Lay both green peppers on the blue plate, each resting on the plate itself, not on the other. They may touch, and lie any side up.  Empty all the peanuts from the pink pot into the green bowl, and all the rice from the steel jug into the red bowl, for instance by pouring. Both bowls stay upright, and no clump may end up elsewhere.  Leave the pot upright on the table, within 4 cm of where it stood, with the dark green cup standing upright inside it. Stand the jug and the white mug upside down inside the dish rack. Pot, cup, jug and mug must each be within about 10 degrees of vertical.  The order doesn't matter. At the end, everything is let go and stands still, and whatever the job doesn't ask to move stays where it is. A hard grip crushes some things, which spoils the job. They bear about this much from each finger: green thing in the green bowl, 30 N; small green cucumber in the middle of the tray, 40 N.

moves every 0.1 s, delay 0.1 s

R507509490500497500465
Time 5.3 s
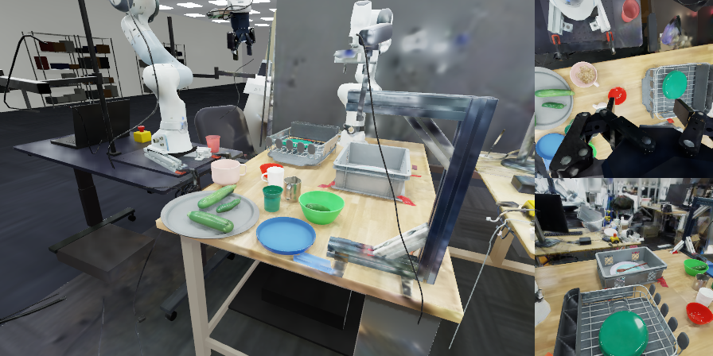C523 R477502562503597525556478580088e364445587

R513517479499493501465
R519525470499490501467
R523529463498488501477
R525530460498488501486
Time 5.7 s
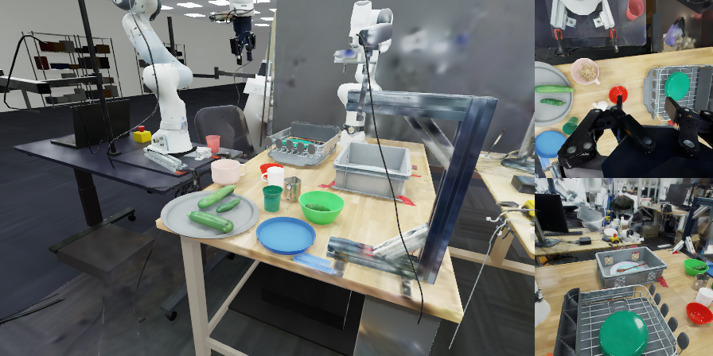C523 R480507558501597524552479583062e368444586

R526528460498487500500
R527525460498487500500
R527523460498487500500
R528522461497487500500
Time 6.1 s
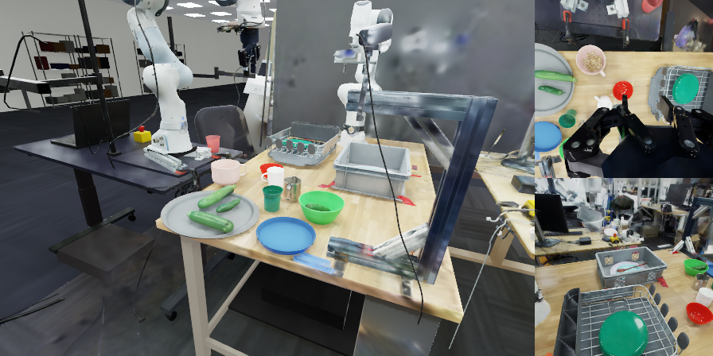C523 R486517548498597523542480588052e378440581

R528523460497487500500
R528524460497487500500
R528524460497487500500
R528524459497487500500
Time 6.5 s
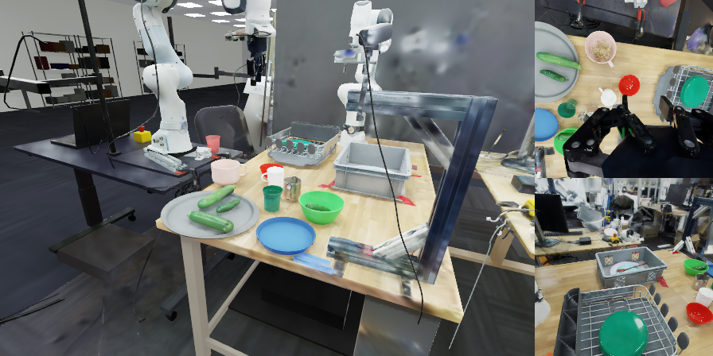C523 R492525538495598521532482593052e389439575

R529524459497487500500
R529524459498487500500
R529524458498487500500
R529525457497487500500
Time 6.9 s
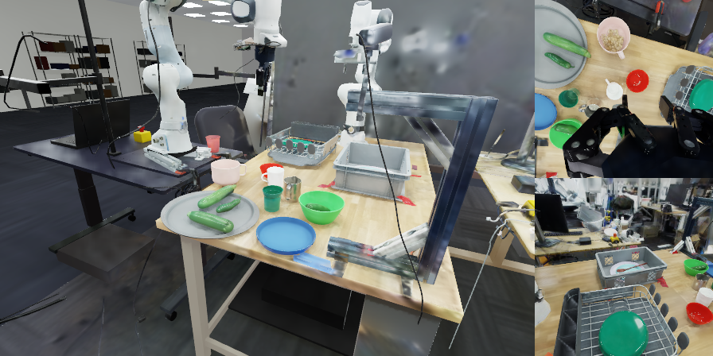C523 R499534528492598519521483596052e400439570

R529525457497487500500
R528525457497487500500
R528525456497487500500
R528525456497487500500
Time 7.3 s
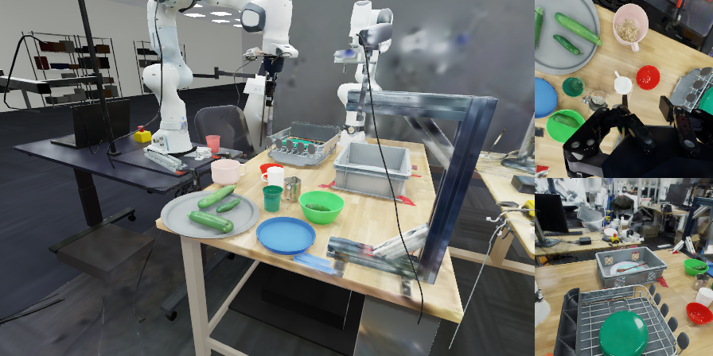C523 R505542518490598516509485598052e412441565

R528526455497487500500
R528526455497486500500
R528526455497487499500
R529526455497487499500
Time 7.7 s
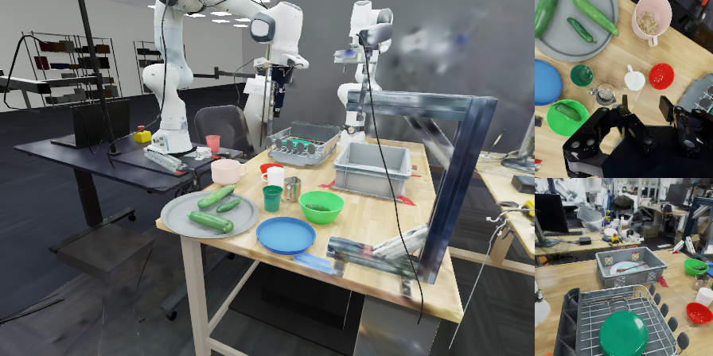C523 R512550508488598513497486599052e423445559

R529526455496487499500
R528525455496487499500
R529526455497487499500
R529526455497487499500
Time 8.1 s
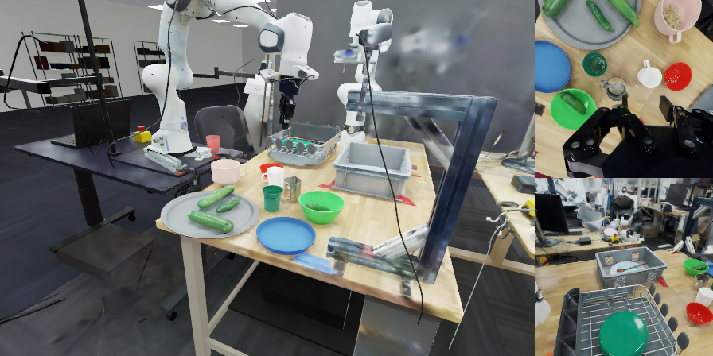C523 R518559498487599510486488598052e432450554

R529526454497487499500
R529526454497486499500
R529527455497486499500
R530527455497487499500
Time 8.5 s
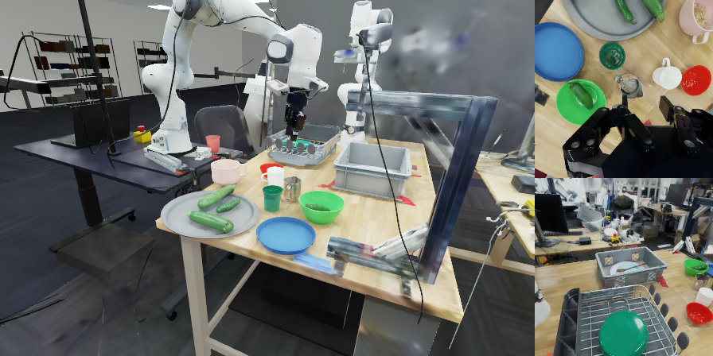C523 R525567488487599507474490596052e441458548

R530527456497487499500
R531528456497487498500
R531528456497487498500
R531529457497487498500
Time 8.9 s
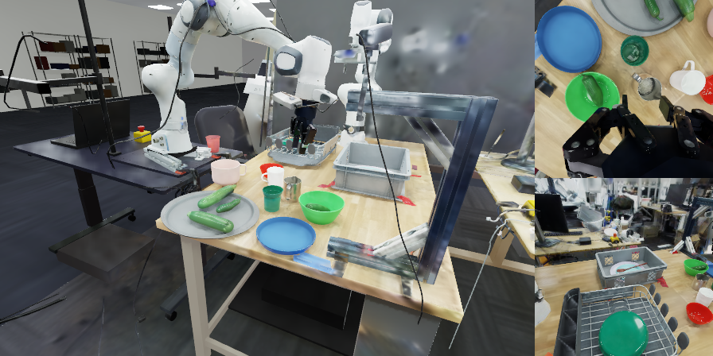C523 R531576478486599504463491593052e448468542

R532529457497487498500
R532530458497487498500
R531532459497488497500
R529535461498488497500
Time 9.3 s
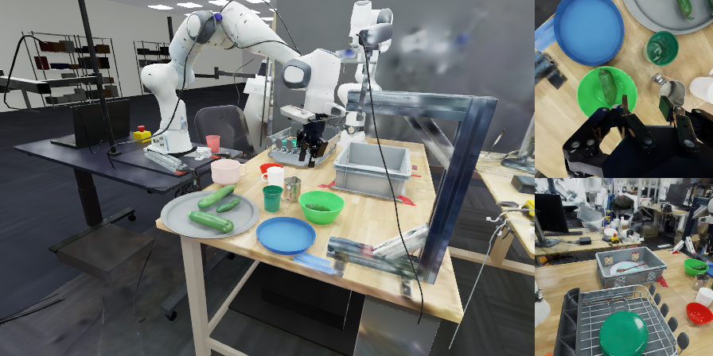C523 R537585468487599500453494588052e454479536

R527535463498489497500
R522525471498492498500
R518523477498494498500
R515521483498495498500
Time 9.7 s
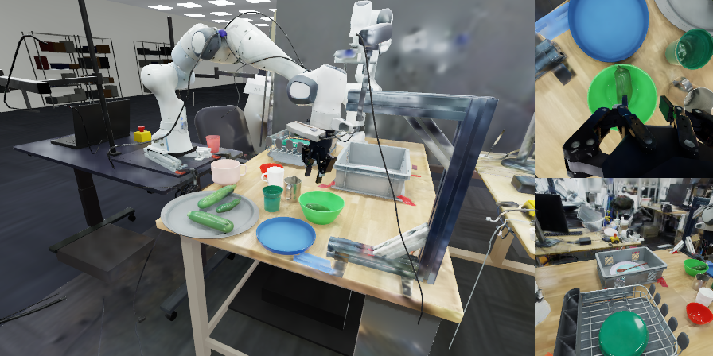C523 R542596461488599498446495584052e458492532

R512519486498496498500
R511517488498496498500
R510514488498497497500
R509511489498497497500
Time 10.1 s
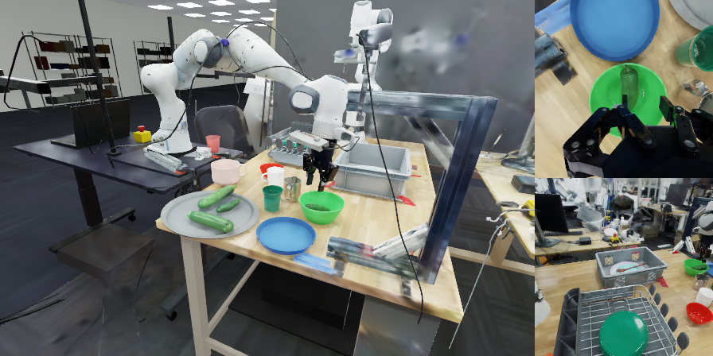C523 R544602459488599497444496583052e460498530

R508509490498498497500
R508508491498498497500
R507508492498498497500
R507508492498498497500
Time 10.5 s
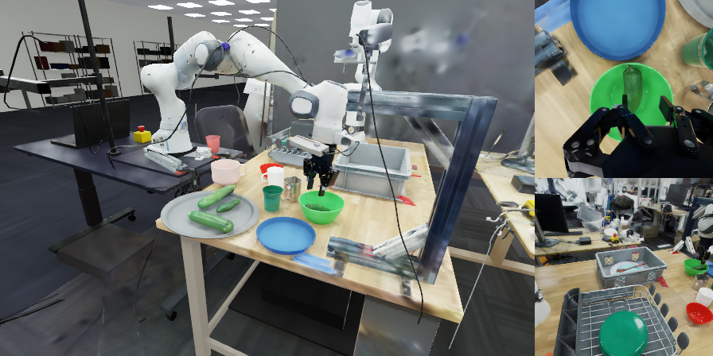C523 R544606458489599496444497583052e460500530

R506506493499498498500
R506503493499498498500
R506501493499498498500
R506499492499498498500
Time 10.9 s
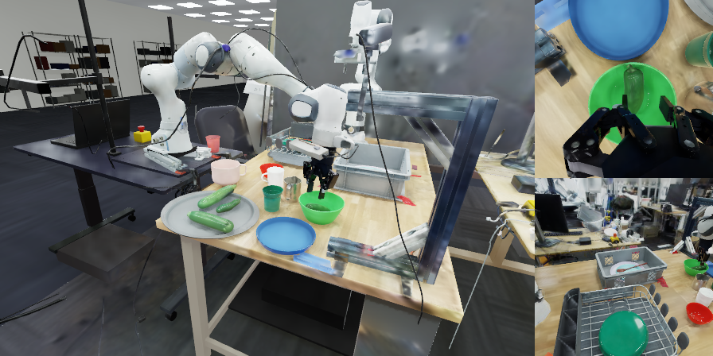C523 R544608458489599495444497582052e460502530

R506498492499498498500
R506498493499498498500
R505499494
R504500496
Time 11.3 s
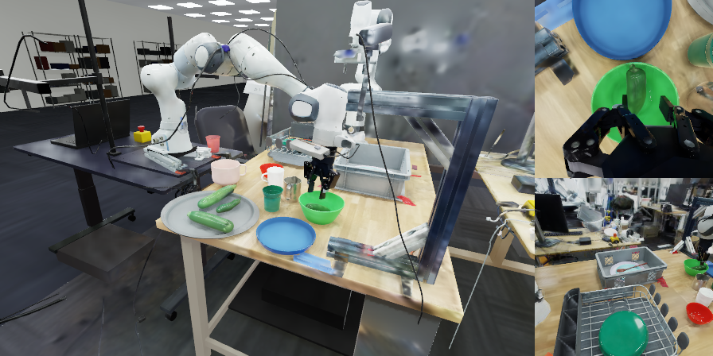C523 R545607457490599495443498582052e460502529

R502501498
hold
hold
hold
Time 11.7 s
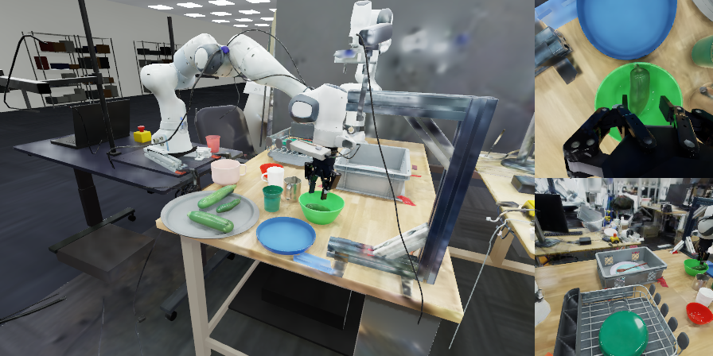C523 R546608456491599494442499582052e460503529

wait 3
R502514502500499499500
R505529504501498498500
R504535504
R503536502
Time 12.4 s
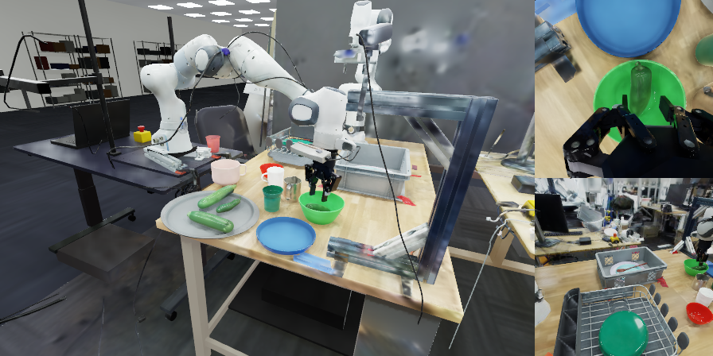C523 R547611457492599494441500581052e461505528

R502530500
R503525498
R503518498
R503513498
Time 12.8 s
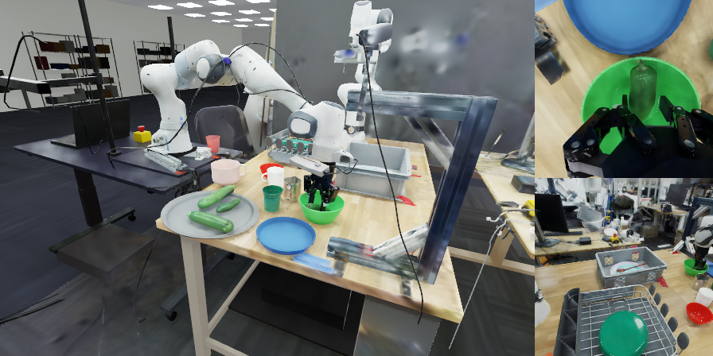C523 R546621457492600495440499580052e461511528

R503509498
R503505499
R502503499
R502502500
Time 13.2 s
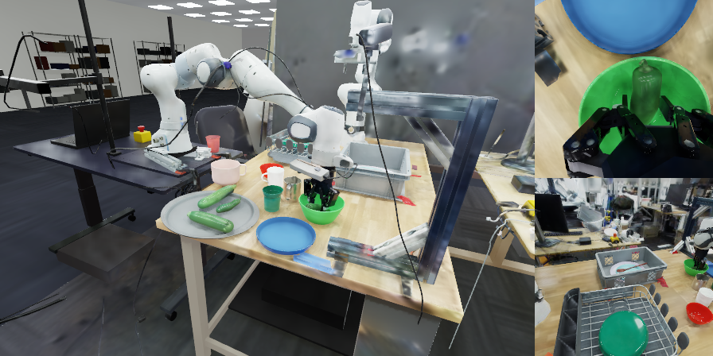C523 R547624457492600495440500580052e461514527

R502501500500500500484
R502501500500500500484
R501501500501500500486
hold
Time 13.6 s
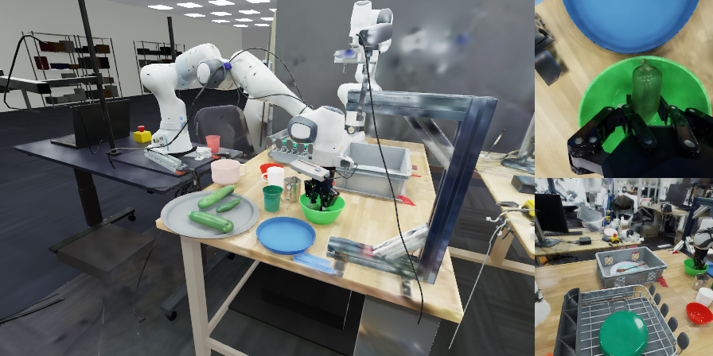C523 R547624457492600494440500580039e461515527

hold
R499501502
R498500502
R498500502
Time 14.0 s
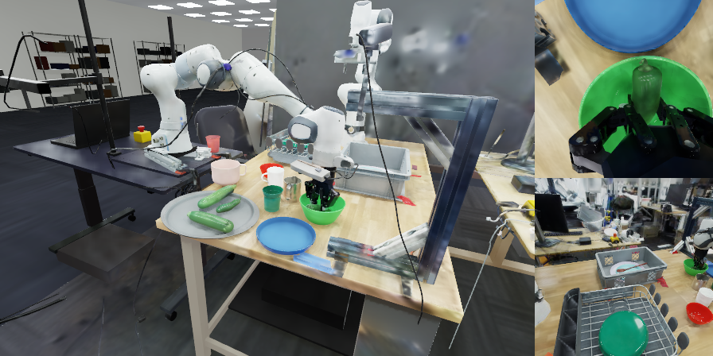C523 R547624457493600494440500580037e461516527

R498500502
R499500502
R499500502
R499493501
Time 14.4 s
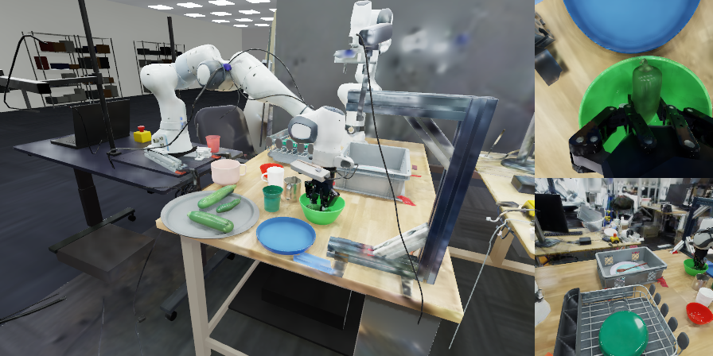C523 R547624457492600495440499580037e461516527

R500484501
R500465501
R500446501
R499441502
R496443504
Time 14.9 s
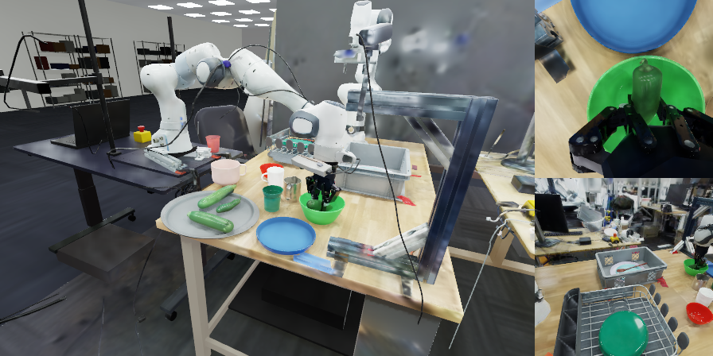C523 R548617456493600495440500580037e461513527

R493462506
R491479507
R491491507
R492496507
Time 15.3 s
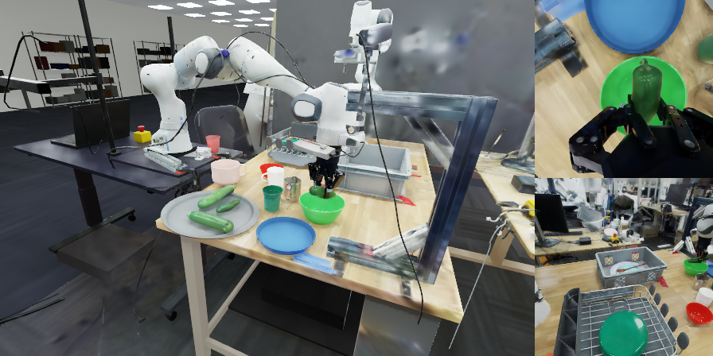C523 R549606455493600495440500580037e460506528

R493495506
R494495505
R494498505
R494504505
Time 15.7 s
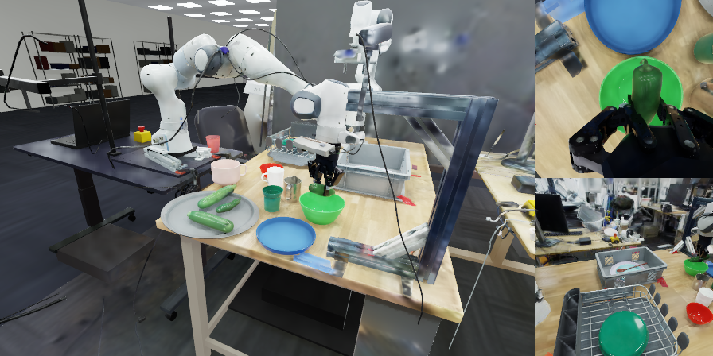C523 R549604456493600495440500580037e460504528

R495508504
R497509502
R499506501
R501502499
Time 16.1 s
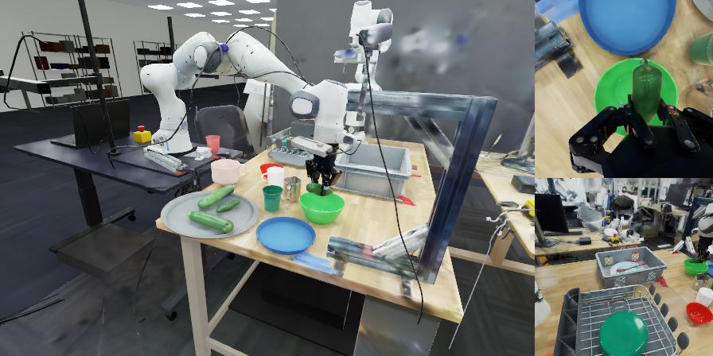C523 R547605457492600496440499580037e460501529

R502500498
R502499498
R502499498
R502499498
R502499498
R501499498
R501499498
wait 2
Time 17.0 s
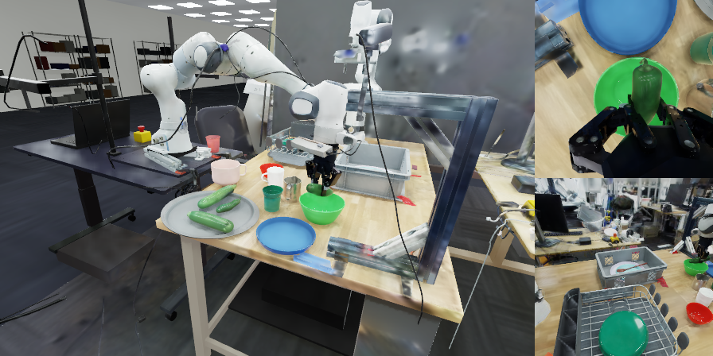C523 R547605457492600496440499580037e460501529

hold
R499502499
R499502499
R488498491502506497500
R477495482504511494500
R472493479505513492500
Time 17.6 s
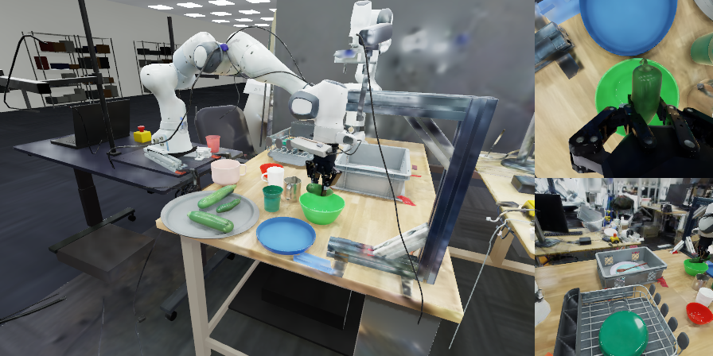C523 R547605456493600496442499581037e459501528

R464491476506516490500
R461490479506517489500
R465491487506515490500
R464494491506515489500
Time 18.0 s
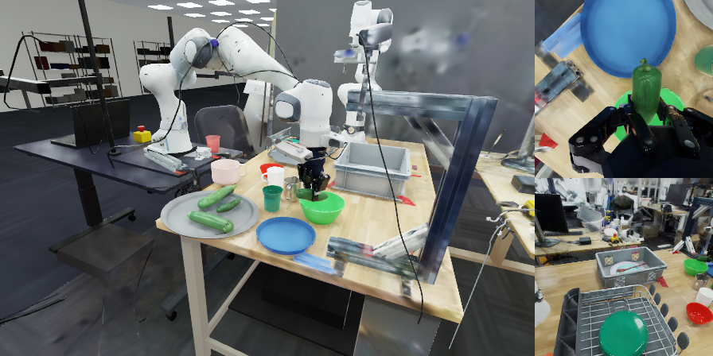C523 R537604445502600500455501589037e454497523

R465498492506515488500
R469500495505514489500
R468507495504514489500
R469514495504514489500
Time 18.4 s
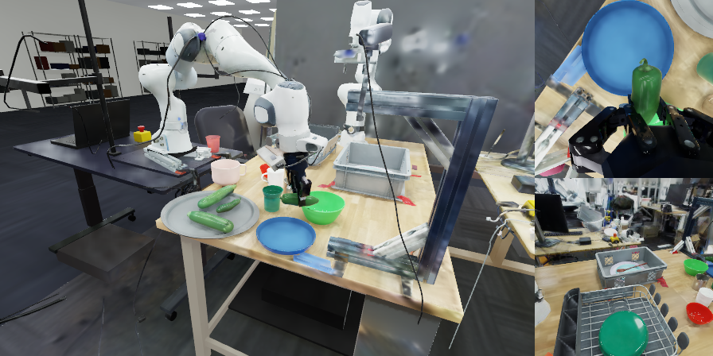C523 R527604437513599503471501596037e447491518

R473516498503513490500
R479525502503511492500
R487529507502508493500
R495531510501506494500
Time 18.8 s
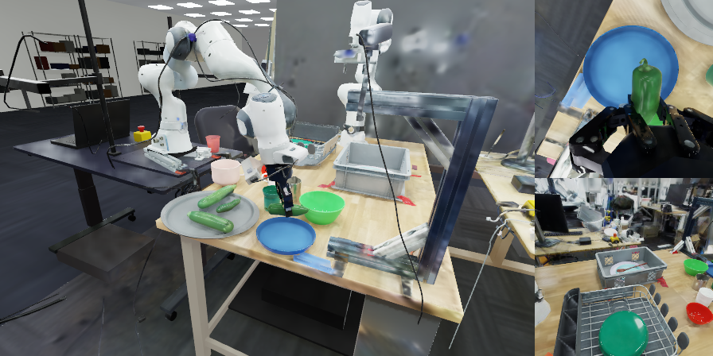C523 R518612433522598503487500599037e442491515

R500524510501504495500
R502522509500502496500
R503519507500501497500
R504517506500500497500
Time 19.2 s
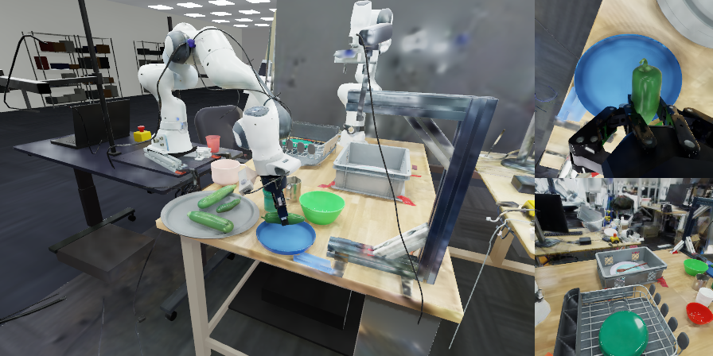C523 R517619434524597503491500600037e442493513

R504513506500500497500
R505512505500499497500
R505510504500499497500
R505510503500499497500
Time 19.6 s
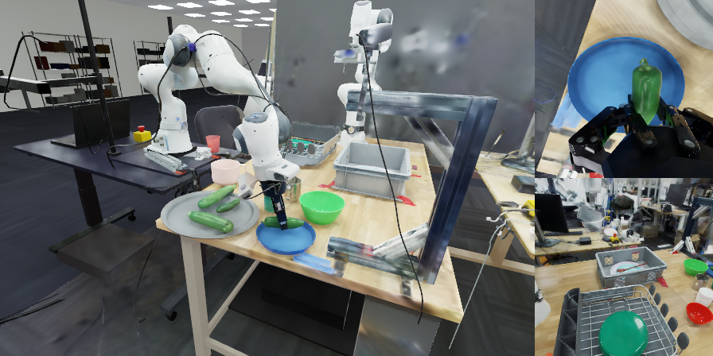C523 R517623435524597503491500600037e443495513

R505510502500499497500
R506510502500499497500
R506509501500499497500
R507507501500499496500
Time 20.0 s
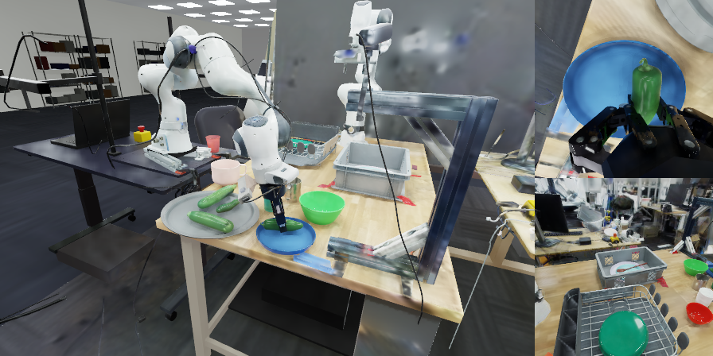C523 R516626435523597503491499600037e443496512

R507505500500499496500
R507504500500499497500
R507503500500499497500
R507502501500499497510
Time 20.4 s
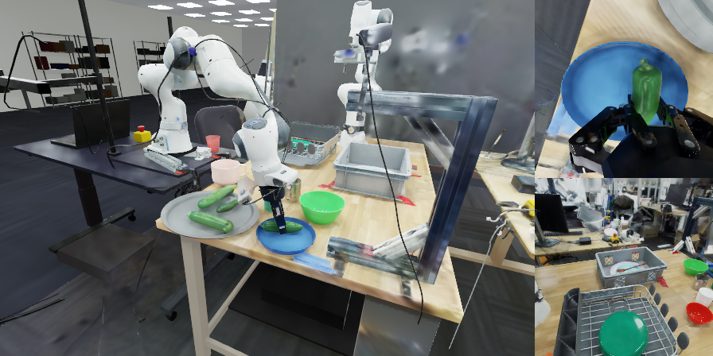C523 R516627435524597503492499600037e443497512

R507502502500499497510
R507502502500499497508
R506502502500499497500
R505502502
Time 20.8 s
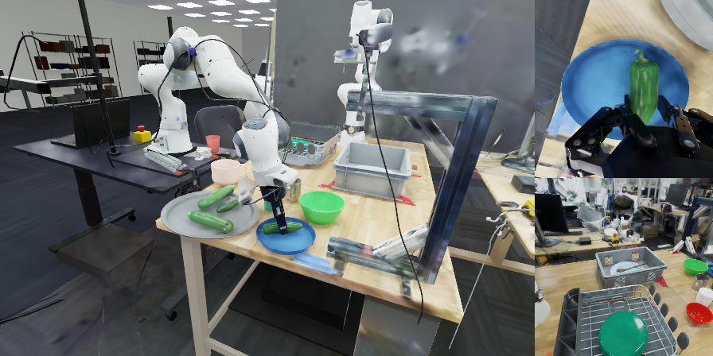C523 R517627435524597503491499600047e443498512

R503502501
hold
hold
hold
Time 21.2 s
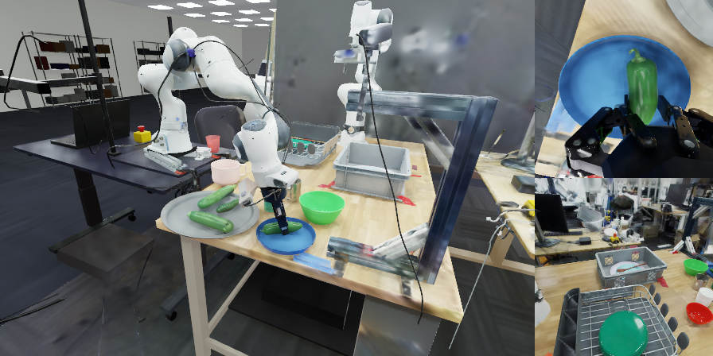C523 R518627435526596503491500600047e442498511

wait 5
R500478500
R499455501
R496440515500499504500
R490432531501499508500
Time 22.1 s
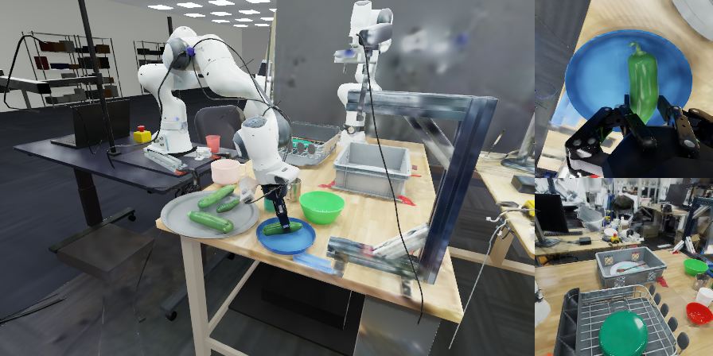C523 R520623434528596501491501600047e442496512

R482443548501499513493
R474458557500500517493
R469470559500500519495
R466479559500501519500
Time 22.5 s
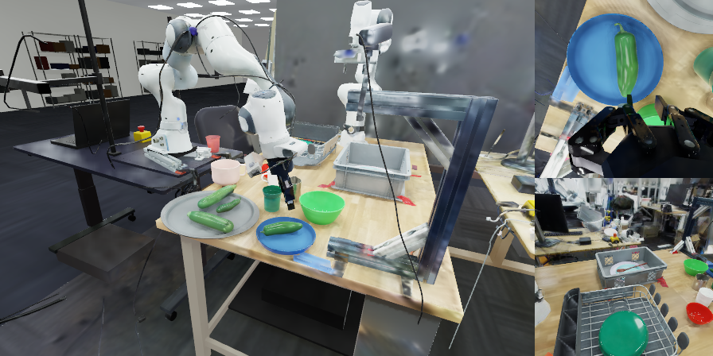C523 R521608443522598502487501599039e443483520

R464481557499501519500
R464482554499502518500
R464481553498502518500
R465481553498502517500
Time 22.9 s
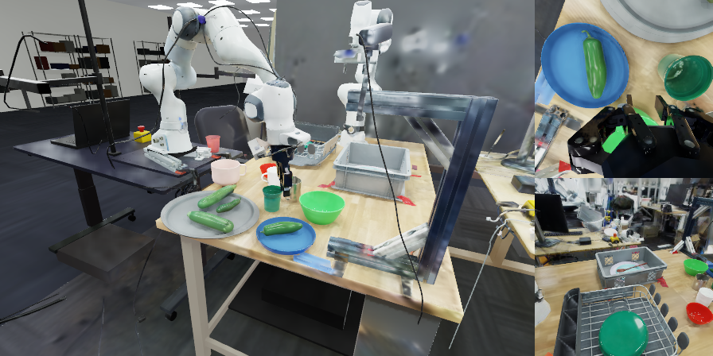C523 R518605458507600501484500599040e445474529

R465480552498502517500
R465481552497502517500
R465481551497502517500
R466481550496503517500
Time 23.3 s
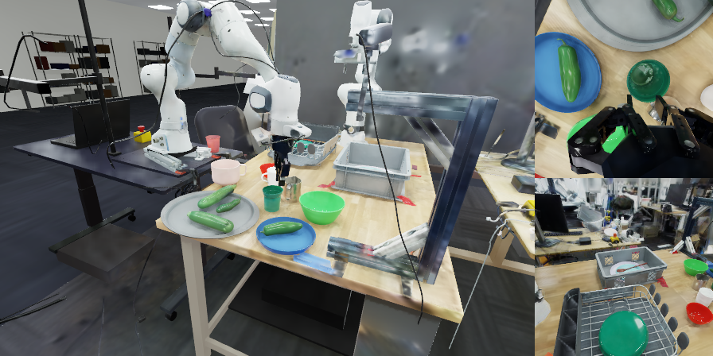C523 R514602473494600500482499598040e446468538

R466481549496503517500
R467480548496503517500
R467480547496502516500
R467480545495502516500
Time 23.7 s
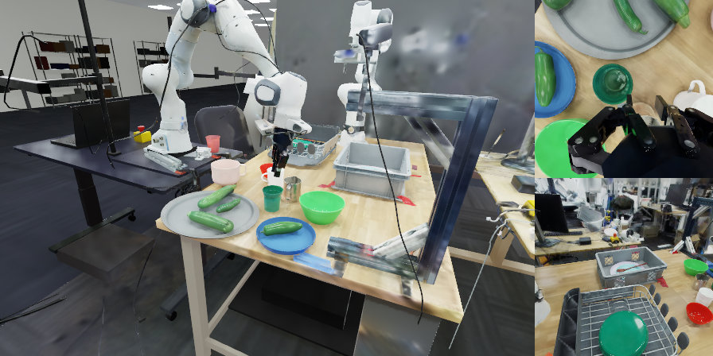C523 R511600488480598498481498598040e447463547

R467480545494502516500
R467481544494502516500
R468481543494502516500
R468481542493502516500
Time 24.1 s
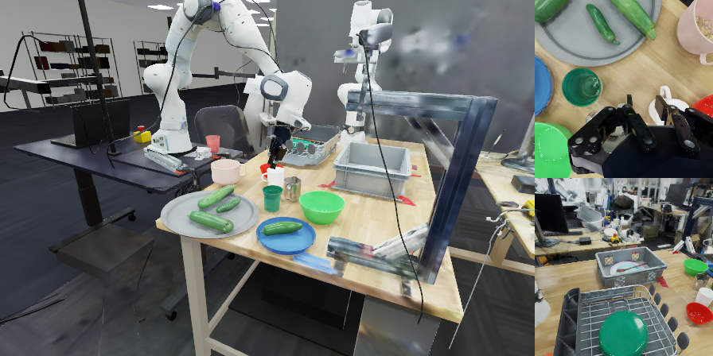C523 R507597503467594496479497598040e447461553

R469480541493502515500
R469481541493502515500
R469481541493501515500
R470482540492501515500
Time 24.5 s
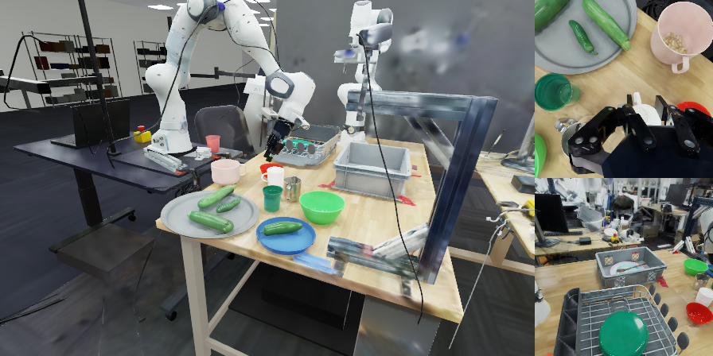C523 R502595518454589494478496597040e447459559

R469485540492501515500
R468487539492501514500
R468490535491501514500
R473490521492501511500
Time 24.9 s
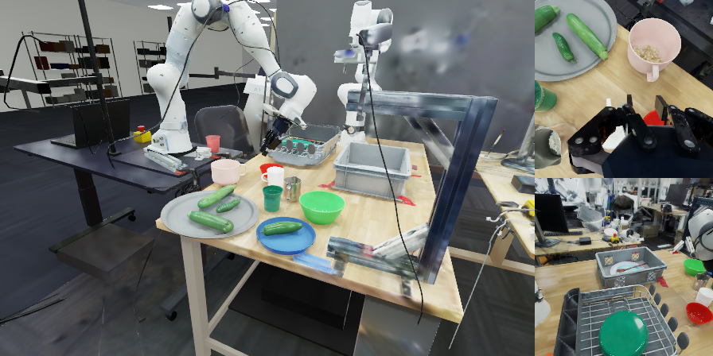C523 R497594533443582491477495597040e449459565

R473498511492501508500
R473504503492502507500
R472508499493502506500
R474508498493502506500
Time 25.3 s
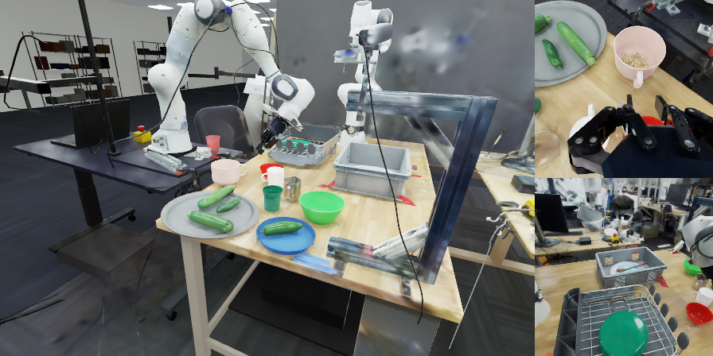C523 R493595540438578489476495597040e449460567

R478506498493501504500
R482505496493501503500
R484504494493501502500
R486504492493501501500
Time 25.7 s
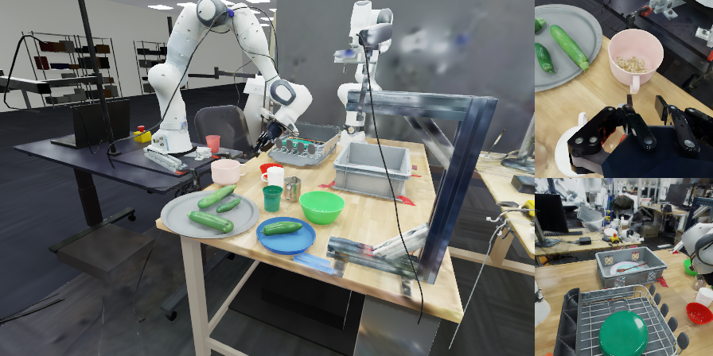C523 R489599541435575489477494597040e451461567

R486504491493501501500
R486504491493501500500
R487503491493501500500
R488500491493501500500
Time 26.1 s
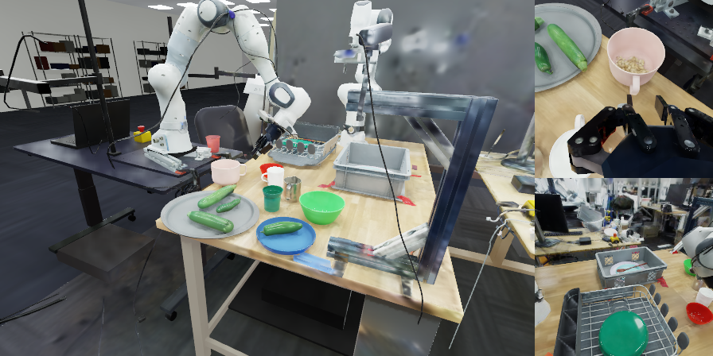C523 R487601541435575489476494597040e452462567

R489498491493502501500
R490496491494502501500
R491496491494502501500
R491495491494501500500
R491495491494501500500
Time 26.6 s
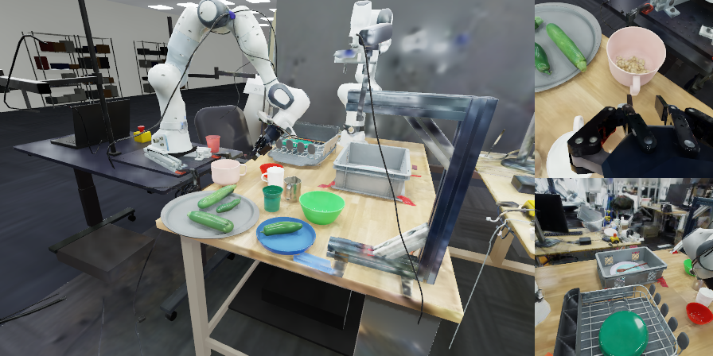C523 R487602541435575488476495597040e452462567

R491495493495501500500
R493495495496501500500
R496495497
R498495498
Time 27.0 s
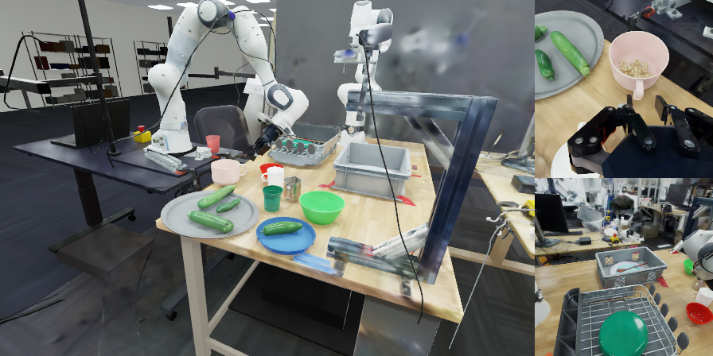C523 R485602539434574485477499597040e452462567

R499496499
R500498500
hold
hold
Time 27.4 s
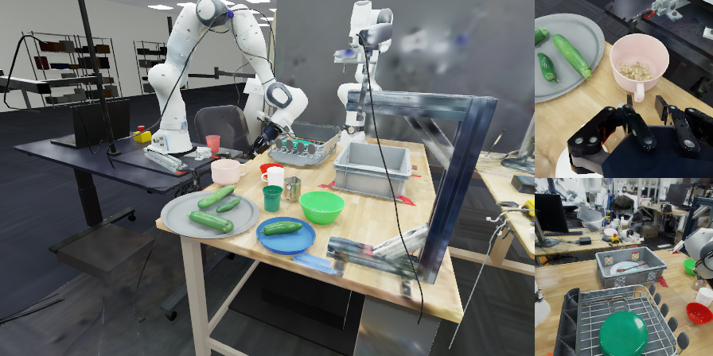C523 R484601539435574485478500597040e450461567

hold
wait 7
R493514498
R485527497
R479536496
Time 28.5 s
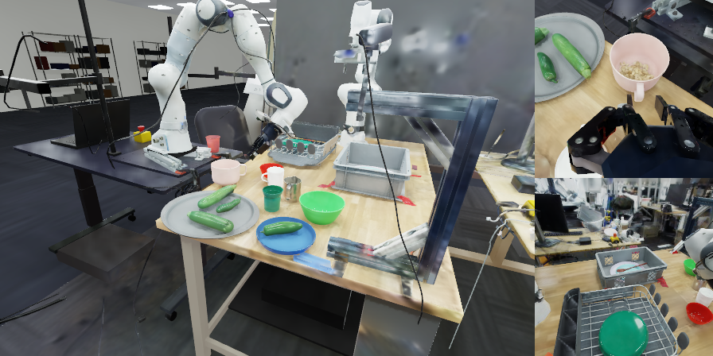C523 R484602539435574485477500597040e451461567

R480536496
R484531496
R490522497
R494515498
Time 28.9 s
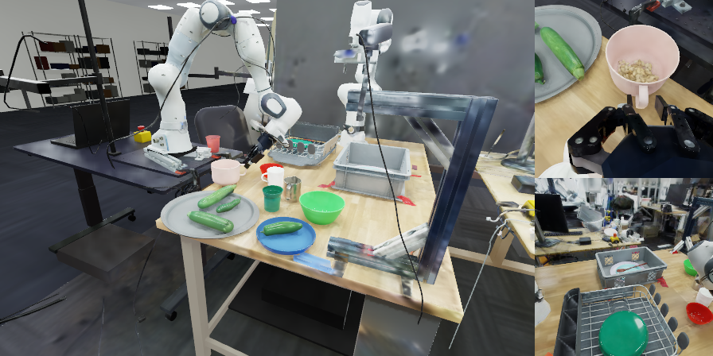C523 R478612538434574484477500597040e454464567

R497509498
R498506498
R498504498
R499503498
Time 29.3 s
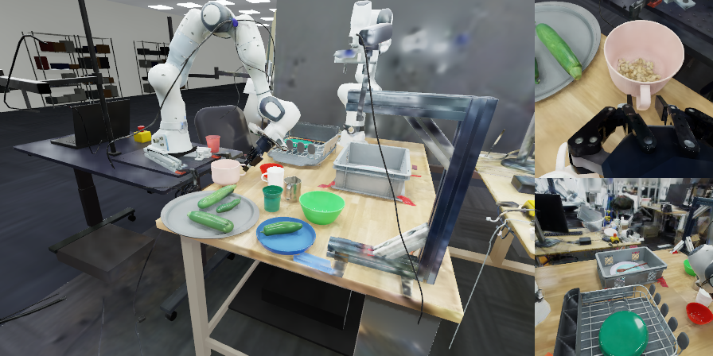C523 R477615537434574484477500597040e455466567

R499502499501502500460
R499502499501502500460
R499502499501502500462
R499502500501501500472
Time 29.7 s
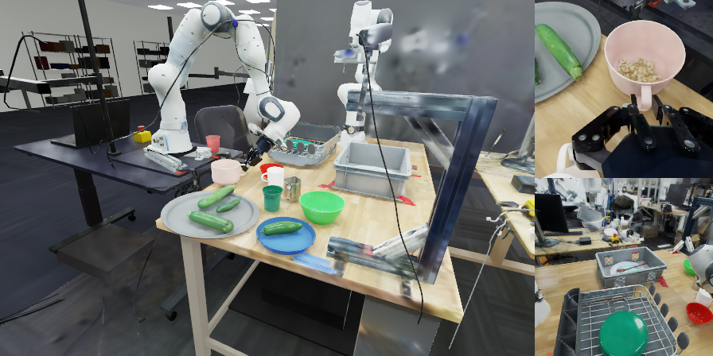C523 R477615537434574484477500597024e455466566

R500502502501501500481
R501502503501500500490
R501502503501500500493
R501502503500500500493
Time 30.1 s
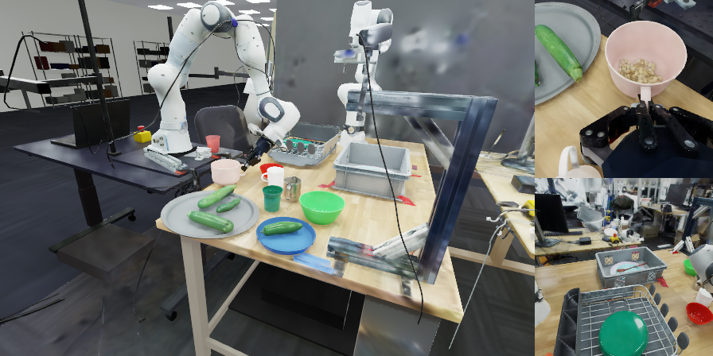C523 R476615536434574485478500598007e455466566

R501501502500500500493
hold
hold
hold
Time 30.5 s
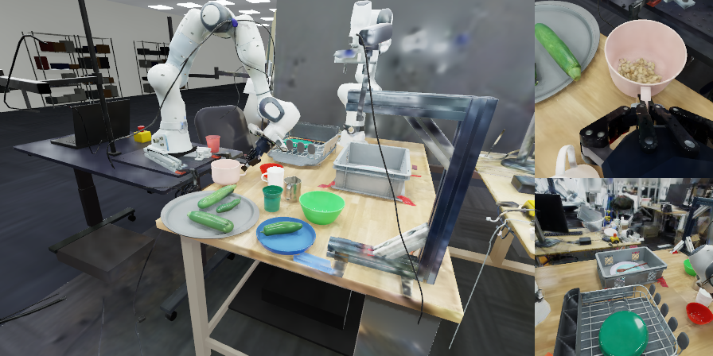C523 R476615537434574485478500598007e455465566

hold
R501492500
R501484500
R501462500
R500440500
R499443499
R496454499
R492470500
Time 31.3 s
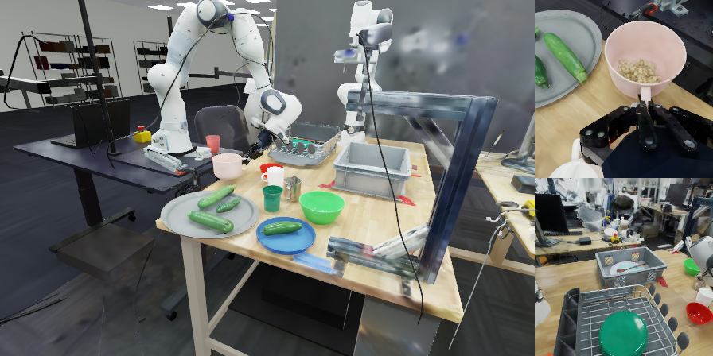C523 R479606537435575485479501598007e451462566

R489482501
R488487501501499502493
R490487500
R492487500
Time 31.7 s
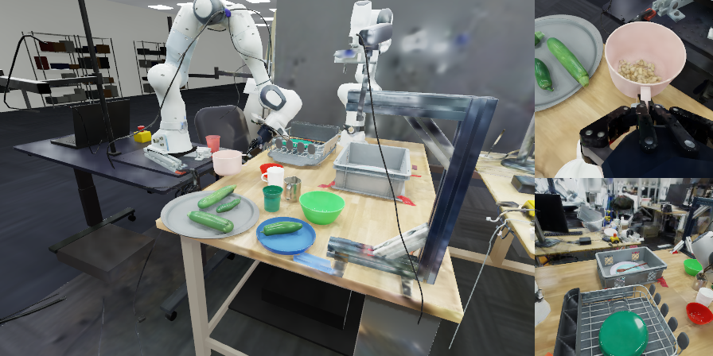C523 R478603537435575486479501598007e448459566

R496489499
R498492499
R499497499
hold
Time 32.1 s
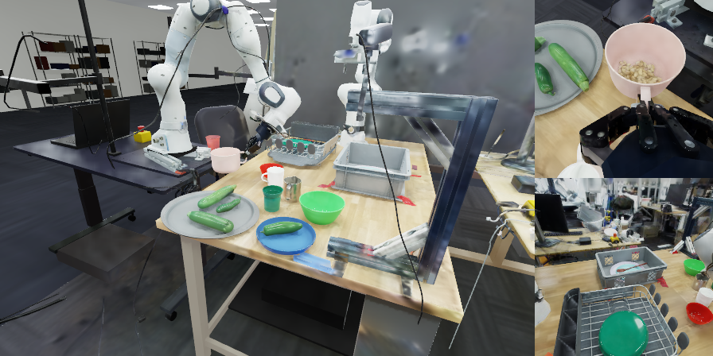C523 R477600537435574485479500598007e446457567

R500502499
R501503499
R501502498
R502502498
R502502498
R502502499
R502502499
R502502499
R502502500
R514496493501499498493
R525489486501497496493
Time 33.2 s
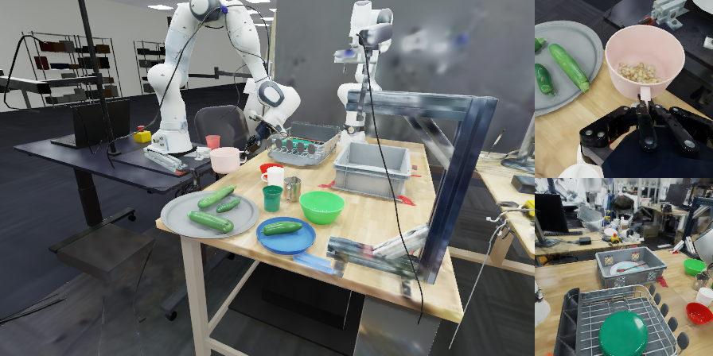C523 R476600537435574486478500598007e446457566

R535484480502496494493
R539480477502496493493
R540477476502497493493
R539476476502497493493
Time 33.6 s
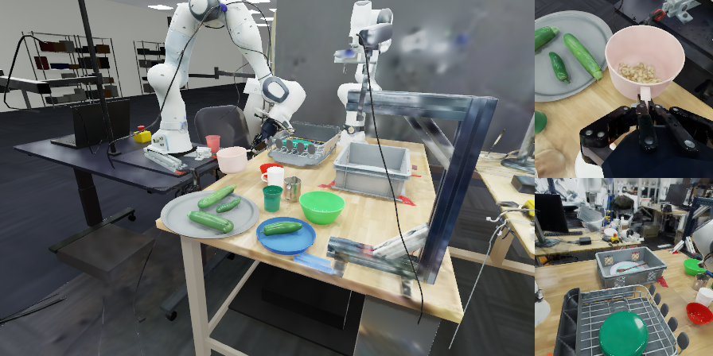C523 R486596532440578484474500597006e446457566

R538476477502497493493
R538476478502496493493
R538476479503496493493
R539478479503496493493
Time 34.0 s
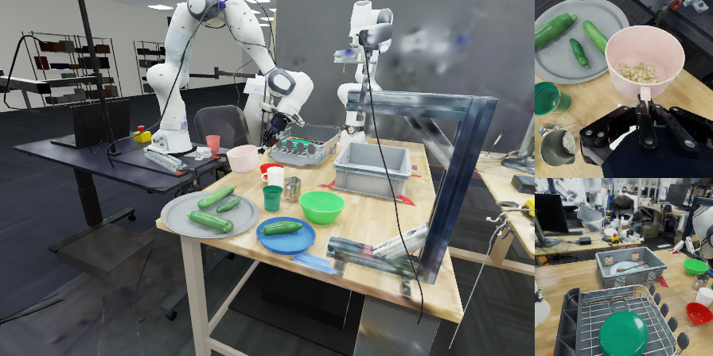C523 R498590524447583484471500596006e445457564

R541479479503496493493
R541481480503496493493
R543484480504496492493
R544487481505496492493
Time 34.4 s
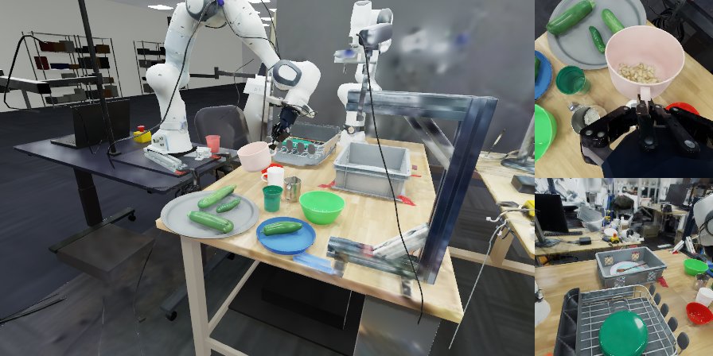C523 R509584517455588483466501594006e445457562

R546489482505497492493
R548490483506497492493
R550490484506497492493
R550490485506497492493
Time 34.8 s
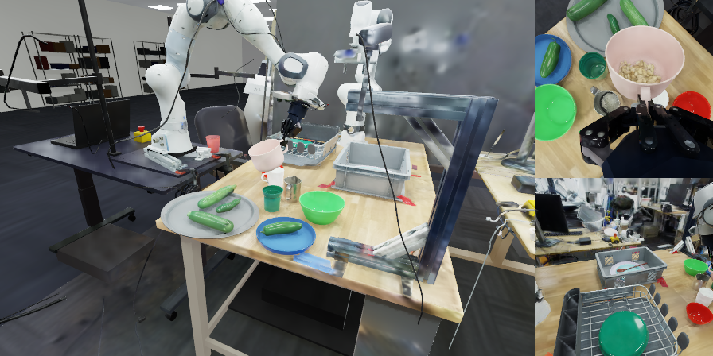C523 R520578509463591482461502592006e447459559

R550490485507497492493
R550490485507496492493
R550490485507496492493
R550491484508496491493
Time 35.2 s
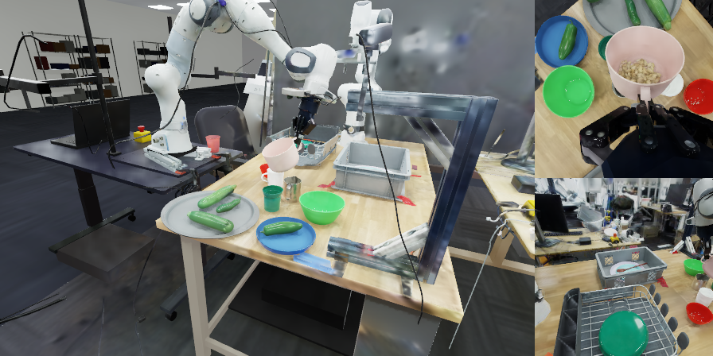C523 R533574503471594484457502590006e450463556

R551493484508496491493
R551494484509496491493
R553497483509496490493
R554499483510496489493
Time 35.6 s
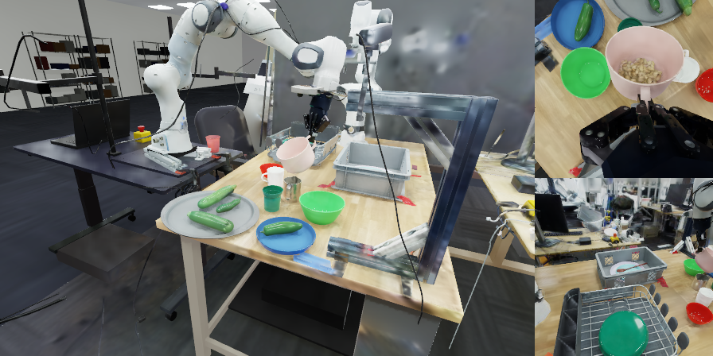C523 R545571496480597487452502588006e453468552

R554500483510496488493
R555501482511496487493
R555501481511496487493
R555502481512496486493
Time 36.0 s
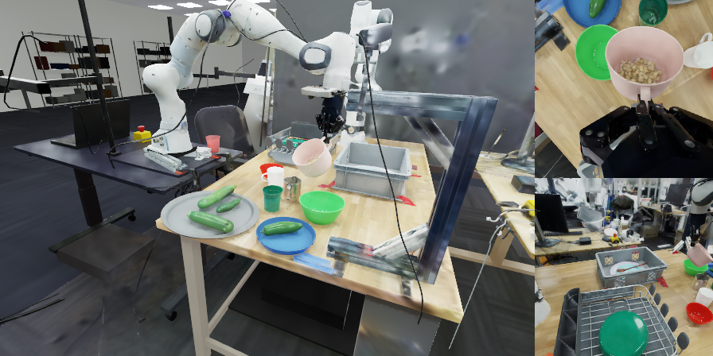C523 R558570490491599493448501585006e458477546

R555502478513495484493
R555502476515495481493
R546502480513496483493
R535501480514497481493
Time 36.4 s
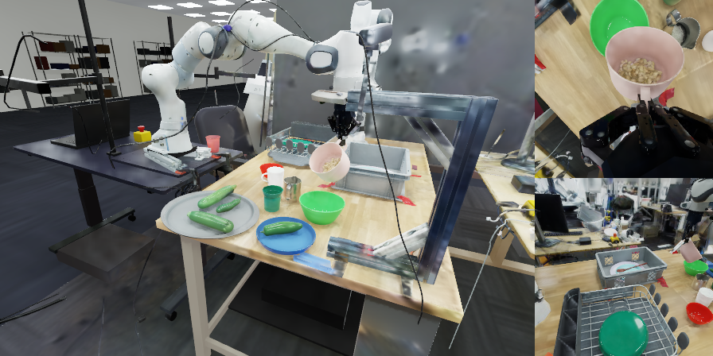C523 R570570483504600503444500583006e461489538

R526500482516498478493
R513498484518499475493
R502495484518500473493
R491496486518500474493
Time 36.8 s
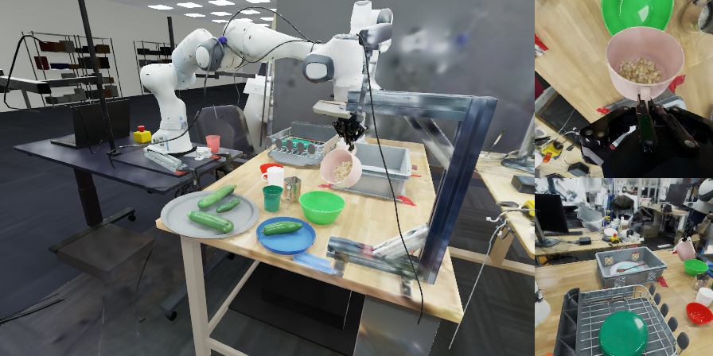C523 R575572475522596517441499581006e459497529

R482496492519500475493
R480494498517500477493
R481494501516501479493
R484493503513501482493
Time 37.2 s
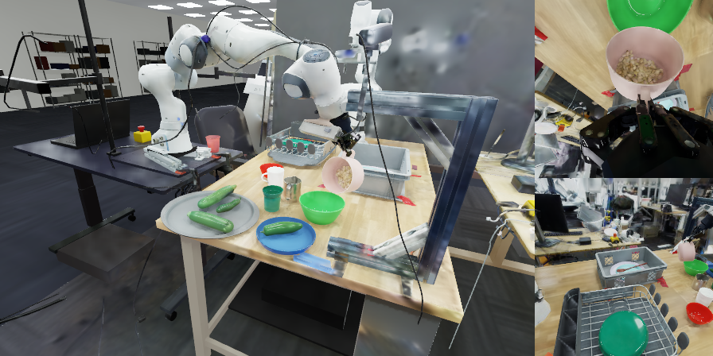C523 R570574468544584533441499581006e449493520

R487492504511501483493
R489491503510502484493
R489491502510502485493
R489491500510502485493
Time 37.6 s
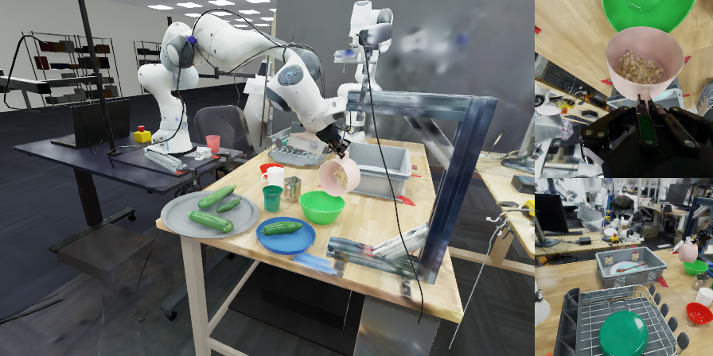C523 R564575465556571543440499580006e440491513

R489491498510502485493
R489492496511502485493
R489493496512502485493
R489494496512501484493
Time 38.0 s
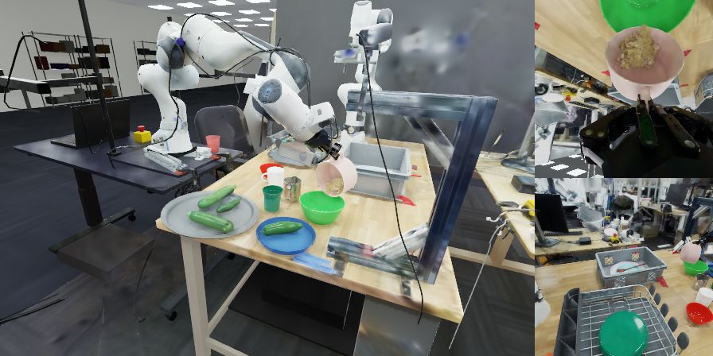C523 R559575463564561547441500581006e435492509

R490494495512501484493
R491493494512501483493
R491493494512501483493
R492493493513501483493
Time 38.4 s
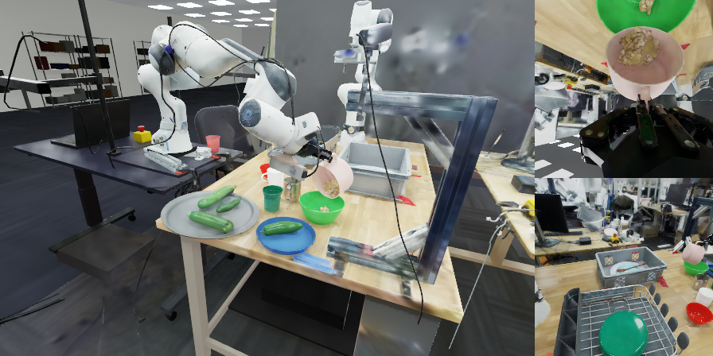C523 R553576460570549552441500580006e429496504

R493493491513501483493
R499492492510502486493
R501492491509502487493
R503491492508502488493
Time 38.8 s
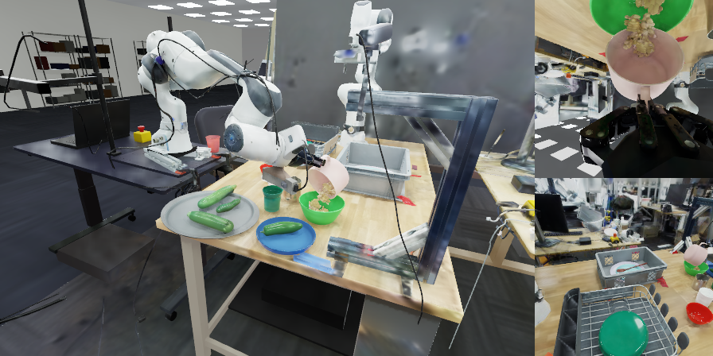C523 R548578458575536556440499580006e425501500

R503490492508502488493
R504490493507502489493
R503491493507502490493
R502491493507502490493
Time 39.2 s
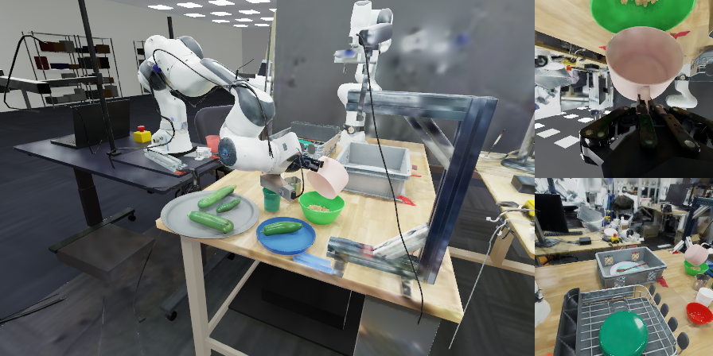C523 R547578457577528557440499580006e423506499

R501491492507502490493
R501491491507502489493
R502491492506502491493
R505490494505502492493
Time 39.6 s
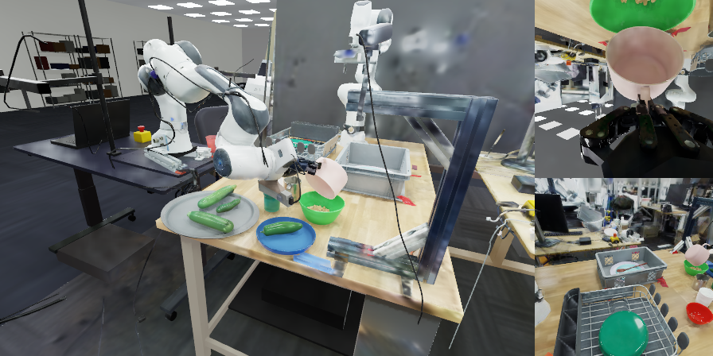C523 R545579455578522558440499580006e422510498

R507489496504502494493
R508488497504501495493
R508487497503501495493
R507488497503501495493
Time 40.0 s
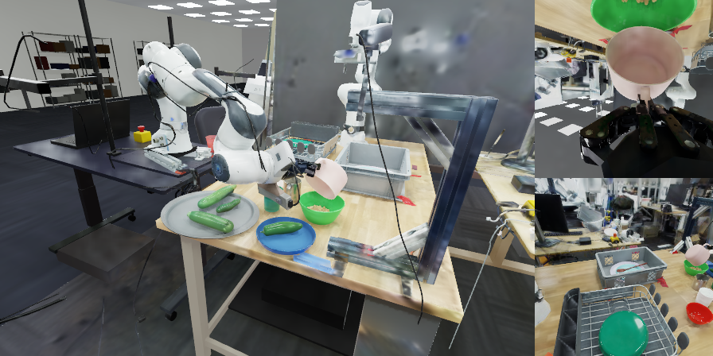C523 R545579455579519559440500580006e421512497

R506492498503502497493
R504496499502501498493
R502498500
hold
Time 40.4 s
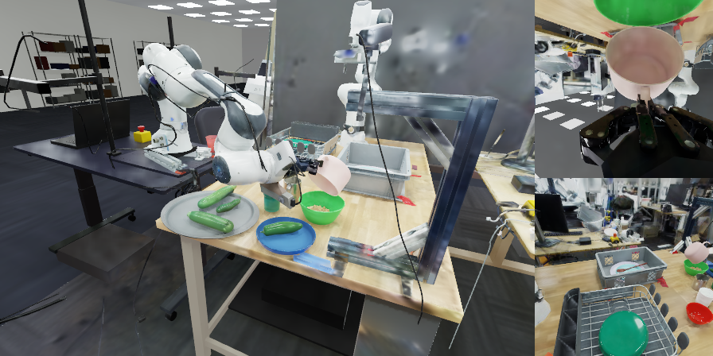C523 R546577454580515558441500581006e422513497

hold
hold
hold
R491492510496501506493
R490491512495502507493
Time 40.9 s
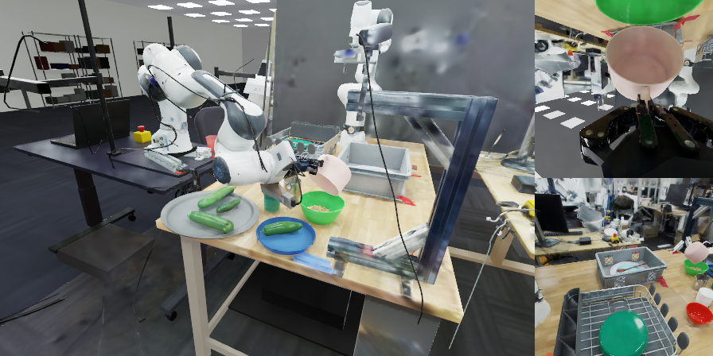C523 R546576454580514558441500581006e421512497

R479483522491503514493
R470481531487504519493
R460481539484505524493
R461488535487504521493
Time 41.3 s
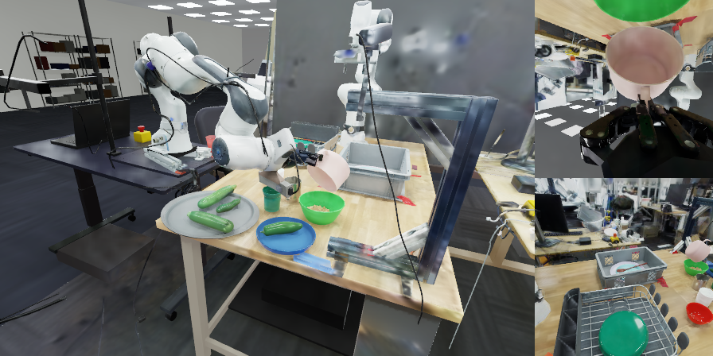C523 R545571457580524555444500583006e419500499

R455494538486504523493
R450500538486506525493
R447503539485507528493
R444501540485508530493
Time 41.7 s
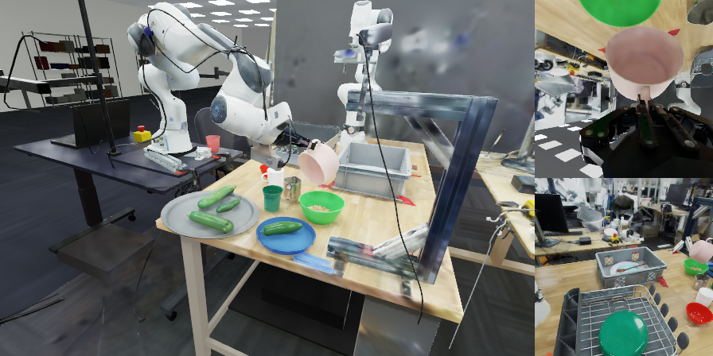C523 R540566466576543549445501584006e415478507

R442500540484508531493
R441500538483508532493
R440502537482508533493
R441502536482508532493
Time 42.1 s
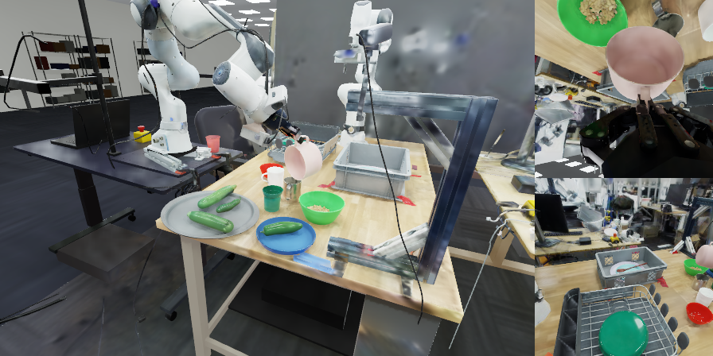C523 R531565477565565539449498586006e415460522

R442505535482509532493
R443508534482509531493
R446513533482509529493
R449517533483509528493
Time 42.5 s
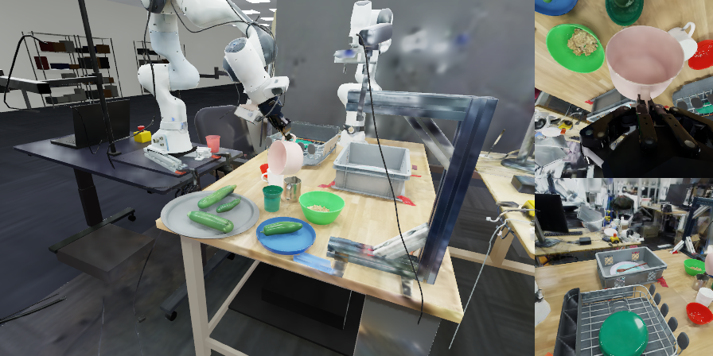C523 R521566489544586527453496588006e417449539

R458513521486507520493
R460515519486507519493
R461517518486507520493
R466514513488507516493
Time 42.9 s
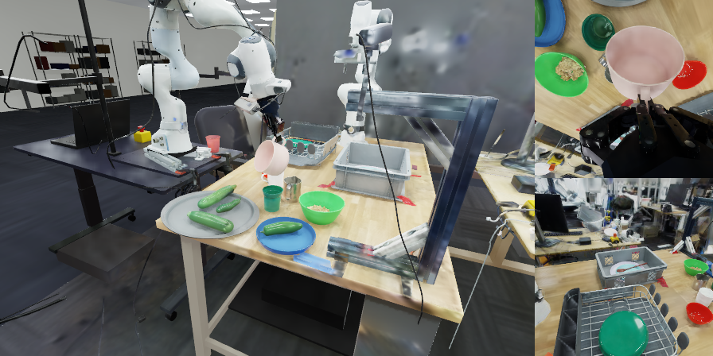C523 R513572500524596516458495591006e417446549

R467515517487506517493
R466516519487506519493
R469512514488505515493
R468513518489505517493
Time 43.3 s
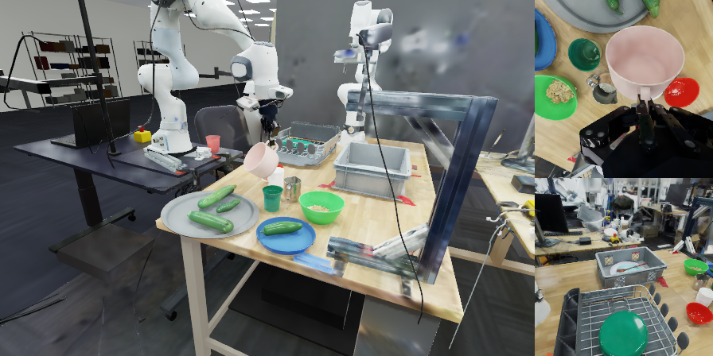C523 R507578507507600507462496592006e419445552

R464515519489506520493
R469511512490505516493
R470514515490504517493
R468518517490504520493
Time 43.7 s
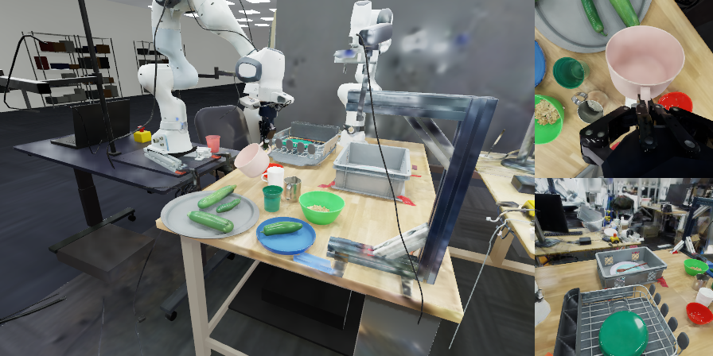C523 R500582514489599500466497594006e421445554

R473515512492504516493
R475518514491504517493
R474519514491504519493
R479515508492503515493
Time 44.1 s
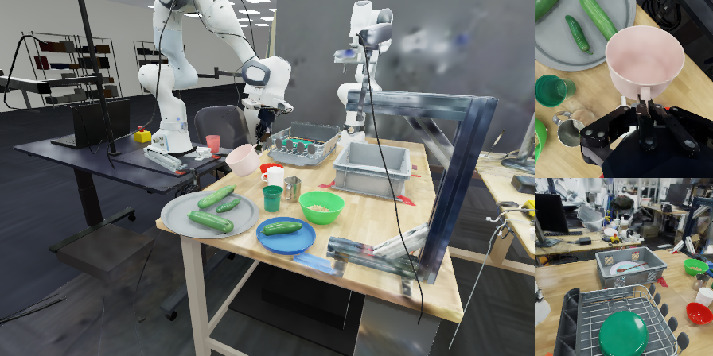C523 R493587522471595494469497595006e425447553

R480519511492504517493
R478521513491504519493
R481517508492503516493
R482523510492503516493
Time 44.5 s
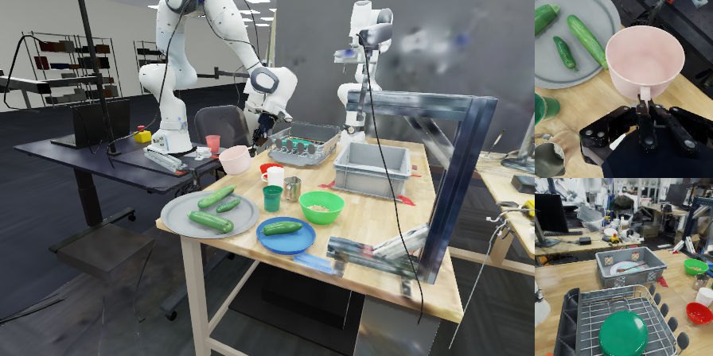C523 R487592529454588491473496596006e431451551

R480526511492503518493
R481524508492503517493
R485529505493502514493
R489530500493502510493
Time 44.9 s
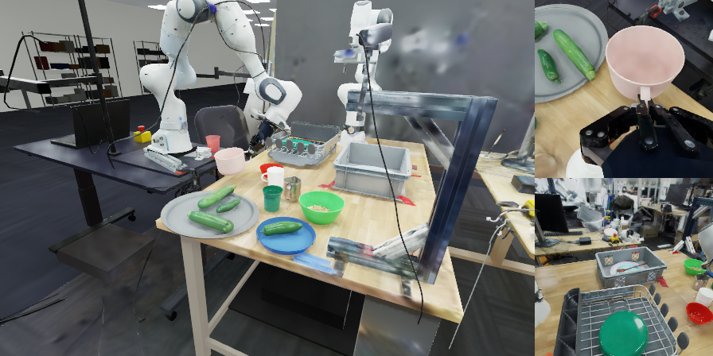C523 R481599535440579488476496597006e440457549

R491529496494501508493
R492525495494501506493
R493520494495500505493
R495513493495500504493
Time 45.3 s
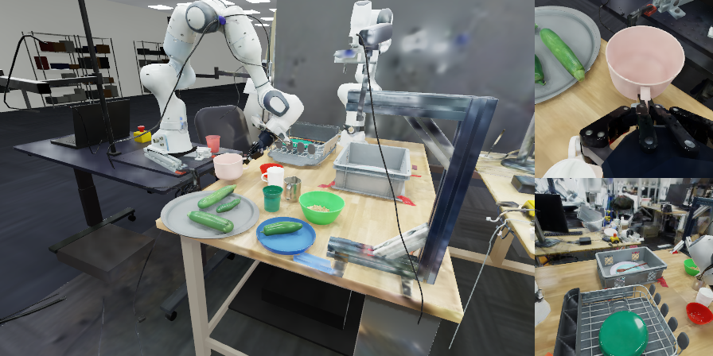C523 R479608538433574488478496598006e448465546

R496510491495500503493
R497508490495499502493
R496507489495499501493
R496507489495499501493
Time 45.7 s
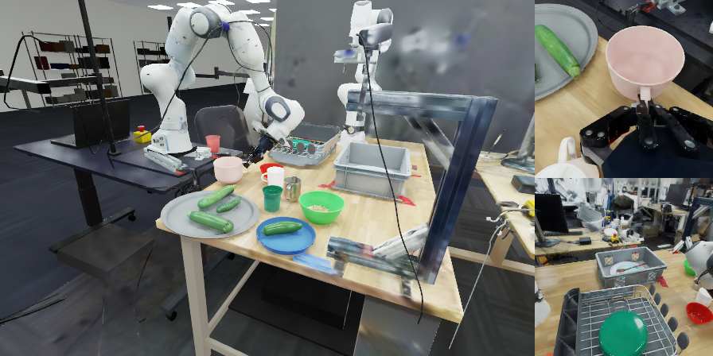C523 R479612539432572488479496598006e451468545

R496507490496499501493
R497507490496499500493
R497506490496499500493
R496505490496499500493
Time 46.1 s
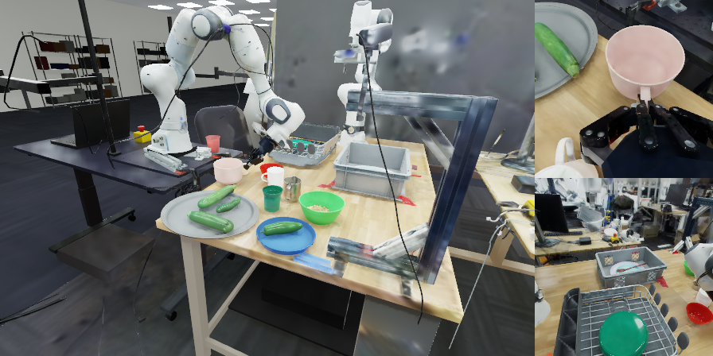C523 R479614539431572488479496598006e452470545

R496505490496499500493
R496504490496499500493
R496504490496499500527
R496504490496499500527
R495504490496499500527
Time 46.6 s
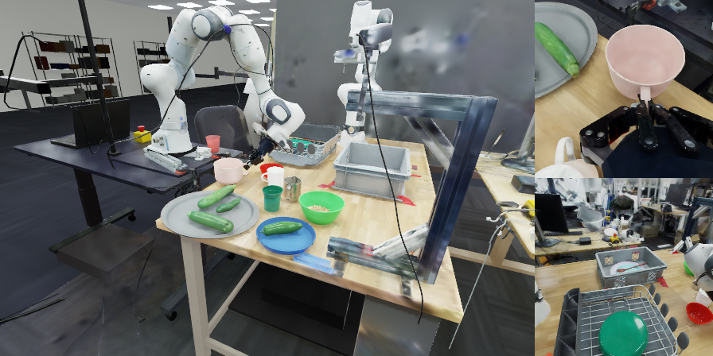C523 R479614538431571488479496598011e452470545

R496503492497499500518
R498502496498499499509
hold
hold
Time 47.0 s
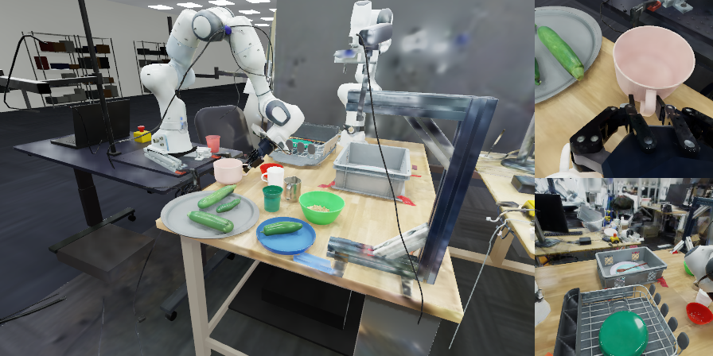C523 R478615536431570485478499598034e453471545

hold
hold
hold
R498499500
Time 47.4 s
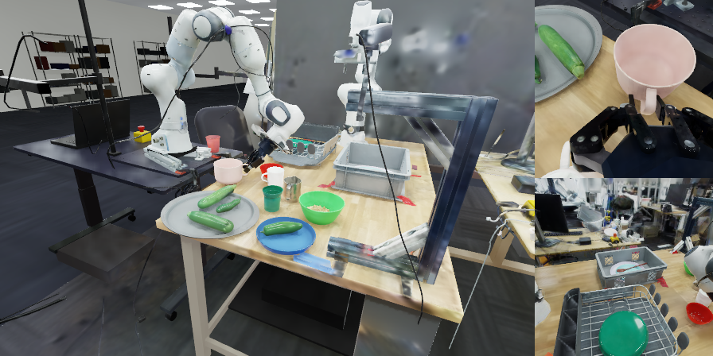C523 R478615536431571485478500598034e453471545

R498498500
R499497500
R499497500
R500497499
R500497500
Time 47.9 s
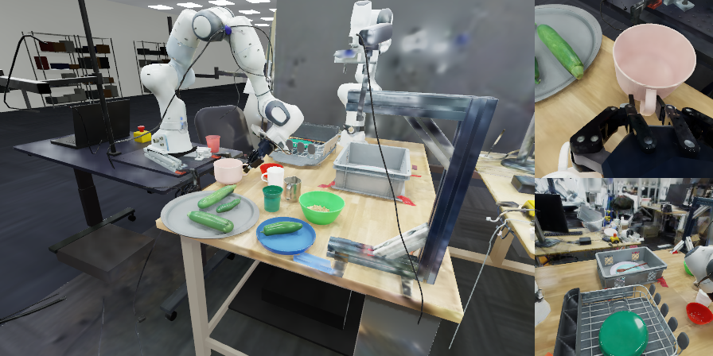C523 R478616536431571485478500598034e453471545

hold
hold
hold
hold
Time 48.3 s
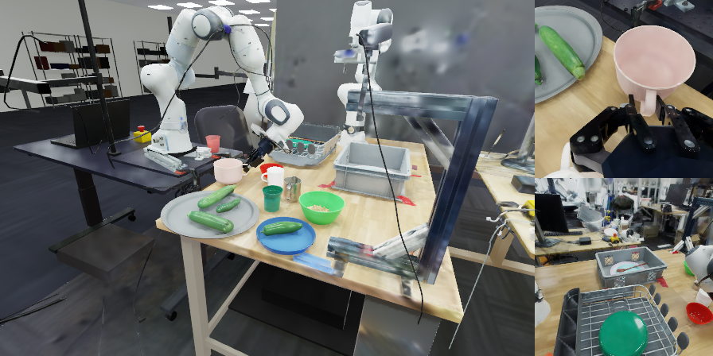C523 R478615536432571484478500597034e452470545

hold
R506480502
R513458503
R513447500501507499500
R511442497502513498500
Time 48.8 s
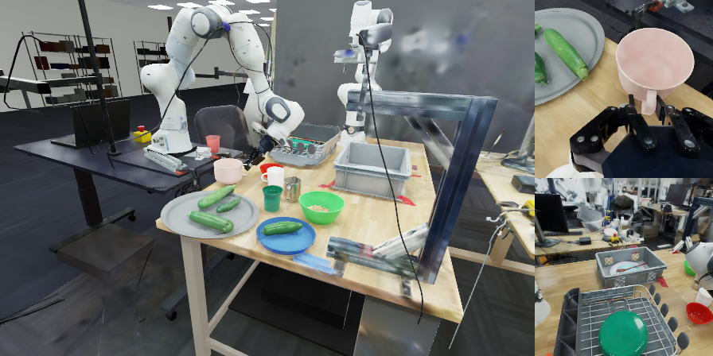C523 R480611535432572484479502598034e451468546

R503459491504519496500
R496478485505522495500
R489495482505525495500
R486505482504526494500
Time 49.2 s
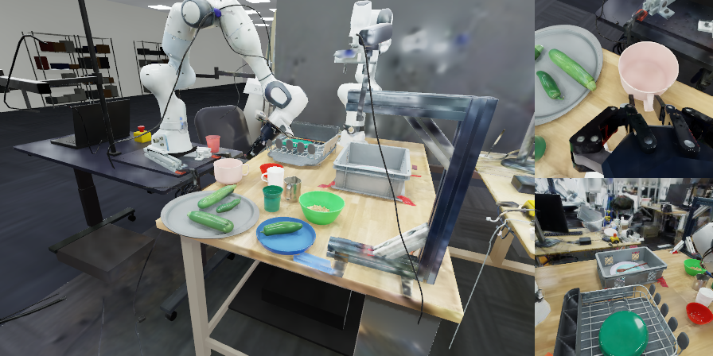C523 R482599532435576495497503600034e443461547

R488508483503527493500
R490507484501527493500
R493503485500527492500
R495500485499527492500
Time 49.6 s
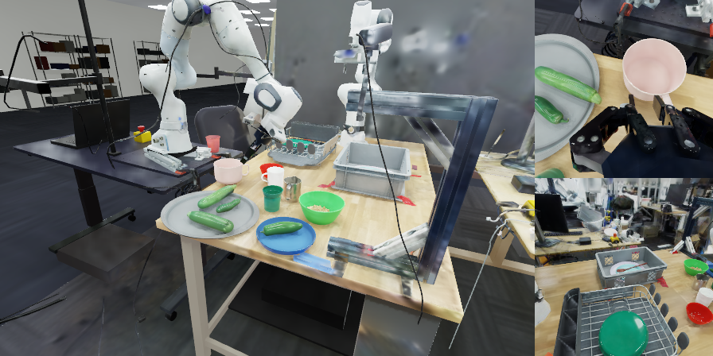C523 R478601524442580513523501597034e439459542

R496498485498528493500
R496498485498528493500
R496498484497528493510
R496498484497528493510
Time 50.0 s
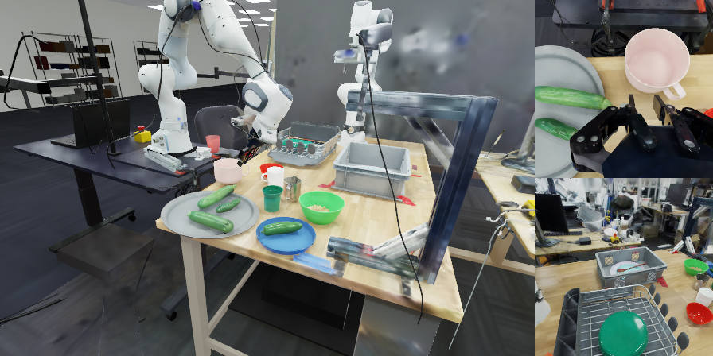C523 R476601518454585525548501587035e434457539

R496498484496528494508
R497498484496528494500
R497498484496527495500
R497497483495527495500
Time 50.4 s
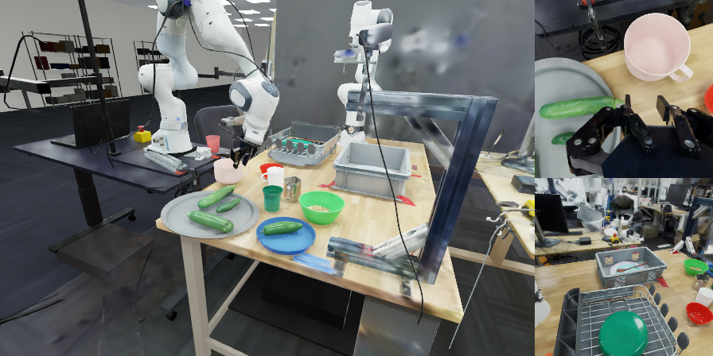C523 R475602511467589532571501571044e429455538

R497497483495528495500
R497497483495528495500
R497497483495528496500
R497498483495527497500
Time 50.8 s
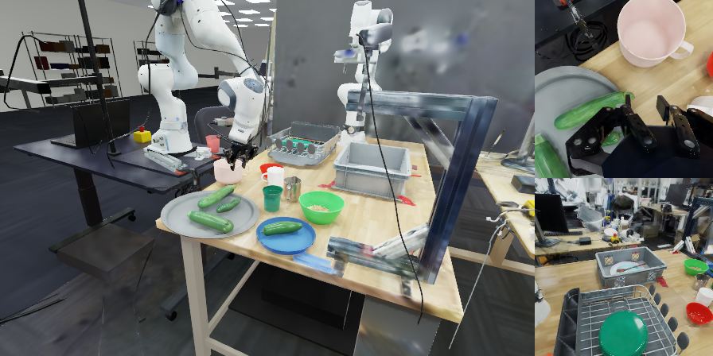C523 R474601504481593532587500549044e425453538

R497498483494527497500
R498498482494527498500
R498498482494528498500
R497498482494528498500
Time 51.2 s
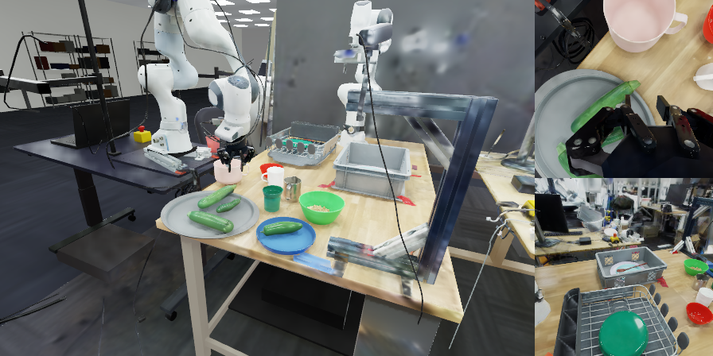C523 R472601497492596528597501524044e423452539

R497498482494528499500
R497498482494528500500
R497498481494527500500
R498499482494527500500
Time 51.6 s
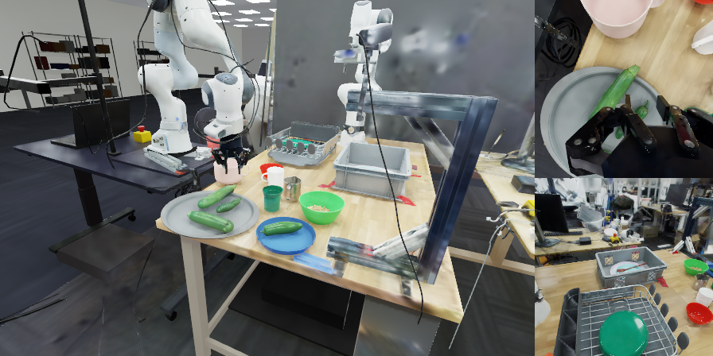C523 R471601490500598521600500496044e421451540

R498500482495527501500
R498501482495527502500
R499502482495527502500
R499503482494527502500
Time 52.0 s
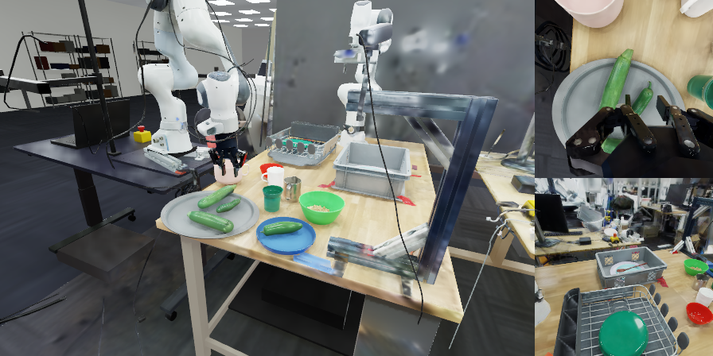C523 R469600483504599513595500469044e421450540

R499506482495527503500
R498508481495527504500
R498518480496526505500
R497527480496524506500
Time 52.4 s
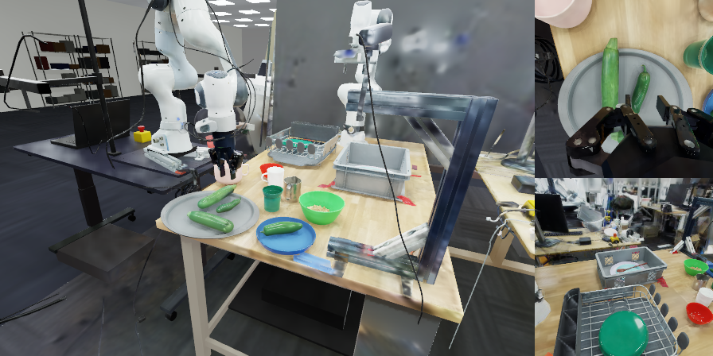C523 R468600477505600504582498443044e422451540

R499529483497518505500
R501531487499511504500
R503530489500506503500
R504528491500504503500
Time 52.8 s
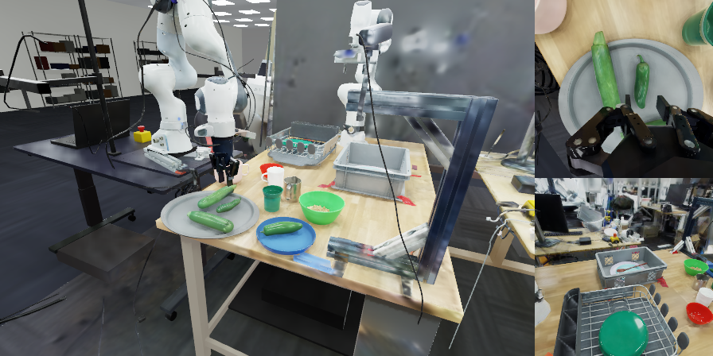C523 R466605474503600500571498430044e426453538

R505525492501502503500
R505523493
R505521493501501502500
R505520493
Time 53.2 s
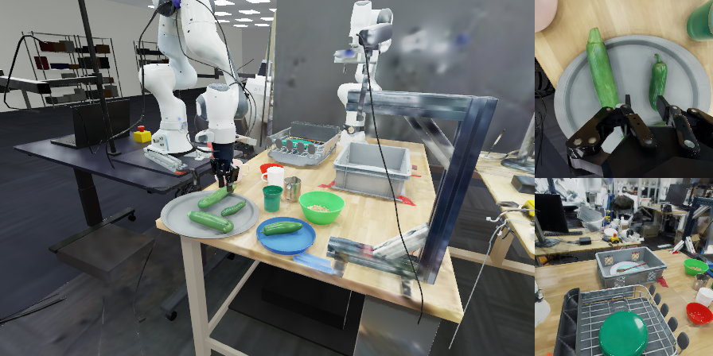C523 R466610473501600500569499428044e428456536

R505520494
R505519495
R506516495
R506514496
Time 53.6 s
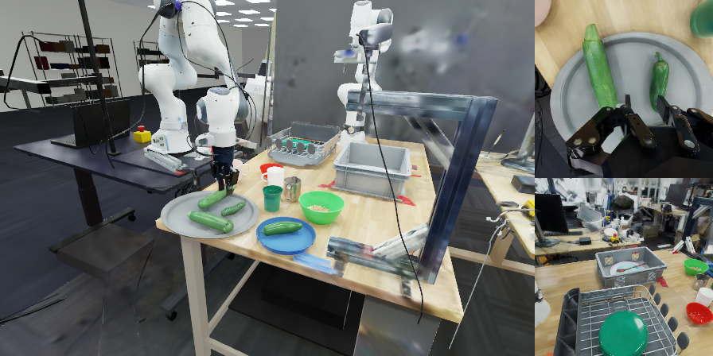C523 R466613472501600499569499428044e430458534

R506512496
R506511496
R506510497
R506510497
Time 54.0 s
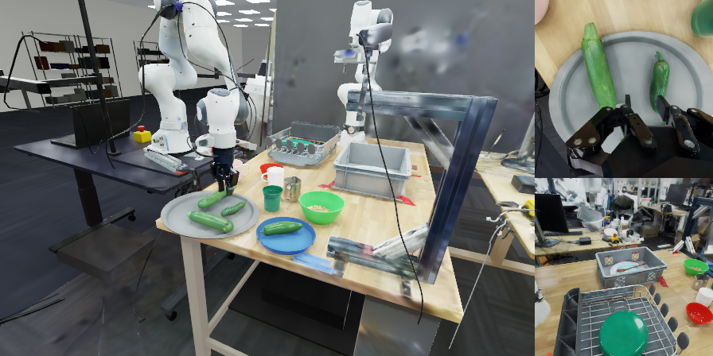C523 R466613472500600499569499428044e430459534

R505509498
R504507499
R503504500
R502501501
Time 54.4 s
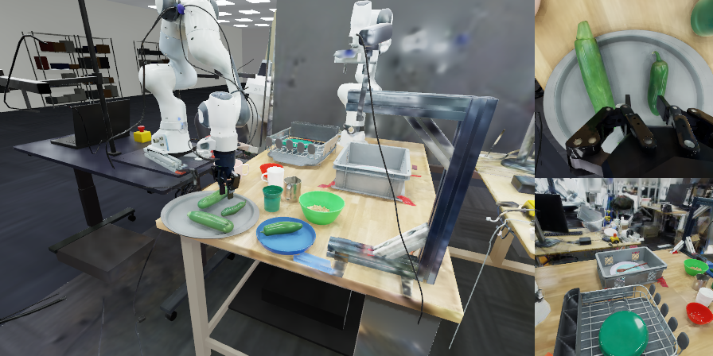C523 R467616471500600499569500428044e432460532

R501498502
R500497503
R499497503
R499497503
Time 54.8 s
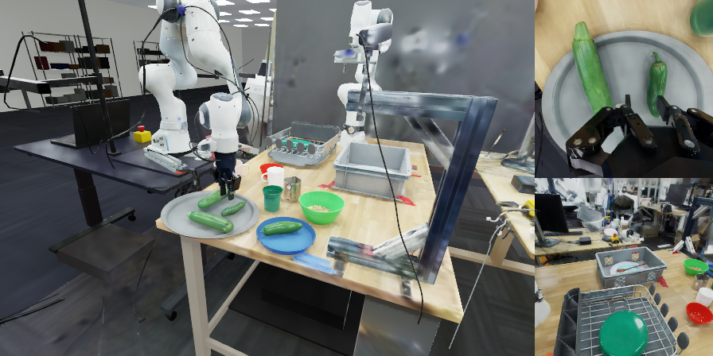C523 R468616471500600500569500427044e433461532

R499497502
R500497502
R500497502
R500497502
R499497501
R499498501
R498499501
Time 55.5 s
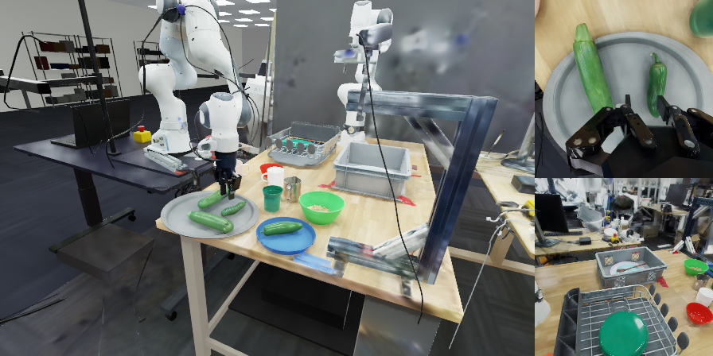C523 R468616471500600500569500427044e432461532

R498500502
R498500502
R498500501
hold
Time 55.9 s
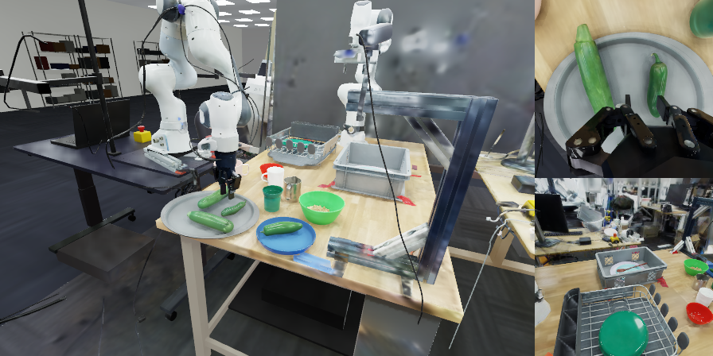C523 R468616471500600501569501427044e432461532

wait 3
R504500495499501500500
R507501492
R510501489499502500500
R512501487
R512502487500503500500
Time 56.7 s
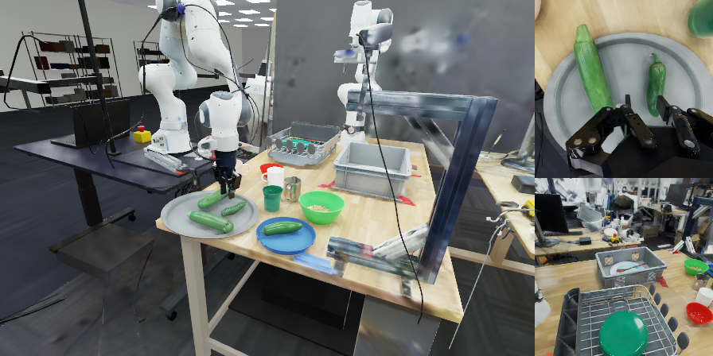C523 R468615471500600500569500427044e432461532

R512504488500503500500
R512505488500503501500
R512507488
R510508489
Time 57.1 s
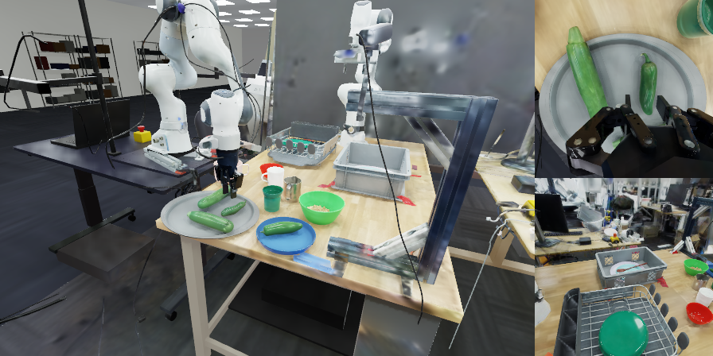C523 R471614469501600500567499426044e432461532

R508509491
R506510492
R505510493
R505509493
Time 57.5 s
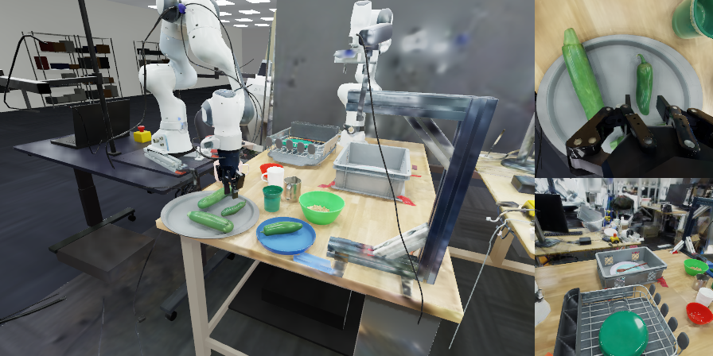C523 R472614468501600500567499426044e433461532

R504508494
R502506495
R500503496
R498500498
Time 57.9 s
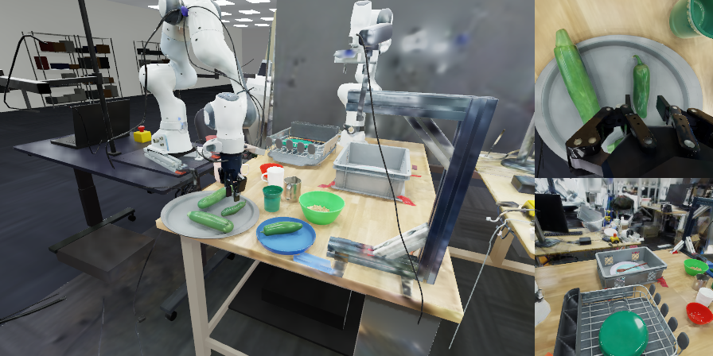C523 R473616466500600500566500425044e435463531

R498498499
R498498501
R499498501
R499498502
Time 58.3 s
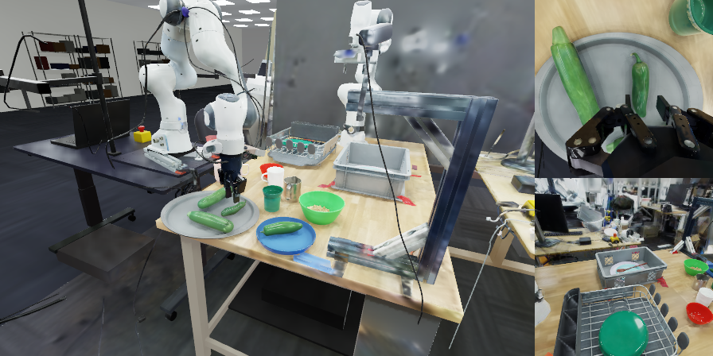C523 R473616466500600500566500425044e435464530

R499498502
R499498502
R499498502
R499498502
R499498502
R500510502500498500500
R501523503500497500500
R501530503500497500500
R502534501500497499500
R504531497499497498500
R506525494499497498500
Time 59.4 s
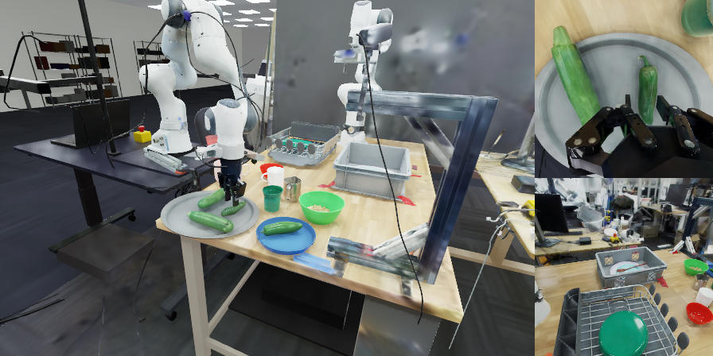C523 R472622468498600501567502426044e437466529

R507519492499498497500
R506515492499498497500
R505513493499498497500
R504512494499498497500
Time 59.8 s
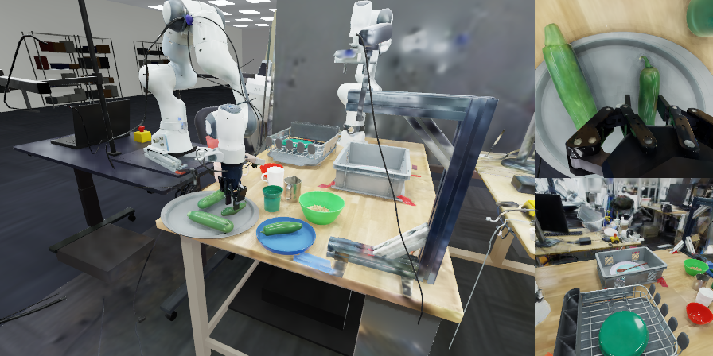C523 R472625468498600501567502426044e438469528

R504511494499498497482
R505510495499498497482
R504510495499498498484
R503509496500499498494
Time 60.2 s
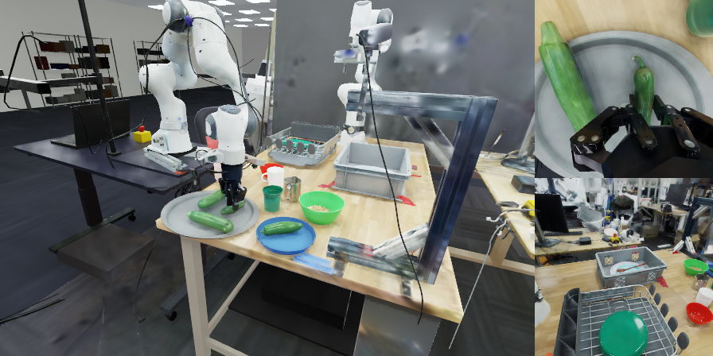C523 R473626467499600500568501427029e438470527

R503507496
R503504497
R503501497
R502500498
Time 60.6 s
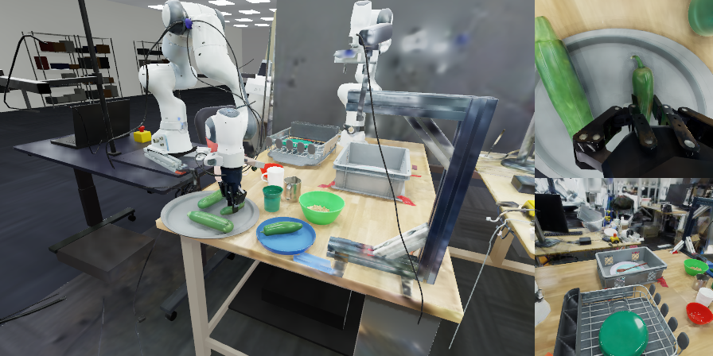C523 R473628467500600501568501427026e438471525

hold
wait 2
R500491501
R500483501
R500461502
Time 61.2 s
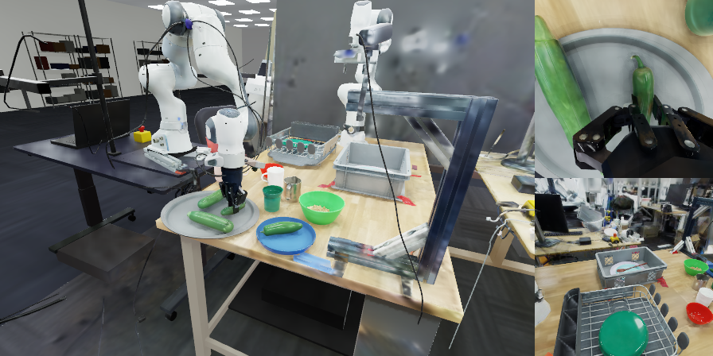C523 R474628466501600500568500427026e438470526

R499440503
R496445505
R492457509
R488474513502500503500
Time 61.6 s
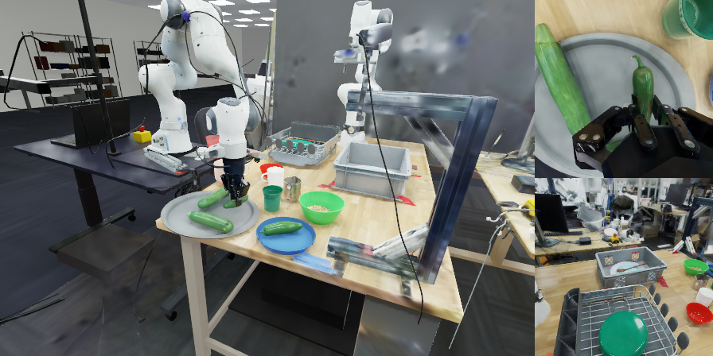C523 R477618463503600499568497427026e436466528

R486486514502500503500
R486491513501500504500
R490492510
R494492506
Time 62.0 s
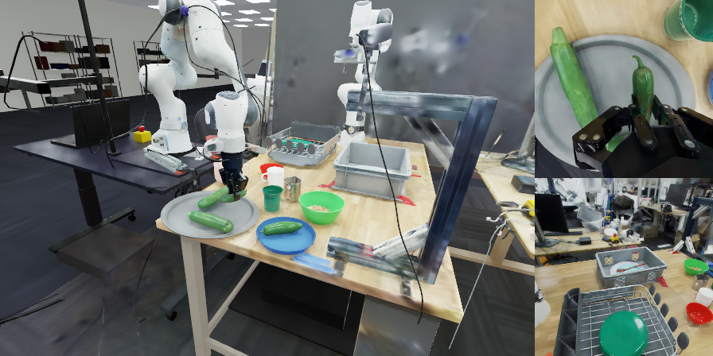C523 R474614465501600500569499427026e435463531

R498494503
R500496500
hold
R500501498
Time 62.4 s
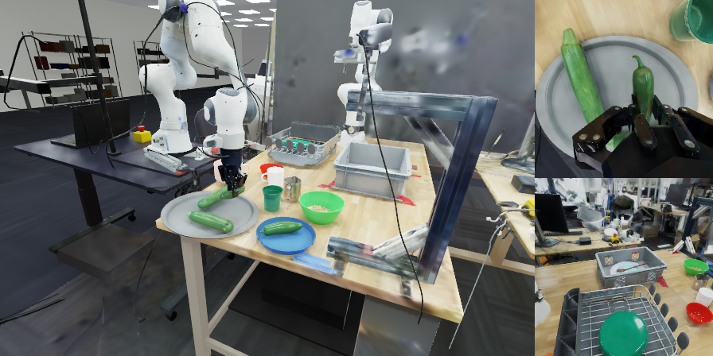C523 R473612467500600500569500427026e434461533

R501502499
R501502499
R501502499
R501502499
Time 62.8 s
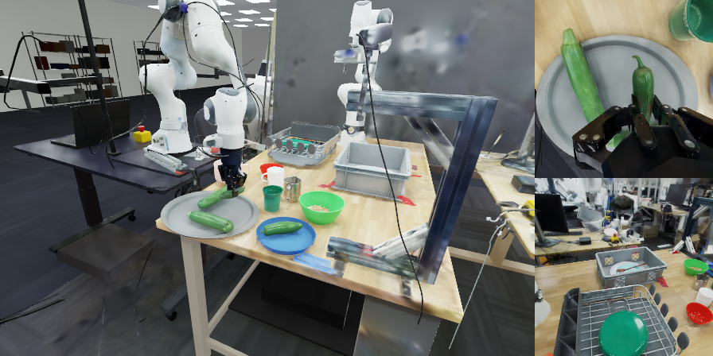C523 R473612467500600500568500427026e434461533

R501502499
R501502499
R501502499
R501502499
R510501487500506500500
R520500475500512500500
R526500469500515500500
R532501463500517500500
R535503461500519500500
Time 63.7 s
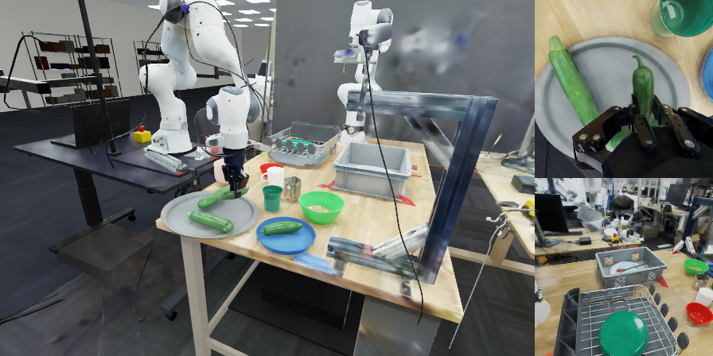C523 R477611462499600499560500420026e436463532

R534504462501518500500
R536505461501519499500
R538505460501520499500
R538505462501519499500
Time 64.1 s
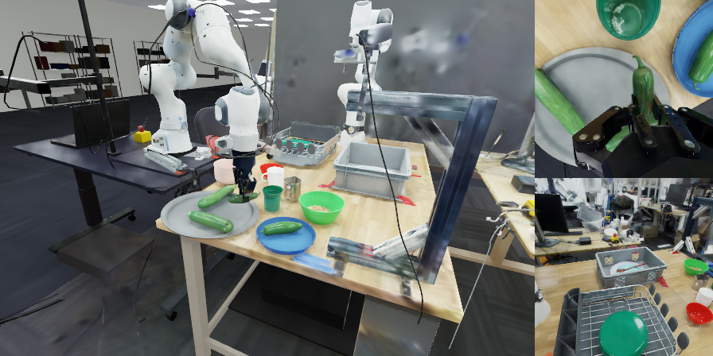C523 R485610452499600499544500410026e440469530

R539505461501519499500
R541505461501519499500
R540505462500519499500
R541507461500519499500
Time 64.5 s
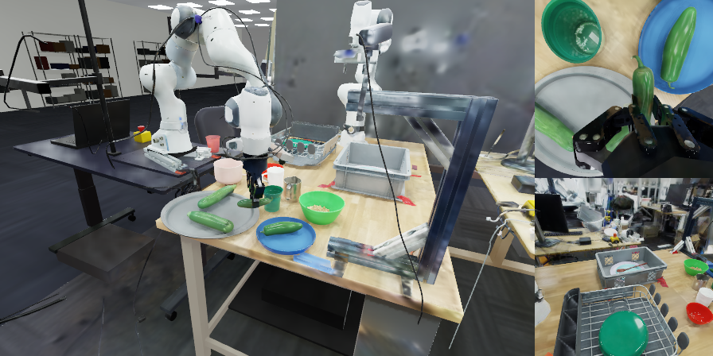C523 R495609442498600500526500404026e445477526

R542508461501519498500
R541509462501518498500
R541515461501518498500
R541520461501519497500
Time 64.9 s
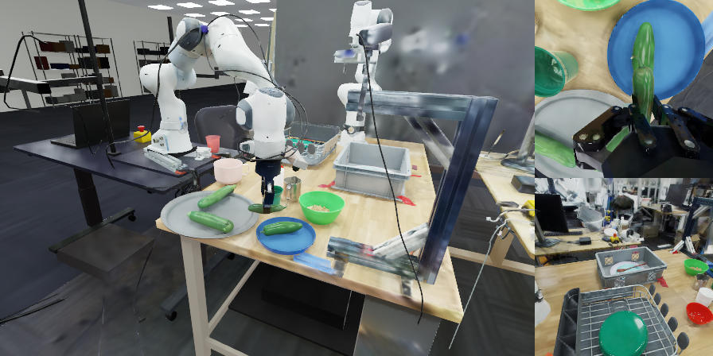C523 R504609433497600499507500400026e449489523

R540524462500518497500
R533531469500514497500
R526534476501509496500
R521534483501506496500
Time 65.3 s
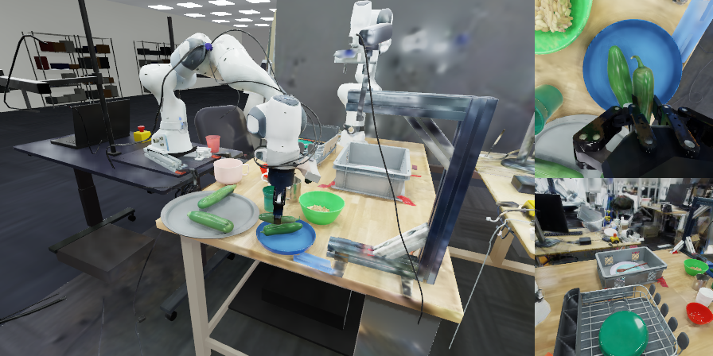C523 R512614425496600499490499400026e451504518

R517529486501504496500
R516522489501503496500
R514517492501502495500
R512514494501501495500
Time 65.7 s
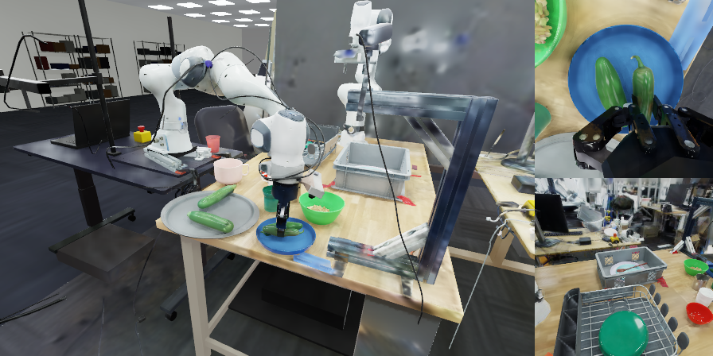C523 R514622422496600499486499401026e450518515

R510513496501501495500
R508511497502501496500
R508510498502501496500
R507510498502501496500
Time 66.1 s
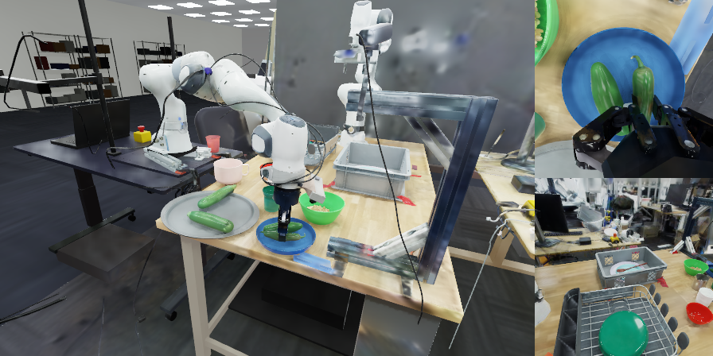C523 R515625421496600499486498401026e450523514

R507509498501501495500
R507507498501500495500
R507505498501500495500e494514496
R507503497501500495500e494513496
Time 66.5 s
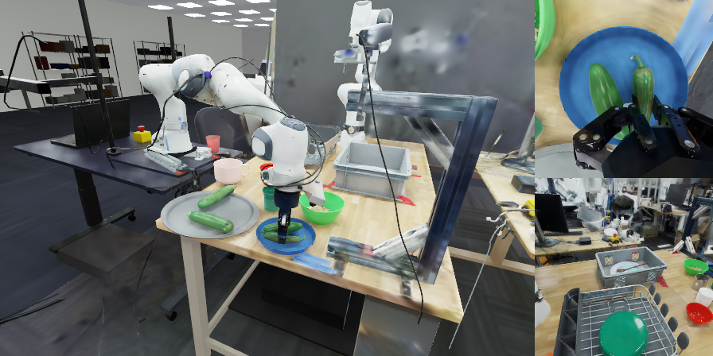C523 R515627421496600499486498401026e449526514

R508503497501500495513e494513496
R507503497501500495513
R506504498501500496511
R505503499501500497500
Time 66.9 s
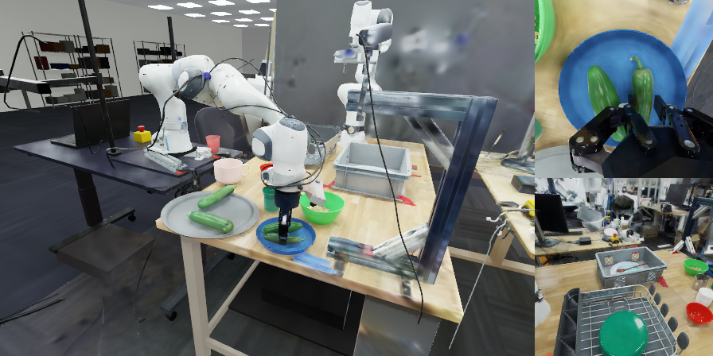C523 R516627421498600499485499401039e448528513

R504502500
R502501501
R501500502
R500499502
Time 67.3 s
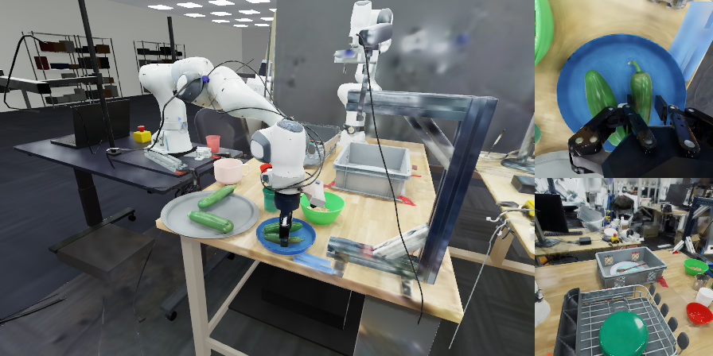C523 R517628420500600499485499401039e448529513

hold
R499499501
R498499501
R498499501
R498500501
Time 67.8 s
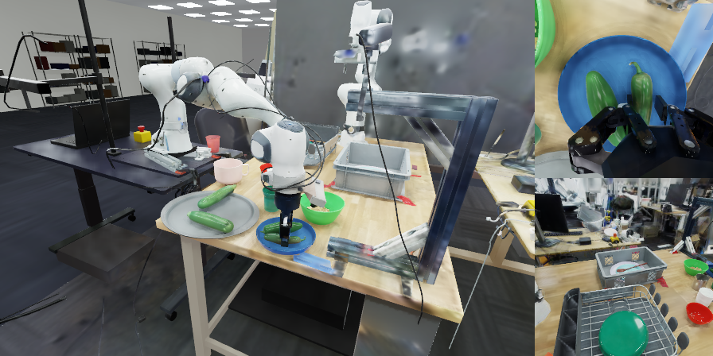C523 R518628420500600499485499401039e448529513

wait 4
R499477501
R499455501
R497439512501494498500
R494432525501488497500
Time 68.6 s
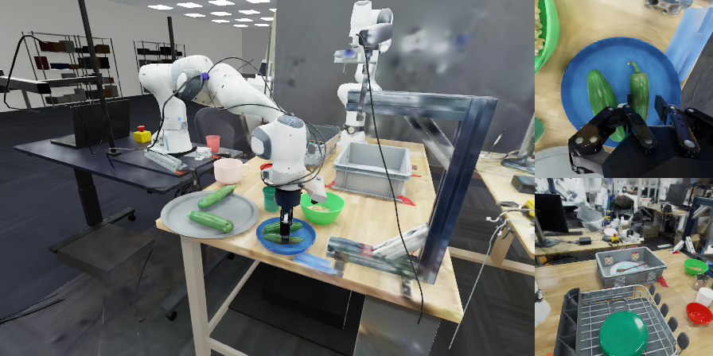C523 R518623419501600499487499401039e448524513

R491443541501483496540
R486458555502480496540
R479483558504484499540
R470500564505483499538
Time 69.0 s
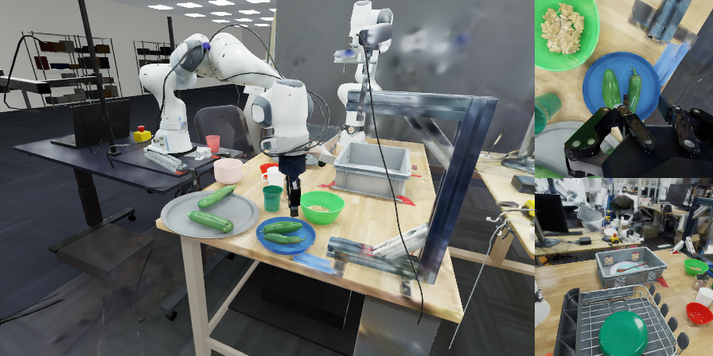C523 R522601423507600497504497400054e450502517

R472501561503481497529
R480495548501485497520
R483485548501483495511
R486480550501481494500
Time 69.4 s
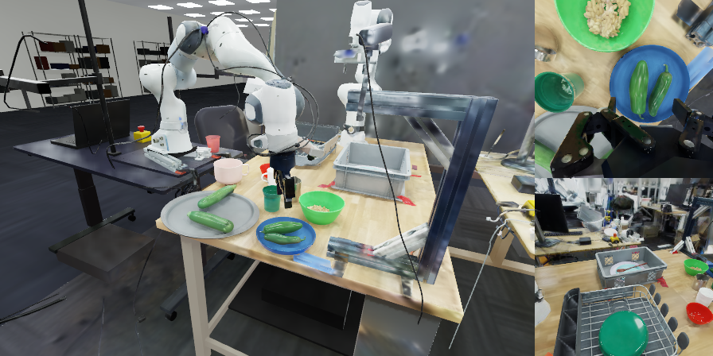C523 R516603436508600503523501403087e449487523

R488483541501485495500
R487484543501483495500
R486484546501481494500
R487488536501485495500
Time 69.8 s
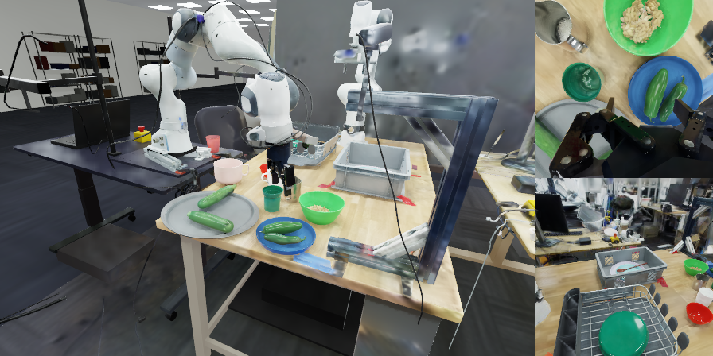C523 R515599447512599507541502409088e445477527

R486487540501484494500
R486487543501481494500
R485490549502477493500
R485492550502477494500
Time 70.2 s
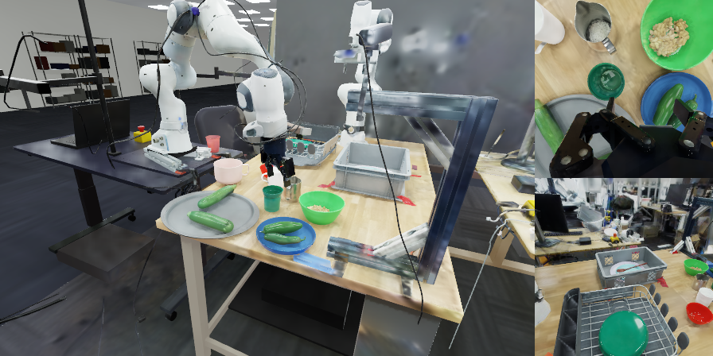C523 R513596458514598513558502419088e441470529

R486494538501483495500
R488504530501488496500
R489511522500491497500
R490516518500493497500
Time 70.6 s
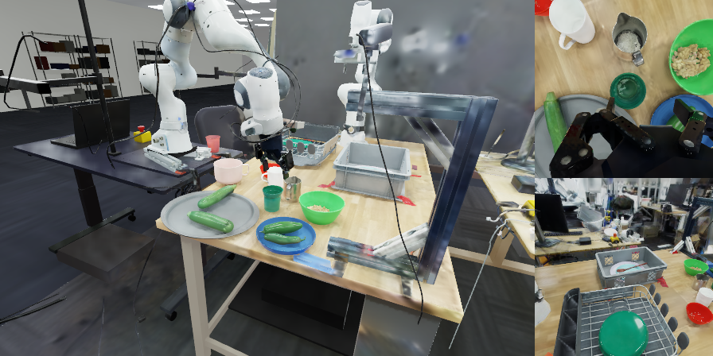C523 R511596469515597519573502431088e437465531

R492517515499494498500
R494513510499496498500
R495513506
R497513502
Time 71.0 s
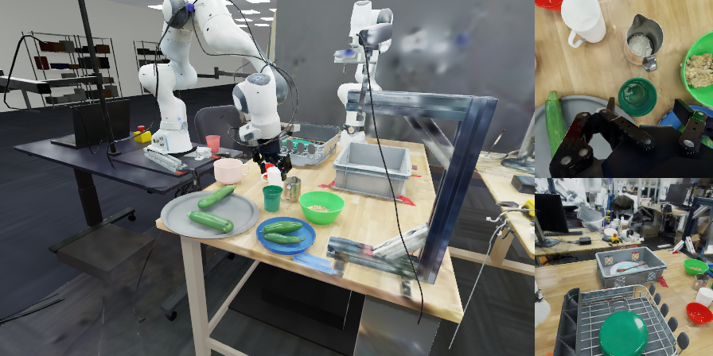C523 R510599474515596522578502437088e437465531

R497514500
R497515500
R498515500
R498515500
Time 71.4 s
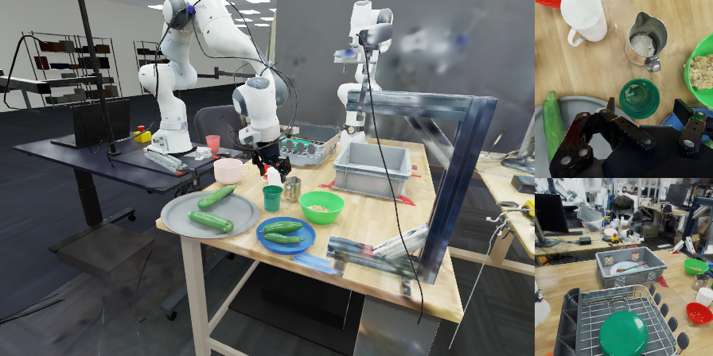C523 R509602474515596522578502438088e438466530

R498511499
R498508499
R498506498
R499504498
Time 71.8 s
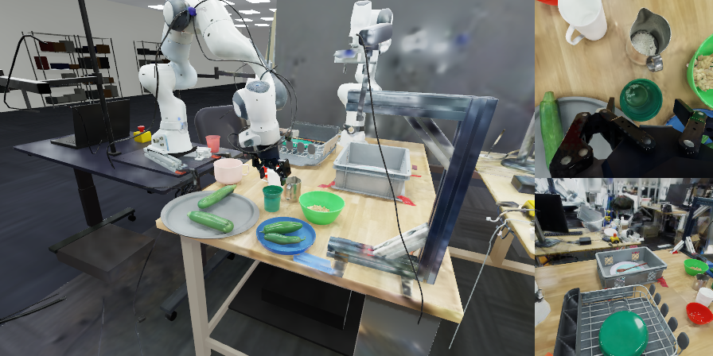C523 R509604474515596522578502438088e438467530

R499504499
R499504499
R498504500
R498503500
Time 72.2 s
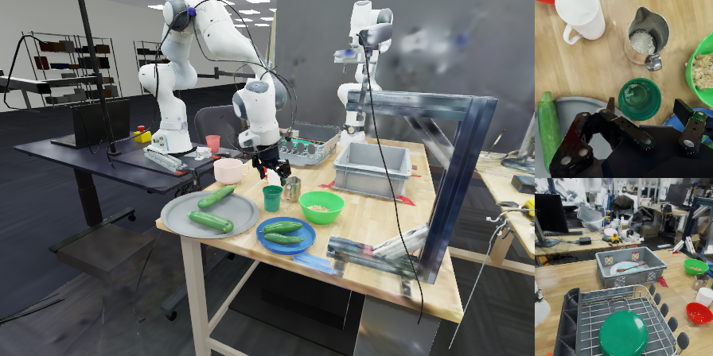C523 R509605474516596521578501437088e438467529

R498502501
hold
hold
hold
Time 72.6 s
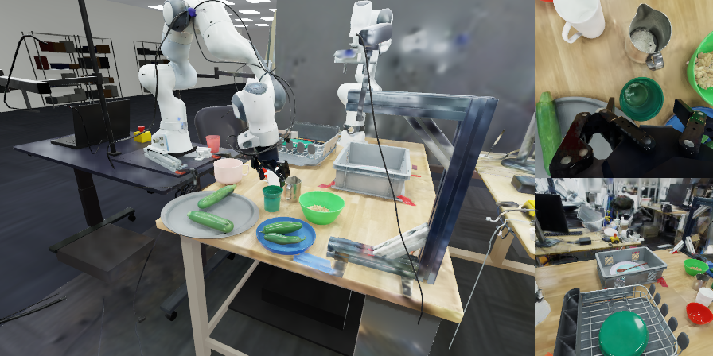C523 R509605474516597520577500437088e438467529

hold
R500509500
R501518500
R501525500
R501528499
R501524498
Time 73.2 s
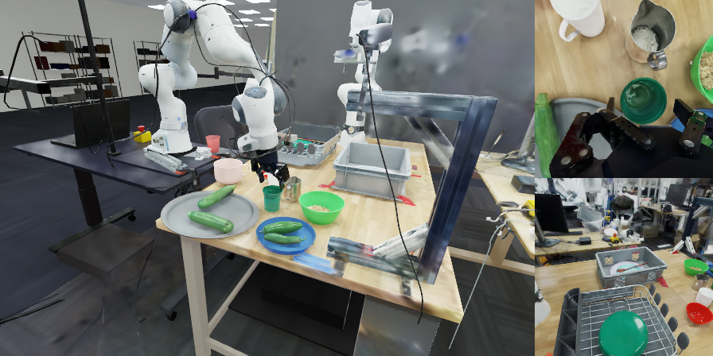C523 R508609475517597520577500437088e439469528

R503518497
R504511496
R505507496
R506504495
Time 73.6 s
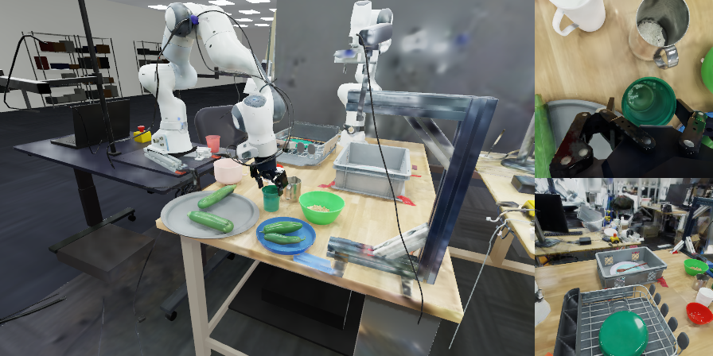C523 R507615475516597520577500437088e440471527

R506503495
R506502495500500499460
R506502495500500499460
R505502495500500500460
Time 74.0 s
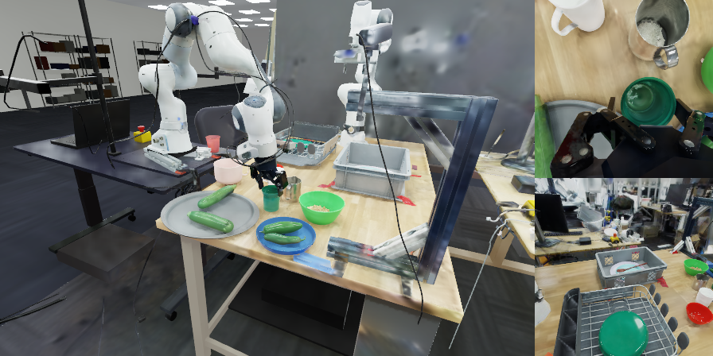C523 R508615475516597520577500437082e440472527

R504503496500500500460
R503503497500500500460
R503503498500500500460
R502503499
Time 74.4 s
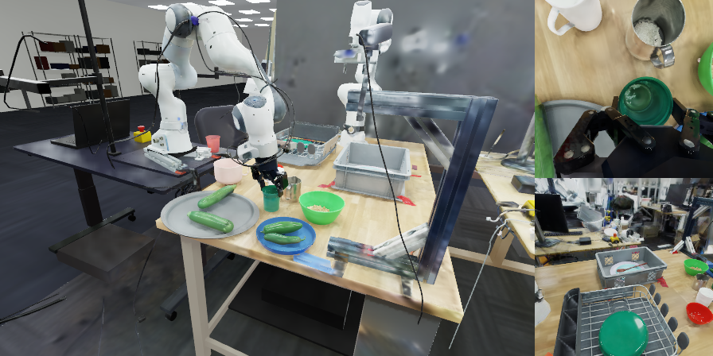C523 R509615474517597520577499436077e440472526

R501503500
R500503500
R500503501
R500495501
R500487501
R499466501
R499445501
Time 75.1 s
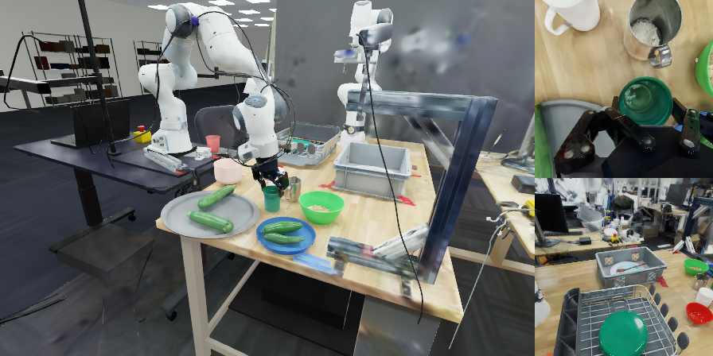C523 R509614474517597519577499437077e440472526

R497436503
R493435504
R489452505501501503490
R485470506501502504490
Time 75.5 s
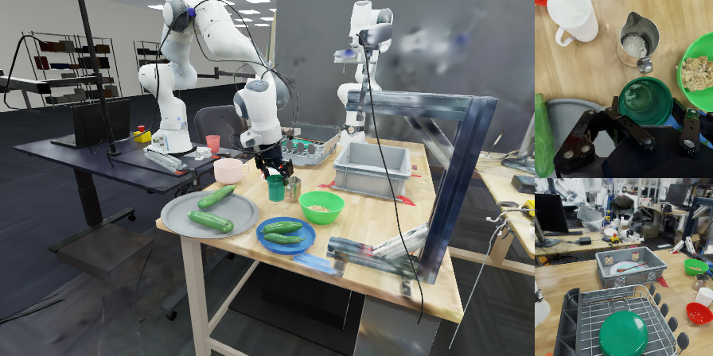C523 R513601473520596520578497438077e438467529

R484484507500502505490
R483490507500502505490
R484491507500501505490
R485490507500501504490
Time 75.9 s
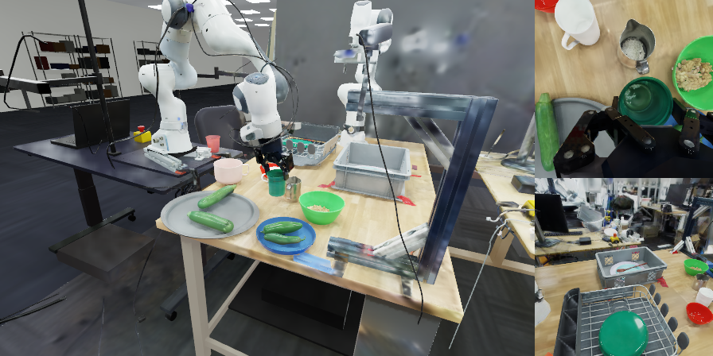C523 R512598473520596521578498437077e436465530

R488489506500501503490
R492490505
R495493504
R498497503
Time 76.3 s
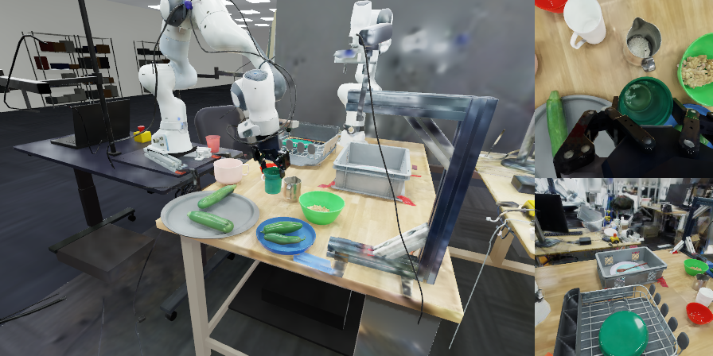C523 R509596474517596521577500437077e435463532

hold
R501502499
R501503498
R502502497
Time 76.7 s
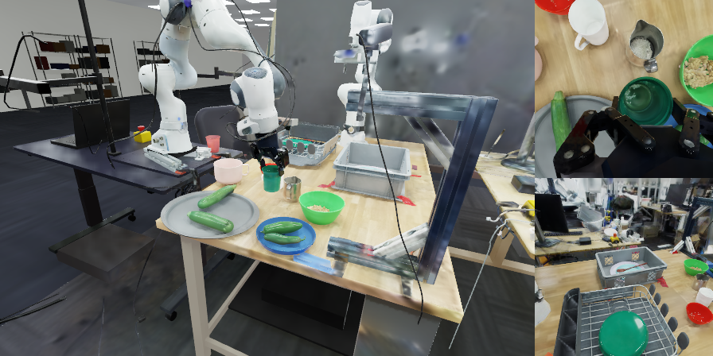C523 R508595475516596521577500437077e434461533

R502502498
R502502498
R502502498
R502502498
R502502498
R494499510499496500490
R485496522499491500490
R477493533499488499490
R471488540499485499490
R468484543499485498490
R467482544498484498490
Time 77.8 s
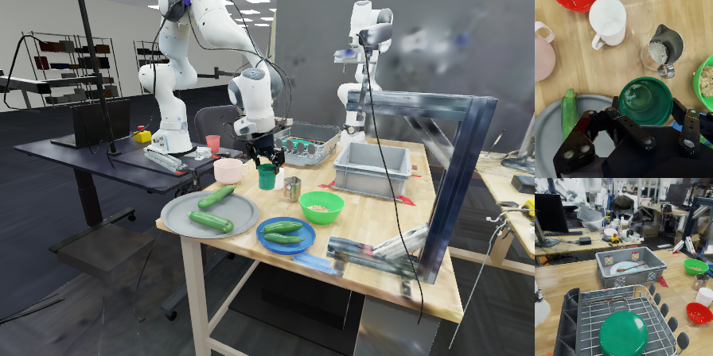C523 R503595482513596523583502444077e432459536

R466482545498484498490
R465483545498484498490
R465483544498484497490
R465484543498484497490
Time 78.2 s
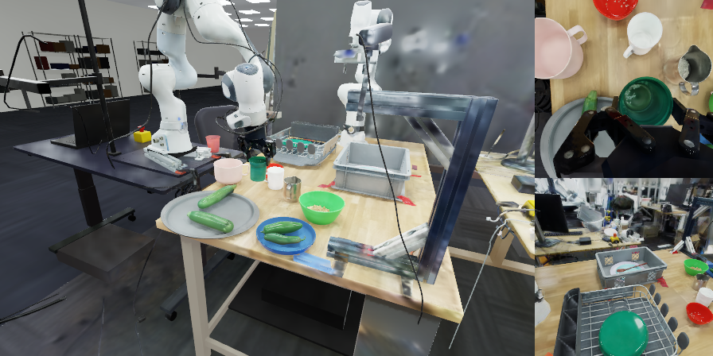C523 R495592494509596526590503457077e427452542

R465484543497484497490
R465485542497484497490
R465486542497484498490
R465487542497484498490
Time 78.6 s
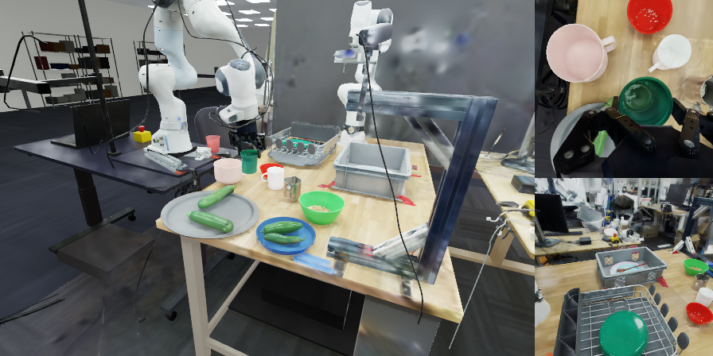C523 R486589506506596527596503470077e420446550

R465488541497484497490
R465489541497484497490
R465491541497484497490
R466492541496484497490
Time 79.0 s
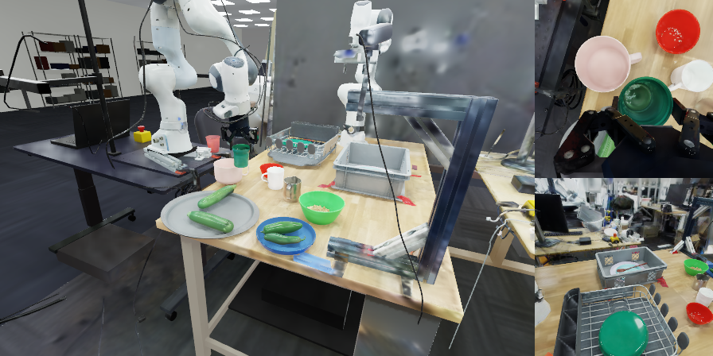C523 R476588518502596529599503484077e413442558

R466496541496484497490
R466499540497484497490
R466501538497484497490
R474515528497487497490
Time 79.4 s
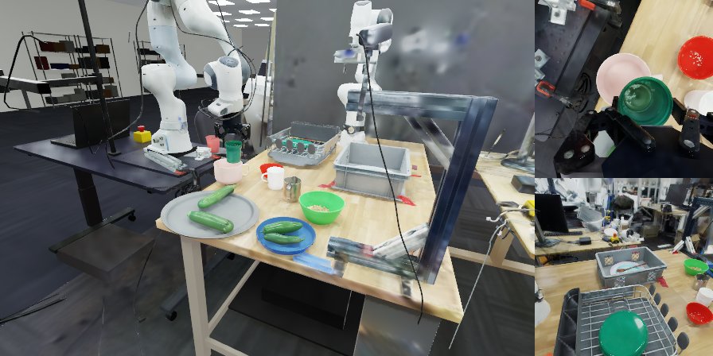C523 R467588530498596529600503499077e407440565

R481527520497491497490
R488536514498493497490
R494542508499496497490
R498544504499497497490
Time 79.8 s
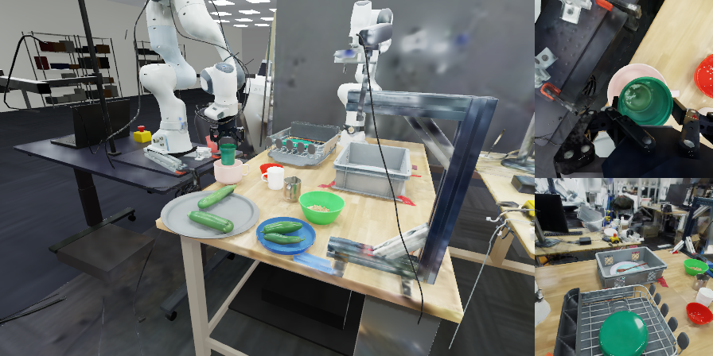C523 R461594536496596526600502508077e407440566

R501542501
R502530501
R503525500
R506520499
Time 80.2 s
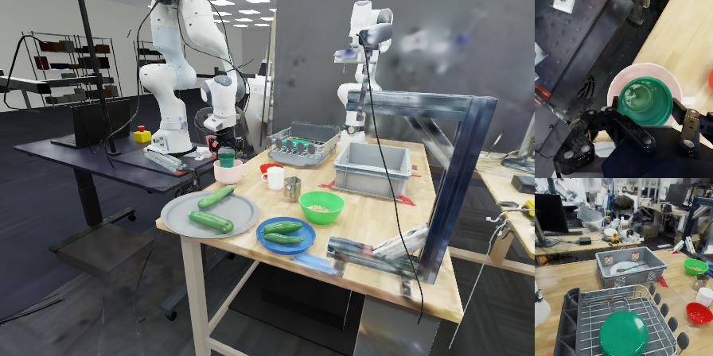C523 R459605537496597526600502509077e416443559

R507518498
R507517498
R507515498
R506514498
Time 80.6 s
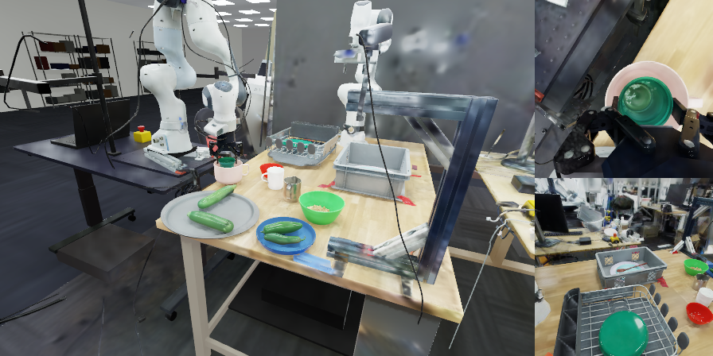C523 R459609537496597526600502509077e421445556

R506513498
R505512498
R505511498
R505509498
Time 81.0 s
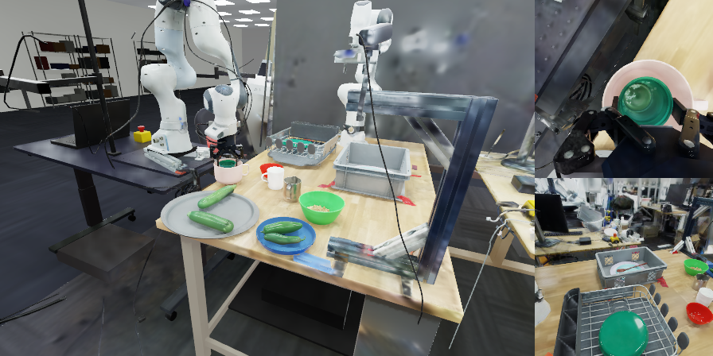C523 R459613537496596526600502509077e424447553

R505507497
R505505497
R504504497
R503504498500499498514
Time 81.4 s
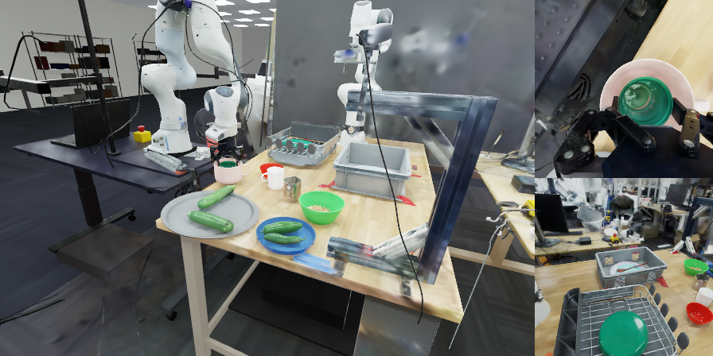C523 R460614537496596526600501509077e425447552

R503504498500499498507
R503504498500500498507
R502503498
R501501498
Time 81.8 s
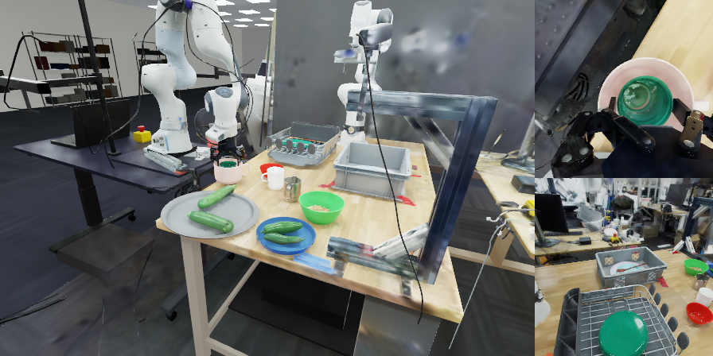C523 R460614537498597526600500510084e426448552

hold
R500498500
R500498501
R500498501
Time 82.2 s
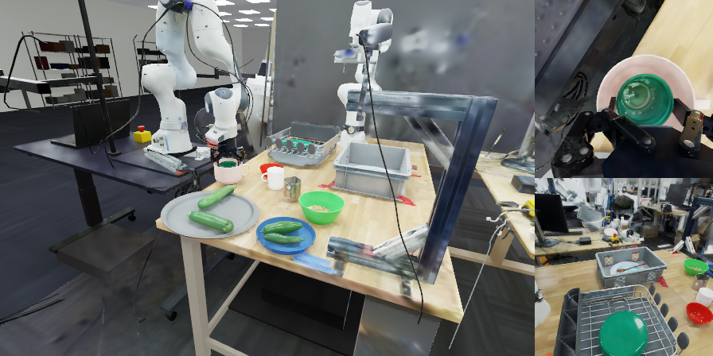C523 R461615537498597526600499510084e426448551

R499498500
R499498500
R499498500
R499498500
R499498500
R499498500
R499498500
R499498500
R499498500
R498499501
R498499501
R498500501
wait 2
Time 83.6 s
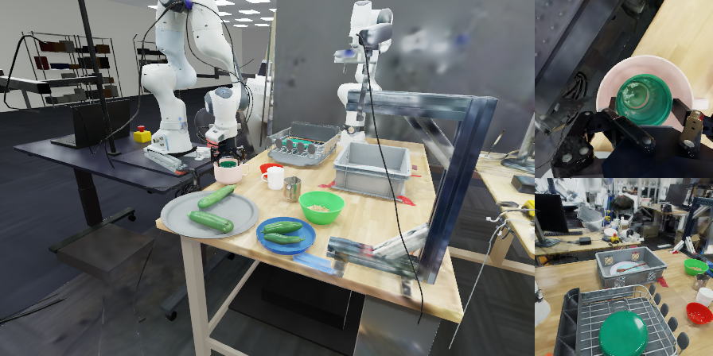C523 R461615537498597526600499510084e426448551

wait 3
R500477500
R500455500
R504448495504507501500
R507448491508514501500
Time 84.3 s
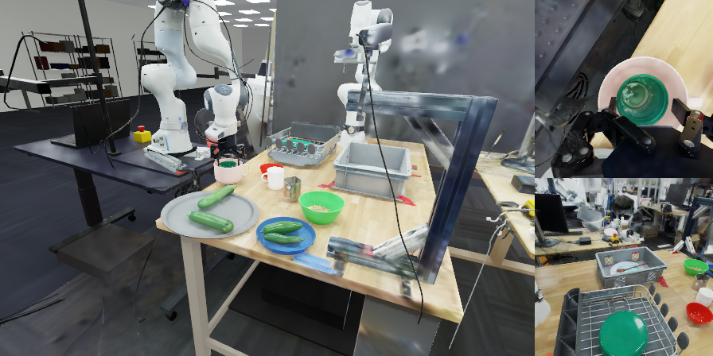C523 R461610536499596527600499509084e422446554

R509465487510520501500
R511482484512522501500
R514495482514524500500
R517502481515524500500
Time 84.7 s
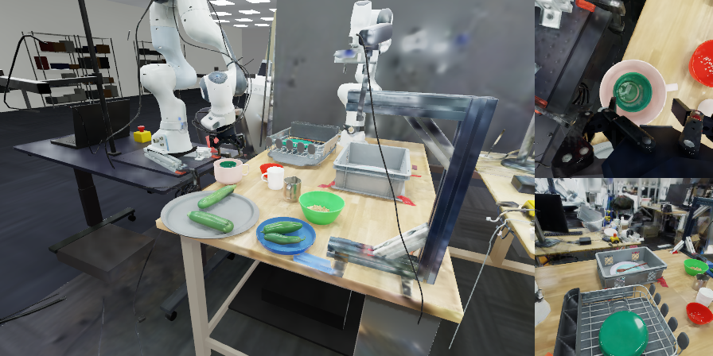C523 R463598533506593535600497491084e413442559

R519506479516524499500
R520508478516524499500
R520509478516524498460
R520509478516524497460
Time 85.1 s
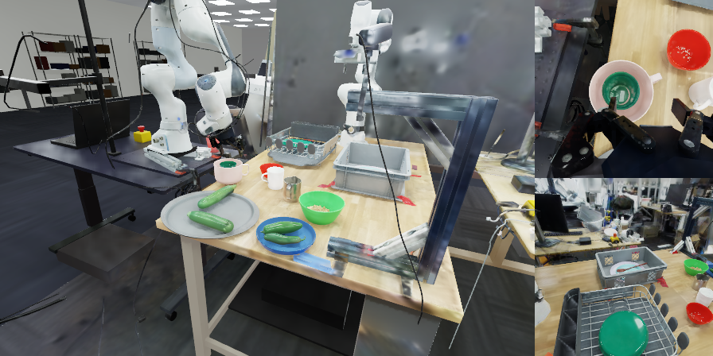C523 R467597528519587545594497466083e414443554

R521508478515524495460
R520507477515524494468
R520506477514523493477
R519505477513522492486
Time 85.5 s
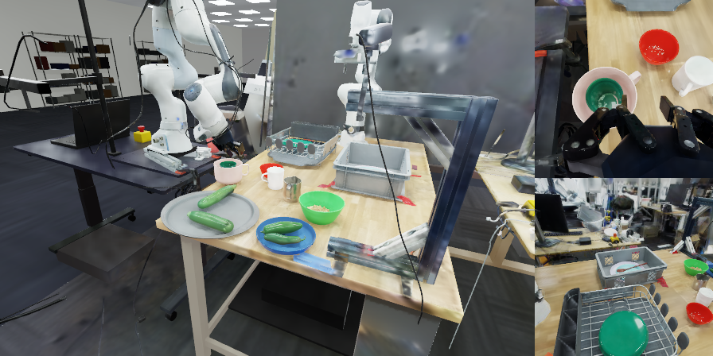C523 R473596523536579549582498443049e416446548

R520505477512522491500
R520504477511522490500
R521504478511522490500
R521505478510522490500
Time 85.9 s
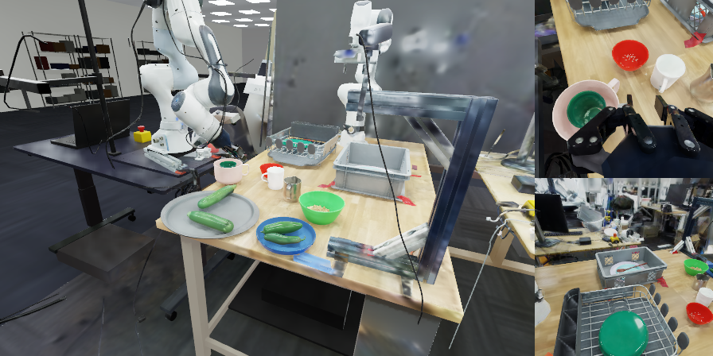C523 R479595517558568545563498422039e416448542

R525511481509521489500
R527516485508519490500
R525520489507515492500
R522523495505509495500
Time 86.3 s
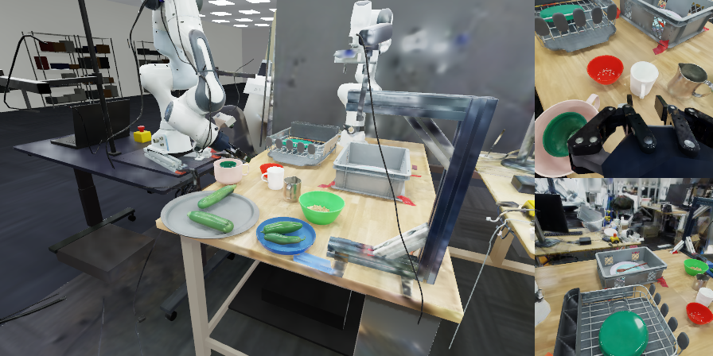C523 R485595513573558536546498411039e417450538

R519524498503504498500
R516522500502501499500
R514521500
R512520501
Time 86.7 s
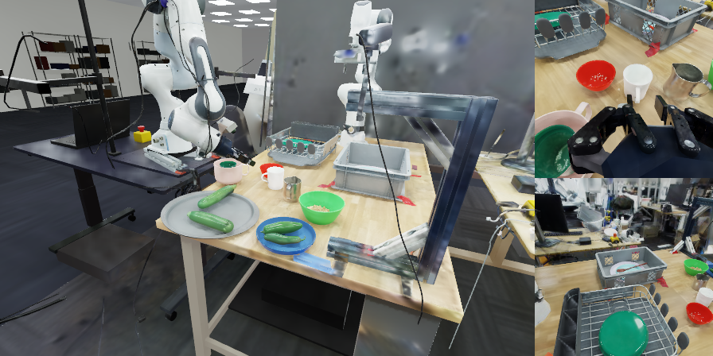C523 R489598512577555533540498409039e420453534

R511520501502500501500
R511520501
R510520502502500501500
R509519501
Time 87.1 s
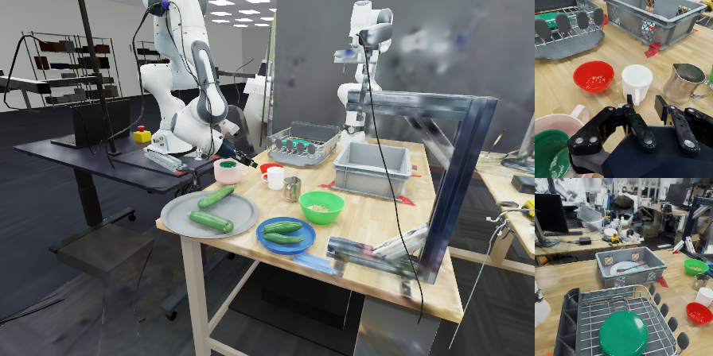C523 R492600513577554533540499408039e421455532

R507517501
R505515501
R505514501
R504513501
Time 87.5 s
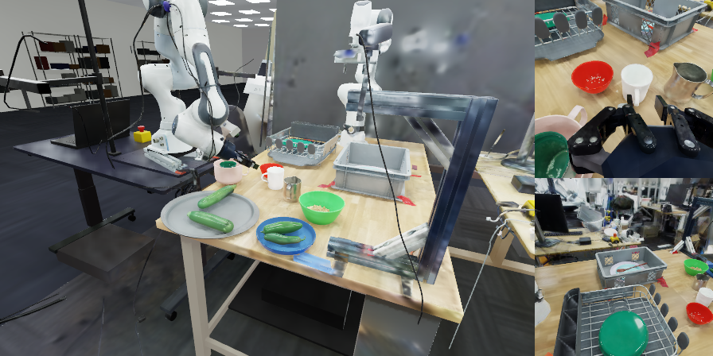C523 R492601513578554533540499408039e422456531

R504513501
R504512501
R503510501
R501507500
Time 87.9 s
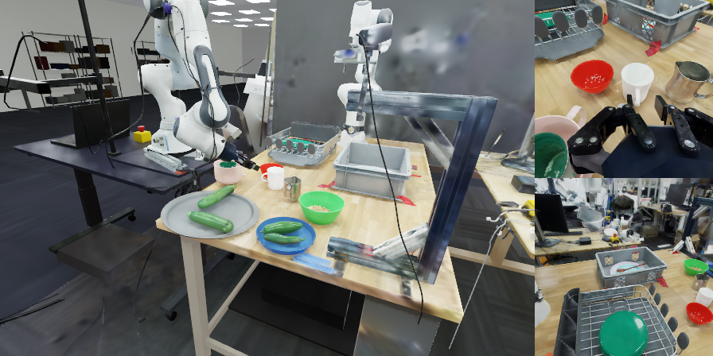C523 R493603513577554534540500408039e423457530

R500503499
hold
R499498499
R499498500
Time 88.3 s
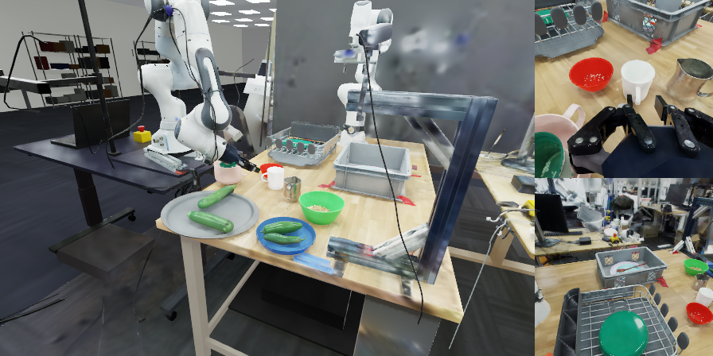C523 R494605513577554534540501408039e425459529

R499498500
R499497501
R499497501
R499497501
R499497501
R499497501
R508509505499501500500
R516521510
R519528513
R518532512
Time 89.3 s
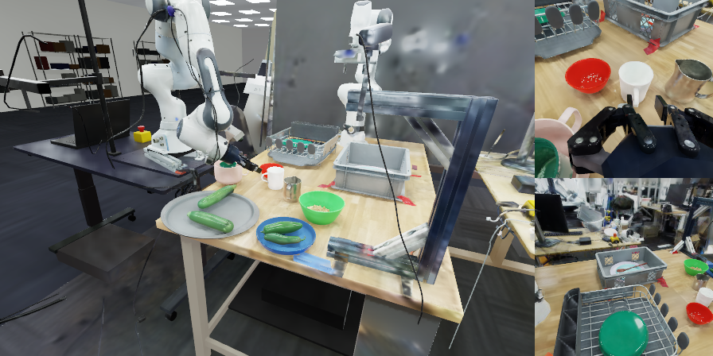C523 R496606514577555532539499408039e426459529

R516532507
R513528501
R511523499
R508518497
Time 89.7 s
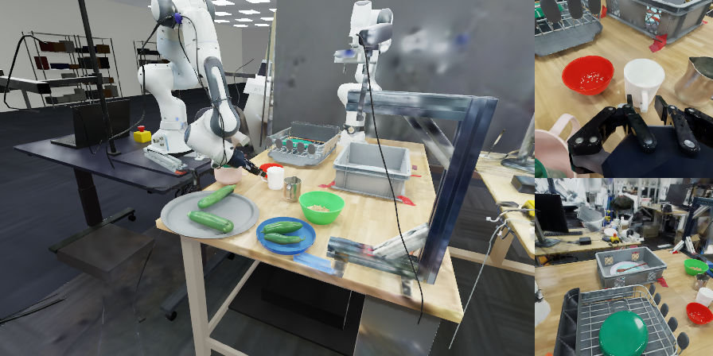C523 R500612518577555533539500408039e430463527

R506515497
R505512497
R504510498
R503510498500501500460
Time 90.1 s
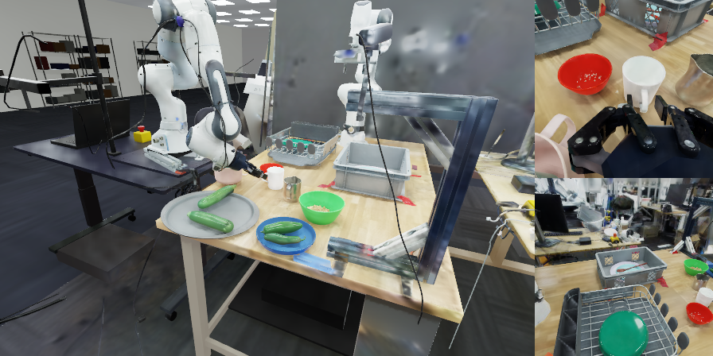C523 R501614518577555533539500408039e431465525

R502509498500500500460
R502509499500500500462
R502509499500500500472
R502508499500500500482
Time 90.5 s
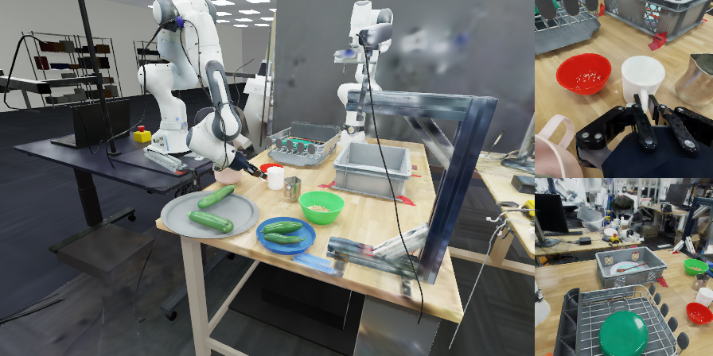C523 R502614517577555532539500408014e431466525

R502506499500500500491
R501505499501500500495
R500504500501500500495
R499504501501500500495
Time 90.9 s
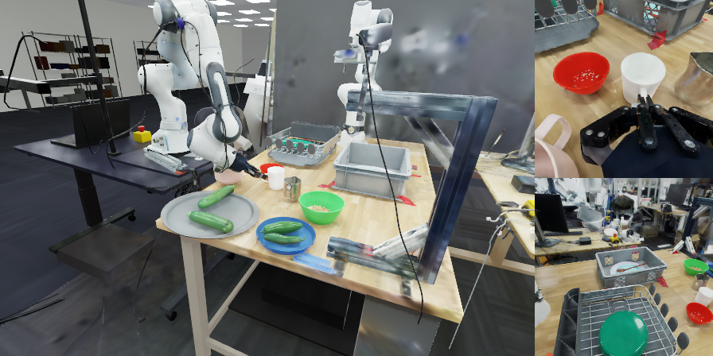C523 R502615517577555532539499408005e432467524

R499503501
R499502502
R498501501
R499500501
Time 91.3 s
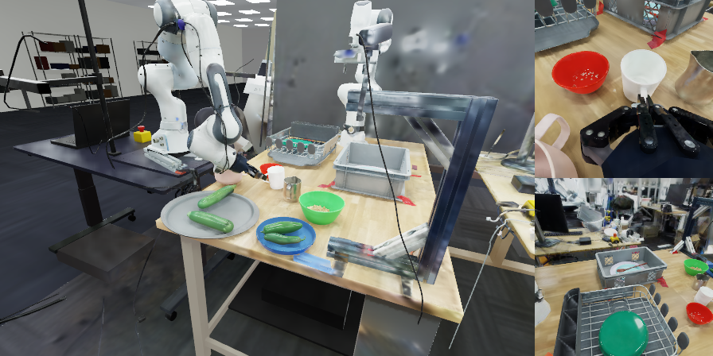C523 R503616517577555532539500408005e432467524

R499492501
R499484501
R499462501
R499440501
R498442502
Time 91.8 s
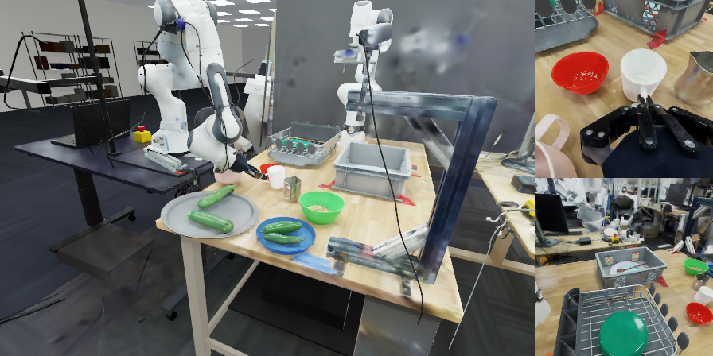C523 R503615516578554532539499408005e432466525

R495451505
R493466508
R491478509
R492485509
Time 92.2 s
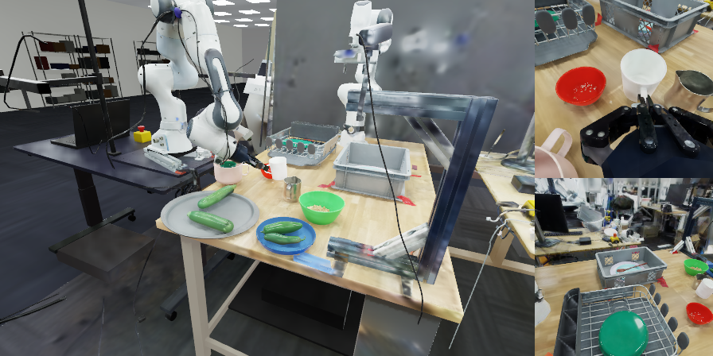C523 R504605515578554531538498408005e428460530

R493486508
R495486505
R498488502
R499491500
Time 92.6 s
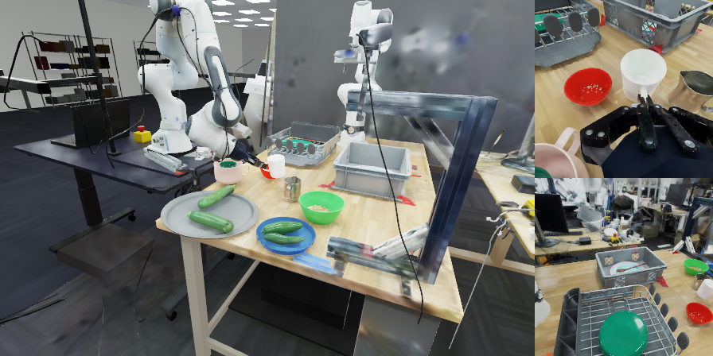C523 R502603517577554533539500408005e427458532

R500496500
hold
R500503500
R501503500
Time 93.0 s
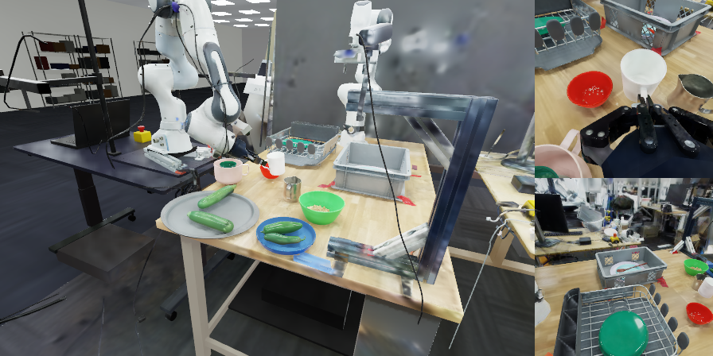C523 R502600517577554533539500408005e426456534

R501503499
R501503499
R501503499
R501503499
R501503499
R501503499
R502502499
R502502498
R502501498
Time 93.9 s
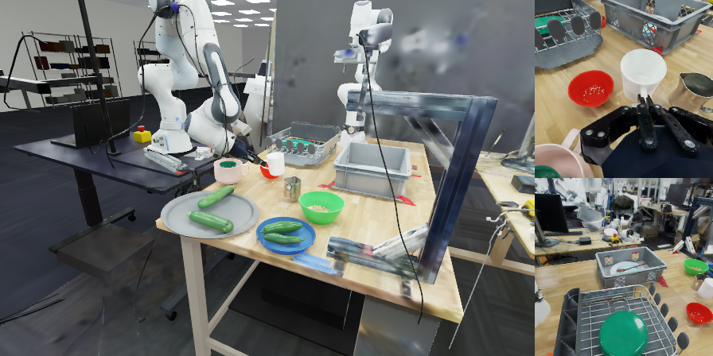C523 R502601518577555533539501408005e426456534

R502500498
R502500498
hold
hold
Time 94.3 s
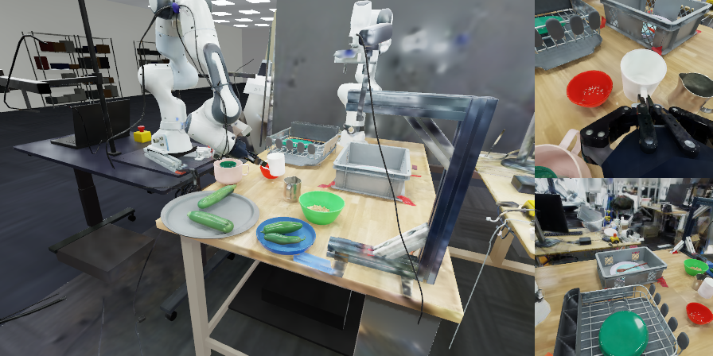C523 R502601517577554533539501408005e426457533

hold
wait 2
R499499499496496507495
R499499498493493513495
R501497497490491519495
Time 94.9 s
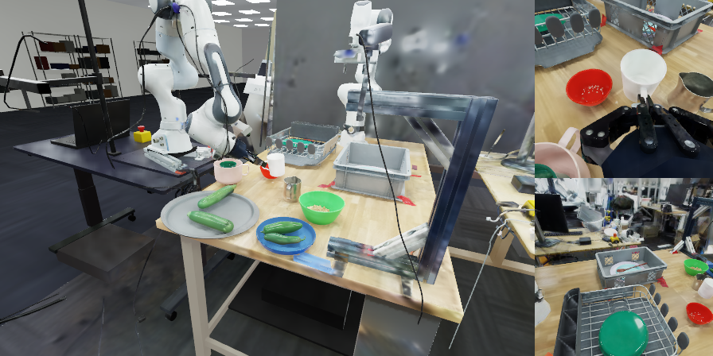C523 R502602517575557533541500409005e427456534

R503492497489490522495
R503488496488491523495
R502487495488491523495
R500488495487492522495
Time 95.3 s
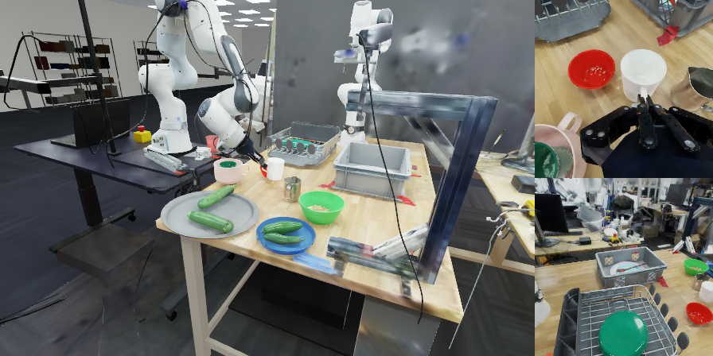C523 R502603516556575534552499415005e429454540

R498489494486492521495
R497490494485493520495
R496491493485493519495
R496490493484493519495
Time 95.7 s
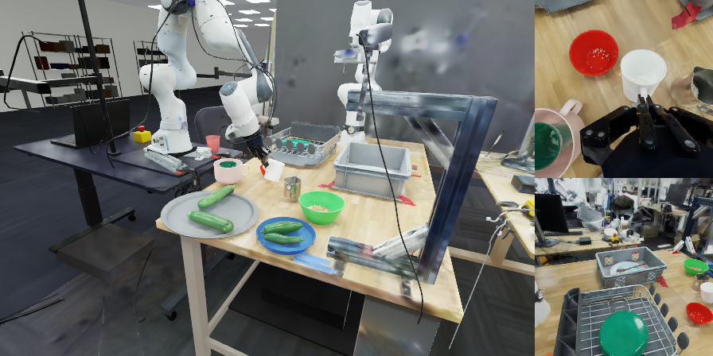C523 R503601514534590527563500422005e431452547

R496490492484493518495
R496489492483493518495
R496489492483493517495
R496490492482493516495
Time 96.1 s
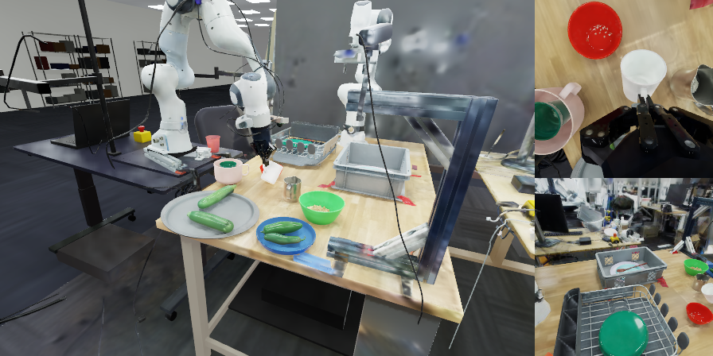C523 R503600512513598513571500430005e433451552

R496491493482492516495
R496492493482492516495
R496493493482492516495
R496493491481493516495
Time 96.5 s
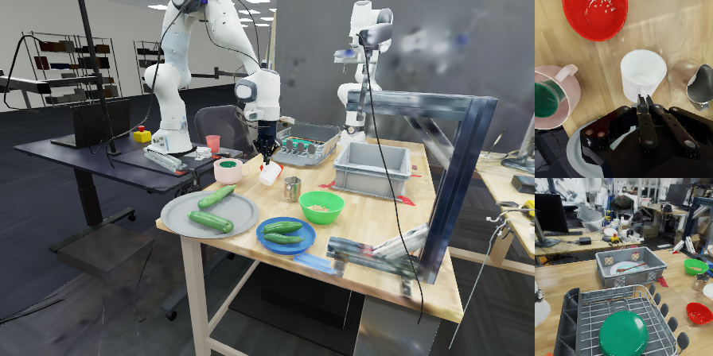C523 R503598511497600494579499439005e436451559

R496494489480493516495
R496495488479493515495
R496495488478493515495
R497497487477492514495
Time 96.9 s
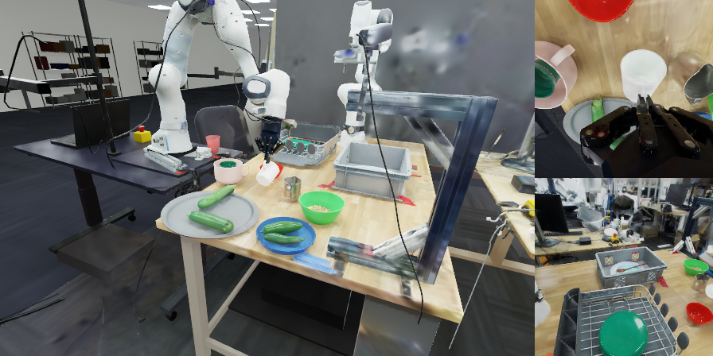C523 R503597510485595473586499448005e439452565

R497499487477492514495
R498509487480494511495
R498516488484496508495
R498519487488498506495
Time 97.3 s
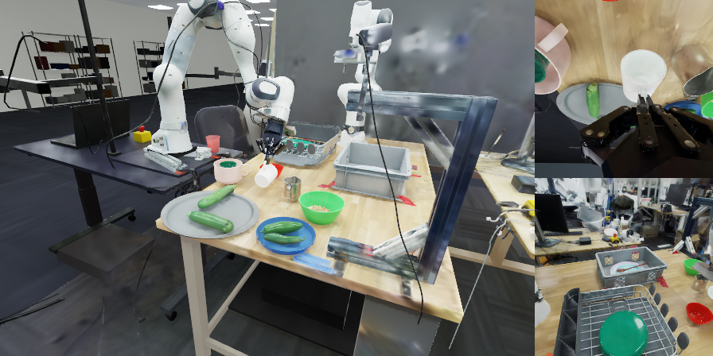C523 R503599509478585453590500457005e445456572

R497517487490499505495
R499511488492500503495
R500507489494500502495
R500505491496501501495
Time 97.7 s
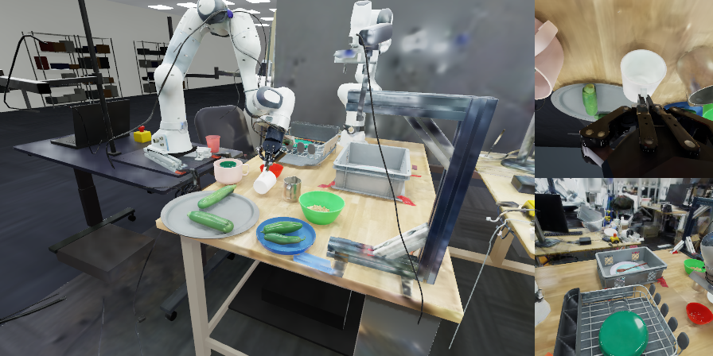C523 R502605508475580446591501459005e451461575

R500505492497501500495
R499505493
R499505494
R500505494
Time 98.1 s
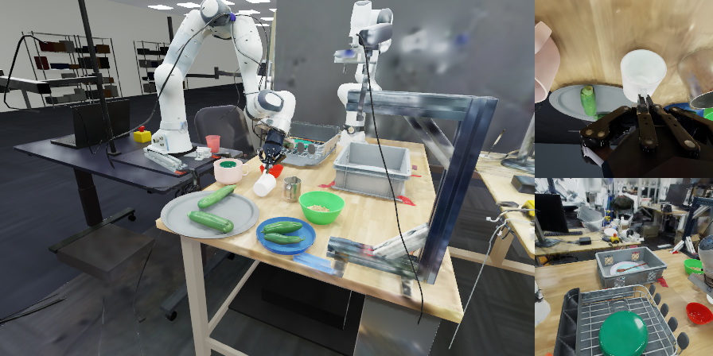C523 R502607507474579445591501459005e454464576

R500503494
R500502495
R500500495
R500500495
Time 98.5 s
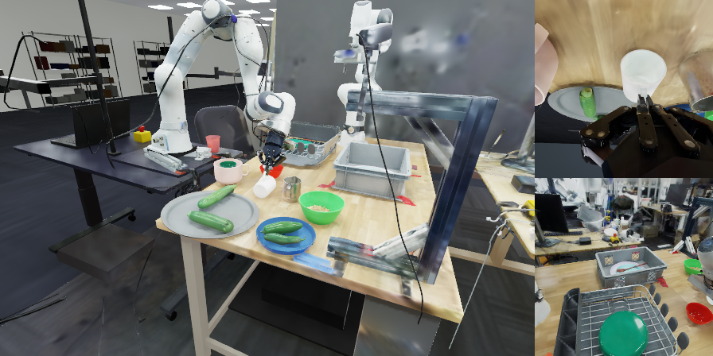C523 R502609507474579444591501459005e455465576

R500500495499501499531
R500500495499501499531
R499500496499500499529
R499500497499500500520
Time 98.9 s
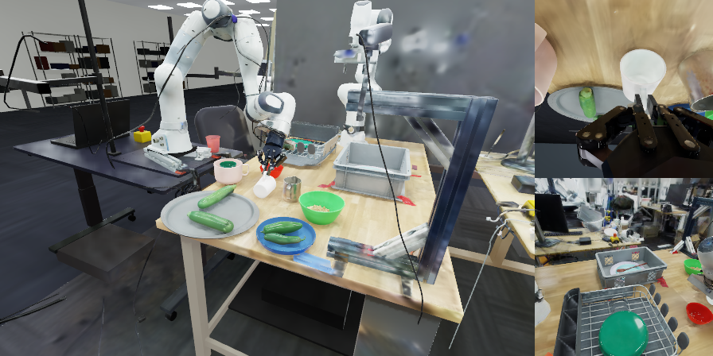C523 R502609506475579444591500459020e455465576

R499499498499500500511
hold
hold
hold
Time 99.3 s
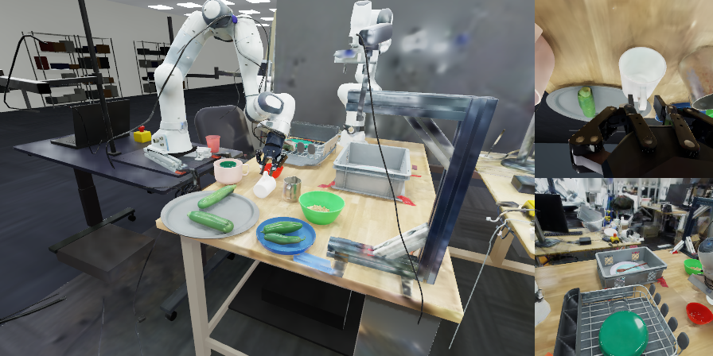C523 R502609505475579444591500459036e455465576

hold
hold
hold
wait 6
R499499499508500497540
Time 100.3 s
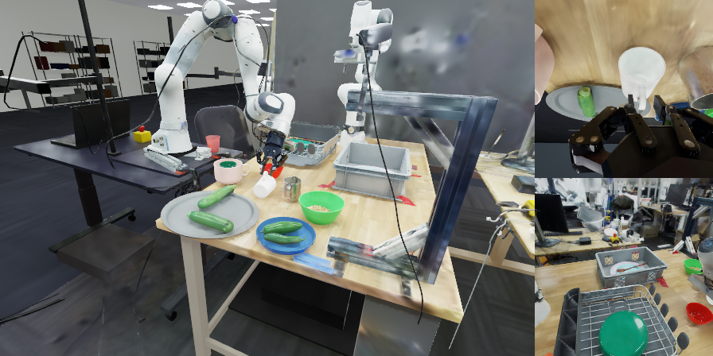C523 R502609505475578443591500459036e455465576

R498498498515500494540
R497497498522500491540
R494495499527500489540
R495492502529499488532
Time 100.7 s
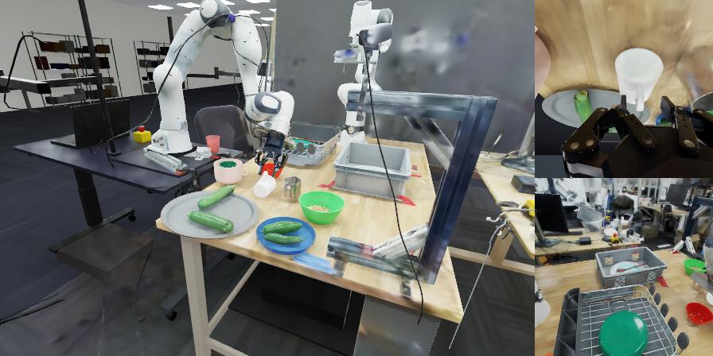C523 R502610503479585452591499458060e453464571

R495491504530499487523
R497491506529498487514
R498491506528498486505
R498491505528498486500
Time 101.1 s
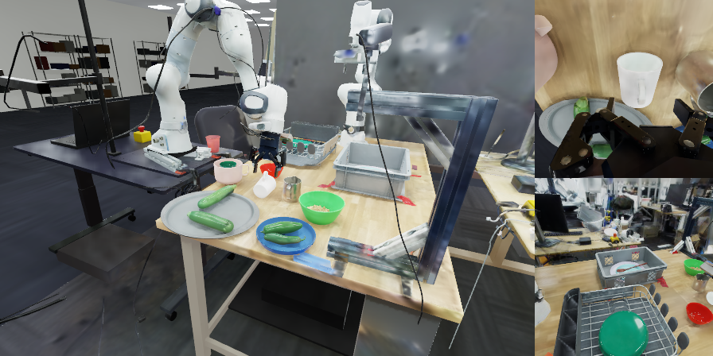C523 R501610502489597478590501457088e446459556

R499492504527498486500
R499492503526498486500
R499492503526497486500
R501492503527497487500
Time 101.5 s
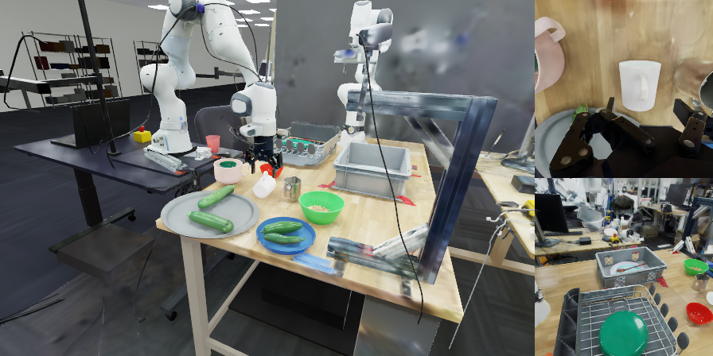C523 R499610501503600507590500457088e436458541

R504492502527497487500
R508493501527498486500
R510496500527498485500
R511498500528498485500
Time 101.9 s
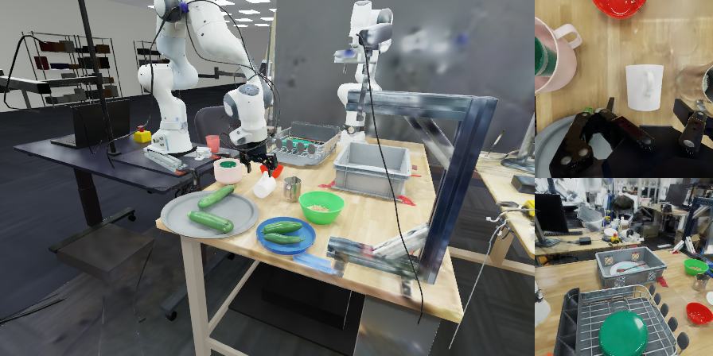C523 R497608501511595529590502457088e429459532

R512498499528499484500
R514500498528499483500
R515501497528500483500
R517505498521500486500e495536465
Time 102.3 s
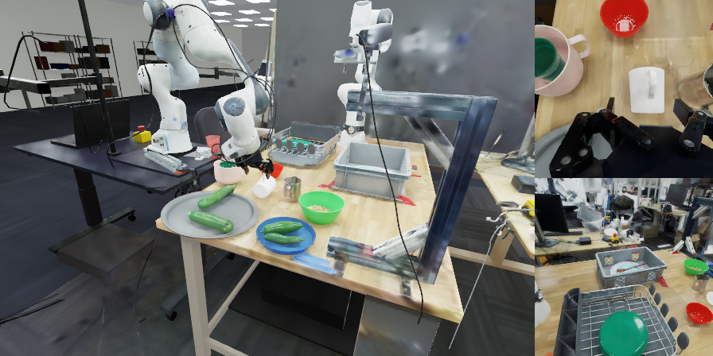C523 R495609500522581555591504459088e424466520

R518507498514500489500
R519507501508500491500
R517504502506500493500
R514502502504500494500
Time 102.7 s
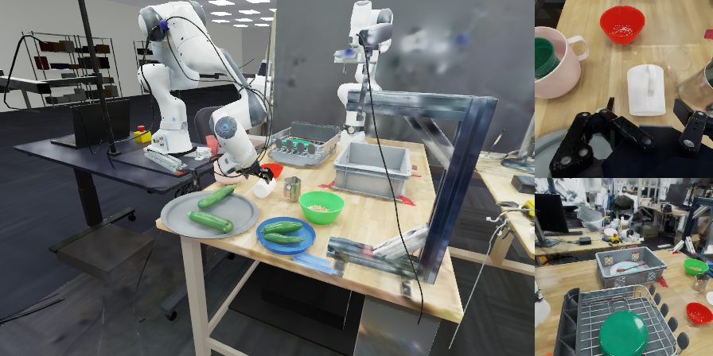C523 R496613500526574562591503458088e423473514

R513501501504500495500
R512501500504500495500
R512500500503500495500
R511498500503500495500
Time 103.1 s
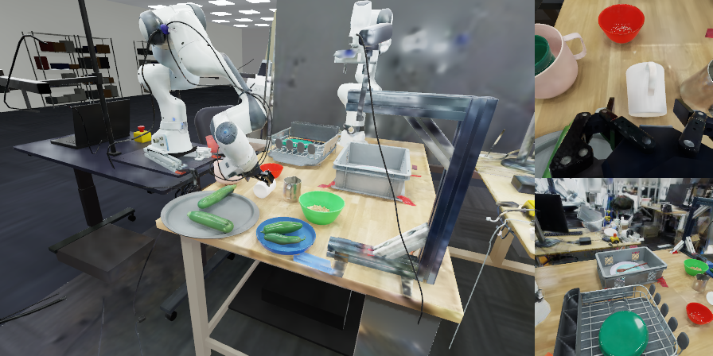C523 R496615500527573563591503458088e424475512

R511496500503500495500
R511495500502500495500
R510494499502500495500
R510494500502500495500
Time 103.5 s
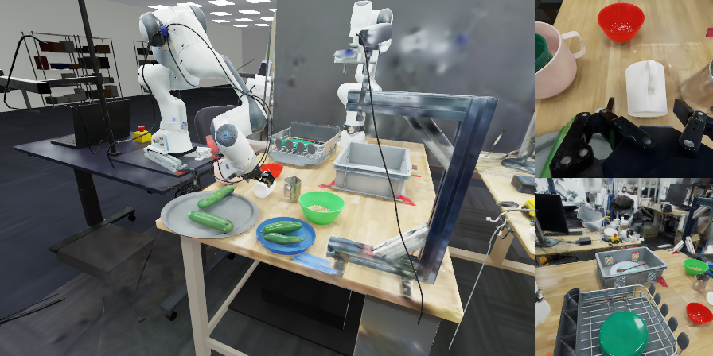C523 R497616500527573563591503458088e424476511

R509494500502500496500
R506496500502500497500
R503498500
R501500501
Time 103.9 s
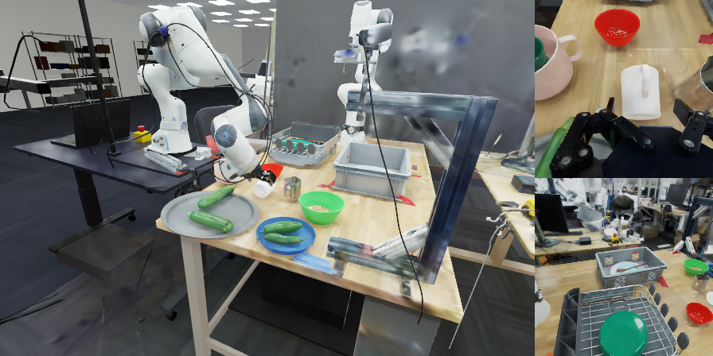C523 R499615500530570564591500458088e424477511

hold
hold
hold
hold
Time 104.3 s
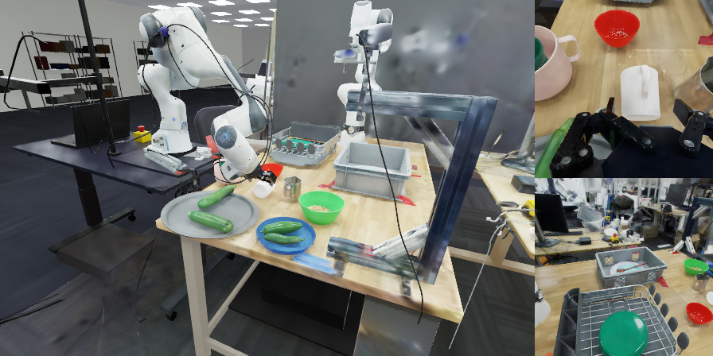C523 R499615500530570565591500458088e424478511

hold
R501506502500499501500
R502512504
R502517504500498501500
R502521503
R502522501
R501522499
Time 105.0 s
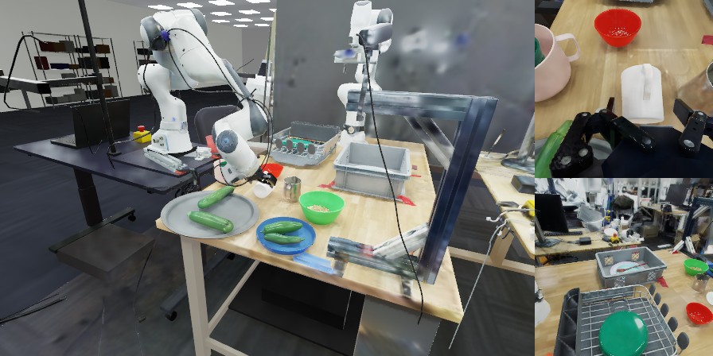C523 R500618502530569566591500459088e425480510

R500520497497499501500
R499519496496499501500
R499515496496499501500
R499513496496499501500
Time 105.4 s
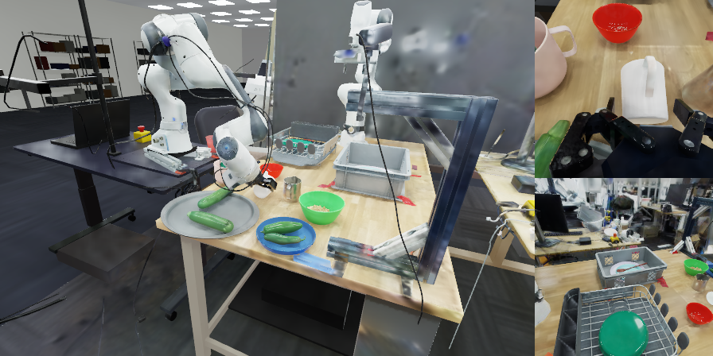C523 R500622502530568567591500459088e426483508

R499510496497499502500
R499508496497499502500
R499507496497498502460
R498507497497498502460
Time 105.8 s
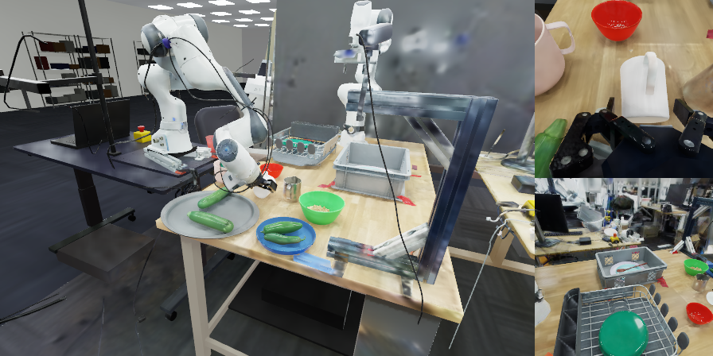C523 R500623502530568567591500459087e426484508

R498507497497498502460
R497506497497499502460
R497505498497499502460
R497505498498500502460
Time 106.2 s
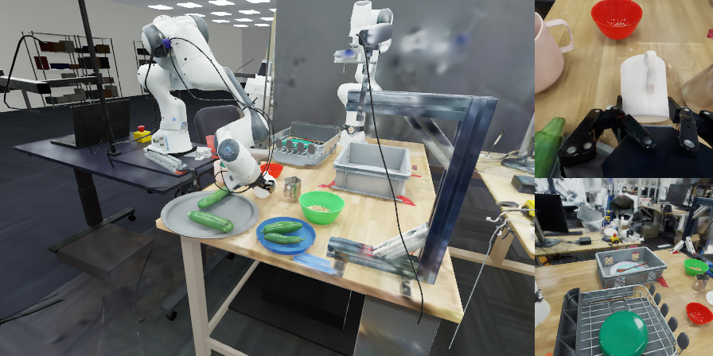C523 R501623502530568567592499460066e426484508

R497505498498500502460
R497505498
R497505498
R497505498
R497505498
R497497498
R497489498
R497466498
R496444499
R495446501
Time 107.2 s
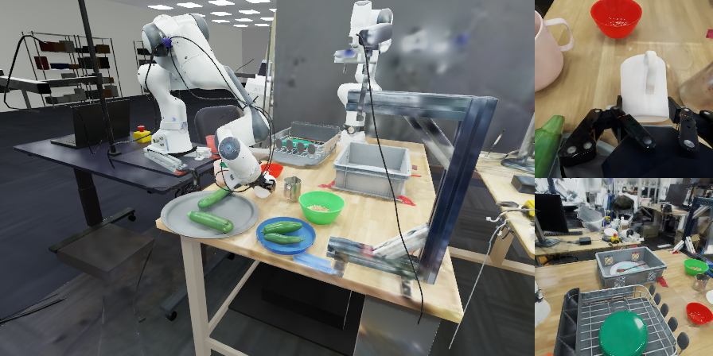C523 R501622500529570565592498460066e426483509

R493456507
R492471511
R492482513503501502490
R493487513504501502490
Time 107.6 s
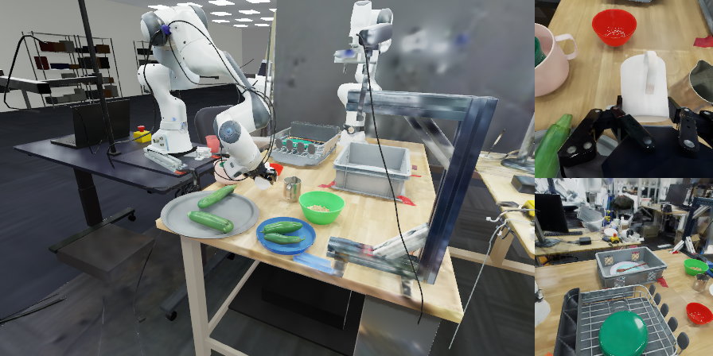C523 R501612498529572563592498461066e425476512

R494488512504501501490
R496488509
R498489505
R500491502
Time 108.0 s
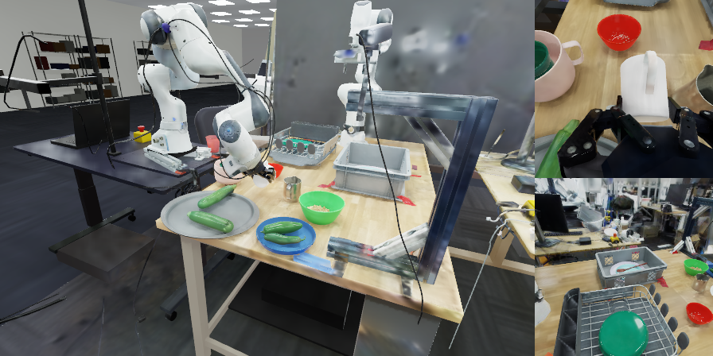C523 R500611501527571565592500461066e424475513

R501495501
R502498500
R502501500
R502502500
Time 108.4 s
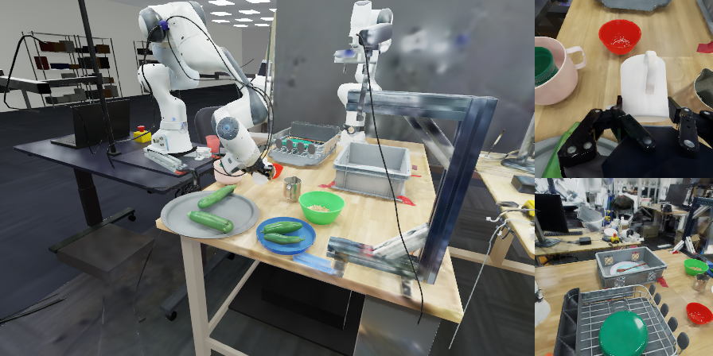C523 R499609501528570565592500460066e423473514

R502502500
R502502499
R502502499
R502502499
R502502499
R501502499
R501502499
R509496510494497502490
R517491520489493504490
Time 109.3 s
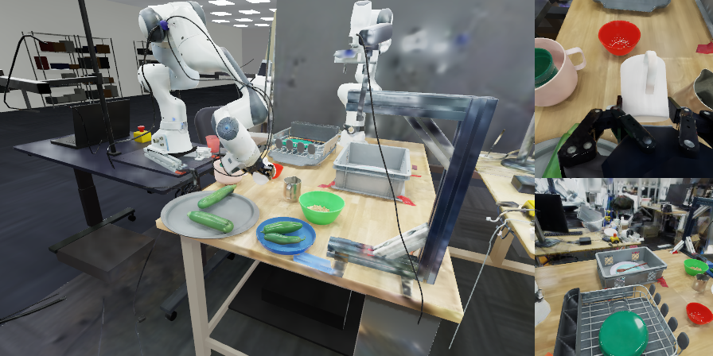C523 R500609502529570566592500460066e424473514

R520488526486492505490
R520483532482490508490
R517480534480490509490
R512480529481491508490
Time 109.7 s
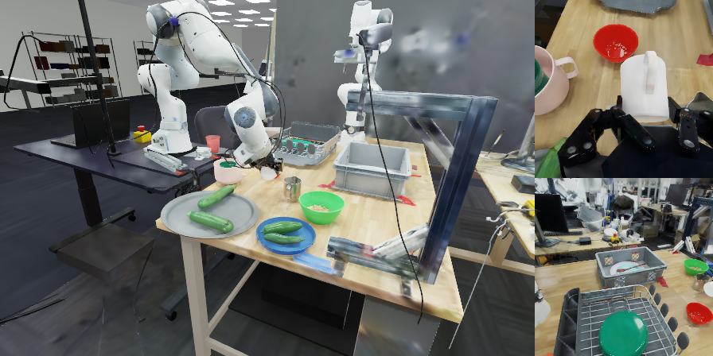C523 R508606510522576561594499467066e428469520

R511479529480491507490
R510479527479491507490
R509481524480491506490
R511480526480491505490
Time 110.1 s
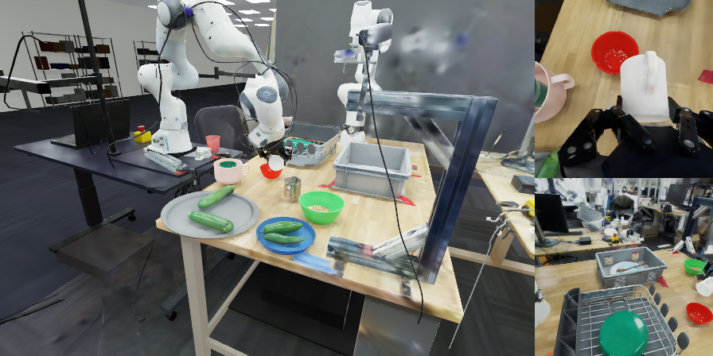C523 R515601520512586549597499477066e433462531

R513480527479491504490
R512481524480492504490
R514480525479492503490
R515479524479491503490
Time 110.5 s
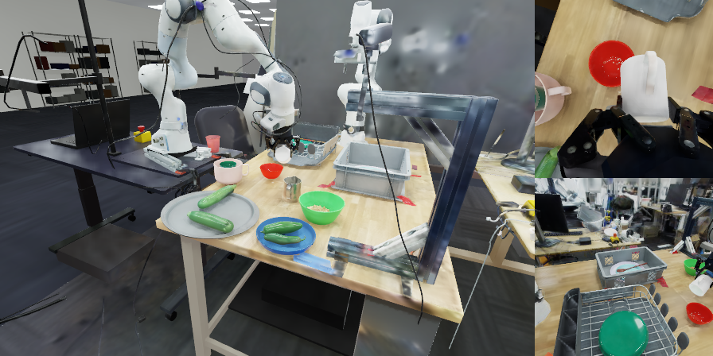C523 R521596530505593535599500487066e435457541

R514480520480492502490
R515479521480492501490
R517478522479491500490
R516479520480492499490
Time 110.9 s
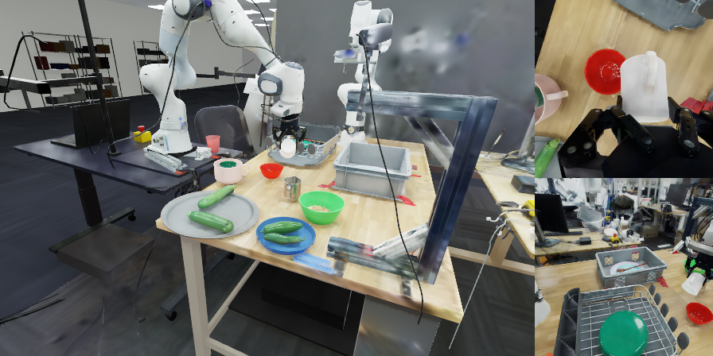C523 R527591540500598519600501496066e437454550

R519478522480491498490
R521477523480491498490
R521478520481492498490
R524477521481491497490
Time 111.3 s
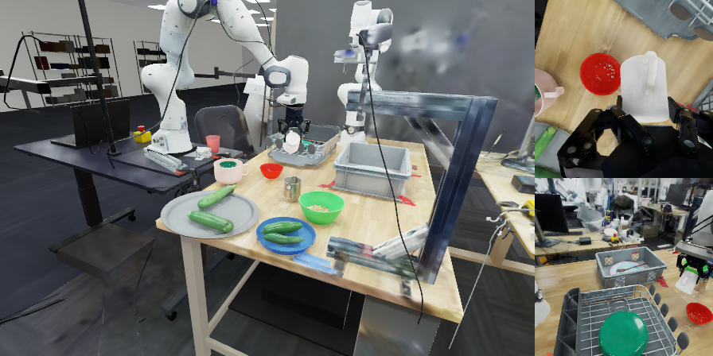C523 R532586549499600502600501506066e438452558

R526476522480491497490
R524477520482492498490
R526477522481491497490
R528476523481491497490
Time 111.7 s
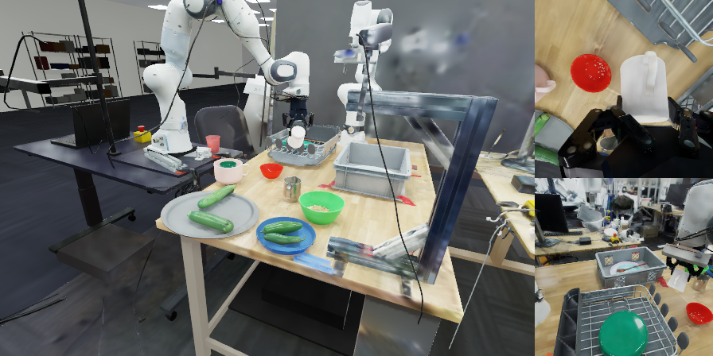C523 R539582559502599485599500515066e439452565

R526478520482492496490
R528480523482491496490
R531482524481491495490
R531485523482491495490
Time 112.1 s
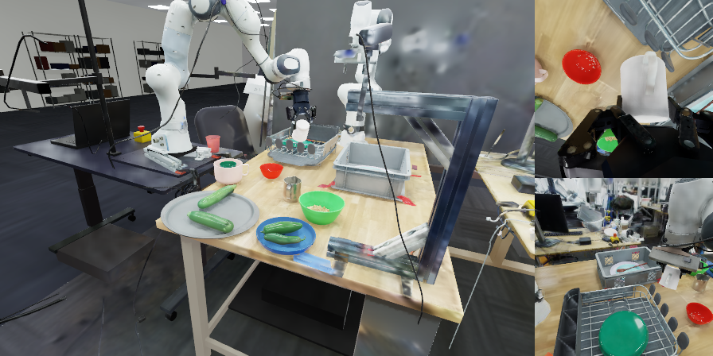C523 R545576568508595470597500524066e440452571

R534490526482491495490e517513526
R536493528482490494490
R535495526483491494490
R536500529483491493490
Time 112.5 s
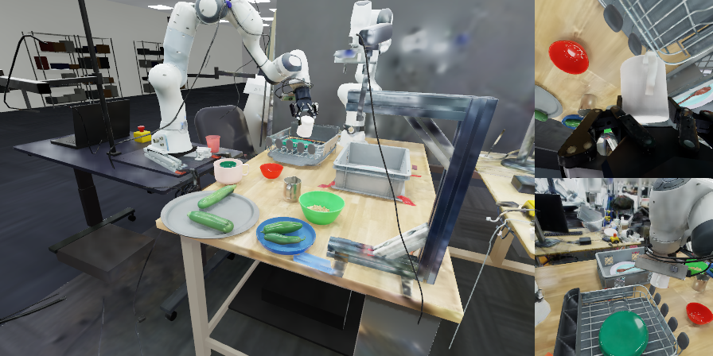C523 R552573577516588456594500534066e443455577

R538503529482490493490
R537505527483491493490
R536514527485491492490
R535522526486492492490
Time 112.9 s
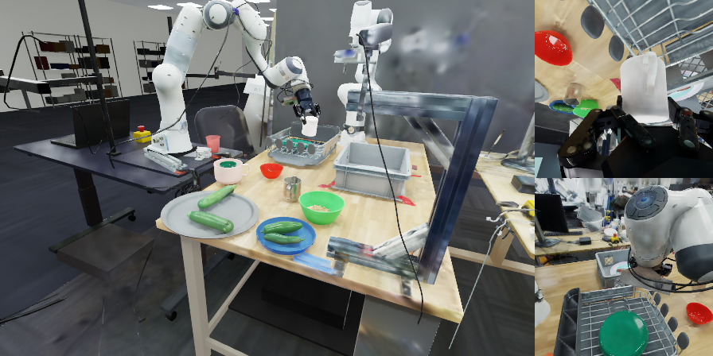C523 R559574587525580445591501543066e449460584

R533527523486492492490
R528534516489494494490
R523539510492496495490
R519539505495497496490
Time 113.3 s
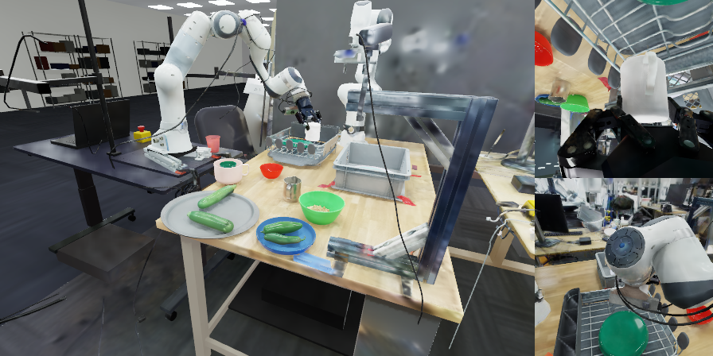C523 R564584593532573440588501548066e455468590

R517528502496497497490
R516523502497497497490
R516519503498497497490
R515517504498497496490
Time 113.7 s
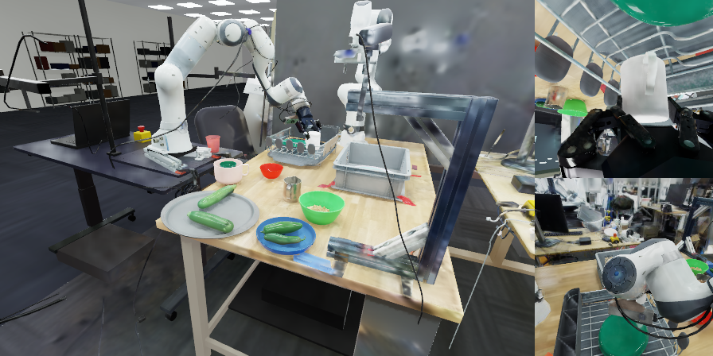C523 R565595593532571437588502548066e460475592

R514516505498497496490
R514512505499496497490
R514510506499496497490
R514508505499496497490
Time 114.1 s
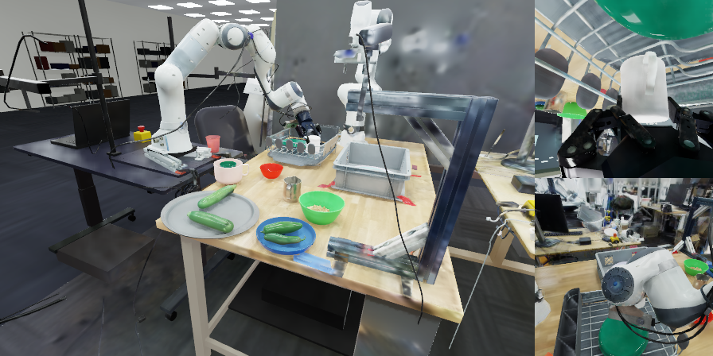C523 R565600593532571437588502547066e462478593

R514507505499496497490
R513508505499496497490
R513507505499496497490
R513507505499496496490
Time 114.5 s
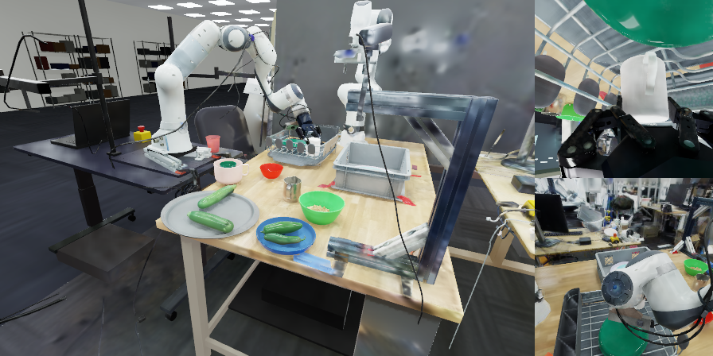C523 R565602593532571437588503547066e463480593

R513505505499496496490
R513503505499496497490
R512501505499496497490
R512502504499497497490
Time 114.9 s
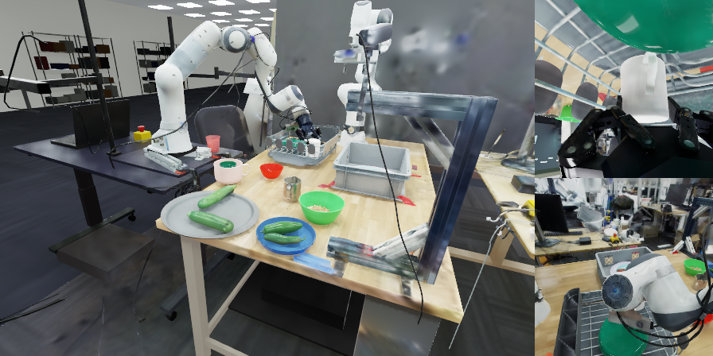C523 R566603593532571437588502548066e463481594

R511502504499497497514
R511501504499497497514
R509501504499497498514
R507501503500498498509
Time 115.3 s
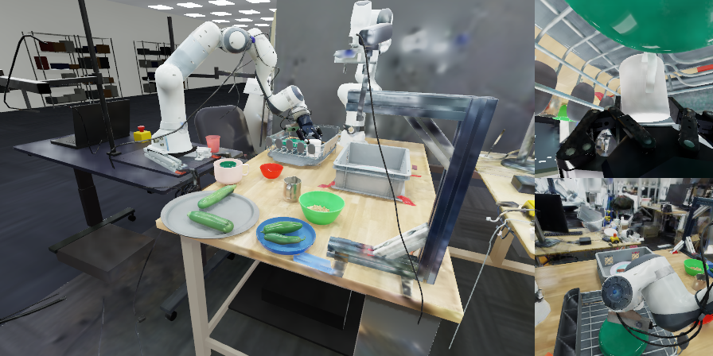C523 R567604594534570437587501549075e464481594

R504500502
hold
hold
hold
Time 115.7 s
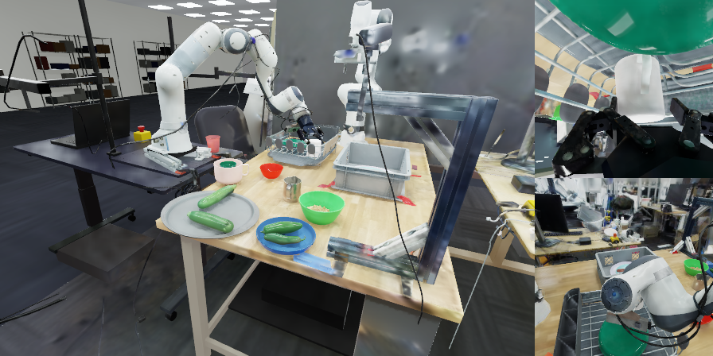C523 R569604594536569438587500550080e464482595

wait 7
R496478504
R493457509
R485444499504502503500
R474438486507505507500
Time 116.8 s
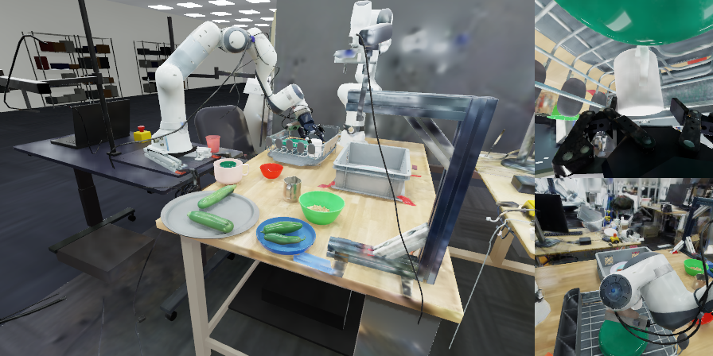C523 R570599596538569438586497550080e462480594

R465454468510507511500
R462471455512508512500
R461487452514508512500
R463497454515507511460
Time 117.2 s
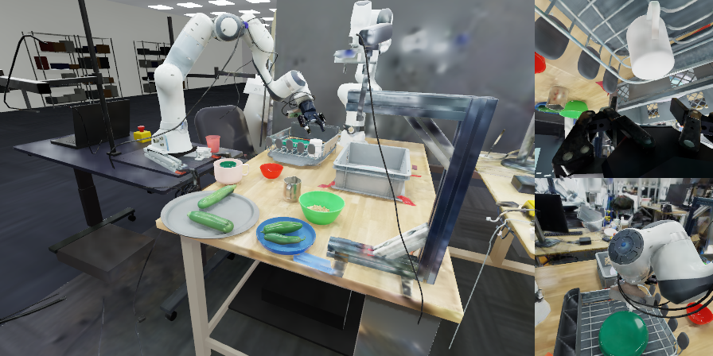C523 R566586587530576442590497543080e457469588

R465500458516506510460
R467499461516506510462
R468498462516506509471
R469497463516506508481
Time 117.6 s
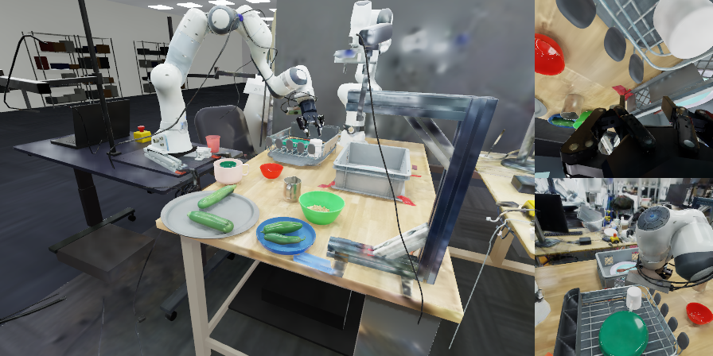C523 R560586572519586452594498534054e453464578

R469497464516505508490
R469497464517505507500
R470497464517505507500
R471497465517505506500
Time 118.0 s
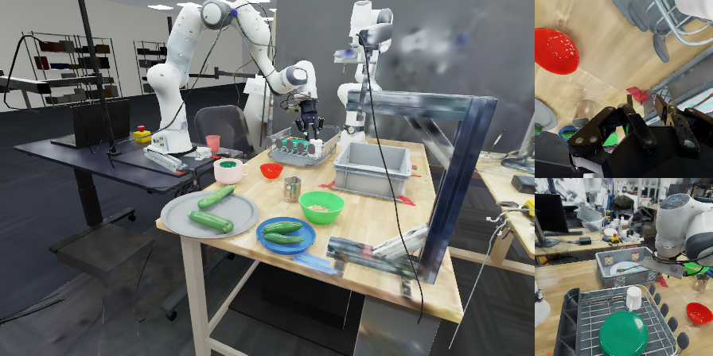C523 R555586558511593464597499526039e450460569

R472497465517505505500
R473497466517506505500
R473497467517506504500
R474497468517505504500
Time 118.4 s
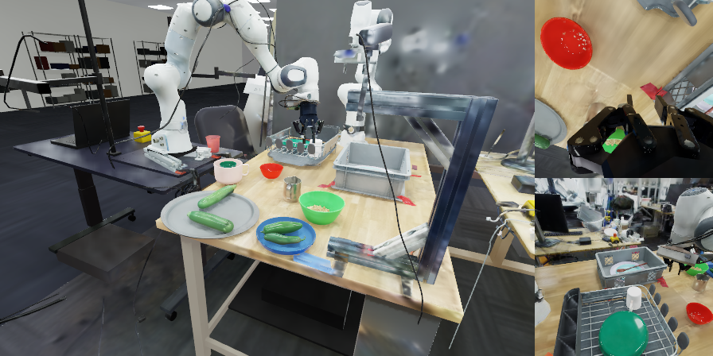C523 R549587543504598478599499517039e447459561

R475498468518505503500
R475498469518505503500
R475497469518505503500
R476498469518505503500
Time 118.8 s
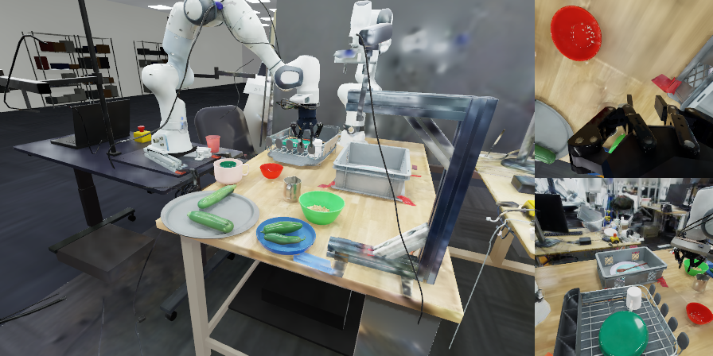C523 R544587529502600493600498508039e444459552

R478498471518505503500
R481498471519505502500
R484498471520505502500
R487499470520505501500e498513473
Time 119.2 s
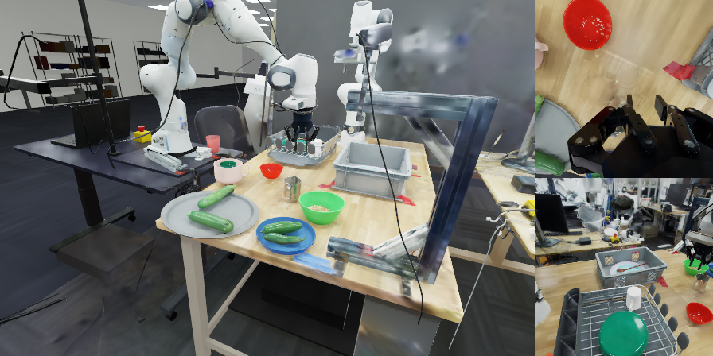C523 R537586516501600507600499499039e440459545

R489500469520505500500e500516471
R490501469520505499500
R490501469520504499500
R490501467521504499500
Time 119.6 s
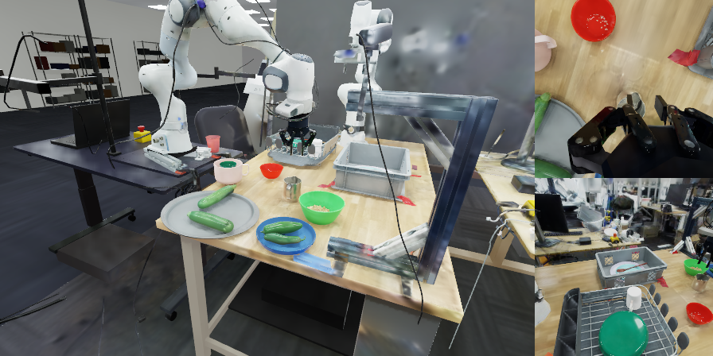C523 R531586503503597523600499490039e438462537

R491500466521505498500
R493500466521505497500
R494501466521505496500
R495501466521505495500
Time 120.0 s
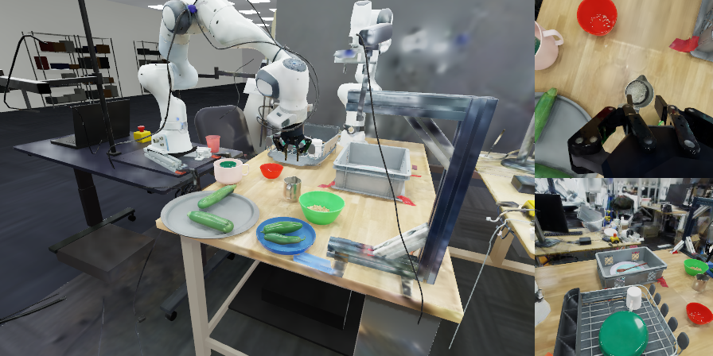C523 R526587490506593537598501482039e437468527

R496501466521506494500
R497507467521506493500
R498511471520506493500
R501514476519505493500
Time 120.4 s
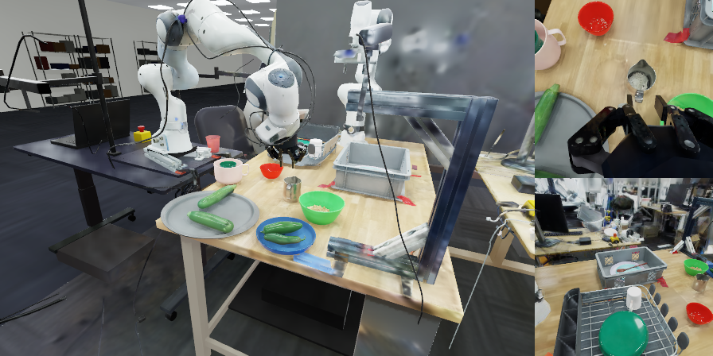C523 R521589477513585551596502473039e435478517

R504511485515503493500
R509510496512500494500
R512508506509499495500
R513506512507498495500
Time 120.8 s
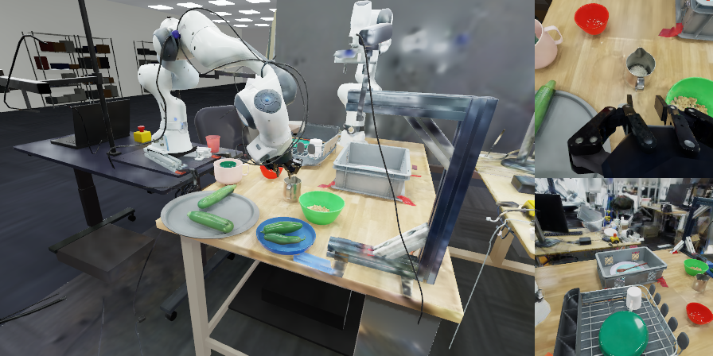C523 R519595470518579559595502468039e434488510

R513504514506498496500
R512502513505498496500
R511501512505498496500
R511501511504499496500
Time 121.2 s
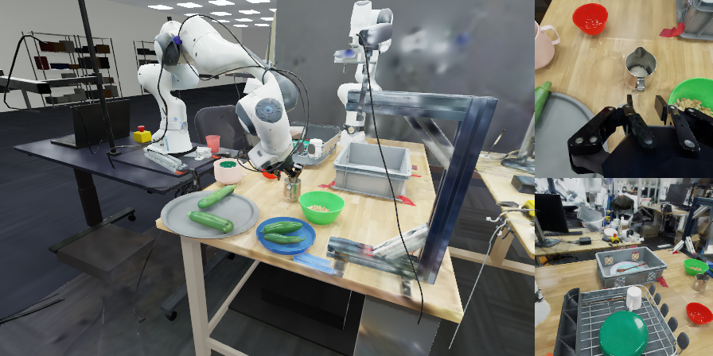C523 R519599472518577561595503468039e435491509

R511502510504499495500
R511502509504499495500
R511500508504499495500
R510498508503499495500
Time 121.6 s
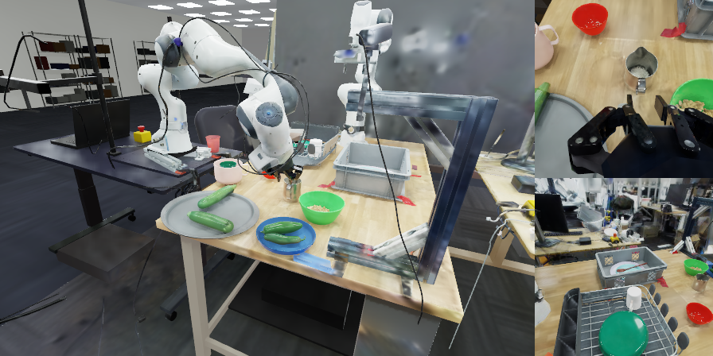C523 R520600473518577561595503468039e435492509

R511496507503499495500
R511495507503499496500
R510495507503499496500
R510495507503499496500
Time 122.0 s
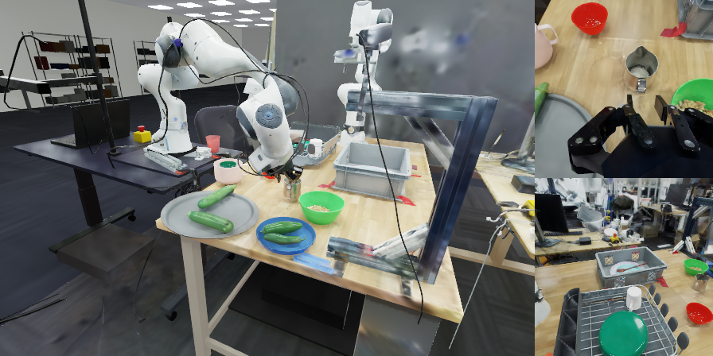C523 R520601473519577562595503468039e435493509

R508496506503499496500
R505497504502499498500
R502498502
hold
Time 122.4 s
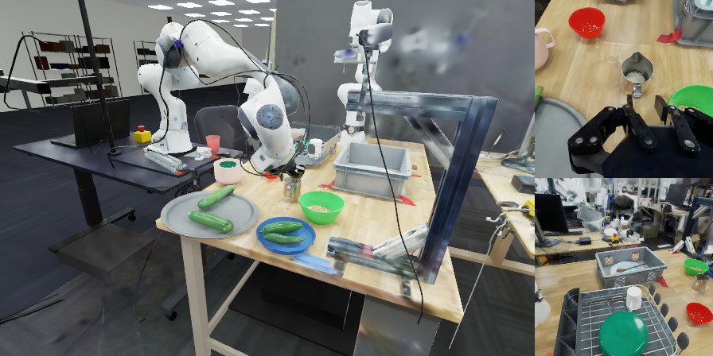C523 R523600475521575563595500468039e435493509

R499498501
R498498501
hold
hold
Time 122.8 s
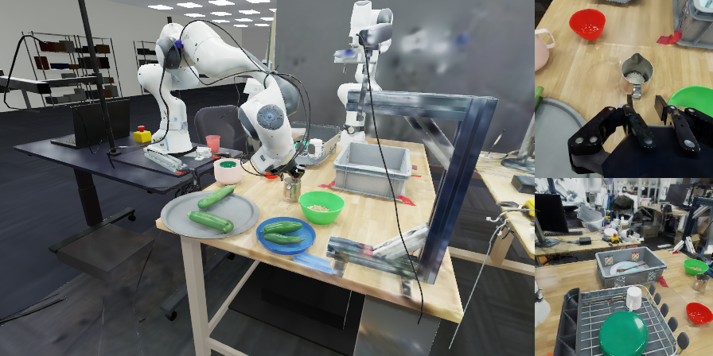C523 R523600475521574564595500469039e435494508

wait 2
R501513507
R503526514
R505537519
R506538518
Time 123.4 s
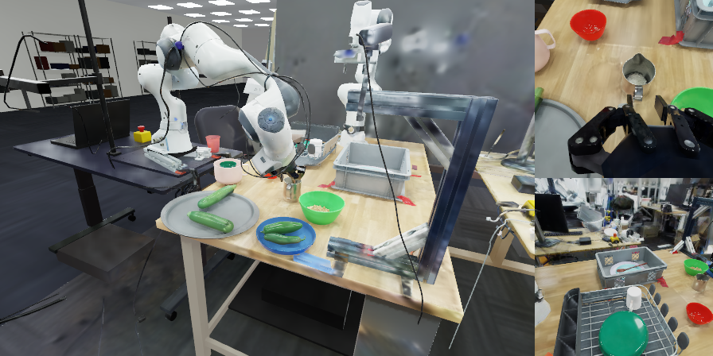C523 R523602477520574565595501469039e436495508

R506534516
R504524510
R503516506
R502509503
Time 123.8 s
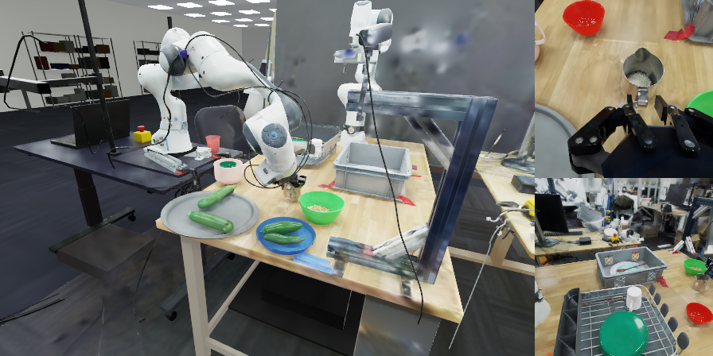C523 R524612481519573565595502470039e438499508

R501506502
R501504502
R501504502
R501504502498501499460
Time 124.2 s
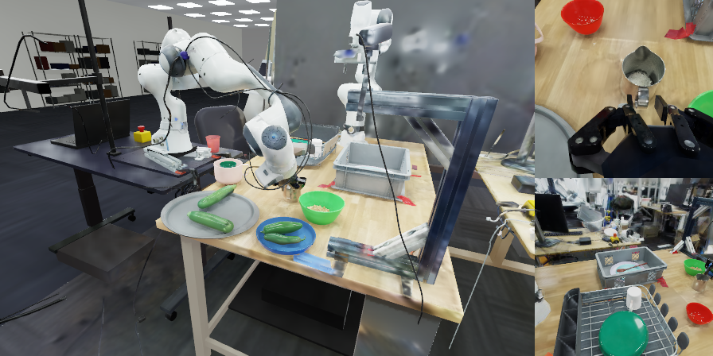C523 R524613482519573565595502470039e438499508

R501504502498501499460
R501504502498501499462
R500503502499501499472
R499500502499501500481
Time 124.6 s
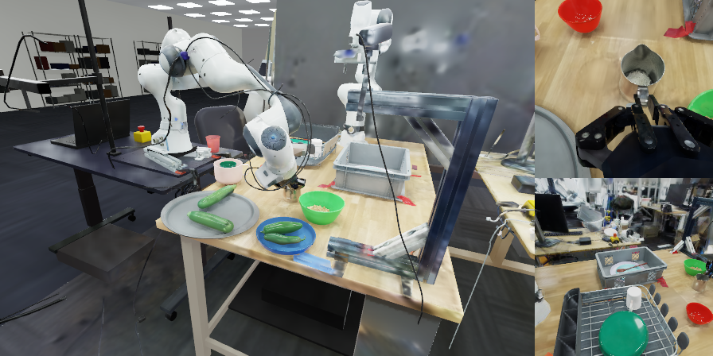C523 R525614482520574564595501469014e438499508

R499498501499500500491
R498497500499500500494
R498497500500500500494
R498498500500500500494
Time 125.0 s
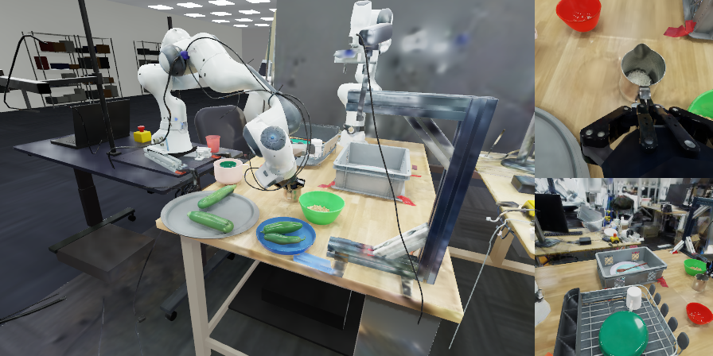C523 R525615482521574564595500469006e438499508

R498498500
R499498500
R499498500
R499498499
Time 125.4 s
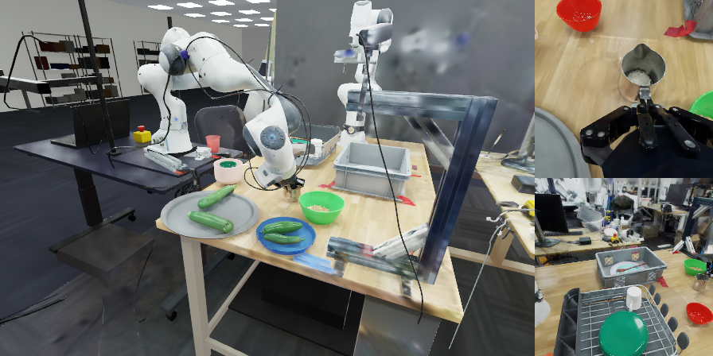C523 R525615482521574564595500469006e438498508

R500490499
R500482500
R500461501
R500443502
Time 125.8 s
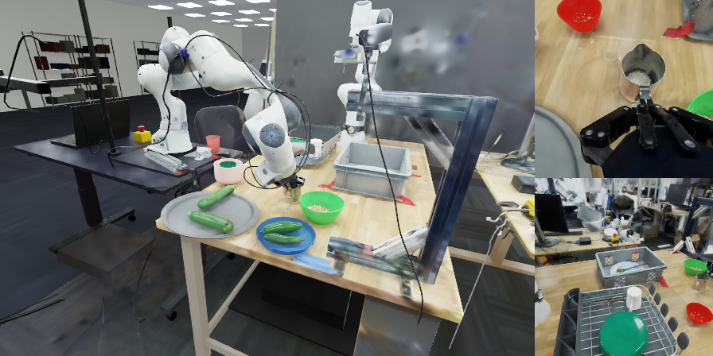C523 R525611481522575563595499469006e437495509

R498451504
R497466505
R496485506502501503494
R497497507503502503494
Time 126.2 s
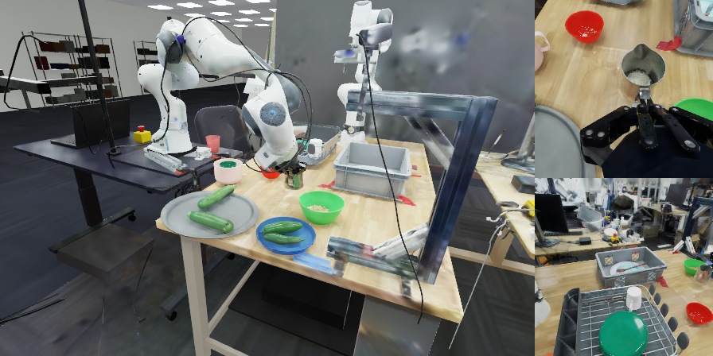C523 R525599481522575562595497470006e436489511

R498501506503502503494
R499500504503502503494
R500499502502502502494
R501498500
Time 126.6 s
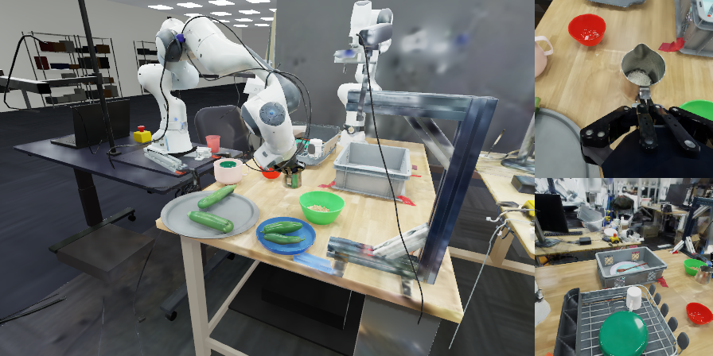C523 R524599482521575563595499469006e435488511

R502498499
R502498499
R502499499
R502499498
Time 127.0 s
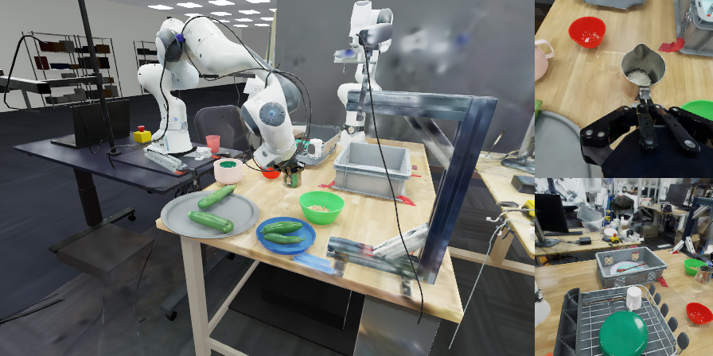C523 R524599483521574563595500468006e435488511

R502499498
R502500498
hold
hold
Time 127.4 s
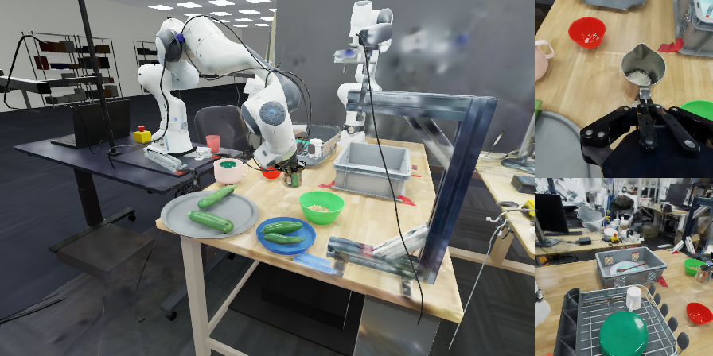C523 R524599482521574563595500468006e435488511

hold
R501502500
R499500507498492501494
R497498514496484501494
R496498518493476501494
R495498520490472501494
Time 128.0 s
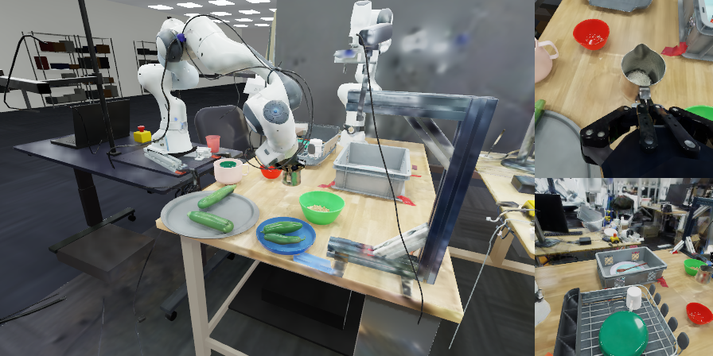C523 R524598485516575565597501475006e436488512

R494497520489471500494
R492495520489470500494
R489492519489470499494
R487491518489470499494
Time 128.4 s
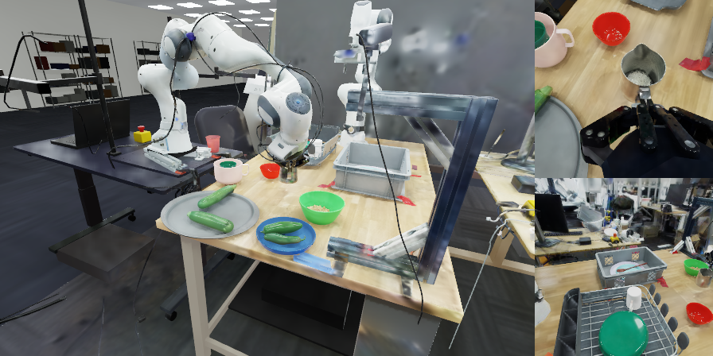C523 R525597492500580560600500500006e441487515

R485491518489469498494
R483491520490469498494
R482491521490469497494
R482491522490469497494
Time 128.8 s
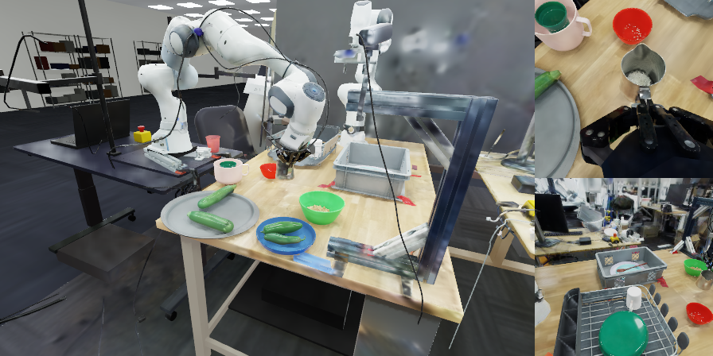C523 R524596498486584552596500527006e444483520

R483491521490469496494
R484492520489469494494
R484492519489469493494
R484492519490469493494
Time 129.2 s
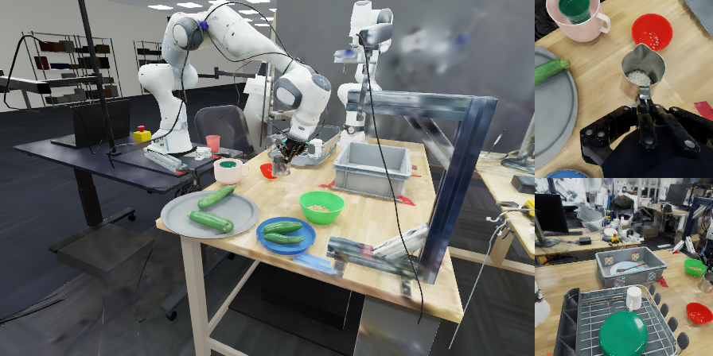C523 R523594505476588541586499552006e444477526

R483491519490468493494
R483491519491468492494
R484491519491468491494
R484491519492468491494
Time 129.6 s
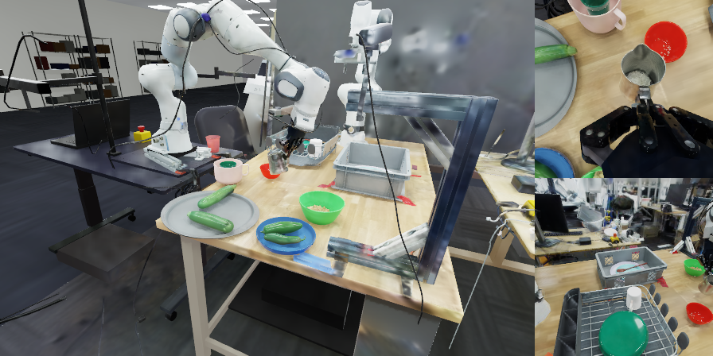C523 R521592512472592528569498573006e443470531

R483491518492468491494
R483491518492468491494e481464533
R484490518493468490494e480465533
R484490519493468490494
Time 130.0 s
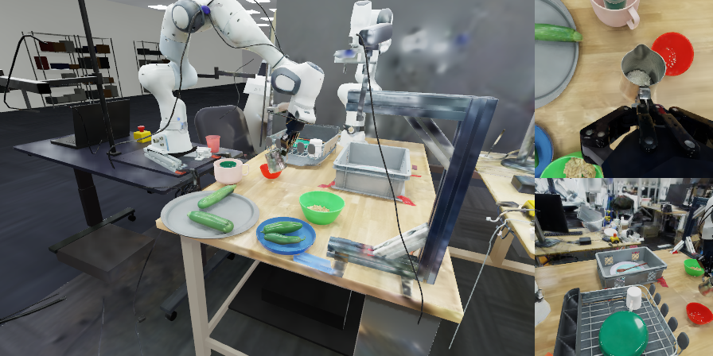C523 R520590518474595517547497588006e440463537

R484489518494468490494
R484489518494468490494
R484489518495467489494
R485488518495467489494
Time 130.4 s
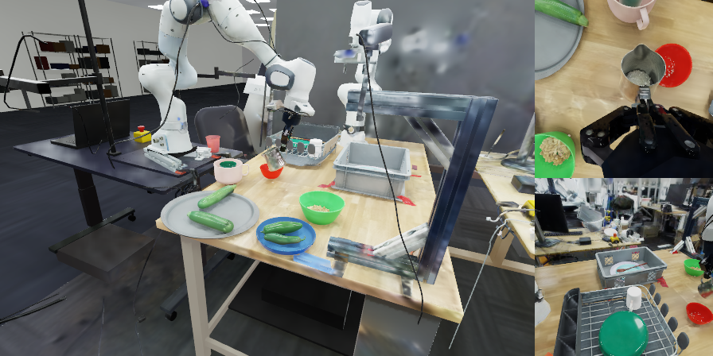C523 R519588525479597508521497598006e436457543

R484488518496468489494
R484488517497468489494
R484489517497468489494
R484489518498468489494
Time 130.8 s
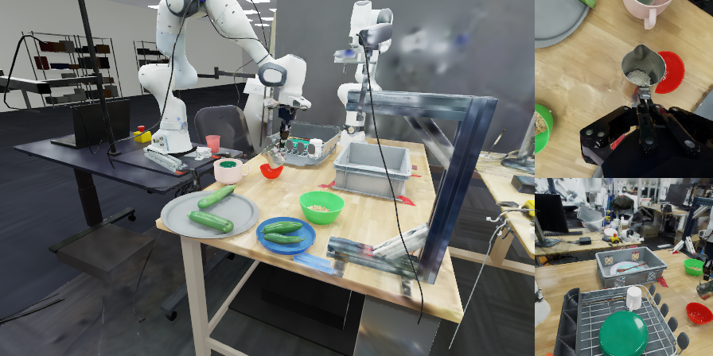C523 R518586533488599503490496599006e431451549

R485490520499468489494
R486490521500469489494
R486491521501469489494
R486492521501470489494
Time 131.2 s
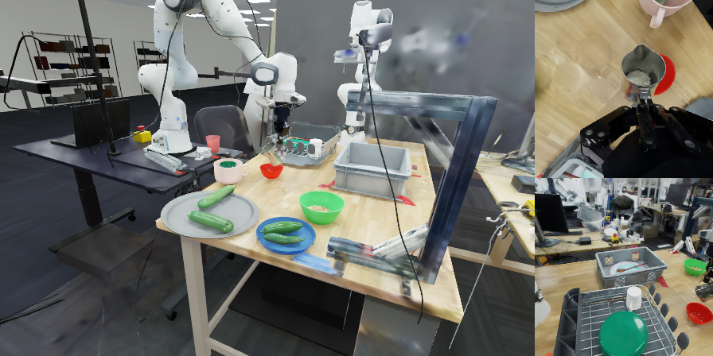C523 R517585540496600503466496594006e426448553

R486493519501471489494
R487494515500474490494
R488494511499477491494
R490495504498484493495
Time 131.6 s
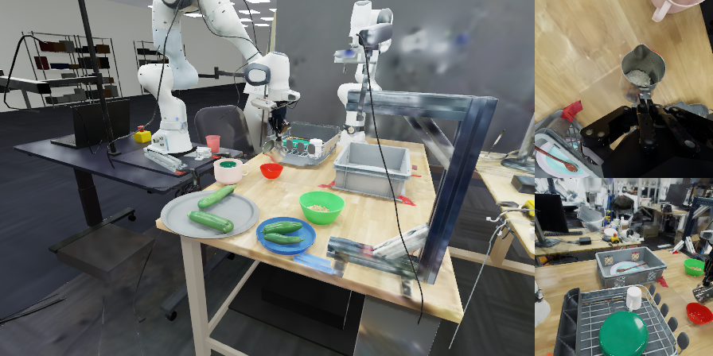C523 R516584547503600509444494582006e423445557

R491495502497486494494
R492496502498487494494
R492496503498486494494
R492497503498486494494
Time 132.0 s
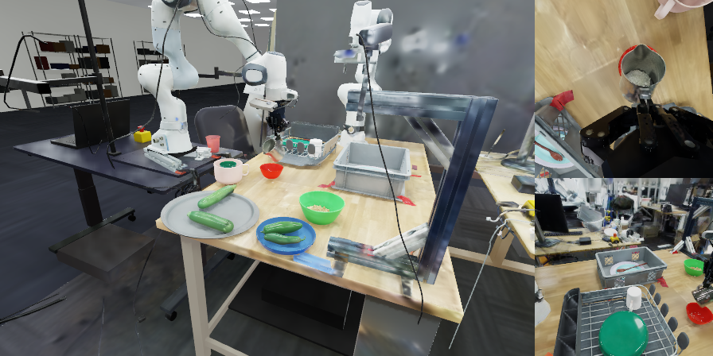C523 R515583551505599511435495575006e422444559

R492497503498486494494
R492497500497488494494
R493497497497491495494
R493497494496494496494
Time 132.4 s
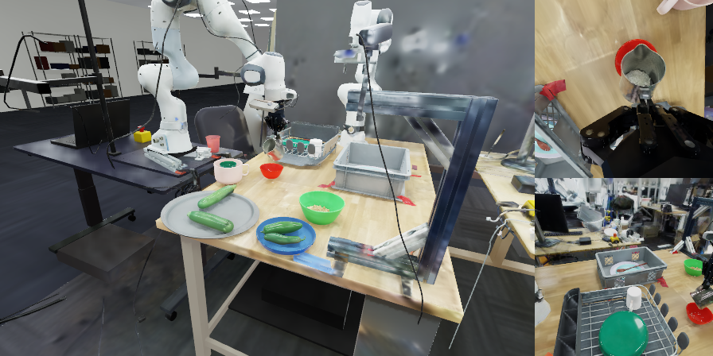C523 R515583554506599515428494569006e421444560

R493497492496495496495
R493497492495496496495
R493497493495496497494
R494498494496497498494
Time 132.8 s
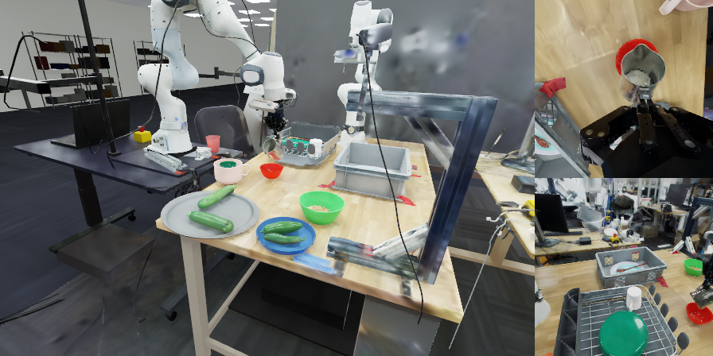C523 R514583553508599514426496567006e420444560

R496498496497498498495
R498498498
hold
hold
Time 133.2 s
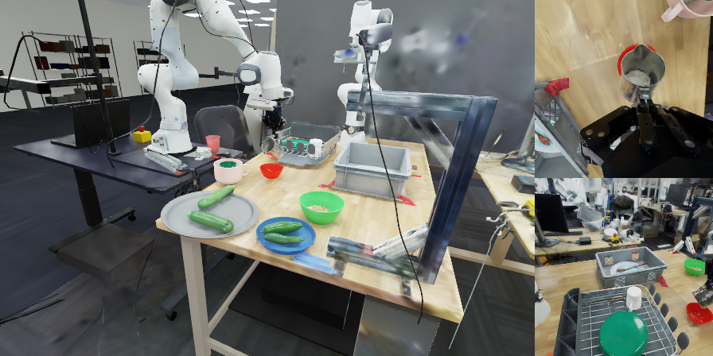C523 R513582552509599511425500566006e419443563

hold
R502501500
R502501501
R502501501
R502501501
R502501501
R502501501
R502501509503492499494
R501501518506484497494
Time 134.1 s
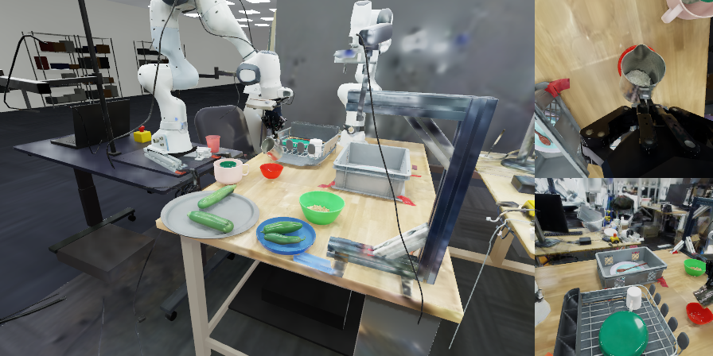C523 R513582552509599511424500565006e418442564

R500501524508478496495
R497501525508476496494
R494502525509475496494
R493503526510475497494
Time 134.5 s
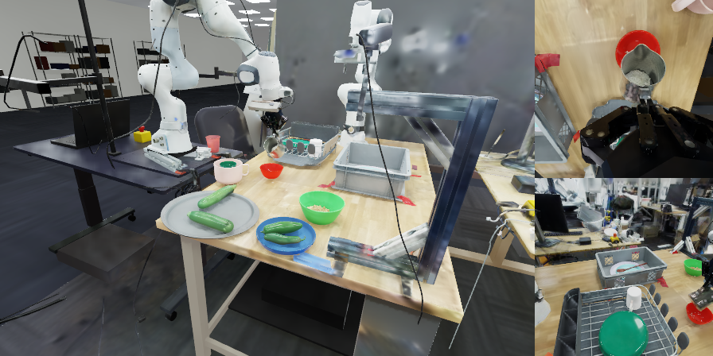C523 R513582558512597520412501548006e418443564

R493504525512475498495
R493505524513475498494
R496505520517477498494
R499505517520479497495
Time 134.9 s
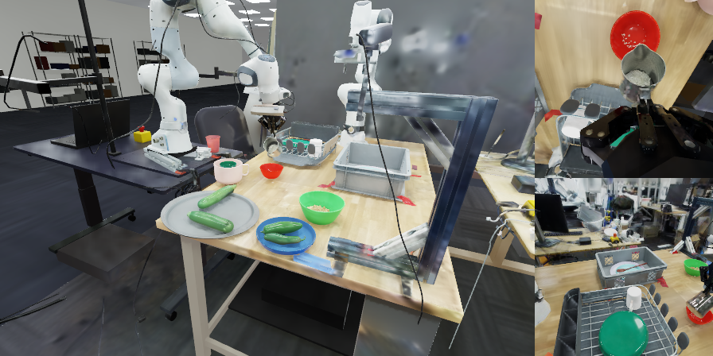C523 R511583565508595531403500525006e419443561

R502506507525484497495
R503507500528489497495
R504508492531494497494
R505509487532497497494
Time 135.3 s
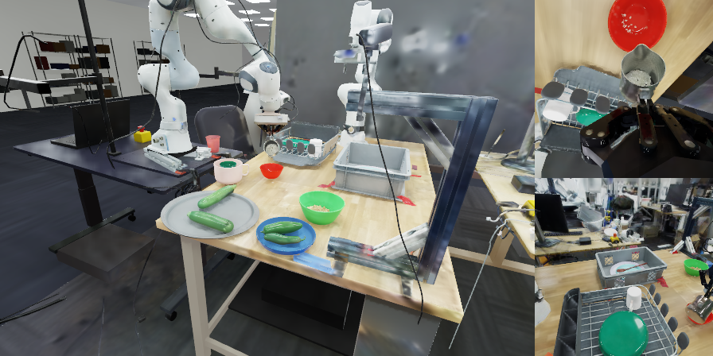C523 R509585566505587550400500509006e421447549

R505509484533498498494
R505508484533499498495
R505506485530499498494e506549437
R503505487527498499494
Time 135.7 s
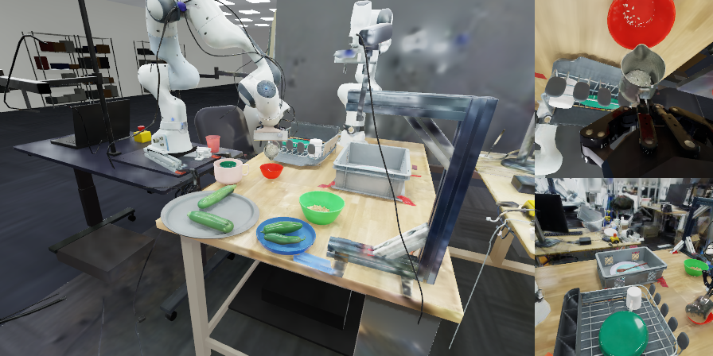C523 R509587560507569572400501509006e422457530

R502504489523498499494
R501503490521497500495
R500503489519497500495
R498504488519497500494
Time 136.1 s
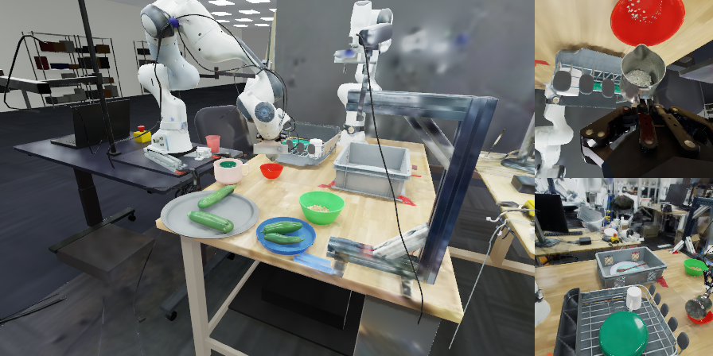C523 R510588556509551585401501510006e422468517

R496505487518496500494
R494507486518496500494
R493508486518496501494
R492509487518496501494
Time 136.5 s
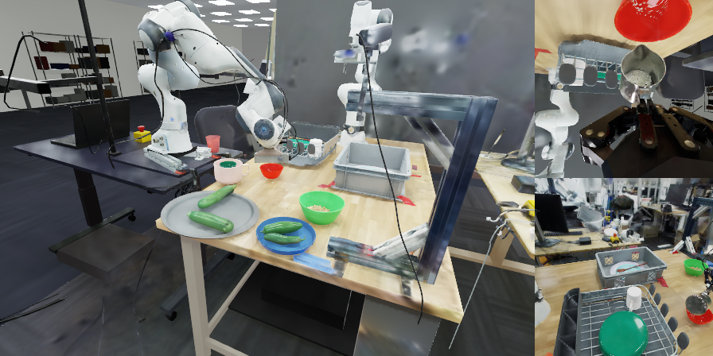C523 R511588552511536593401502511006e421478510

R491511487518495501495
R491512487518495501494
R491512487518495500494
R490513488518495500494
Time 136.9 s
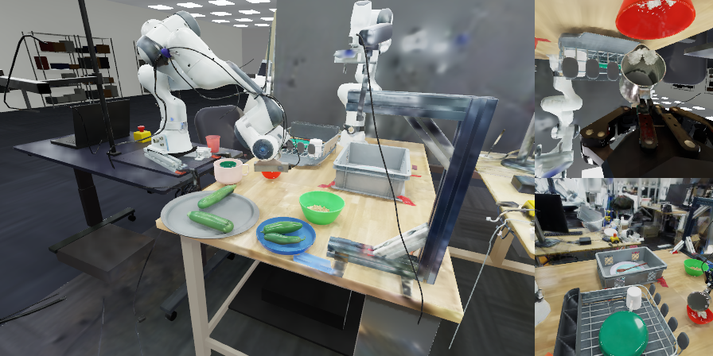C523 R511588548512521597401502512006e421489504

R490513488517495500494
R489514489517494501495
R489514490517494501495
R489514491516494501495
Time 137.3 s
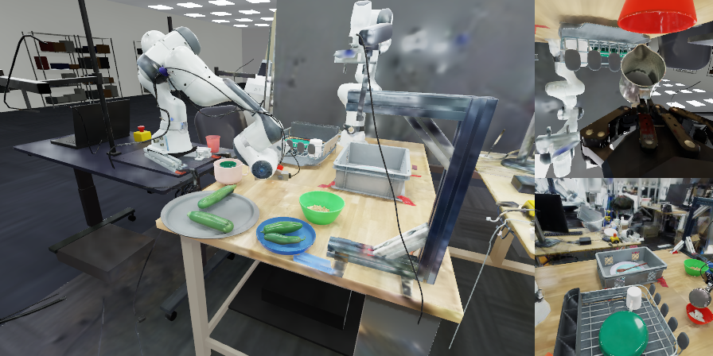C523 R511589543512504599401502512006e421501499

R489514494512494502494
R489514496512494502494
R488513496512493503495
R488512498510493503494
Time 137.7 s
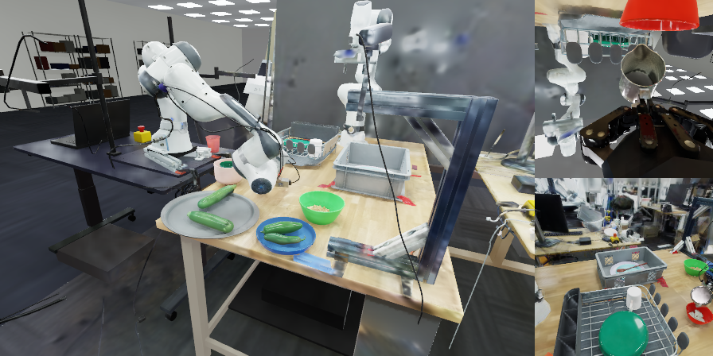C523 R511590540513491599401504513006e421512497

R489512498509493504495
R489512499508493505495
R489511501506493505495
R490510504504493505494
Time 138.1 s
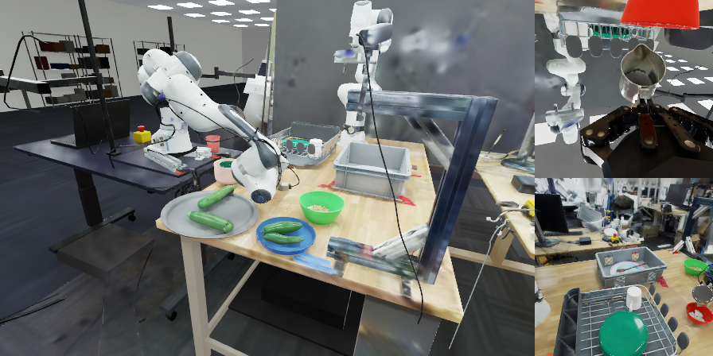C523 R511591538513483598401505514006e421519497

R490509506502492506494
R490508506501492506495
R490507507501492506494
R491508506500493505494
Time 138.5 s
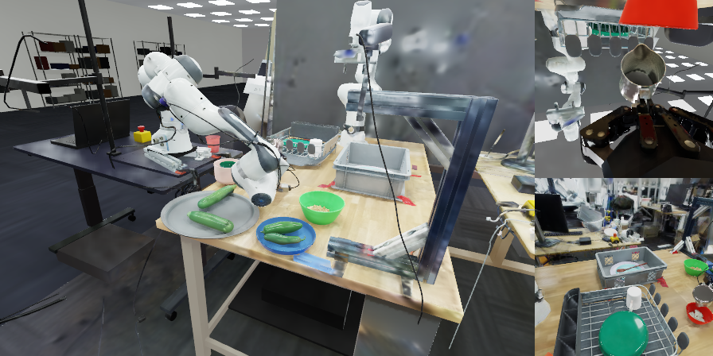C523 R510592538511481597401503512006e422522497

R493507504500495503494
R495505502500497502494
R497502499
R498500498
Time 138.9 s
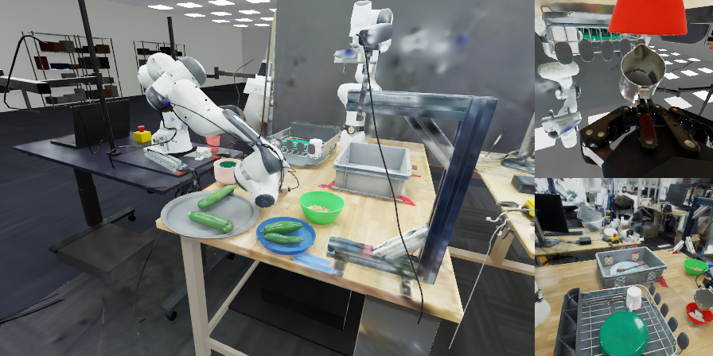C523 R509594540506481598400500506006e425523498

hold
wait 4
R507491491492502500494
R514483480484502501494
R521481472476503502494
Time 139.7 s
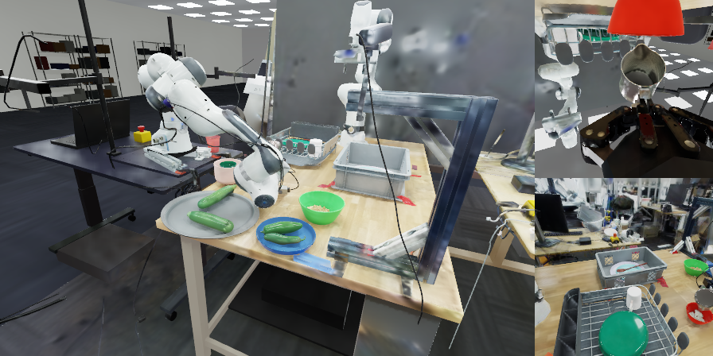C523 R509594538507482598400500507006e425521498

R524480468471503503495
R523485470469502503494
R521492473468502504494
R520499476469502504494
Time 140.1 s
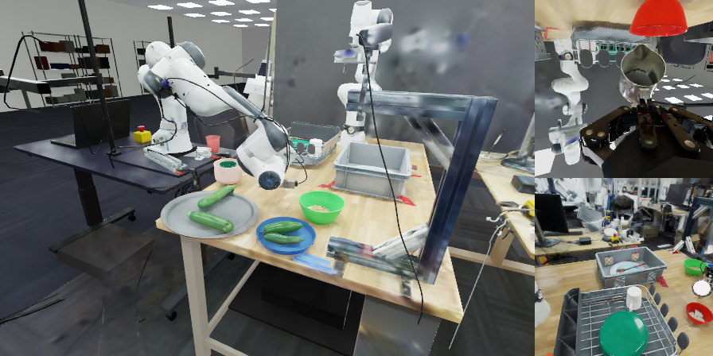C523 R516588527510507599401500510006e425510499

R520504477469502505495
R519507476469502505494
R519509474469503505495
R518513471469503505495
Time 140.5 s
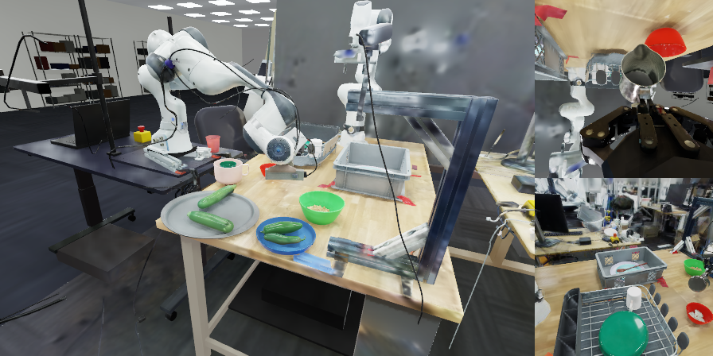C523 R523588518512535593401501512006e428498503

R517516469469503506494
R514523473473503505494
R511526479478502504494
R507525485484502503494
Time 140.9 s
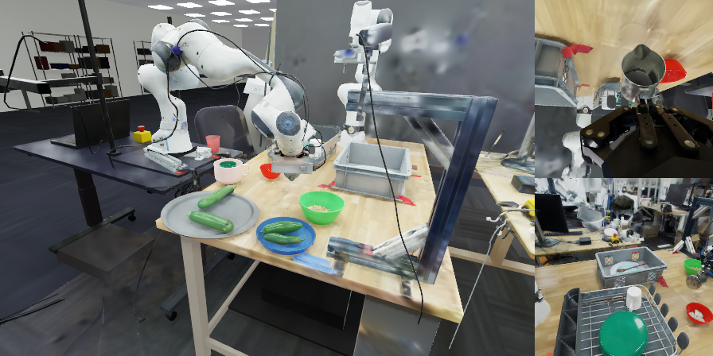C523 R530593509512559580401500514006e432492507

R503525490489502503494
R501522493492502502494
R501519495494502501494
R502518497496502500494
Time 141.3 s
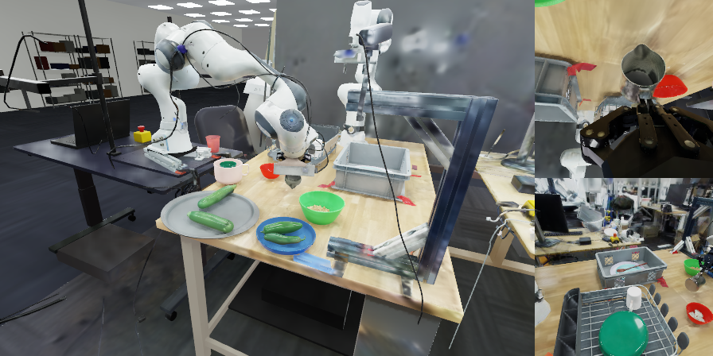C523 R530599507511566574401499515006e434491509

R502517498497501500494
R503517498497501500494
R504516498497501499494
R505515497497501499494
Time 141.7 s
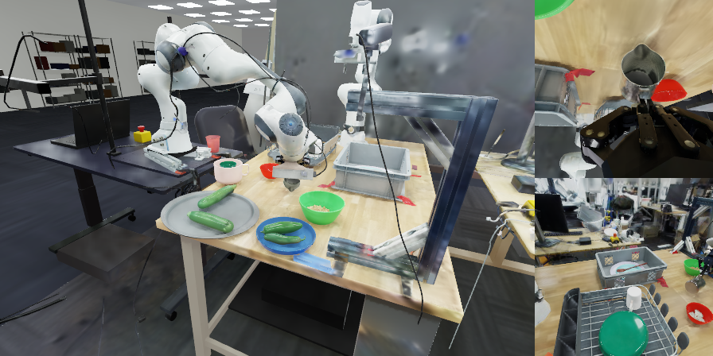C523 R530602507510567574401498515006e435493508

R505514497497501499494
R505512497497501499494
R506510496497501499494
R506508496496500498494
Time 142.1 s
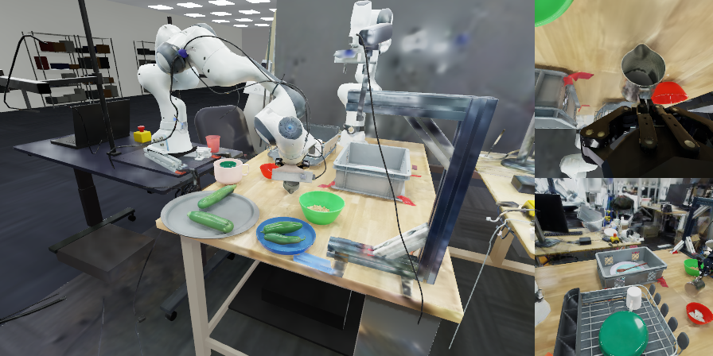C523 R529605507510567574401498516006e435494508

R506507496496500498494
R506506496497500498530
R506506497497500498530
R505505497497500499529
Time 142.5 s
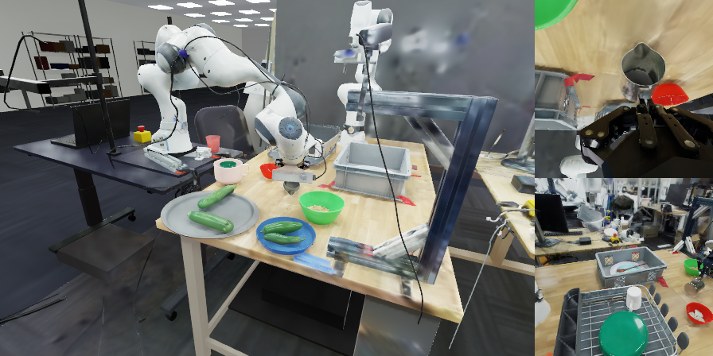C523 R530605507511568573401498516011e435494508

R503505498498500499520
R501503498499500499511
R500502499
hold
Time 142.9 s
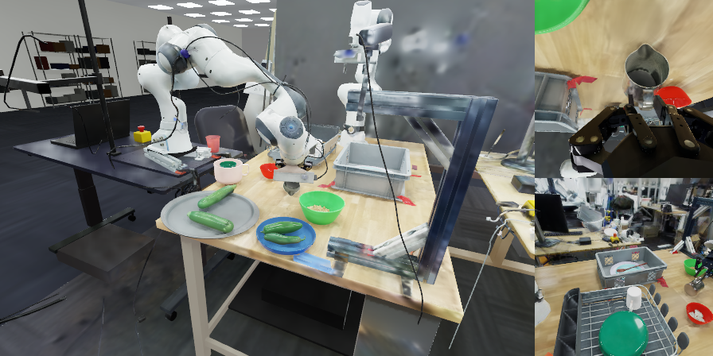C523 R531607506511569572401499516036e436494509

hold
hold
hold
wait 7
R501498501492500501540
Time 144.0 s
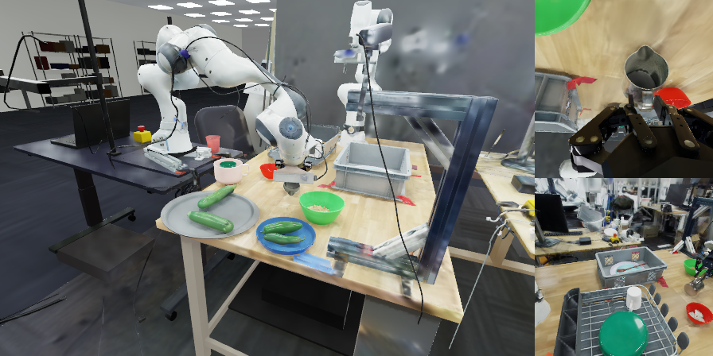C523 R531607506511569571401499516036e436494509

R501497502484500503540
R498495506477499505540
R493491509473499507540
R488490508470500509532
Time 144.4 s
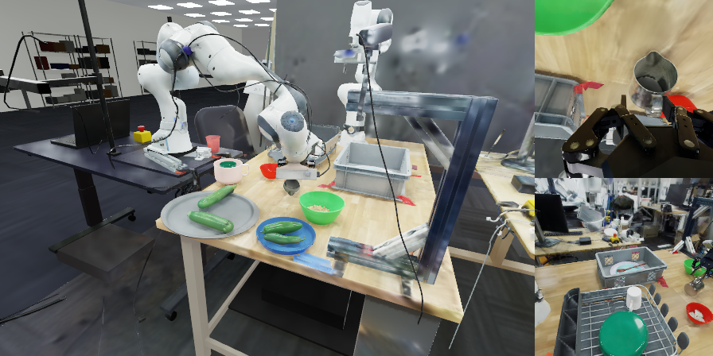C523 R535608506513577562401503517060e437490511

R484491507469500510523
R482492505469501510514
R481493504469502509505
R482493503470502509500
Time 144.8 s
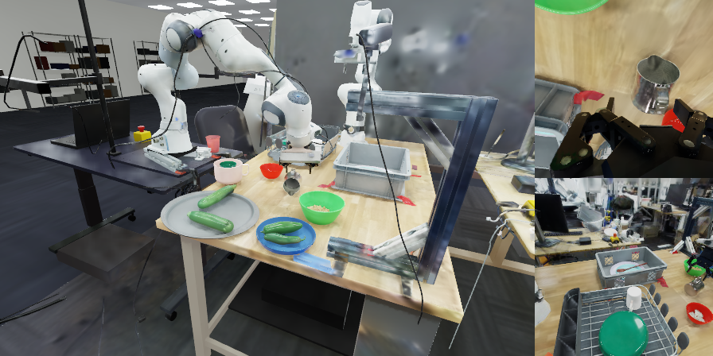C523 R536608507508592538401503515088e441478522

R483493503470502508500
R485492503470503507500
R486492503470503506500
R487491504471503506500
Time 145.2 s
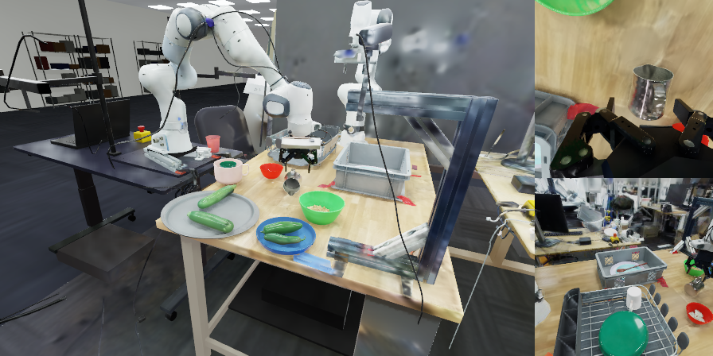C523 R534608508502600510401500514088e446470534

R488491504471503505500
R490490503471503504500
R491491502472503504500
R492491502472503503500
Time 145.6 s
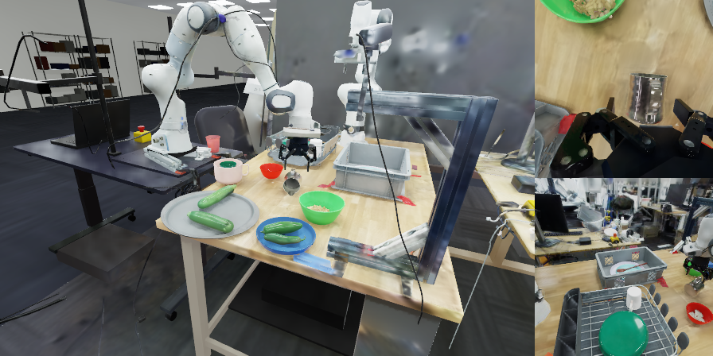C523 R534608509495598480401498514088e451467548

R492492502472503503500
R491492501472503503500
R492493500471504503500
R493494499471504503500
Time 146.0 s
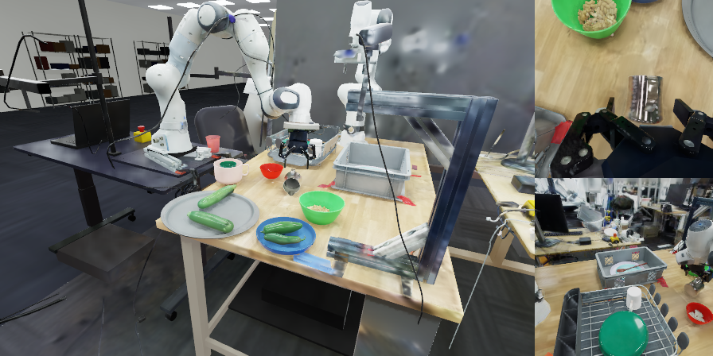C523 R533606511492589454401498513088e455467561

R495496498471503503500
R499497496470503503500
R503498495469502502500
R505504493476502501500
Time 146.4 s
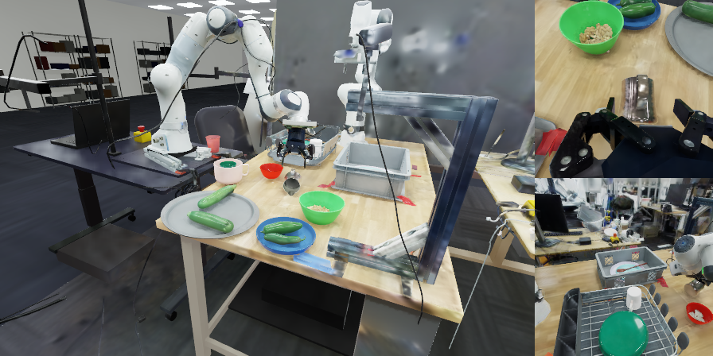C523 R530606513488573432401497515088e459470572

R506509492484502499500
R506510490490502498500
R505508487492502498500
R504505488493502498500
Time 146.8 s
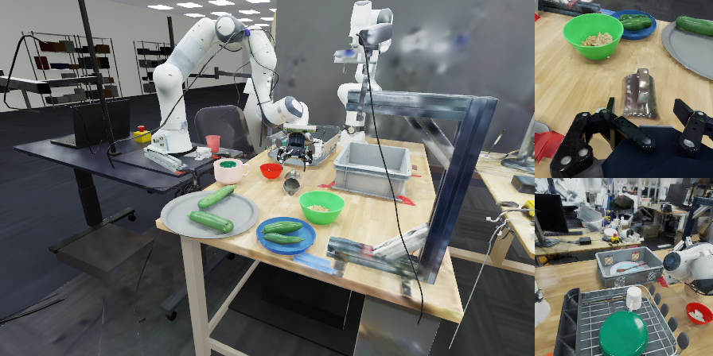C523 R531609514486563423401496515088e464477578

R504505491494501497500
R503505493494501497500
R503505494494501497500
R503502495495501497500
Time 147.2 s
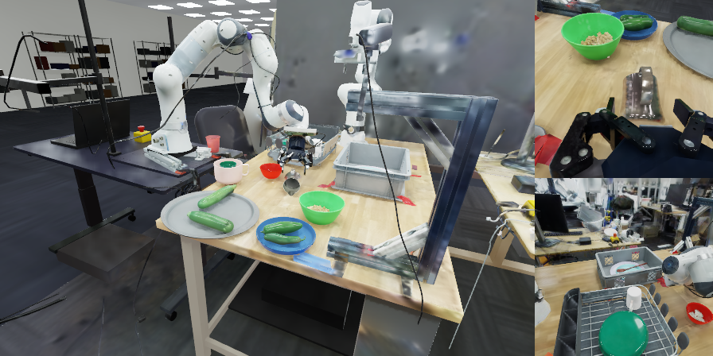C523 R531612513486561422401497515088e465480578

R503500495495501497500
R503497494496501497500
R503496494496501497500
R503496494496501497500
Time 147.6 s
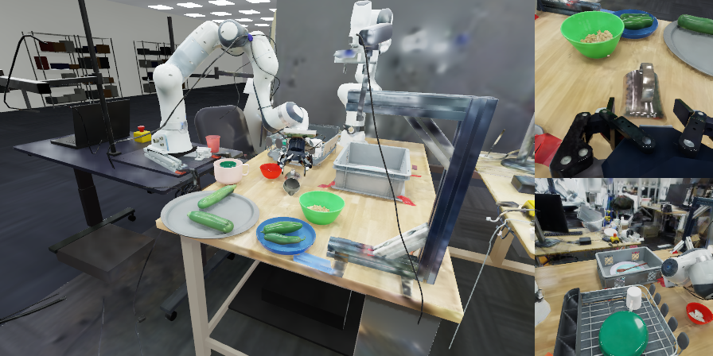C523 R531613513486561422401497515088e466481579

R503496494496501498500
R501497495496501498500
R501498497497501499500
hold
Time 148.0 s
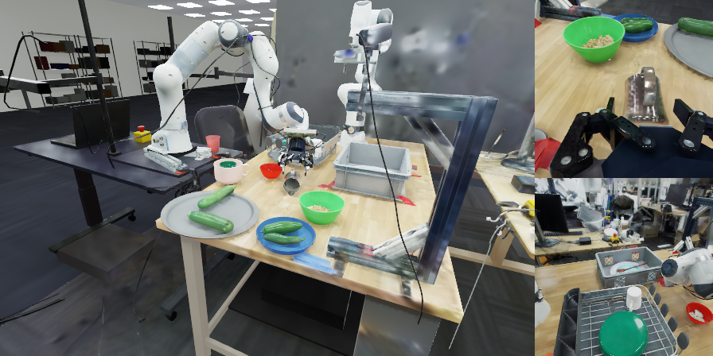C523 R532612512487559420401499516088e466481579

hold
hold
hold
hold
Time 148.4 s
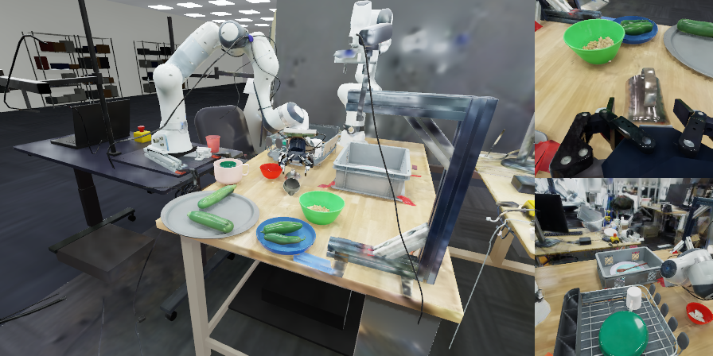C523 R532612512486558419401500517088e467482579

hold
R497507500501501500500
R494513499501503500500
R494518499
R496521499
R498521499
R500521500
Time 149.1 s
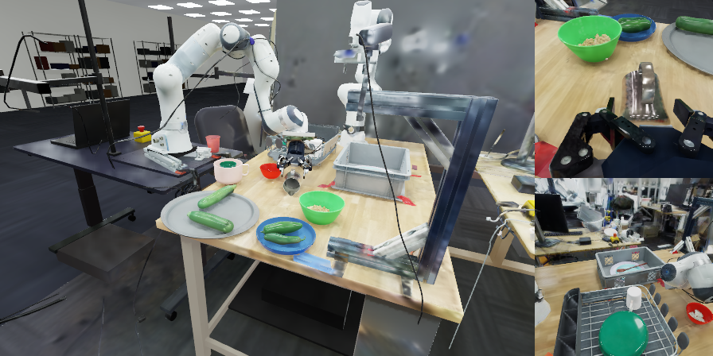C523 R530616511485557419402500518088e468484579

R500519500
R501517501
R501513501
R501511502503501499500
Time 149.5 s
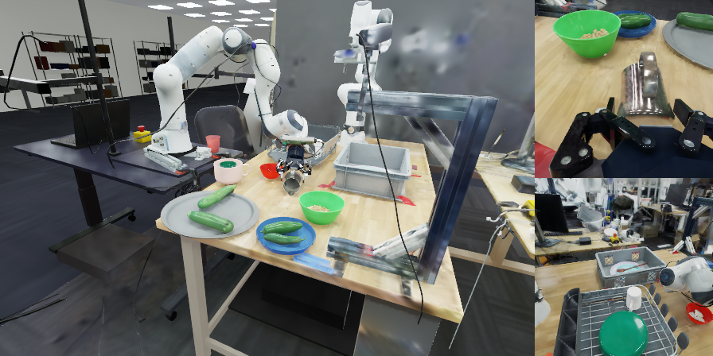C523 R530620511485556419402499518088e469488579

R501508502503501499500
R501507502503501499500
R501506502503501499460
R500506502503501499460
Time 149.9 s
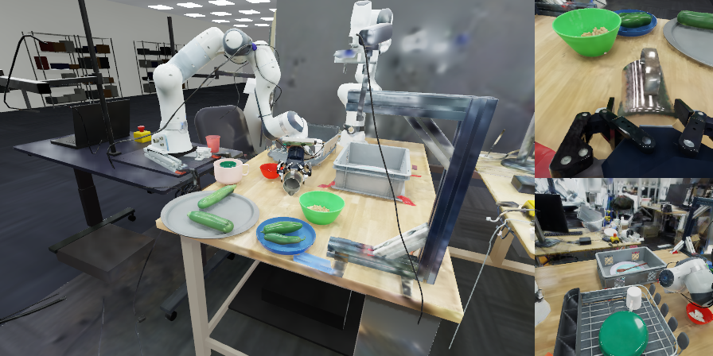C523 R530621511485556418402500518087e470489579

R500506502503501499460
R500506502503501499460
R500506502503501500460
R500506502503501500460
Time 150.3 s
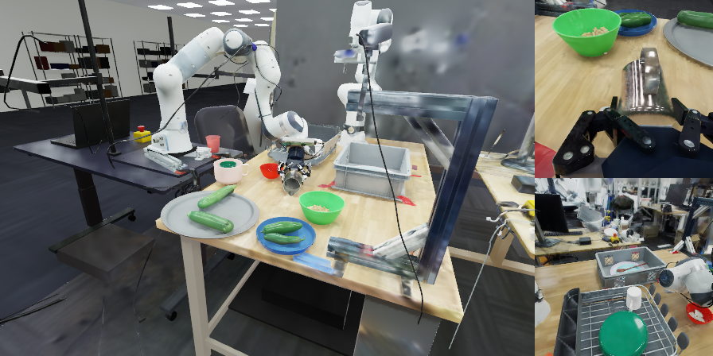C523 R530621511485556418402500518080e470489579

R500505502503501500490
R499505503
R499505503
R498505503
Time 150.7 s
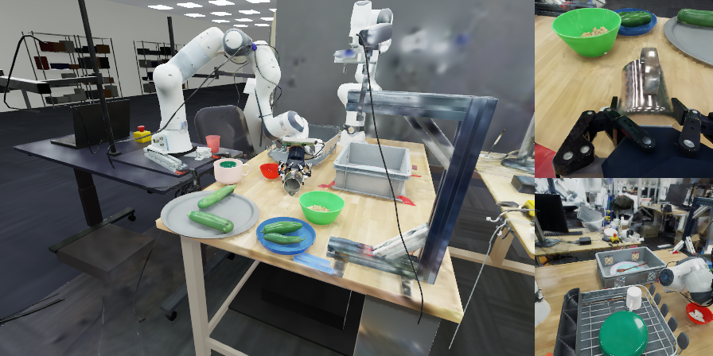C523 R531621510485556419402500519080e470489579

R498497503
R498489503
R498466503
R498443503
R496445503
R491455503
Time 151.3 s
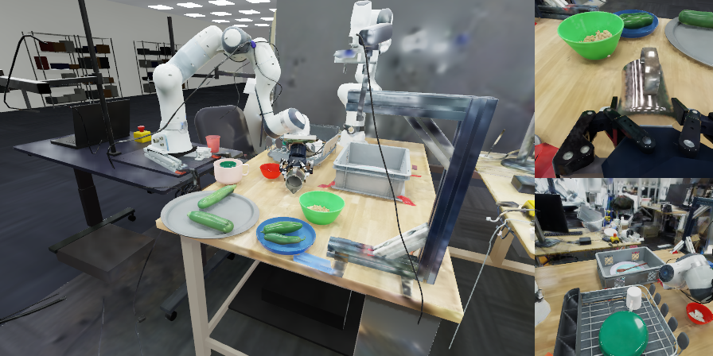C523 R533617510486558420402502519080e469486578

R486470503500500503490
R484481502500500504490
R485486502499500504490
R487487502499500504490
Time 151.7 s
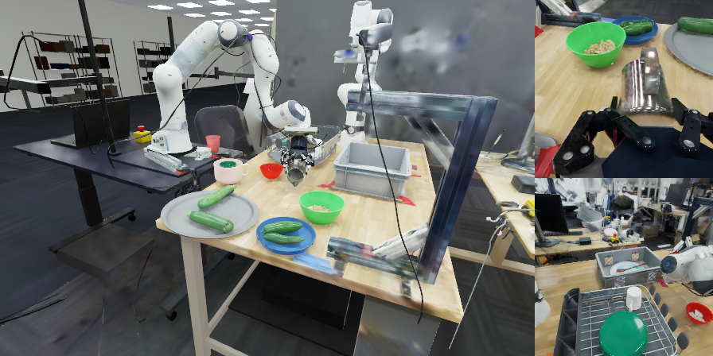C523 R533610511486559421402503519080e466480578

R490486502499500503490
R494488502
R497491501
R499496501
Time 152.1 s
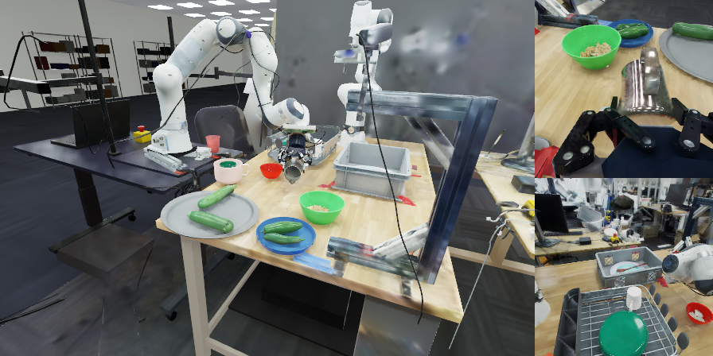C523 R531608511485559420402500519080e465478578

hold
R501502500
R501502499
R502502498
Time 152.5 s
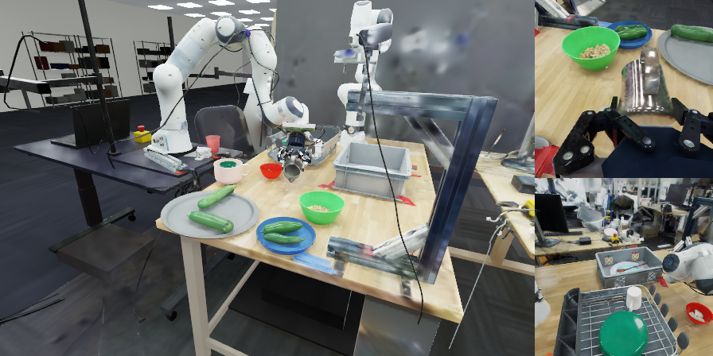C523 R530607512484558420402499519080e464477578

R502502498
R502502498
R502502498
R502502498
R502502498
R502502498
R502502498
R503501498
R503501499
R503500500
R502500500
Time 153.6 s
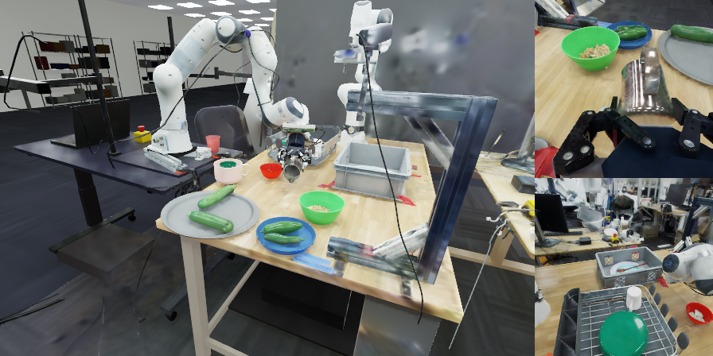C523 R530607511484558420402499519080e464477578

hold
hold
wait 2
R505493513504504499490
R510486525508507498490
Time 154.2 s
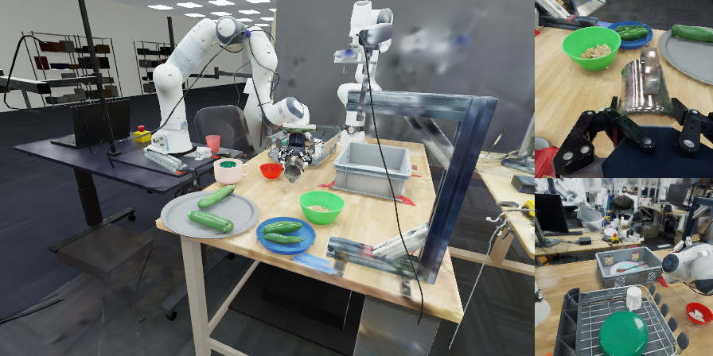C523 R530607511484558420402500519080e464477578

R515479534512509498490
R516473540514510498490
R515470542515510498490
R514470540516510497490
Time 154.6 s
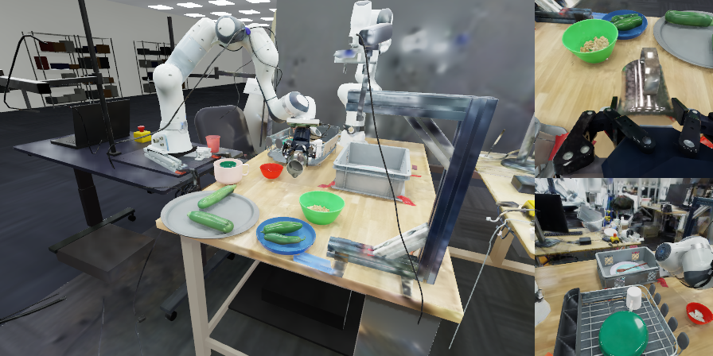C523 R535603521480566428404502529080e463476578

R513470538516510497490
R512470538516510497490
R512471537516510497490
R513471538516510496490
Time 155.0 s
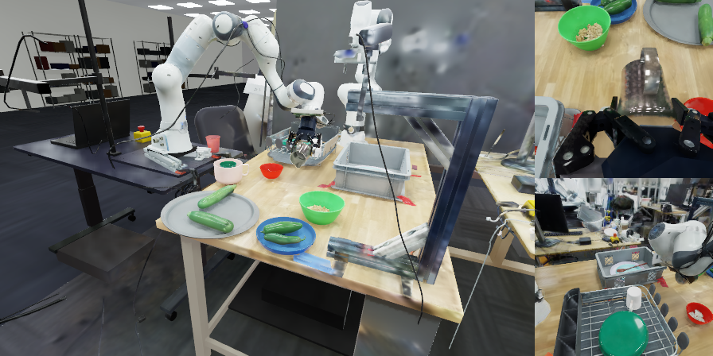C523 R541596533476577441409502540080e461472577

R514471539516510495490
R513471539515510495490
R513470539514510495490
R514470539514510494490
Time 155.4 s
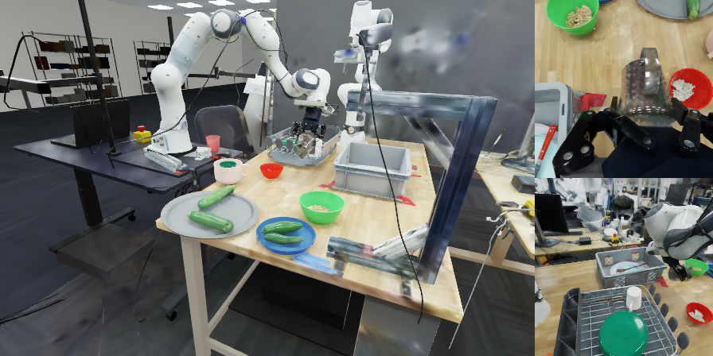C523 R546589544475586455414502551080e459470576

R514471538514510494490
R514471539513511493490
R514471539513512492490
R513472538512512492490
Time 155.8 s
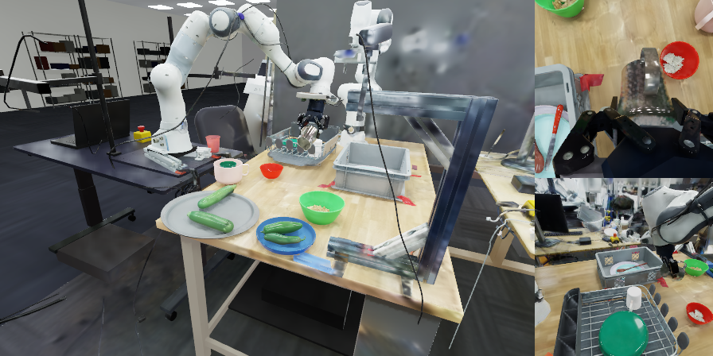C523 R551583556478593470420500559080e457468575

R513473539512512491490
R514474540512512490490
R514476539511512490490
R517480540511512488490
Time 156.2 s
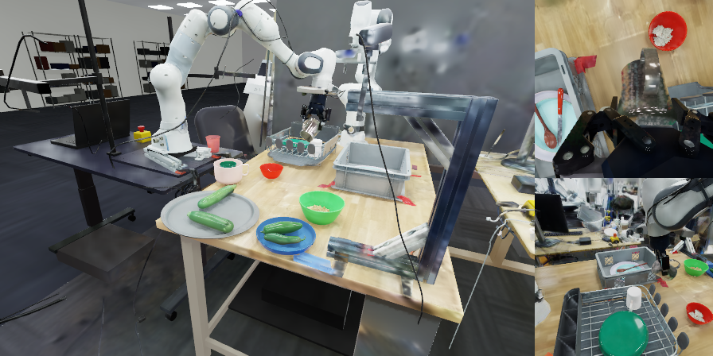C523 R556576568483597483427500568080e456466575

R518484541512512487490
R516488538511511488490
R515492538511512487490
R514495540510512487490
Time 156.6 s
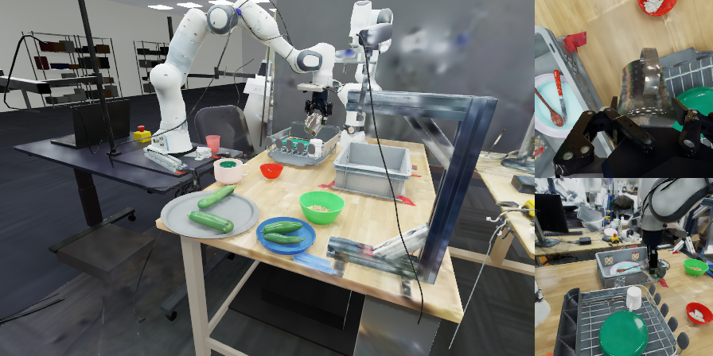C523 R563573581494600495435500576080e455465576

R511497537510511488490
R511497539509511487490
R512497540509512486490
R510497538508511487490
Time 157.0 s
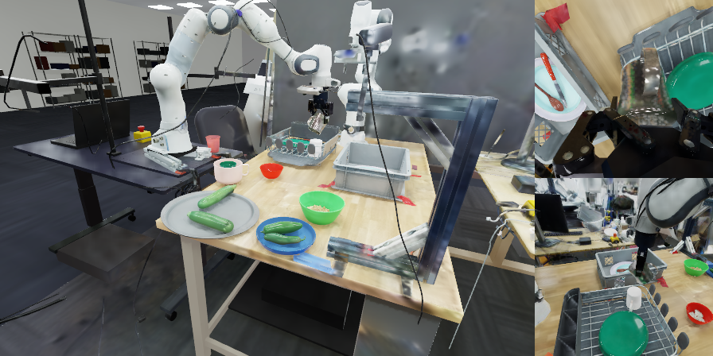C523 R570574593506600505444500583080e454465577

R510497540508511486490
R511497542508511486490
R510497539508511486490
R511497540508511486490
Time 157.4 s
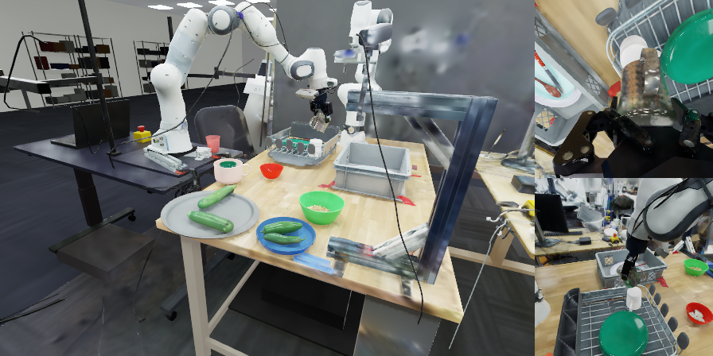C523 R575575605521597511453500588080e454465579

R513498541507511485490
R514499539507510486490
R515501539506510485490
R518502538505511484490
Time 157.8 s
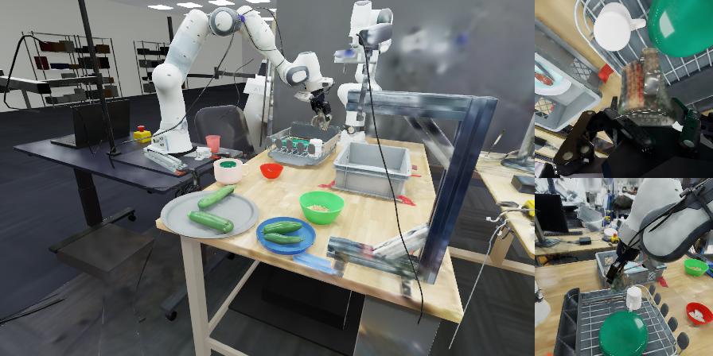C523 R580575618536592515463499593080e455466584

R517502535504510485490
R517506536503510485490
R519509536503510484490
R521510535503510484490
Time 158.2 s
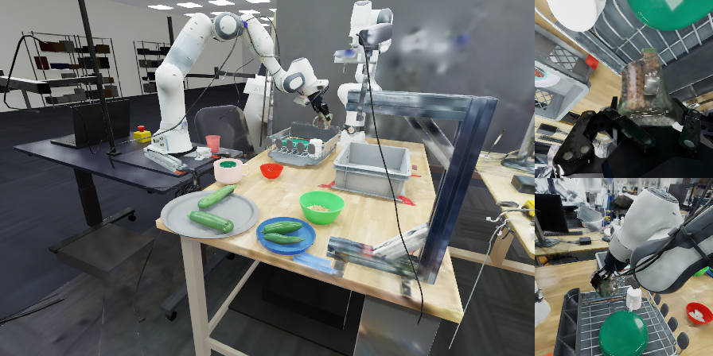C523 R585577629550585515474499596080e456470593

R519522529502507487490
R517531522501505490490
R517537514501504491490
R515538507501503493490
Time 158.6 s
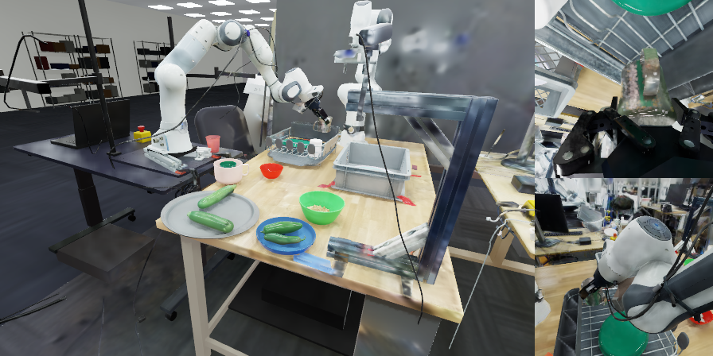C523 R588584638560579512481500598080e457478604

R513535503501502495490
R511529502501501496490
R510522501501500497490
R509516501501500497490
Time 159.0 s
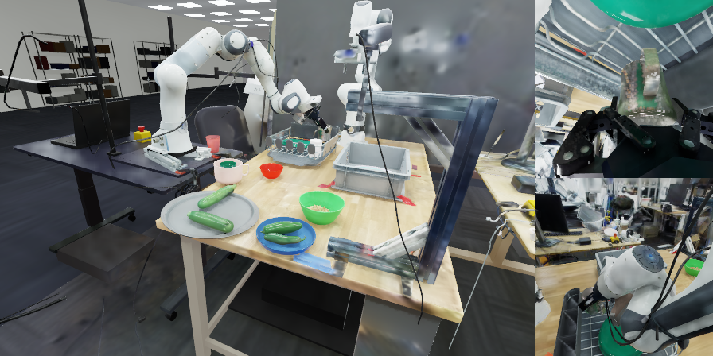C523 R589596639562578511482501598080e461487609

R508510501
R507507500502501498490
R507506500
R506506500
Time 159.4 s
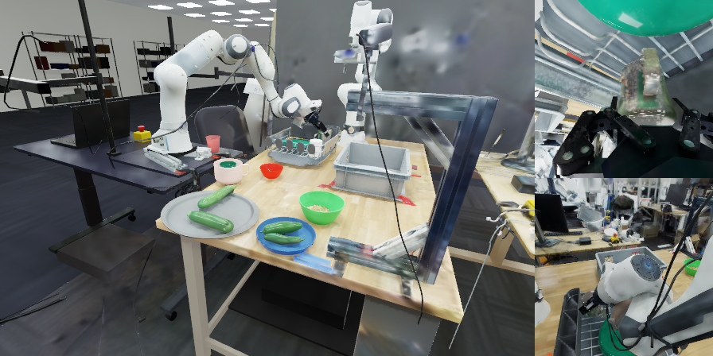C523 R589601640562577511482501598080e462491610

R506506500
R506506500
R506506500
R506503499502500497490
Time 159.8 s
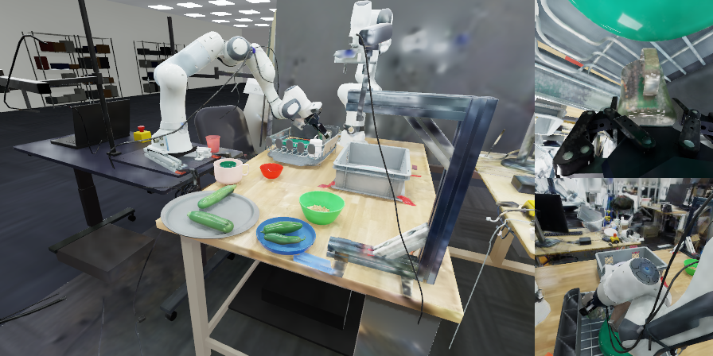C523 R590604640562577510483501598080e463493610

R505502499502500497490
R505500499
R505499499
R505497500501500498514
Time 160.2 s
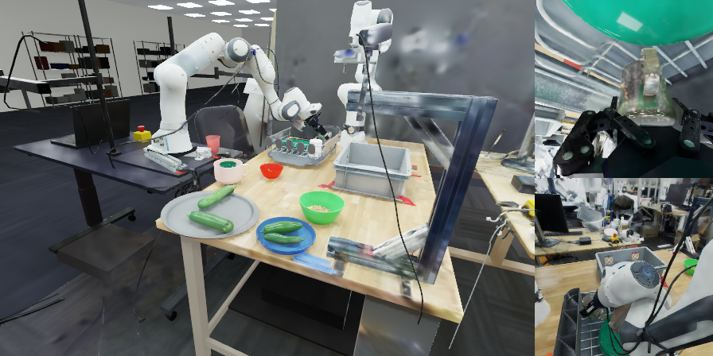C523 R590605640563577511482501598080e463494610

R505497499501500498508
R504498499501500499508
R503499499
hold
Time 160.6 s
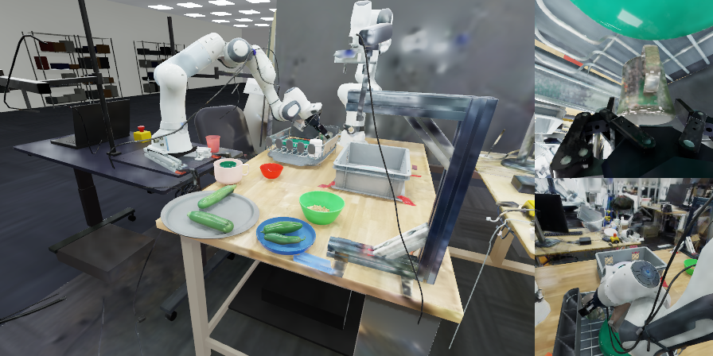C523 R591604639564576511483500598088e463495610

R499502502
R498503503
R498502503
R499501502
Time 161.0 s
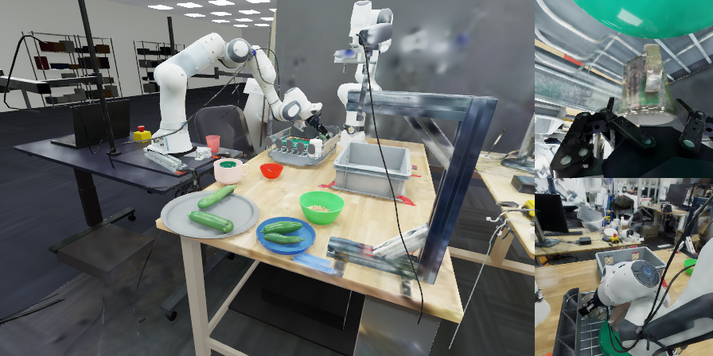C523 R591604639564576511483500599088e464495610

hold
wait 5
R495478498
R490457498
R488436497
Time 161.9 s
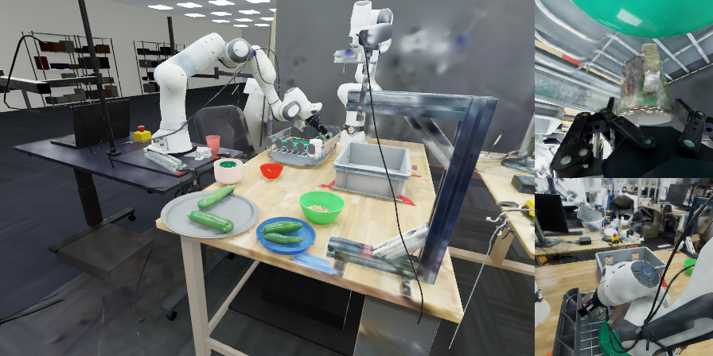C523 R592603640565575512482500598088e463494609

R483424496
R479429495499501503500
R477439494498501505500
R476464492498501505500
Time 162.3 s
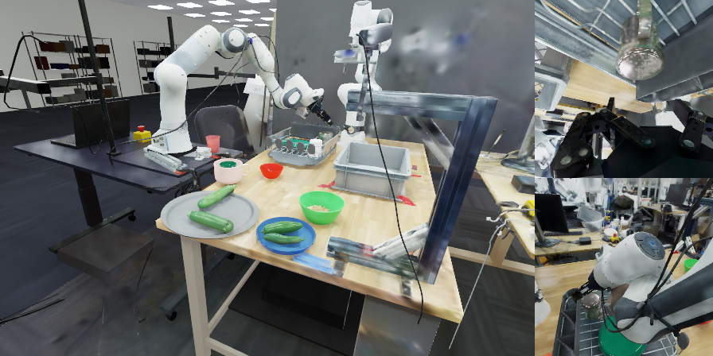C523 R594582641567573513481499598088e459483608

R478484490498501505500
R480498489498502504500
R483504490498502504500
R485503491498501504500
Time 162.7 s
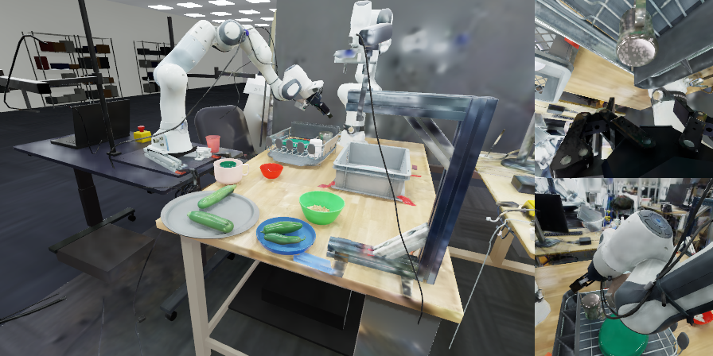C523 R592575641566574513481499598088e455477607

R486500493498501503500
R488498494498501503500
R491497496
R494498498
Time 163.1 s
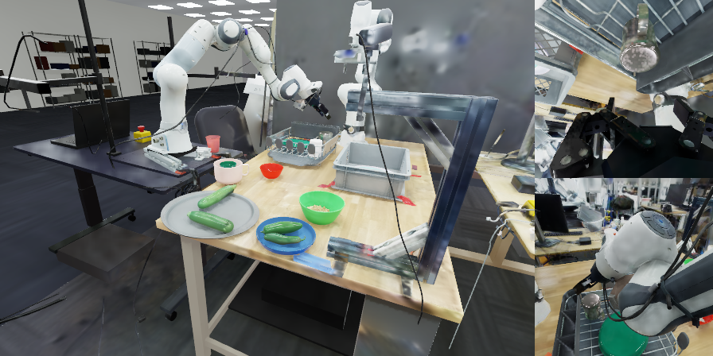C523 R589576639565575512482500598088e454475607

R497499499
hold
R502502499
R503502500
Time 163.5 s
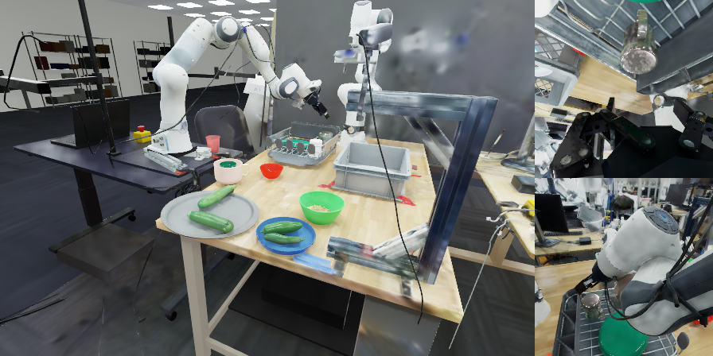C523 R587575639564576511482500598088e453474607

R503501501
R503501501
R503501501
R503501501
R503501501
R503501501
R503501501
R503501501
R503501501
R503501501
R503501501
R503500501
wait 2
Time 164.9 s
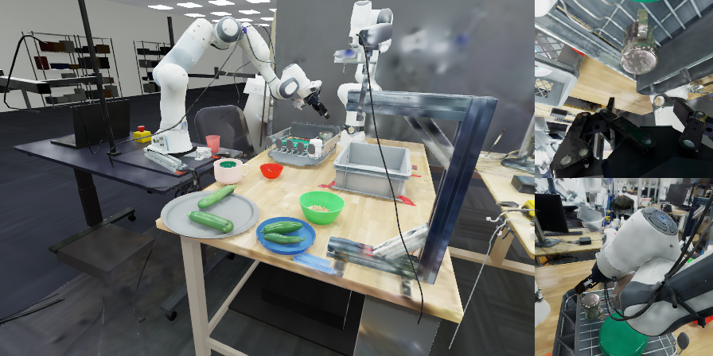C523 R588576639564576511482500598088e453474607

hold
hold
hold
hold
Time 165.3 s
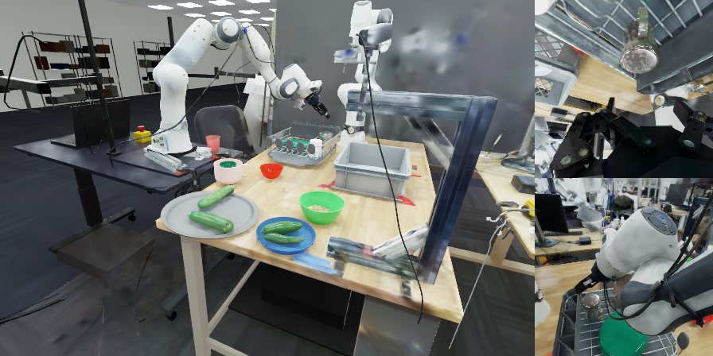C523 R588575639564576511482500598088e453474607

done
